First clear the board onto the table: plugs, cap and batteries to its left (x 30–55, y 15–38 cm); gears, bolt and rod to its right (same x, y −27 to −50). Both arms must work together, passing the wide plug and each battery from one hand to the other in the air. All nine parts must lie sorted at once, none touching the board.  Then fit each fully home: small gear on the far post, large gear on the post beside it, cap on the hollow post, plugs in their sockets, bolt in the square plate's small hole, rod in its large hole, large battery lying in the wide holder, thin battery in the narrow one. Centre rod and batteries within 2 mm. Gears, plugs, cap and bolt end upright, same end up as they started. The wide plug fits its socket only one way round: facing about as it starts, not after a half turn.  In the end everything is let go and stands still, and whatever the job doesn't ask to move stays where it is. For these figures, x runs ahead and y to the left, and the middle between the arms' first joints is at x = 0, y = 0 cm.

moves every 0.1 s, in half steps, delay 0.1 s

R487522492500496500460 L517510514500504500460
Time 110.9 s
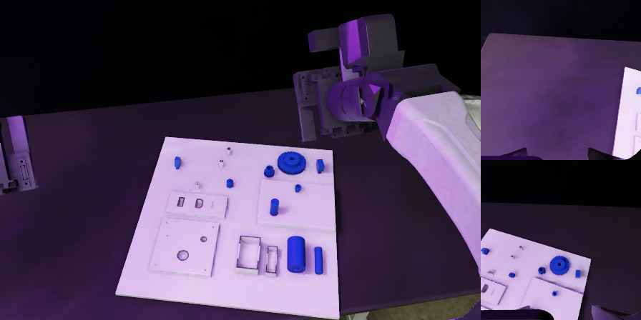C548 R535623378484568572598500521074 L413626353484569570598500522074

R475544487502490500460 L535522530500508500460
R466572478500486500474 L549534544502510500466
R461596472496484500495 L553550552500508500488
R464590478496486500509 L539558545496504500507
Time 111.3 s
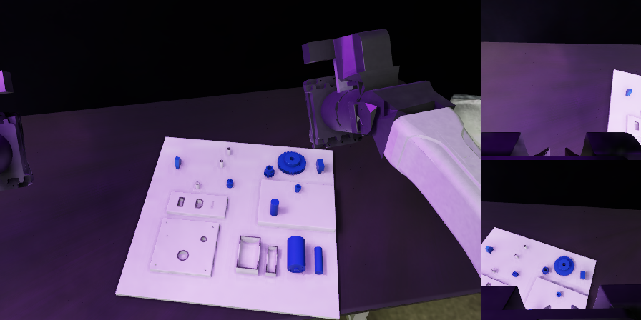C548 R531628376481566573597500525030 L419625358488566574599500516023

R466584482500486500500 L540568543492504499500
R464580482504486500500 L541568545492504499500
R460582479504484500500 L549570548494506499500
R460582479502486500500 L553574550494506499500
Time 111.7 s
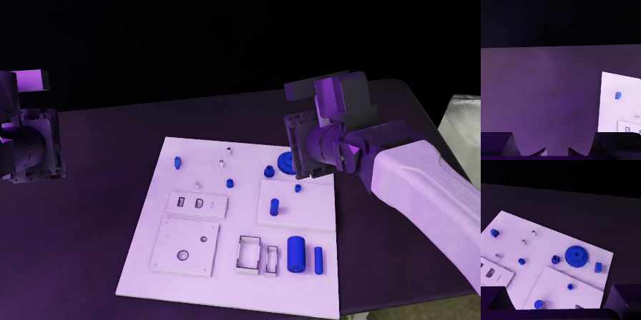C548 R526640372476566571595500532034 L427630365493566575600500510026

R464578484502486500500 L553574550496506500500
R468572484502488500500 L549572548496506502500
R475566487502490500500 L551572548496506502500
R477564487500490500500 L553572550496506502500
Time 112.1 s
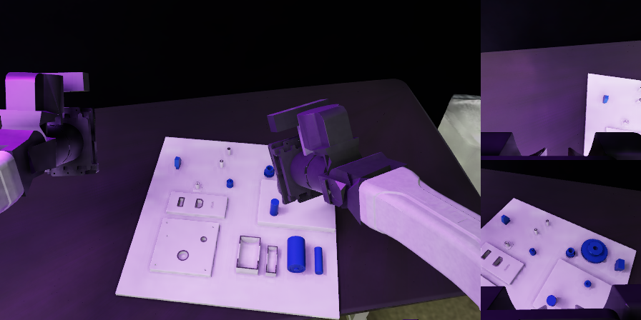C548 R520650369470565570592500540034 L437637374498565576600500503026

R483562488498492500500 L551570550496506500500
R487552489496494498500 L551564552498506500500
R495546489494496497500 L552552558500508500500
R499540488492498495500 L553542562504508500500
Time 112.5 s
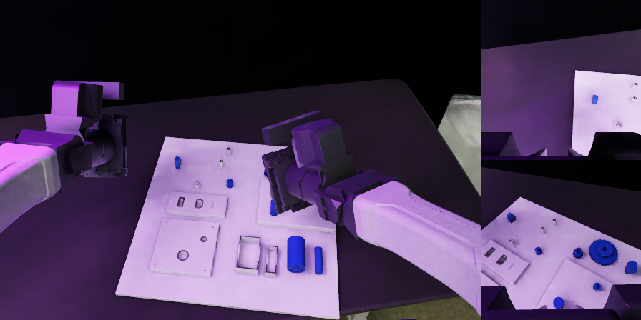C548 R518654369467562571591500542034 L446647380502567574600500497026

R502542486490498495500 L557542563504508500500
R504544484489498495500 L558548561502510500500
R504546482489498495500 L552550554502508500500
R504542482489498495500 L545550547500508500500
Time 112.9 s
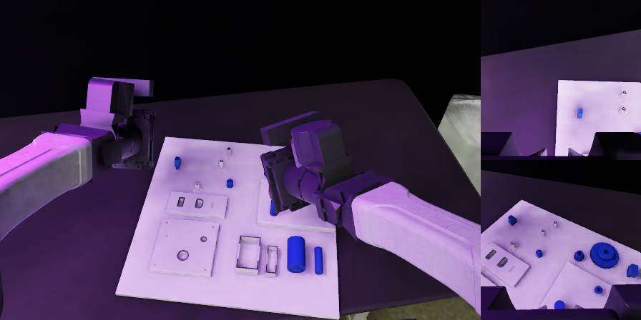C548 R517655370466561571590500543034 L455651390508565575600500490026

R503526488492498495500 L538546538500506502500
R500508496 L532542536500506502500
L529538529500506502500
L518536518
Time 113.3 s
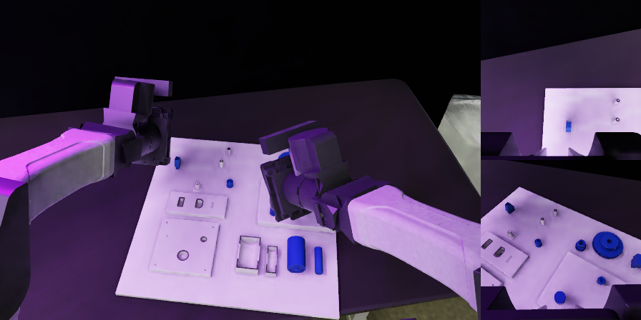C548 R518659368467565569590500543034 L462655396511564576599500487026

L515536514
L513538511496504502500
L513540511496504502500
L513542511494504503500
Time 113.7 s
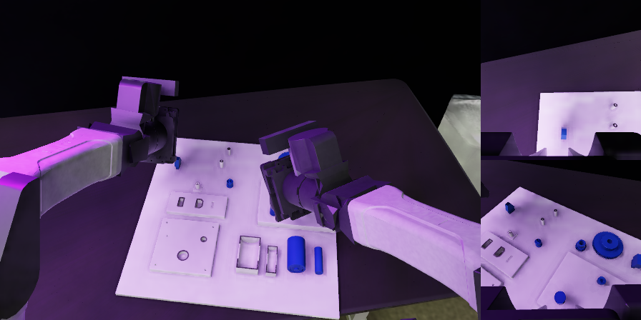C548 R518659368467565569590500543034 L464657398512563577599500486026

L515544510494506503500
L517542510496506504500
L512540503494506503500
L508536501494504503500
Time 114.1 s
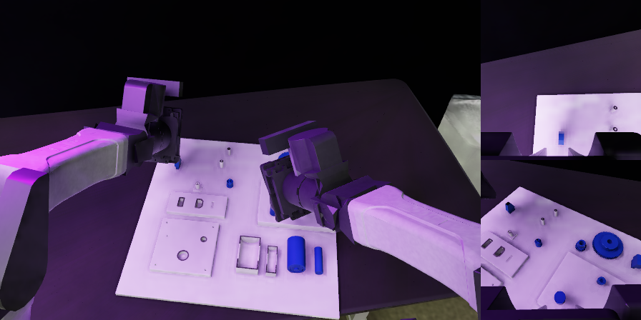C548 R518659368467565569590499543034 L465658400512563577599500485026

L506532501494504501500
L504532500496504502500
L504532500494504503500
L504534498494504503500
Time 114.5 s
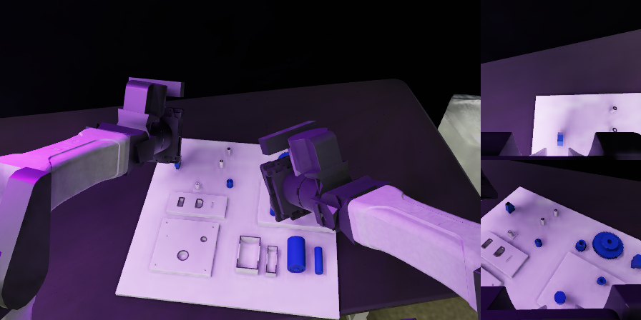C548 R518659368467565569590499543034 L465659400512562577599500484026

L502532496494502503500
L503522494
L502510496
L502504496
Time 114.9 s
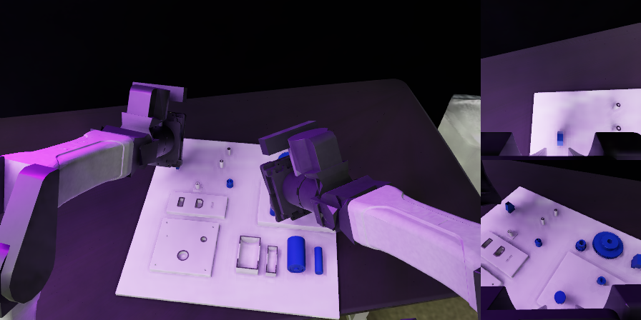C548 R518659368467565569590499543034 L466662400512564576599501484026

L500504496
L500504496
L500504498
L498504498
L498504498
L498504498
L498504498
L498504498
L498504498
R495506506 L499500510502500498500
R493514509 L499496524504500498500
R491520513 L501506528
R490518519 L505512529
R489512523508502505500 L505510529504502498500
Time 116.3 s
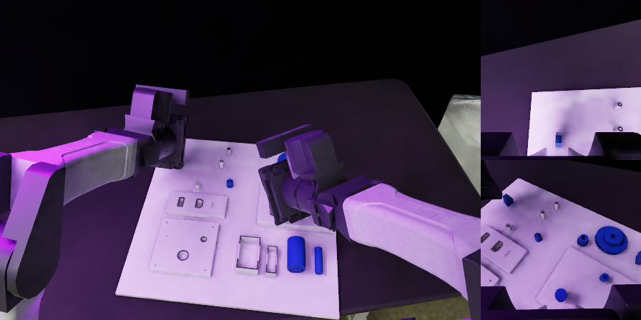C548 R517662368468568566590499544034 L466665401512565575599501483026

R490510521507502507500 L505502527504504498500
R492510519508502505500 L505496527506504497500
R494508513508502505500 L503484525506502497500
R497512510506502505500 L501486524506502497500
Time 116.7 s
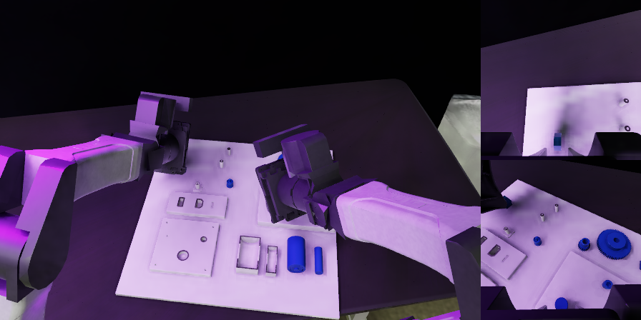C548 R516664370468567567590499544034 L467670402512567574598502482026

R497514508504500504500 L501488524506502497500
R497516508 L502494522504502496500
R497516508 L500498522
R497514506 L498492522
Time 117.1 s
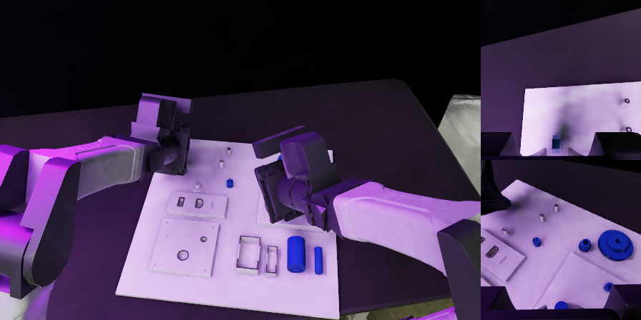C548 R516665371468566567590499544034 L467672402513567573598501481026

R498510504504500504500 L498486522506500497500
R498506504504500504500 L498478522506500497500
R498504502 L498476522506500497500
R498504502 L498478520506500497500
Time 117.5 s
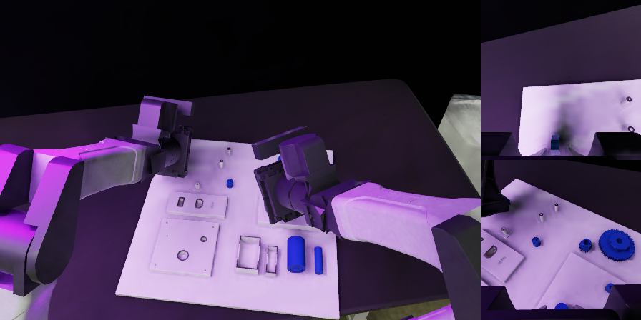C548 R516666371468566568590499544034 L467673403513567573598501481026

R500506502 L496478520506500497500
R498504502 L496484516
L497488510
L500494504
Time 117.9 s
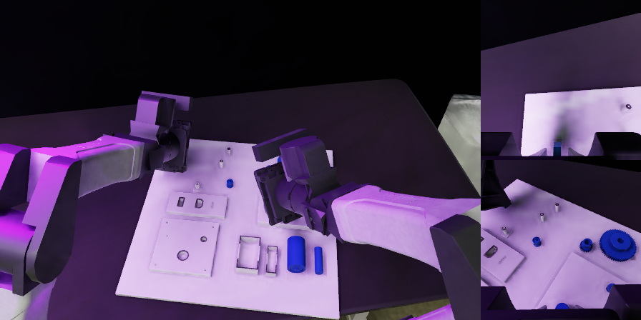C548 R515666371467565568590500544034 L467671405514565575598501481026

hold
hold
R502504498
R502504498
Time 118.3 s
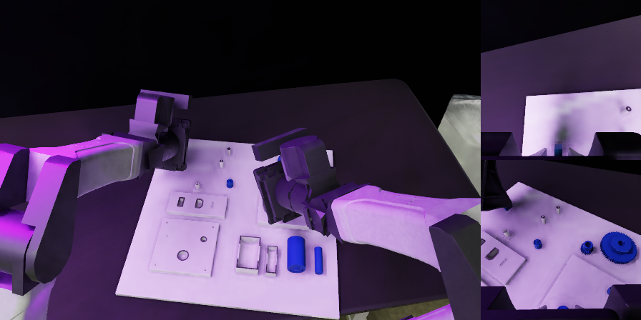C548 R515666372466564569590500545034 L467671405514565575598500481026

hold
hold
hold
hold
R500500500500500500475 L500500500500500500481
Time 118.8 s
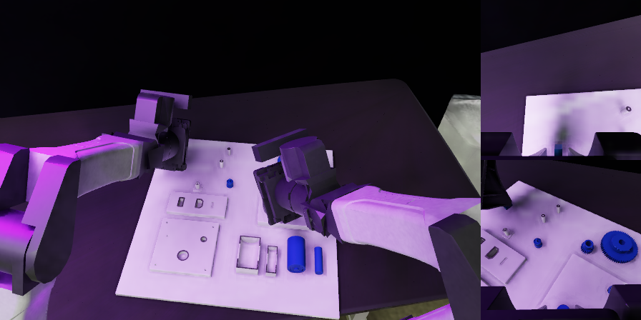C548 R515666371466565568590500545034 L467671405514565575598500481026

R500500500500500500475 L500502500500500500481
R500500500500500500486 L500502500500500500487
R500500500500500500494 L500500500500500500493
R500500500500500500494 L500502500500500500493
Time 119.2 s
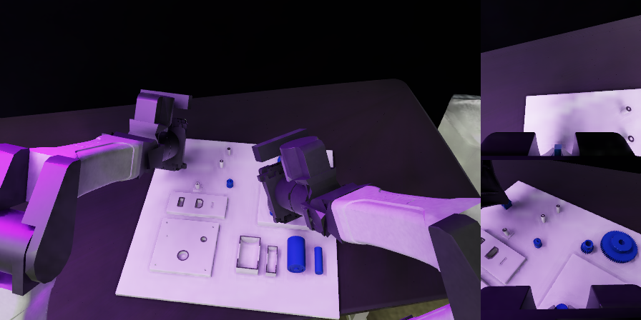C548 R515666371466565568590500545014 L467671405514565575598500481007

R500500500500500500494 L500500500500500500493
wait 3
R498492502502500500490 L500486500502500498493
R498484502506500503490 L502470502506500499493
R498476504508500503490 L500442504510500497493
R498470504510500505490 L499416508515500496493
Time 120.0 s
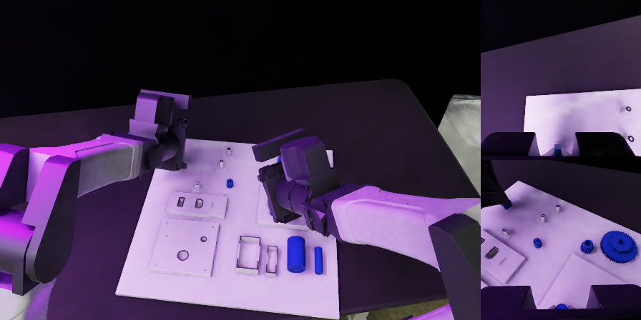C548 R515666371466564568590500544014 L467671405514565575598500481007

R497464506511500505490 L470410503515500496493
R497458506513500506490 L442406500512498497493
R495460506513500506490 L424416494508498499493
R495460506513500506490 L411444482
R495458508513500506490 L415474466
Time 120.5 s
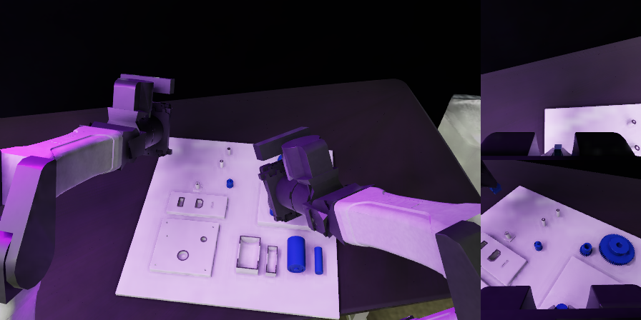C548 R515664372465563570590500544014 L459660408514559580598500483007

R497458508513500506490 L416494457490502503493
R497460508511500505490 L444496460490504501493
R497464506511500505490 L444490462492504501493
R497470506510500505490 L438486459494504501493
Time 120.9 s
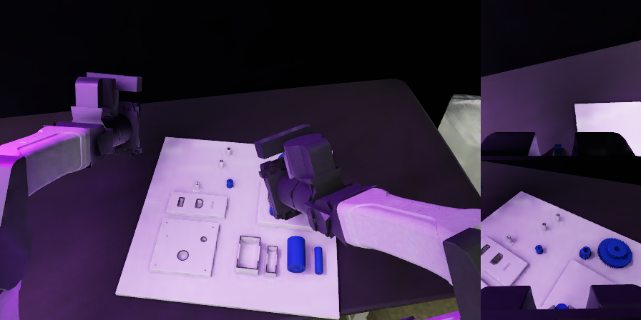C548 R515662372465561571590500544014 L445660407512560579599500484007

R497472506510500505490 L424486455492504501493
R497474506508500503490 L438486461494502501493
R497474506508500503490 L438492461494502501493
R497478506508500503490 L442500457492504501493
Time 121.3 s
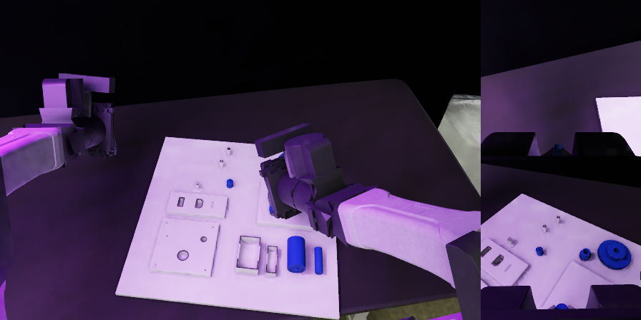C548 R515661372464560572590500545014 L433660405511561579599501485007

R498484504 L436504457492504501493
R498490504 L432516458492502501493
R498496502 L446526460492502501493
L468532464492504499493
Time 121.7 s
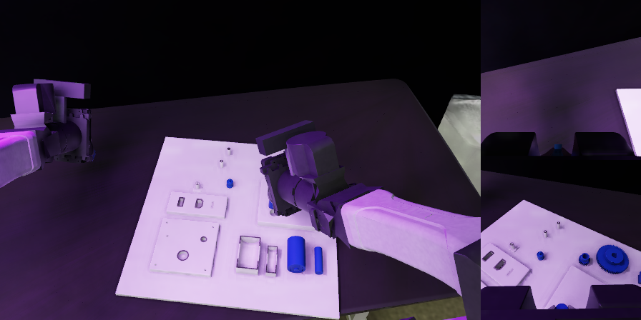C548 R515659372464557573590500545014 L422662403510562578599501486007

L489524475494506499493
L496526481496504500493
L500530484
L498538484
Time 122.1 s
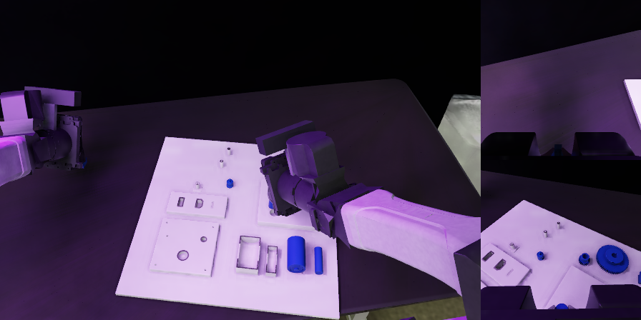C548 R515659372464557573590500545014 L419664401511563577599501484007

L498542484
L498538486
L498536486
L498534486
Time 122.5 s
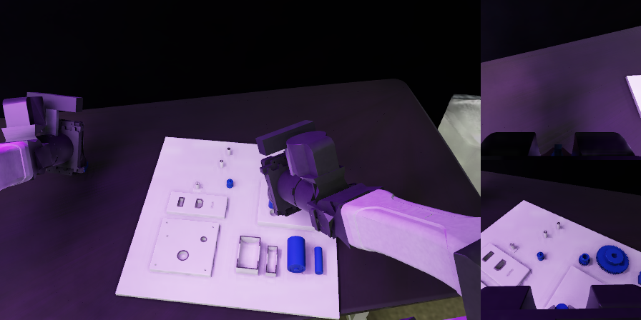C548 R515659372464557573590500545014 L419667400512563577599501484007

L498532486
L498534484494500499493
L498534484494500499493
L498530484494500497493
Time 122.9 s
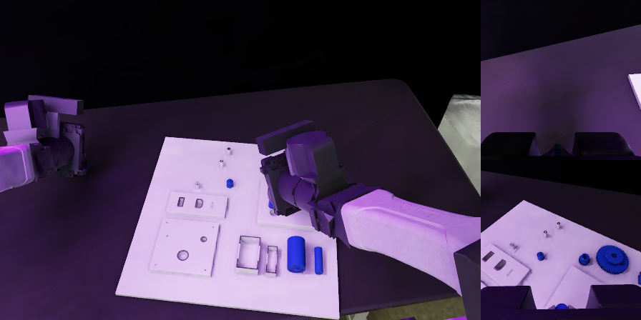C548 R515659372464557573590500545014 L418669401512563577599502484007

L500528484494500497493
L500524484494500497493
L500524484494500499493
L500524482494500499493
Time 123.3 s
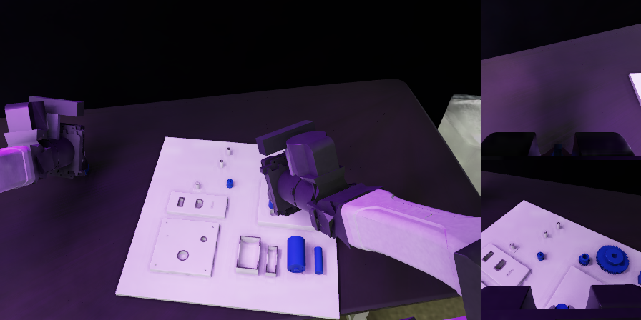C548 R515659372464557573590500544014 L418670401512563577599501484007

L500524482494500499493
L500520484494498499493
L499510492
L498502496
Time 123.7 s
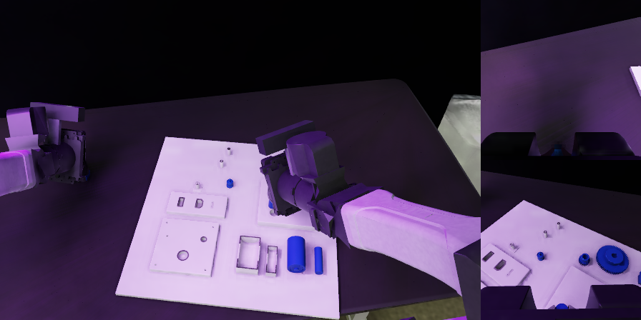C548 R515659372464557573590500544014 L419672399512564576599501484007

hold
hold
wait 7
R505478509504502502490 L498502498498500500521
R510454515508504503490 L500500500500500500521
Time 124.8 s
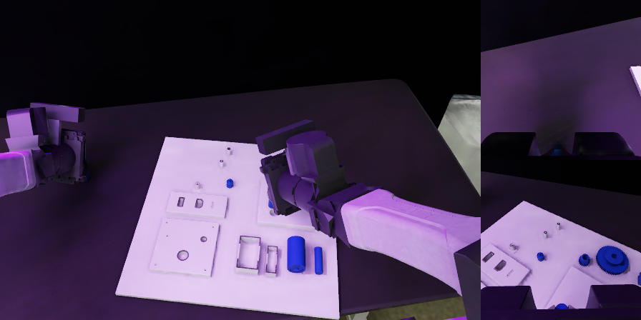C548 R514659373463557574590500544014 L419673399512564576599501484007

R526454537506504503490 L500500500500500500519
R547464551500506500490 L500498502
R551492546492504495490 L499494506
R546522541485500492490 L499494506
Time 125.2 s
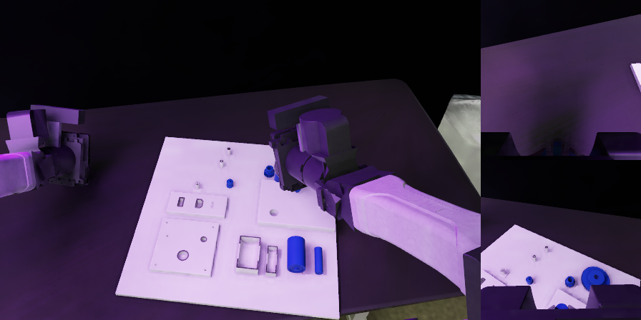C548 R519648382467549581592499538014 L418673398512565575599501484028

R540544537479494492490 L499494506
R546546543479496494490 L499494506
R549538548481496494490 L499484506
R545530549482496496490 L499476508506500501500
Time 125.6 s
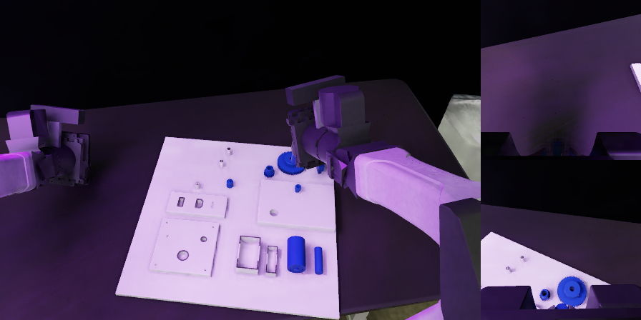C548 R528648392472552581594499534014 L418673398512565575599501484028

R543530551482494496490 L499468508508500501500
R543532549482496496490 L499454510510500501500
R545538547480496496490 L499440510514500502500
R545540545480496498490 L499424512518500502500
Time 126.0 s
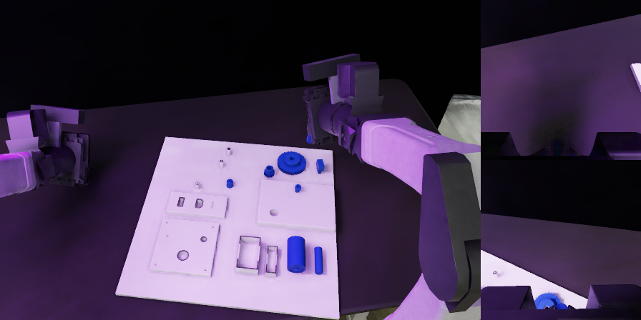C548 R536647405475553581595498530014 L418673398512565575599501484028

R545540547480496498490 L498402514522500504500
R547540547480498498490 L498390514526500505500
R543542545478498500490 L498388514526500505500
R544552543478498500490 L527404507518504502500
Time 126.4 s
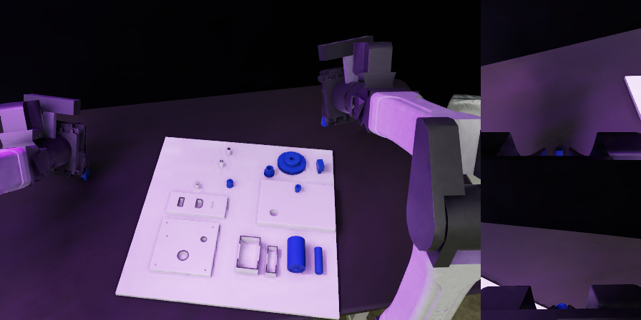C548 R545646417479555581596497527014 L418664399511559580599503484028

R544564541478498500490 L556422500512508501500
R539574532478498500490 L575436496506510501500
R526586517478498502490 L594454490502510498500
R517590506478498502490 L598468487500510498500
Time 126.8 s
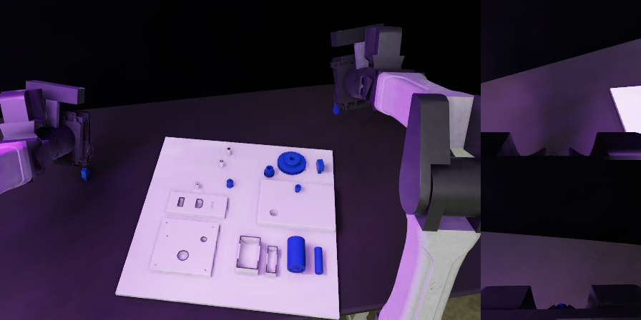C548 R553649427482557581597496524014 L425657400514556582598504480028

R512592503479498504490 L592476484498508498500
R506584501484496502490 L591484478498506500500
R504574496486496502490 L589490474496506500500
R500566496490496503490 L590492472496506500500
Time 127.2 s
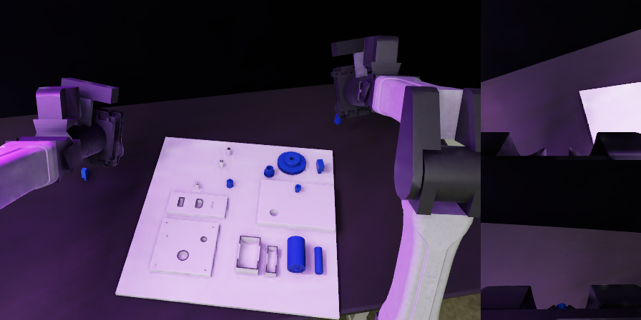C548 R555658429483562577597498523014 L440657399520557580596504473028

R500552496494496501490 L559486480
R498550496494496501490 L559486480498502500500
R499552492492496501490 L567488479498502500500
R499558488490496503490 L581492477496504500500
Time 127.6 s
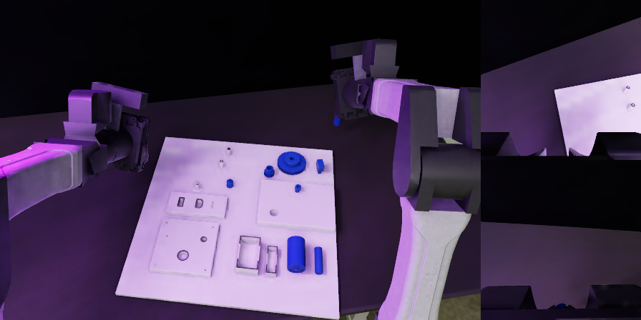C548 R555659430483561578597498523014 L451658396524559577595503469028

R500560486488496503490 L566490481
R498560484488496503490 L566492481498504498500
R498560482488496503490 L566494483496504498500
R498560482490496503490 L578498484496504500500
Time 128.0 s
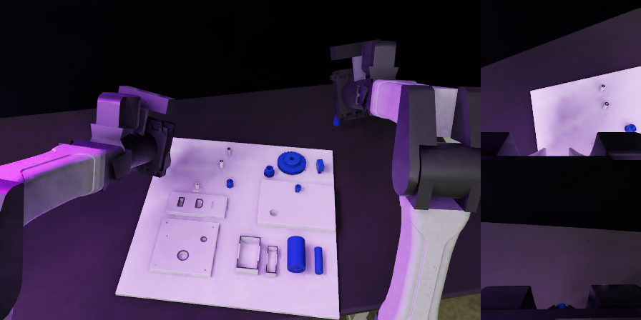C548 R555660431483561578597498523014 L463659393527560575593502464028

R498562482488496503490 L564498487
R498564480488496503490 L572500490496506500500
R498564478486496502490 L573504494496504500500
R498562478486496502490 L579508495496504500500
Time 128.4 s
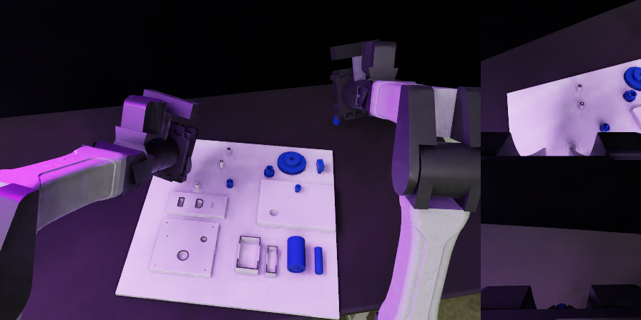C548 R555660432483560578597497523014 L473659390531561573592502460028

R499560476486496502490 L563506493
R499560476486496502490 L559506492496504500500
R498556478486496502490 L551506496496502500500
R500536484490498501490 L548506499496502502500
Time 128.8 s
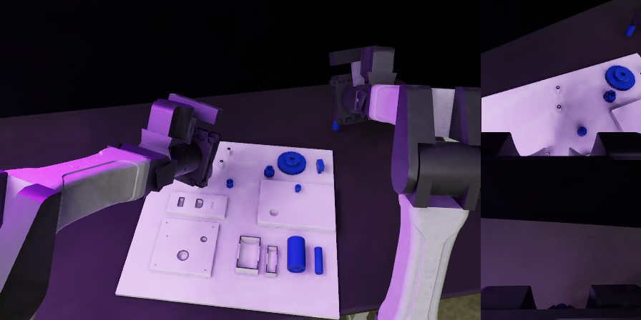C548 R555665430483562576597499523014 L483661389534562570590501456028

R499512494 L547508497
R498498496 L541506494
R498498496 L533508496498500500500
R498498496 L524508499498500500500
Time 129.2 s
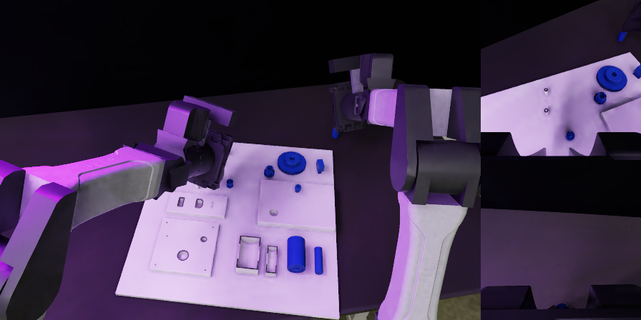C548 R555668429482564575597500524014 L489662388535564569589501455028

R498498496 L524510501
R498498496 L526508503
R498498496 L530506503500502500500
R498498496 L530504503
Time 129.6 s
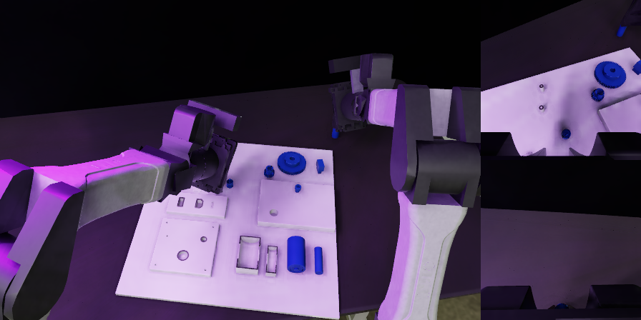C548 R555668429482564575597500524014 L490665387534565568589500454028

R498498496 L527500507
R498498496 L521496506
L519492508
L517490510
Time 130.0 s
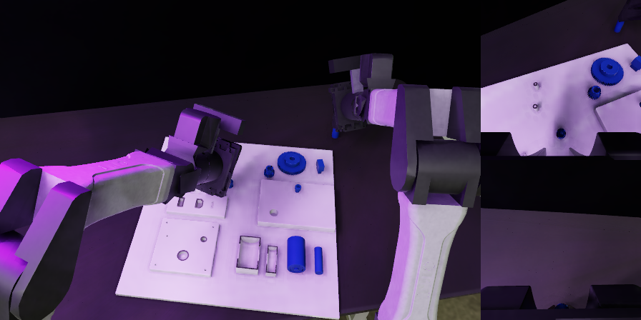C548 R555668429482564575597500524014 L492667386535566567588500453028

L517490510
L517490510
L515490508
L510494505
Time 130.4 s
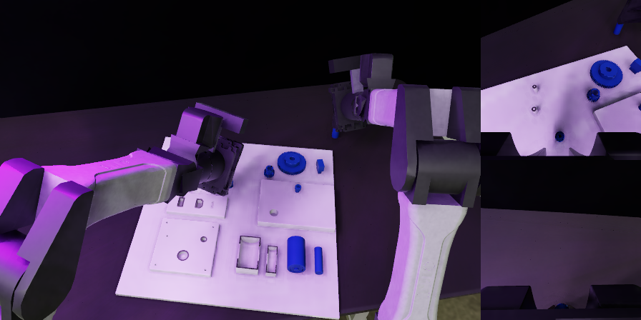C548 R555668429482564575597500524014 L493666387535565567589501453028

L506496503
hold
hold
L502498502
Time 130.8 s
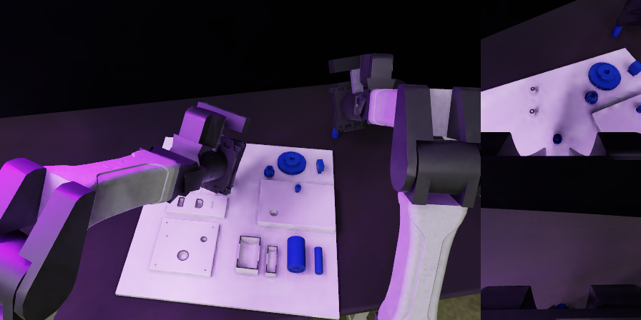C548 R555668429482564574597500524014 L494666387535565567589501454028

L502496502
L502498502
hold
hold
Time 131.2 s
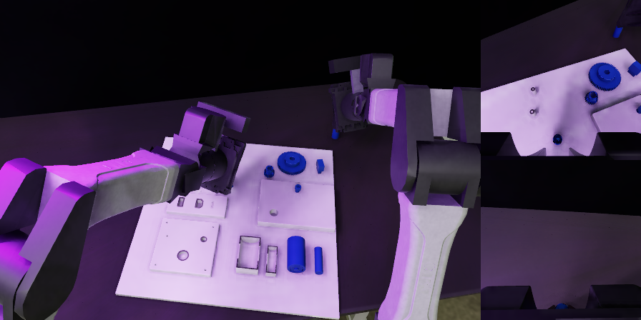C548 R555668428482565574597500524013 L494666387535565568589501454028

hold
hold
R502500502500500500521 L503502508
R502500500500500500521 L504504515502500498500
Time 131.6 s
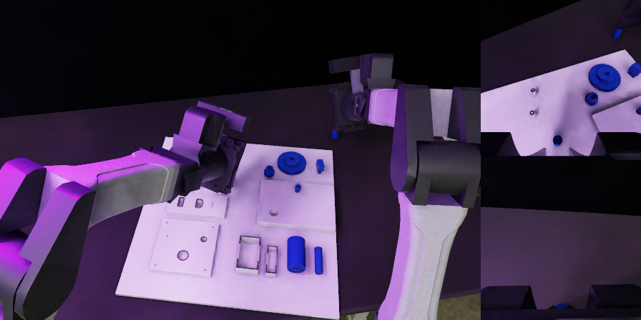C548 R555668428482565574597500524014 L494665388535564568589501454028

R500500500500500500519 L504512517
R499494508 L503520512
R500488514508500499500 L501528510498500500500
R502486514508500499500 L501528510
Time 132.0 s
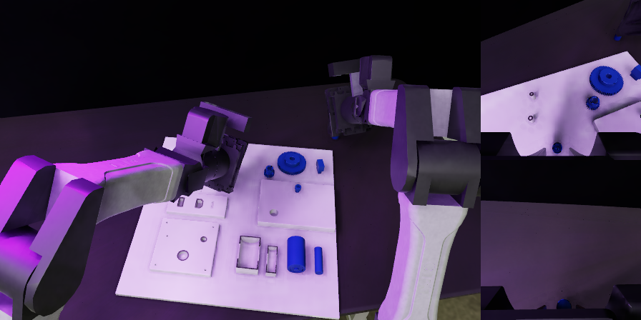C548 R555670426482567572597501524035 L495668390535564568589501454028

R502474514510500499500 L501528508498502500500
R502460516514500500500 L501526506
R500436516518500498500 L502516504
R500414516522500498500 L502506504
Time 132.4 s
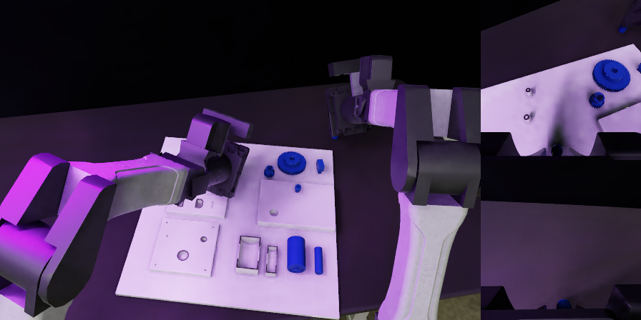C548 R555669426482567572597501524035 L495673390535565567589501454028

R500394518528500499500
R502388516528500497500
R500406514524500499500
R485430486516500500500
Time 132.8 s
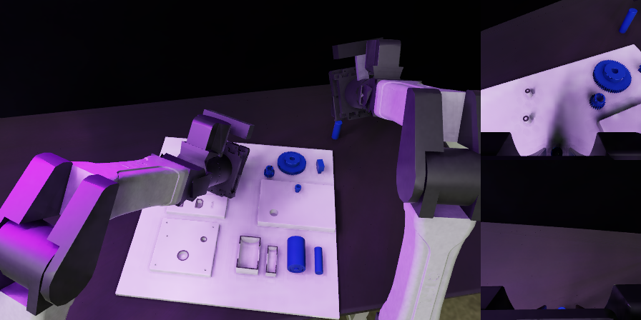C548 R555655428482559579597497524035 L496673391535565568589501454028

R472448463510498499500
R469462454
R462482447502500500500
R462502441498502502500
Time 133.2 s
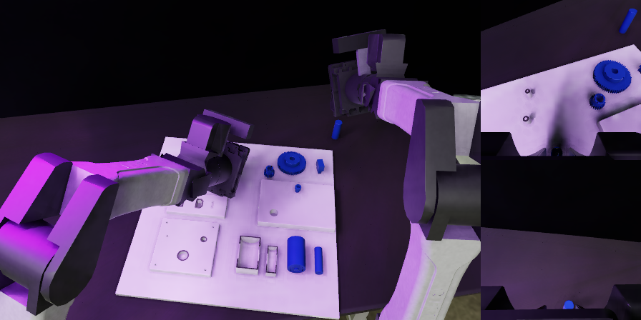C548 R551648422481555581597496526035 L496673391535565568589501454028

R464522430494504501500
R477516453
R477508457500504502500
R475504455502506502500
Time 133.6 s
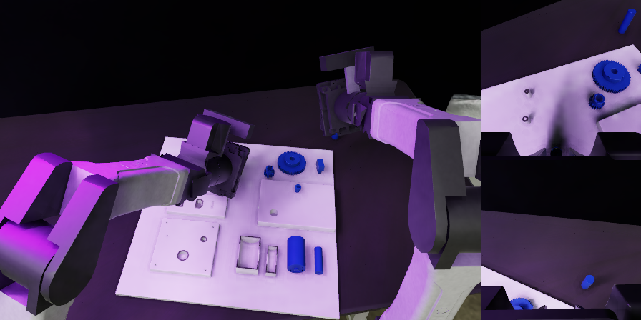C548 R545651411480559578596497527035 L496673391535565568589500454028

R467510438500504502500
R473504457
R472504461502504502495
R475508457502506502495
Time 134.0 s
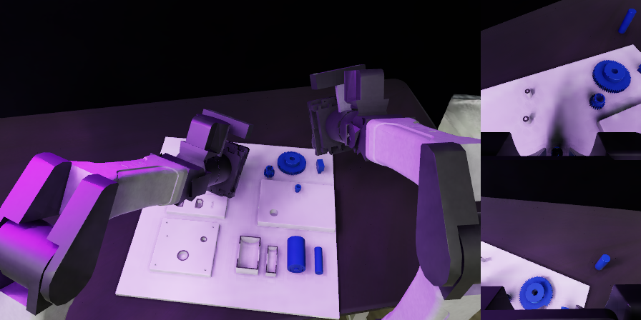C548 R540654401479561576596498528033 L496673391536565568588500453028

R466516440500506502500
R473508457
R477506467502506502500
R483506474502508502500
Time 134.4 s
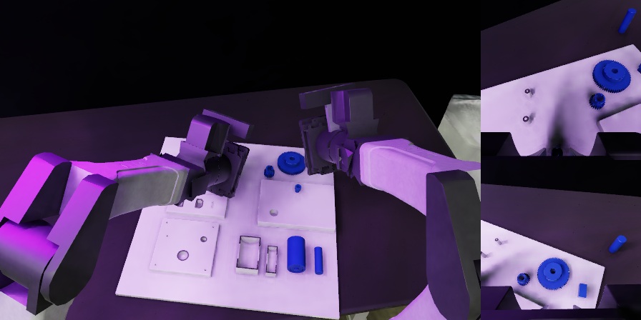C548 R535657391478563574596499529028 L496673391536565568588500453028

R483510468500506502500
R481510470
R490504483502506502500
R491506489502506500500
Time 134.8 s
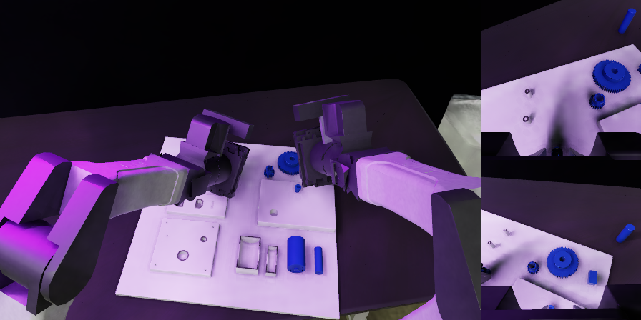C548 R532659385478564573596500528028 L496673391536565568588500453028

R493506493502506500500
R493508493
R495506493504504502500
R494504495504504502500
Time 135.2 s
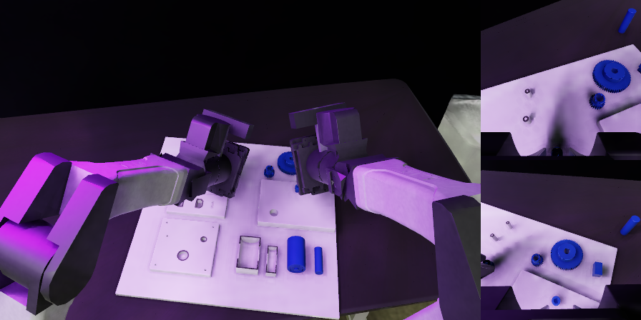C548 R531661382479566572596500528028 L496673391536565568588500453028

R492502497506504503500
R490500501506504503500
R494498503506504503500
R497494508506504503500
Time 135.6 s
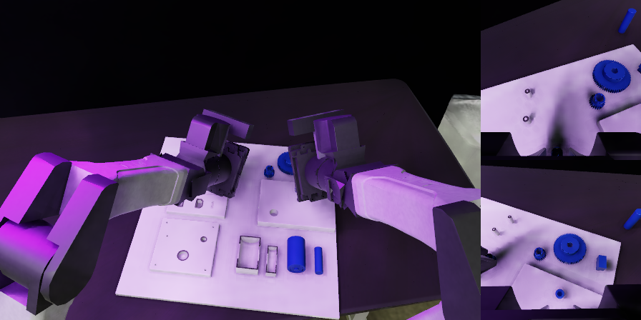C548 R530663380479566572596500528028 L496673391536565568588500453028

R499492510506504503500
R499492510506504503500
R499492510506504503500
R499492510506504501500
R499494508504504500500
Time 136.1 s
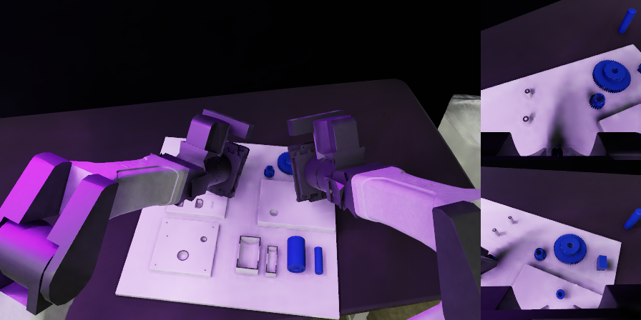C548 R530663380479566573596500527028 L496673391536565568588500453028

R497496506
hold
hold
hold
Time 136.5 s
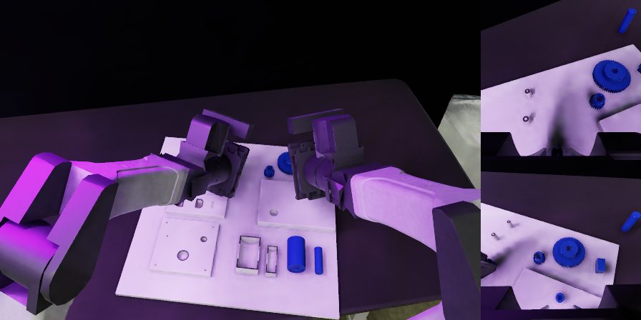C548 R530662381480564574597500526028 L496673391536565568588500453028

hold
R498508504 L500500500500500500480
R497516510 L500500500500500500480
R496522514 L500500500500500500490
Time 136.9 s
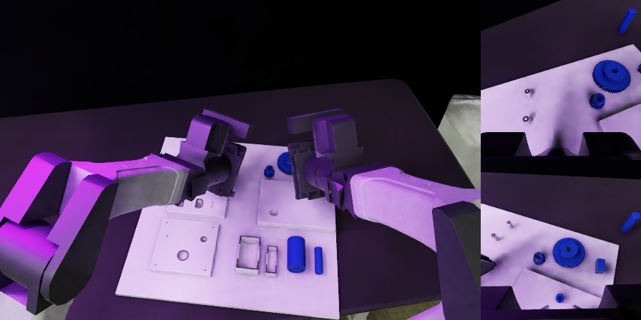C548 R530662381480564574597500526028 L496673391536565568588500453013

R494532513 L500500500500500500495
R495540511 L500500500500500500495
R495542511 L500500500500500500495
R497542510 L500484500502500498490
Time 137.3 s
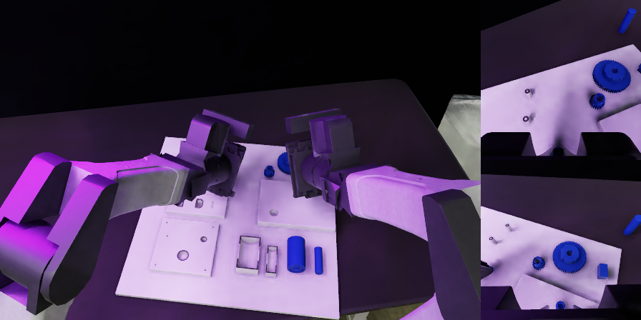C548 R529664384480563575597500526028 L496673391536565568588500453011

R497544508 L502468502506500497490
R500536502 L501442506509498495490
R500528500 L499416508513498493490
R500522498 L471410505513496493490
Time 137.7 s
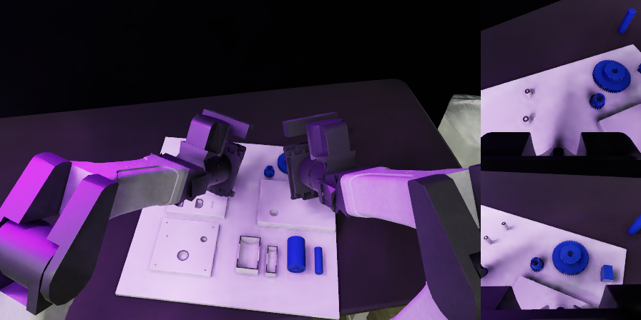C548 R529667385480563575597500526028 L496673391536564568588500453011

R500522496 L441406502513492493490
R501524494494498499500 L424416496509492495490
R503524492492498497500 L409448484502490500490
R503522492494498497500 L410478474498492502490
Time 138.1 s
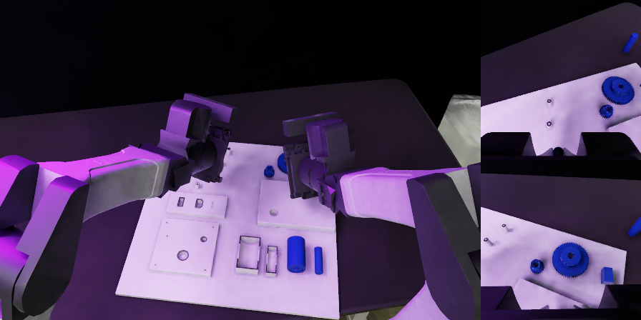C548 R528668386480562576597500526028 L488662394534559573591500458011

R501514494 L411492464494494503490
R500508496 L439492467
L439480473498498500490
L435476471500498500490
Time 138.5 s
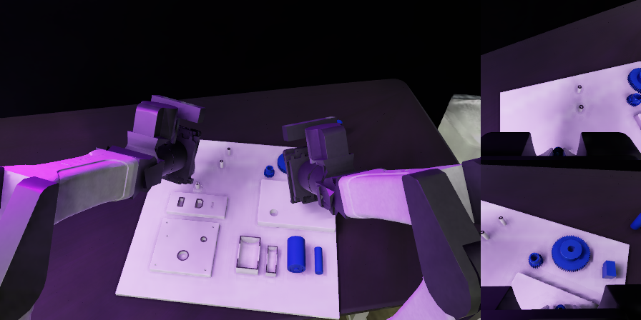C548 R529670384480564574597500526028 L475663392529561573593501463011

L417478469498496500490
L436478475
L436480475500498500490
L437484469498498500490
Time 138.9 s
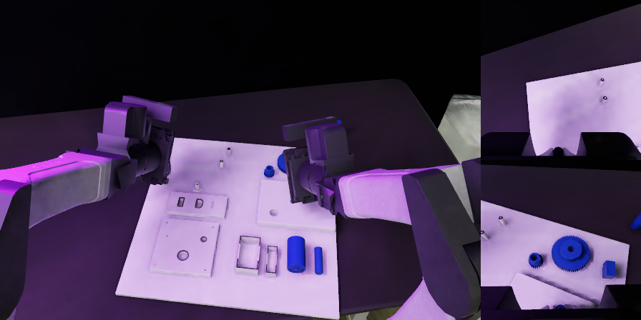C548 R529670385480564574597500526028 L463663391526562574594501467011

L424486463498498500490
L437482471
L437482471498498500490
L439484469498498500490
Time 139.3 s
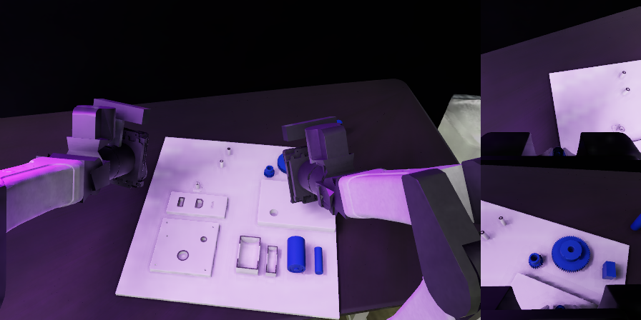C548 R529670385480564574597500526028 L451663390523562575596501471011

L426488464496496500490
L441490465
L441494465496498502490
L444498464496500502490
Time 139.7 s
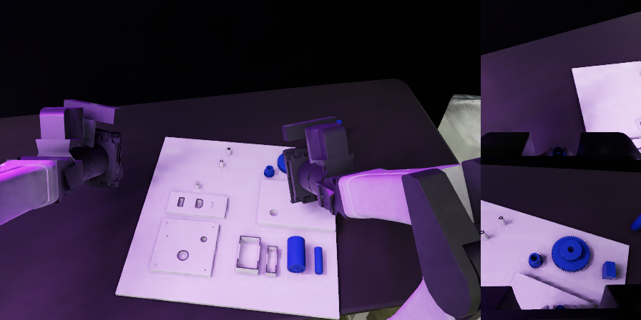C548 R529670385480564574597499526028 L439662389519562576597501475011

L432504460494498499490
L432516464496494500490
L449526468496496500490
L471530473
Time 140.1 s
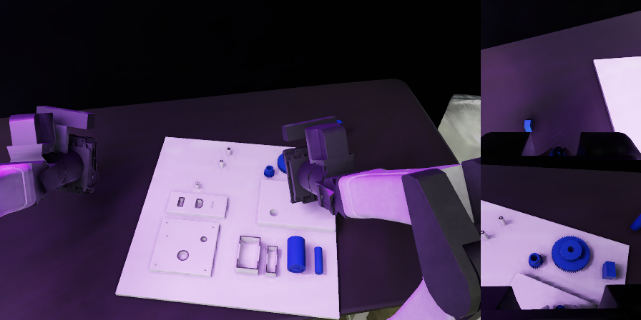C548 R529670385480564574597499526028 L427665386515564575598501479011

L488518485
L495520491502502500490
L499528492500500500490
L499534490
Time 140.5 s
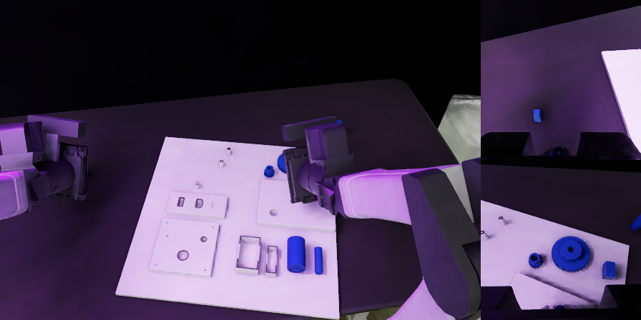C548 R529670385480564574597499526028 L424667384515564575598501480011

L499536488498498500490
L499526490
L499522492
L499522494
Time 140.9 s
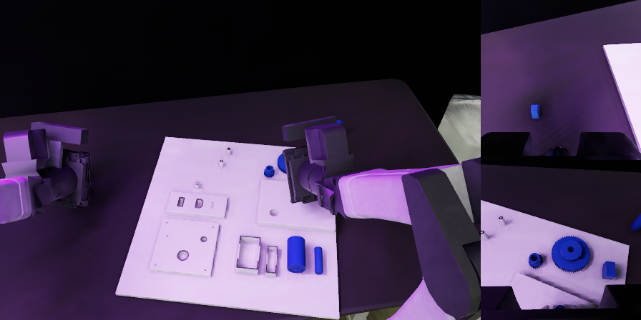C548 R529670385480564574597499526028 L424671384515565575598500480011

L499520492
L499524488
L499524488
L499520490
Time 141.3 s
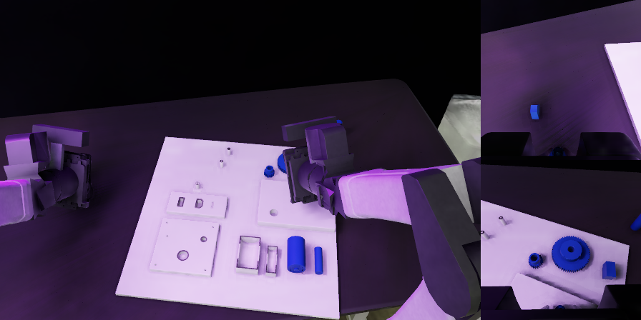C548 R529670385480564574597499526028 L424673384515564575598501480011

L499518488
L499512488
L499510488
L499510488
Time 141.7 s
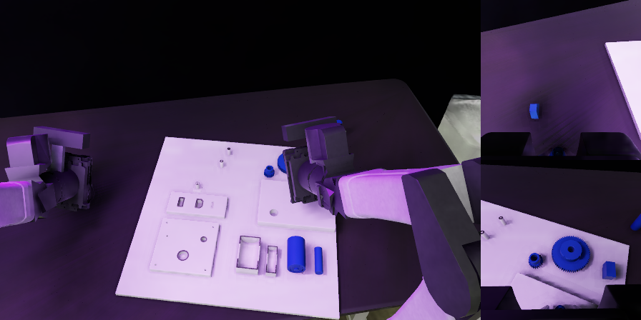C548 R529670385480564574597499526028 L424674384515564575598501480011

L499510488
L499508490
L498502496
L498502496
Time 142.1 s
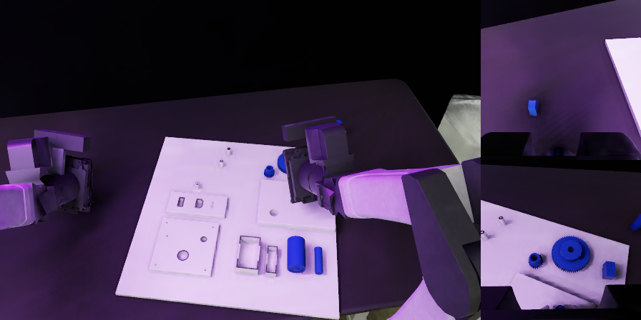C548 R529670385480564574597499526028 L424675383515564575598501480011

L498502496
L498502496
L498502496
L498502496
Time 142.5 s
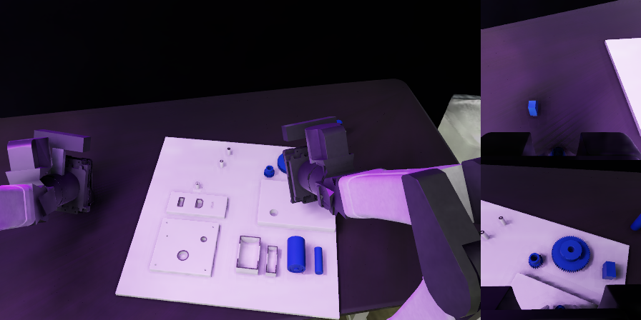C548 R529670385480564574597499526028 L424675384515564575598501480011

L498502496
L498502496
L498502496
L498502496
R500500500500500500478 L498502498498500500521
R500500500500500500478 L500502498500500500521
R500500500500500500488 L500502498500500500519
R502500500500500500495
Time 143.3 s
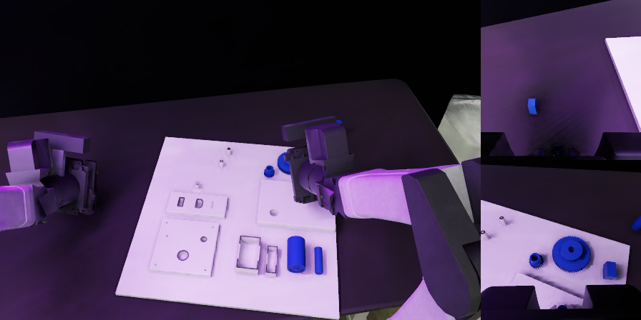C548 R529670385480564574596500526010 L424676383515565575598500480033

R502500500500500500495 L500496504
R502500500500500500495 L498496504
L500496504
L500496504
L500496504
R500492502502500500490 L499482506504500500500
R500482504506500501490 L499470508508500501500
R498476504508500501490 L499446510514500502500
R499468506510500503490 L498422514520500504500
R499464506512500503490 L498406516524500505500
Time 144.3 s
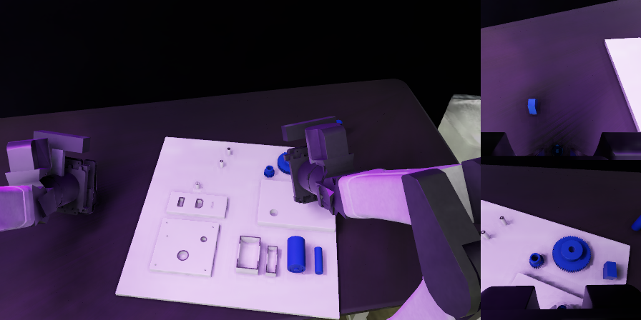C548 R529670385480564574596500526010 L424674383515563576598501480032

R499460508512500503490 L498412514524500505500
R497458508514500504490 L501428510518502502500
R497456508514500504490 L501442508514502502500
R499460508514500504490 L501458506510502501500
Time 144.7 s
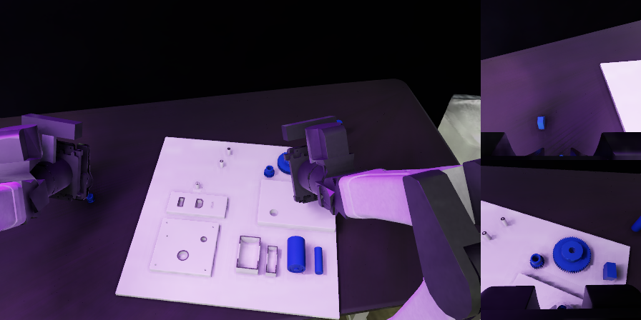C548 R528669385480564574596500527010 L424663385514556582598504481032

R499460508512502503490 L501458506510502501500
R499462508512502503490 L501456506512500501500
R499460508514502504490 L499454506512500501500
R501460508514502504490 L501454506512500501500
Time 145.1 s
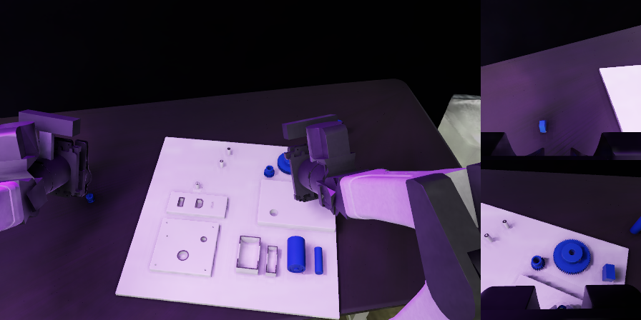C548 R528668385479563575596500527010 L424660385513554583598505481032

R501458508514502504490 L501456506512502501500
R499460508514502504491 L502458504510502501500
R499462510514502504491 L502458504510502501500
R501464508512502503491 L502462504510502501500
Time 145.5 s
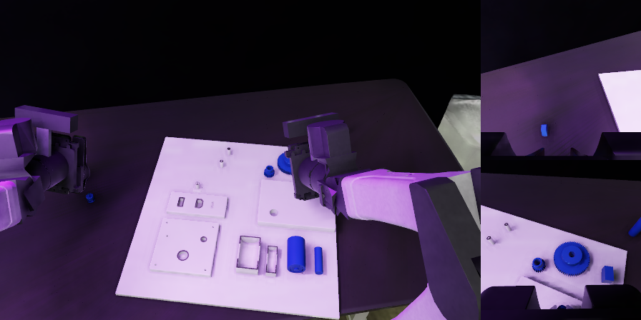C548 R528667385479562576596500527010 L424656386513551585598506481032

R501466508512502503491 L502468504508500501500
R499466508512502503491 L500474504506500501500
R499466508512502503491 L502476504506502501500
R501468508512502503491 L502476504506502501500
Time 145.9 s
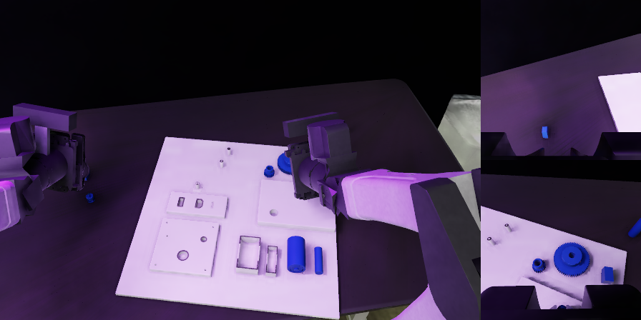C548 R528666385479561576596500527010 L424655386513550585598507481032

R501476506508502501491 L502476504506502501500
R500490502 L502478504
L500482504
R504504498 L500490504
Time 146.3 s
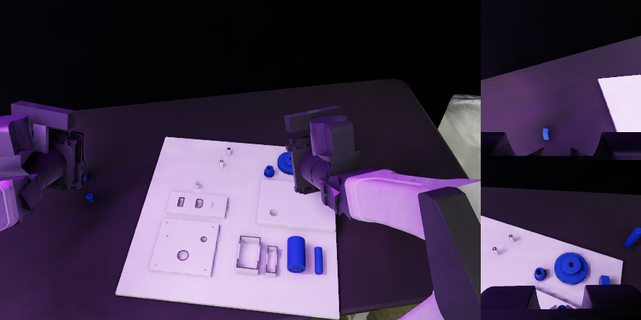C548 R528662386478557579596500527010 L424653386513549586598507481032

R502504498 L500494504
R502504498 L500496504
R502502498 L502496504
R500502498 L502496504
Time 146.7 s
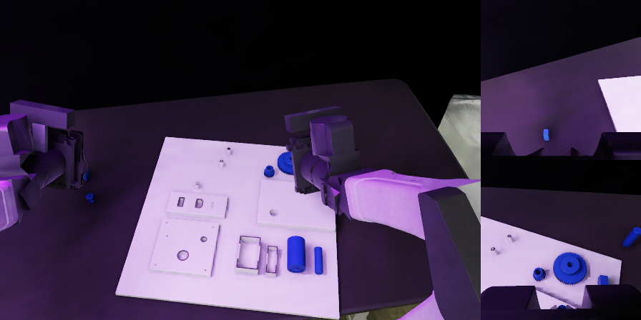C548 R528662386479557580597499526010 L423653386513549586598507481032

R500504498 L502496502
R500502498
R500502498
R500502498
R498502498
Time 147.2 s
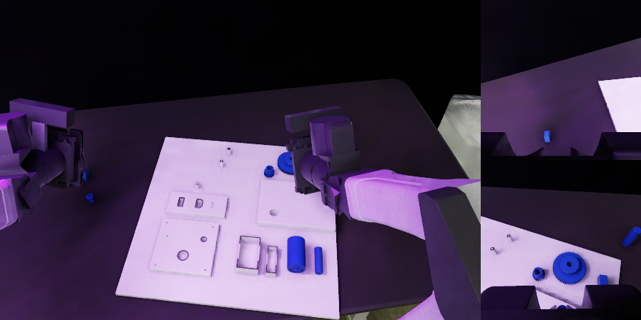C548 R528662386479557579597499526010 L423652386513548587598508481032

hold
hold
hold
hold
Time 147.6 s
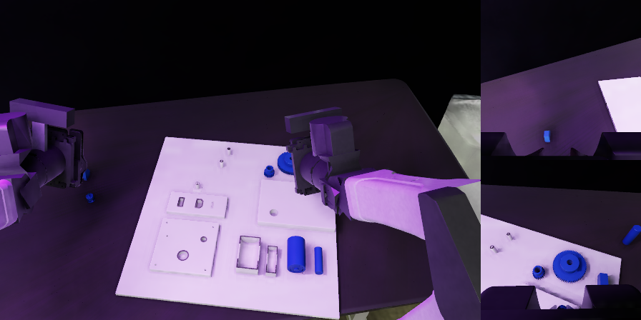C548 R528662386479558579597499526010 L423652386513548587598508481032

R506474505506500503491
R513452508510502503491
R542450503508504503491
R568454500504506500491
R571474494
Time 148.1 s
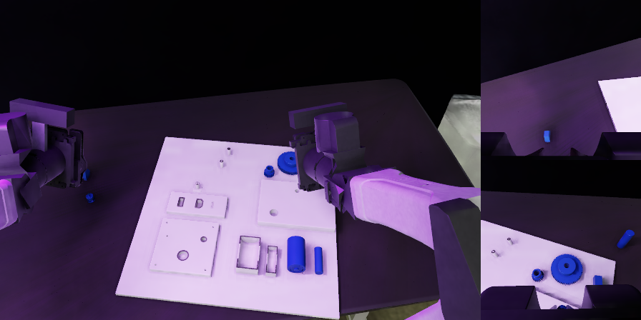C548 R532658386481555581597499523010 L423652386513548587598508481032

R568496483492500497491
R563508477490494499491
R571508478490494499491
R573516478490494499491
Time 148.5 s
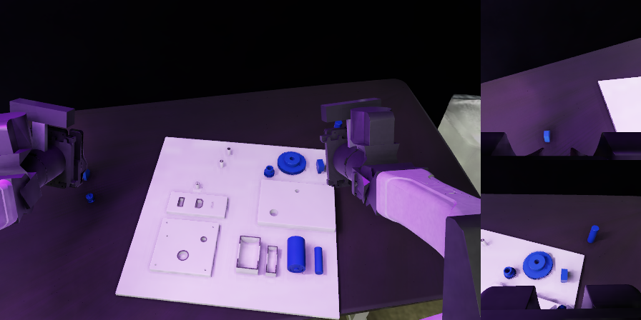C548 R545656385487558581599499517010 L423652386513548587598508481032

R567524477492492499491
R553526480492490501491
R536538484494490501491
R520552484492490501491
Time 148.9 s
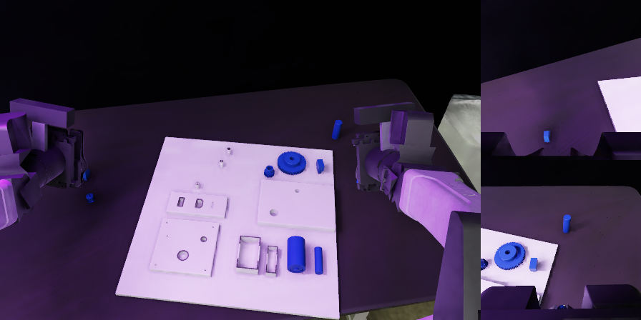C548 R558658383491560579599498513010 L424652386513548587598508481032

R512562485492492503491
R508558487492492503491
R505550492496494504491
R500538500500494502491
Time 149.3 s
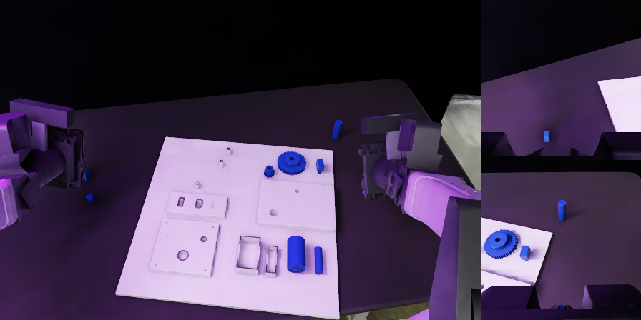C548 R561663381490564576599499514010 L424652386513548587598508481032

R500538500
R500538498
R500536498
R500536500
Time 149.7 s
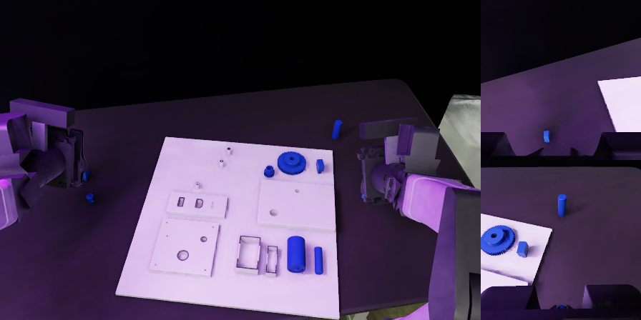C548 R561667381489565576599499515010 L424652386513548587598508481032

R500534500
R500534498
R498526498
R498522498
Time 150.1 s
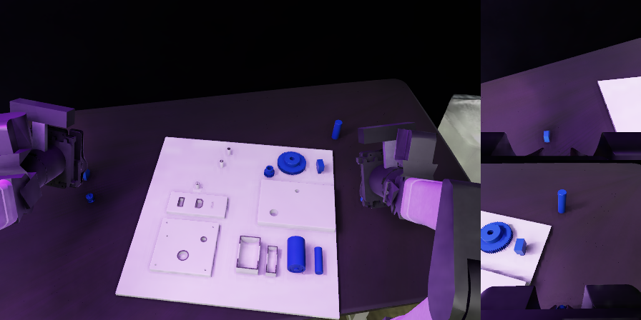C548 R561669381489564576599499515010 L424652386513548587598508481032

R498518498
R498520496
R499520494
R499522494
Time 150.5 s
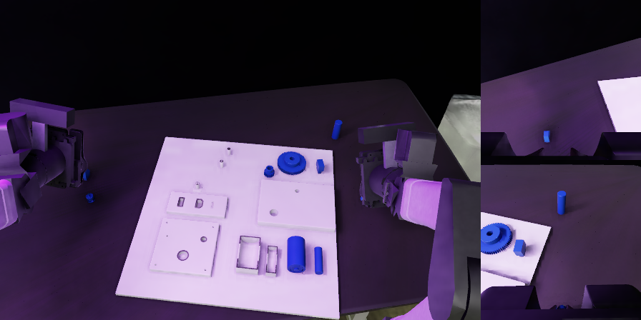C548 R561669381489564576599499515010 L424652386513548587598508481032

R499518494
R498510498
hold
hold
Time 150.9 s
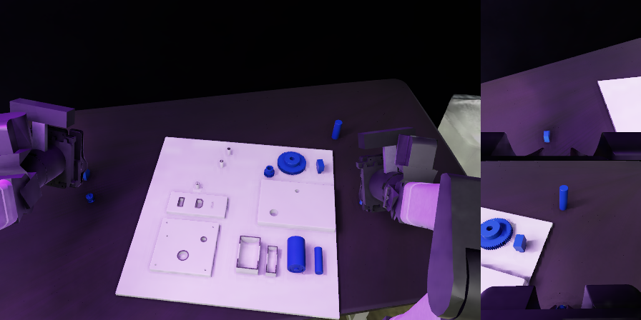C548 R561672381487564576599500517010 L424652386513548587598508481032

hold
hold
hold
R500502498498502500521
R502502498498502500521
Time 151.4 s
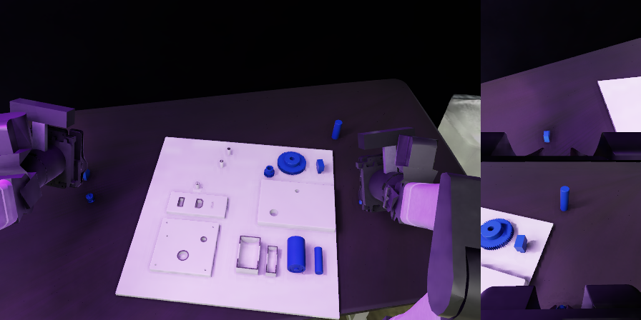C548 R561672381487563576599500517010 L424652386513548587598508481032

R502502498498502500520
hold
hold
hold
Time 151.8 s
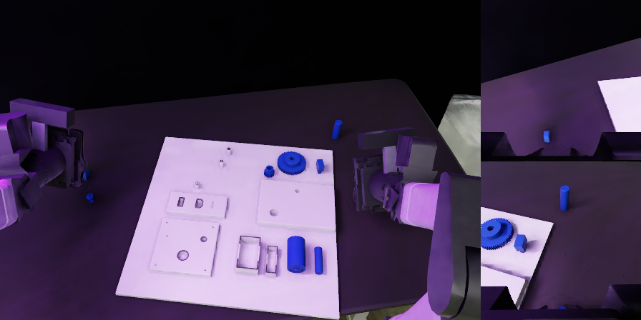C548 R561672381487564576599500517032 L424652386513548587598508481032

R502488500504502498500
R502474502508502499500
R503452506515502496500
R505428511523502494500
R502398516531500493500
R498384516533500494500
R468412519521496496500
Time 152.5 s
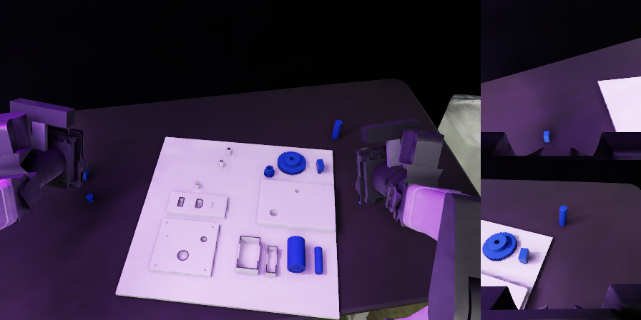C548 R561663383488555582598496517032 L424652386513548587598508481032

R439442521506494499500
R417464527496492502500
R415478527492494503500
R423494526490500503500
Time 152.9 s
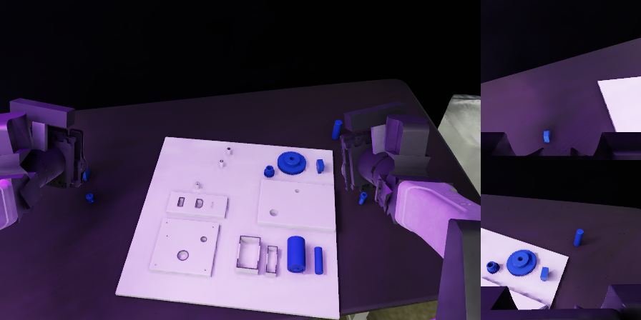C548 R551655386482551584597494524032 L424652386513548587598508481032

R425504522488502503500
R450502515490504503500
R450494519492504503500
R441492524494502501500
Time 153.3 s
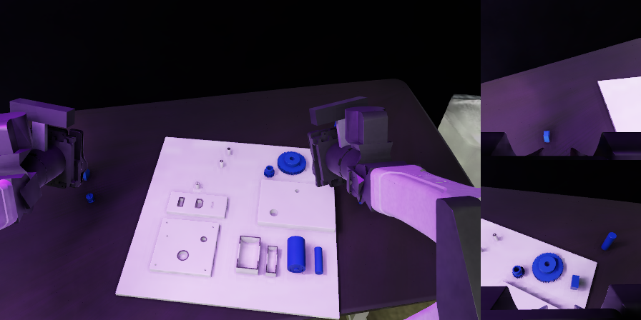C548 R539658388478557579596496529032 L424652386513548587598508481032

R424494528492500501500
R439492519
R452494519494502501500
R458496517496502502500
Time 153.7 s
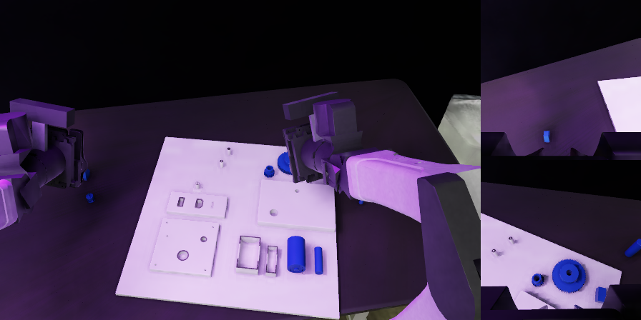C548 R528660390475561576594498533032 L424652386513548587598508481032

R456498519496502502500
R452496515496500502500
R466490514
R474490515500502502500
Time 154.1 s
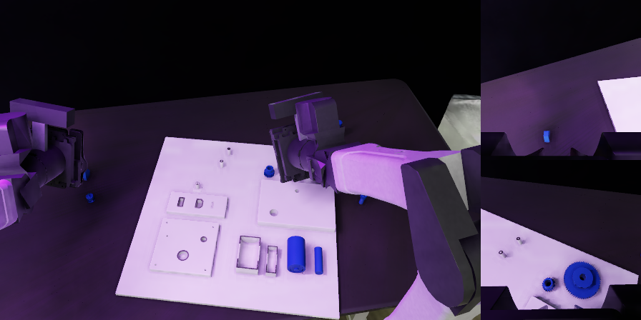C548 R522662391474563573594499534032 L424652386513548587598508481032

R480492514
R478496514
R476494515500502502500
R476490517
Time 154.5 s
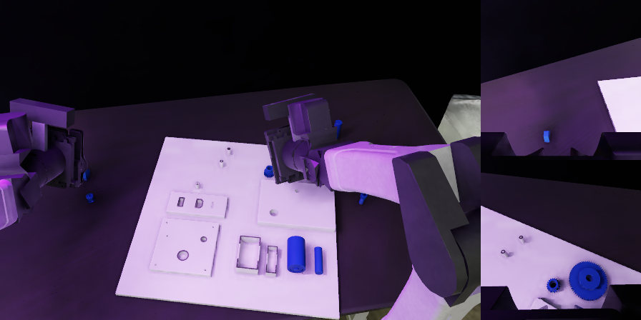C548 R520664391474565571594500534032 L424652386513548587598508481032

R476488519504500502500
R478486518
R482484518
R484476520506502503500
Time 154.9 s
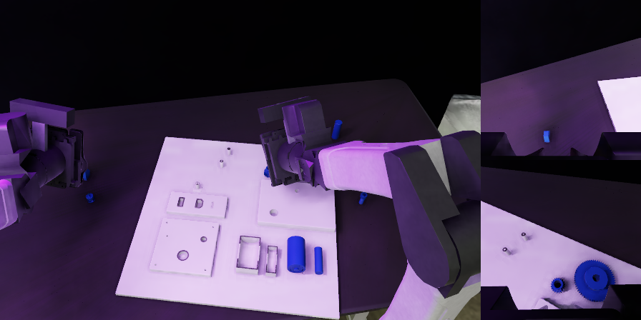C548 R519667391474567570594500535032 L424652386513548587598508481032

R486472521508502503500
R486472521508502503500
R488478517506502503500
R491482513
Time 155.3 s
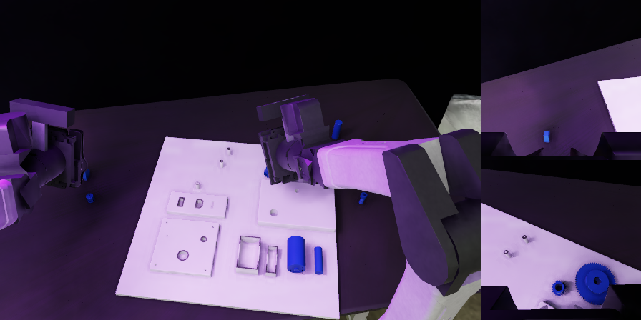C548 R518665392474566570594500535032 L424652386513548587598508481032

R495490508
hold
hold
hold
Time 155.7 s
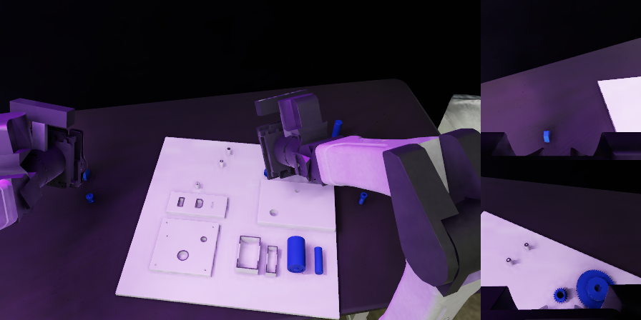C548 R517663394474564572594500534032 L424652386513548587598508481032

hold
R495502510
R492504517502500500500
R492510521
R492516519
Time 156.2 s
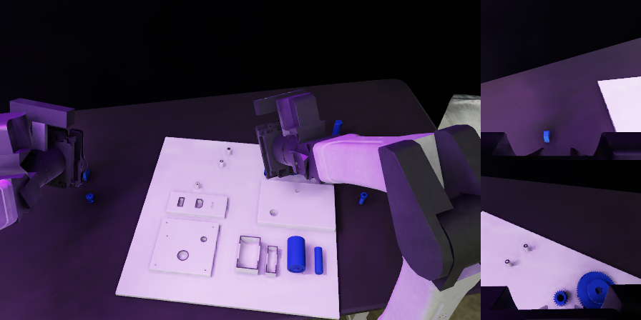C548 R516665395474565571594500534032 L424652386513548587598508481032

R492516519
R492510519506500503500
R492504519508500503500
R494502519508500503500
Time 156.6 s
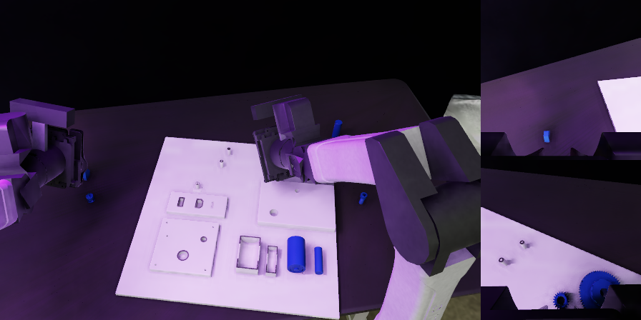C548 R516669396475567570594500534032 L424652386513548587598508481032

R494504517506500503500
R494506515
R494504513
R494496513506500503500
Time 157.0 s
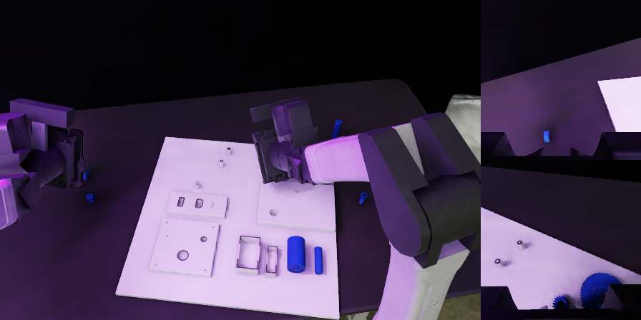C548 R515672397475567570594500534032 L424652386513548587598508481032

R497490512508500503500
R497488512506500503500
R497490510506500503500
R497490508
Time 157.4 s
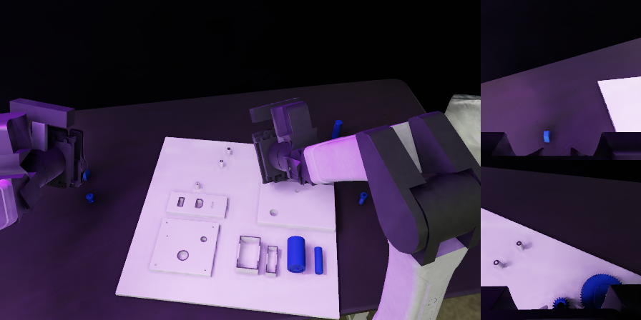C548 R515672398474566571594500534032 L424652386513548587598508481032

R497492508
R499494506
R500496502
hold
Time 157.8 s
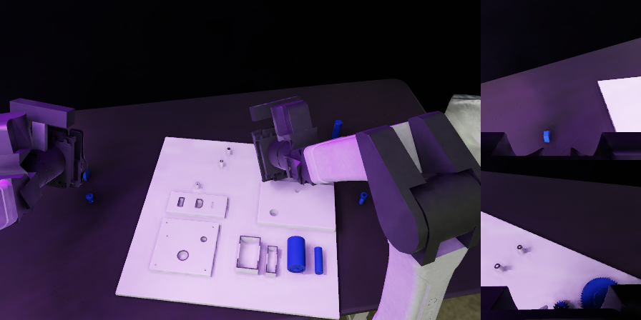C548 R515671399474565572594500534032 L424652386513548587598508481032

hold
hold
R500500500500500500477
R500500500500500500477
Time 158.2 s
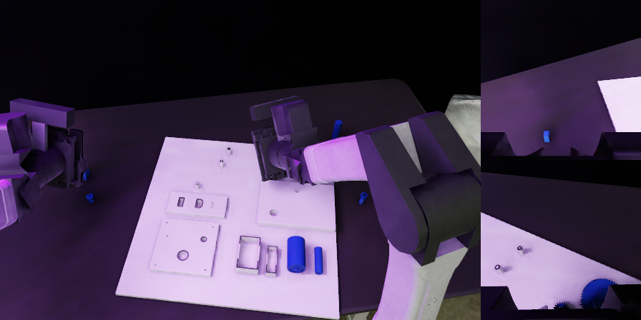C548 R515671399474564572594500534025 L424652386513548587598508481032

R500500500500500500489
R500500500500500500495
R500500500500500500495
R500500500500500500495
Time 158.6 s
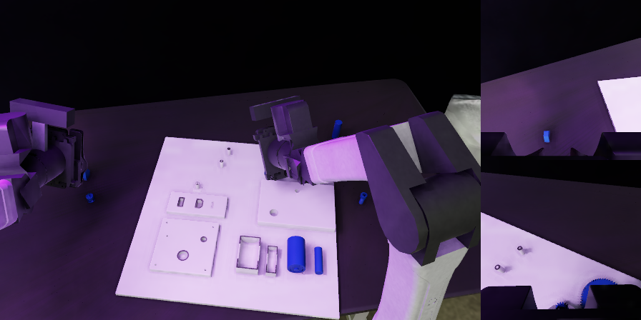C548 R515671399474564572594500534013 L424652386513548587598508481032

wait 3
R500486502504500502490
R500470504508500503490
R501446508511502505490
R503420510515502506490
R531410509513506506490
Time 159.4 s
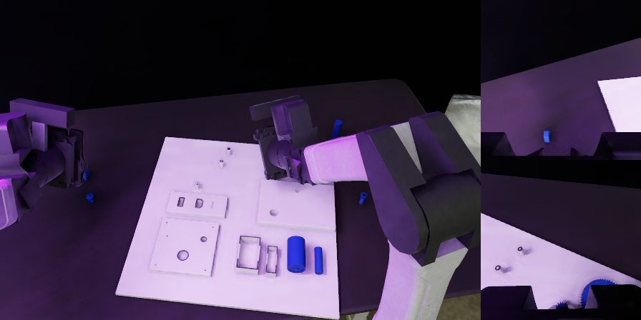C548 R515670399474563573594500534013 L424652386513548587598508481032

R558412506510508503490
R566438499504508500490
R580470489496508498490
R579492477490502495490
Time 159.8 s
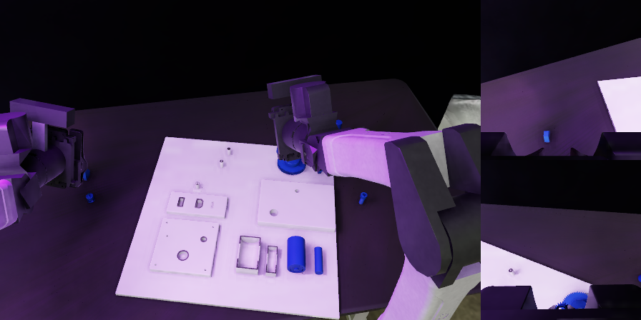C548 R522658403477556579596500527013 L424652386513548587598508481032

R584498471489500495490
R590498470490500497490
R586502465490500497490
R583508463490500497490
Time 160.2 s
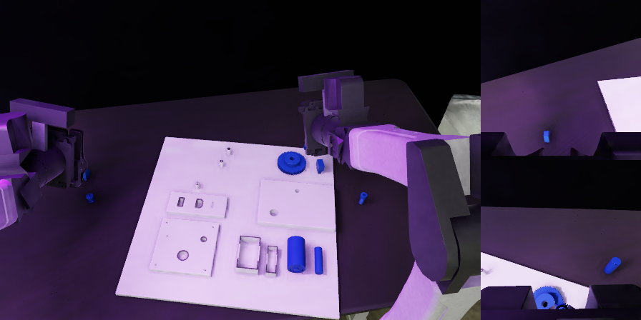C548 R537656403483558580598500520013 L424652386513548587598508481032

R581514459488498497490
R579516456488498497490
R579516458488498497490
R577524458488498499490
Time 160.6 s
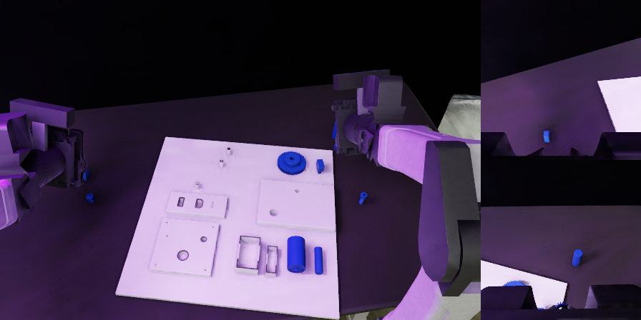C548 R552655402489559580599499514013 L424652386513548587598508481032

R573532460488498499490
R562536463488496499490
R542554464488496501490
R524570466486494502490
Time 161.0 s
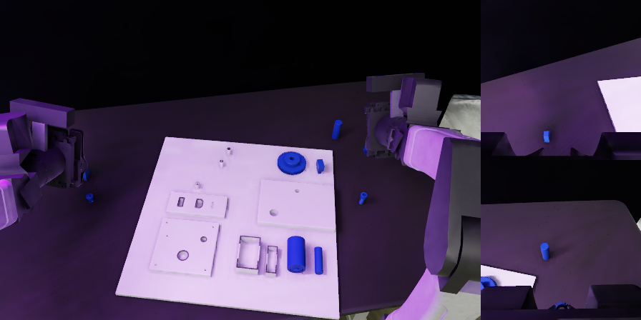C548 R566656401494559580600498509013 L424652386513548587598508481032

R513580471486494502490
R507566477490494501490
R504552484494496501490
R499540488
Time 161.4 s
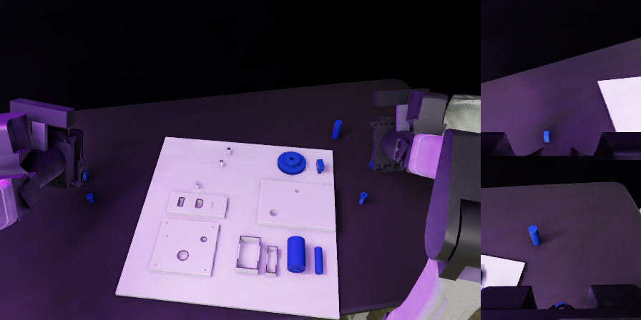C548 R570664398494564577600500508013 L424652386513548587598508481032

R499540490
R500542486496498502490
R498536486
R500534486
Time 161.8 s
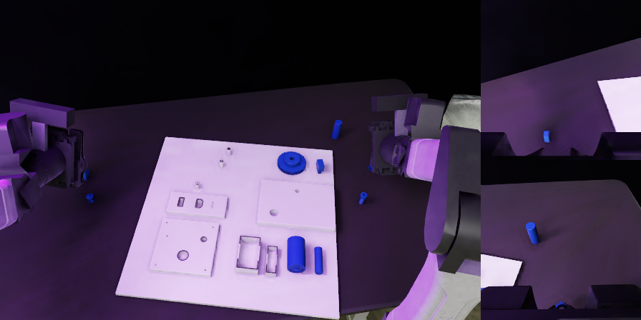C548 R570667398494563578600499508013 L424652386513548587598508481032

R500536486
R498540484494498501490
R498544480494498501490
R498536480494498501490
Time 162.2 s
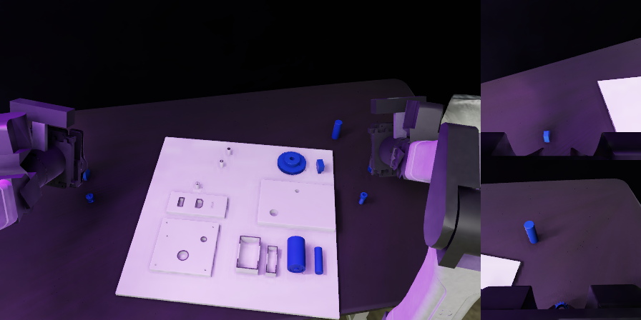C548 R570669399494562578600499508013 L424652386513548587598508481032

R498530482494498501490
R498524484494498501490
R498524484494498501490
R498524484494498501490
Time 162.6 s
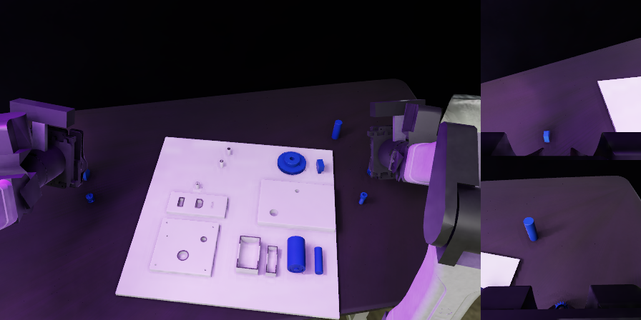C548 R570670399494563578600499508013 L424652386513548587598508481032

R498524484494498501490
R498522484494498501490
R499516488
R501506494
hold
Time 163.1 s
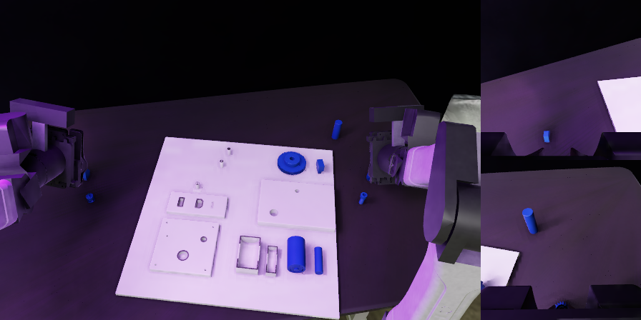C548 R570673397494564576600500508013 L424652386513548587598508481032

hold
hold
hold
hold
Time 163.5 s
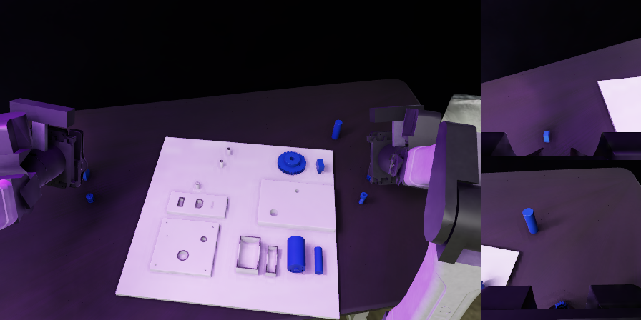C548 R570673397493564576600500509013 L424652386513548587598508481032

hold
R500502498500500500521
R500502500500500500521
R500502500500500500519
hold
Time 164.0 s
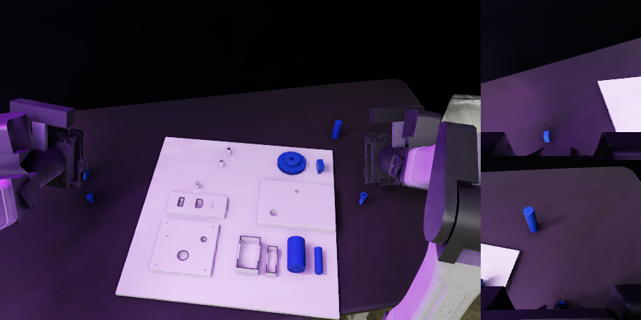C548 R570673397493564576600500509034 L424652386513548587598508481032

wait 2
R500486504504500498500
R501472506508500499500
R501452508514500498500
R503430510519500496500
R504396515529500493500
R504370519535500492500
R474390521525498495500
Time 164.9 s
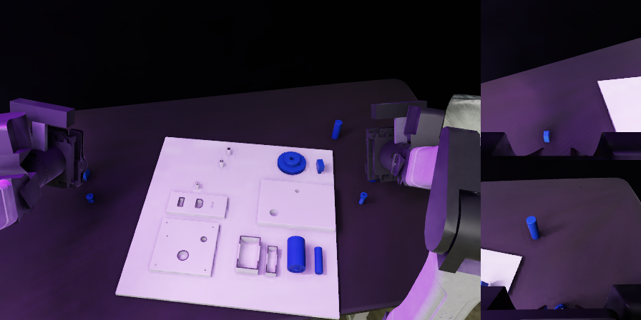C548 R570667397494560580600498509034 L424652386513548587598508481032

R443422520512494497500
R423450520500494500500
R411464518496496502500
R418472517496500502500
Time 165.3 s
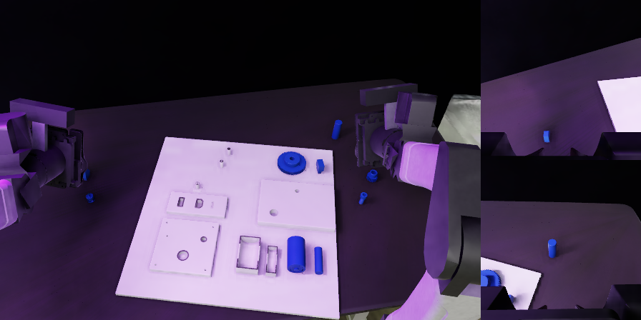C548 R561659400489555583599496516034 L424652386513548587598508481032

R424482516494504503500
R424492516492506503514
R424498518490506503514
R424502516488506501507
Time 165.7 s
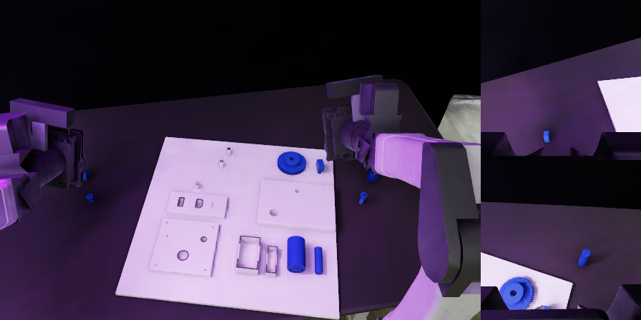C548 R546658402484557580598497521045 L424652386513548587598508481032

R455498511492508501500
R462496512494508501500
R467498510494508501500
R462498514494508499500
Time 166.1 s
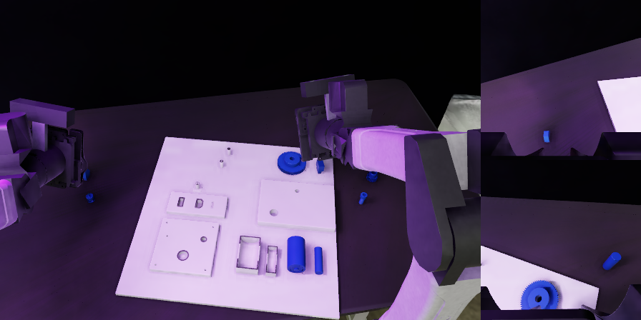C548 R537660403482561577597499523048 L424652386513548587598508481032

R458496512496506500500
R469492511498506500500
R483494510498508500500
R489496511498508500500
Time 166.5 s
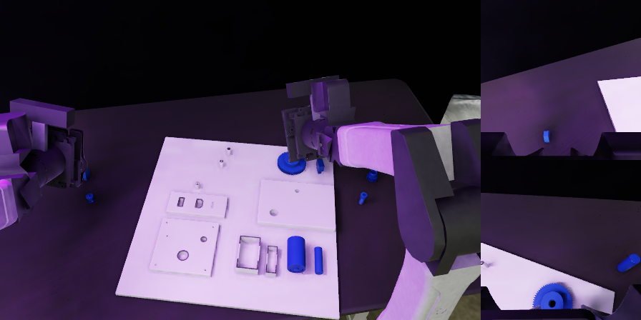C548 R531662404481563575597500525048 L424652386513548587598508481032

R487498511498506500500
R483498510
R483496512
R482494514
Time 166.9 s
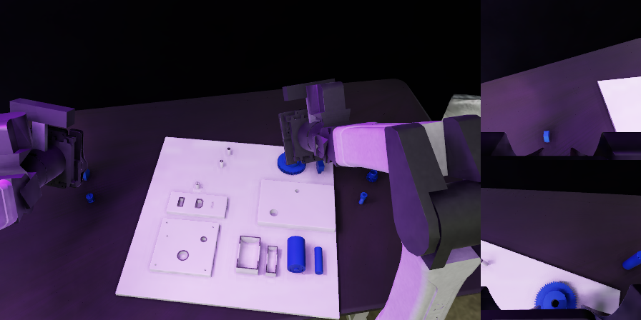C548 R530665403481565574597500525048 L424652386513548587598508481032

R486490517502506502500
R490482517504506502500
R492476519506506501500
R492474517506506501500
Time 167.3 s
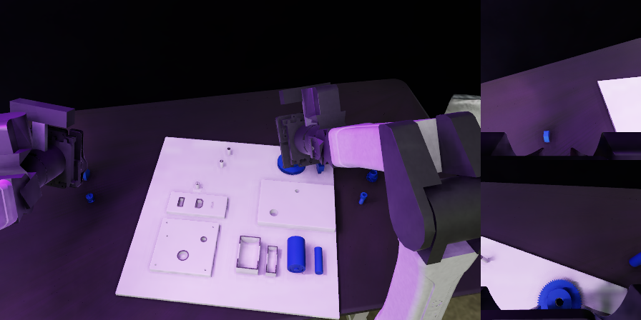C548 R529667403481567572597500525048 L424652386513548587598508481032

R492474517506506501500
R492476517506506501500
R494480513506504501500
R499490506
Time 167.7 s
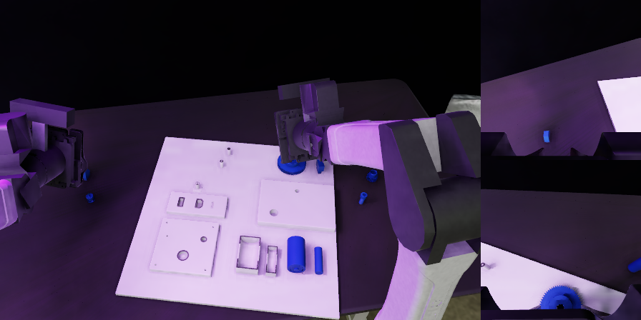C548 R528665405482565574597500524048 L424652386513548587598508481032

R502498500
hold
hold
hold
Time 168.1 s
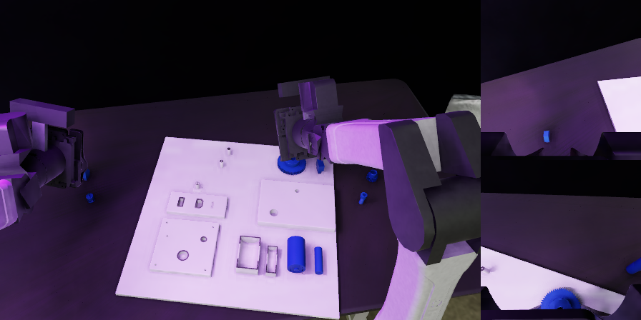C548 R528664406483564575597500522048 L424652386513548587598508481032

hold
R498508500
R498518500
R498518500
R498524500
R498528498
R500532496
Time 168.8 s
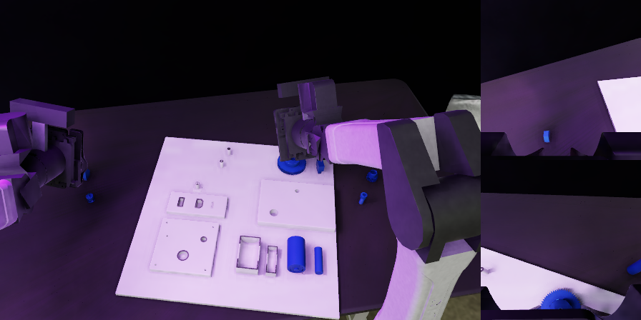C548 R528665406483564575597500522048 L424652386513548587598508481032

R501536494
R501538492
R501538492
R501530492
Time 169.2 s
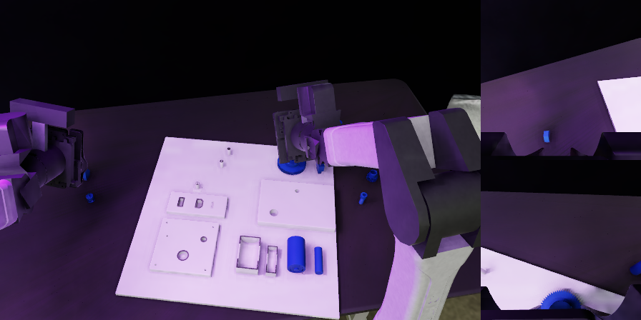C548 R527667406483564575597500522048 L424652386513548587598508481032

R501526492
R501520494
R501520492
R501522492
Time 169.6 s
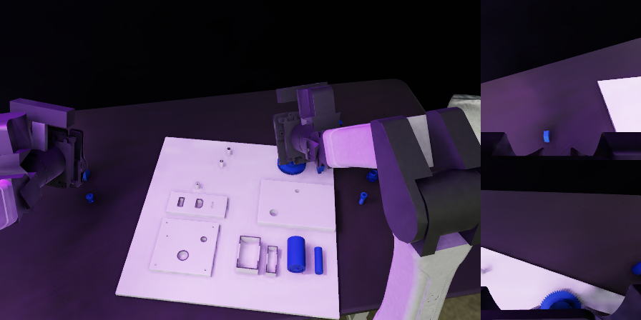C548 R527668407483563575597500522048 L424652386513548587598508481032

R501522490
R501520492
R501512494
hold
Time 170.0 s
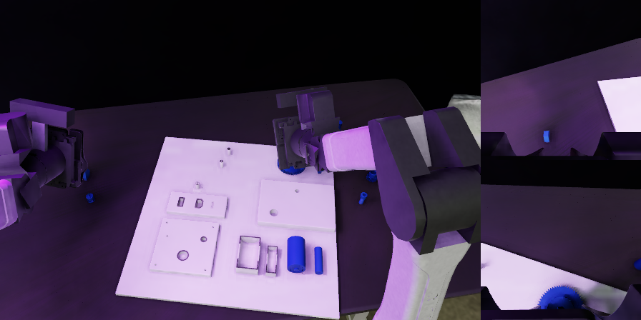C548 R528671405483564574597500522048 L424652386513548587598508481032

hold
hold
hold
hold
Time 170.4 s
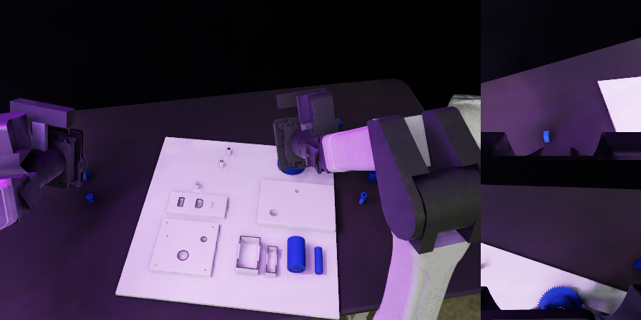C548 R528671406483564575597500522048 L424652386513548587598508481032

hold
R500502498498500500474
R500502498498500500474
R500502498498500500484
R500502498498500500489
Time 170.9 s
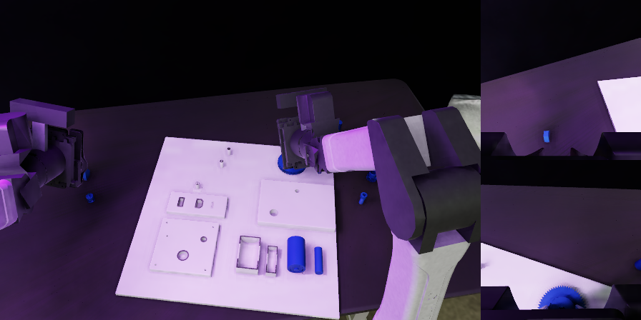C548 R527671406483564575597500523030 L424652386513548587598508481032

R500502498498500500489
R502502498498500500489
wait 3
R500488500502500500490
R500472502506500501490
R503448506512502503490
R505422511516502504490
R530410515516504504490
R556402522514504504490
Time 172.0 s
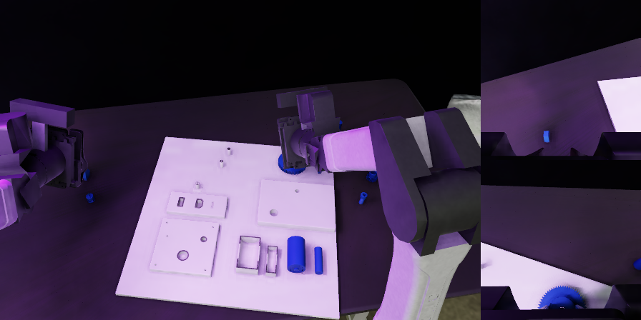C548 R528669405483564575597500522030 L424652386513548587598508481032

R559414527512504501490
R571428528508502501490
R570444520506498499490
R575452516506496499490
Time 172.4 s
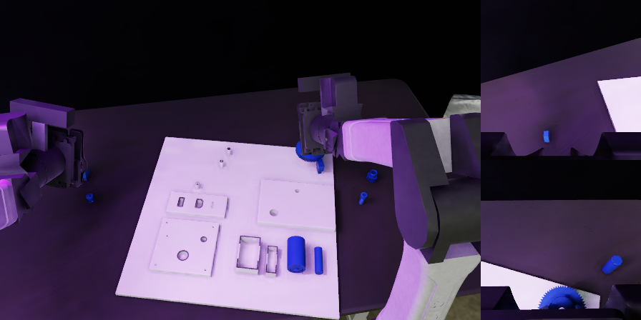C548 R538663408487563577599500516030 L424652386513548587598508481032

R583454517506496499490
R582456521506496499490
R578456523508494499490
R576472524506494499490
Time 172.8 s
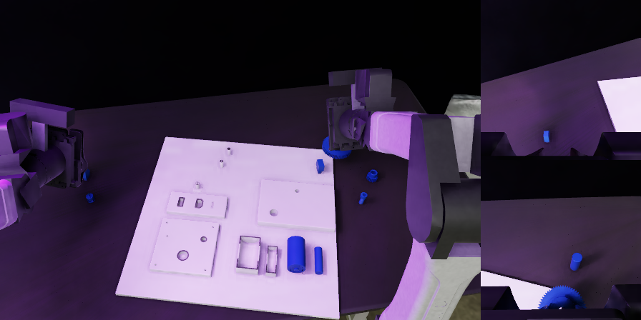C548 R553661409490564576599500512030 L424652386513548587598508481032

R574494520502494498490
R564508519500494500490
R549526513500494500490
R531530513500492500490
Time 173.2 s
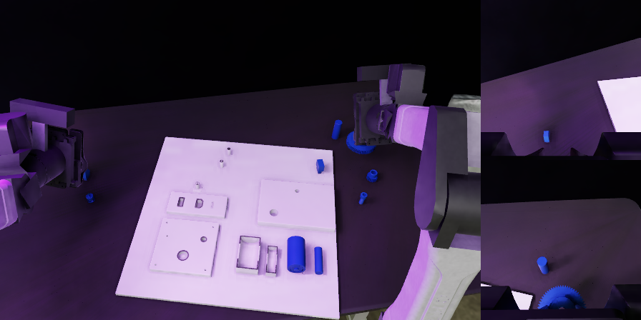C548 R565662411492564576600500510030 L424652386513548587598508481032

R520526516504492498490
R514512520508492499490
R512504521510494497490
R512502521512496497490
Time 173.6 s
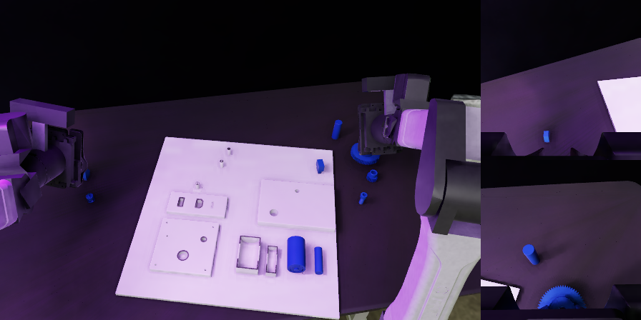C548 R568668411491568573599501511030 L424652386513548587598508481032

R510506519510496497490
R508512515508498499490
R509508511508498499490
R507510509508498499490
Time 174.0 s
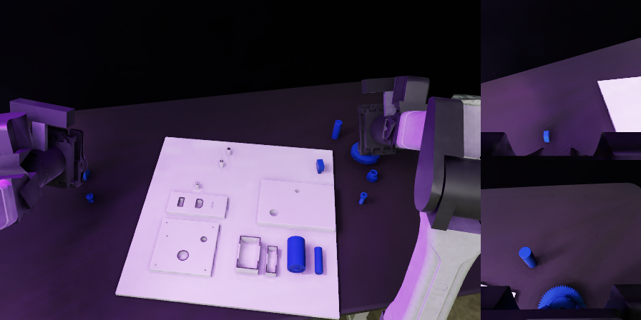C548 R568670412492567574599501511030 L424652386513548587598508481032

R507508509508496499490
R509510511508496499490
R507510511508496499490
R507506511508498499490
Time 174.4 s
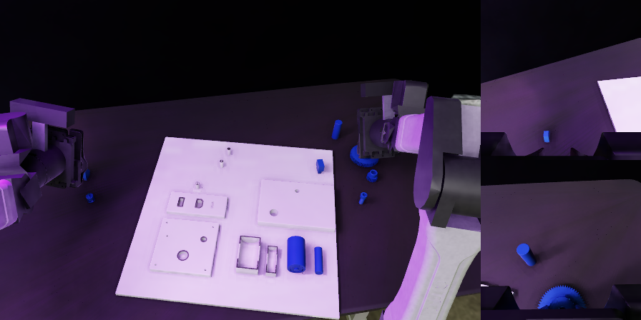C548 R568672412492567574599501511030 L424652386513548587598508481032

R507502509506496499490
R507502507506496499490
R506502505
R506502505
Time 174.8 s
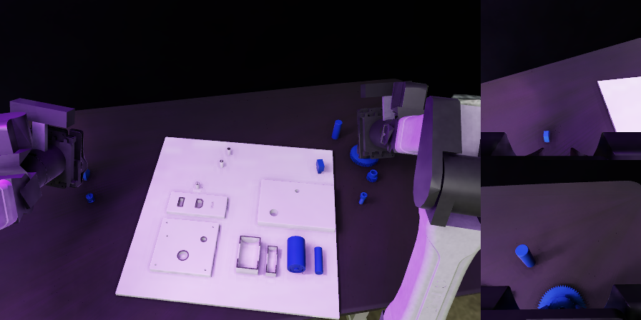C548 R569672413492566575599500511030 L424652386513548587598508481032

R506502505
R506502505
R504502502
hold
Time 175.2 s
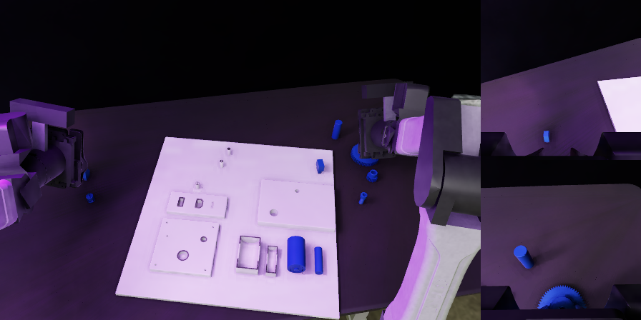C548 R569672413491564576599500512030 L424652386513548587598508481032

hold
hold
hold
R500502498498502500521
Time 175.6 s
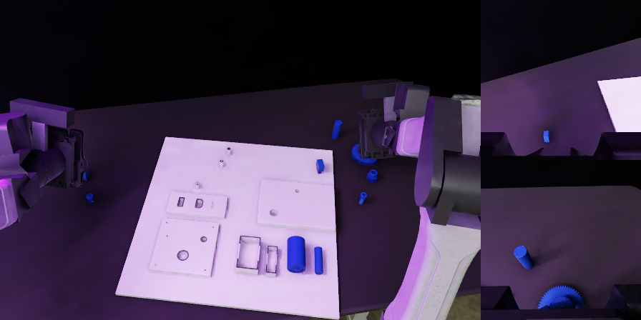C548 R569672413491564577599500513030 L424652386513548587598508481032

R500502500500500500521
R500502498500500500516
hold
R500496502
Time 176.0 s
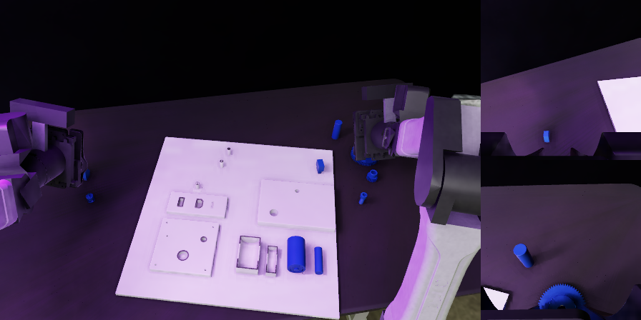C548 R569673413490564576599500513051 L424652386513548587598508481032

R502496502
R502482502504502500500
R502470504506502499500
R501448506512502497500
R503426508519502496500
R501390512525500495500
R498356520533500494500
R476374499528502497500
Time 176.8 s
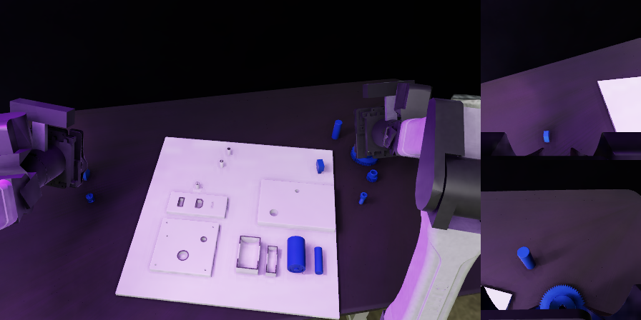C548 R569668413491561579599498513050 L424652386513548587598508481032

R450410476522502500500
R436450457512504503500
R425482449506506505477
R429488452508510505477
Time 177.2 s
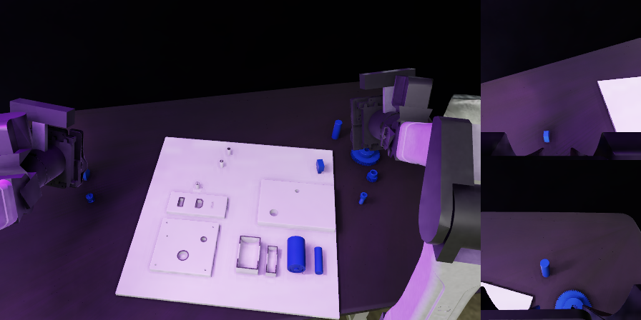C548 R563659409490555583599497514044 L424652386513548587598508481032

R437482455511512505490
R462468478514512504509
R469462487516514504500
R473460491518514502500
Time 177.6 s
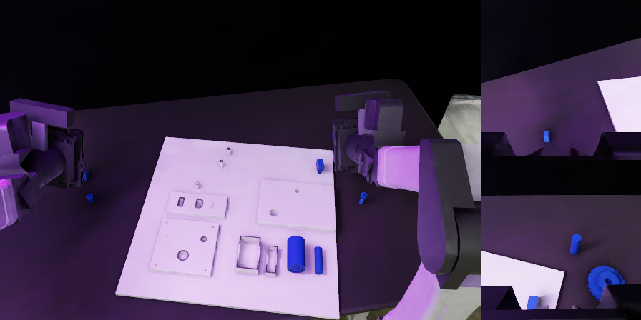C548 R552664400489557581599499514028 L424652386513548587598508481032

R470468483516512504500
R466470484514510504500
R478468496514510504500
R486466498514510504500
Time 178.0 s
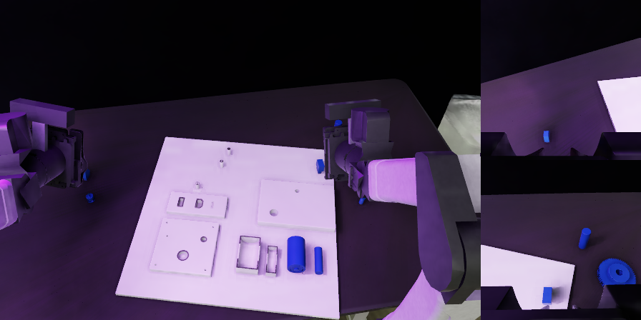C548 R547665396490556582599499512028 L424652386513548587598508481032

R488468501514510504500
R488470499514508504500
R484470498514508504500
R486470500514508504500
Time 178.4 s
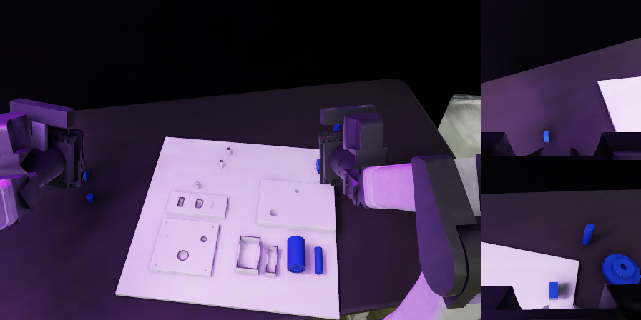C548 R545666394491556583599499511028 L424652386513548587598508481032

R486468502514508504500
R488466503514506504500
R491464505514506504500
R495462508514506504500
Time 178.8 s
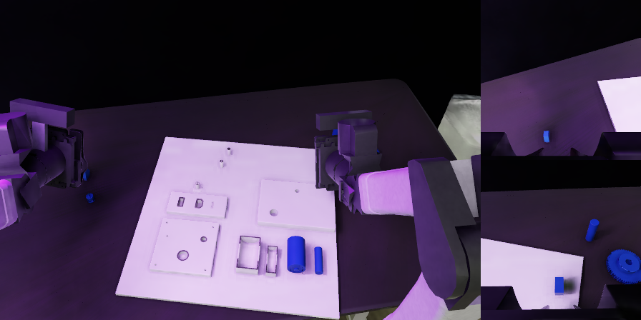C548 R543668393492555583599499510028 L424652386513548587598508481032

R497462510514506504500
R495462510512506503500
R495464508512506503500
R495464508512506503500
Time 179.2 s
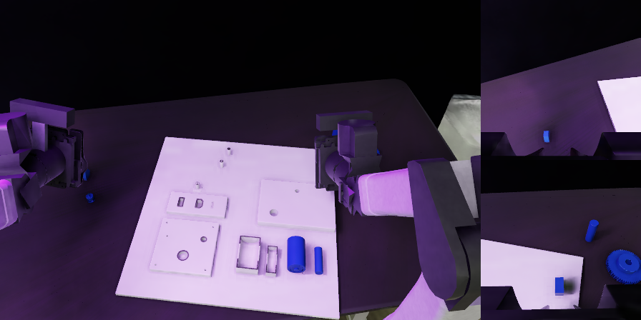C548 R543667393492554584600500509028 L424652386513548587598508481032

R497468506510504501500
R500480504506502501500
R502494502
hold
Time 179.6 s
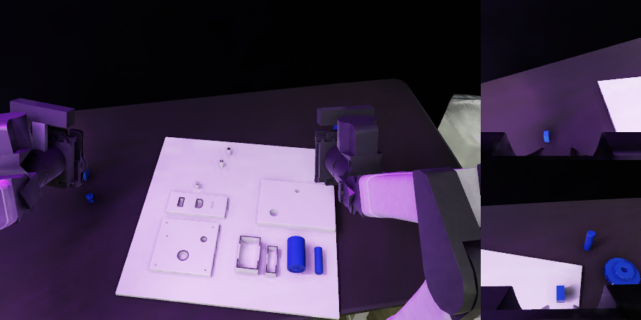C548 R543663394493550586600500508028 L424652386513548587598508481032

hold
R501506508
R502510516502500500500
R502516520
R501526524
R500534520496498500500
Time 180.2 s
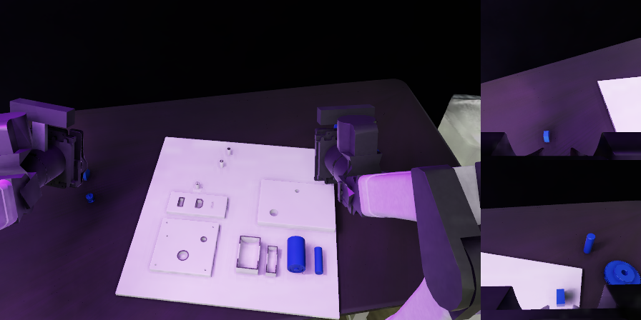C548 R543663395493549587600500508028 L424652386513548587598508481032

R500530518
R500524518
R498520520
R498520520
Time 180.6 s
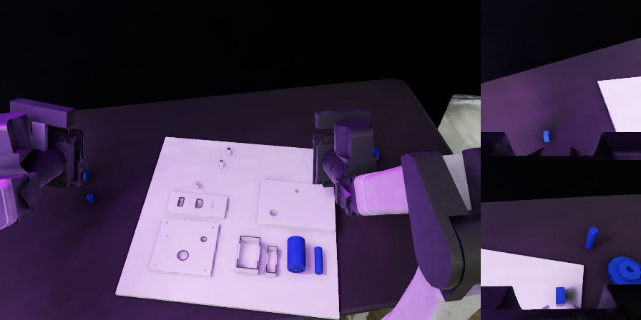C548 R543667396494550586600500508028 L424652386513548587598508481032

R498522518
R498518516
R498514514
R499510510
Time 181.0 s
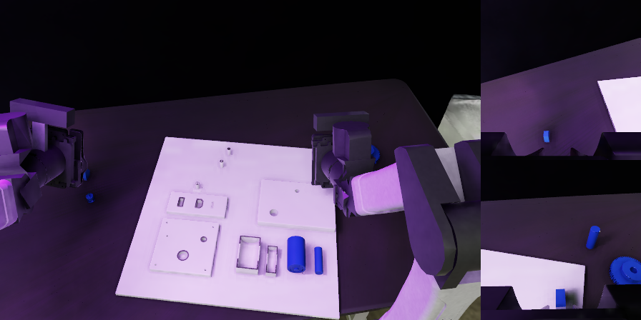C548 R542669397493550586600500508028 L424652386513548587598508481032

R499510510
R499512508
R499512508
R499510506
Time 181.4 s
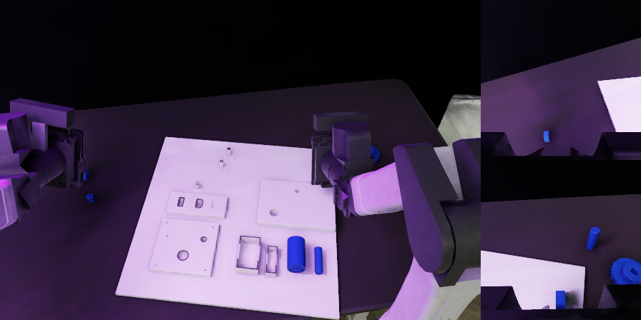C548 R542670398493550587600500508028 L424652386513548587598508481032

R501502508
R501494508
R499494506
R500496504
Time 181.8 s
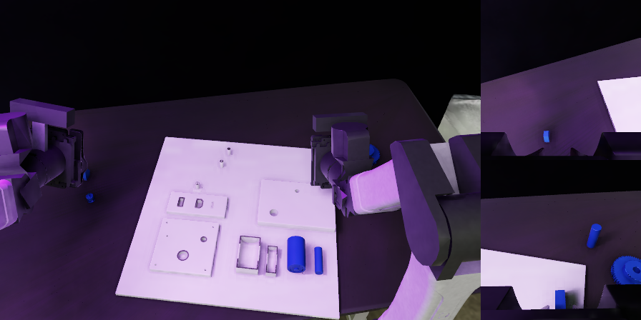C548 R543671398494550586600500507028 L424652386513548587598508481032

hold
hold
hold
hold
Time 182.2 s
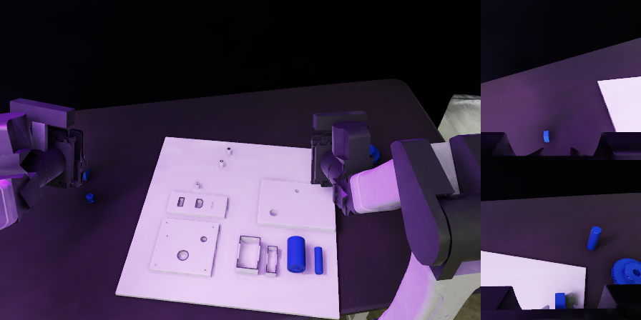C548 R542670399493550586600500508028 L424652386513548587598508481032

hold
R500502498500500500479 L523502496500516500500
R500502498500502500479 L547504493498532500500
R502502498500502500486 L568506489498546498500
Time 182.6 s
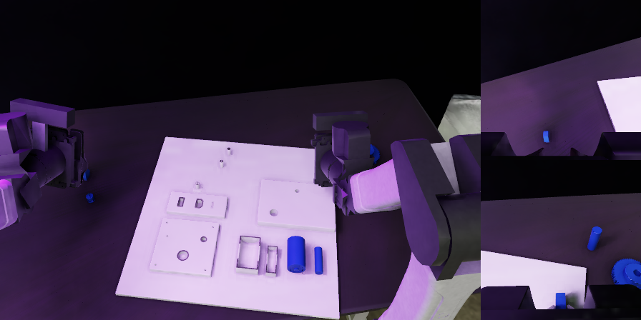C548 R542670399493550586600500508012 L424652386515548586597508479032

R502502498500502500491 L578508486496554498500
R502502498500502500491 L584508485496558498500
R502502498500502500491 L586506485494560499500
R502486500504502500491 L584506489496560500500
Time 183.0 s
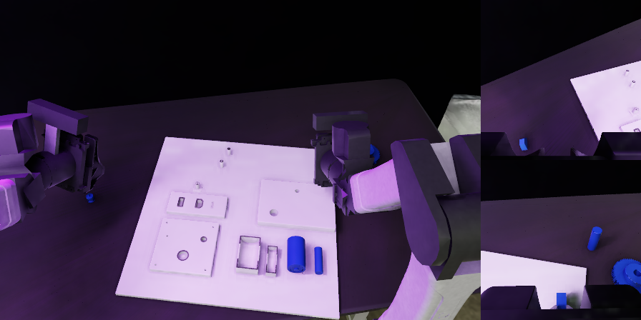C548 R542670399493550586600500508009 L434652384534548581590507458032

R502470502508502501491 L584508489494560497500
R497446506512496501491 L582514485494560497500
R493422507516490502491 L581516481492560497500
R474414499516476502491 L581514479492560497500
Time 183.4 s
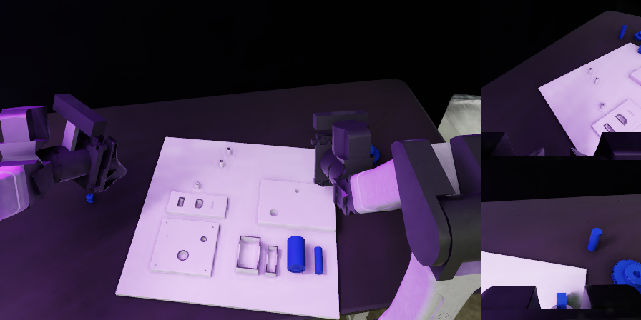C548 R542669399492548587600500509009 L445652383554549568576507435032

R455422489510462501491 L581512479492560497500
R434448475502450498491 L579512479494560499500
R424470461496444498491 L579514475492560499500
R419484453492442495491 L578514472492560499500
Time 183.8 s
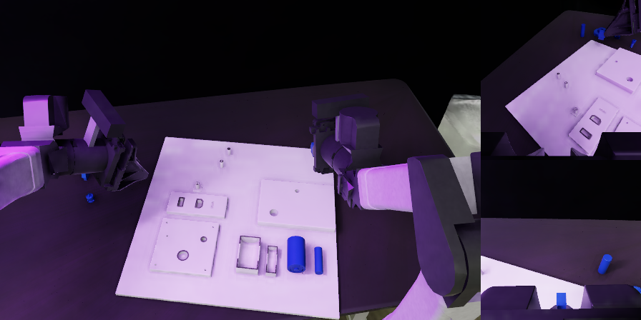C548 R537658400479542588597500523009 L456652382571550550555506417032

R415486450492440495491 L576516470490560497500
R411482450496438498491 L574516468490558497500
R411478450498438498491 L572516466490558497500
R415478448498440498491 L572516464490558497500
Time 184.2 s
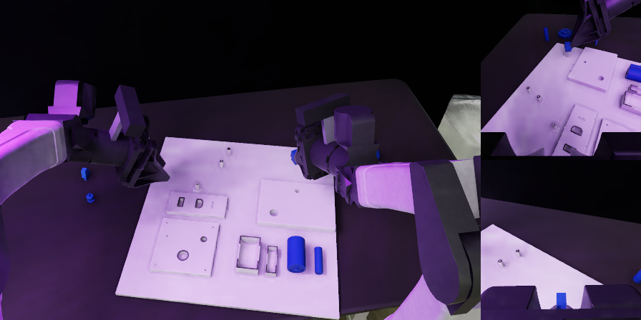C548 R527659395457546578588500548009 L467653381581551528530505405032

R415476448498440498491 L572514464490558497500
R417476449498440498491 L568514463490556499500
R419478447498440498491 L565512461488554499500
R420484445496440498491 L542512462488538499500
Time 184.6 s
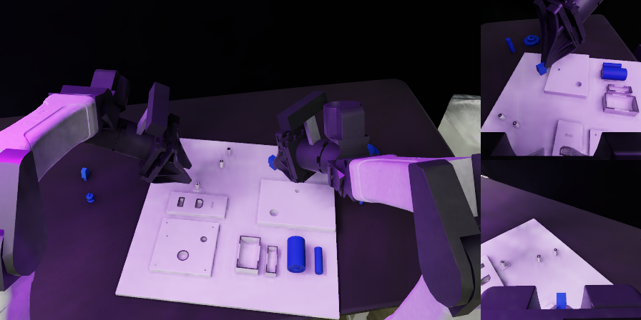C548 R516657390438546564572499570009 L478653380585552504502505400032

R420492441494440495491 L520512464488522497500
R422500439492440495491 L504510466488510497500
R424508437490442495491 L500508484490506497500
R447514448490458495491 L501508490492504497500
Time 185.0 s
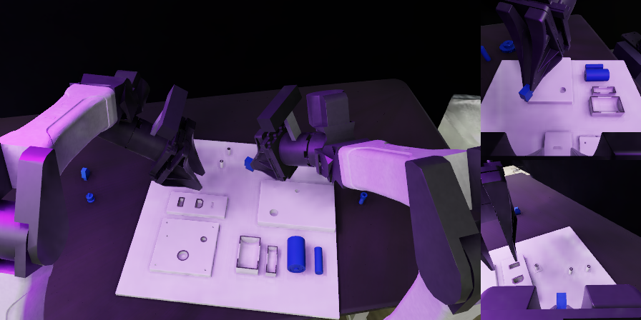C548 R505653385424546546550497586009 L483654376585553492490502401032

R455510451490460495491 L500506496494502495500
R459508453492464495491 L500506498
R456504457492464497491 L500504502
R464504460492470497491 L500504504
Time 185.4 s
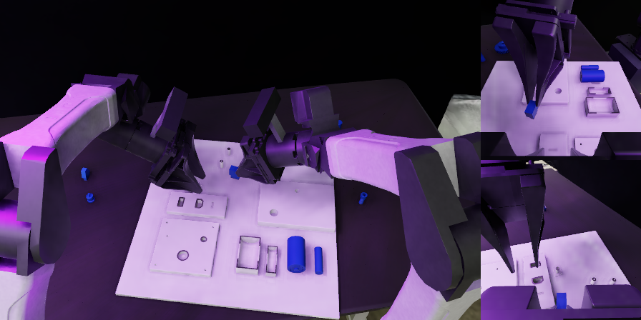C548 R498654382418548531534497594009 L483654374585551490488500401032

R470504462492474497491 L498504504
R476504465492478497491 L498500504
R476502465492478497491 L498498504
R475502467492480497491 L500498504
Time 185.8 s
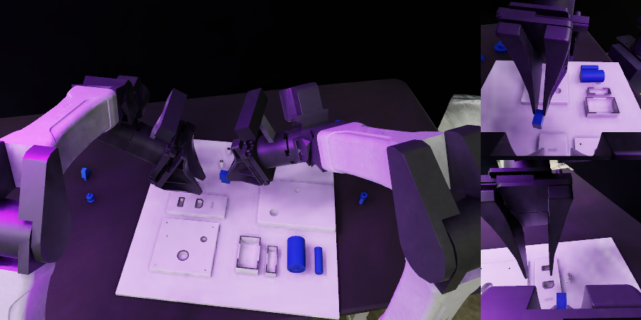C548 R494654379415549522523497597009 L483655374586551489488499401032

R475502469492480499491
R477502469492480499491
R479504470492482499491
R485502472494486499491
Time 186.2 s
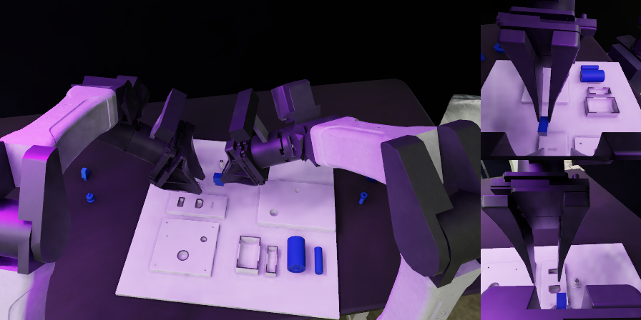C548 R491654378414549516516497599009 L483655374586551489488499401032

R489502475494490499491
R492500477494492499491
R492502479494494499491
R492500479494494499491
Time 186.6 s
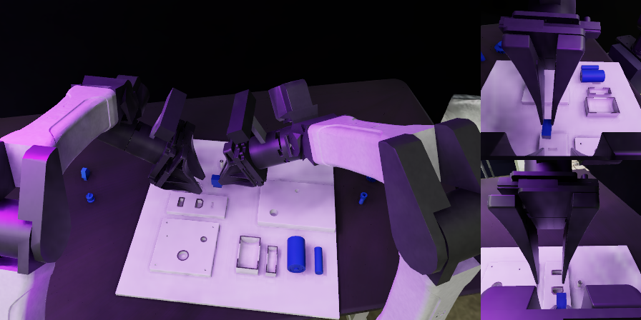C548 R491654377414549514514497599009 L483655374586551490488499401032

R492500481494494499491
R494500483494494499491
R497498490
R498498496
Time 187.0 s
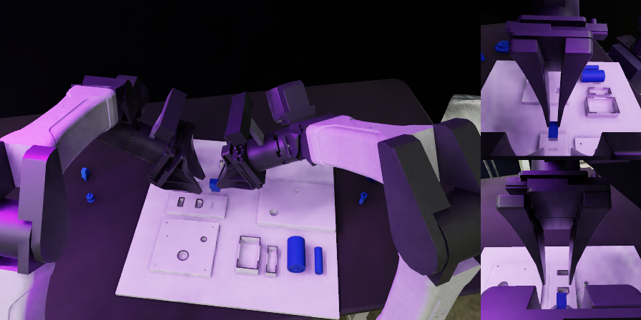C548 R490654375414550510511499599009 L483655374586551490488499401032

hold
hold
hold
hold
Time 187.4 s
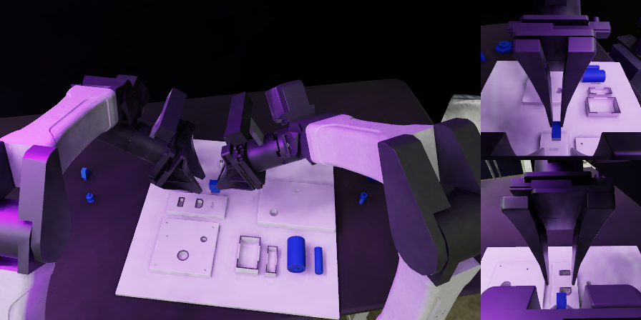C548 R490654374414550509511500599009 L483655375586550490488500401032

hold
L508498499
L514498498
L519498496
L515500496
L519500490
L521500488
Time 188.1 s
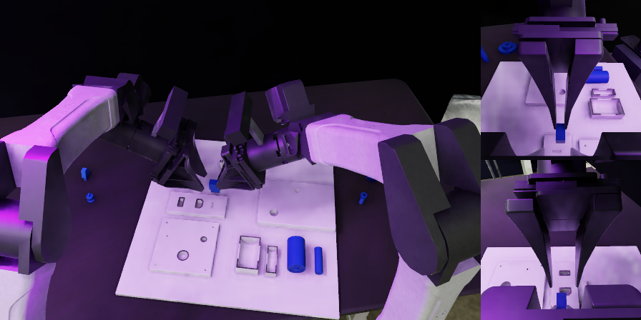C548 R490654374414550509511500599009 L484655376586550491489501401032

L523500489
L518500486
L512500485
L506502487
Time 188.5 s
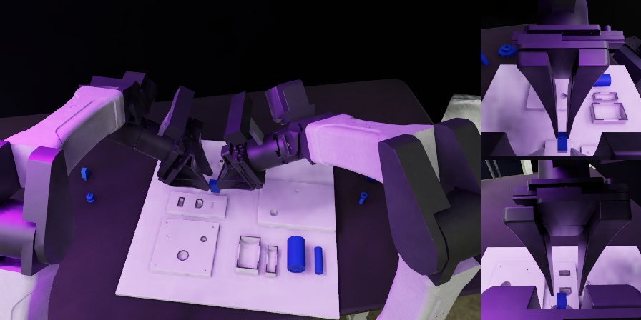C548 R490654374414550509511500599009 L486655376586550491489501401032

L504502486
L504502484
L504502484
L504500486
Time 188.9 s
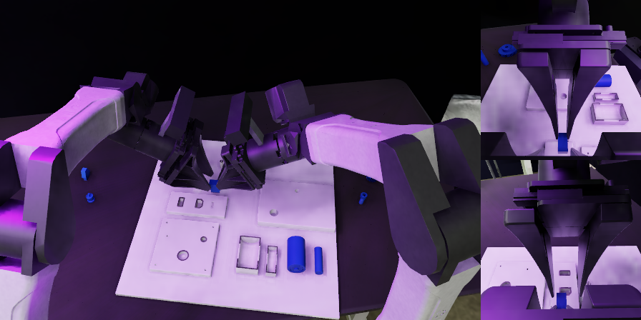C548 R490654374414550509511500599009 L487655376586550491489501401032

L503494492
L500490496
L498490498
L498490500
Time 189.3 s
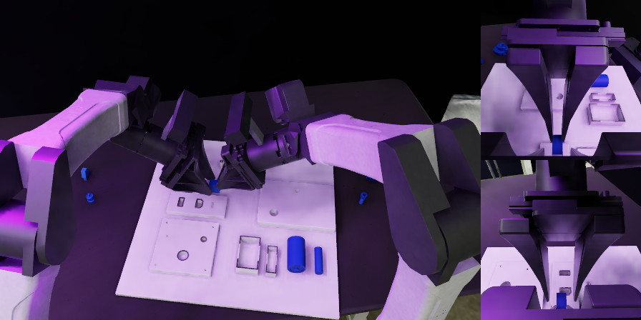C548 R490654374414550509511500599009 L487656374586550490489499401032

L498492502
hold
hold
hold
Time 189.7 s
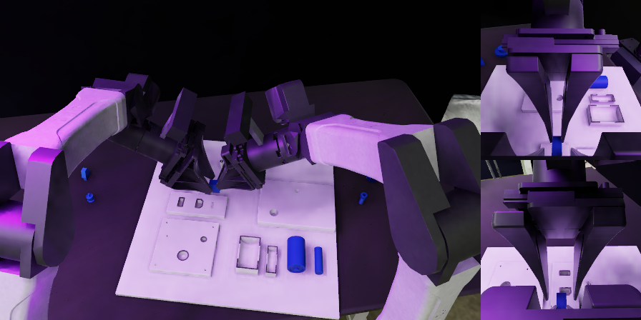C548 R490654374414550509511500599009 L487655374586550490489500401032

L498500502500498502468
L498500500500498502468
L498500500500498502483
L498500500500500500491
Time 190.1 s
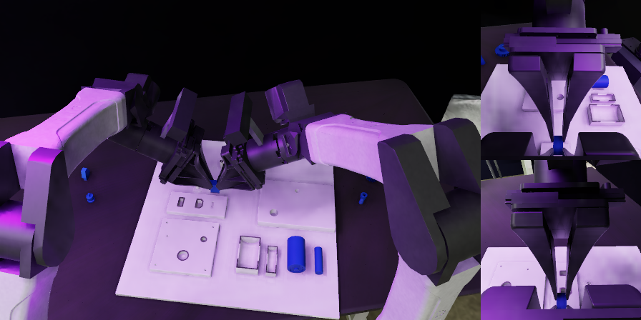C548 R489654374414550509511500599009 L487655375586551491489500401009

L500502498500500500491
L500502498500500500491
hold
hold
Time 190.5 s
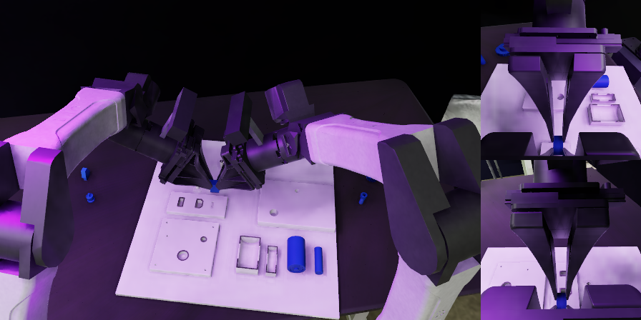C548 R489654374414550509510500599009 L487655375586551491490500401009

hold
hold
R502500502500502500515
R502500502500502500515
R502500502500502500515
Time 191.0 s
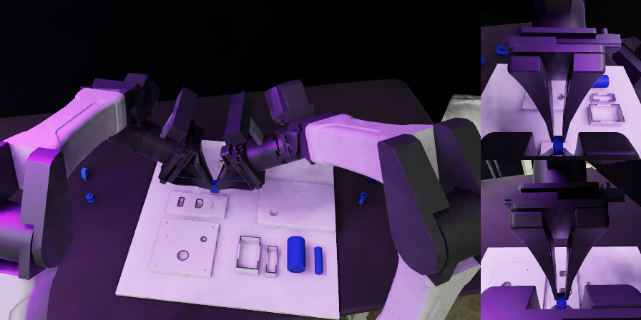C548 R489654374414550509510500599018 L487655375586551491490500401009

hold
hold
R502502498
R502502498
R502502498
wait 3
R519502496500504498500 L482500502
R537504496500508500500 L461500504500498498491
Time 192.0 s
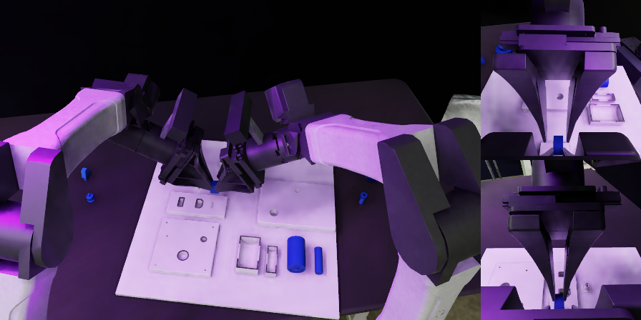C548 R489654375414549510511499599025 L487655374586551491489500401009

R548504487498520500500 L436502495498492498491
R552502482500532500500 L413502488498486498491
R536486486504528500500 L427500486498488498491
R523478492508528503500 L432496480500488496491
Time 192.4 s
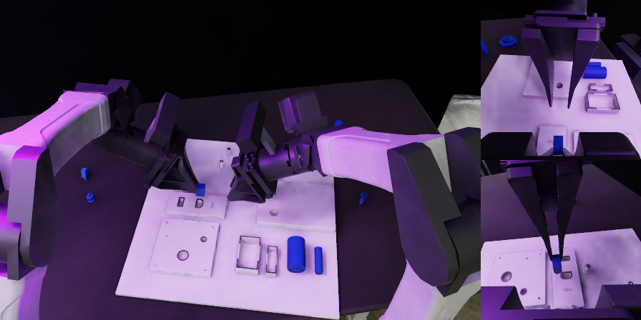C548 R496658371416552516520504598025 L478656373586551494494499400009

R522478498510530503500 L436494475502488496491
R525488489506532503500 L429500466502486496491
R526490485504534502500 L416498475506484497491
R523488489506534503500 L414498478508482497491
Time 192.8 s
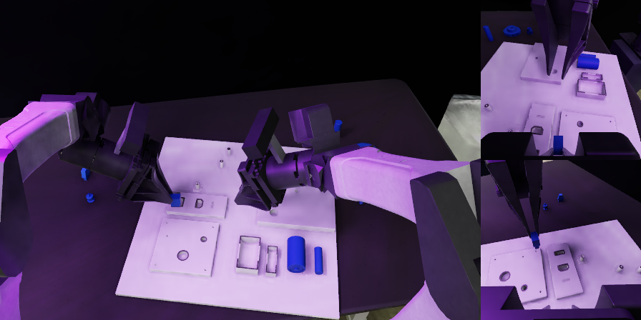C548 R499657369419552528534502594025 L467657367586552499502496400009

R524490487506534503500 L416500479510482497491
R515488492506524503500 L445500486508490497491
R513490487504524502500 L445500488510490497491
R514492485504526502500 L439502483508488497491
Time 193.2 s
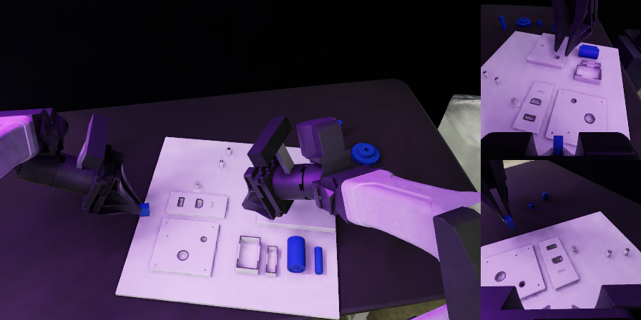C548 R503657367425552541548501588025 L455657363585552508511497401009

R515496475504528502500 L423504469506484497491
R512496481504522502500 L438500481506488497491
R516496484504526502500 L442504478504490498491
R520496484504530502500 L443512470502490496491
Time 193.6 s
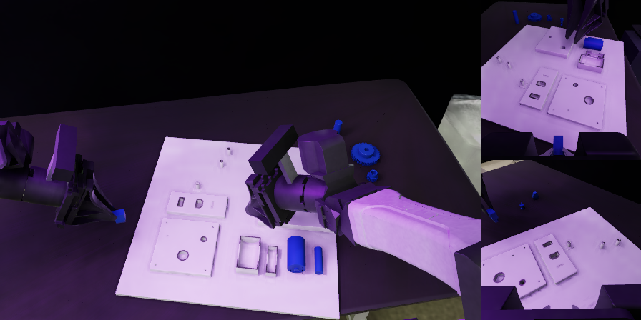C548 R505657364430551550558501581025 L444658360584551517519500402009

R521498476502532502500 L434518461500486496491
R525500473502538502500 L430534462498482496491
R531502471502544502500 L439548467500484498491
R529506477500536502500 L466540480502490498491
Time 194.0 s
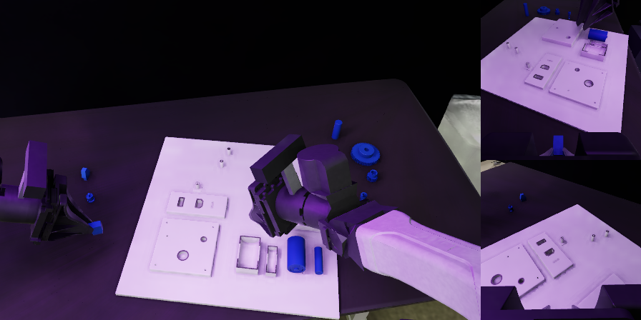C548 R507657360438550560569500572025 L434662354583551524528499404009

R533508477500538502500 L481540494504492498491
R537514472496544500500 L485544508508492501491
R541520458494548499500 L487542511508492501491
R547522457492552499500 L487536513506494501491
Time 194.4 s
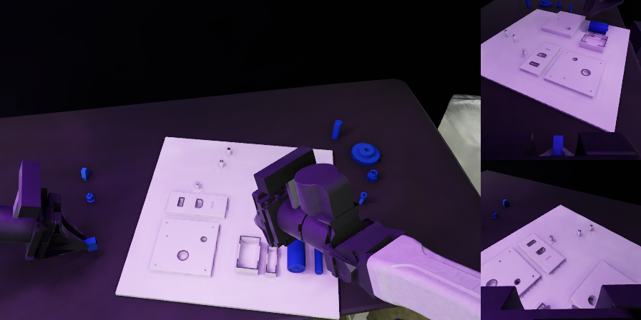C548 R509656357448547571581500559025 L432668351582551526531498405009

R555530458490558497500 L486528515504494498491
R561538456489560495500 L489526513
R565540455489560495520 L491526507498496496491
R569540457490562495520 L494524501496496496491
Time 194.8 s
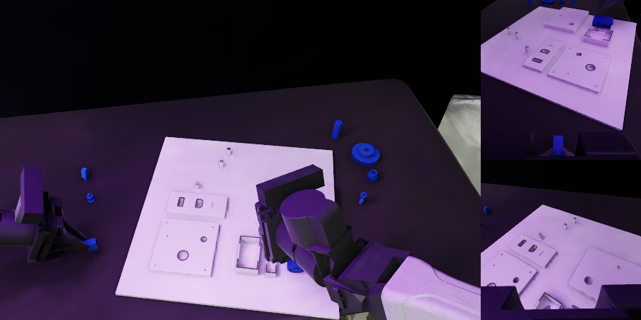C548 R511656350464547581592503540030 L431670352581551528531503405009

R569540461491560493510 L494522501494496495491
R566538465493554493500 L494522499494496495491
R561532473495548491500 L494522499494496495491
R548522481497534492500 L494522499494496495491
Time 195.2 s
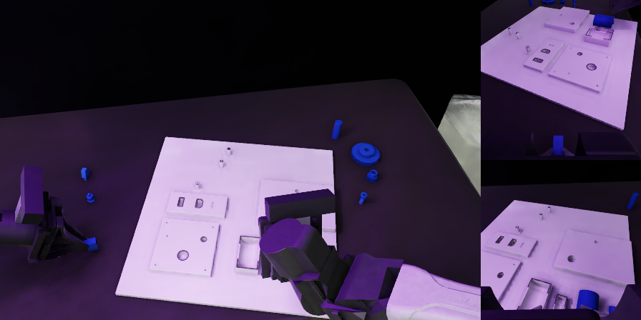C548 R517659345484549586599504517045 L431670353581551529531503405009

R540516486499528494500 L496520500494496495491
R531510489498524496500 L498512500496496496491
R524508487498522498500
R520506486498522498500
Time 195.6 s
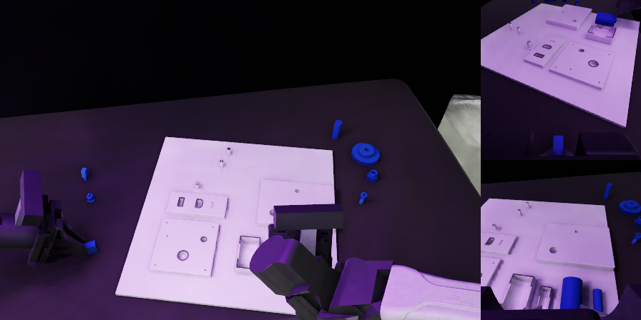C548 R521662342497550586600502503045 L430672352581551529533501406009

R518506486500522500500
R517504490500518498500
R515500494500512498500
R512494497500508500500
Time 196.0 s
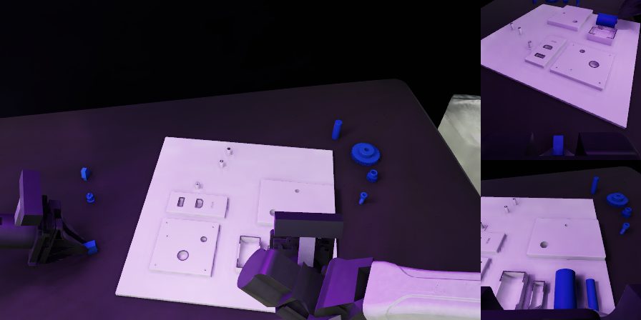C548 R523665341505551586600500494045 L430672352581550529534500406009

R506490499
R504492498
R502492498
R502494498
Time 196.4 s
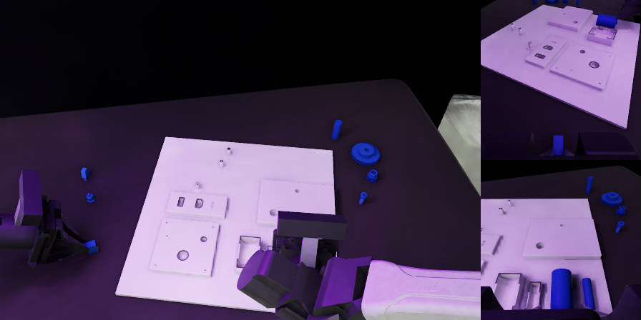C548 R524664341507551586600501491045 L430672353582550529534500406009

R502496498
hold
hold
hold
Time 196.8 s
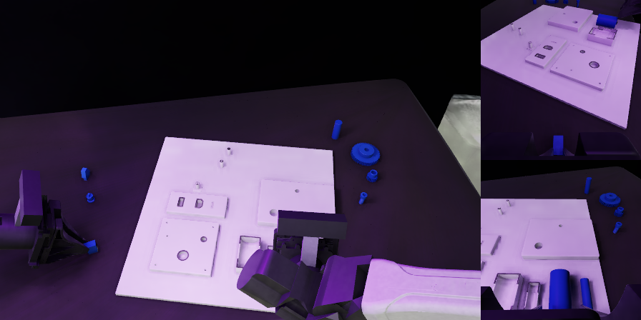C548 R524664340508551586600499491045 L430672353582550529534500406009

hold
R496498500
hold
hold
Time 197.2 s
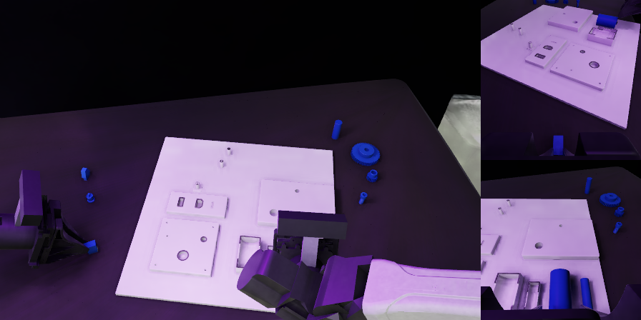C548 R524664340508551586600500491045 L430672353582550529534500406009

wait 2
R501506508
R504514515
R502520518
R502530520
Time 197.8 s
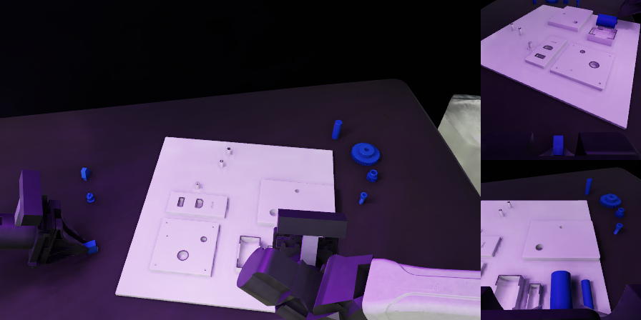C548 R524663341508550586600501490045 L430672353582550529534500406009

R500538514
R499540510496494498500
R497540508494494495500
R497540506494494495500
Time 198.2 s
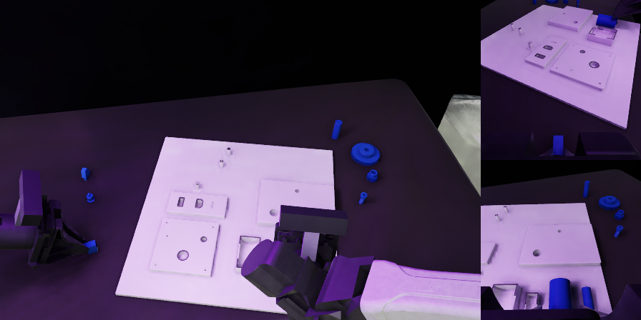C548 R525665344509548587599502489045 L430672353582550529534500406009

R500540504494494497500
R502542504494494497500
R502538500494494497500
R500532498492494497500
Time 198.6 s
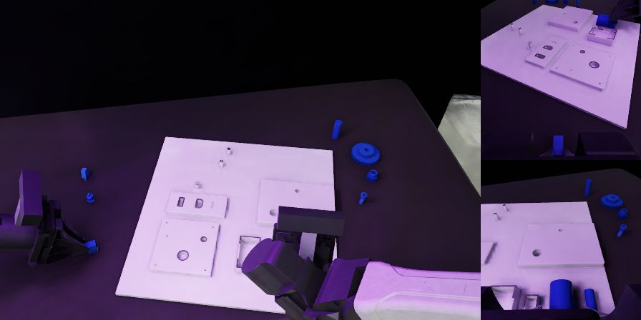C548 R524668346509548587599501489045 L430672353582550529534500406009

R500526496492494497500
R503526494492496497500
R505526494492496495500
R505526494492496495500
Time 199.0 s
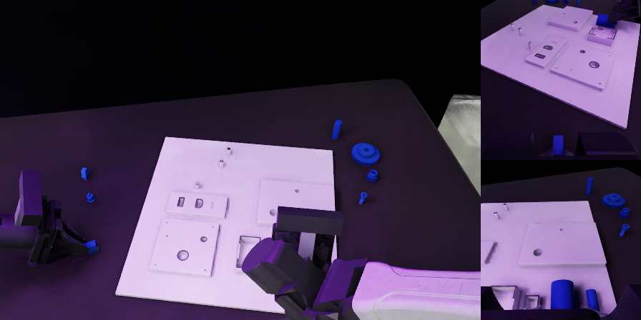C548 R524668346508548587599502490045 L430672353582550529534500406009

R505524494494496497500
R505516494
R500506498
hold
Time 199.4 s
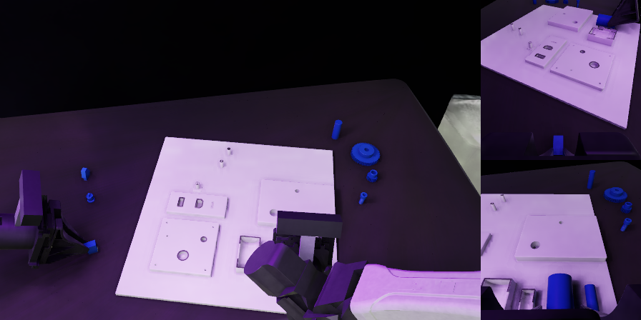C548 R525671345507551586600500491045 L430672353582550529534500406009

hold
hold
hold
R500500500500500500479 L500500500500500500531
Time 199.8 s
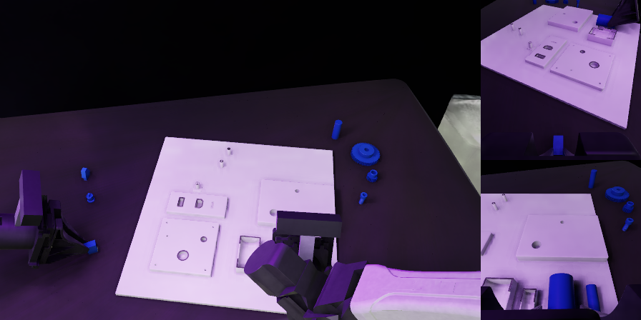C548 R524671345507551586600500492045 L430672353582550529534500406009

R500500500500500500479 L500500500500500500531
R500500500500500500488 L500500500500500500526
R500500500500500500490 L498490502502500500505
R500500500500500500491 L498488504
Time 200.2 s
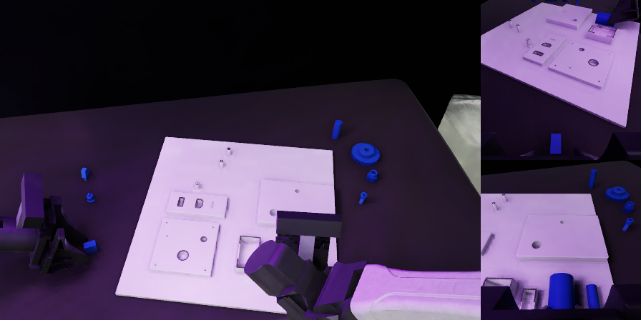C548 R524671345507551586600500492030 L431674352582550529534499406040

R500500500500500500491 L498488504
L498488504
L498488504
L498488504
L497488506
R496486502503500506490 L497478508508500503500
R491472505508500515490 L495466511511500505500
R483454510510490517490 L494448513517500508500
R481446512510480517490 L494436515521500510500
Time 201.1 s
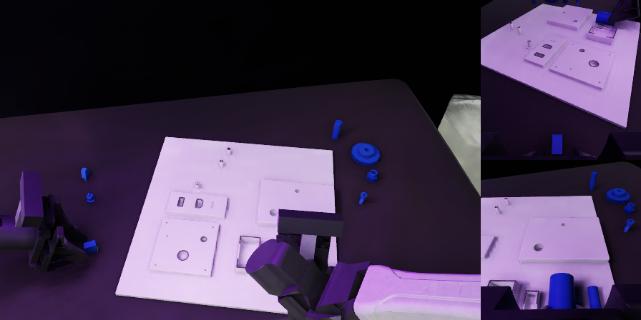C548 R523669346505549587600504492030 L430672353581550530534502406038

R476452515505466509490 L494422515527500511500
R470460517502456500490 L494412515529500513500
R471478509501462494490 L497436510521500508500
R465484508501458494490 L524452517508508503500
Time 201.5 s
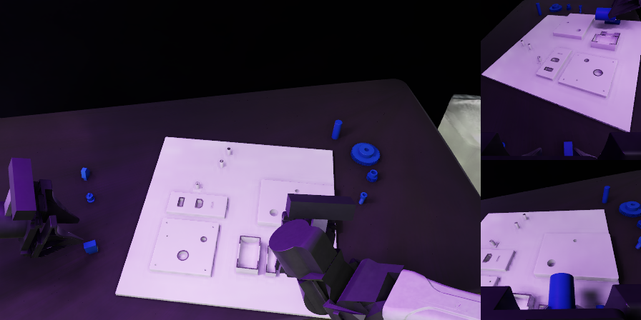C548 R522662349492547588599511503029 L429660355578551537533517407038

R460480512502458496490 L549468526496516498500
R464474516502462498490 L561474527490518497500
R460472518504460498490 L576492524483520494500
R454470519504458500490 L581512517475518493500
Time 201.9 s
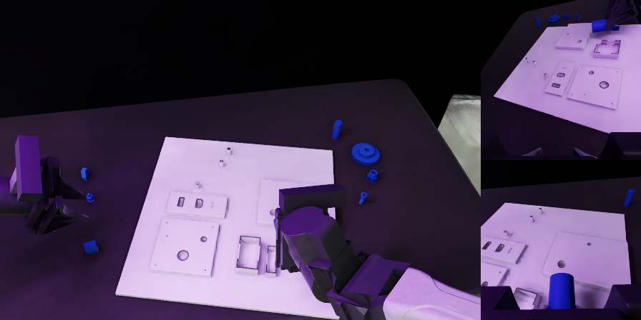C548 R519662351480549585598507519029 L435652361579550535525525406038

R453466523506458501490 L581522517473518493500
R449462527508456503490 L584522519475518493500
R447460528508456503490 L582520521474518495500
R449458529510456505490 L578518521474516497500
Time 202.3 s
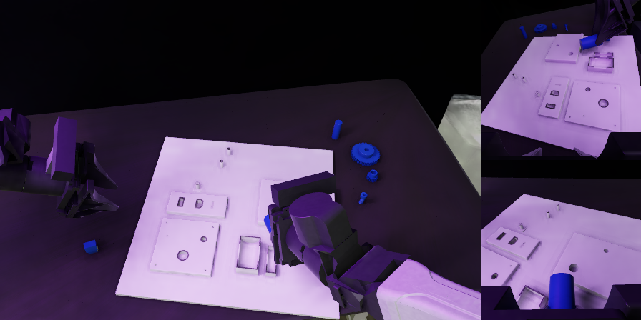C548 R516662353467552579593506535029 L447652366584550522514519403038

R446458530510456505490 L580518521474518497510
R448458531510454503490 L582520519474518497510
R449462529510456503490 L577522517474516499505
R446460530512454503490 L579524513472518499500
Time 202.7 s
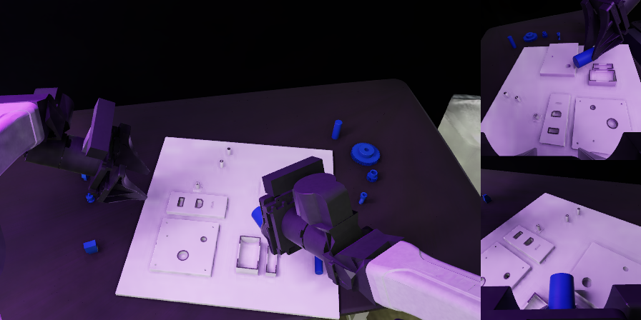C548 R512661357453553571585506552029 L460651373586550510502515401050

R446462532512450503490 L581524511472518501500
R455464527510460503490 L558524502476512501500
R455464529512456503490 L553524490474510501500
R451466529512452503490 L548524485474510501500
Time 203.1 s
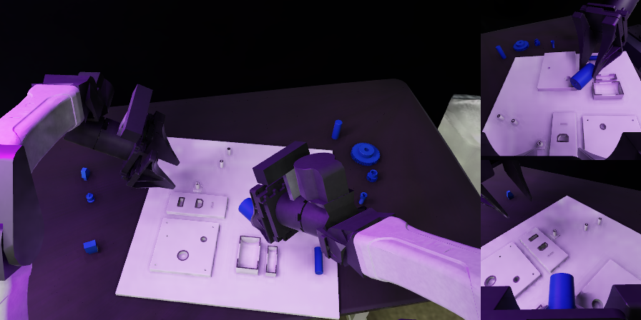C548 R507660360441553561574506567029 L472651377586550499492511401049

R448468536510446501490 L535524492478508502500
R448468536510444501490 L522526486480504502500
R448468534510442501490 L512526479482502502500
R451478525508442499490 L508524483484500502500
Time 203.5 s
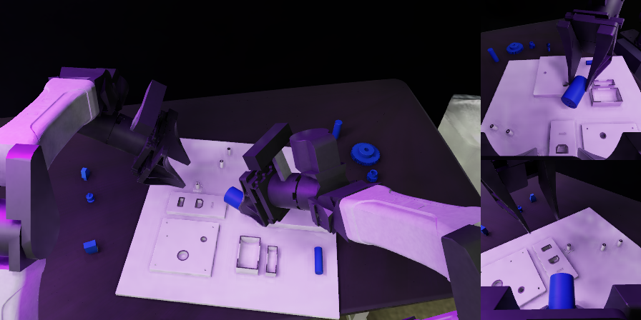C548 R501657367428551547556503583029 L476651378586550494489507401049

R458488515504444496490 L508524487486500500500
R465494508500450496490 L508524487486500500500
R472496503498458498490 L507524489488500501500
R480498498498470498490 L507518491490500501500
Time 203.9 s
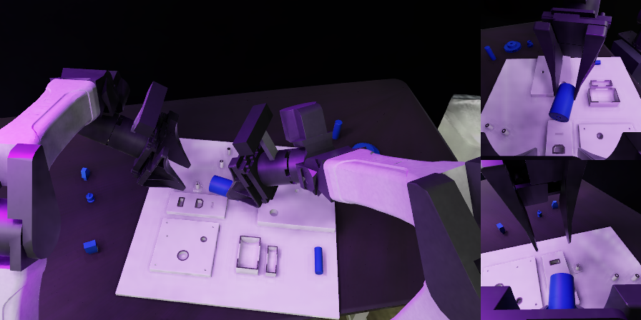C548 R495655372418550530534499594029 L476653377586551492489504401049

R485500494496476498490 L505510494
R486500496496478498490 L502504496
R485498504496478498490
R485496508496478498490
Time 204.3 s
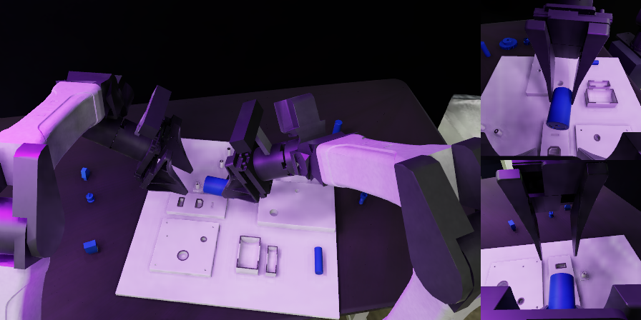C548 R493655373416550520522498597029 L477654376586551491489500401049

R485496506496478498490
R488498501496482498490
R492500495496488498490
R497502492494494499490
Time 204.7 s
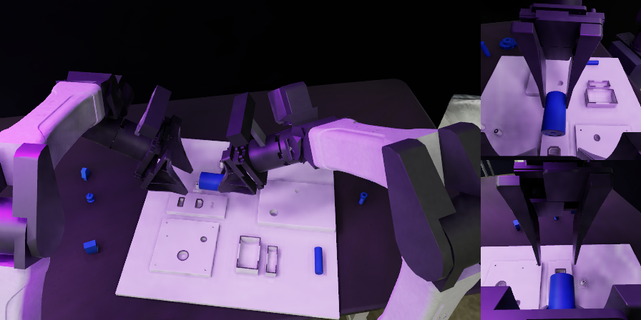C548 R491654375414550513514497599029 L477654376586551491489500401049

R497502494494496499490
R496500498494496499490
R498500498494498499490
hold
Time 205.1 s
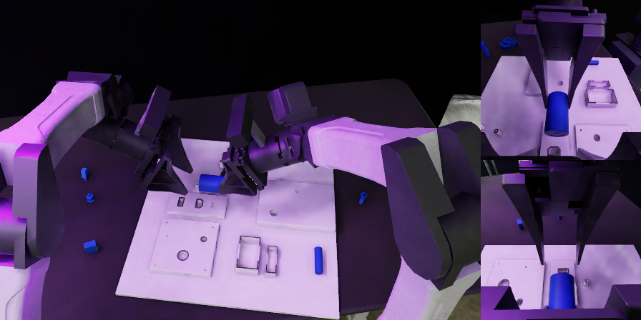C548 R490655374414550511512498599029 L477654376586551491489500401049

hold
hold
hold
hold
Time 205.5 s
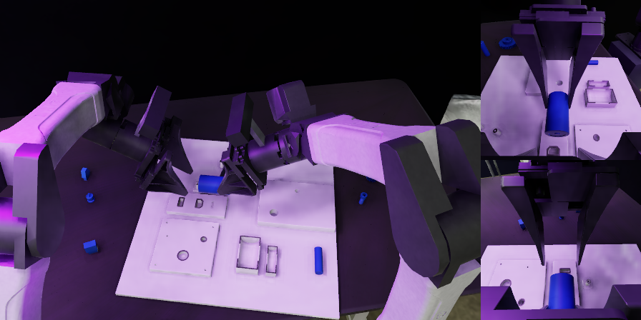C548 R490654374414551510511500599029 L477655375586551490489500401049

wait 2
L508498501
L516498500
L524498499
L528494501
L528488505506502501500
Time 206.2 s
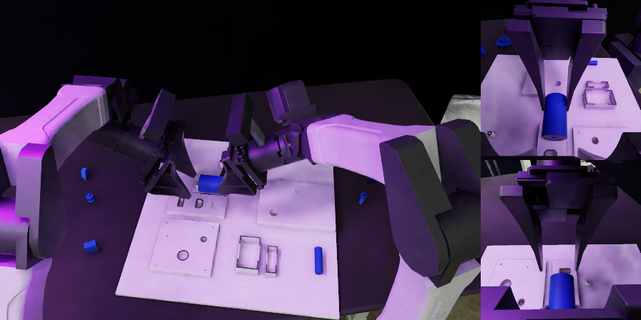C548 R490654374414551510511500599029 L479656374586551489489497401049

L527482507508502499500
L517482510508500499500
L515482510508500499500
L515480510508500499500
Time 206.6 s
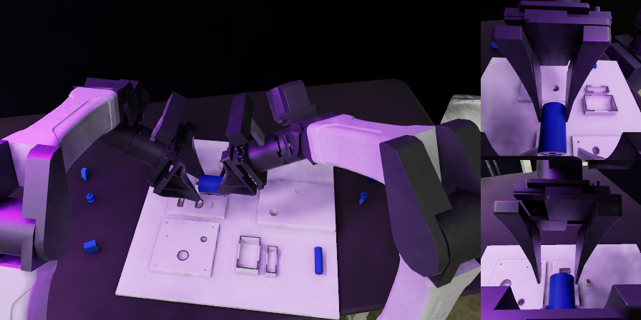C548 R490654374414551510511500599029 L483657374585551488487497401049

L515482508508500499500
L519482506508500499500
L519482506508500499500
L517478506508500499500
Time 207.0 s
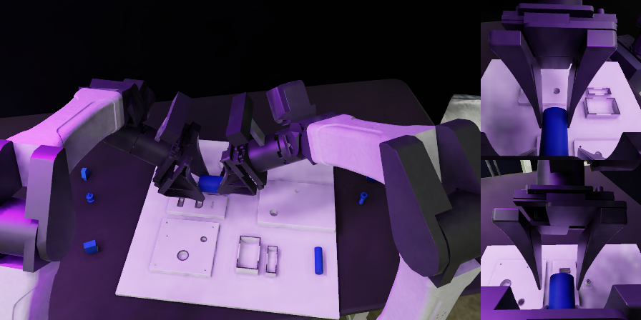C548 R490654374414551510511500599029 L485657374585550487487497401049

L513476508508500499500
L507476509508498499500
L503476508508498499500
L501476508508498499500
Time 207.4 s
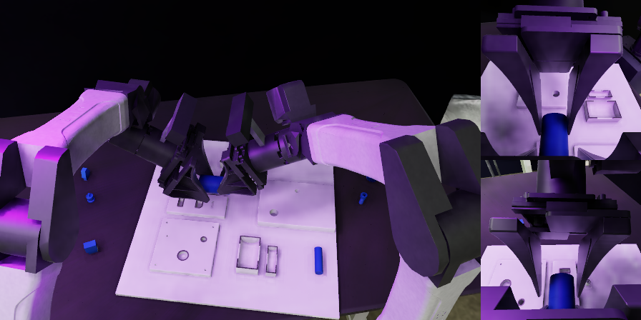C548 R490654374414551510511500599029 L487658374585550487487497401049

L501476506508500499500
L501474506508500499500
L501474506508500499500
L501476506508500501500
L501476506508500501500
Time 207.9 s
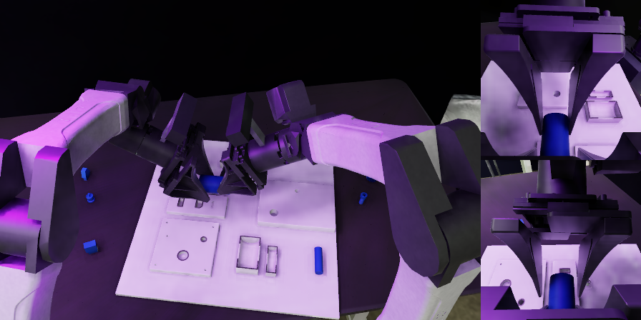C548 R490654374414551510511500599029 L487657374585550488487497401049

L500480504506500501500
L500488504
L500496504
L500500504
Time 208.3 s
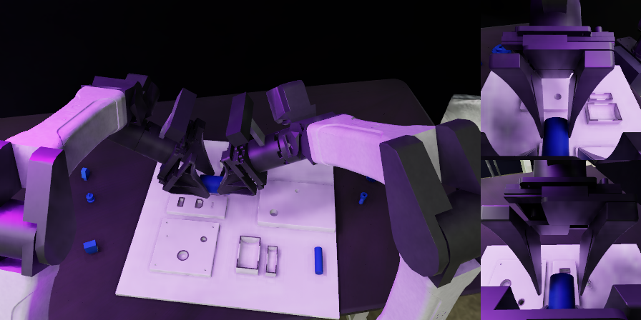C548 R490654374414551510511500599029 L487655374586550489487500401049

L500500504
hold
hold
L500504498
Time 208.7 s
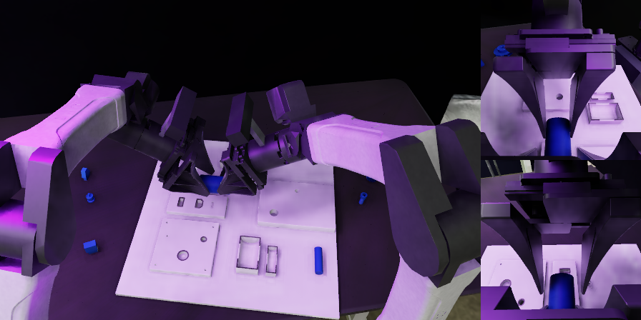C548 R490654374414551510511500599029 L487654375585551489487501401049

L500504498
L500504500
L500504498
L500504498
L500506498
L500506498
L500506498498500500471
L500506498498500500471
L500506498498500500484
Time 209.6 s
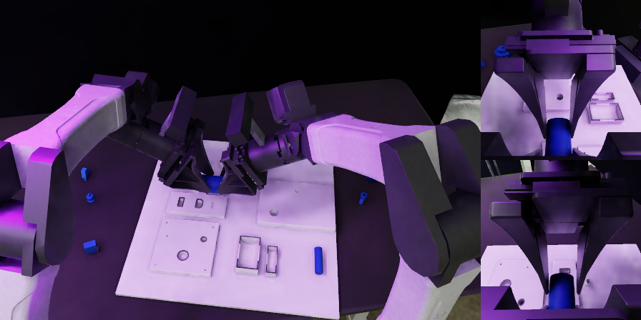C548 R490654374414551510511500599029 L487654375585551490487501401033

L500506498498500500492
L500506498498500500492
L500504498498500500492
L500504498
L500504498
L500504498
L500504498
R500500500500500500515 L500504498
R500500500500500500515 L500504498
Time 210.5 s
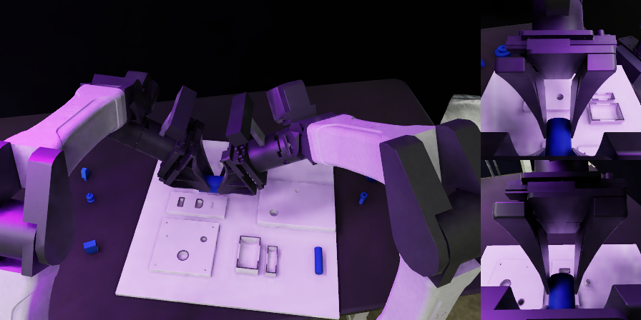C548 R490654374414551510511500599030 L487654375585551490487501401029

R500500500500500500512 L500504498
L498504498
L498504498
L500504498
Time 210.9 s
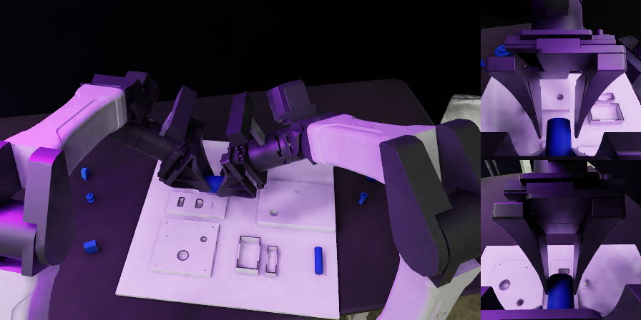C548 R490654374414550510511499599044 L487654375585551490487501401029

L500504498
L500504498
L500504498
L500504498
L498504498
R517502496500504500500 L480502502500498500490
R535502494500508500500 L459498508502496500490
R548504485498520500500 L435498507502486500490
R555504474498532500500 L409498506500476500490
R541496472500528500500 L423492506502478500490
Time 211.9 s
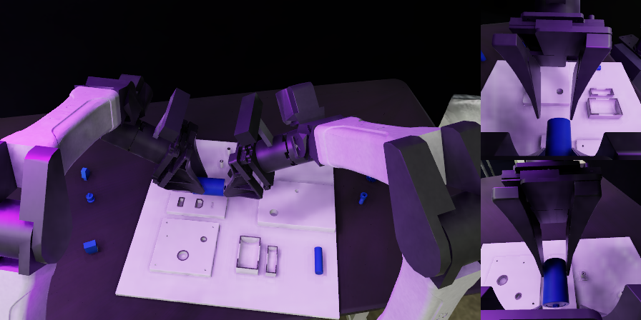C548 R495656374415551514517502599044 L482657374585551490491497400029

R532490481506530501500 L428464516514478500490
R531492491508532501500 L429446524524476499490
R538500484504536498500 L419446521524472499490
R540502482502538498500 L405454524522468500490
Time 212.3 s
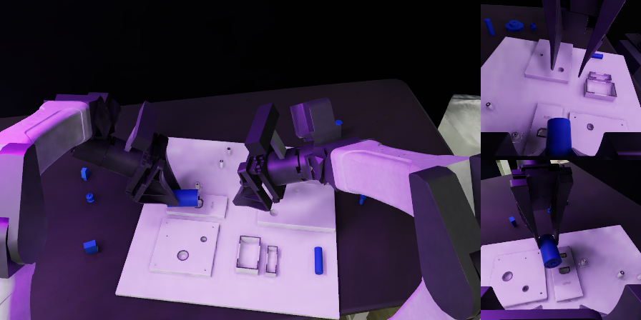C548 R499656370417550524529502596044 L470660372586551498503492400029

R540500486504538498500 L403462525520466502490
R540502484504538498500 L405464524518468502490
R529502489504530498500 L433462521518476502490
R530504487502530498500 L431462523520476504490
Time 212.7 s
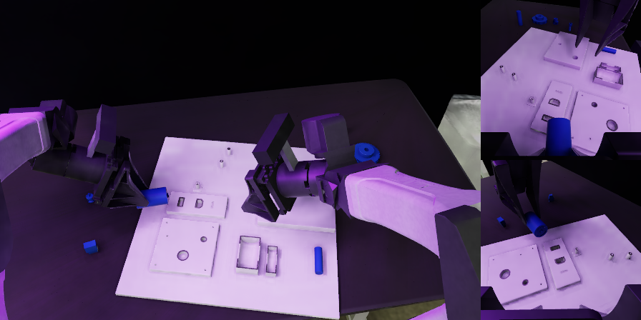C548 R504656366422550537544502590044 L455660372585551513520492402029

R530506483502532498500 L426464518520474504490
R535510476502536498500 L408464516517470506490
R526508479502528498500 L423462520517476506490
R525508479502528498500 L421464521517476506490
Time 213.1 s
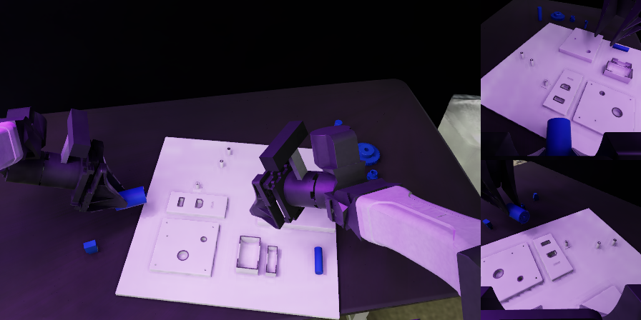C548 R508656364428550548556501583044 L445661372583551524532493406029

R525510477500528498500 L422466517517474508490
R530514469500532500500 L408468512515470508490
R525512477500526498500 L422466514515476508490
R529514477500528498500 L418464517515476510490
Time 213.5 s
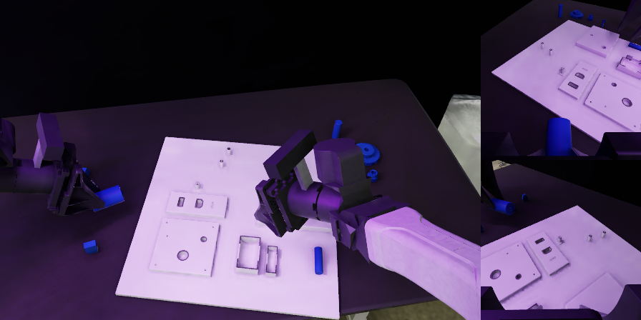C548 R510655361434550557566501575044 L434661372579551535544493411029

R531516475498530498500 L418466515515474510490
R536522468498534498500 L404468512513470509490
R531522473496528498500 L419468509513474509490
R536528470492530497500 L418472513513474511490
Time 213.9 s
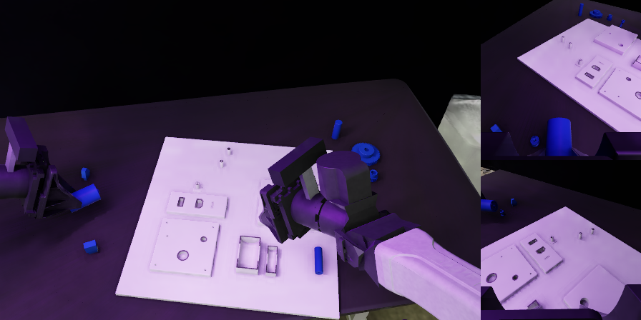C548 R513654359441547566574500567044 L422662372574551545555493417029

R542534466490534495500 L418478511513474511490
R543540456489536495500 L408480510513470511490
R552544451489542495500 L402500511513466511490
R560546450487550494500 L410518512513466511490
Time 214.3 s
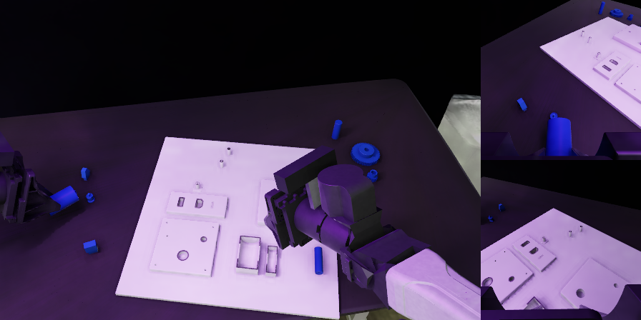C548 R515653356449545573582500557044 L412664372567551554566493425029

R555548460487540492500 L438508515513476511490
R559550460487544492500 L455508521513478511490
R565554457485550492500 L463510526513480513490
R568556447487554492483 L468512521511484511490
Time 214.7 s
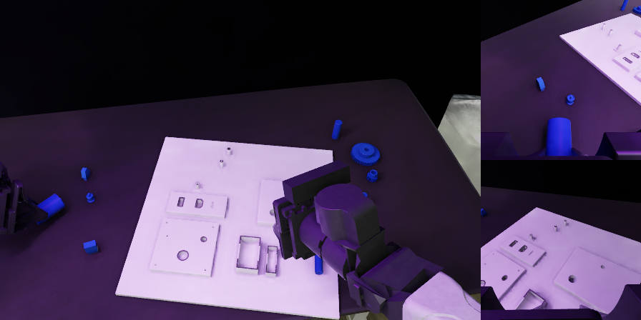C548 R519654351462545581591502542044 L405670371560551561574493433029

R574556448487558492483 L470502521511488511490
R570554464487548489495 L471492523511492511490
R572556468489548487505 L474496517509494511490
R568554471491546489500 L478498514507494509490
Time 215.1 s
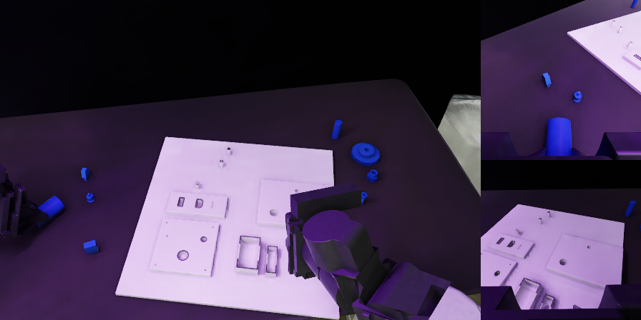C548 R524656345477547585597505523028 L404672372557551565577496436029

R560550468493540489500 L481502510505494507490
R555544476495532489500 L481502508505496507490
R552542482495530489500 L483502508503496506490
R546540483497526490500 L483502506503496506490
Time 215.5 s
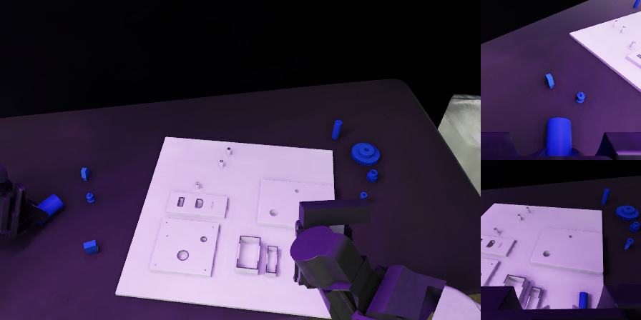C548 R528658342490549587600506508027 L404672373556550566577497437029

R540542482495524489500 L483502506503496506490
R538544482495522487500 L483502506503496506490
R538544484495524487500 L483502506503496506490
R536540486497522490500 L485502504502496504490
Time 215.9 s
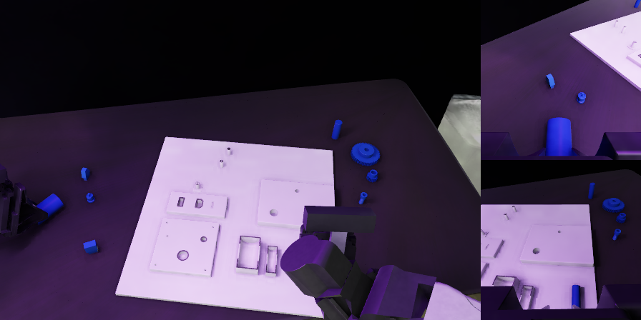C548 R530661341499550587600506498027 L403672373555550566577499437029

R534532488499516490500 L488502503
R531522491501510492500 L490502501
R527520493501506492500 L494502499
R525520493499504490500 L496502498
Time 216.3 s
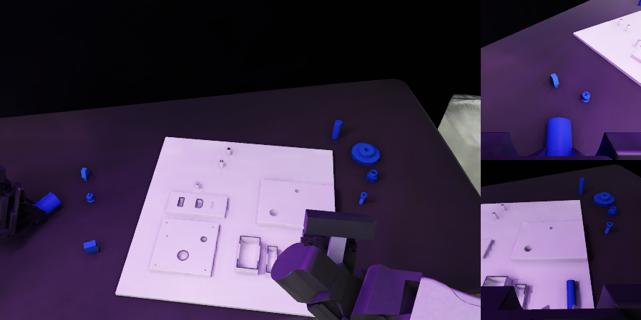C548 R531663340504550586600506492027 L402672374554551568578501438029

R525522491499504488500
R525520493499502488500
R523518492499502490500
R515510496499502494500
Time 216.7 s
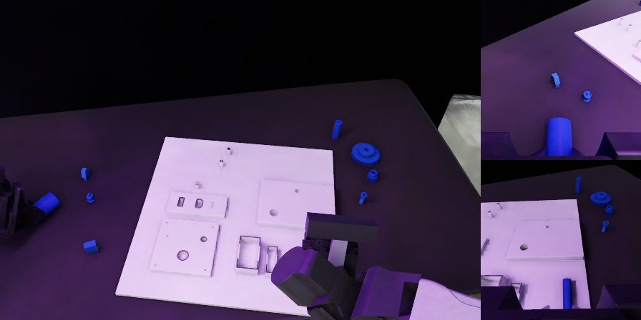C548 R533665340507550586599503491027 L401672374553551568578501438029

R508504499
hold
hold
hold
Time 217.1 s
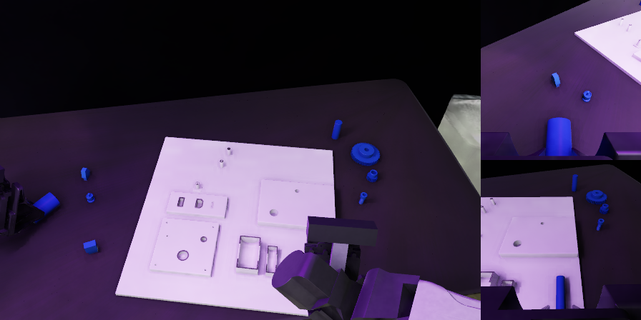C548 R534666339509551586599500490027 L401672374553551568578501438029

R499508506
R501514512
R498518518
R488516521
R478512520501494506500
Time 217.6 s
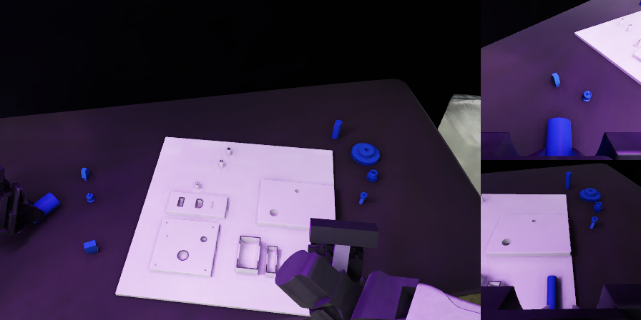C548 R537669340513551585599497487027 L401672374553551568578501438029

R472508519503492508500
R474510517501492508500
R478512516501494508500
R478512514499494508500
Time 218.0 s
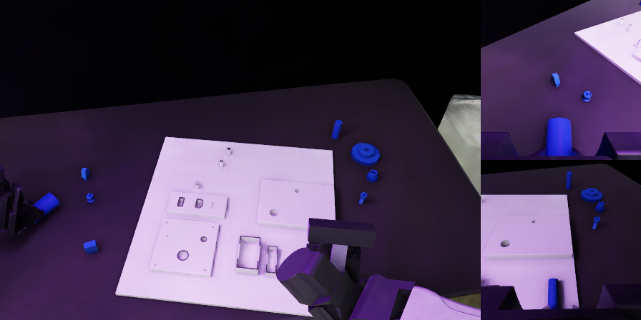C548 R537671342512549586599498487027 L401672374553551568578501438029

R481516512499492506500
R479510510499492506500
R479502510499492508500
R477496508499494508500
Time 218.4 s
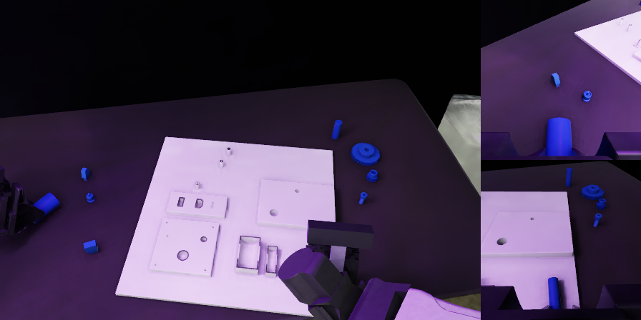C548 R537673343512550586599498487027 L401672374553551568578501438029

R479496508499494508500
R481496506499494506500
R481496506499494508500
R483496504499496506500
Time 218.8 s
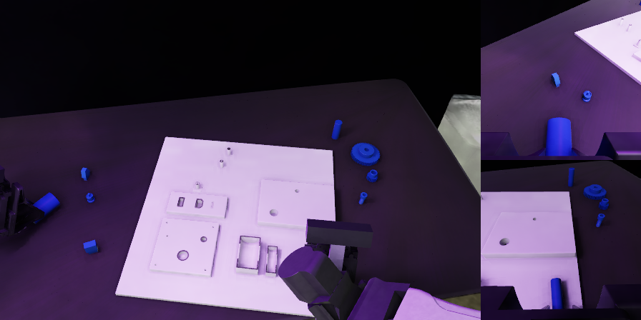C548 R536673343511550586599499488027 L401672374553551568578501438029

R490496503
R492496503
R494496503
R496494504
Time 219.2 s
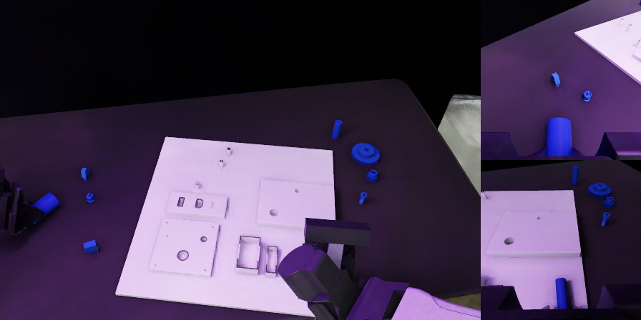C548 R535674344509551586599500490027 L401672374553551568578501438029

R498494502
R500494502
R500494502
R500494502
R500494502
hold
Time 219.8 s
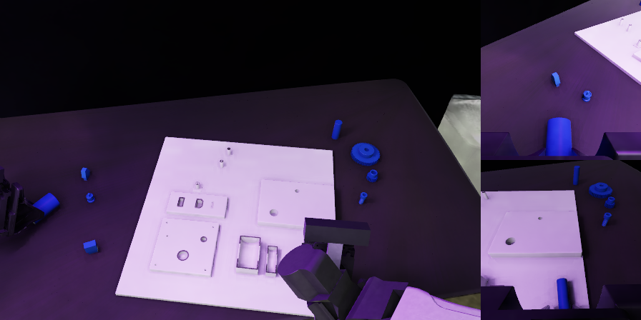C548 R534673344508551586599501490027 L401672374553551568578500438029

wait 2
R504502498
R504502498
R502502498
R506502501500496498500
R508502503500492498500
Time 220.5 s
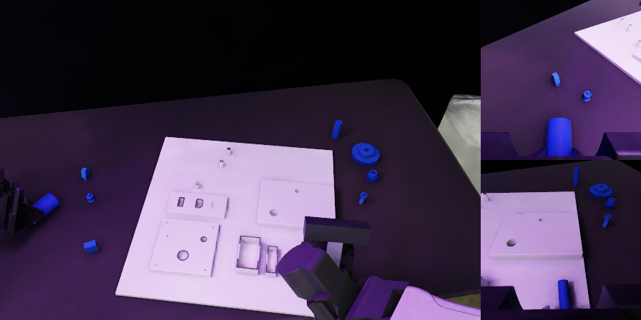C548 R534673344508550586599501490027 L401672374553551568578500438029

R508504501500492498500
R502508496498492498500
R499516492496492498500
R501518492496494498500
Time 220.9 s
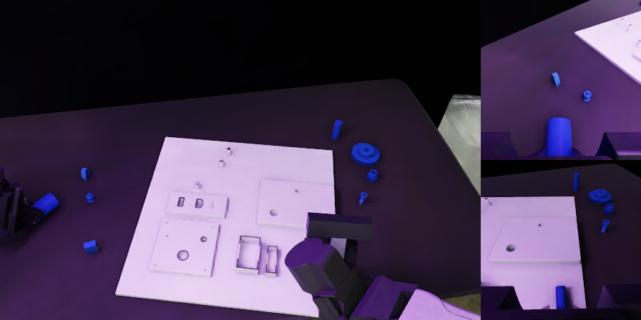C548 R535671345507549587600501491027 L401672374553551568578500438029

R501518492
R503518492
R503516494
R500510496
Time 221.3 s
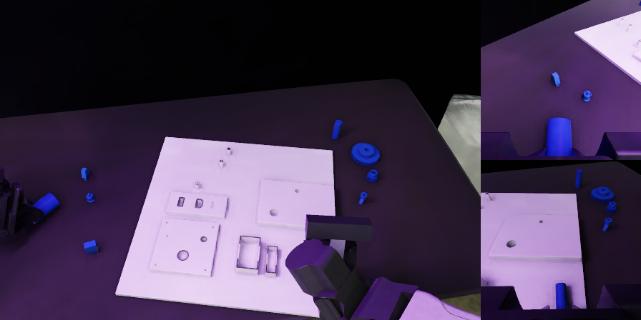C548 R535673344506551586600499493027 L401672374553551568578500438029

hold
R498498502
hold
hold
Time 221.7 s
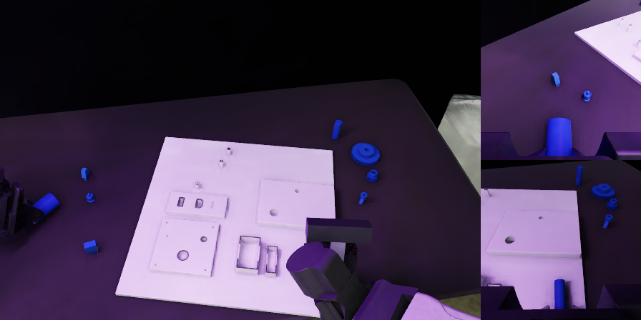C548 R535673344506551586600499493027 L401672374553551568578500438029

hold
hold
hold
R500502500500500500481 L500500500500500500529
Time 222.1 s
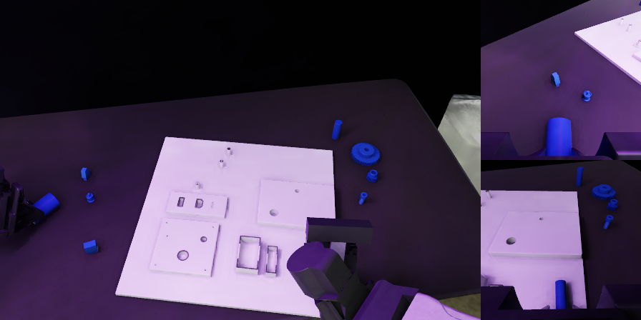C548 R535673344506551586600500493027 L401672374553551568578500438029

R502502498498500498481 L500502500500500500529
R502502498498500498491 L498498502502500500521
R502502498498500498495 L495484511508500503500
R502502498498500498495 L494478513511502505500
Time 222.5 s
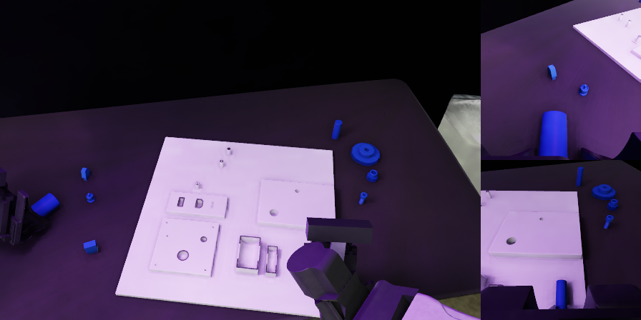C548 R535673344505551586600500494012 L402675372554553565579496438057

R502502498498500498495 L494478513511502505500
L494478513510502505500
L494480513510500505500
L494480513510500505500
R496486504505500507490 L494468513511500505500
R491472507511500513490 L495458511513502508500
R482456514512490515490 L497442510515502508500
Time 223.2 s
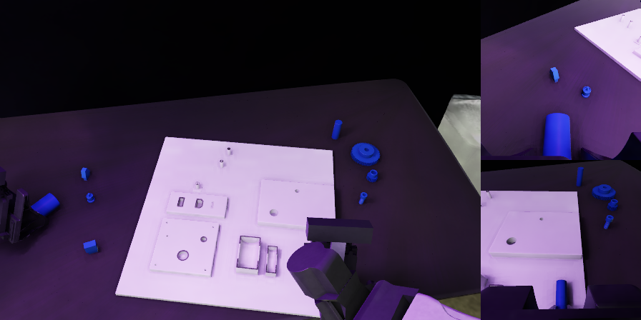C548 R535673344505550587600501494012 L401674373553552567579499438057

R478446518513480513490 L497432510517502510500
R472450519505468507490 L497420510521500510500
R459452522502458500490 L497410510523502513500
R458456519502460500490 L499430506517502510500
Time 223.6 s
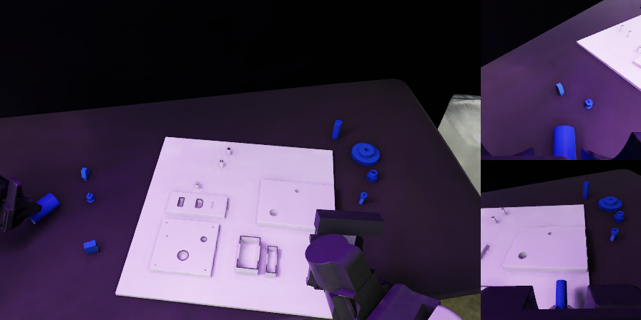C548 R534667347496546589600508500012 L400663375550549571578509439057

R445454522504456500490 L528444503510512505500
R441454528506452501490 L554454504504522500500
R447456526506458503490 L558462504500524498500
R444452530510458503490 L580468503498532496500
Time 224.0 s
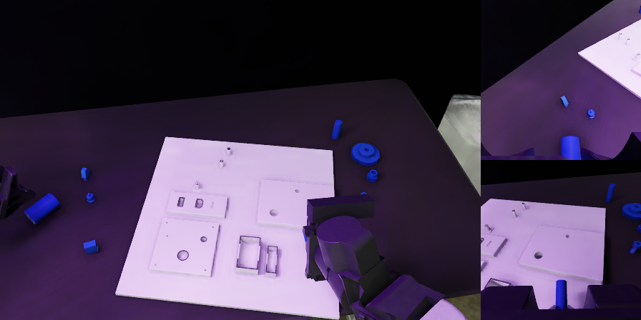C548 R530665349482549585598506517012 L401655376550547573576517437057

R440450532511456505490 L595478496495536493500
R442452532511460505490 L596488490493534491500
R444452536511458505490 L602494489491536491500
R442452536513456506490 L602500489491536491500
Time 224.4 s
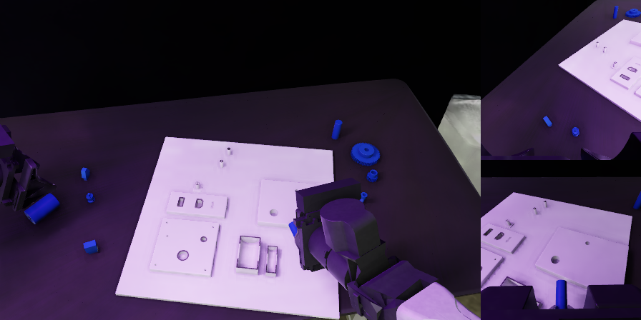C548 R525664352468551580594506534012 L413652377560547564565517426057

R446452536513460506490 L594502490491534493500
R442452536513458506490 L598508491489536493500
R441454538514458504490 L598514489487536491500
R447452538515462506490 L592520488485534490500
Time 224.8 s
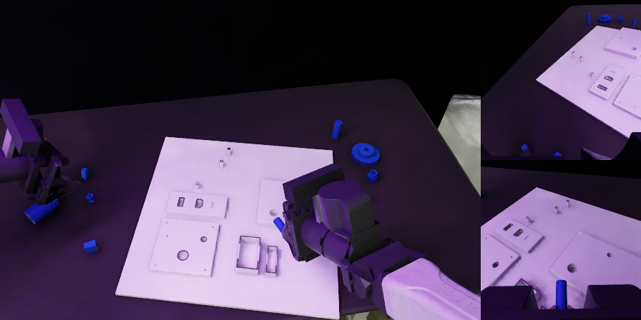C548 R519664355455553571586506550012 L426650378570548553552517416057

R447454538515460506490 L596524486483536490500
R447456538516460504490 L598524487483536492500
R450460535514462504490 L592522488483534492500
R450460537514460504490 L594520484483534492500
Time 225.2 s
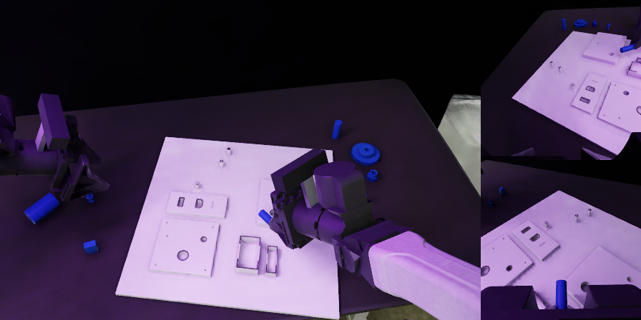C548 R513662358443553562576507565012 L440651378578549539537514408057

R452460537514460504490 L595522482483536494500
R454464535514462504490 L588520484483532494500
R454466533514462504490 L593520482483534494473
R452470531512460501490 L595522480481534494473
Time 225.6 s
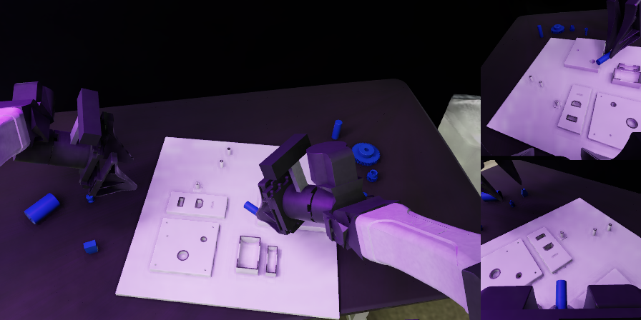C548 R508660362432552552563506577012 L453651378583550524522512403050

R456472531510464501490 L587522481482532496487
R457474529508460501490 L589522478480534496508
R459482524506460499490 L583522475480532496500
R466490518502464498490 L571520478482528496500
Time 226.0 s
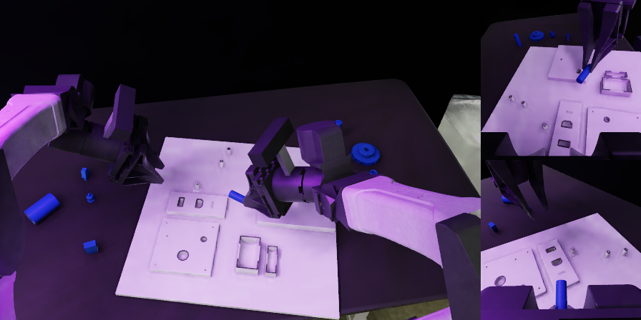C548 R501656368423549541548502588012 L466652379585551509505509401030

R464492514502464498490 L563520473480524498500
R465494510500464498490 L553520474480520498500
R466492512500466498490 L547518477482518498500
R473494507500474498490 L535520476482514498500
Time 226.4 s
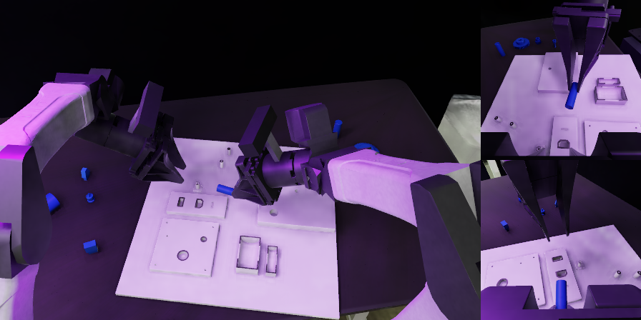C548 R496655371418550528533501595012 L475652378585552499494507400029

R478496502500476498490 L523520476484510498500
R478500500498478498490 L514520479484506498500
R477500504498480498490 L512520483486504496500
R477498506498480498490 L511520487488504497500
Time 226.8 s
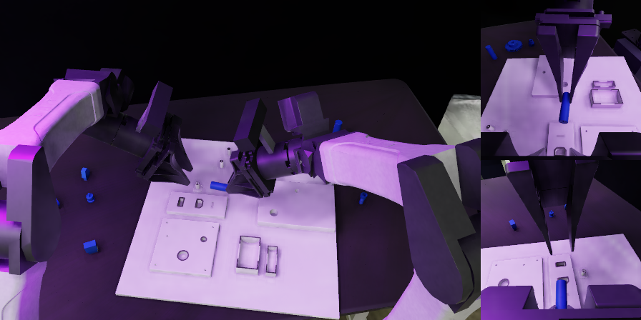C548 R494655373416550520522499597012 L477652377585552494490505401029

R477496506498480498490 L511520487488504497500
R477496506498480498490 L511520487488504497500
R482500500498486500490 L509518487488502497500
R487502494498490500490 L509508491492502497500
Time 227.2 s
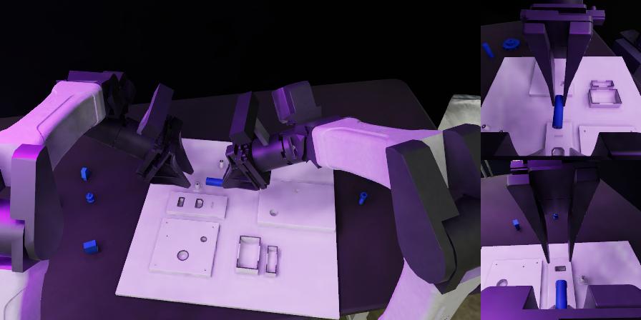C548 R492654375415550514515498599012 L478654376585552492489502401029

R489504493496492500490 L507500495
R489504495496494500490 L504496498
R488502497
R490500499
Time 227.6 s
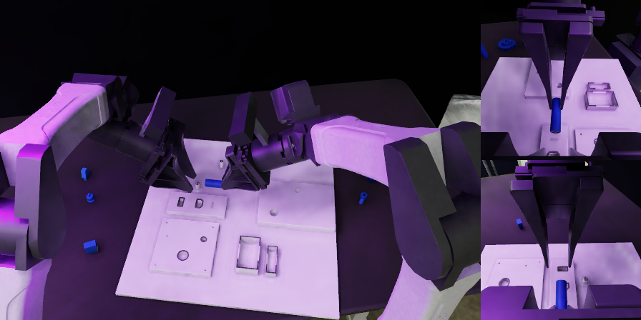C548 R492654374414550511513499599012 L479655375586550490489500401029

R490498499
R492498499
R496500500
hold
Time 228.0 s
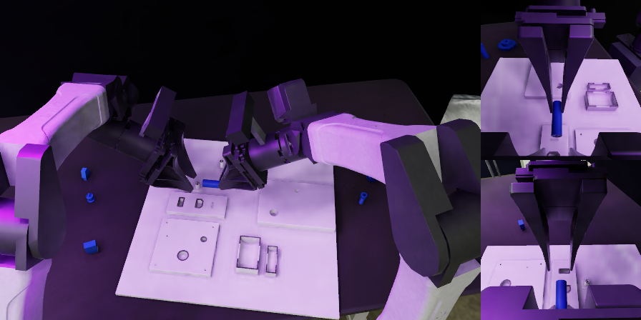C548 R490654374414550510511500599012 L479654375586550490489500401029

hold
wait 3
L508502501
L516500498
L524502499
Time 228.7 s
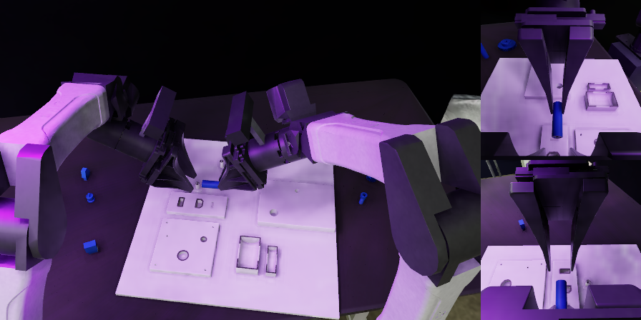C548 R490654374414551509511500599012 L479654375586550490488500401029

L528502499
L524502499
L518502498
L514498500
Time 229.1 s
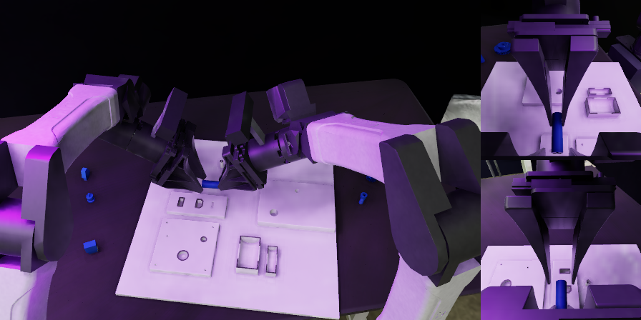C548 R490654374414551509511500599012 L484655375586550489487500401029

L512496499
L514494500
L514492498
L510488499
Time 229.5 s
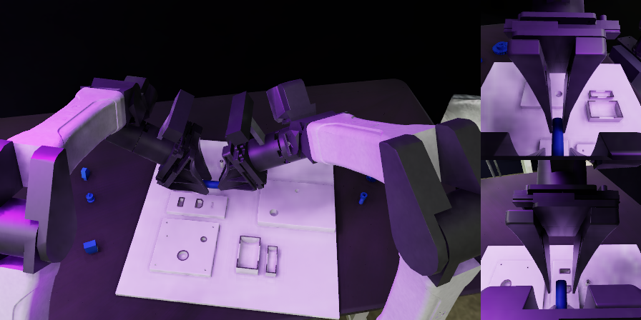C548 R490654374414551509511500599012 L486656375586550488487499401029

L504488500
L498488500
L496488500
L496488498
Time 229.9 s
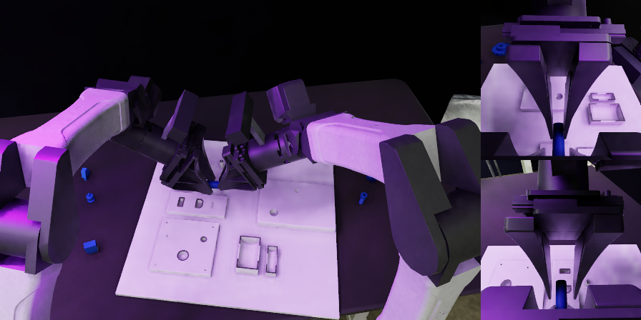C548 R490654374414551509511500599012 L487656375586550489488499401029

L496488498
L496484500
L498480504506498501500
L498482504506498501500
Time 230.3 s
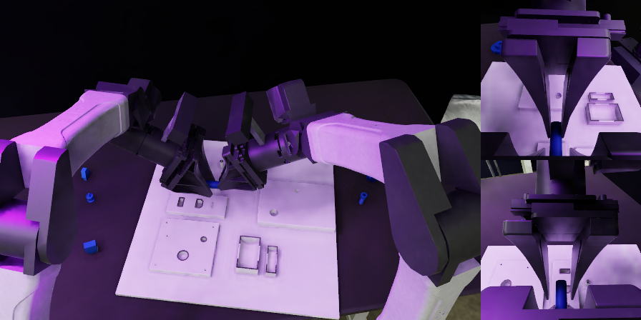C548 R490654374414551509511500599012 L487656374586550489488498401029

L498492502
L498504500
L496510500
L496512500
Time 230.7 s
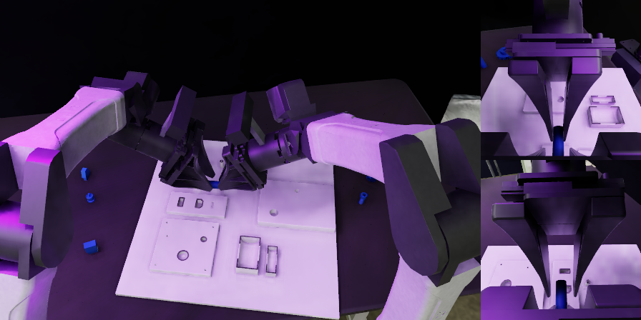C548 R490654374414551509511500599012 L487653375586550491489501401029

L498510500
L498510498
L498510498
L498508500
L500506500
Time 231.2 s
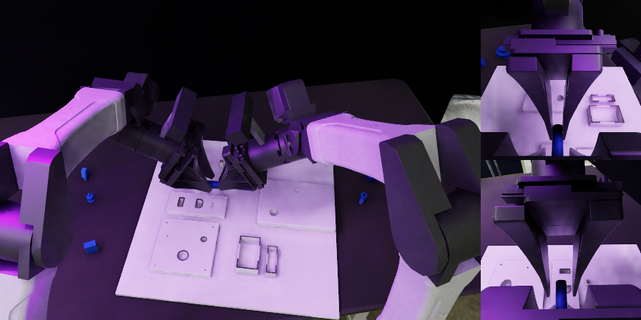C548 R490654374414551509511500599012 L487654374586550491489501401029

L500504500
L500504500
L500504500498500502477
L500504500498500502477
L500504500498500500489
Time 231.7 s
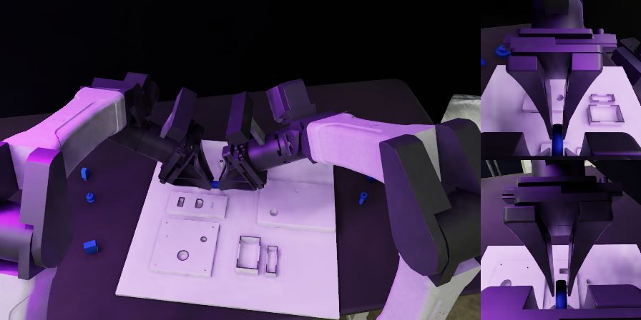C548 R490654374414551509511500599012 L487654375586551491489501401014

L500504500498500500495
L500504500498500500495
L502504498498500500495
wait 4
R500500502502500500516
R500500502502500500516
R500498502502500500515
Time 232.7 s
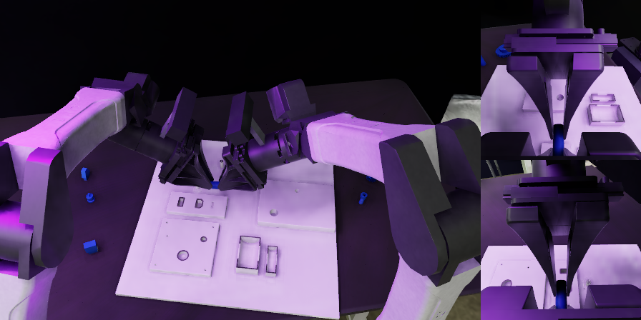C548 R490654374414551509511500599021 L487654375586551491489500401012

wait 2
L500496500
L500496500
L500496500
L500496500
L500496500
hold
R522502498500506498500 L480494502502498500490
R542502499498510498500 L461494506502496498490
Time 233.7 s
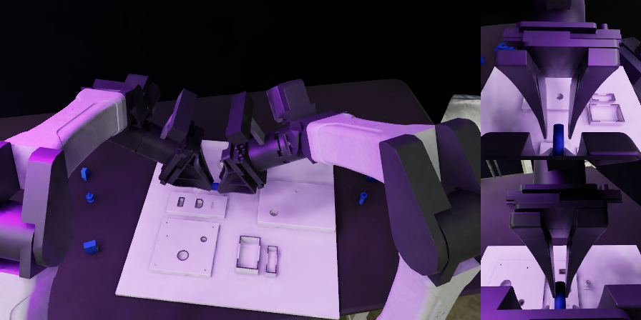C548 R490654374414550509511500599028 L487655374586551491489499401011

R564504501498524498500 L436496499502486498490
R583506499496538496500 L412498492502476500490
R563500495498532496500 L429492490504480498490
R552494502498532498500 L434472501512478497490
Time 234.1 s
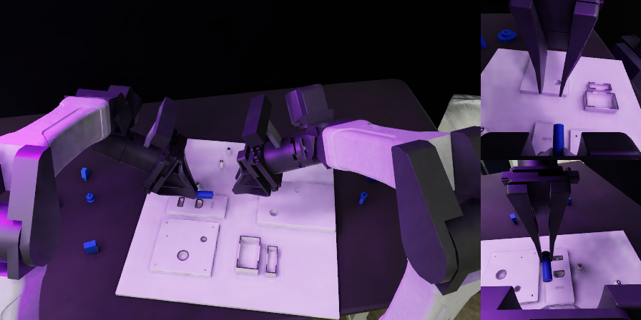C548 R499656375416552518521500598028 L478659372586551494497493400011

R549496509500534498500 L435464505520476498490
R557504508496538498500 L424470496516472500490
R563506509494540495500 L414474497516470500490
R561502511496540498500 L411480500516468500490
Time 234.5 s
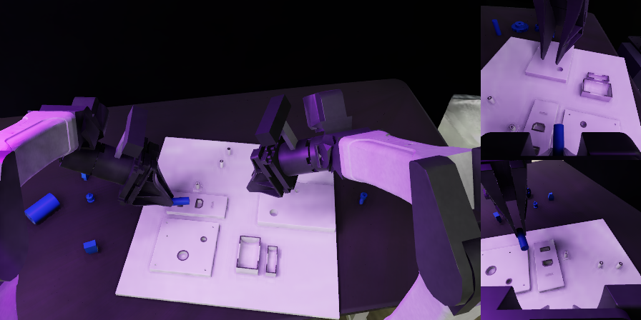C548 R506655376420553530534499594028 L467659368586551505509493401011

R561502509496540498500 L410484494516468502490
R563504509496540498500 L410484492514468502490
R563504509496540498500 L410484492516468504490
R563506509496542498500 L410484492516468504490
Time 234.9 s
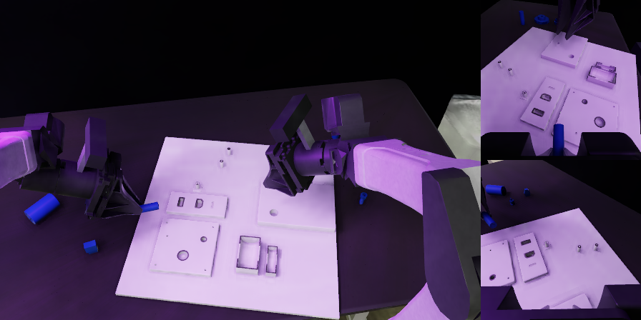C548 R514656379427554542550499587028 L453660365584550520526494404011

R562506507494542497500 L409486490513468506490
R562506507494542497500 L407488490513468506490
R563506509496542500500 L407490488511468505490
R566506507496542500500 L407490484511468505490
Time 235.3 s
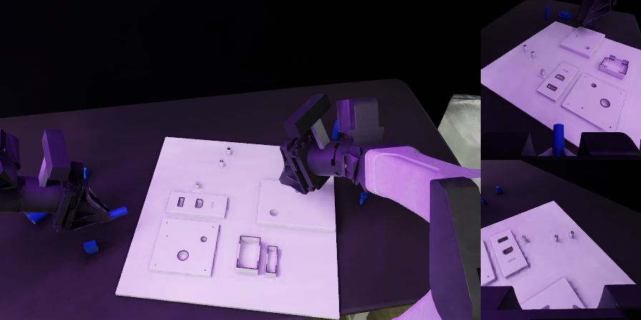C548 R522656381437556554564499576028 L439660361579550535543495410011

R564508505494542499500 L407490484511468507490
R562506505494542499500 L407490482511470507490
R564506505496542500500 L409498482511470507490
R568506503496544500500 L409506482509470507490
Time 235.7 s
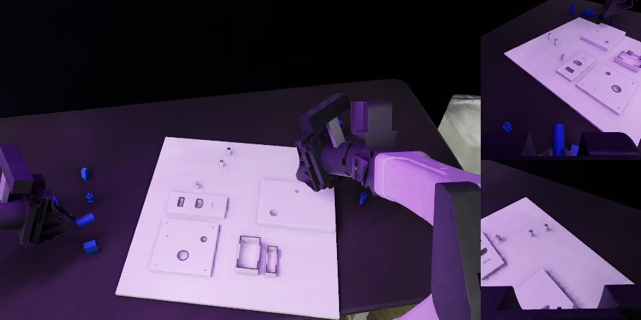C548 R531657384448558563577499564028 L425661357572550548558495419011

R564508503496542500500 L418510481509472509490
R572508506494546501500 L427524486509472509490
R580508507494552501500 L435538491509470509490
R588510508494556501500 L452544499509474509490
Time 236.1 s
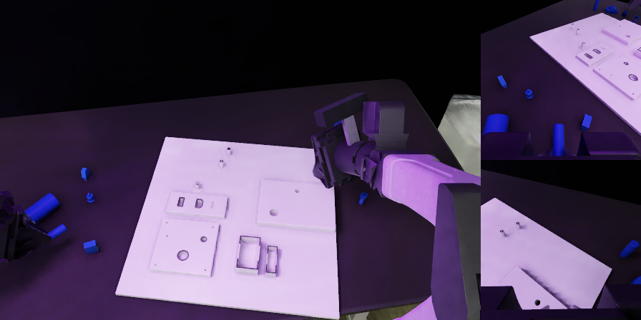C548 R540658386462559571588499548028 L414666353564550559570494429011

R589512510494558501500 L461542508509476511490
R589514510492558501500 L470528517511484511490
R587518510492558503500 L474518517511488511490
R566516507492544503500 L476508515509492509490
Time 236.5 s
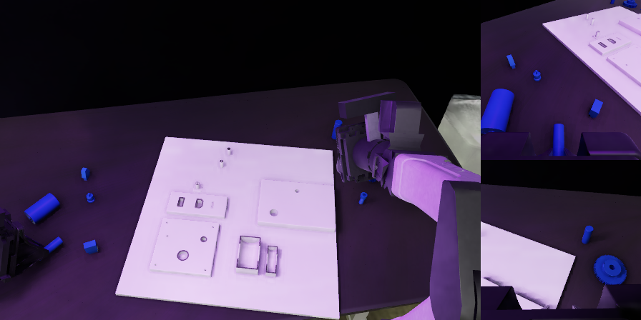C548 R552658389481560577597499525028 L411673352557550565577496436011

R559514509494540503500 L481510510505494507490
R555508512498538502500 L485512504504496504490
R555506514498538502500 L488516501
R547506511498532502500 L490516499
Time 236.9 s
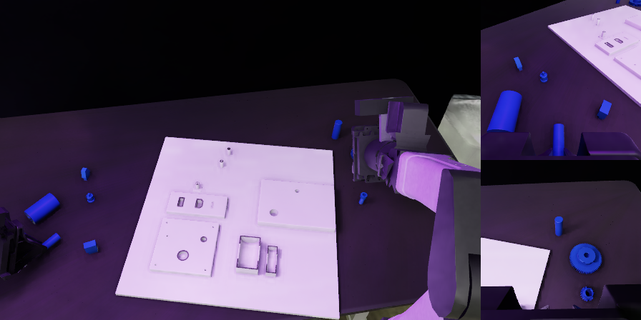C548 R560661390495563577600499508028 L410673354555550567577499437011

R539506510500528504500 L490512499
R531508507500526504500 L490510499
R527512507500524504500 L490508497
R525514507500522502500 L490508497
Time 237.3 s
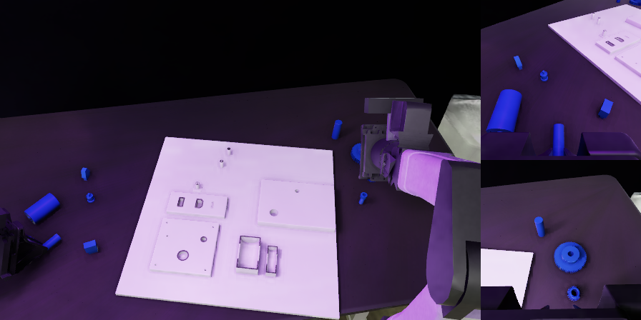C548 R565663391503564577600499497028 L410674354555550567577499437011

R525512507500522502500 L492508497
R526512505500522502500 L492508497
R524510503500520502500 L494506499
R520508502500516502500 L496502500
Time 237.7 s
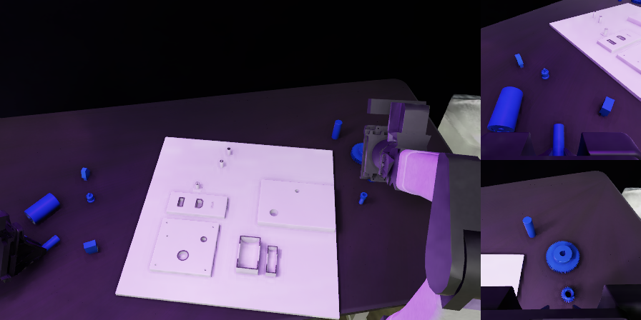C548 R567664392508564576600499490028 L409675353554550568578500437011

R516504502500512502500
R514504500500510502500
R512504499500510504500
R510504499500508504500
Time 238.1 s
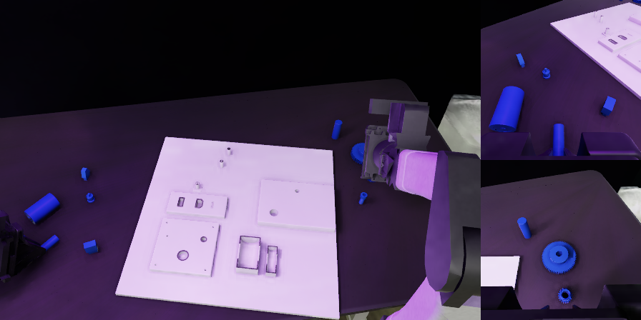C548 R568665392510564576599499488028 L409675354554550568578500438011

R510504499500508502500
R508502501500506502500
R504502500
hold
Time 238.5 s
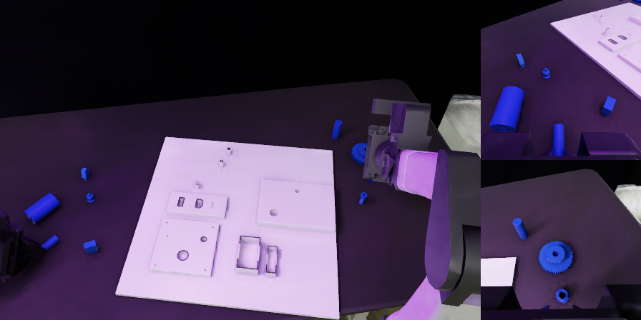C548 R569665392512564576599500485028 L409675354554550568578500438011

hold
hold
hold
L500502498500500500529
L500502498500500500529
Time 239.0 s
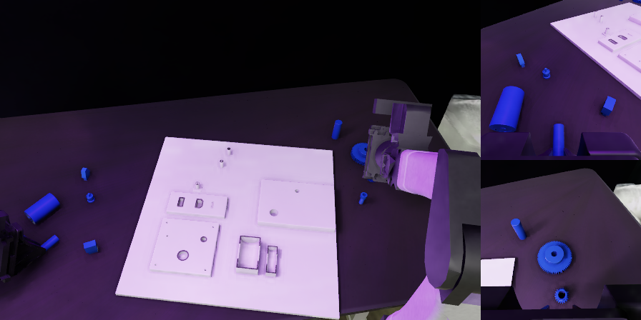C548 R569665392512564576599500484028 L409675354554550568578500438013

L500500500500500500525
L502496504
L504494504
L504494504
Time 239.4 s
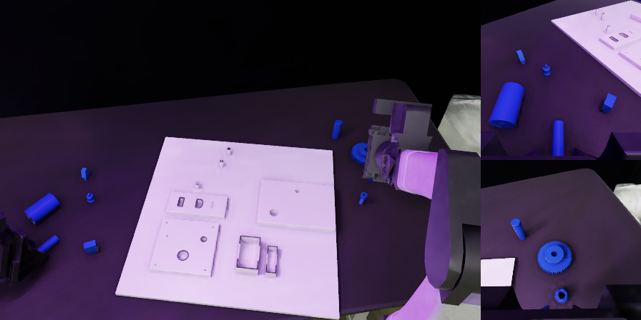C548 R569665392512564576599500484028 L408676353553551568579500438040

L501484506506502503500
L499472508510502505500
L497452512515502510500
L494432515519502514500
L492406519526502519500
L492394519530502521500
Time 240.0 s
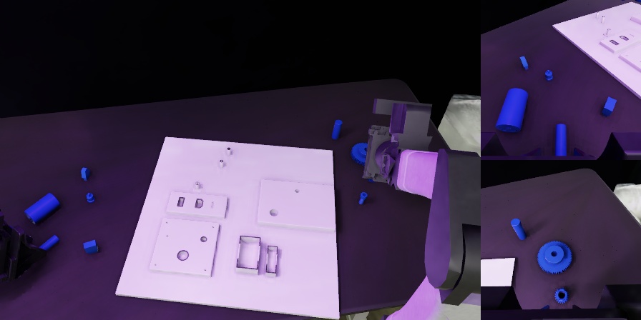C548 R569665392512564576599500484028 L407671354551549570579505439040

L497432506511502513500
L505472494492502503500
L508502487480502496500
L508512485478502496500
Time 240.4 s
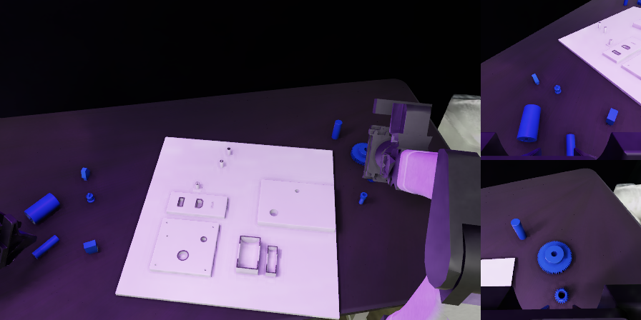C548 R569665392512564576599500484028 L406663355548548573578514440040

L510520483478502496500
L510520485480502496500
L509516489482502496500
L507512493484504498500
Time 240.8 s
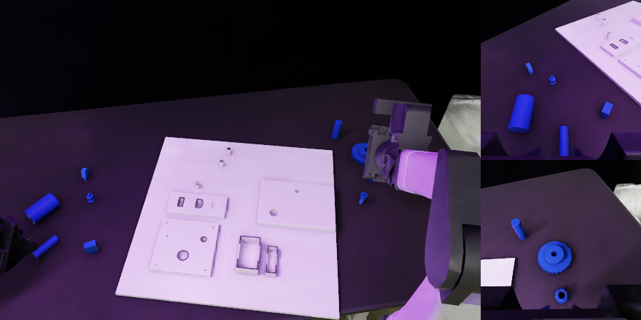C548 R569665392512564576599500484028 L406666353549554569579506439040

L507510495486504498500
L507504495490504499500
L506500497494504499500
L506496499
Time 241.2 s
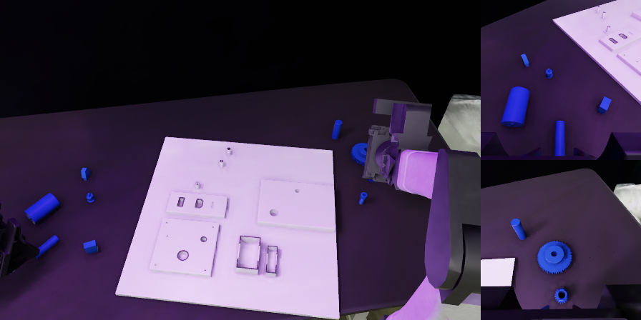C548 R569665392512564576599500484028 L407669351550557565579501439040

L506494503
L504494502
L504494502
L504494502
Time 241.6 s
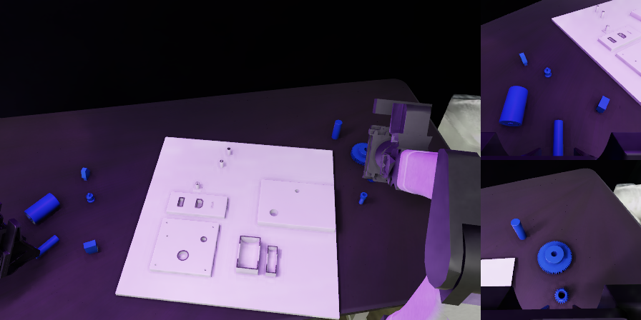C548 R569665392512564576599500484028 L407669351550557565579500438040

L504496502
hold
hold
hold
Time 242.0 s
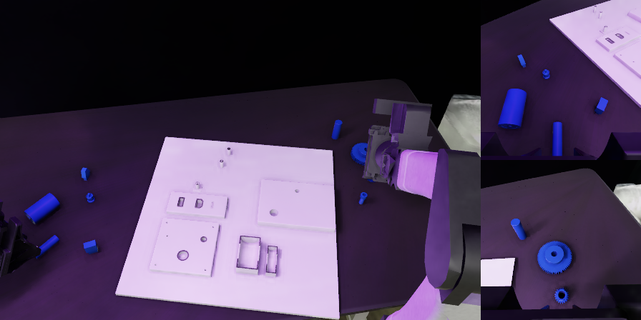C548 R569665392512564576599500484028 L407668351551558564578500437040

hold
R503504508 L502506504
R504508517 L505514509
R506514521 L509520513
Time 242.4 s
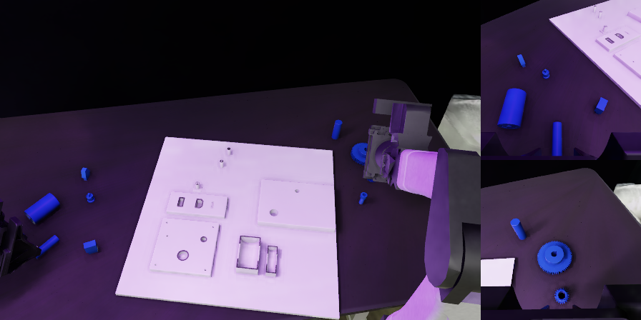C548 R569666392512565575599500484028 L408668351551558563578500437040

R506516521 L508522517
R504516517 L506522517
R504514515 L505524513
R503510512 L503526508
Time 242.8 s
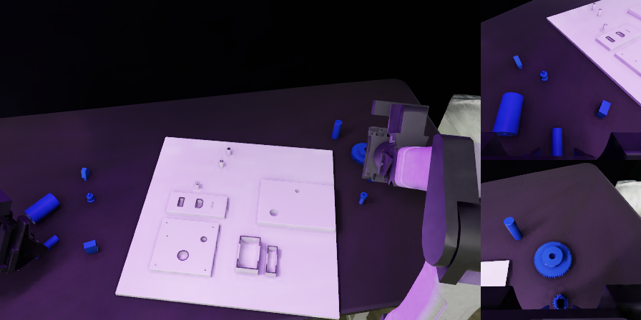C548 R570669395512566574599500484028 L409670354552558563577501436040

R503510512 L504526504
R503512510 L504524504
R503514508 L506524505
R501512506 L506520503
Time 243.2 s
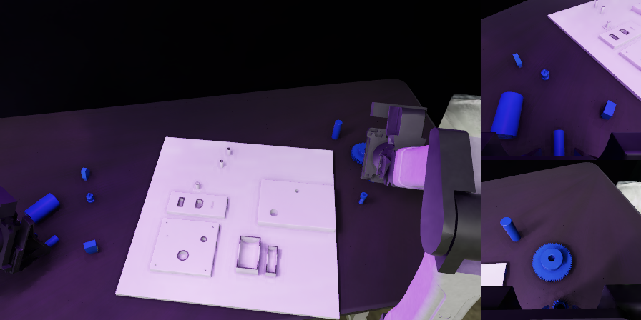C548 R570671396512565575599500484028 L409673355551558563577501436040

R500508502 L504516500
L504512498
L502512496
R498504496 L505512494
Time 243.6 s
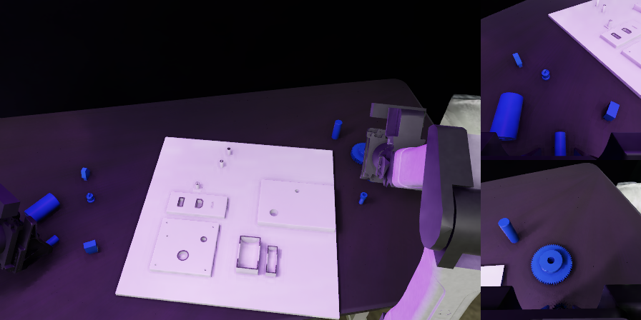C548 R570672397513564576599500483028 L410674356551558563577501436040

R498506496 L505512494
R498506496 L504508496
R499506494
R499506494
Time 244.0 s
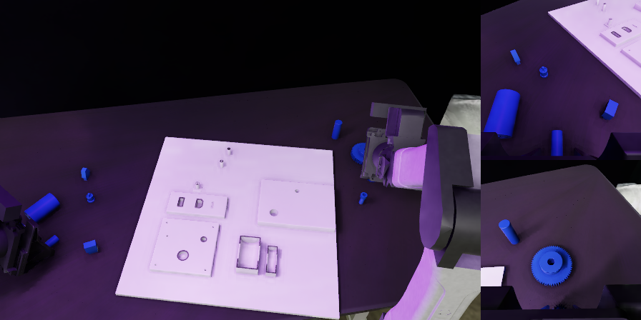C548 R571672397513564576599500483028 L410675355551558563578500437040

R499506494
R499506494
R499506494
R499506494
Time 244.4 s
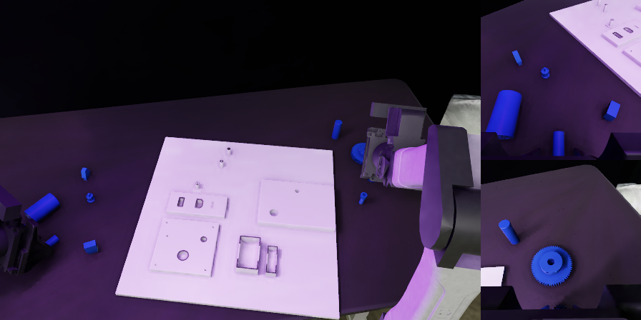C548 R571672397513564576599500483028 L410675355551558564578501438040

R498506496
R500504496
R500502498
hold
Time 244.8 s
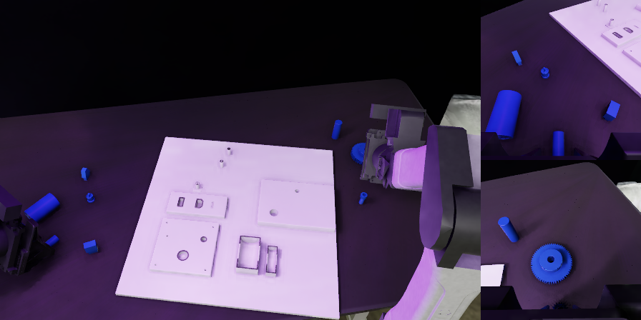C548 R570673397513564576599500484028 L410675355551558564578501438040

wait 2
L500500498500500500468
L500500498500500500468
L500500500500500500480
L498500500500500500495
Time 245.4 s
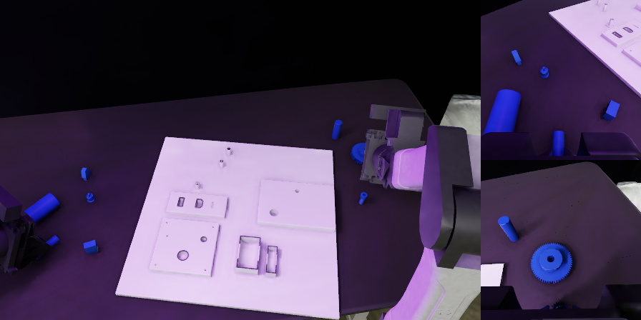C548 R570673397513564576599500484028 L410675355551558564578501438011

L498500500500500500495
L500500500500500500495
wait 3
L498486504504500502490
L495470508510500505490
L493446511513498509490
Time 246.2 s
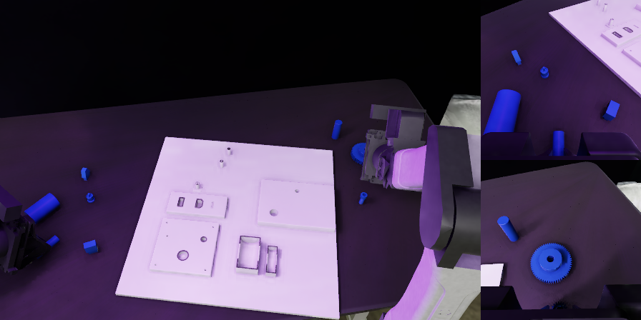C548 R571673397513564576599500484028 L410675355551558564578501438011

L492420517515496512490
L520404516511492509490
L551402514506486505490
L576428504500484500490
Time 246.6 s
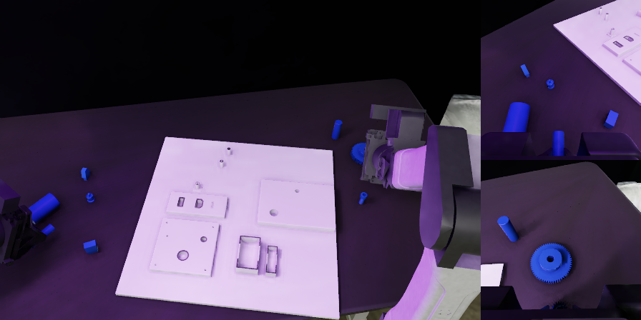C548 R571673397513564576599500484028 L411666357547556568579509439011

L583460493494480497490
L578486488492478495490
L571490492494474497490
L568482500500474500490
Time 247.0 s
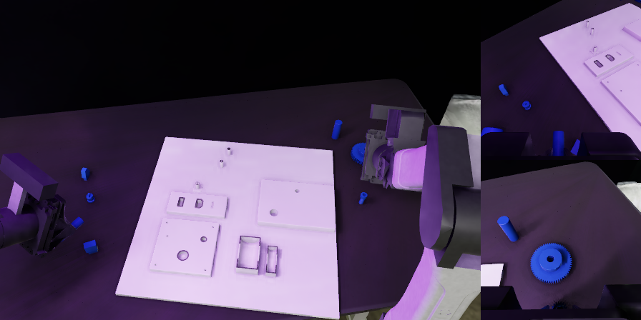C548 R571673397513564576599500484028 L427662355545559567581506441011

L568476505504474500490
L568474507506472499490
L568478507504472498490
L568478505504470498490
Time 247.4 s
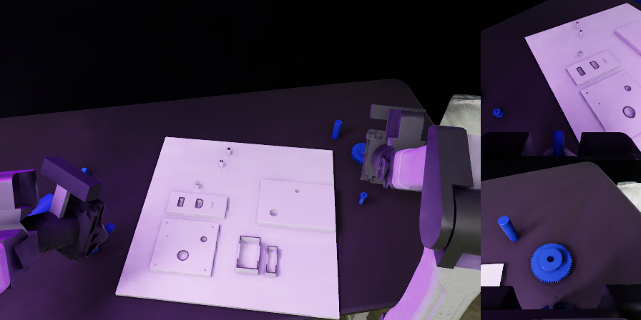C548 R571673397512564576599500484028 L442662353540562567584505446011

L568478505504470496490
L568478503504470496490
L566478503504470496490
L568478505505470494490
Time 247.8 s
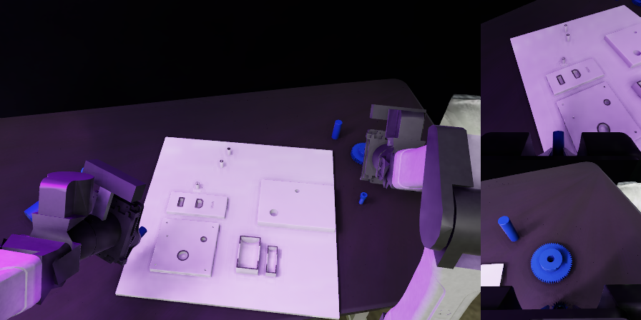C548 R571673397512564576599500484028 L456662351535564568587505451011

L570476508505470494490
L573476512505470494490
L577472517505470492490
L579470517505470492490
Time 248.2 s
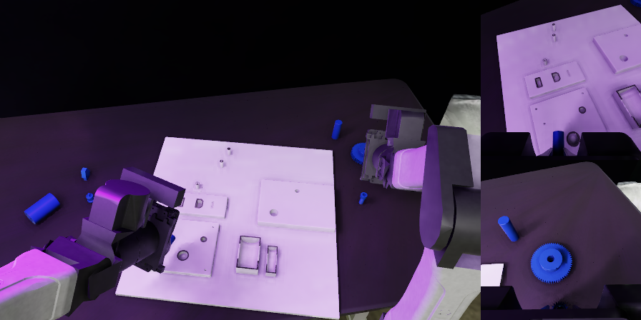C548 R571673397512564576599500484028 L469663348529566569590505458011

L579472515505470492490
L580478509501472494490
L576484504499472494490
L574488500496472496490
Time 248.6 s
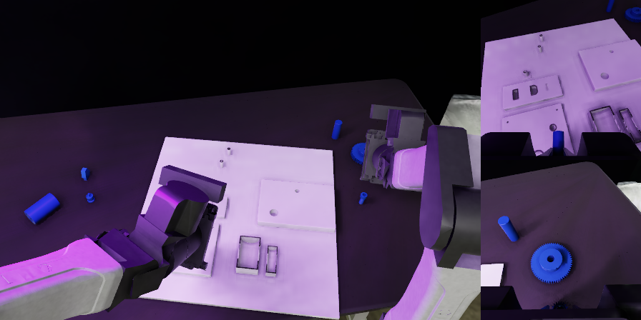C548 R571673397512564576599500484028 L485661348524565572594504465011

L575490498496474496490
L577490496496474496490
L573490494496476498490
L571494494494476497490
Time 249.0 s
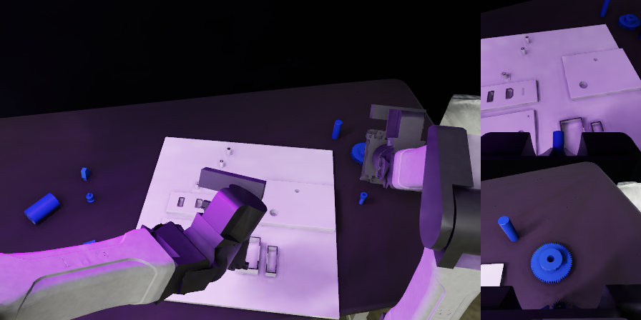C548 R571673397512564576599500484028 L499660347519565573596502473011

L561500495494478497490
L551504496496480498490
L527502497496484500490
L520508498496486500490
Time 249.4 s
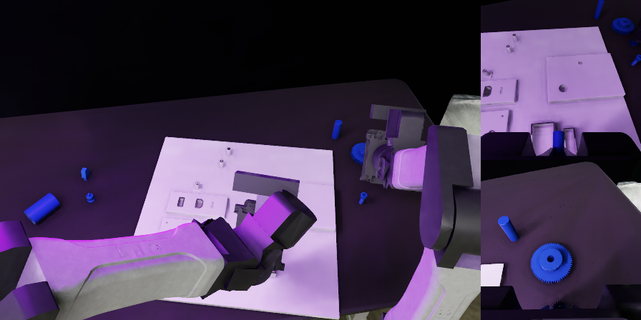C548 R571673397512564576599500484028 L510661346514566573598501480011

L518510502498488500490
L522512502498490498490
L522512498498492498490
L516502500500494498490
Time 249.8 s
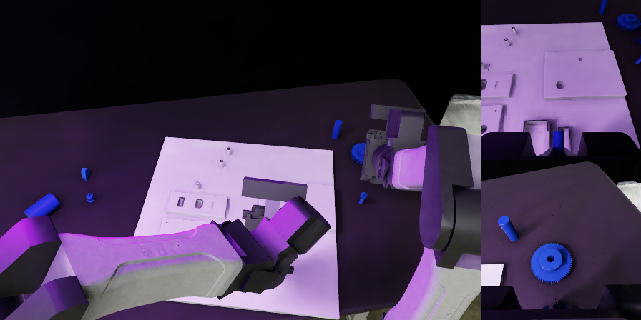C548 R571673397512564576599500484028 L512664345511568573599501485011

L514500504500494498490
L511500505
L511504507
L510508505
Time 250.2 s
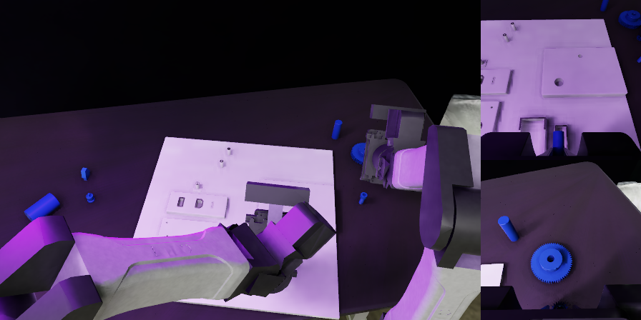C548 R571673397512564576599500484028 L513666345509568573599501486011

L510506505
L511502505
L511498505503498494490
L511498505503498494490
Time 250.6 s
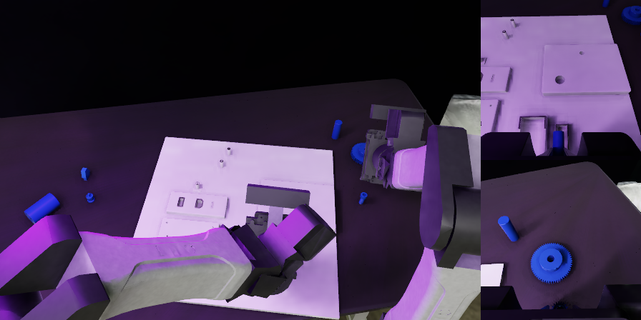C548 R571673397512564576599500484028 L513668345508568572599502487011

L511498505503498494490
L511498505503498494490
L511498505
L510498505
L508498503
L506498503
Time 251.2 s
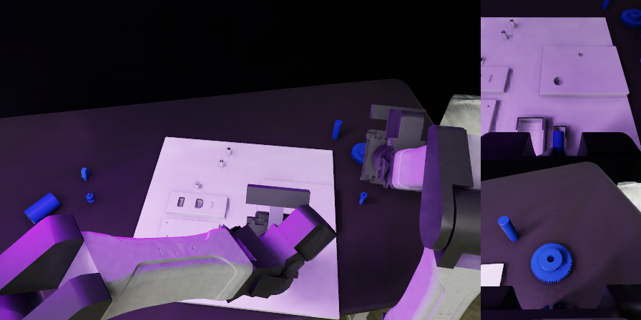C548 R571673397512564576599500484028 L514668345509568573599500488011

L504498502
L502498502
hold
L502496502
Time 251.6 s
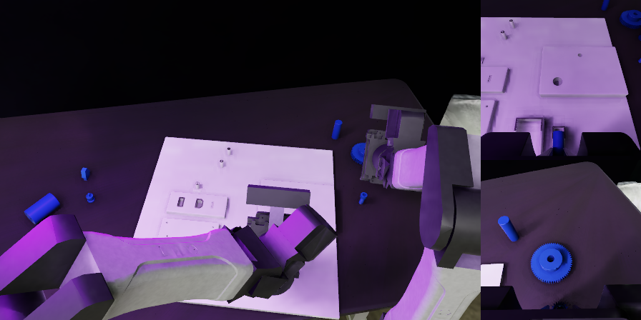C548 R571673397512564576599500484028 L514668346509567573599500488011

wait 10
L496506498
L494510495
L492514495
L492518495
L492522495
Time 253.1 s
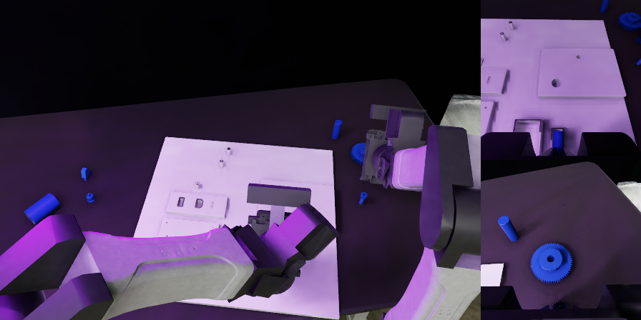C548 R571673397512564576599500484028 L515667346510567574599499488011

L490526495
L489530495
L489532495497500506490
L489528493497500506490
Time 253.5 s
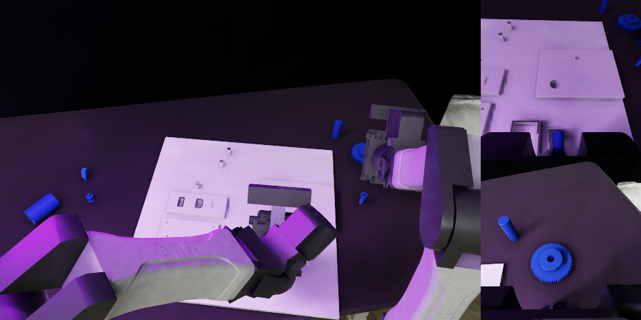C548 R571673397512564576599500484028 L515668346510566574599498488011

L489524493
L489518495
L489516495
L489516495
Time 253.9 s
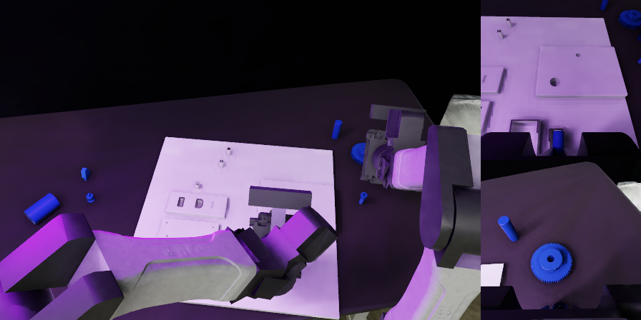C548 R571673397512564576599500484028 L515669346510567574599499488011

L489514493
L490510495
L496504498
hold
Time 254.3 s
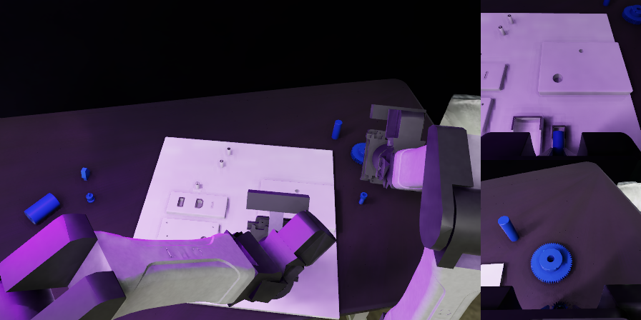C548 R571673397512564576599500484028 L514671346509567573599500488011

hold
L500502502
L500502504
L500504504
L500504502
L498506502
L496506502
L496508502
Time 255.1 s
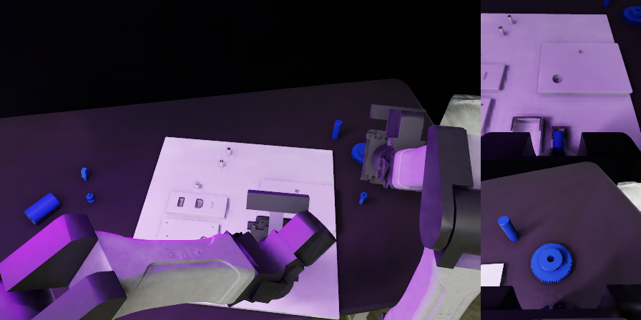C548 R571673397512564576599500484028 L514671346509567574599500488011

L496508502
L496508502
L496508504
L496510504
L495510506
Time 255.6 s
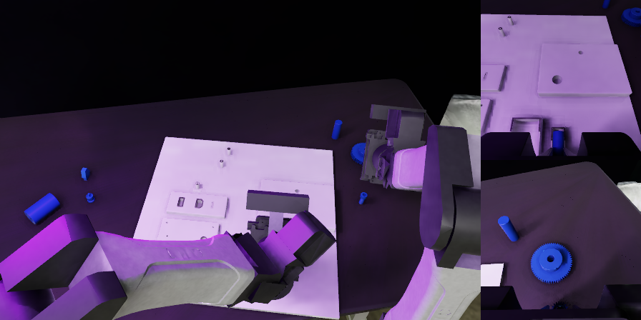C548 R571673397512564576599500484028 L514671346509566574599499488011

L495510506
L495510506
L496510504
L496510504
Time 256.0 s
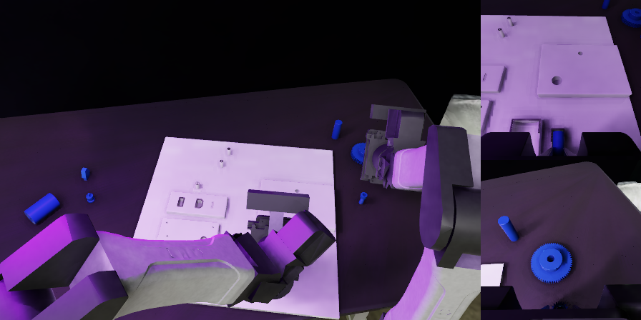C548 R571673397512564576599500484028 L514671346510566574599499488011

L496510504
L496510504
L498508502
L498506502
L498506502
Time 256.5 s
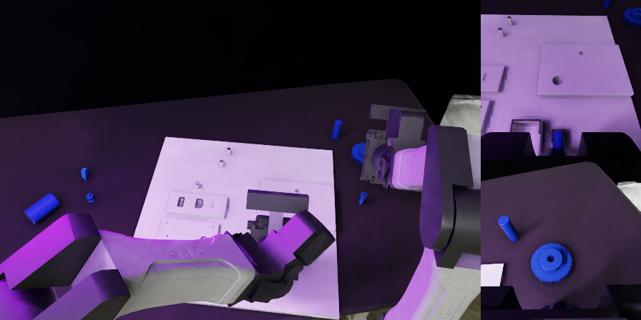C548 R571673397512564576599500484028 L514672347509566574599500488011

L498506502
L498506502
L498506500
L498506500
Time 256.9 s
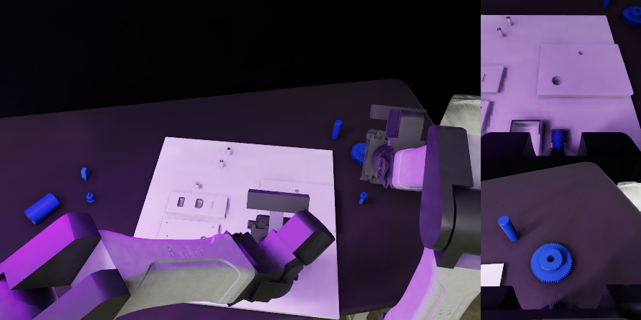C548 R571673397512564576599500484028 L514672347509566574599500487011

L498506500
L498506500
L498506500
L498506500
L500504500502500498490
L502502498508500499490
L502502498512500497490
L502502498516498498490
L502502498517498496490
L500502498517498496490
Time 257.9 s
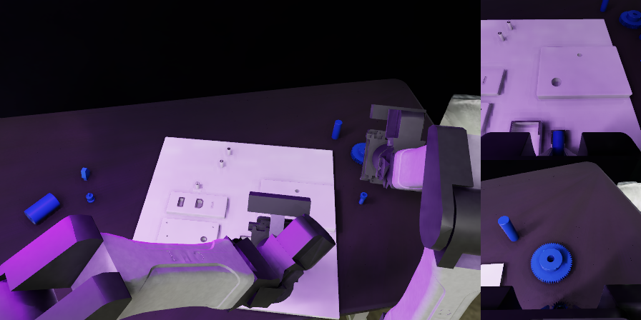C548 R571673397512564576599500484028 L514672347510563577599501487011

L500502498513500495490
L500500498508500497490
hold
hold
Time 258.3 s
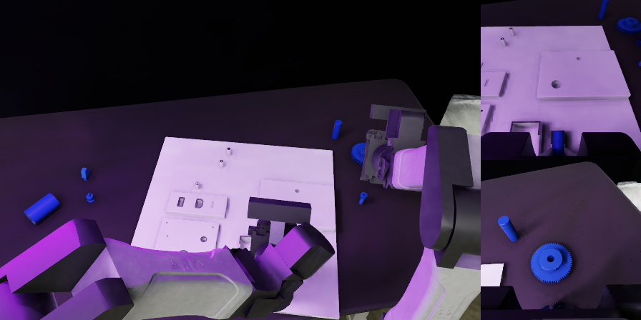C548 R571673397512564576599500484028 L514671347510559580599501487011

hold
L500500496
hold
hold
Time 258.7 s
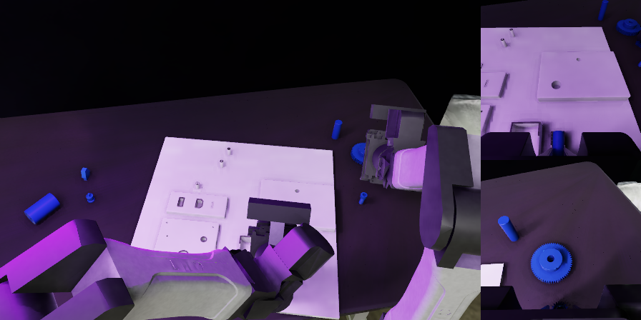C548 R571673397512564576599500484028 L514671347510558581599501487011

hold
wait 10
R500500500500500500481 L500500498500500500517
R502502500500500500481 L500500500500500500517
R502500500500500500492 L500500500500500500516
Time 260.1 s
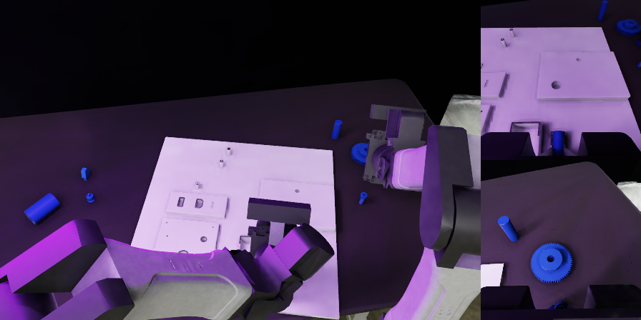C548 R570673397512564576599500484014 L514672347510558581599501487021

R500502500500500500494
R500502500500500500494 L504494496
R500500500500500500494 L504494496
L504494498
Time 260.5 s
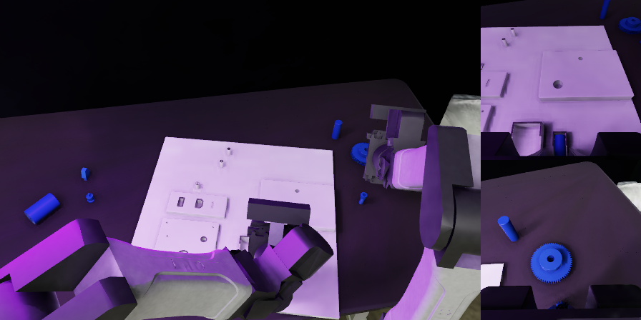C548 R571673397512564576599500484013 L514672348509558581599502487028

L504494498
L504496498
R502486502504500498490 L506482499503500494500
R502472504508500499490 L508468499503500492500
R501446510514498498490 L510444501508500487500
R500420514519496496490 L512422503510500481500
R472410519519490496490 L505398507513502477500
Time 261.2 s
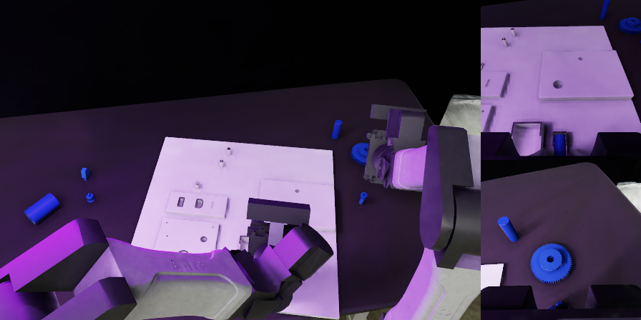C548 R571672397513564576599500484013 L514671348510558581599502487028

R445410524516484498490 L501384510513504477500
R435426525512482497490 L497394512510504479500
R417448521508478499490 L466426516507508489500
R414464513506478499490 L438456515502512496500
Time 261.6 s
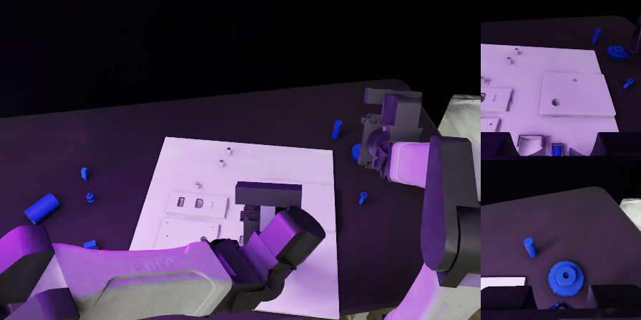C548 R564662400508558581599500490013 L514659349516553584599492486028

R410470512506480499490 L418472517502514500500
R434470511506486501490 L446470514502512498500
R438468513506488501490 L458462515507516495500
R434470517508488501490 L458462515507520495500
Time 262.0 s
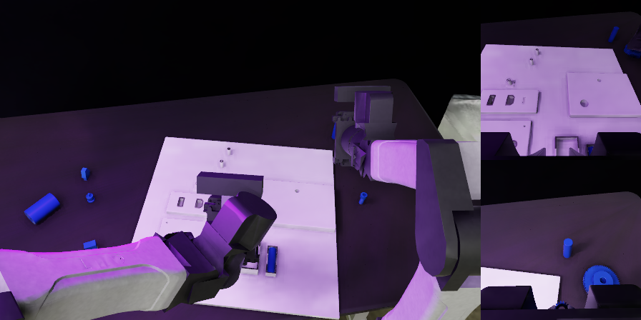C548 R551661402498558581600500502013 L500659351516555582599494485028

R420476517508486501490 L438468517506520497500
R432482515506488501490 L452466517506516497500
R436486517506490501490 L458466517509518495500
R435486521506490501490 L456468515509522495500
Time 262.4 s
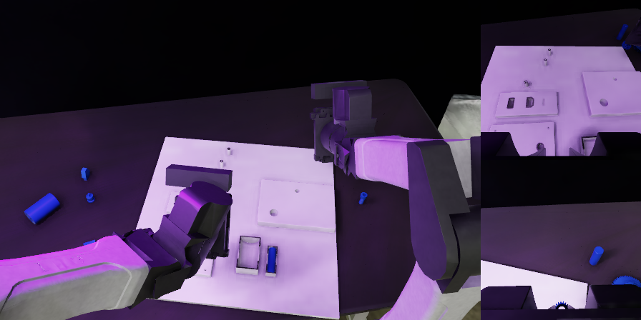C548 R540660403490557582599501512013 L489659354519557580598494480028

R423486524506488501490 L436472519508520497500
R433484521506490501490 L452470517508516499500
R433484521508490501490 L458468515508520499500
R433484521508490501490 L456470515508522499500
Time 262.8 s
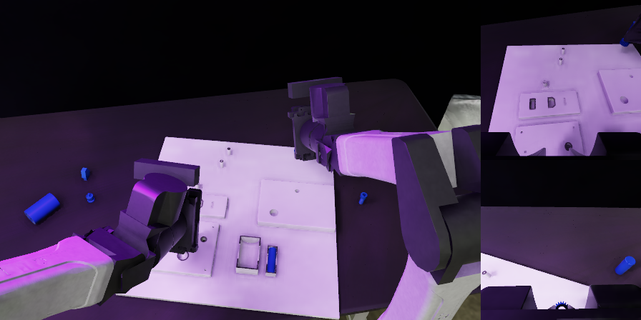C548 R529660404482557581598501521013 L477660356523558578597494476028

R421486523508488501490 L436474517508522499500
R433484523508492501490 L452474515510518499500
R433480523510492501490 L456474511510522499500
R433480525510492501490 L454474513510524501500
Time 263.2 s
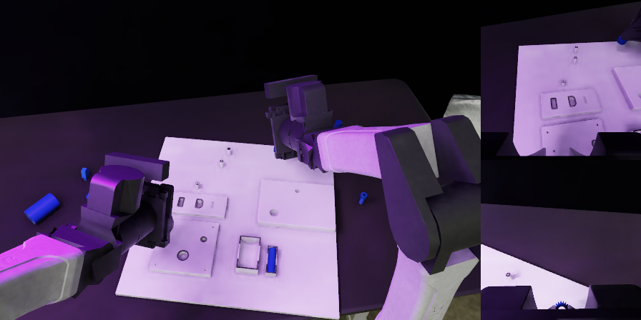C548 R519660405476557579596501529013 L466661358526559576596494472028

R421480527510488501490 L436474517510522501500
R433482523510490501490 L452472515510518501500
R438484519510490503490 L457476509508522503500
R441486520510492503490 L453480509506524503500
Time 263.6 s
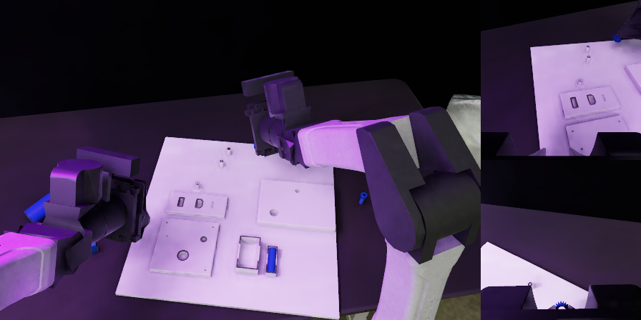C548 R509660407470556578593500536013 L455661361530558576594494467028

R431486523510490503490 L432484513506524505500
R439482519510490503490 L449484510504520504500
R448484516510492503490 L454486513502522504500
R456488517510492503490 L452486517502524504500
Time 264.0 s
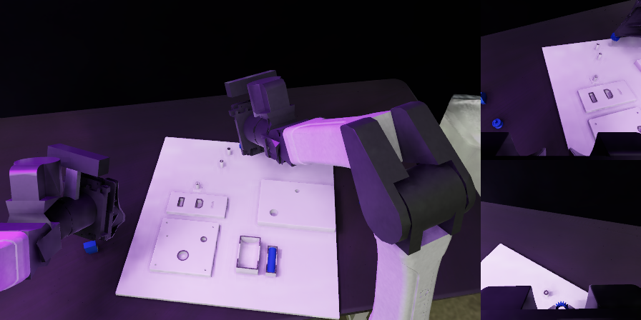C548 R501661409466555576591500541013 L444661362534558575592495462028

R452494519510492503490 L433486521502522504500
R456494515508492503490 L448486514502518504500
R464494512508494503490 L452488513502520504500
R475492511510496503490 L448490512500522504500
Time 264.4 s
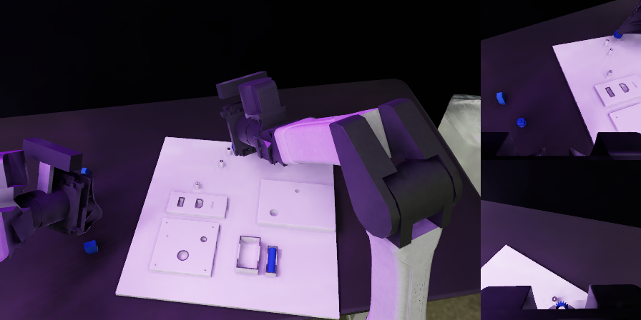C548 R497662410464555575590500543013 L433661365537558573590497457028

R477494511510496503490 L430490518500522504500
R479494510508496503490 L444488512502518504500
R479498508508496501490 L451488511502520504530
R481500506506496501490 L449492508500522504530
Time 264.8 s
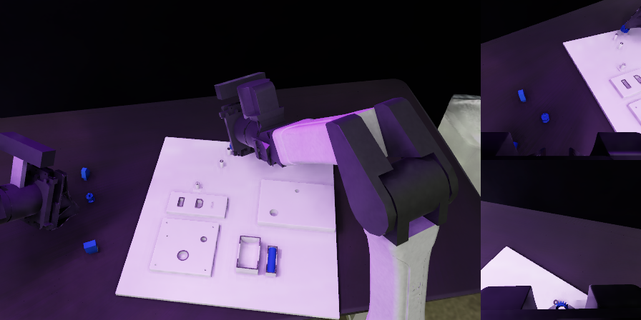C548 R497663411464554576590500543013 L422662368540559570588498452034

R481500506506496501490 L430492516500520504517
R481498504506496501490 L445490510500516504500
R481496504506496501490 L457492507500516504500
R481494504508496503490 L467494504500518502500
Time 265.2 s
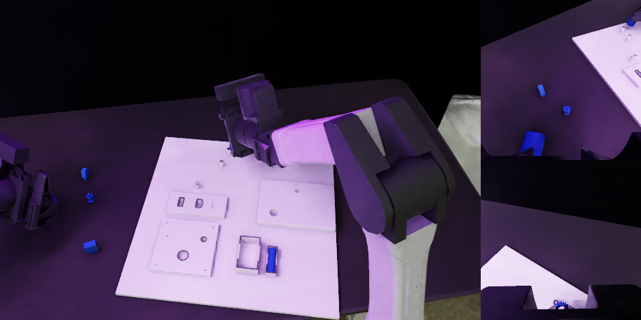C548 R496664411464554576590500543013 L411662370543560568585499447058

R483494504508496501490 L461496508500516502500
R484496502506496501490 L459496506500512502500
R484498500504496500490 L473492503500510502500
R486500498 L483494504500510500500
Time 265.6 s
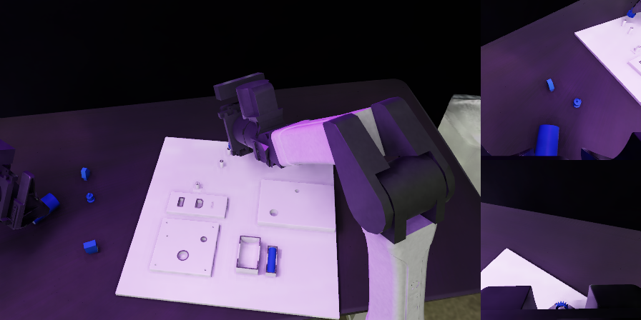C548 R495663411463553577590500543013 L405664371546560565582500443058

R492500499 L487496505500510500500
L485498504500508500500
L485498504500506502500
L485496506
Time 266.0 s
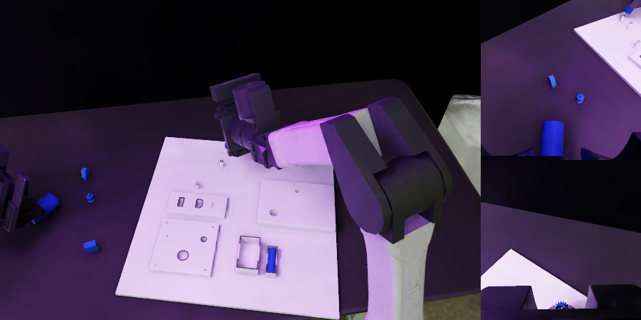C548 R494663411462552577589500545013 L403665371548561563580499440058

L485496508502506502500
L485494508
L487492507
L493488505
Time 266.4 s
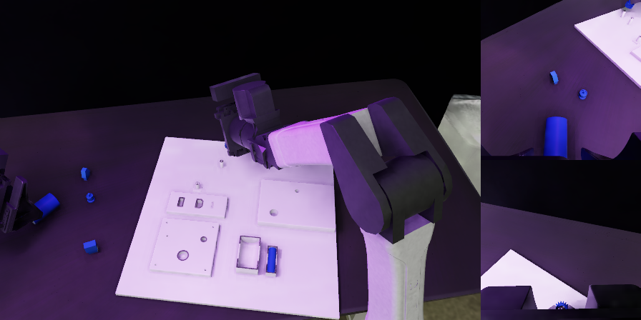C548 R494663411462551577589500545013 L401667371549561562579499439058

L495484506
L495484508
L495484508
L495484508
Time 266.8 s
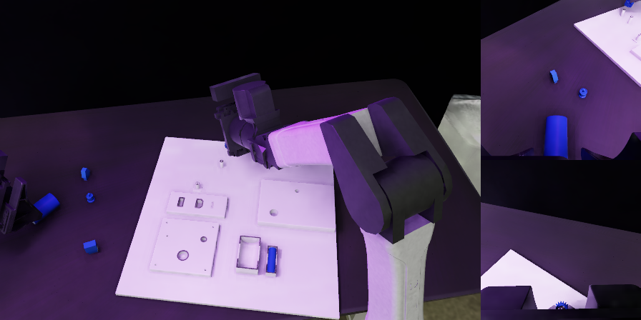C548 R494663411462551577589500545013 L401667371549561562579500438058

L495486506
L498494500
hold
hold
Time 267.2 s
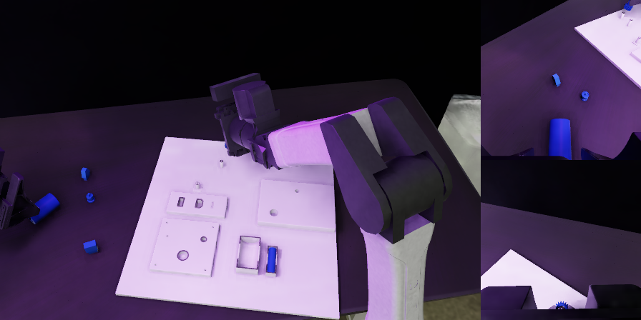C548 R494663411462551577589500545013 L400665372549561562578501438058

hold
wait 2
R500506498 L503506506
R500508498 L509514509
R500512498 L513520513
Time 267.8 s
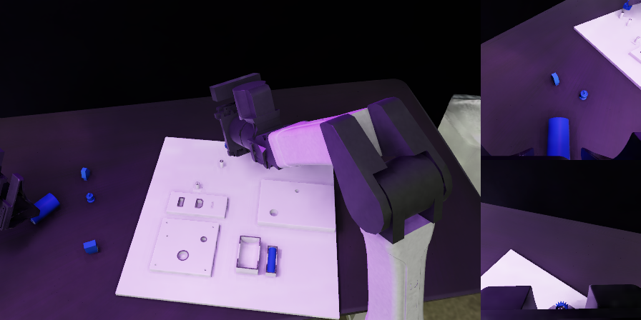C548 R494663411462551577589500545013 L400666372550561562578500438058

R500516498 L514524518
R500518500 L514528518
R500518500 L518532518
R498512502 L517534514
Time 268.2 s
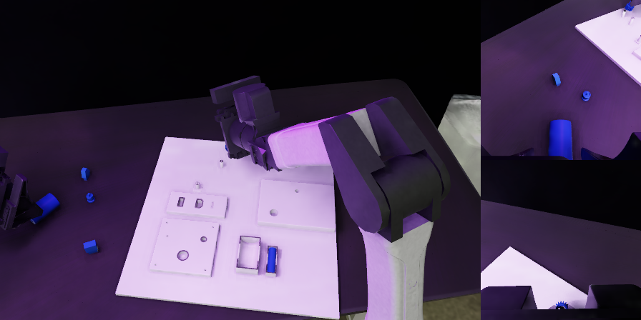C548 R494665411462552576589500545013 L401668374550560562578500437058

R498508504 L515534510
R497502506 L511530507500500502500
R497502506 L510524505
R498504504 L508518503
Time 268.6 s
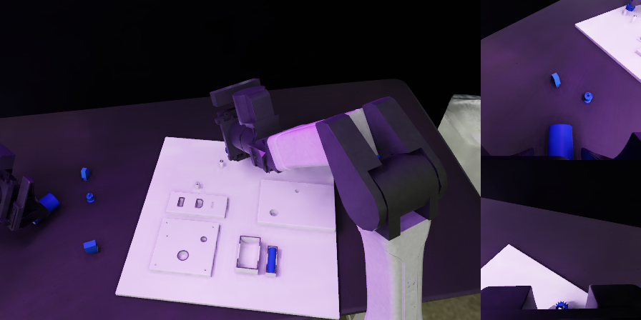C548 R494666411462553576589500545013 L402671375550560562578500437058

R498504504 L508514503
R498504504 L510512501
R498506504 L510512501
R500508502 L510514501
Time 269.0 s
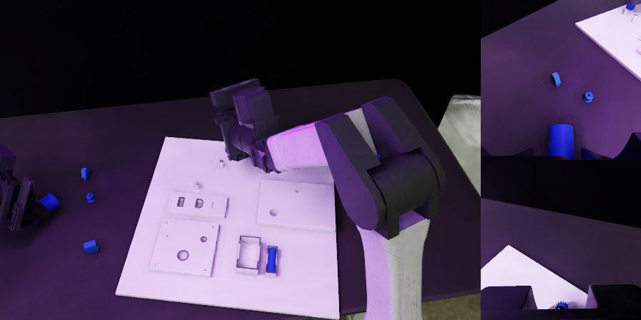C548 R494666411462552576589500545013 L402671375550560562578500437058

R500508502 L506510501
R500510502 L500506500
R500510500 L496504500
R500512500 L496504498
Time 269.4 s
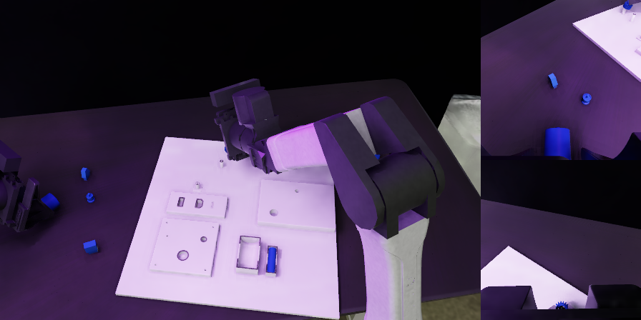C548 R494667412462551577589500545013 L404672376551560562577500436058

R500512498 L496504498
R500514498
R500514498
R500514498
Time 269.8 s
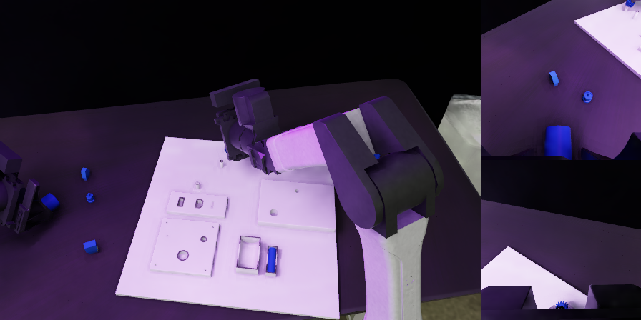C548 R494667412462551577589500545013 L403673375550561562578500437058

R500516498
R500516498
R502514498
R502512496
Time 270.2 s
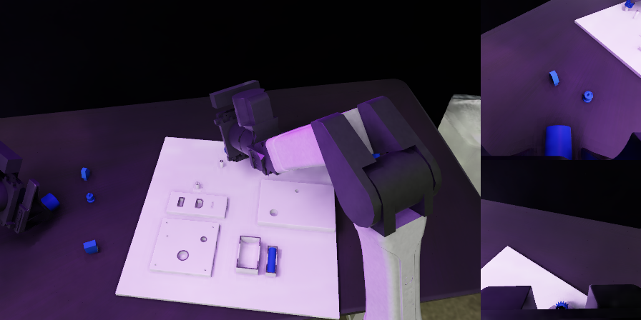C548 R493668412462551577589500545013 L403673375550561562578501437058

R502510496
R502510496
R502510496
R502510496
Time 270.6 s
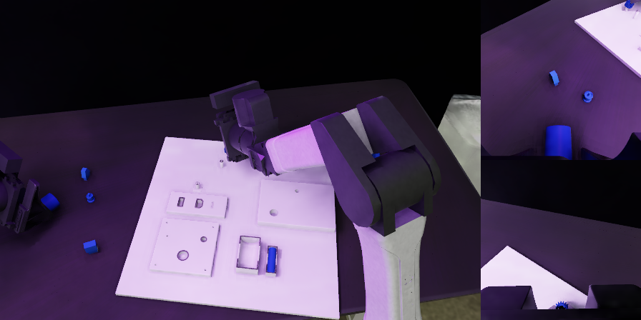C548 R493668412461551577589500545013 L403673375550561562578501437058

R502508496
R502508496
R502508496
R500508496
R502508496
R502506496
R502506496
R502504496
R502506496
R502506496
R502506496
R502504496
R500504496
R502504496
R502504496
R502504496
R502504496
R502506498492500497490
R504510498489500495490
R502508500483500492490
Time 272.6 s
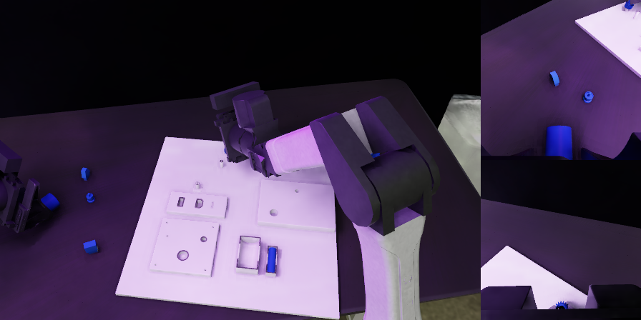C548 R493668412462551577589500545013 L403673376550561562578501437058

R500506500479500490490
R498506500477500487490
R500504502477500487490
R500506502483500492490
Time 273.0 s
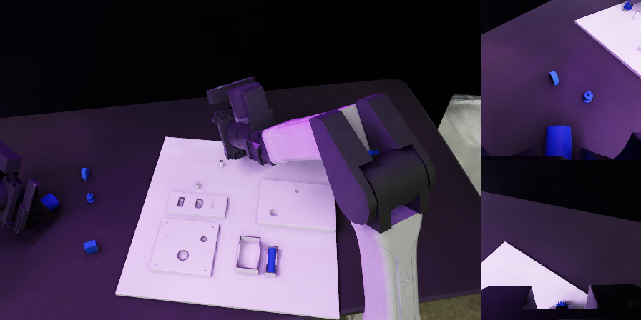C548 R493669413464559572589500545013 L403673376550561562578500437058

R500506500489500495490
R500506500494500497490
R500506502
R500510502
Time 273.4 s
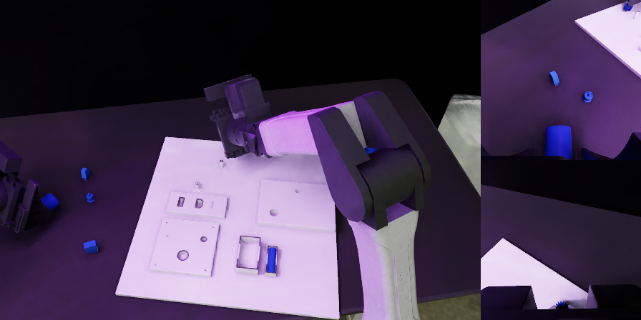C548 R493670413465563570589500545013 L403673376550561562578500437058

R498512502
R498508502
R500504502
hold
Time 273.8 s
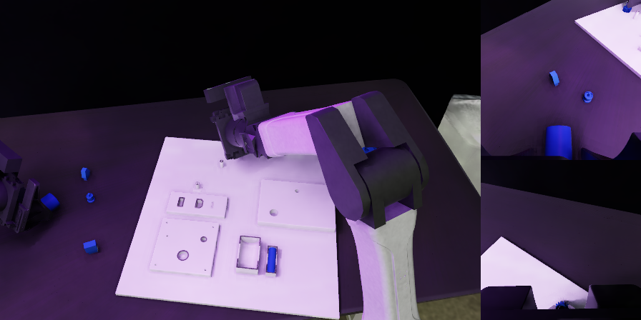C548 R493671413465563569589500545013 L403673376550561562578500437058

hold
hold
hold
hold
hold
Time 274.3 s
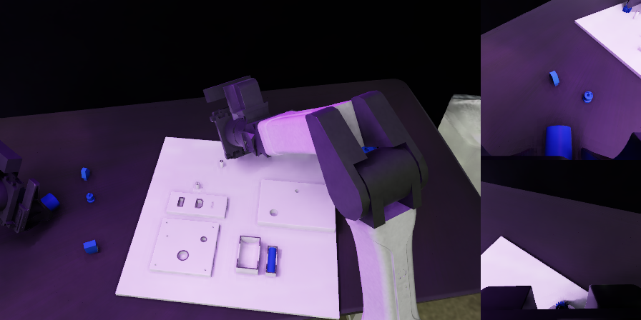C548 R493671413466564569589500545013 L403673376550561562578500437058

hold
hold
hold
R498492504502500502505 L500500500500500500466
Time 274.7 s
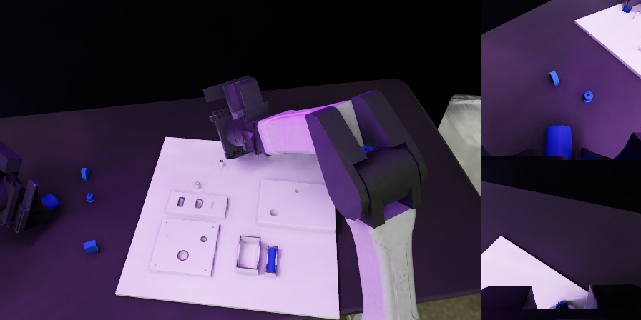C548 R493671413466564569589500545013 L403673376550561562578500437058

R497480508504500502500 L500500500500500500466
R497480508504500502520 L500500500500500500477
R495482506506500503519 L500500500500500500491
R495480508506500503513 L500500500500500500491
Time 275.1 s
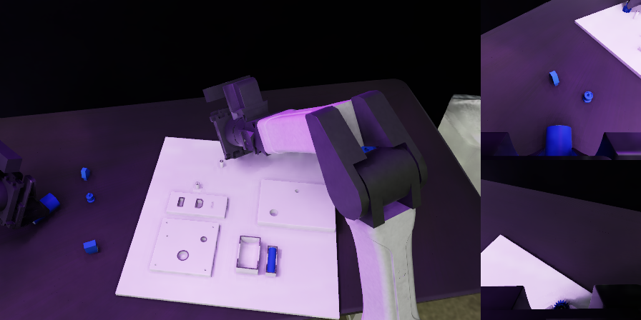C548 R494672412467566567589500545026 L403673375550561562578500437029

R490468517511500505500 L500500500500500500492
R489458523515500508500
R489458525515500508500
R489458525515500508500
R487460523515500508500
R487460523515500508500
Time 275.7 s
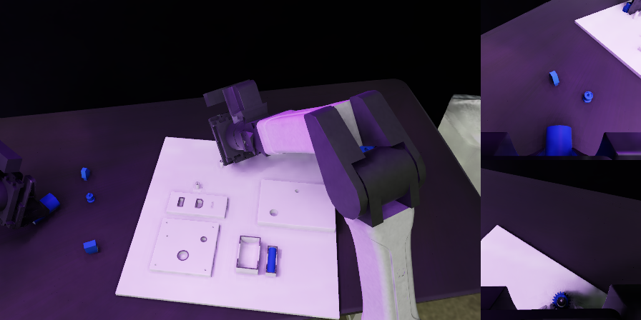C548 R494674411468569565589500545032 L403673375550561562578500437029

R490460517515500508500 L498484504504500502490
R495460511511500505500 L497470506508500505490
R497444508513500508500 L497442508511498507490
R497426506515500508500 L499414512515496510490
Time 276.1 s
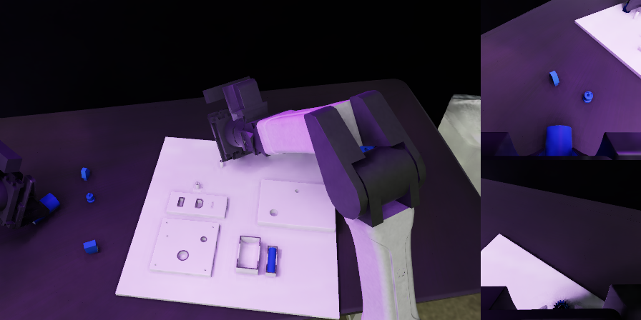C548 R493672413466565568589500545032 L403673375550561562578501437029

R497402506519500510500 L526406505513492509490
R495390506523500511500 L551412498509488507490
R498400504521500510500 L566436489504486504490
R526428503513506508500 L571472478498482502490
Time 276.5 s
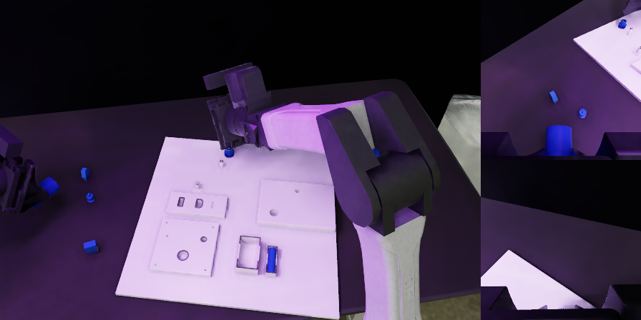C548 R493660414464558573589500545032 L408661376547559566578507438029

R556454500504514502500 L567492475496478502490
R579470499498518500500 L567496475498476502490
R573486494494516497500 L544490489502480502490
R580506485490518497500 L543482495506478505490
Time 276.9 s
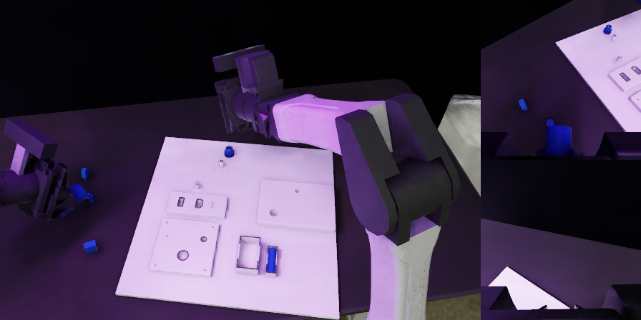C548 R498651417465552578591500541032 L423660371545562564581502441029

R583522475486518496500 L547482493508476505490
R596532472485520494500 L560486483506474505490
R581526477486518496500 L547486489506480503490
R581520479488518497500 L543484493508478501490
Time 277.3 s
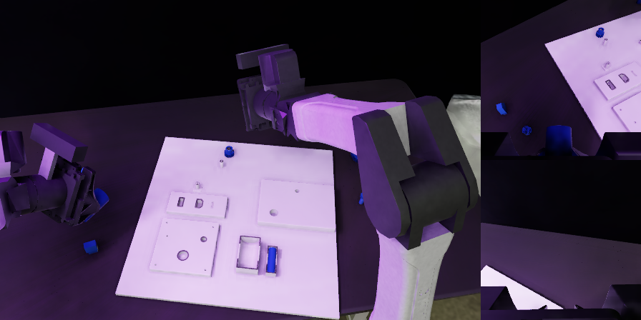C548 R509652417472554580594500533032 L434660368541564565584502446029

R581516477490518497500 L543488493508474501490
R593518474490520497500 L558490482506474501490
R577516476490518497500 L549486489506480501490
R577516478490518497500 L543484493506476501490
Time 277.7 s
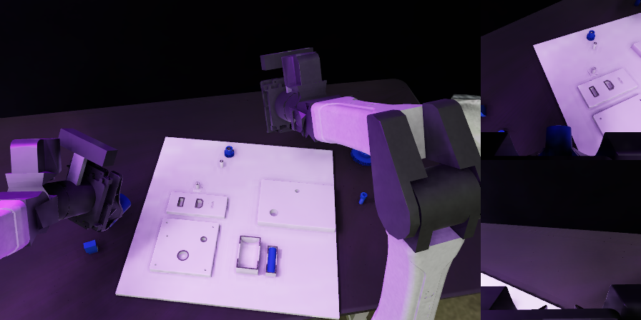C548 R520654417479556580597500525032 L445660365537565567587502450029

R579516479490518497500 L545486491506472501490
R591522476488520497500 L558490482506472501490
R579518477490518499500 L548490485506478499490
R577520474490516499500 L540490488506476497490
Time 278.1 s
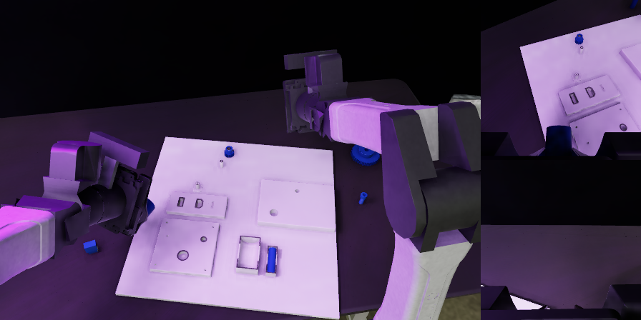C548 R532655417486557581599500516032 L456660362533566567589503454029

R576520472488516499500 L542490488506472497490
R585520473488518499500 L558490482506472497490
R571516474490514499500 L548490485506478497490
R568520471490514499515 L541488490506474497490
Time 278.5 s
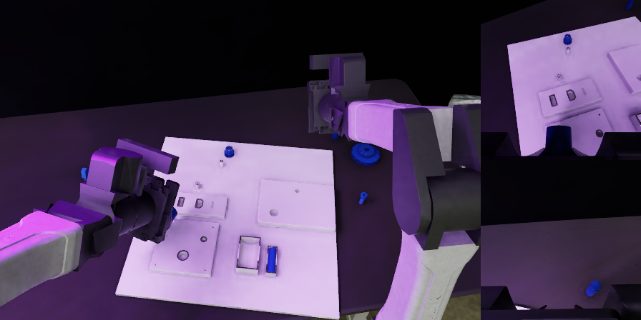C548 R544656418495558581600500507032 L467660358529567568591502459029

R568524469488514499515 L543488493504472496490
R579524473488516499507 L562488489504472496490
R565520473488512499500 L551490494502478496490
R559526472488510501500 L545496493500474498490
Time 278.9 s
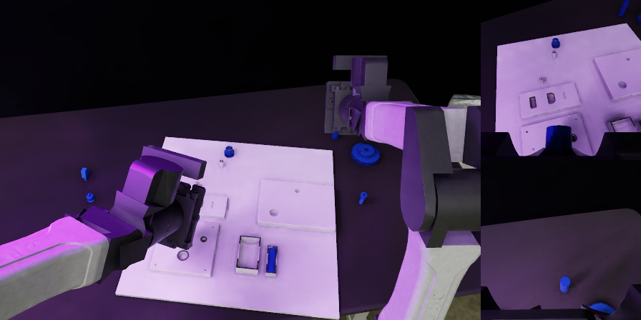C548 R555657417502559581600500498048 L478658355525566571594502465029

R551532473486508500500 L542502488498472500490
R555538474486510500500 L558504482496472500490
R545538475486508500500 L546504483498478500490
R535550476486506500500 L542504487498476500490
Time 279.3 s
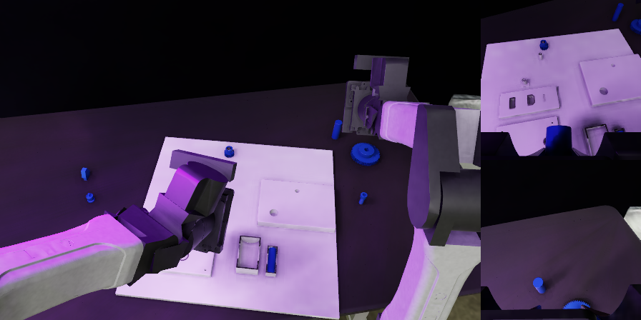C548 R565657417508559580600500490047 L489658352521566572596500471029

R525560479484506500500 L536506488498474502490
R523566478484506502500 L544506489498476502490
R518564480486504502500 L529506489498482500490
R514552481488504501500 L517508490498482500490
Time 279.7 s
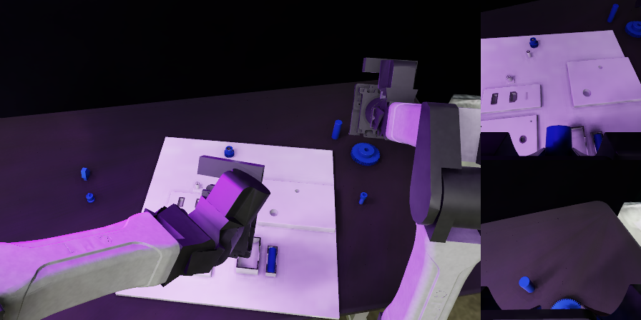C548 R568660416510561579599500487047 L499658350517567572597500478029

R508542483490502501500 L511512493500482502490
R504538484490502501500 L517514496500484502490
R504538482490502501500 L519512494500488502490
R504538482490502501500 L510508497500490502490
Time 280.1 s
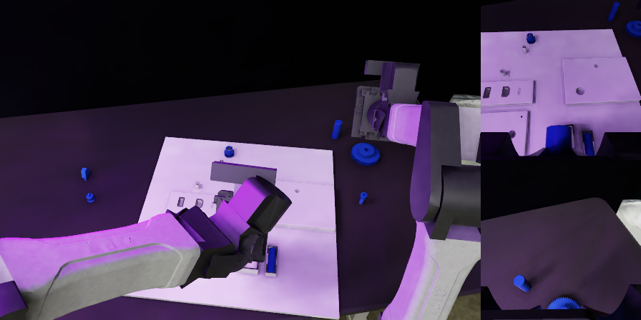C548 R569661416511561578599500487047 L502659348513568572598499483029

R504536484492502501500 L502508502502490500490
R503526488494502501500 L498514502502490500490
R505512494 L498520502502492500490
R504498500 L500518502502494502490
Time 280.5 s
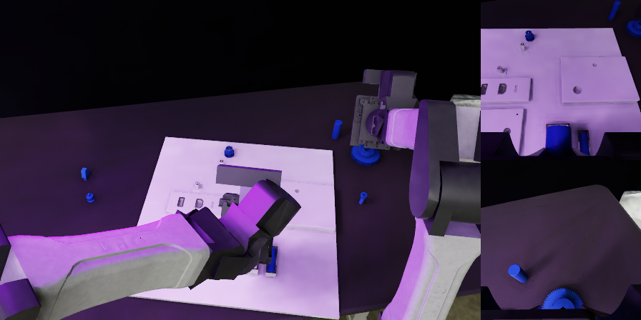C548 R569666413510565575599500486047 L504660348511568572599499485029

R502494502 L498520502
R500494502 L498518504
R500496502 L498516504504494498490
R500496502 L498514504504496498490
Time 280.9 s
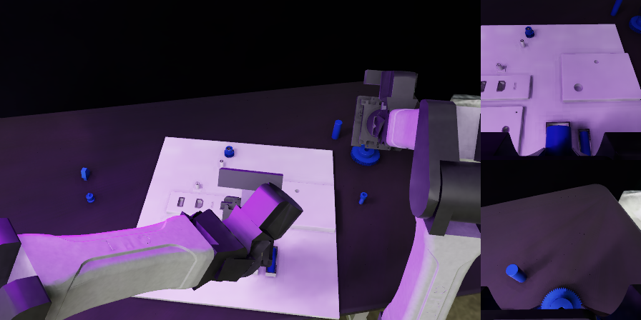C548 R570666413511565575599500486047 L504662348510569572599500486029

R500496502 L500512504504496498490
L498512504
L498512502
L498512502
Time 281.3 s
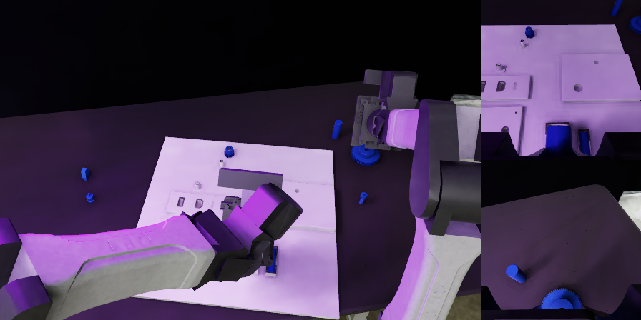C548 R570666414511565575599500486047 L504662348510569572599500486029

L498512502
L498510502
L498504502
hold
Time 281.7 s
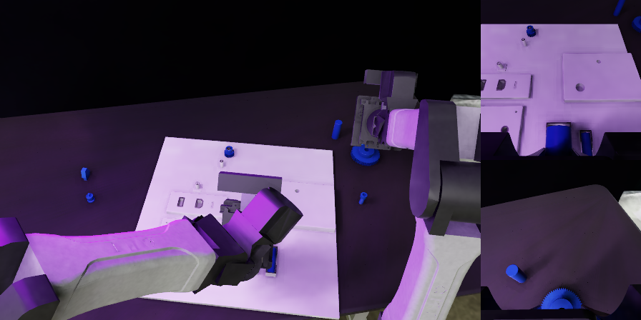C548 R570666414511565575599500486047 L504664348509568573599500487029

hold
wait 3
R500506500 L498504498
R500518500 L498508496
R500526500 L500512496
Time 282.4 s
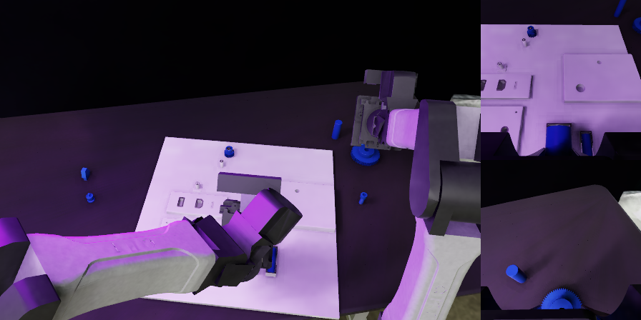C548 R570666414511564576599500486047 L503664348509568573599500487029

R500536496 L502512498
R501544494 L504512500
R501546494 L502512502
R501538494 L502512502
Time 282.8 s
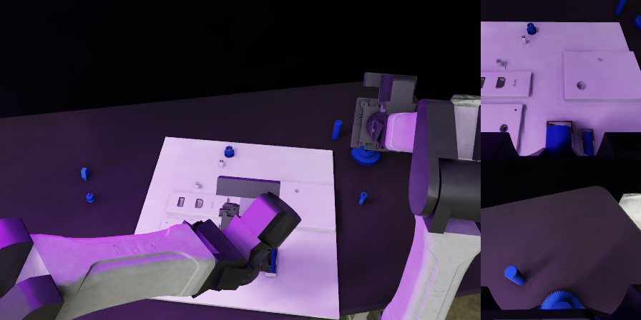C548 R570668414511563577599500486047 L503665348509568573599500487029

R501528494 L502510502
R501520494 L504508504
R501520494 L502508504
R501522492 L500508504
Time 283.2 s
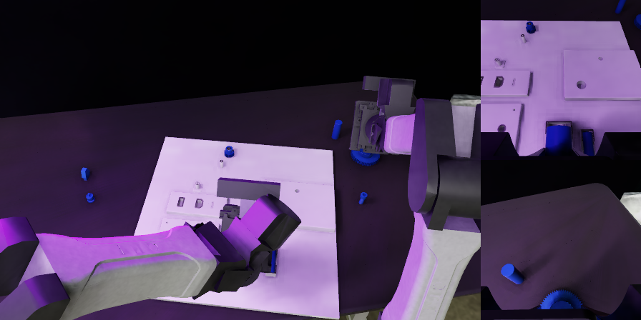C548 R570670414511563577599500486047 L504667348510567573599500487029

R501522492 L497508506
R499522492 L495508506
R499514494 L496510504
R500506498 L496510504
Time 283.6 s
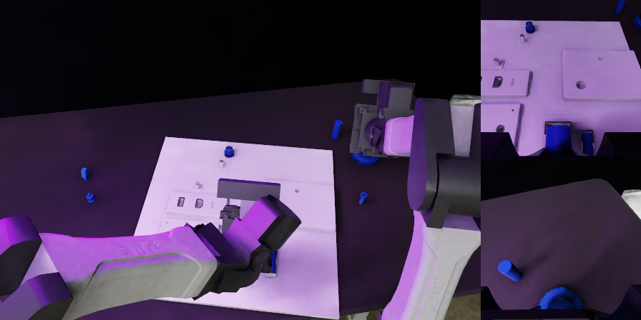C548 R570672414511564576599500486047 L504667348510567574599499487029

L494510503
L494510503
L494512503
L491512505
L491514505
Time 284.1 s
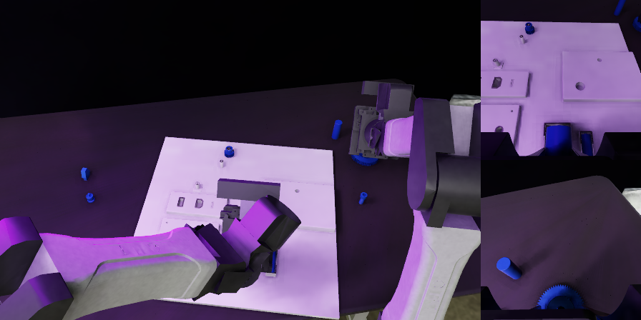C548 R570672413511565576599500486047 L504667348510566574599498487029

L491514505
L492516503
L492516501495500506490
L492514499496502504490
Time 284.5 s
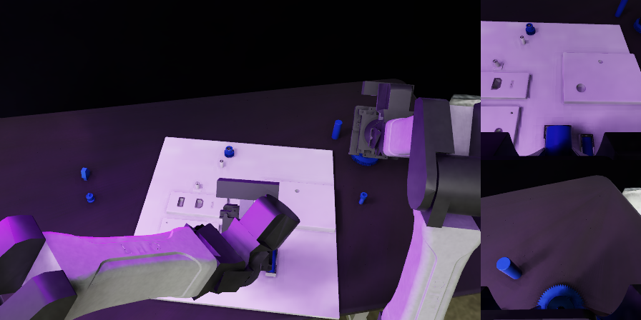C548 R570672413511565575599500486047 L504668349510566574599498488029

L494510499
L494508499
L494506499
L494506499
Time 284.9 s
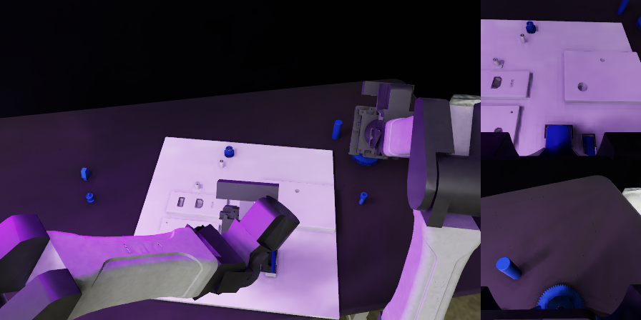C548 R570672413511565575599500486047 L504668349510566574599499488029

L496506500
L498504498
L498504498
L498504498
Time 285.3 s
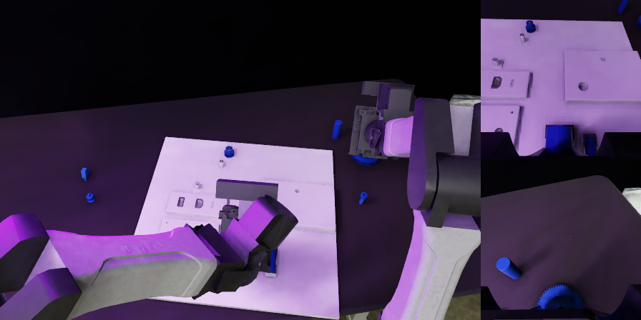C548 R570672413511565575599500486047 L503669349510567574599499488029

L498504498
L498502498
hold
hold
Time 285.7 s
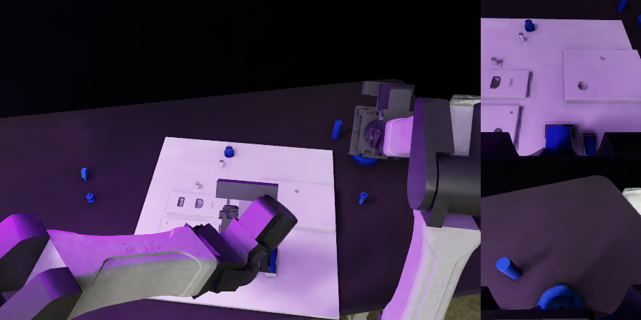C548 R570672413511565575599500486047 L504669349510567573599499487029

L501502494502500502490
L503500490504500502490
L501500492508500501490
L501500492510500501490
L499498494510498501490
L499494494512498503490
L499496494510498503490
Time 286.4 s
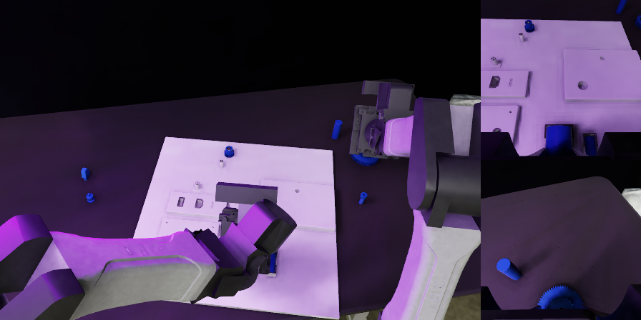C548 R570672414511564576599500486047 L504670349511565575599498487029

L498496496508498503490
L498496496
L498498496
L498498496
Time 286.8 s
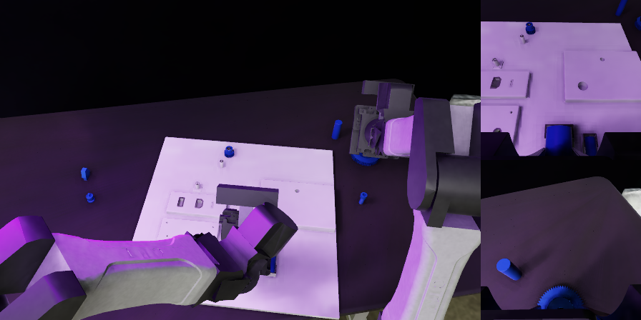C548 R570672414511564576599500486047 L504670349510564576599499487029

L498498496
L498498496
L498498496
hold
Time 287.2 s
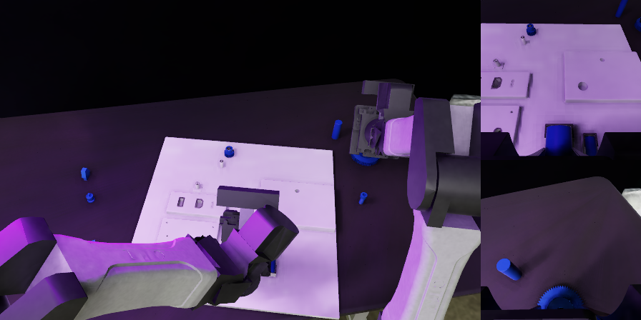C548 R570672414511564576599500486047 L504670349510563577599500488029

hold
hold
hold
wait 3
R500500500500500500475 L500500498498500500519
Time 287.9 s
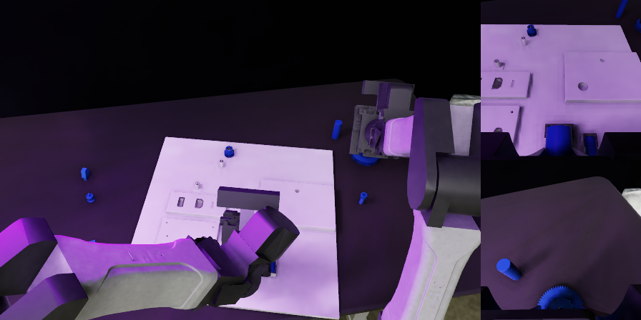C548 R570672414511564576599500486047 L504670349509562578599500488029

R500500500500500500475 L500500500500500500519
R500500500500500500484 L500500502500500500514
R500500500500500500489 L508500501
R500500500500500500489 L510500501
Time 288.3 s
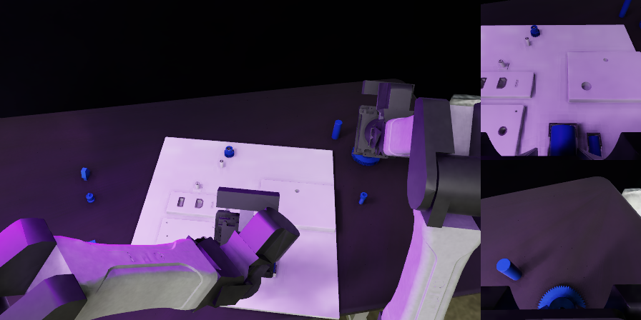C548 R570672414511564576599500486030 L502670349507562578599502489048

R500500500500500500489 L510500501
L510500501
L510500501
L508500501
R500486502504500498490 L510488503501502492500
R500470504508500499490 L510474503503502490500
R499442508512498497490 L511452505508502487500
R499416512516496498490 L513432506510502481500
R471404509518490498490 L515410510515500477500
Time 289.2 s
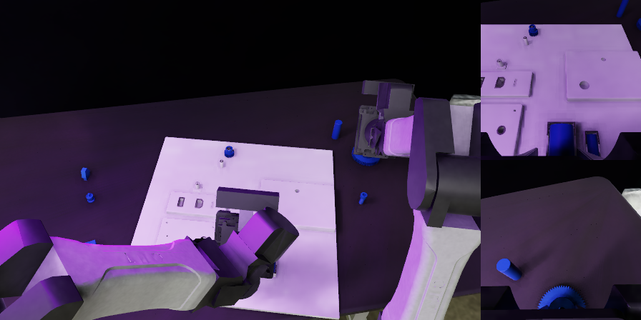C548 R570672414511564576599500486030 L503668348509562578599500488047

R443398504516482498490 L513400511517500476500
R426408498514478498490 L511408511517500478500
R404436491508474499490 L484428520512498485500
R397458483504472500490 L459446528505496492500
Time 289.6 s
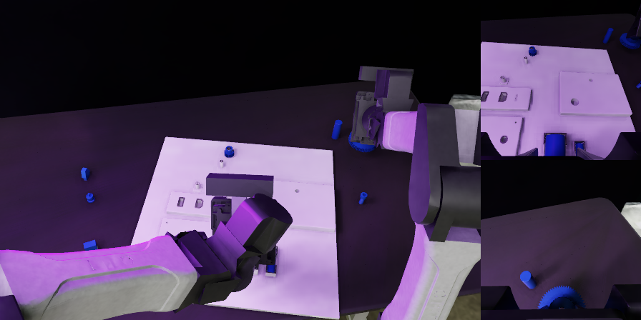C548 R565662415508559580600500490030 L504656349515555582599491487047

R396470476502472500490 L436460537502494498500
R426474476502480500490 L444472530
R427478472504480500490 L441486524500498502500
R421484467502480500490 L437496521498500504500
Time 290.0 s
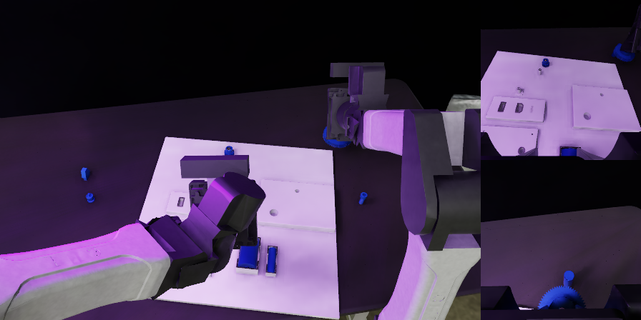C548 R551659415499558581600500501030 L497652354513554583599489491047

R408488462502476500490 L420498529498498504500
R425486470504480500490 L441490528
R425482470504480500490 L447488526504500500500
R425478472506482501490 L445488528504502500500
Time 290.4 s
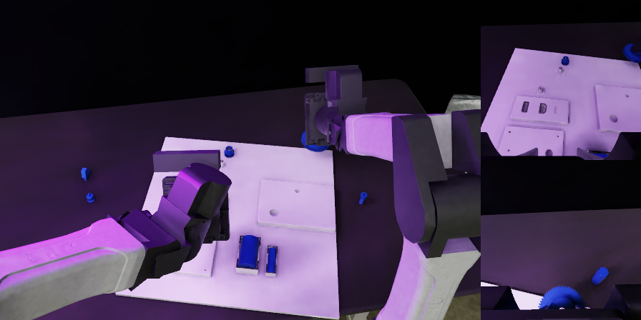C548 R539660413491559580599500512030 L485654357509558581600492495047

R413476470506478501490 L430490534504500500500
R429478472506482501490 L448480536506498499500
R429478472506482501490 L454476537508500497500
R429478472508484501490 L451476539510502497500
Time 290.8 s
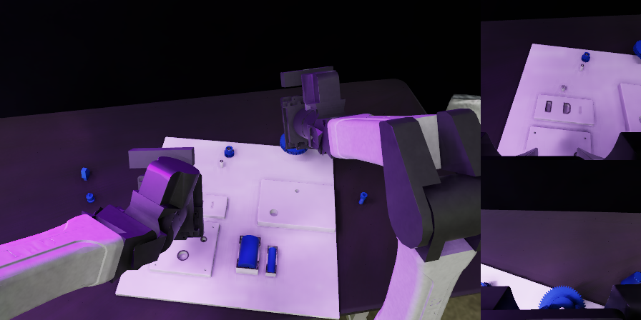C548 R527660410483559579598500521030 L474657359505562579600495497047

R417480471508480503490 L433480545510500497500
R432480474508484503490 L447476538510500497500
R432480478508484503490 L451476539510502499500
R428480480508484503490 L449476541510502499500
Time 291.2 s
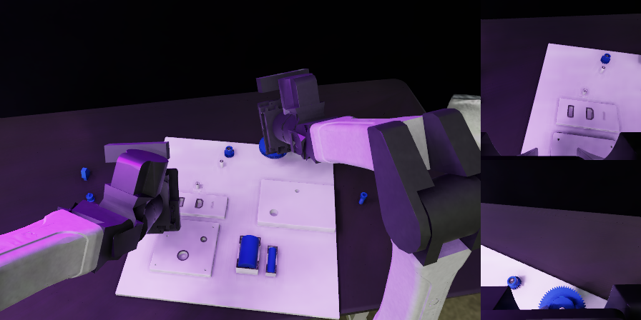C548 R516660407475559577595500531030 L464659363503564577600496500047

R414480478508482503490 L432480547510500499500
R429480484508486503490 L447478540512500499500
R435480491508488503490 L449484541510502501500
R440482497508488503490 L445490542508502503500
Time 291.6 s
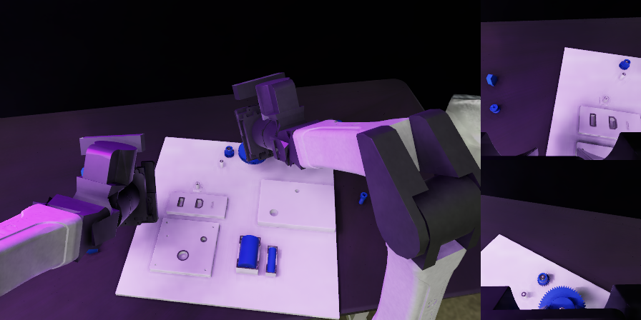C548 R505659403467558574592500540030 L454659366501564577600496502047

R432486498508488503490 L428494548506500503500
R428496494508486503490 L416498553506498505482
R433502491506486503490 L419496555506500505482
R446504494506488503490 L427486562510502503494
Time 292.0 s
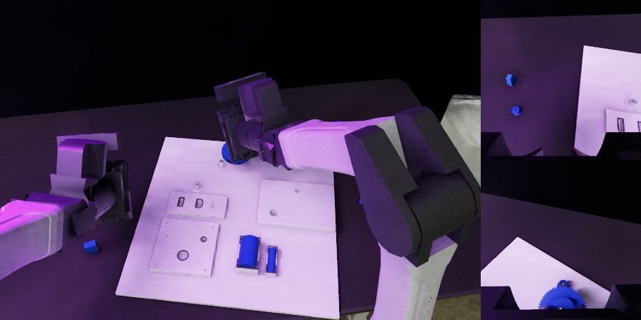C548 R496659403462557573589500546030 L442663369498567574600497505029

R464496500506494503490 L453474559514504504507
R473494503508496503490 L460476556514504504500
R479494504508496503490 L464480554514504504500
R481498504508496503490 L456484553512500503500
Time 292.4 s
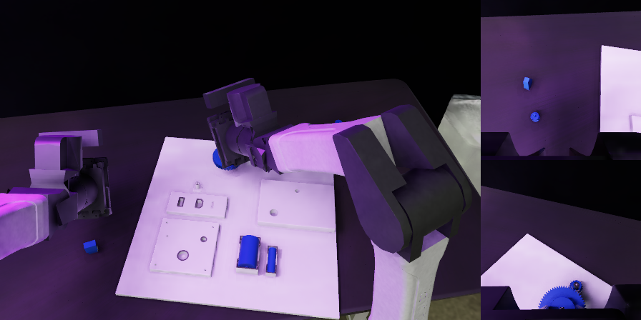C548 R492661402460557571587500549030 L434664372498568573600498505029

R484502502506496503490 L454484551512498503500
R486502500506496503490 L466480549514500504500
R486502498504496502490 L475480548514502504500
R488502497 L479482544514500504500
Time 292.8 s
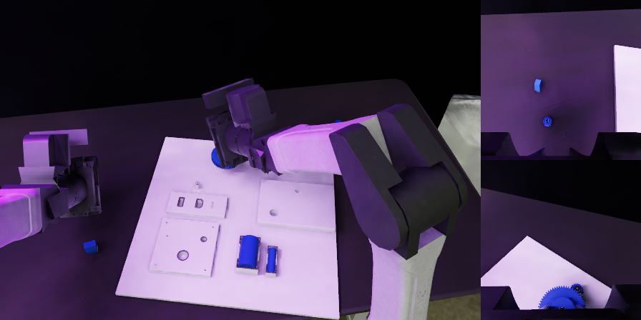C548 R492662403459556572587500549030 L429667374497569572600499506029

R490504495 L479484544514500504500
R490504495 L477486544514498504500
R490506495 L477488544514498504500
R491508493 L475488544514498504500
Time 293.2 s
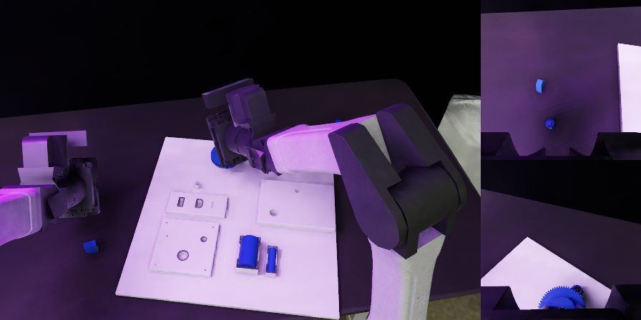C548 R492662403459556572587500549030 L427669375496569572600499506029

R491508493 L479484542514500504500
R491506493 L481478540514500504500
R491506491 L486476539516500502500
R491508491 L486474539516500502500
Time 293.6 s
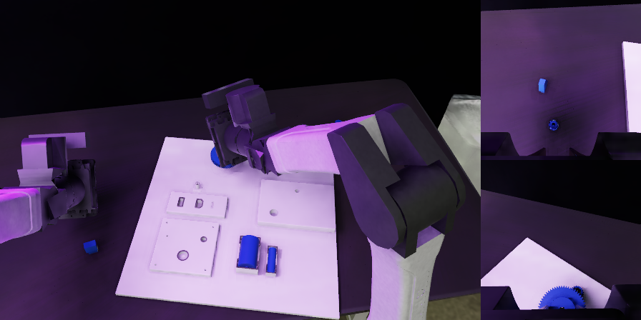C548 R491662403459555573587500549030 L426670375496569572600500506029

R491506491 L486476537514498502500
R493508491 L486478533512498503500
R495510489 L489478529512498503500
R499510490 L492482521510500503500
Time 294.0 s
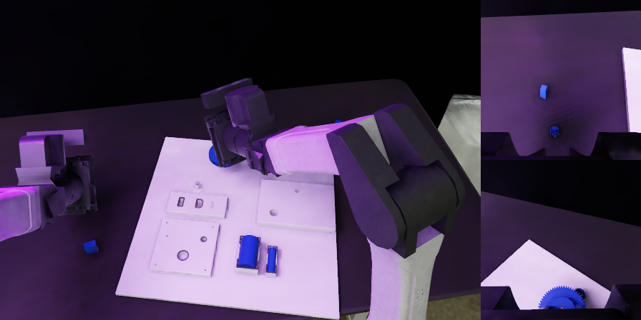C548 R490662403458554573587500550030 L425669378496567574600499506029

R501506494 L492490513
L495496506
hold
hold
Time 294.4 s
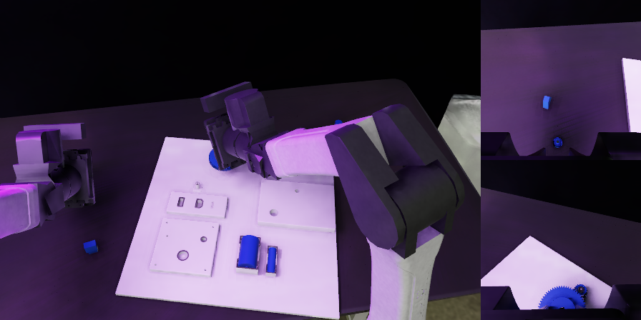C548 R490663402458555572587500550030 L424667380495564577600500506029

L500504496
L500504496
L500504496
L500504496
L500504496
L500504496
L500504496
L500504496
R500504500 L500508504
R500508498 L499512510
R500510498 L498518514
R500514498 L498516520
R500514500 L498510522
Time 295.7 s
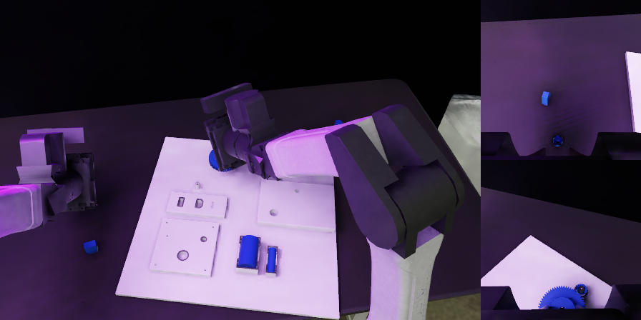C548 R490663402458555572586500550030 L424671380495567575600500506029

R498516500 L497508524508498501500
R498516500 L497508524508498501500
R498514502 L498508522506498501500
R498512502 L498506518
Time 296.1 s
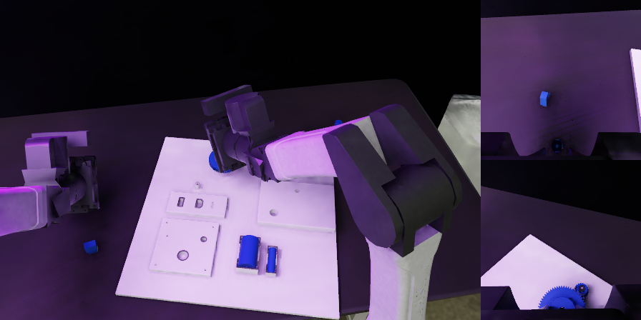C548 R490665402458555572586500550030 L424674382495566575600500506029

R498510502 L496498514
R498510502 L496490514506498501500
R498510502 L496490514506498501500
R498510502 L497492512
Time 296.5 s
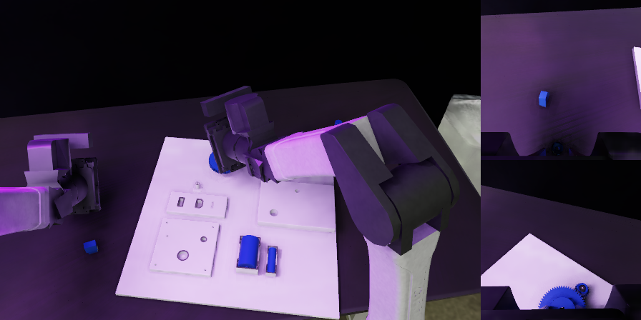C548 R490665402458555572586500550030 L424675382495566575600500506029

R498510500 L497492510
R498510500 L497492510
R498510500 L499492508
R498512500 L499494506
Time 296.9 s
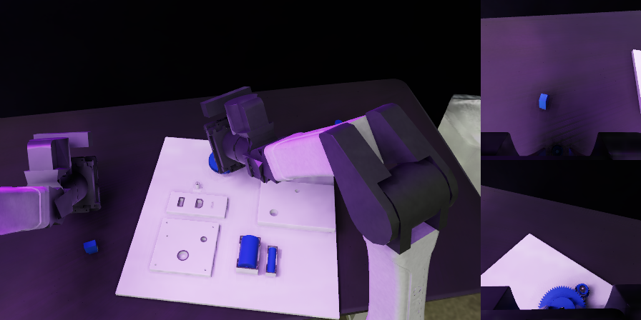C548 R490666403458554573586500550030 L424675383495565576600500506029

R500512500
R500514498
R500514498
R502514498
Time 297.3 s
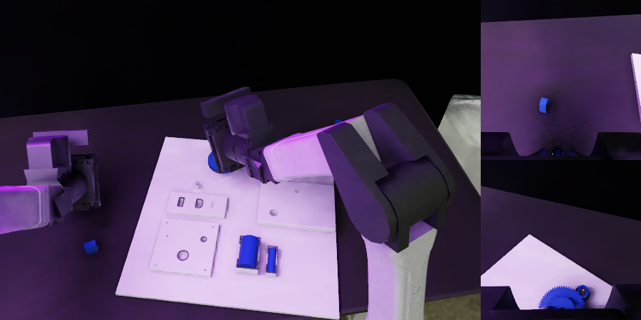C548 R490666403458554573586500550030 L424674384495564576600500506029

R502514498
R502514498
R502516498
R502516498
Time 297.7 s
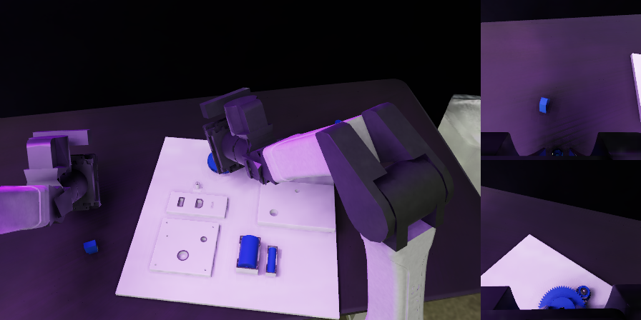C548 R489667403457554573586500550030 L424674384495564576600500506029

R502514496
R502512496
R502510496
R502510496
R502510496
R502510496
R502508496
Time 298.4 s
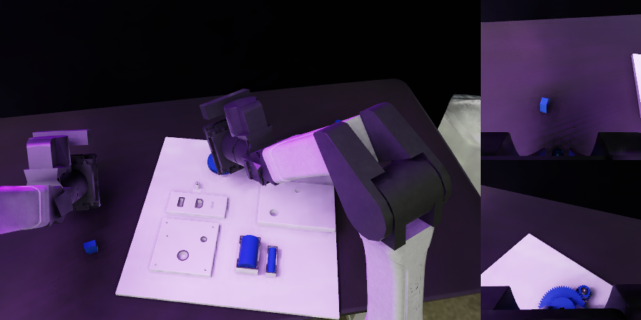C548 R489667403457554573586500550030 L424674384495564576600500506029

R502508496
R502508496
R502506496
R502506496
R502506496
R502506496
R502506496
R502506496
R502506496
R502506496
R502504496
R502506496
R502508496494502497490
R502510498490502495490
R500508498487502492490
R500508500483500490490
R500504500481500490490
R500502500481500490490
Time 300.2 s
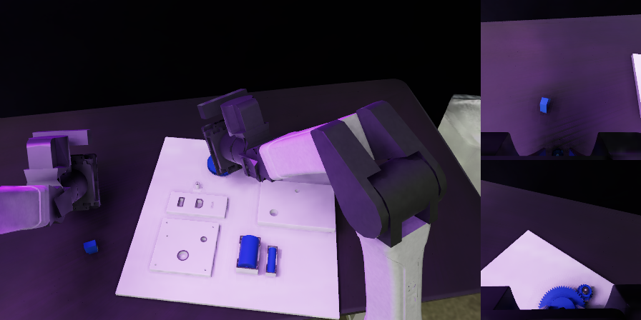C548 R489669404459558571586500550030 L424674384495564576600500506029

R500502500485502492490
R502502502490502495490
R502504502494502497490
R500504502
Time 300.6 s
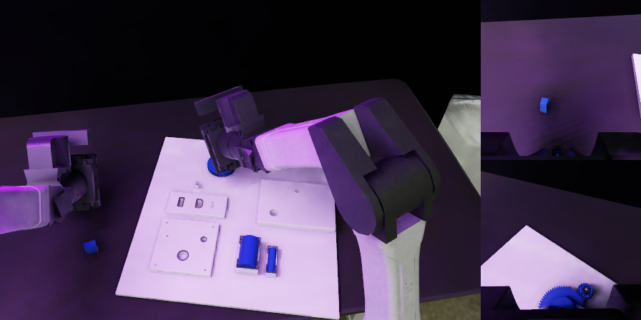C548 R489670404461563567586500550030 L424674384495564576600500506029

R500506502
R500506502
R500504502
R500504502
R500504502
R500504502
R500504502
R500504502
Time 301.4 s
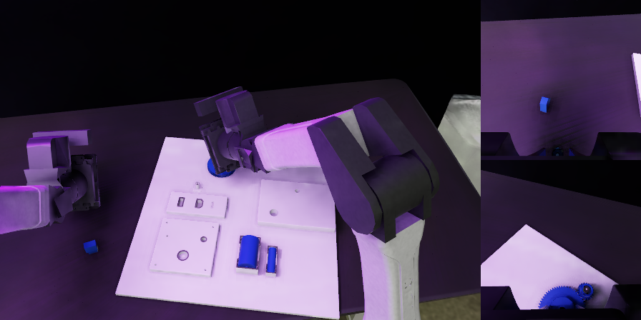C548 R489670404461563567586500550030 L424674384495565576600500506029

R500504502
hold
hold
hold
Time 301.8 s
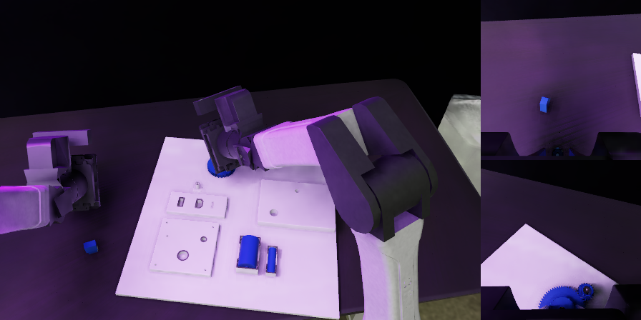C548 R489670404462564566586500550030 L424674384495565576600500506029

hold
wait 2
R498492504502500500490 L500500500500500500479
R495482508504500502490 L500500500500500500479
R495482506504500502519 L500500500500500500488
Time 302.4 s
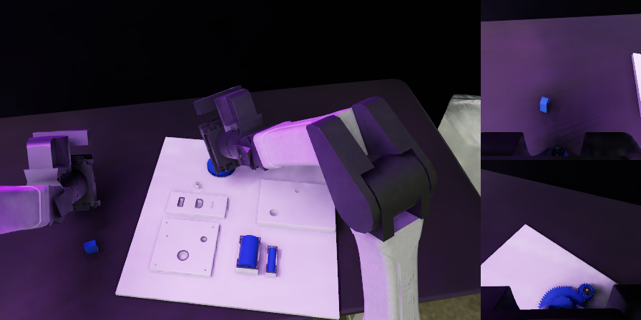C548 R489670404462564566587500550030 L424674384495565576600500506014

R495482506504500502519
R495482506504500502515
R495476508506500503500
R497476508506500503500
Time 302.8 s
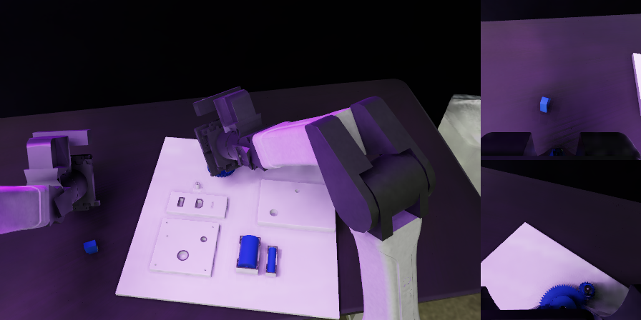C548 R489671404462565566587500550049 L424674384495565576600500506010

R497476508506500503500
R497476508506500503500
R497478508506500503500
R497474506508500503500 L500486504504500500490
R500472504508500505500 L499470506508500501490
R497448506511500507500 L501446510512502501490
R497426508517500510500 L500422514518502502490
R495398510521500512500 L528408517516510500490
R495372511527500515500 L554400524516516500490
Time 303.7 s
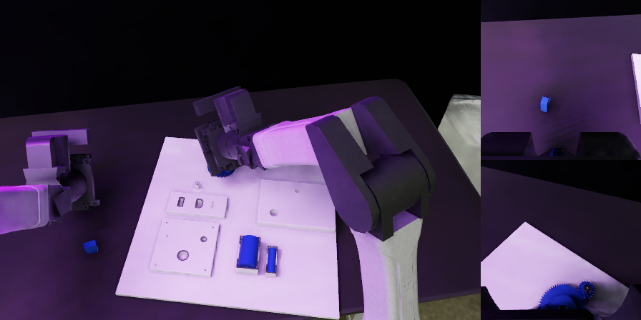C548 R489670403462565566587500550049 L424672384495564576600500506010

R494372513529500515500 L562412523514518500490
R522396502525508513500 L577438513508520501490
R551422492519514510500 L580460501504520500490
R578442483513520508500 L585468499502520500490
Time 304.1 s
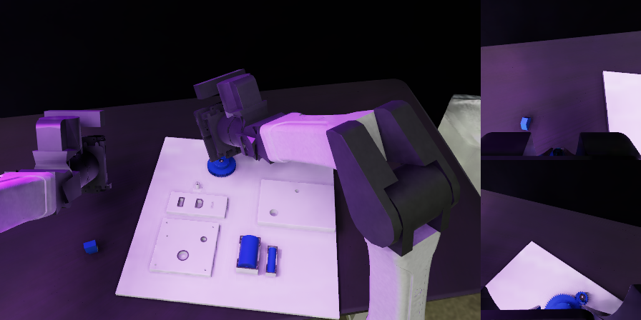C548 R489658403460558571587500549049 L434664387501561579600500498010

R591460478511524505500 L588468504504520498490
R599470481513526506500 L588466508506520499490
R597476479513526506500 L585470509506518499490
R593476480515526506500 L586480507504518498490
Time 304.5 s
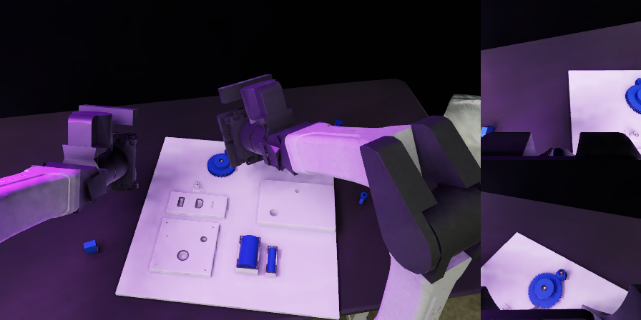C548 R502657397467559574591500541049 L449661387511561579599500486010

R590468486519526508500 L584488507502518498490
R588464488521526508500 L582496505498518500490
R588464490523524507500 L576500504498516500490
R588466490523524507500 L572500504498514500490
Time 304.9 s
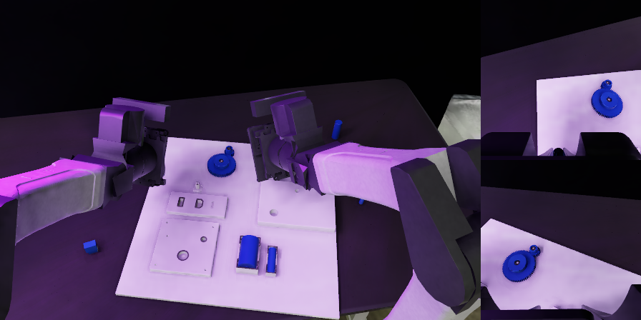C548 R516660391477560576596500530049 L463659388520560578597500475010

R588470488521524506500 L566500503498514500490
R588472486522524504500 L556504502500512500490
R588472486522524504500 L546508503500510500490
R588474484522522504500 L542510503500510500490
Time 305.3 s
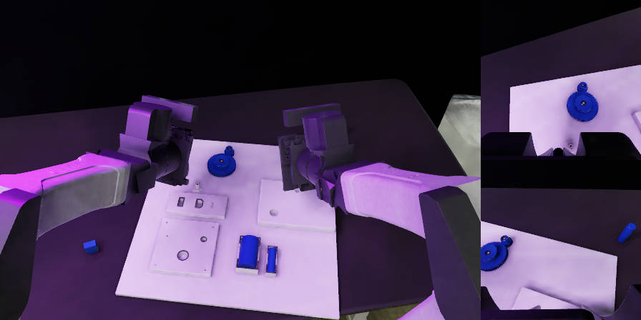C548 R530661386486559579598500518049 L474660389526560575594500467010

R588476484522522502481 L530510505500506500490
R587478481522520502481 L519508506
R580480483520518500494 L511506507504504498490
R553476492520510500507 L507502509
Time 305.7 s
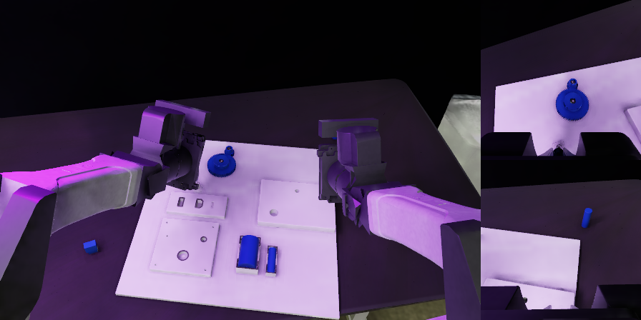C548 R545663380497558581600500503027 L478663388528562573593500464010

R543476497520506500500 L507500509506502499490
R539478496518504500500 L505500509506502499490
R543480495518504500500 L505500509506502497490
R539480494518504498500 L507500509506502497490
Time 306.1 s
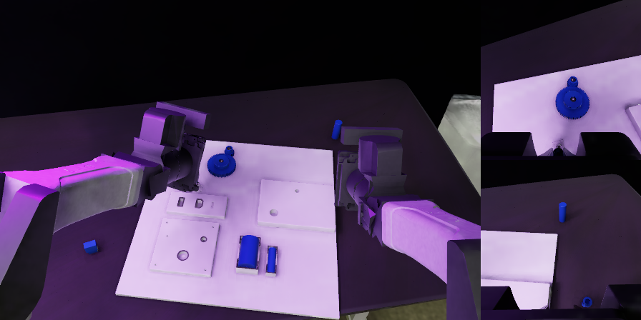C548 R553664377504557582600500495030 L478664388528563573593500464010

R524478501518500498500 L507500509506502497490
R516480504518498498500 L505500509506502499490
R515482506518498498500 L505500509506502499490
R515484506518498498500 L505498509506502499490
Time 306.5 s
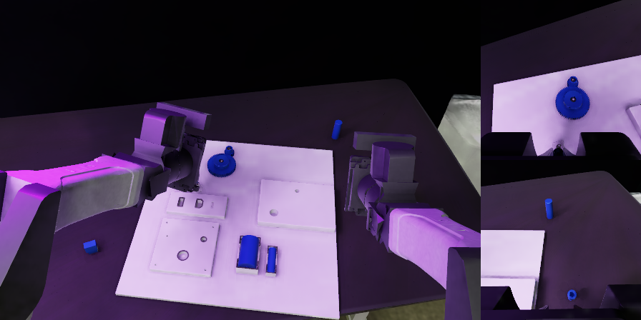C548 R557665375507557582600500491030 L478665388528563573593500464010

R515484506518498498500 L505496509506502497490
R515482508519498496500 L503496506506502499490
R515482508519498496500
R513480508519498496500 L502504498
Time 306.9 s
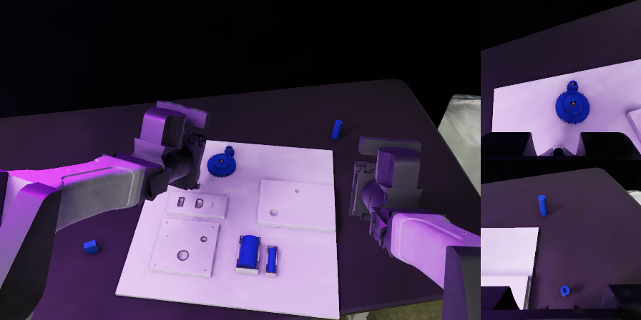C548 R560667374509557581599500489030 L478664390529560574593500464010

R509478509519496496500 L501506494
R505476511518496498500 L499508494
R503474512518494498500 L498504496
R503474512516496498500
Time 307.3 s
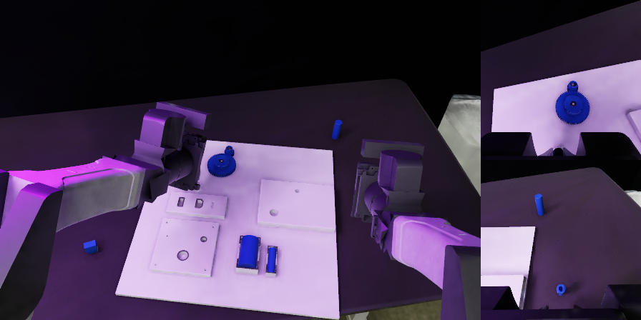C548 R561667374510557582599500488030 L478664390529560575593500464010

R503476510516496498500
R501478510514496498500
R501480510512496497500
R501486510508498497500
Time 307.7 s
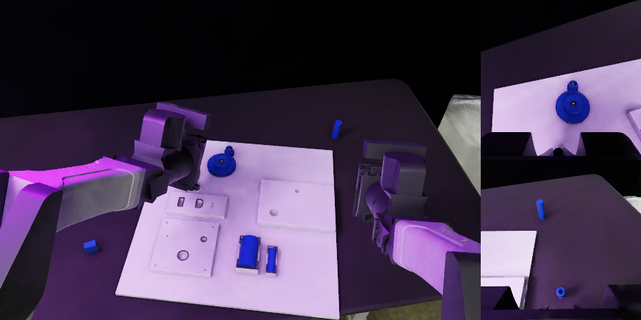C548 R561666374509553584599500490030 L478664389529560575593501464010

R499492506
hold
hold
R500504496
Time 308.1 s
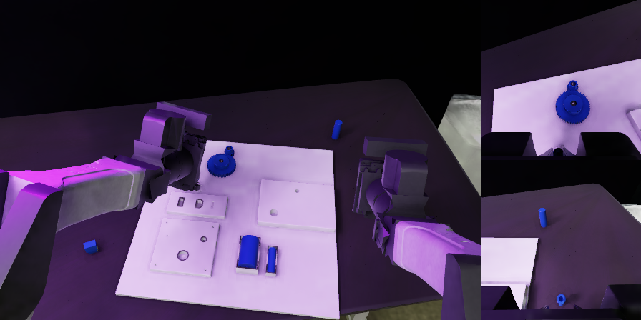C548 R561664376508550586600500491030 L478664389529560575593501464010

R500504498
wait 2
R502508504 L500504496
R503514510 L501508494
R502522516 L501512494
R502530518 L500514496
R502532518 L502510500
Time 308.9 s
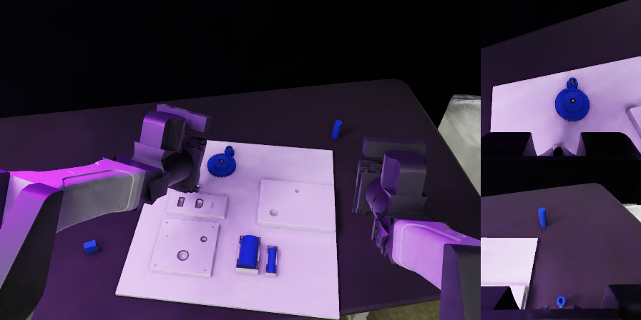C548 R561665377508550586600500491030 L478666389529561574593500463010

R504528519 L502510502
R502518514 L504508504
R503516512 L504508504
R503516512 L503508506
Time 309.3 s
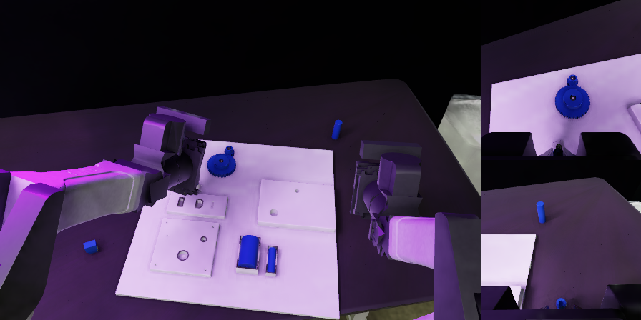C548 R561669379508551586600500491030 L478667388529562573593500463010

R503522512 L505506507
R501522506 L503506506
R502516504 L503508506
R502510502 L503506506
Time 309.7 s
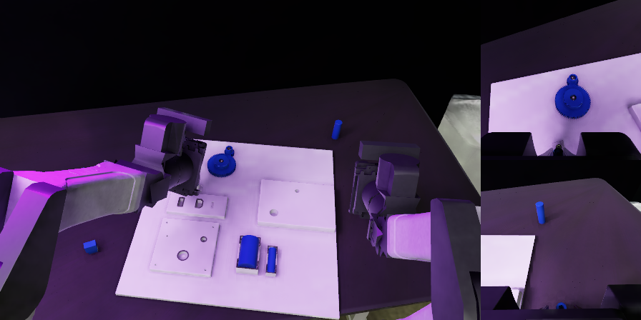C548 R561670380508550586600500491030 L478667388529562573593500463010

R502510502 L504506504
R502512500 L504506504
R502514500 L504506504
R500512498 L504508504
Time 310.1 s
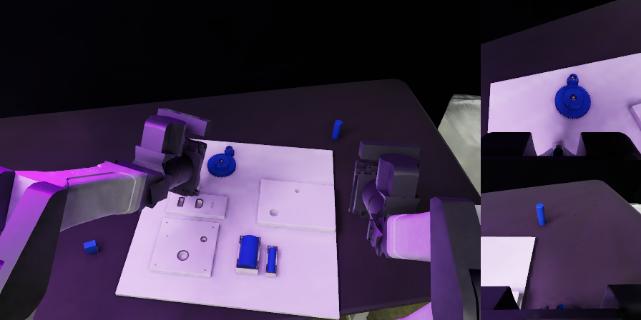C548 R561670380508549586600500491030 L478668388529561574593500463010

R500506500 L504508504
L504508502
L502510502
L502510502
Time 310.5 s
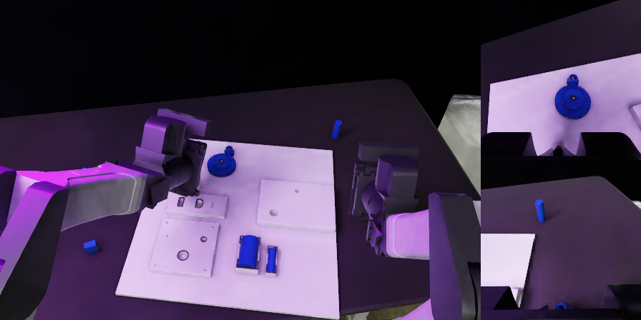C548 R561671380508551586600500491030 L478668389529561574593500463010

L502510502
L502512502
L502512500
L502512500
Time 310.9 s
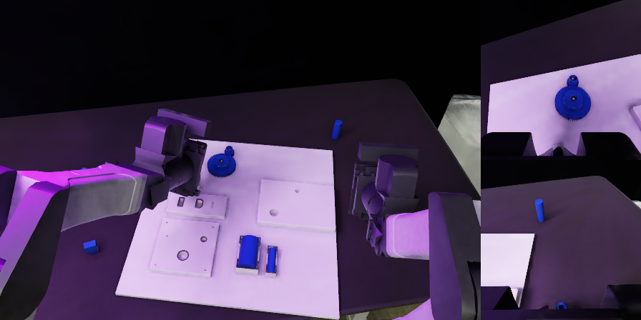C548 R561672380508551586600500490030 L478668389529560574593500463010

L500512498
L500512498
L498510496
L499506494
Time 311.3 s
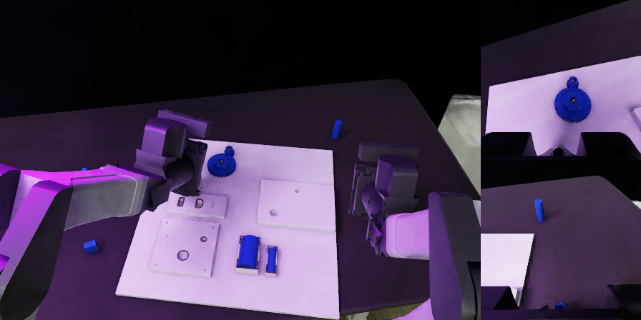C548 R561672380509551586600500490030 L478669390529559575593500463010

L499504494
L499504494
L499502494
L499504494
L499504494
L499504494
L499504494
L499504494
L499504494
L499504494
L499506494
L499510494494500501490
L499510494492500501490
L500508496490500503490
L500508496488500503490
L500506498485500504490
L500508498487500505490
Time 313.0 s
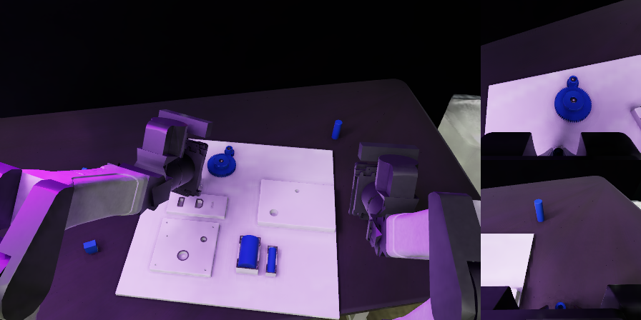C548 R561672380509551586600499490030 L478669390529560574593500463010

L500508498490500503490
L500508498492500501490
L500508498492500501490
L500508500494500501490
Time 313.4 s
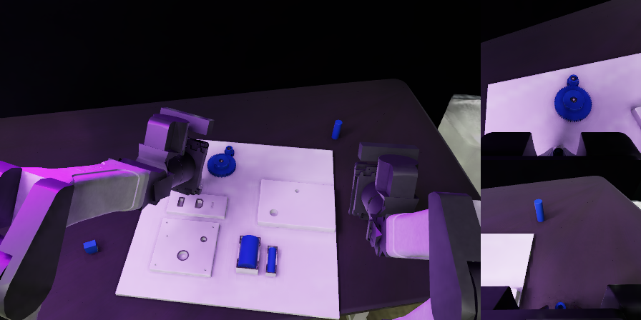C548 R561672380509551586600499490030 L479669390528563573593500463010

L502508500
L502508500
L500506500
L500504498
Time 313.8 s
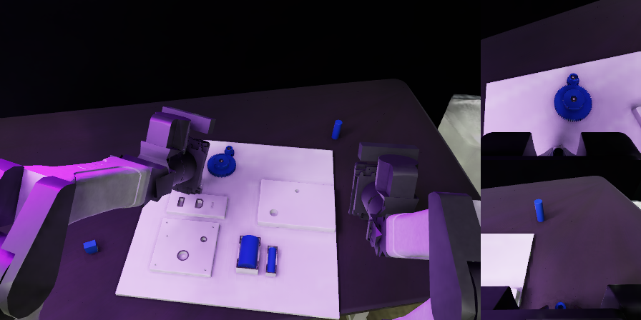C548 R561672380509551586600499490030 L479669390528564572593500463010

hold
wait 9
R500500500500500500477 L502492502502500498505
R500502500500500500477 L505480507504500498500
R500502500500500500488 L503480506504500498519
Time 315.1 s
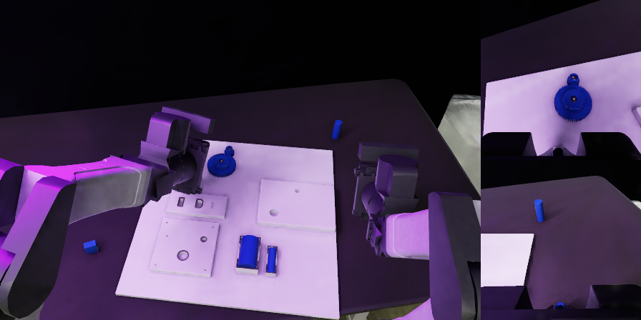C548 R561672380509551586600499490013 L479669390528564572593500464010

L503482506504500498519
L505478511506500499513
L507464525515500496500
L507458531519500494500
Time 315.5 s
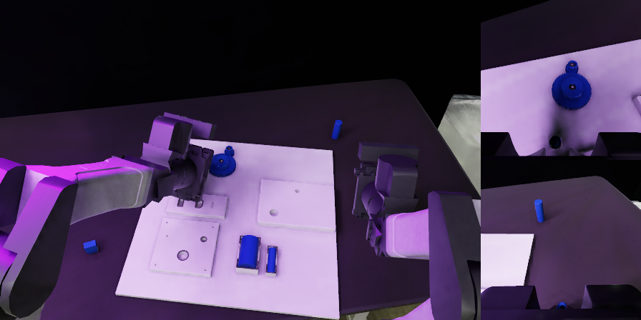C548 R561672380509550586600499490010 L478672387527569567593499464029

L507458531519500494500
L507458531519500494500
L507458531519500494500
L507458531517500494500
R500486500504500500490 L505458525517500496500
R500472504510500499490 L504460517515500496500
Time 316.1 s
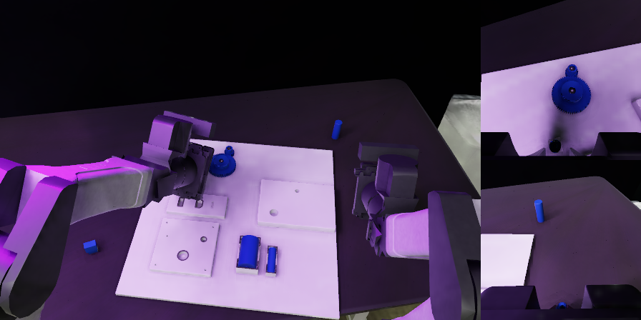C548 R561672380509550586600499490010 L479671388527567569593499464029

R501446508514498500490 L505444513517500496500
R503422512518496498490 L503426512519500494500
R475404507512484499490 L501396512523500492500
R448402500500472500490 L501376512527500491500
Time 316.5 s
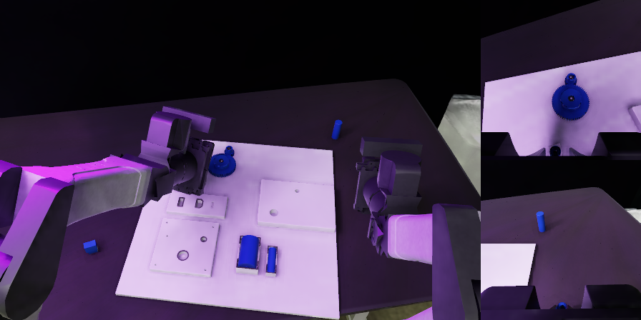C548 R562665382509545589600500490010 L479667389529563572593499464029

R422436481490464499490 L479392512523498492500
R406478461482462500490 L455416511517496496500
R406518443474464499490 L434442511508492499500
R410530440472468499490 L413472508502490502500
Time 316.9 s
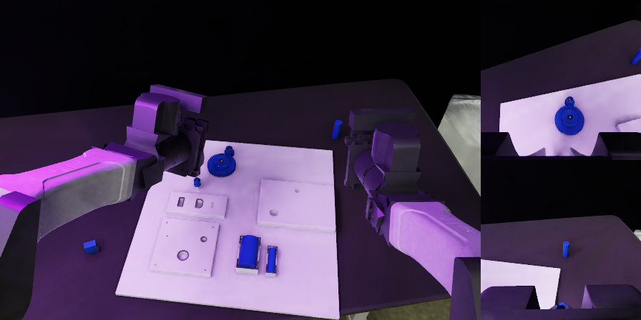C548 R551651384496541591600499505010 L478653391531554578593499464029

R414518444478470498490 L407492502500492504500
R417504453484470498490 L406504494495494506500
R420496457488472499490 L407514488493494505500
R422494459488474499490 L409516490493496505500
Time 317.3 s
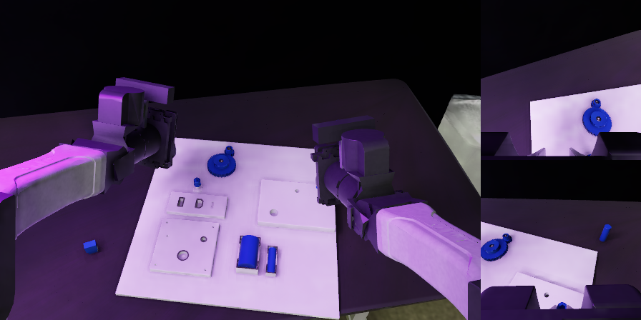C548 R535655377480551584597500523010 L463652394525554580596499471029

R422494459488476497490 L409516488496496504500
R424494459488478497490 L409514488496496504500
R428496460488480497490 L409514488496496504500
R432502462488482497490 L412508492498496504500
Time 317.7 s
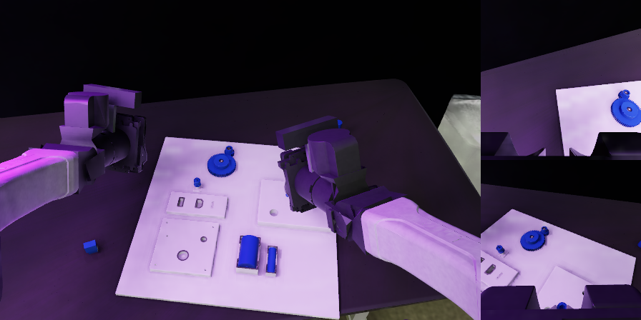C548 R520653371467554577592499540010 L449656394521557580597499475029

R432510462487482494490 L414512493498496504500
R432512462485480492490 L415518491496496504500
R432510462485480492490 L417526491494496503500
R432506464487480492490 L422532491492498503500
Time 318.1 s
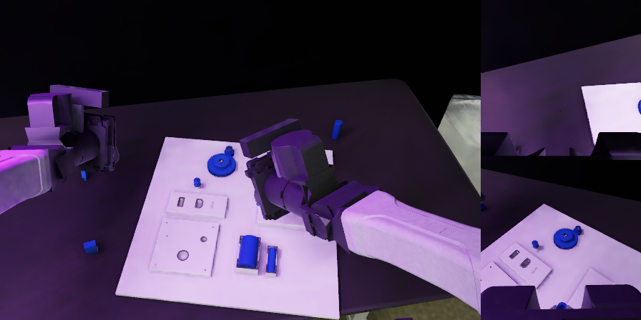C548 R506653366457557570585500553010 L435656395517556581598499480029

R430508462487480492491 L428538492492498503500
R434510462487480491491 L436544493490498503500
R437518465489480491491 L446548494490498503500
R447522470489482491491 L456546497492498503500
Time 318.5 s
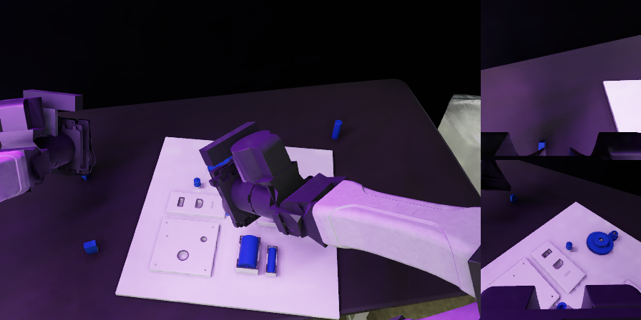C548 R492654361449561561576500565010 L423659394514558580599499483029

R457526473491486491491 L466540500494500503500
R476516483493492493491 L476528501
R485518488494492495491 L484518502
R490520495496494498491 L487510505
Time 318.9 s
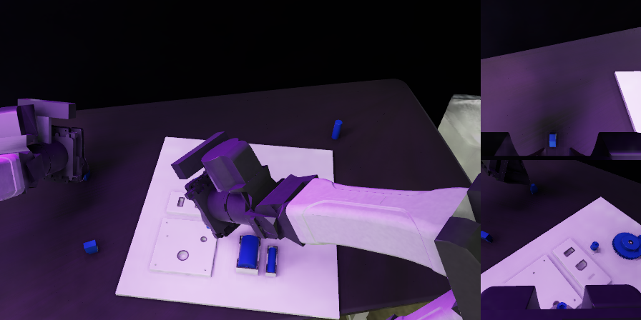C548 R485657357446565554570499571010 L420664394513561578599499484029

R491526493496492498491 L489508505
R487522492496490498491 L490510503
R489514493498490500491 L488510503
R490514495500490500491 L490508503
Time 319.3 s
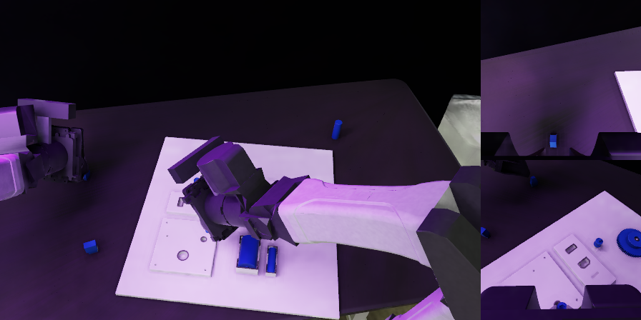C548 R484661357448567552570499571010 L419664394513561578599500483029

R492514495500492502491 L492506503
R494518495500492502491 L496500504
R499522492498492502491 L500496504
R501526490498492500491 L500494504
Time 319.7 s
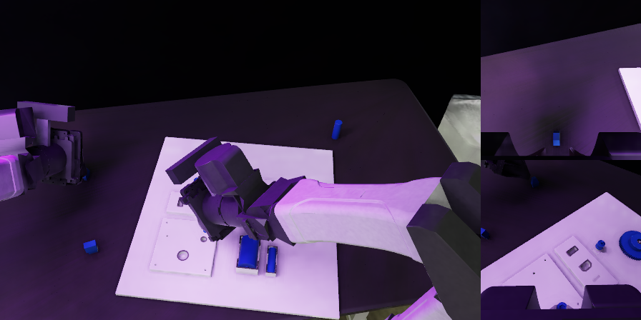C548 R483661358447566552569499572010 L418666394513561578599500483029

R503526488496492498491 L500494504
R505524489496494498491 L500494504
R505518489496494498491 L500496502
R506516487496494500491
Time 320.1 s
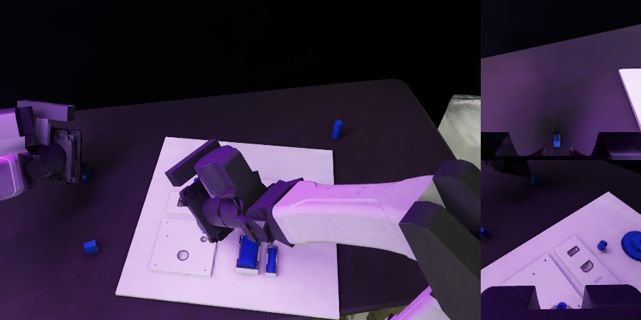C548 R482663358446566552569499572010 L418665394513561578599500483029

R508518487496494498491
R506516487496494500491
R507514489496494498491
R503508492
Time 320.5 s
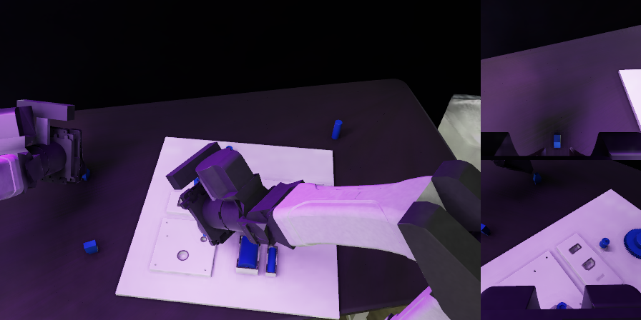C548 R483664357446567551568499574010 L418665394513561578599500483029

hold
hold
hold
hold
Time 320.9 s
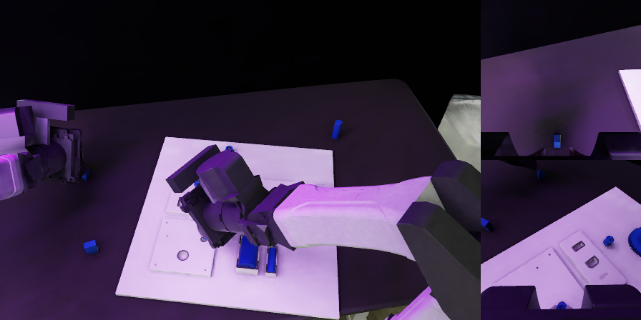C548 R483665356445568549566500575010 L418665394513561578599500483029

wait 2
R504502500500502500491 L503500510502500500500
R504504500500504502491 L504500523504502500500
R504508500 L503508527
R502506502 L505516527502504500500
R498504504 L508526517
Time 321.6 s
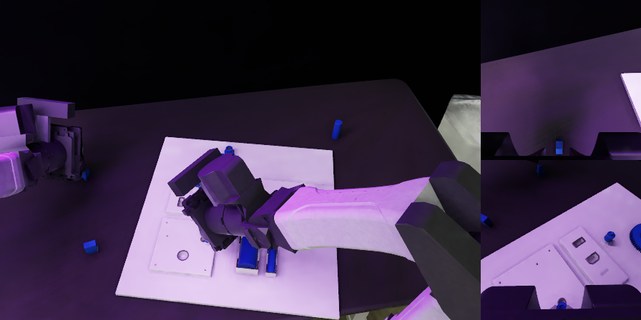C548 R484666355445568549566500575010 L418666397513560579599501483029

R497502506 L511528513498506500500
R497502506 L511522509
R497504506 L511518509
R497504506 L511514509
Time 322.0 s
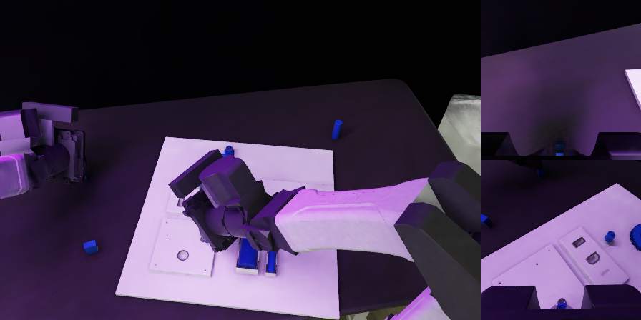C548 R483667356445567549566500575010 L418670398514561578598500483029

R497504506 L511516509
R497504506 L511518507500506500500
R498506504 L510516505
R500506504 L510512503
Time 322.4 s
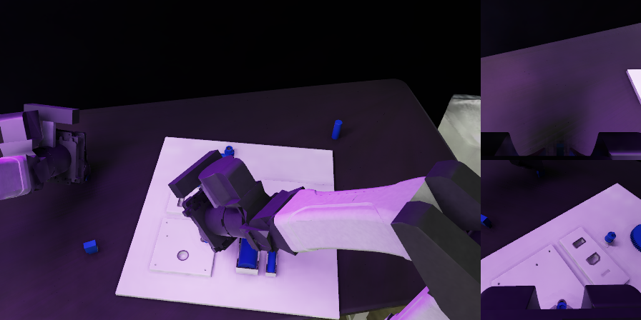C548 R483667356445567549566500575010 L418671399514560578598500482029

R500506502 L510508503
R502506500 L510504505
R502506502 L510504505
R502504502 L508504503
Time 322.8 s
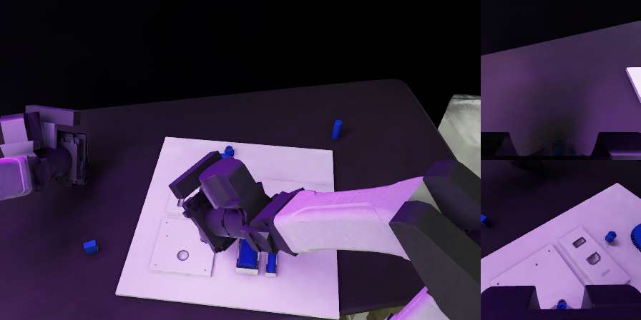C548 R483668356444567549566500575010 L418672399515561578598500481029

R502504502 L504502502
R502504500 L504500500
R502504500 L504500500
R502504502
R502504500
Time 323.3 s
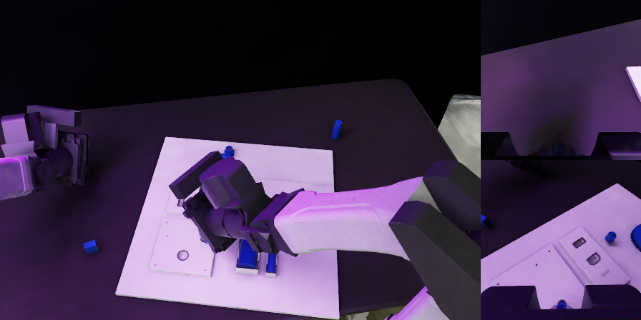C548 R483668356444567549566500575010 L418673399515561578598500480029

R502504500
R502504500
R502504500
R502504500
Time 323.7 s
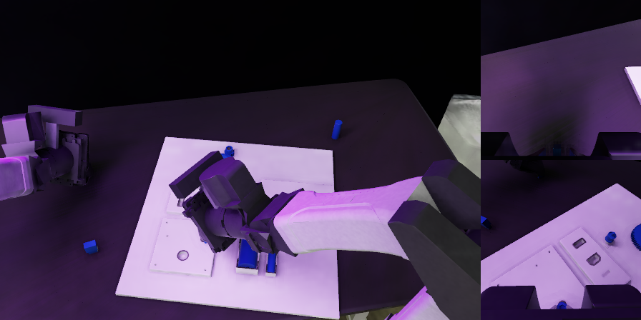C548 R483668356444566550567500575010 L419673399516561578598500480029

R502504500
R504504498
R504506498
R504508498500500496491
R506508499
R506508499498502496491
R506510499
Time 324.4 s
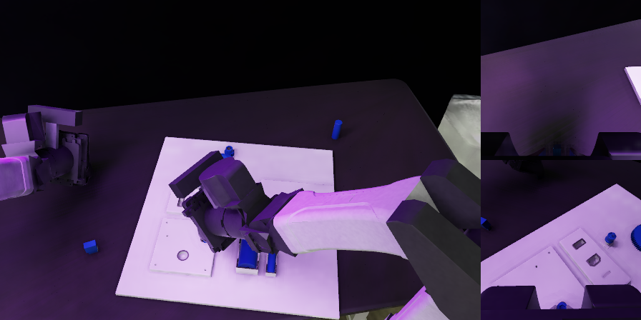C548 R482668356444566550567501574010 L419673399516561578598500480029

R506510499
R506510499
R506510499
R504512498
R504512498
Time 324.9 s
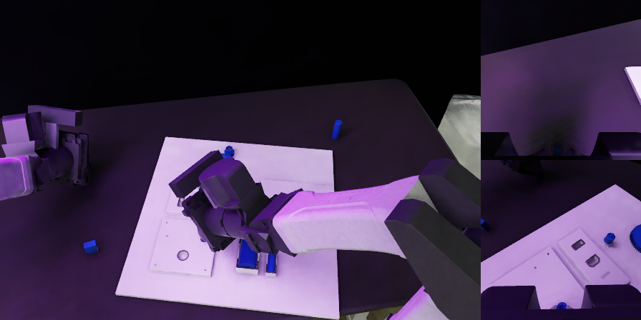C548 R482668357444566551567500574010 L419673399516561578598500480029

R504512498
R506512499
R506514497
R506514497
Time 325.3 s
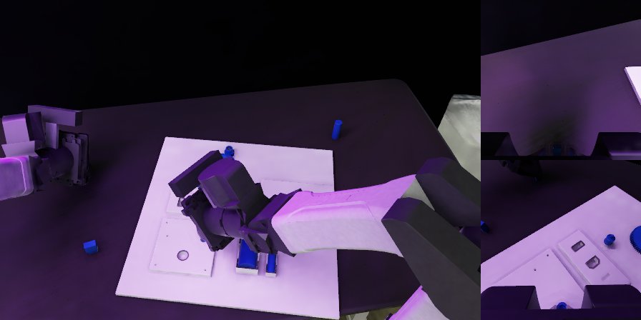C548 R482668357444565551568501574010 L419673399516561578598500480029

R504514496496500496491
R506512497496500496491
R507510495
R507508495
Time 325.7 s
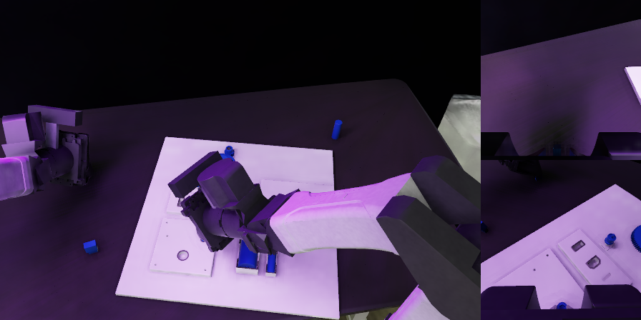C548 R482669357444566551568501573010 L419673399516561578598500480029

R507508495
R507508495
R507508495
R507508495
R507508495
R505508494
R505508494
R505508494
R506508497
R506508497
R504508496
R505508494504498502491
R505508494509496507491
R507506495513496511491
R504506496513496511491
R504504496513496511491
R504504496513496511491
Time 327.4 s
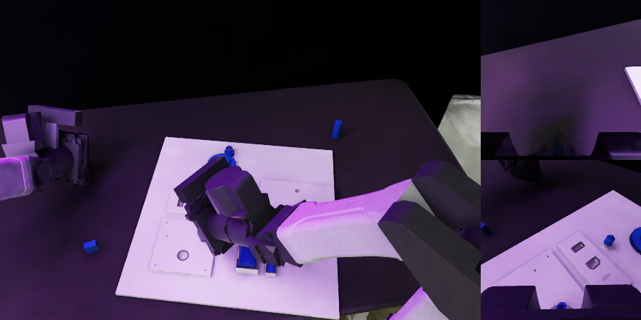C548 R482669357441559554568501574010 L419673399516561578598500480029

R502504496511496509491
R502504498508496505491
R500504500
R500506500
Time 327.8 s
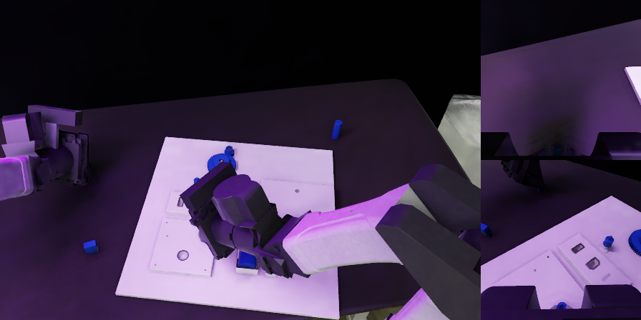C548 R482670357438555556567501574010 L419673399516561578598500480029

R500506500
R500506500
R500504502
hold
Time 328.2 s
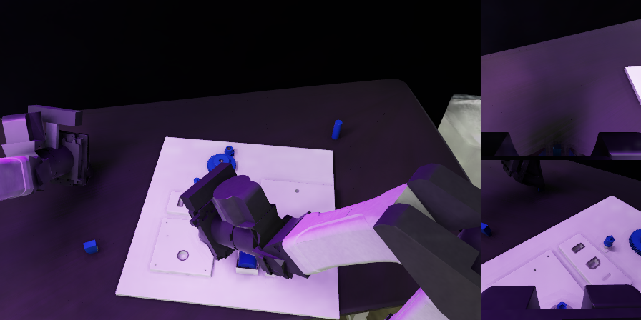C548 R482670357438555556567500574010 L419673399516561578598500480029

hold
hold
R496494504504498502505 L500500500500500500478
R493484505504500504500 L500500500500500500478
R493484505504500504520 L500500500500500500483
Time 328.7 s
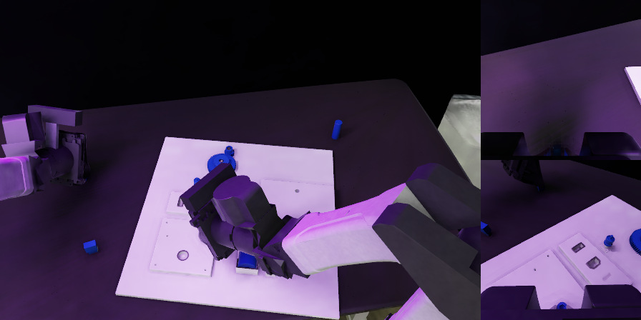C548 R482670357438555556567500574010 L419673399516561578598500480012

R493484505504500504520 L500500500500500500493
R491480507506500505513 L500500500500500500493
R500500500500500500500 L500500500500500500493
hold
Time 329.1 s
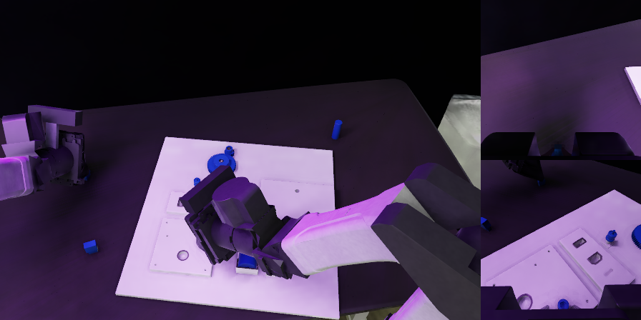C548 R483671356439557555567500574028 L419673399516561578598500480007

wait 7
R498486502504500504500 L500484502504500500493
R498472504505500507500 L500470504506500501493
R493448505511500513500 L499442506512500501493
R491424507516500518500 L501418510516500504493
R492394513521502525500 L526406499512498503493
R485366525527504531500 L551404490508498503493
R476354538532504536500 L561422481
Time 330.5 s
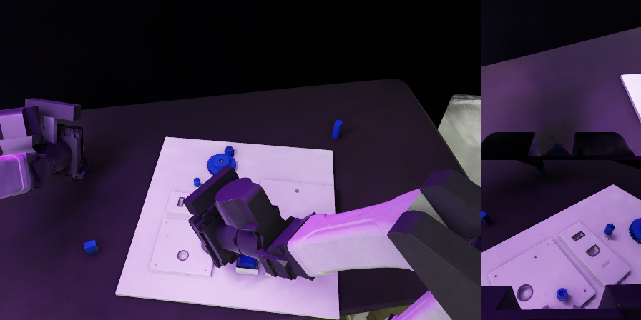C548 R485670354440559554567500574028 L420666400516557581598502479007

R493366560529512533500 L566454467494492499493
R513382580525518529500 L561484454488488499493
R530388594523522525500 L562500445484486500493
R507386579527514527500 L539498456486486500493
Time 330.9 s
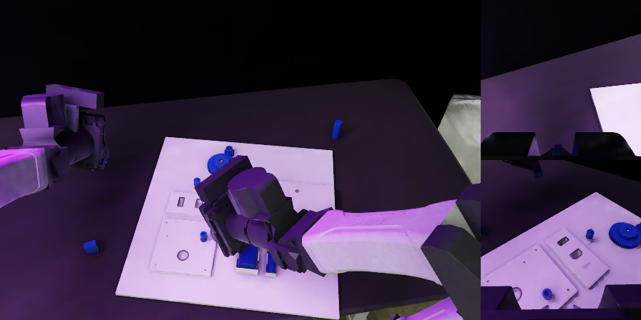C548 R491666358444558559573500568028 L434659398518556581597502477007

R504386577529510525500 L539490460490486501493
R509390581529510525500 L543484460492484501493
R524394595530514523500 L553482454492484501493
R509394583532510524500 L543484460492486501493
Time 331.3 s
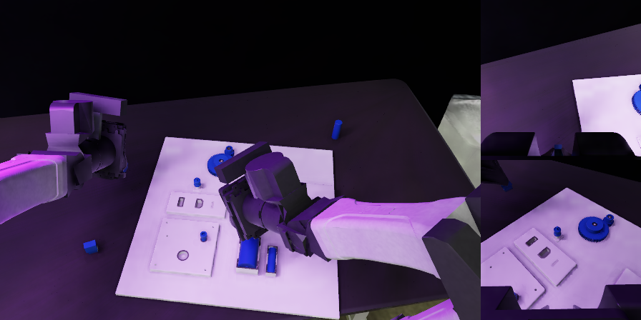C548 R500666365453560565581500559028 L444660393517560579598501479007

R505398581532506524500 L543484460492486501493
R509406585530506521500 L541488458490484501493
R523410599528512519500 L549490453490484503493
R510410588530508517500 L539488460492486503493
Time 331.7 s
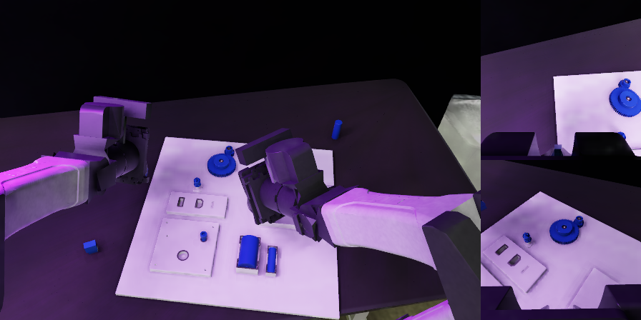C548 R508665373460560569586500550028 L455660388516562577598500480007

R509410585530506517500 L534490462492486501493
R516412590530506515500 L528492463492486501493
R533414604529512515500 L530494461492484503493
R518412593531508513500 L524490466494486503493
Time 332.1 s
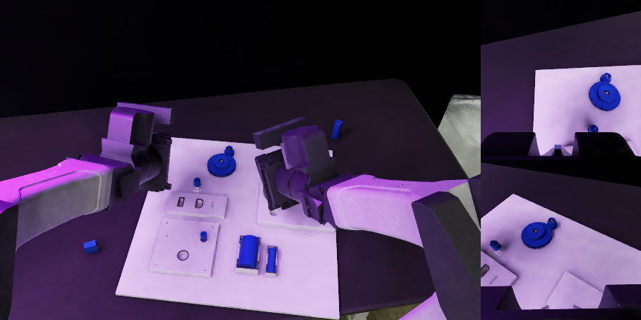C548 R516665380467561572591500542028 L464661384515564575598499481007

R516412590531506513500 L519494470496488502493
R520414595531508513500 L511498477496488502493
R537416607531512511500 L508504479496486502493
R526414595533508512500 L504504482496488504493
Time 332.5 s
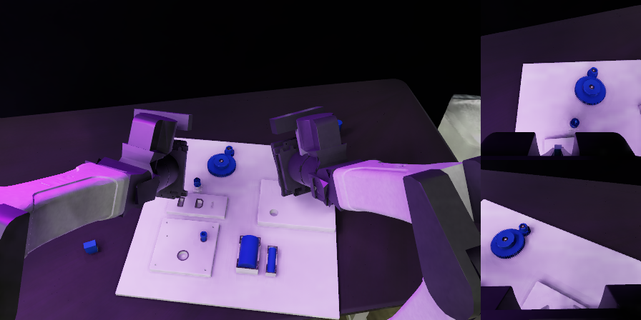C548 R524666387474563573594500533028 L470662381514566574598499483007

R526412595533508510500 L500510484496490504493
R527412598533510510500 L489516487496492504493
R542414611531514507500 L485522488495492506493
R531414598533510508500 L487520491496492504493
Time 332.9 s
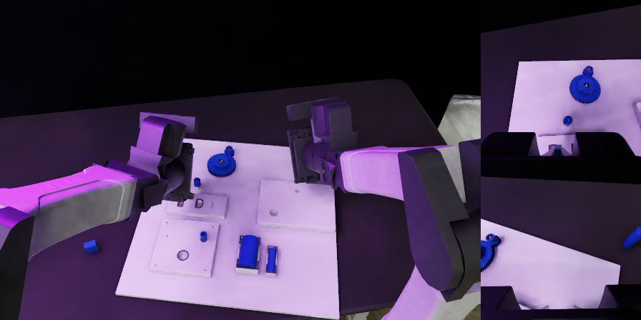C548 R532666395482564574597500524028 L473662379513566574599498484007

R535414598531510507505 L488514497498492504493
R539416601532512506505 L488514501500492504493
R552418612532516506500 L488518501500492504493
R539416599534514506500 L488518501500492504493
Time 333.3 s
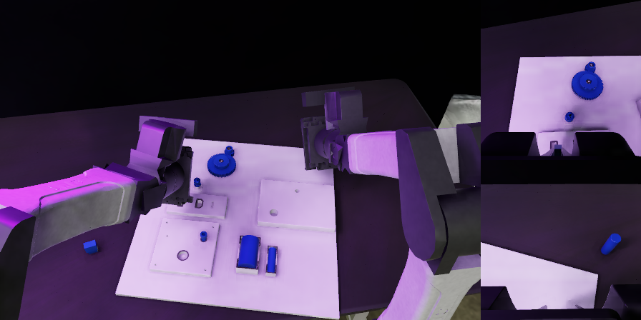C548 R540667402488566575599500516033 L472664379512567574599499484007

R536418593532512504500 L490514501498494502493
R533418588532512504500 L490508501500494502493
R536418593532514504500 L492506501500494502493
R538418589532514504500 L494506501
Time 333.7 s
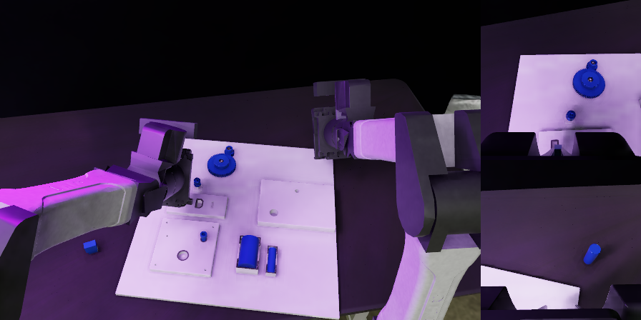C548 R546668409493567574600500510033 L472665378512567573599499485007

R527418579532510504500 L492506501500494502493
R522420575534510504500 L492506501
R516422572534508504500 L494506501
R516424572534508504500 L496504500
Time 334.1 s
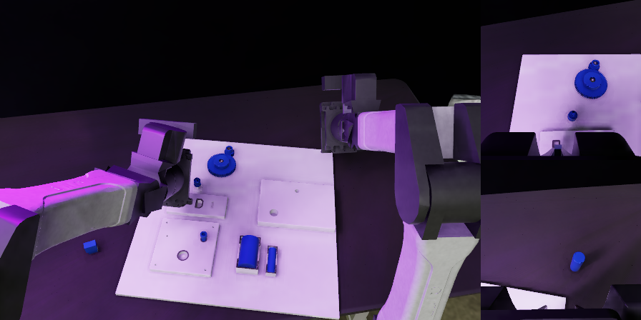C548 R550668412497568574600499505033 L471665379510567574599500486007

R518422574534508502500
R520420575536508502500
R520418575536508502500
R518418572536508504500
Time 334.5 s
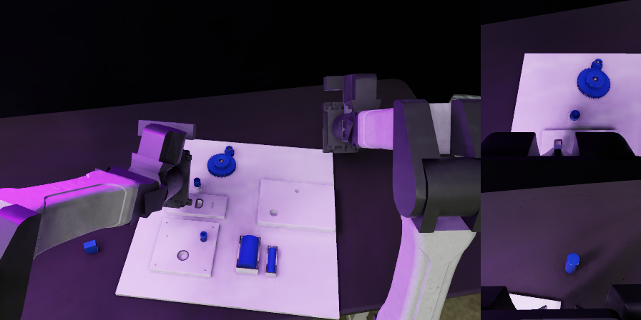C548 R552670413499569573600499503033 L471666379509567574599500487007

R512414572536506504500
R508412569538506502500
R507412565538504502500
R505412565538504502500
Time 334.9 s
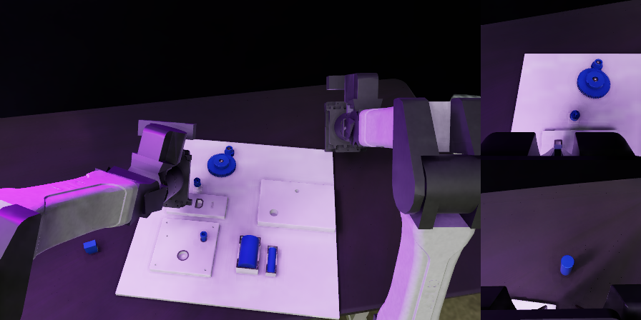C548 R553671414500569573600499501033 L471666379509567574599500487007

R505412565538502504500
R503412565538502504500
R503416563536502502500
R502424555534502502500
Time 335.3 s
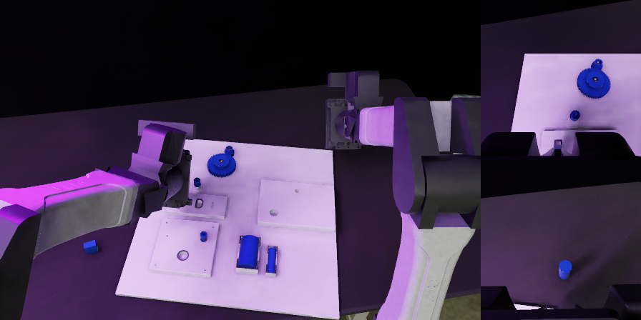C548 R554669416501567574600499500033 L471666379509567574599500487007

R501438542528500501500
R501452530522500500500
R500460522516500500500
R498466516512500501500
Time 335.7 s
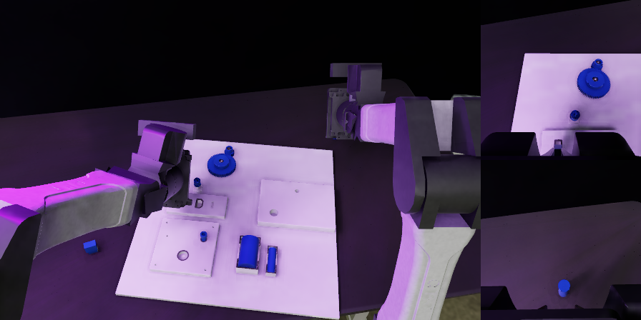C548 R554664421501560580600500499033 L471666379509567574599500487007

R499472510510500501500
R497480506506498501500
R498492502
R498504498
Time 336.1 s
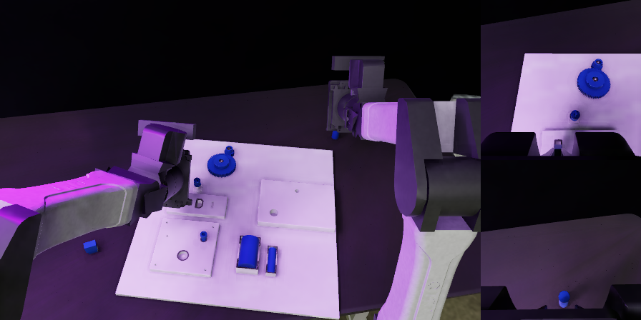C548 R554660423501556583600500499033 L471666379509567574599500487007

R500508496
R500508496
R500508496
R498508496
R498508496
R496508496
R496508496
R498508496
R499508506498500500500 L500502500
R502510516500500500500 L500506498
R502520518 L500508498
R504536519 L500510500
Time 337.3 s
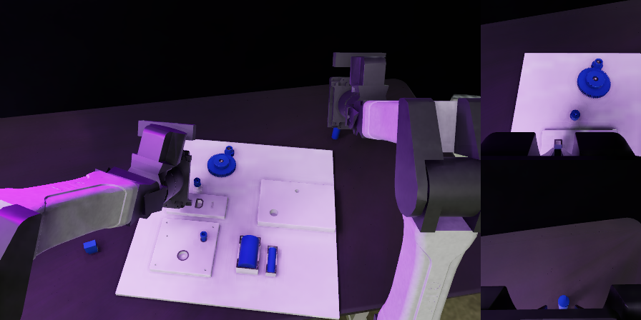C548 R554658424501554584600500499033 L470666378509567573599500487007

R505558513494500499500 L500510502
R503564512492500499500 L502510502
R503554512494500499500 L502510502
R500542514 L502512502
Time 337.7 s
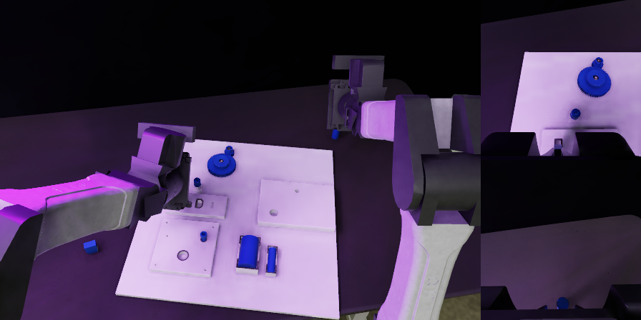C548 R555662425501556583600500499033 L470667378509567574599500487007

R502536514 L502510502
R502536516500498500500 L502508502
R502540514 L502508502
R501538512 L500510502
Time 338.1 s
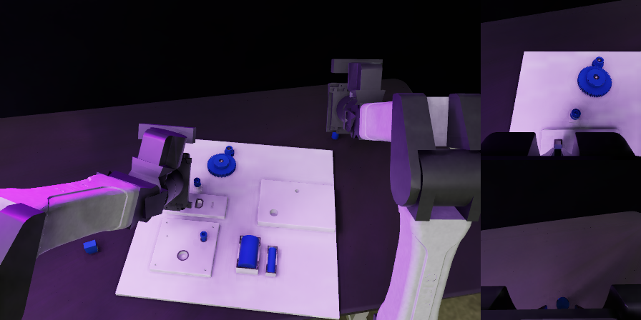C548 R555664426501557582600500499033 L471667378509567574599500487007

R501532510 L500510500
R501526510 L500510498
R501524510 L500508498
R501524508 L500506498
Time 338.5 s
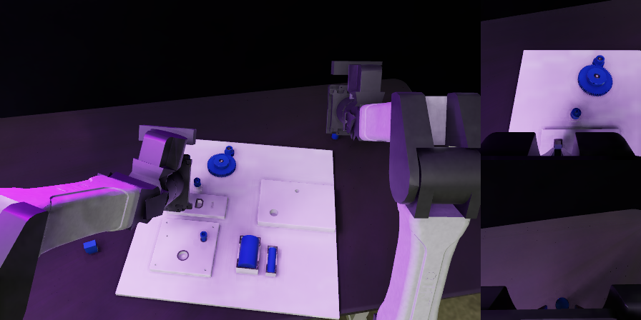C548 R555666426500557582600501499033 L471668378509567574599500487007

R501524508 L500504500
R499522506
R500514504
R502502502
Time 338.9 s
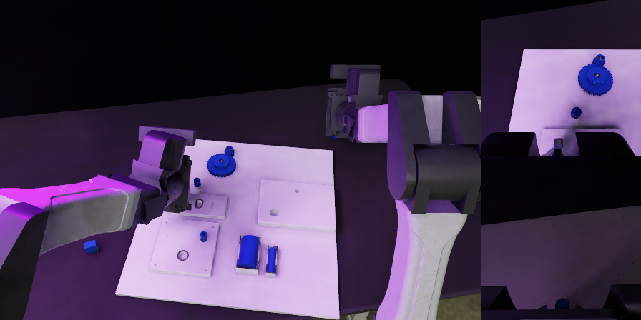C548 R555669427500557582600501499033 L470669378509567574599500487007

R502496502
hold
hold
hold
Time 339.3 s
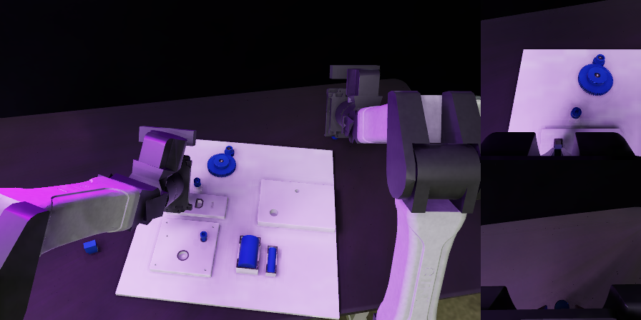C548 R555669427500557582600500499033 L471669378509567574599500487007

hold
hold
L500502500
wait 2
L500502500498498500493
L500502502
hold
L500502504
L502502504
L500504504498496500493
L500504504
L500504502
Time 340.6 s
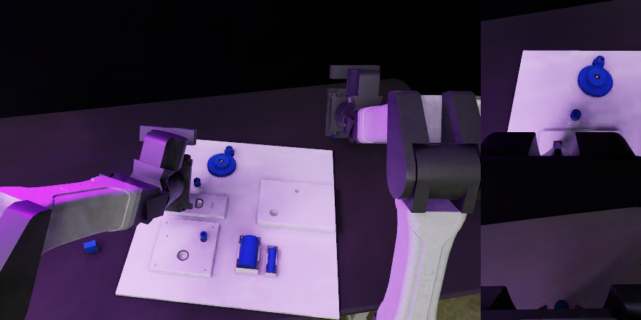C548 R555669427500557582600500499033 L471669379509567574599500488007

L498506502
L498506502
L498508502
L498508502
L498508500
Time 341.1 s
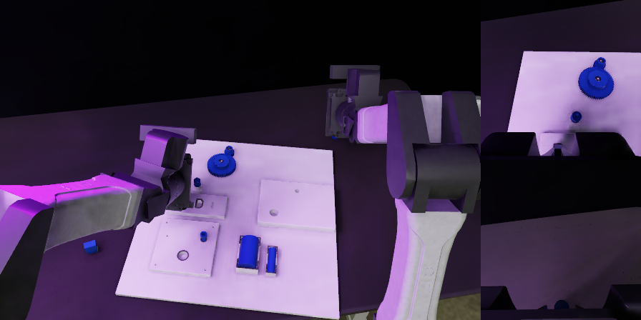C548 R555669427500557582600500499033 L471669380509566574599500489007

L498504498
L498496496
L498496496
L498496496
L498496498
L498496498
L498496496
L498496496
L498496498
L498496498
L498496498
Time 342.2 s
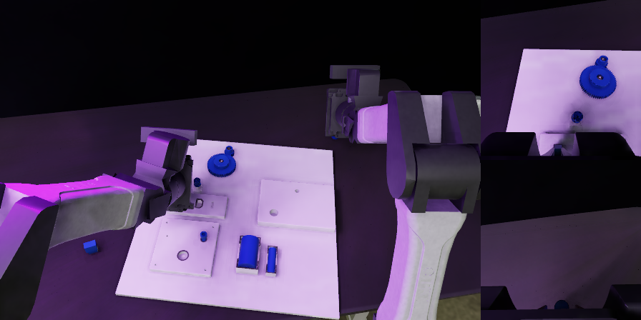C548 R555669427500557582600500499033 L471671380508567574599500489007

L498498496
L498498498
L498498498
L501502494502502500493
L501506490506504501493
L501508488508506501493
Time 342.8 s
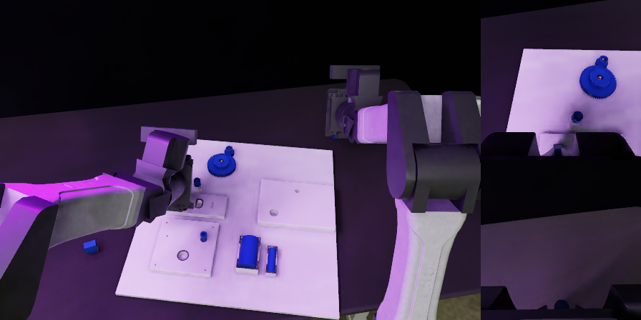C548 R555669427500557582600500499033 L471670380508567574599500489007

L501506488512506499493
L499506488512504501493
L499504490514504502493
L499506490514504502493
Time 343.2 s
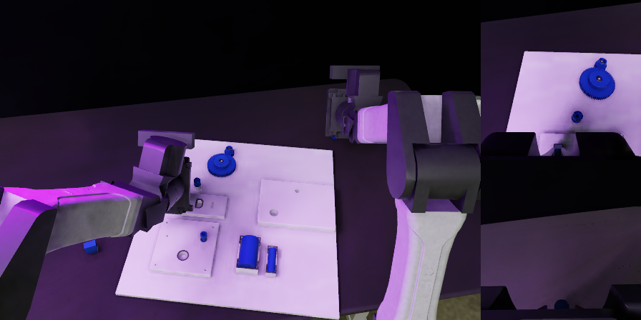C548 R555669427500557582600500499033 L471670380509563577599498489007

L499506490512504503493
L501506490508504505493
L501506492505504507493
L501504492503504506493
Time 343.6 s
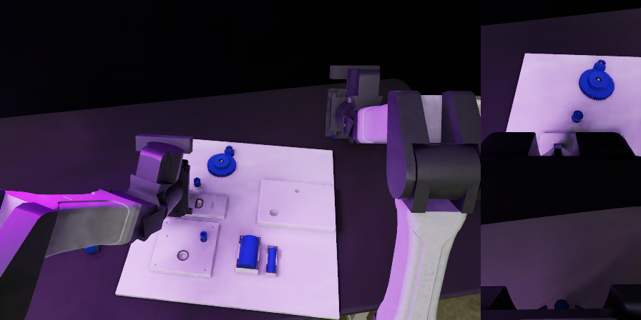C548 R555669427500557582600500499033 L471671380510560579599497489007

L501506492504504504493
L501506492504504504493
L501504494
L501504494
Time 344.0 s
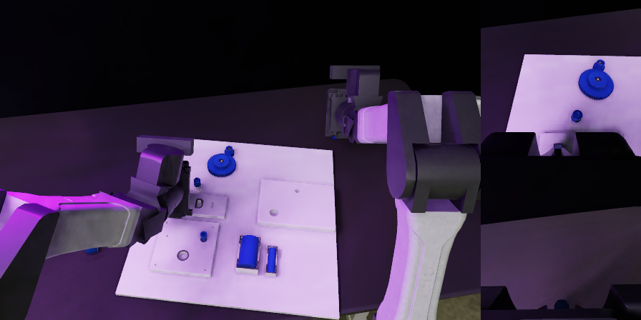C548 R555669427500557582600500499033 L471671380510559580599499488007

L501504494
L501504494
L499504494
L501504494
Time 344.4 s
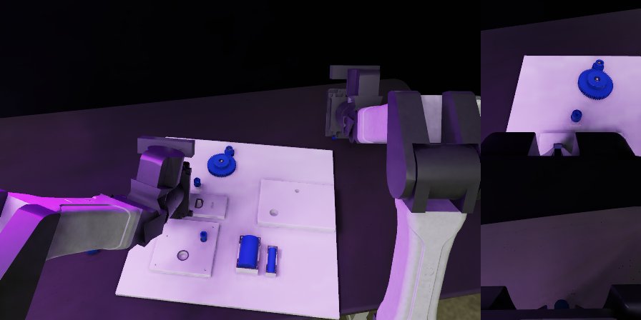C548 R555669427500557582600500499033 L471671380510558581599500488007

L501504494
L499504494
L499504494
L499504494
L499504494
L498504496
L498504496
R498502498498500500475 L502492502500500500507
R498504496498500500475 L503482508504500498500
R498504496498500500486 L505482507504500498519
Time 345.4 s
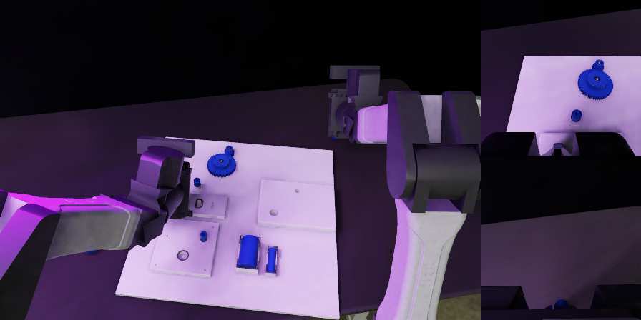C548 R555669427500557582600500500017 L471671380510558581599500488007

R498504498498500500494 L503484506504500498519
R500504498498500500494 L505482513506500497511
R500504498498500500494 L503476525511498495500
R500504498 L503476527511498495500
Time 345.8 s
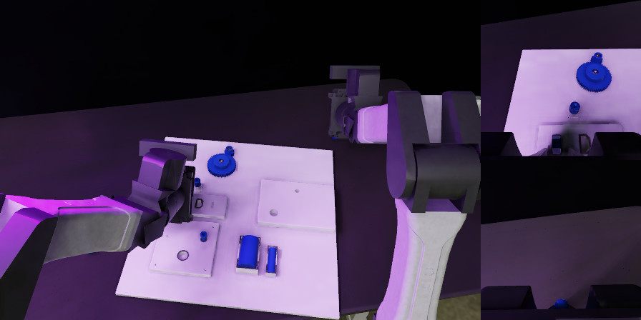C548 R555669427500557582600500500014 L471672377510561579599501487026

R498504498 L503476527511498495500
R498502498 L503476527511498495500
R500504498 L505476525511500495500
R498504498 L507476525511500495500
R500486500502500498490 L506474521511500495500
R500470500506500499490 L504470519511500493500
R500442504510498499490 L504452517515500492500
R499414508516498500490 L504434517519500490500
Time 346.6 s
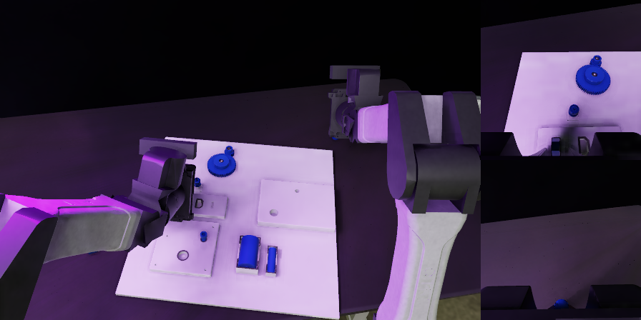C548 R555668427500558582600500500014 L471671378510560580599501487026

R473400491514488500490 L504404519525500489500
R445394474510476499490 L506386519530500487500
R428420456504472498490 L483404504523506489500
R418456443500470498490 L463428490515510494500
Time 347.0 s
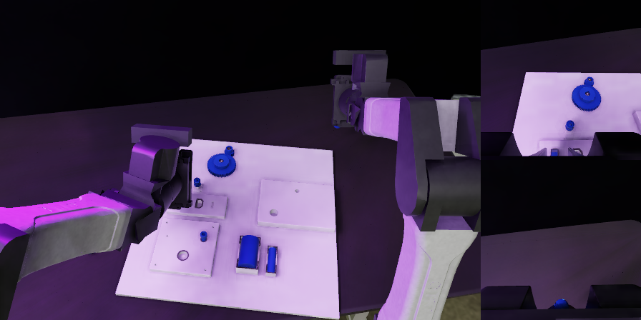C548 R553655424497554584600500503014 L472658379513551585599497486026

R415492434494470497490 L444452476506516497500
R442522443490478497490 L457486473500514500500
R446528442490480497490 L458510459494520503500
R444522440492478497490 L456528445489524505500
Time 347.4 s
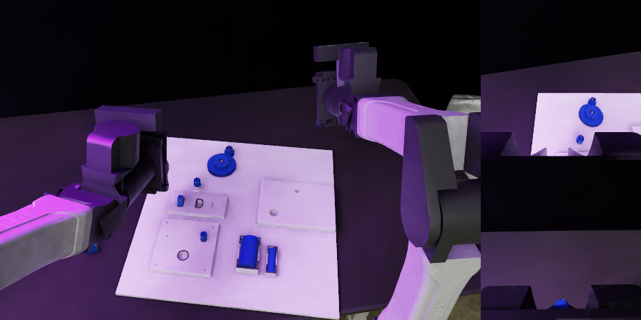C548 R541650416486554583599500516014 L464646379517542589598495483026

R433510430494476497490 L441532435487526507500
R443500449498480500490 L455524449489522505500
R443500451500480500490 L462522447492524503500
R443506447498480498490 L462526441492528503500
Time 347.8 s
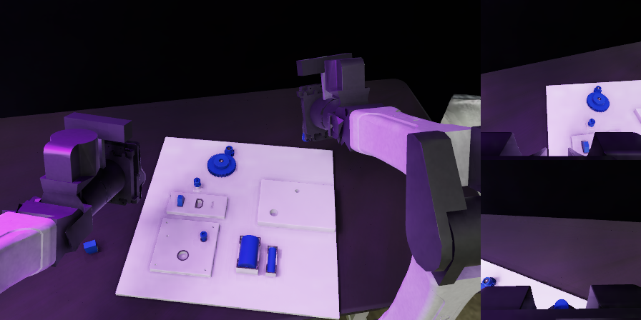C548 R533650407479557579597501525014 L454646374523543587597497476026

R435514432496476498490 L445532432487528505500
R445512448498480498490 L462528445490524503500
R447510448498480498490 L468528444490528503500
R446508446498480498490 L467532438488530503500
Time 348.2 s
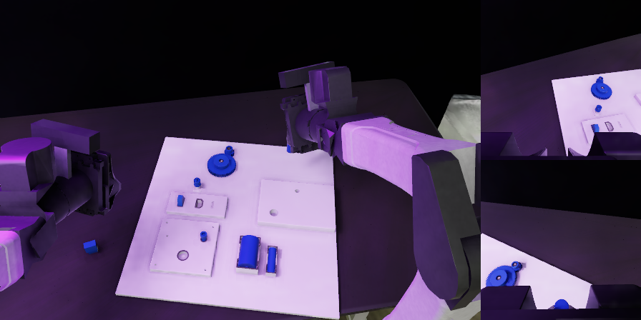C548 R524650399471558576594501535013 L445645368529543585595499468026

R439510435496478498490 L450534428488530503500
R448510446496482498490 L466530440488524501500
R451510448496482498490 L475530439488528501500
R450514444496482496490 L473532435488530499500
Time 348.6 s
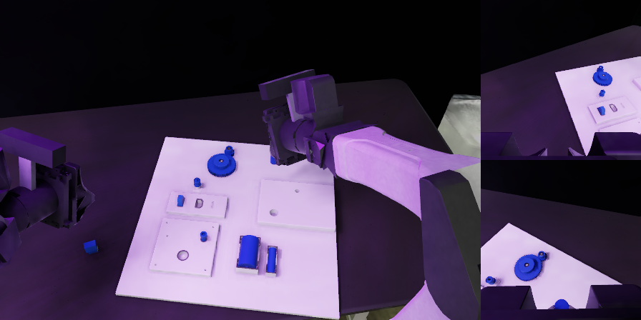C548 R516650391464560572590501544013 L435645362535545582592501460026

R441516431496480496490 L456528429488530499500
R452514444496484496490 L470520442490526499500
R457512449496486496490 L478512445494530497500
R457512449496488496490 L473502449496532498500
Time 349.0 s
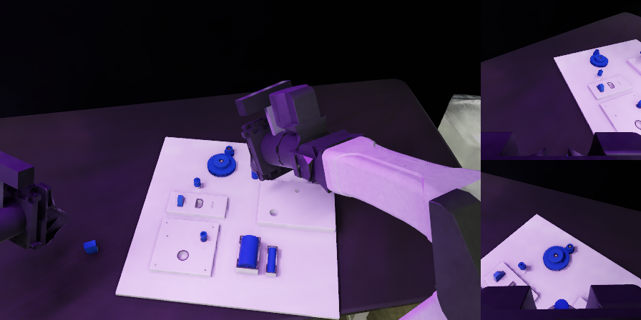C548 R506650382456561566584501555013 L426649354542549577588500452026

R450514438496486496490 L454502445496530498500
R459514449496488496490 L469510454494524497500
R463514450496490496490 L477518449492528495533
R461514449496492496490 L476520445493530493533
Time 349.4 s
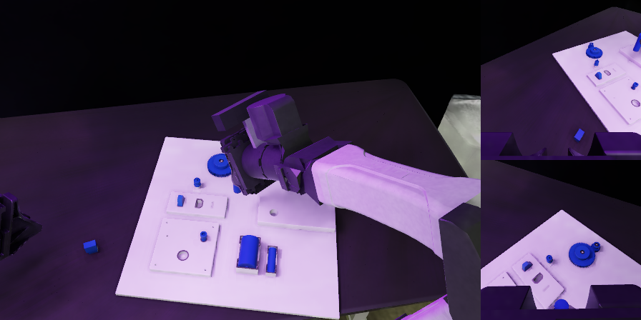C548 R498650373450563560577501563013 L417647348547549573583503444032

R450512440496488496490 L458514441493528493520
R461512451498492498490 L473510453495522493500
R465514454498492496490 L487508452497524494500
R461512451498492496490 L489508453497524494500
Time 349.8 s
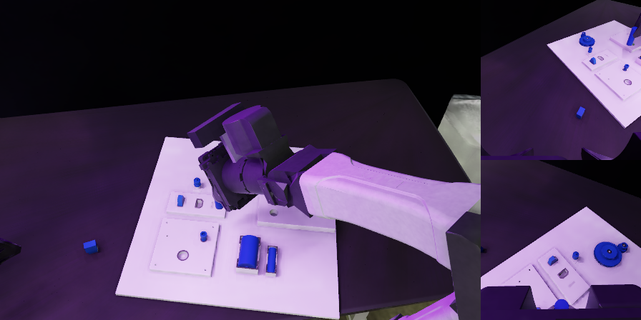C548 R489650365445564554571501571013 L408648342553551567577503436059

R450512442496490496490 L473506451497522494500
R461510453498492496490 L482506462497518494500
R462514460498492496490 L488504464497518494500
R460516465500494498490 L492504467497516494500
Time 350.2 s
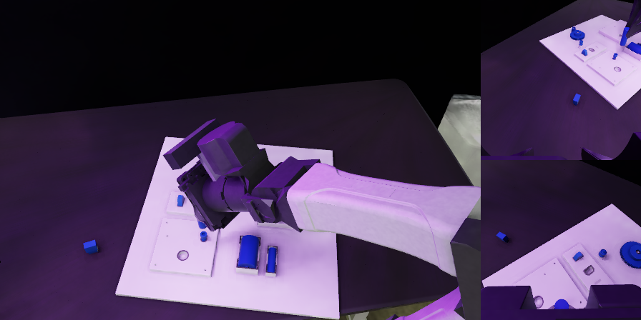C548 R482651355442567547564501577013 L402648337559552563571504430059

R455518467500494498490 L484506466495514493500
R464518476 L489510473495510493500
R473530491500498498490 L500510480492508495500
R478536500500500498490 L506512483492506495500
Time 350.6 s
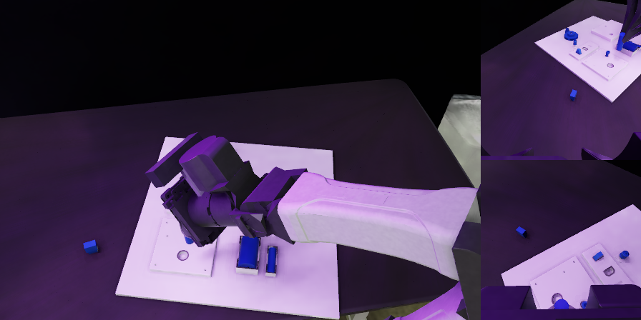C548 R477652348440567542559502581013 L399647334562550560568505427059

R478542500502498498490 L504512486492504495500
R476540497502496498490 L501512488492502497500
R480534500 L499514490490502497500
R485534504 L499512492492500497500
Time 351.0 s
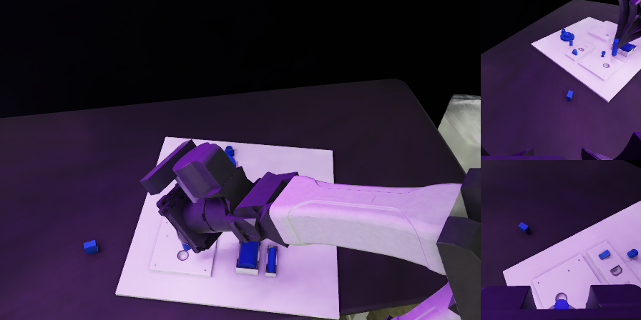C548 R476655347440569540557502582013 L400647333564550559566504425059

R487534507 L499510494494500497500
R489540507 L498504496
R489538507
R489536507
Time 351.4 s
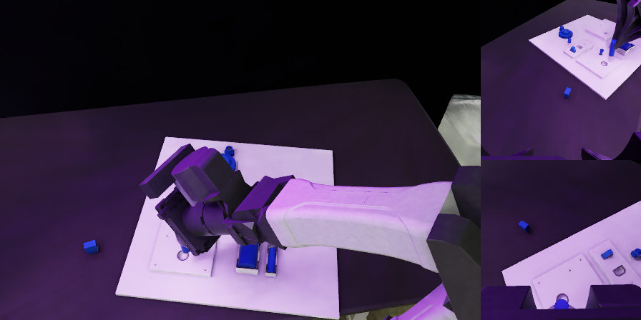C548 R475657347440569540557502582013 L400648332564551557566501425059

R489534507
R489530507
R491526505
R491524505
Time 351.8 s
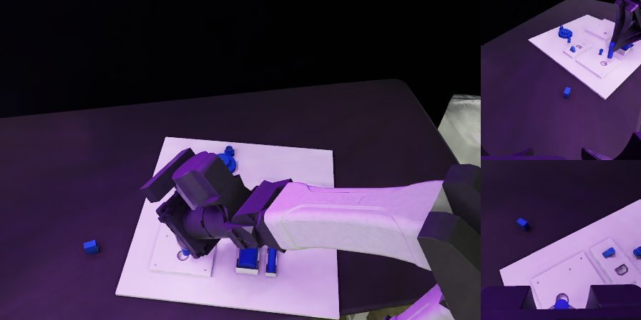C548 R475659347440569540557502582013 L400649332564551557566501425059

R491522505
R491522505
R491522505
R493520505
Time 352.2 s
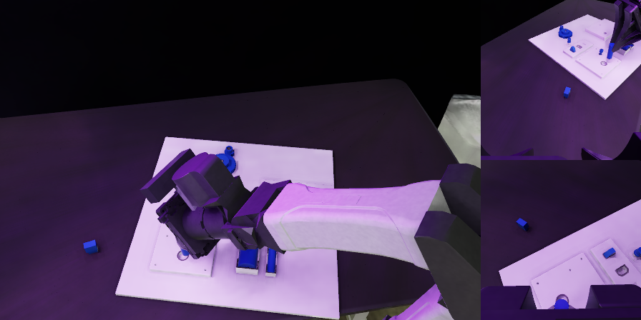C548 R475660347440569540557502582013 L400649332564551557566501425059

R493510505
R495498506
R495494506
R498498502
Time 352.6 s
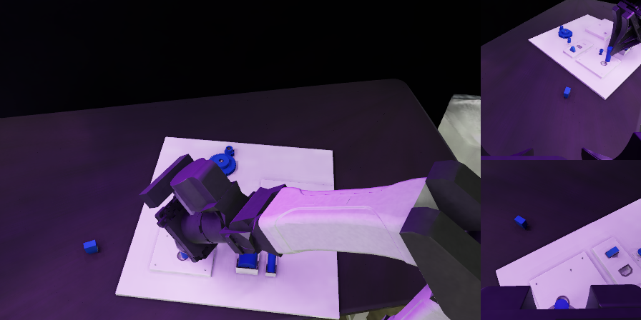C548 R474662348440569541557501582013 L400649332564551557566501425059

R500500500
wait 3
R504504496
R507508495500498498490
R507510495
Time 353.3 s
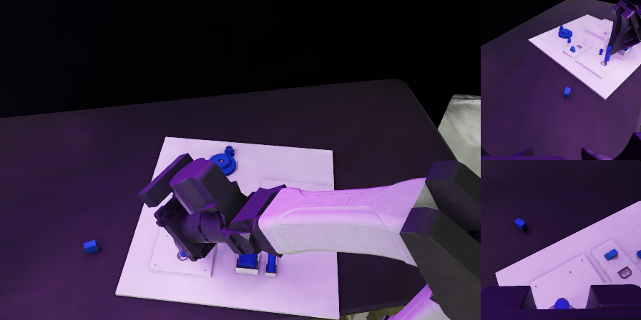C548 R474662348440568542557501582013 L400649332564551557566501425059

R504510496
R500506500
R498506502
R496506504
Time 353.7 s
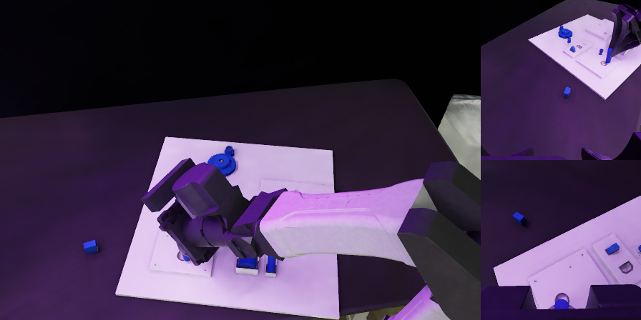C548 R475664347440569541557501582013 L400649332564551557566501425059

R494506503
R496506504
R496506502
R498504502
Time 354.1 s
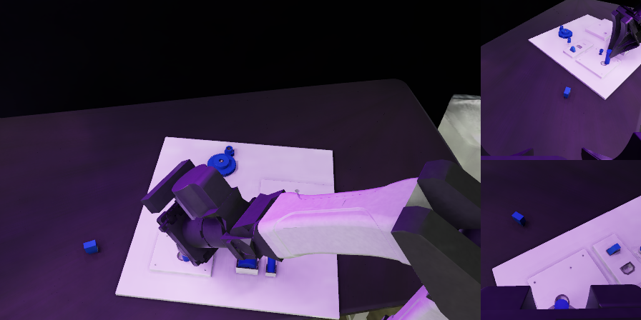C548 R475665347440569541557501582013 L400649332564551557566501425059

R498506502
R500506500
R500506500
R500508500
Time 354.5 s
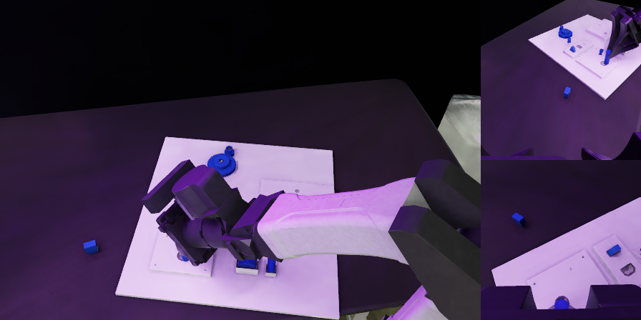C548 R474665348440568542557501582013 L400649332564551557566501425059

R500508500
R500510500
R502512498
R502512498
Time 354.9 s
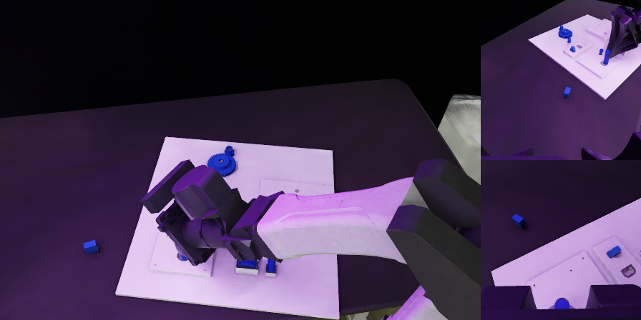C548 R474665348439567542557500582013 L400649332564551557566501425059

R504512496
R504514496
R506516497
R506516497
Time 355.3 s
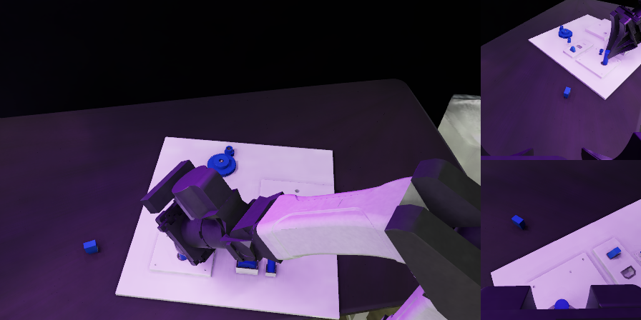C548 R473665348439567542557500582013 L400649332564551557566501425059

R507518495
R507518495
R509516493496498496490
R509516493496498496490
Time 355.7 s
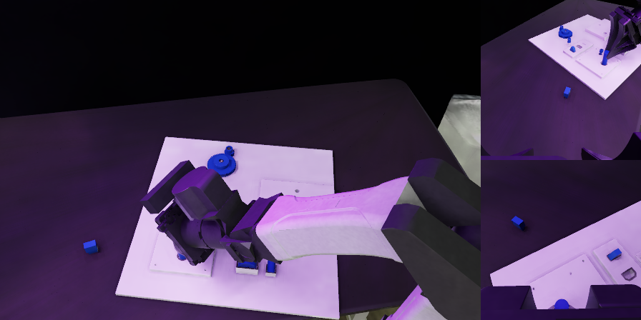C548 R473666349438566543557500582013 L400649332564551557566501425059

R509512493496498496490
R509512493496498496490
R509512493496498496490
R509512493497498494490
R511512495497498494490
R511512495497500494490
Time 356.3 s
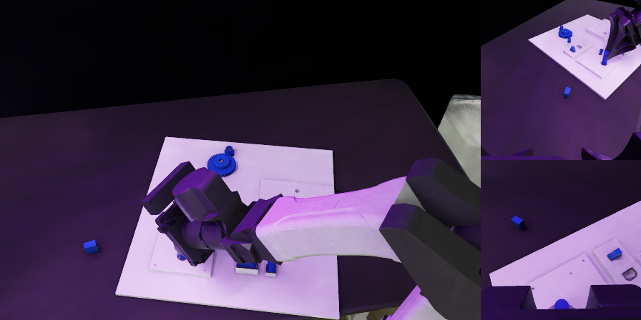C548 R473666349438566543557500582013 L400649332564551557566501425059

R509510495496500496490
R509510493496500496490
R509510495496500496490
R509510493496500496490
R509510493496500496490
R509510493496500496490
R509510493496500496490
R509510495496500496490
R509510495496500496490
R506510497498500500490
R504508496500500502490
R502508496502500504490
R498500500503500506490
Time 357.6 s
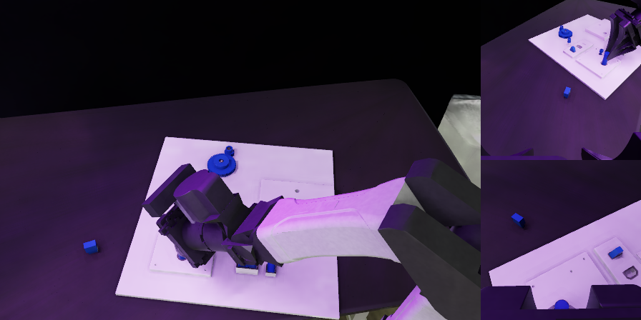C548 R473667348438566543556500583013 L400649332564551557566501425059

R498496500503500506490
R496496502503500508490
R496498502503500506490
R494500501
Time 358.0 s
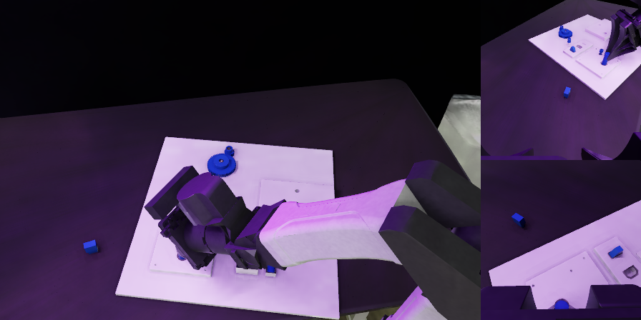C548 R474667348437565543556500583013 L400649332564551557566501425059

R494500501
R494500503
R494500503
R493502505
R493502505
R492502503
R492502503
R492502503
R493502505
R493502505
R493502505
R492502503
R492502503
R494502503
R493502505
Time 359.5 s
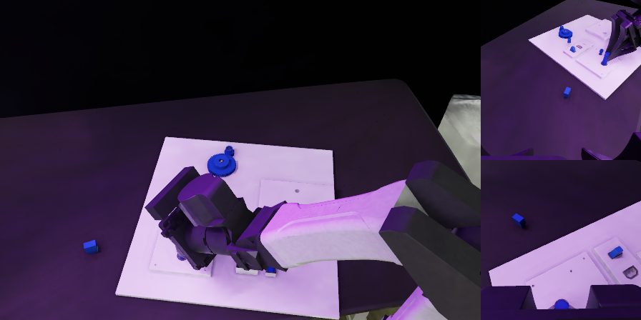C548 R474667348437564543556500583013 L400648332564551557566501425059

R494502503
R494502503
R494492503502500504505
R494484503
R494484503502500504520
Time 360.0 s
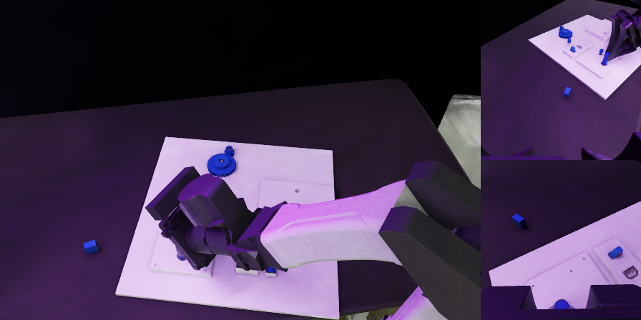C548 R474667348436564544556500583013 L400648332564551557566501425059

R492486503502500504519
R489482505502500504513
R472462515509500513500
R465452522512500519500
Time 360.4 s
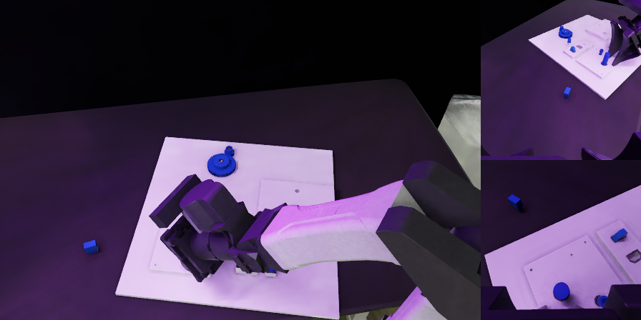C548 R477672346441570540556499583033 L400648332564551557566501425059

R465452522512500519500
R465452524512500519500
R465452522512500519500
R465452522512500519500
R468448521512500519500
R470444519512500519500
R468422521517500526500
R468402521521500532500
R465368524526500539500
R457334529533500550500
R448346532531500548500
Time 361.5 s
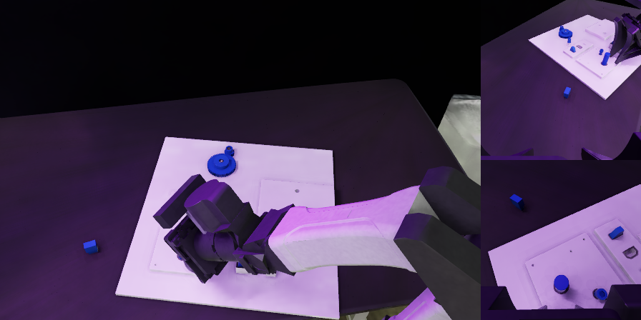C548 R479668345440568541556499583033 L400648332564551557566501425059

R438356533527490543500
R428368536522480537500
R430374536520482534500
R433378539522488537500
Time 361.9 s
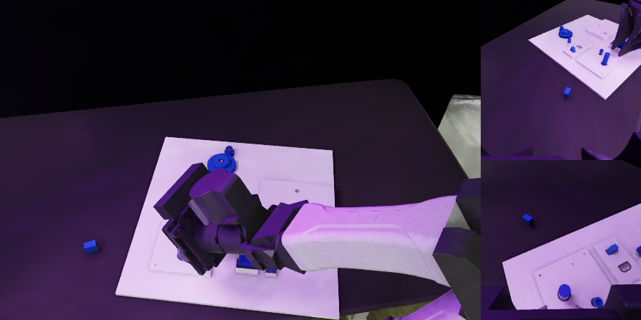C548 R476660345434563541553500585033 L400648332564551557566501425059

R424406534519478530500
R412424535515466526500
R393428540515456524500
R387426540515452526500
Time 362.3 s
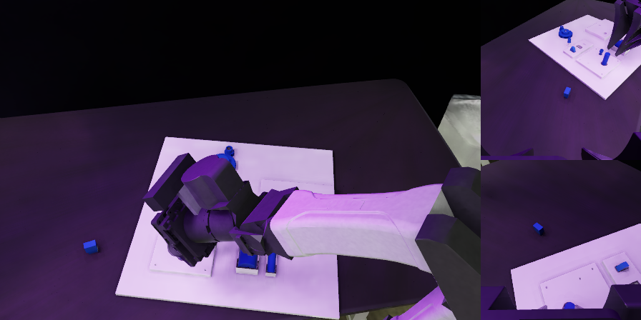C548 R471660346429563532543502590033 L400648332564551557566501425059

R385426536517448528500
R388430534517448528500
R390434534517448526500
R389438536517448524500
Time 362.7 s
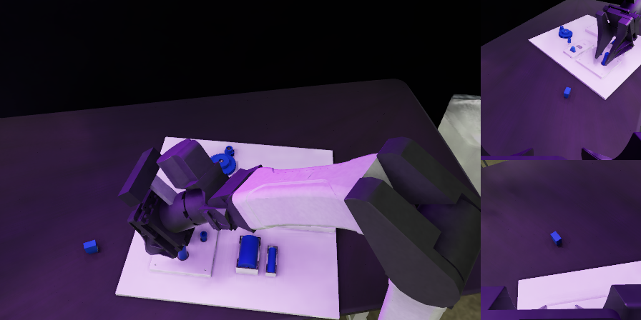C548 R460662348424564512521506598033 L400648332564551557566501425059

R391440536517446524506
R395444537517448524506
R420440531517462524500
R428446530517466524500
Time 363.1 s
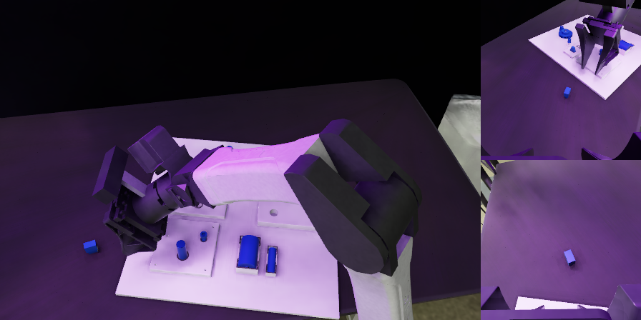C548 R449665350424564492497509600039 L400648332564551557566501425059

R432448531517468524500
R426450536517470524500
R434446537519476524500
R442446534517480524500
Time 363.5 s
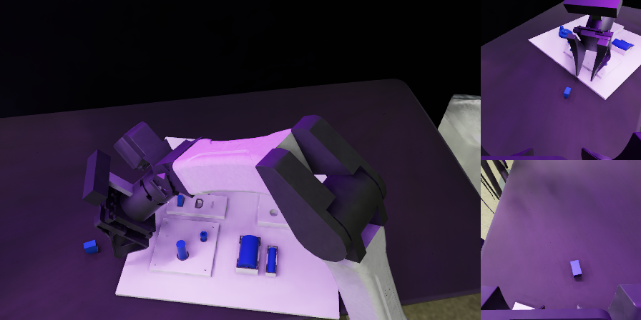C548 R444668350427565480482510598039 L400648332564551557566501425059

R444446534517482526500
R444450536519482526500
R443452538519484526500
R445452538519484526500
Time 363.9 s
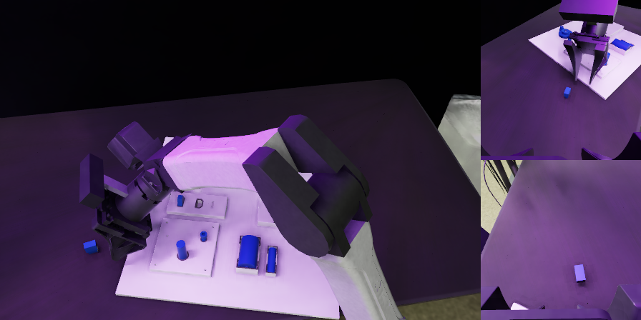C548 R443670349429565473474511596039 L400648332564551557566501425059

R443450540519486526500
R445446540519488526500
R447442540519494528500
R449438541519496528500
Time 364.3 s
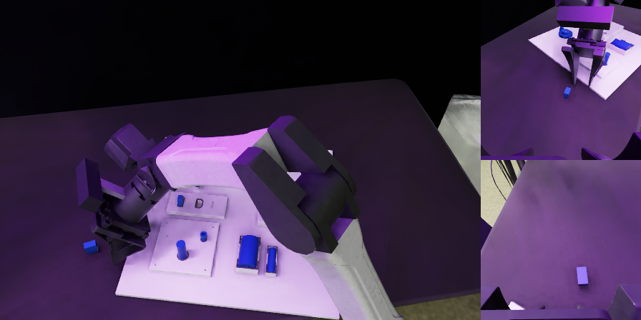C548 R442672349432566468468512594039 L400648332564551557566501425059

R449438541519498528500
R449438543519498528500
R449438543519500528500
R453442541517500526500
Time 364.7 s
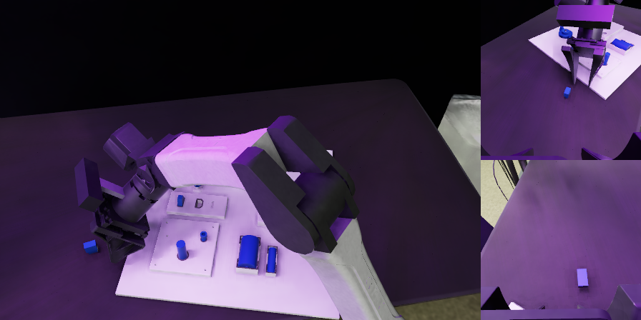C548 R441671349431565468466511594039 L400648332564551557566501425059

R462456534516500522500
R471468525512500517500
R480478518509500513500
R485484510507500509500
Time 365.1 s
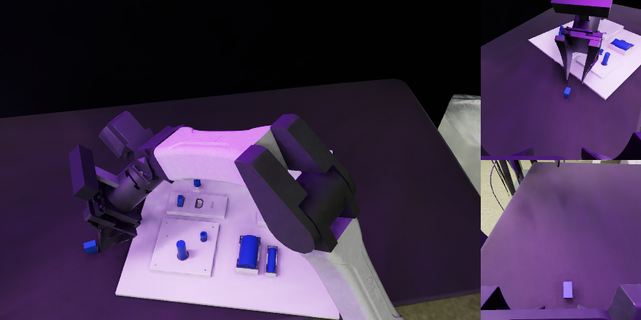C548 R437666353426561470466504594039 L400648332564551557566501425059

R491488507505500507500
R495492506
R498494502
hold
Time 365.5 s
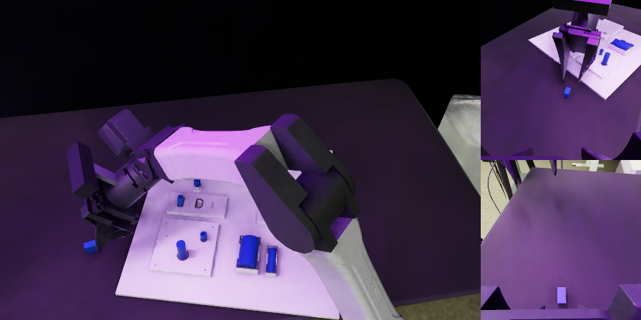C548 R435665354424559472465500594039 L400648332564551557566501425059

R502498498
R502498498
R502498498
R502498498
R502498498
R502498498
hold
R502498498
hold
R495506493
R485514488
R481520486
R479528488
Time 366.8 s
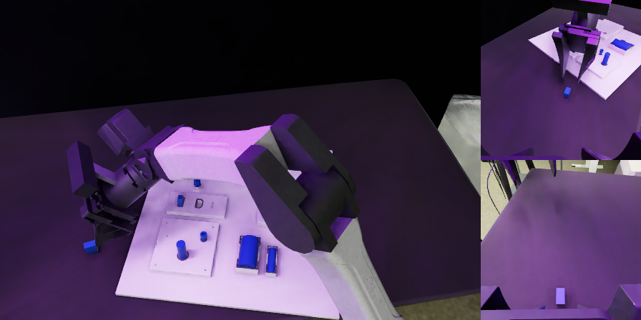C548 R435665355424558472465499594039 L400648332564551557566501425059

R479534486
R481542486497502494500
R485548488495504491500
R489556491495504491500
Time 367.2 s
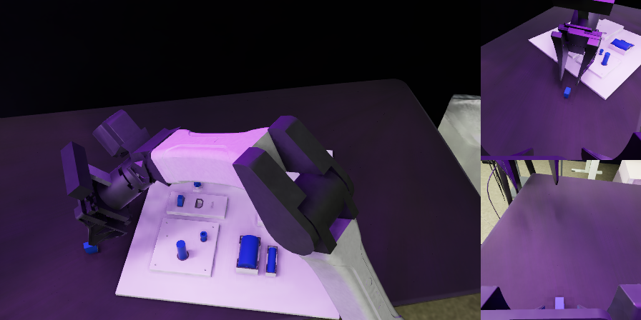C548 R432664353422557472464497593039 L400648332564551557566501425059

R489560493495504491500
R489564493495504489500
R491560491495504489500
R495556491495504489500
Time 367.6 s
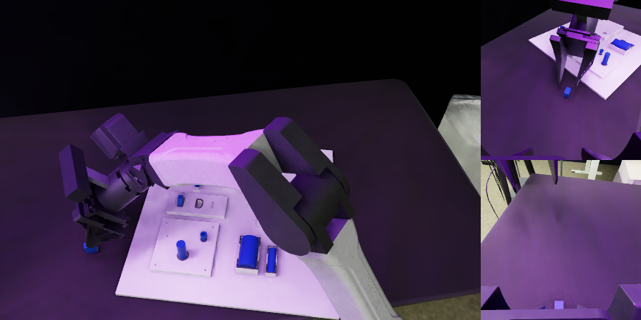C548 R431665353422556472465497593039 L400648332564551557566501425059

R495548493497504490500
R496546496497506492500
R497548494495504489500
R499548494495504489500
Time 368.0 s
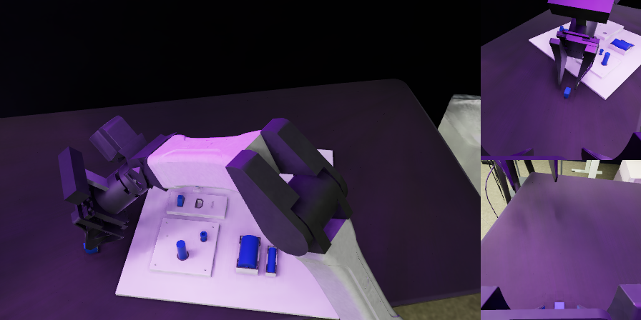C548 R430666353422556473465497594039 L400648332564551557566501425059

R501544492495504489500
R500528496497504494500
R500508500
hold
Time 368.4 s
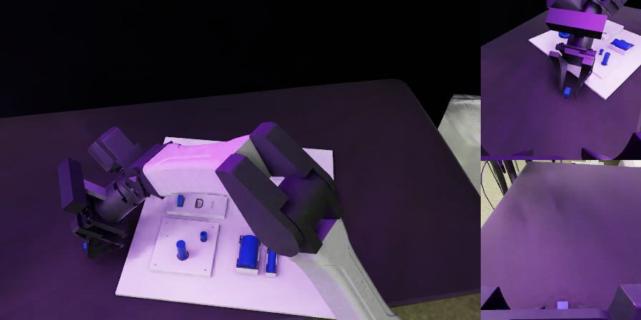C548 R430672352424559472466501594039 L400648332564551557566501425059

hold
hold
R504502498
R504500498
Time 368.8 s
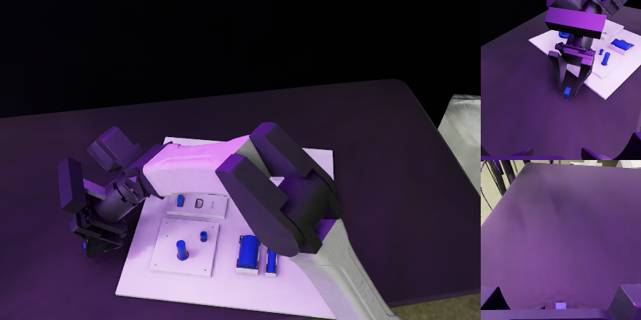C548 R430672352424559473467500594039 L400648332564551557566501425059

hold
R502496500
R500496502
R500496500
R500496500
R500498500500500500468
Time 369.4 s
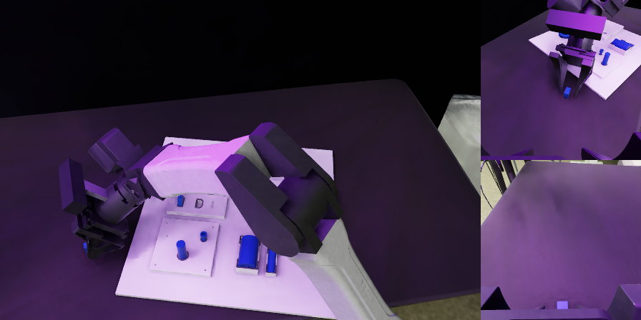C548 R430672352424559473467501594039 L400648332564551557566501425059

R500500500498500500468
R500500498498500500475
R500500498498500500491
R500500498498500500491
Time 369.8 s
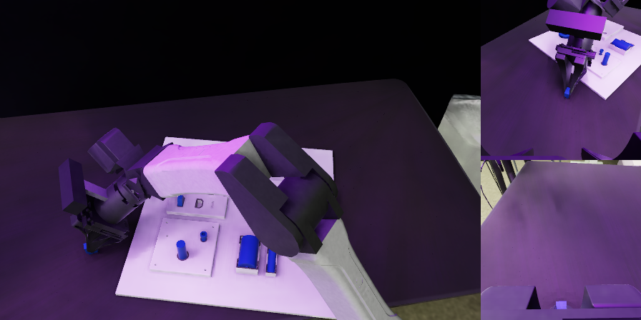C548 R430672352424559473467501594010 L400648332564551557566501425059

R500500498500500500491
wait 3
R500486500502500502491
R498470502504500504491
R496446504505502509491
R493422505509504513491
R495408510509520511491
R498398516509534509491
R505404525509544507491
R511416527508548505491
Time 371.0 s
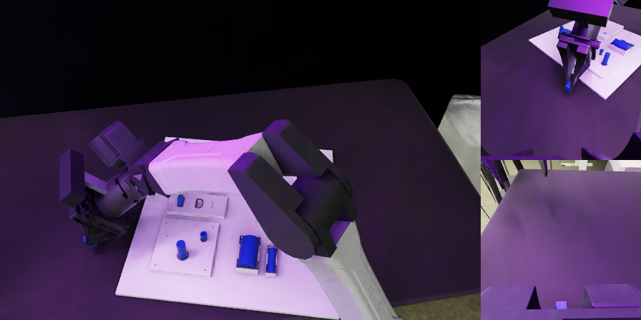C548 R432665353422559481476500597010 L400648332564551557566501425059

R521436530506552503491
R529450533504554502491
R534458534504556502491
R536456534504556502491
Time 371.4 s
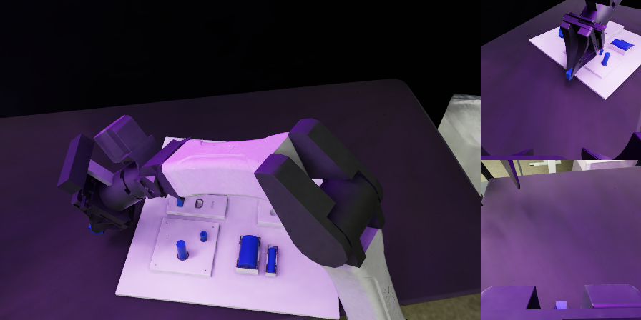C548 R436660355421561500500499600010 L400648332564551557566501425059

R534456536506556505491
R534454536505554507491
R536456536505554507491
R536460534506554505491
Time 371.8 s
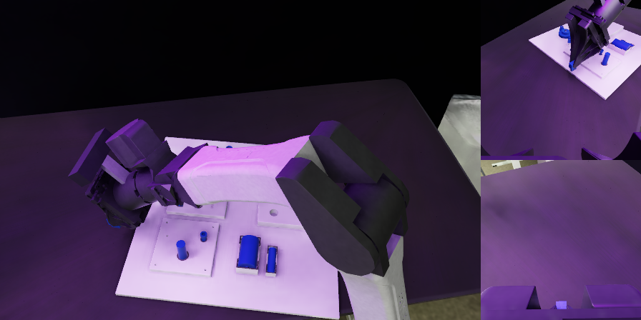C548 R443660359425563520526500597010 L400648332564551557566501425059

R538462534506556505491
R540462535506556505491
R543464533504556504491
R545464533504556504491
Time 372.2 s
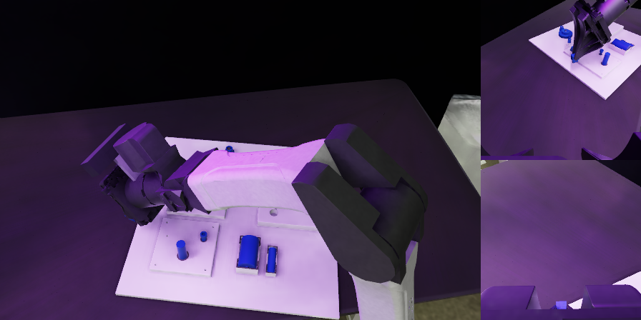C548 R450659363434565539550499587010 L400648332564551557566501425059

R547466531504554504491
R551470528502554504491
R554474524500554502491
R556476524500556500491
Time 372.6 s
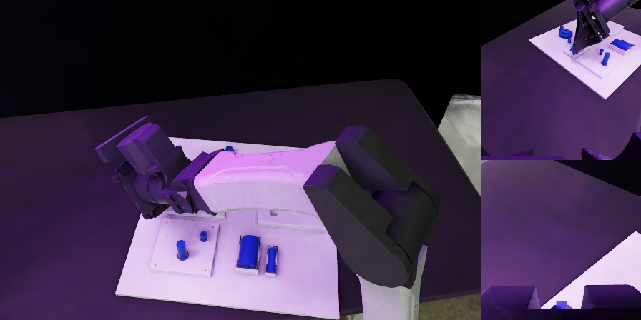C548 R456658368446564555570499571010 L400648332564551557566501425059

R562480523498556500491
R564480521496556498491
R564480521496556500491
R564480521498556500491
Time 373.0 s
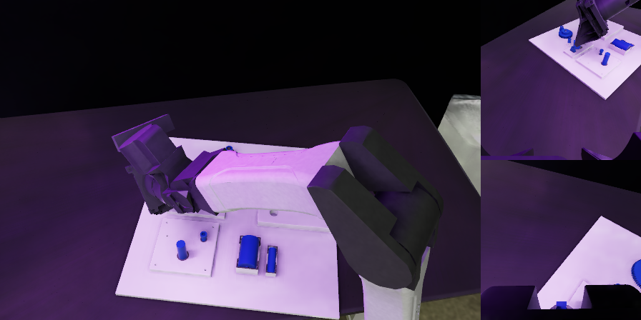C548 R463659370462565565586499551010 L400648332564551557566501425059

R563478527500556500491
R565476531500558502491
R561480535500558502491
R555488534500558502491
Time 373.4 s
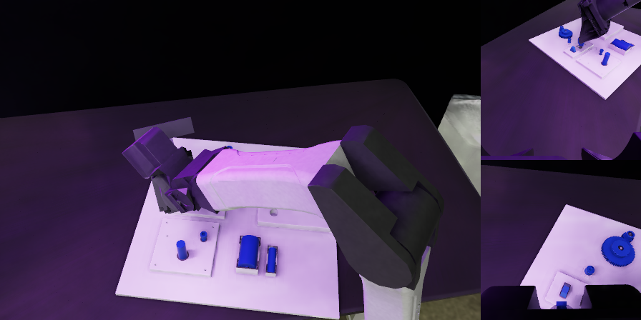C548 R471660373480567571596499527010 L400648332564551557566501425059

R538490524500542502491
R532508518498538500491
R529522513496536496491
R525526513496536496491
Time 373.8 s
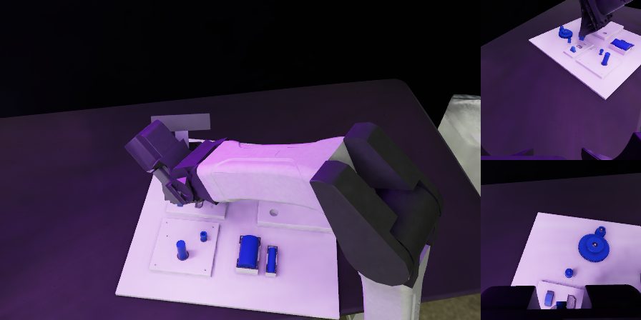C548 R476659375494567574600502507010 L400648332564551557566501425059

R521518512496528496491
R515510510498522498491
R511506509500516498491
R507508511500514498491
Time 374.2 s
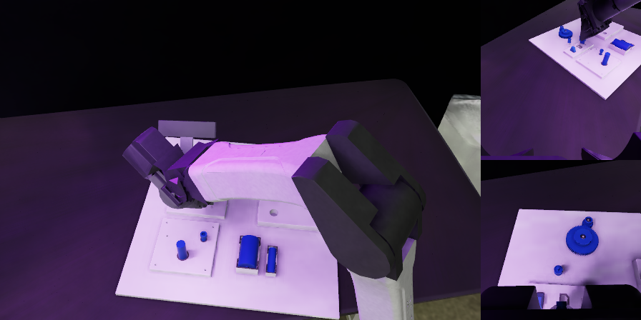C548 R478663376503568573600501495010 L400648332564551557566501425059

R505508511500512496491
R505510509500508496491
R503508508500506496491
R503504508
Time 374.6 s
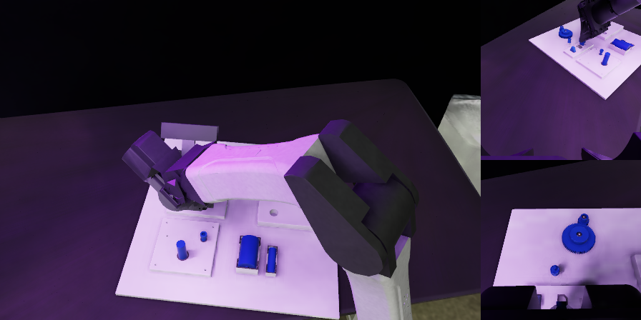C548 R479665376506568573600502490010 L400648332564551557566501425059

R503504508
R501502508
R501502508
R501502506
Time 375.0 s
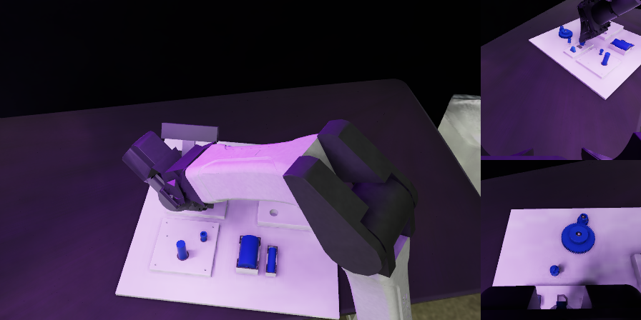C548 R479666376507568573599501490010 L400648332564551557566501425059

R501498506
R501494506
R500494504
R502498502
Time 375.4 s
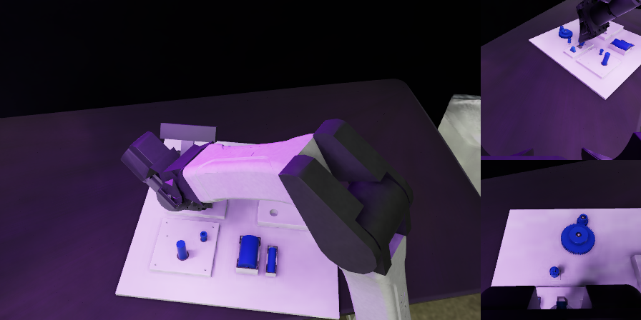C548 R478666377508568573599501489010 L400648332564551557566501425059

R504502500
R504504498
hold
hold
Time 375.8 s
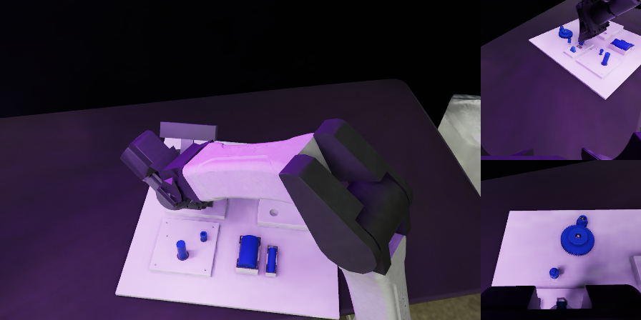C548 R479666377508568573599500489010 L400648332564551557566501425059

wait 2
R500504498
R502506498
R502510498
R502514498
R502518498
R502520498
R500518500
R500518502
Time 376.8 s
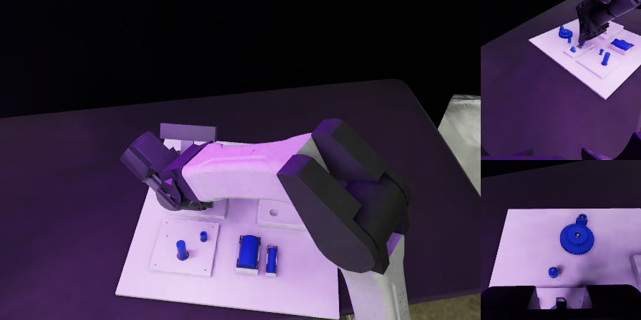C548 R479667377509568573599499489010 L400648332564551557566501425059

R500516500
R500514500
R500514498
R500516496502498502491
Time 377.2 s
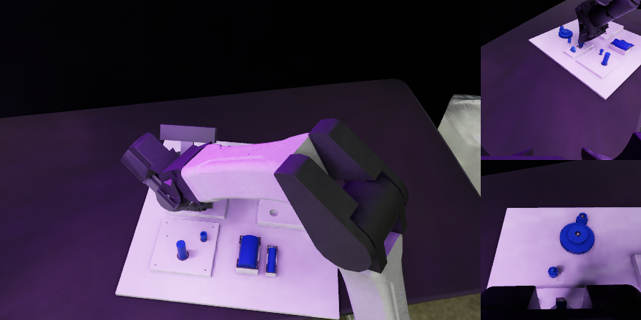C548 R479667377509568573599499488010 L400648332564551557566501425059

R500516496
R500512496
R500510498
R498508498
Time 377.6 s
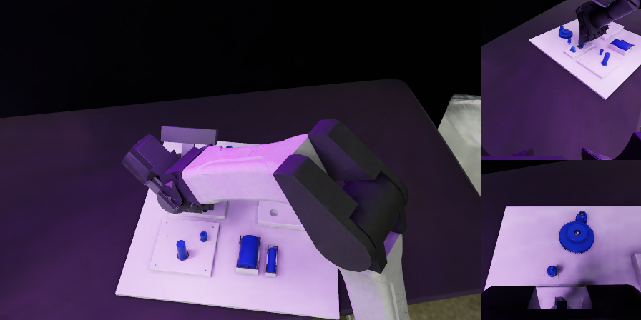C548 R479668377509568573599499488010 L400648332564551557566501425059

R500508498
R498506498
R498504498
R500502496
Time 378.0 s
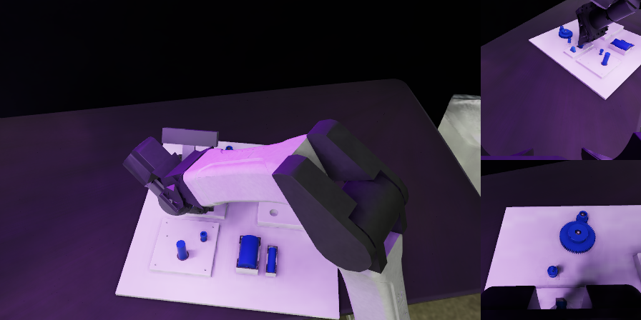C548 R479669377508567574599500488010 L400648332564551557566501425059

R501502494
R503502494
R503502494
R503502494
R503502494
R503502494
R503502494
R503502494496496498491
R503504492496494498491
R503504492
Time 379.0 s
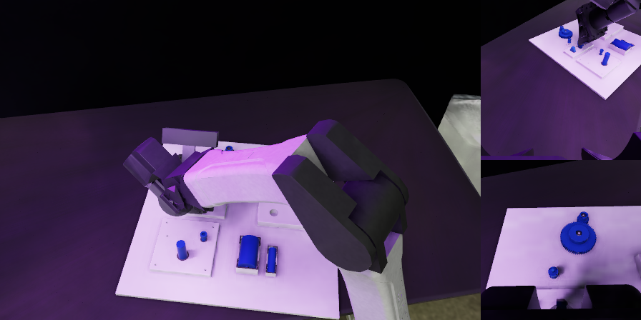C548 R479669378508567574599501489010 L400648332564551557566501425059

R505506494496498500491
R505506494496502498491
R506506497496506498491
R506508497496508498491
R506508497496510498491
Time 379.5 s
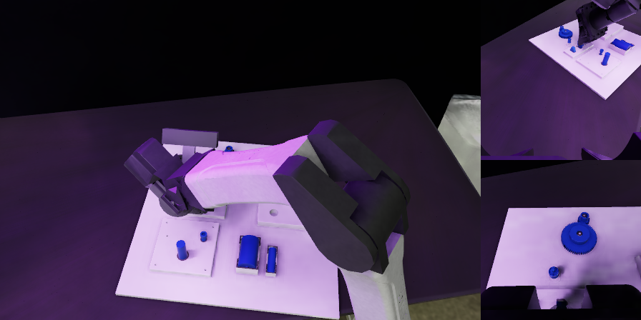C548 R479669378507566574599501489010 L400648332564551557566501425059

R506508499496508498491
R506510499494506497491
R508512501494506495491
R508512501494506495491
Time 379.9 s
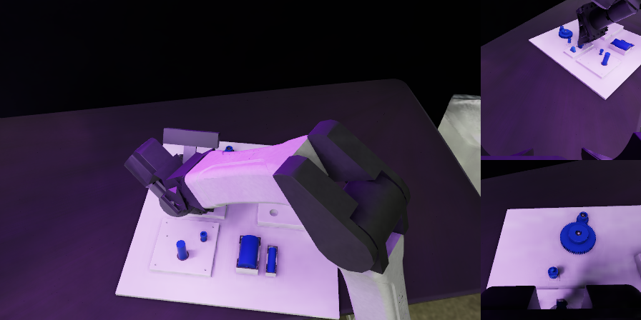C548 R479669378508566574599502488010 L400648332564551557566501425059

R508512501494506495491
R510514503494506495491
R510514503494506495491
R510516505496504496491
R508514505496504496491
R508514505496504496491
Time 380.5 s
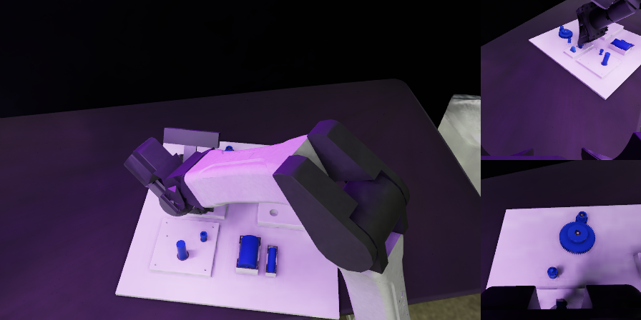C548 R479669378508567574599502487010 L400648332564551557566501425059

R510516503496504496491
R510514505496504496491
R510514503496504496491
R508514503496502496491
R508514503496502496491
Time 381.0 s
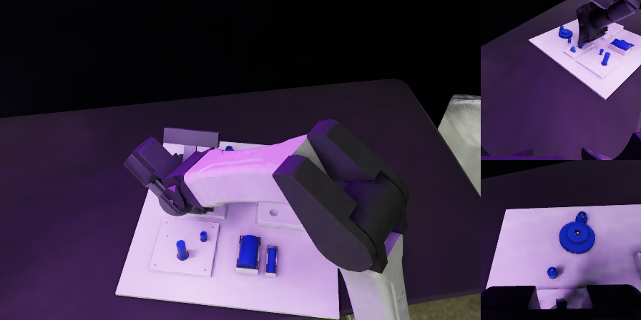C548 R479669378509567574599502487010 L400648332564551557566501425059

R508514503
R508514501
R508512499
R506504497
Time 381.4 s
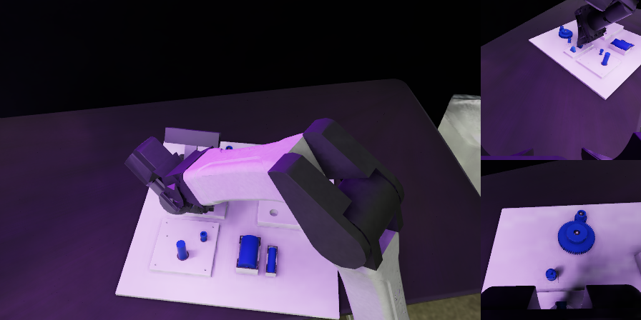C548 R479671378510568573599501486010 L400648332564551557566501425059

R506496497
R506496497
R506498497
R506498497
R506498497
R506498497
R506498497
R506498497
R506498497
R503502494502496496491
R499504492506494497491
R499508490506494497491
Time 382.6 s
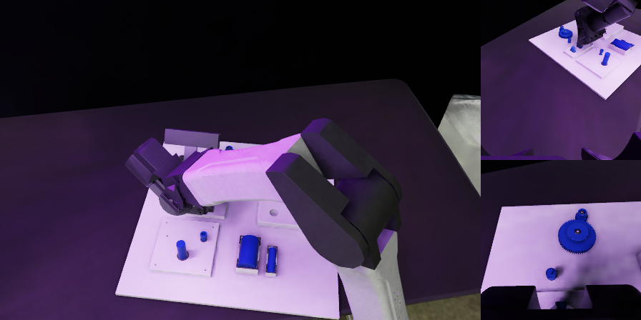C548 R479671378509567573599501486010 L400648332564551557566501425059

R499506492510496497491
R497506492510496497491
R497504492512498497491
R497504492512498497491
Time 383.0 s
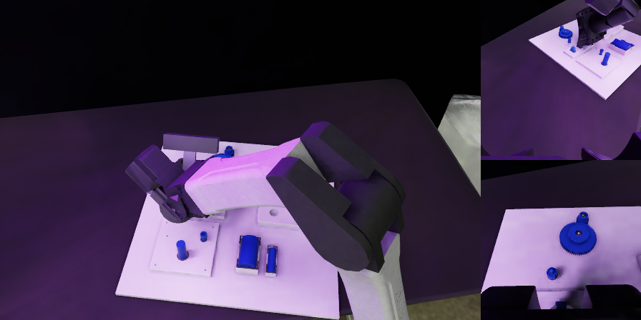C548 R479671378509563577599501488010 L400648332564551557566501425059

R497504492508498499491
R497504492
R497504492
R499506492
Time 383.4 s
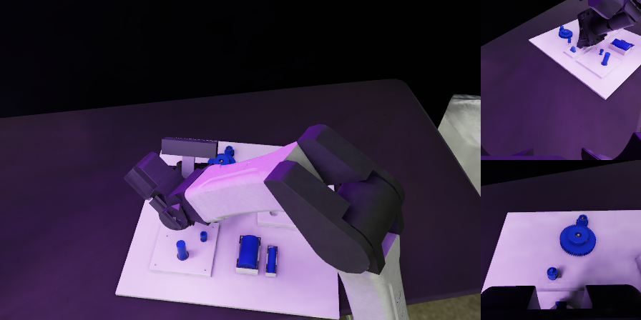C548 R479671378509559580599501488010 L400648332564551557566501425059

R499506492
R499506492
R499506494
R500504496
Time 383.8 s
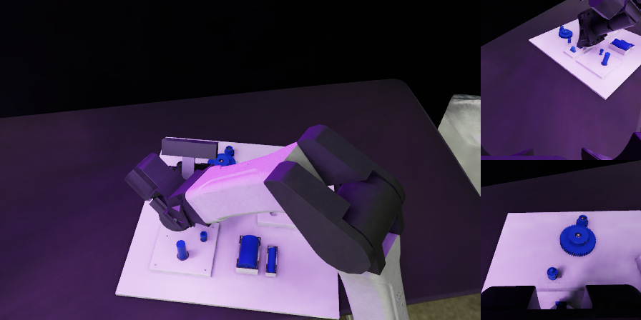C548 R479671378509559580599501488010 L400648332564551557566501425059

R500504496
R500504496
R498504498
R498504498
R498504498
R498504498
R498504498
R498504498
R498502498
R498502498
R500504498
R496494502500500502505
R493484505502500504500
R493484505502500504519
R494484503502500504519
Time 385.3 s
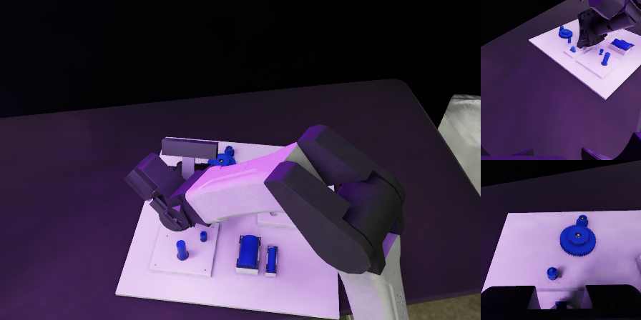C548 R479671378509559580599501488012 L400648332564551557566501425059

R493484505502500504513
R493484507
R493484507
R493484507503502506500
R493484507503502506500
R493484507503502506500
R495480506503500506500
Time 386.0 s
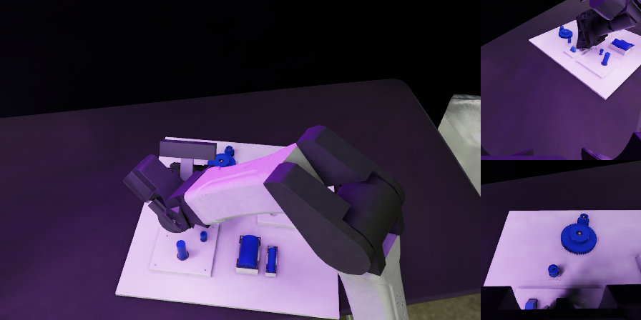C548 R479671377509559580599500489029 L400648332564551557566501425059

R497478506503500506500
R495458508507500511500
R489438513512502517500
R480406520519502526500
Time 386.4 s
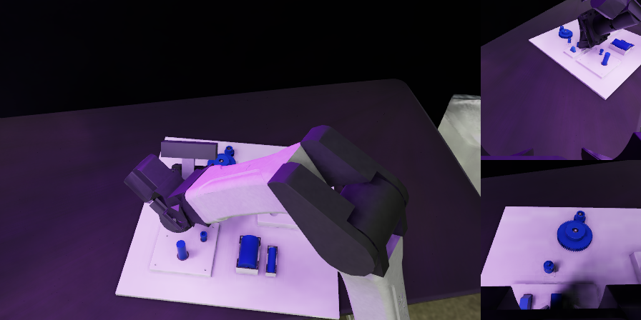C548 R481671375510562578599497490029 L400648332564551557566501425059

R471376529528502537500
R500368534526498535500
R530374538523490531500
R556408536518486522500
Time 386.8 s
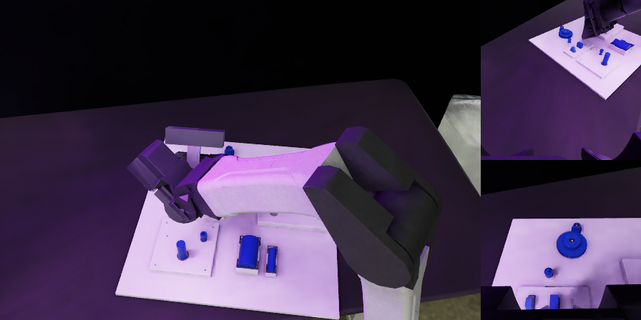C548 R483660375505560580600503491029 L400648332564551557566501425059

R559434535514482518500
R543450533514478518500
R534452534516476518500
R534444538520476518500
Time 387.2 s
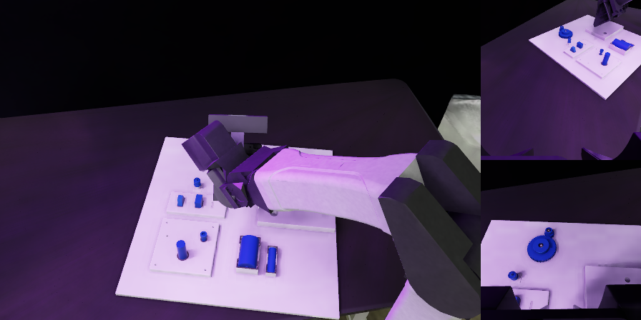C548 R500658374502565576600501497029 L400648332564551557566501425059

R534440542524476519500
R535438544526474519500
R539440545526474517500
R539440545527474515500
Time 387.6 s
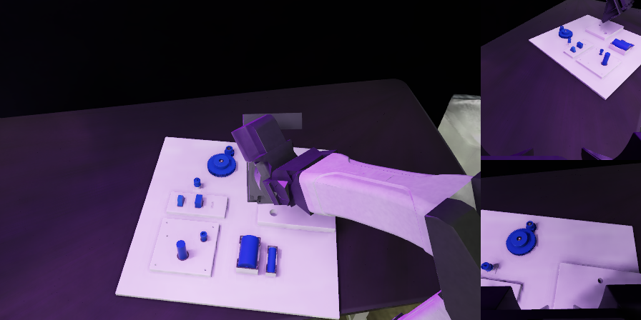C548 R513658374496569572600501505029 L400648332564551557566501425059

R541440547527474513500
R545440547527472511500
R547444545527472507500
R554448542528472505530
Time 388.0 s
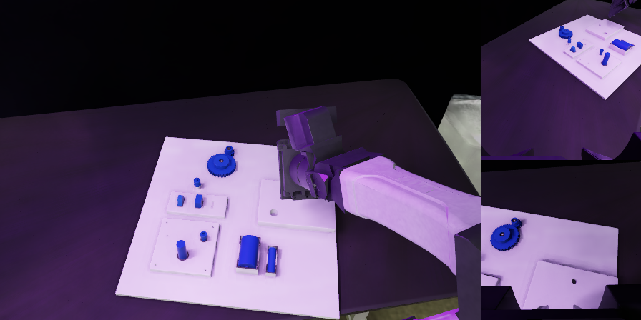C548 R526657374488570570599503513029 L400648332564551557566501425059

R556452538526470501530
R559456535524472499518
R553458534522472498500
R543458533524474499500
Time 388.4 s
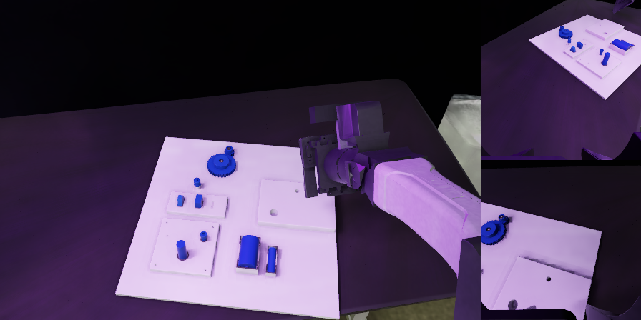C548 R538656375481571568597505522060 L400648332564551557566501425059

R534454536525476497500
R528452541528480497500
R517448546528486497500
R516446552531490495500
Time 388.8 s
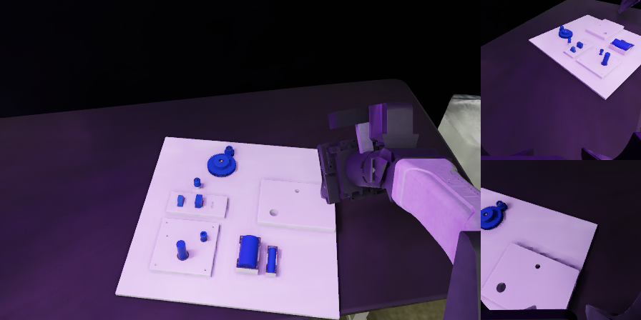C548 R545657372475573564595506530059 L400648332564551557566501425059

R516444554531492495500
R522444559531494495500
R525442561531494495500
R525444561531494495500
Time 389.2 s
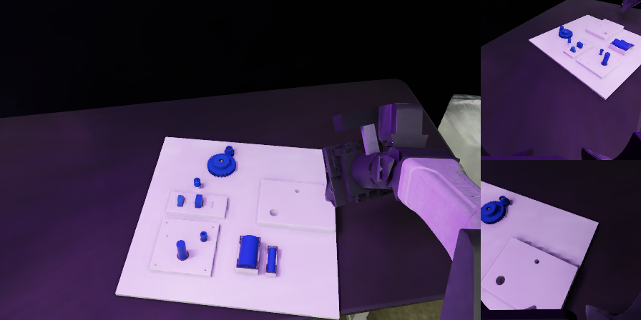C548 R547657372472573562594507534059 L400648332564551557566501425059

R526448559531496493500
R522454557529496493500
R516456558527498495500
R514454558527500495500
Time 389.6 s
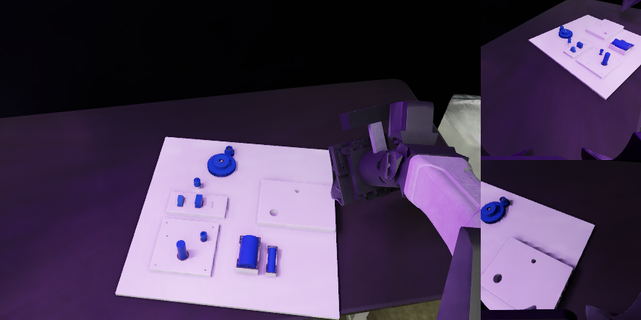C548 R549656372471572562593506537059 L400648332564551557566501425059

R514454560529500495500
R514452560529502495500
R514452560529502495500
R512454558529502495500
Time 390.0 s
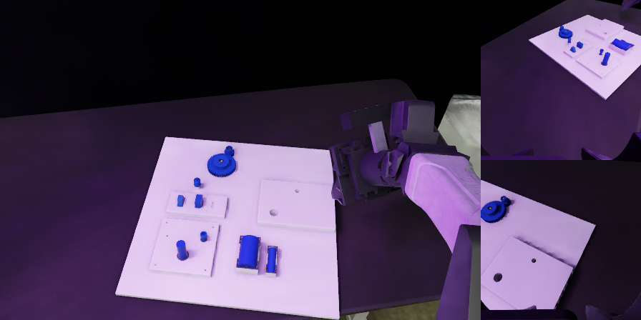C548 R549656372470572562593506537059 L400648332564551557566501425059

R510462551527502495500
R509472543523502496500
R508478535519502496500
R507482527514502498500
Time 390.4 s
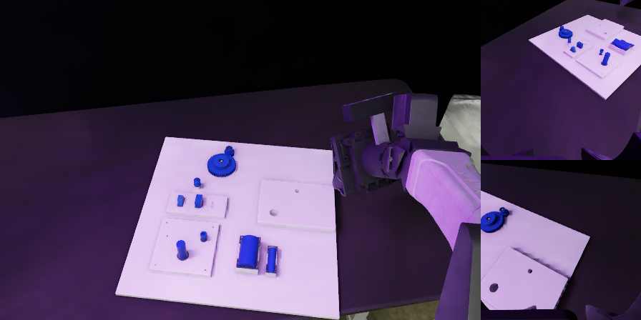C548 R550653376471568567593503538059 L400648332564551557566501425059

R506486519510500497500
R505490513506500499500
R503496506
hold
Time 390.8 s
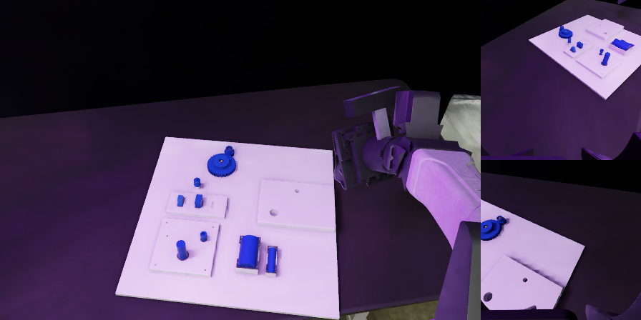C548 R550651379471565571593500537059 L400648332564551557566501425059

hold
R498504496
R498504496
R498502496
R498502496
R498502496
R498502496
R498504496
R498502496
R498502496
R498502496
R498502496
R498502496
R498502496
R498502496
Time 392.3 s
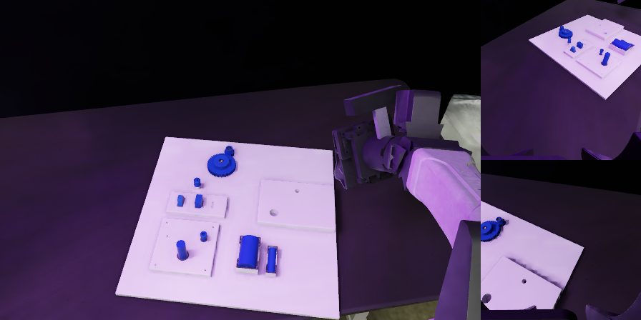C548 R550651380471565571593500537059 L400648332564551557566501425059

hold
hold
hold
hold
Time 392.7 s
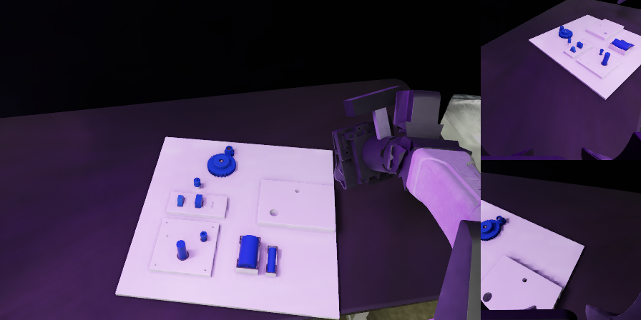C548 R550651379471565570593500537059 L400648332564551557566501425059

done
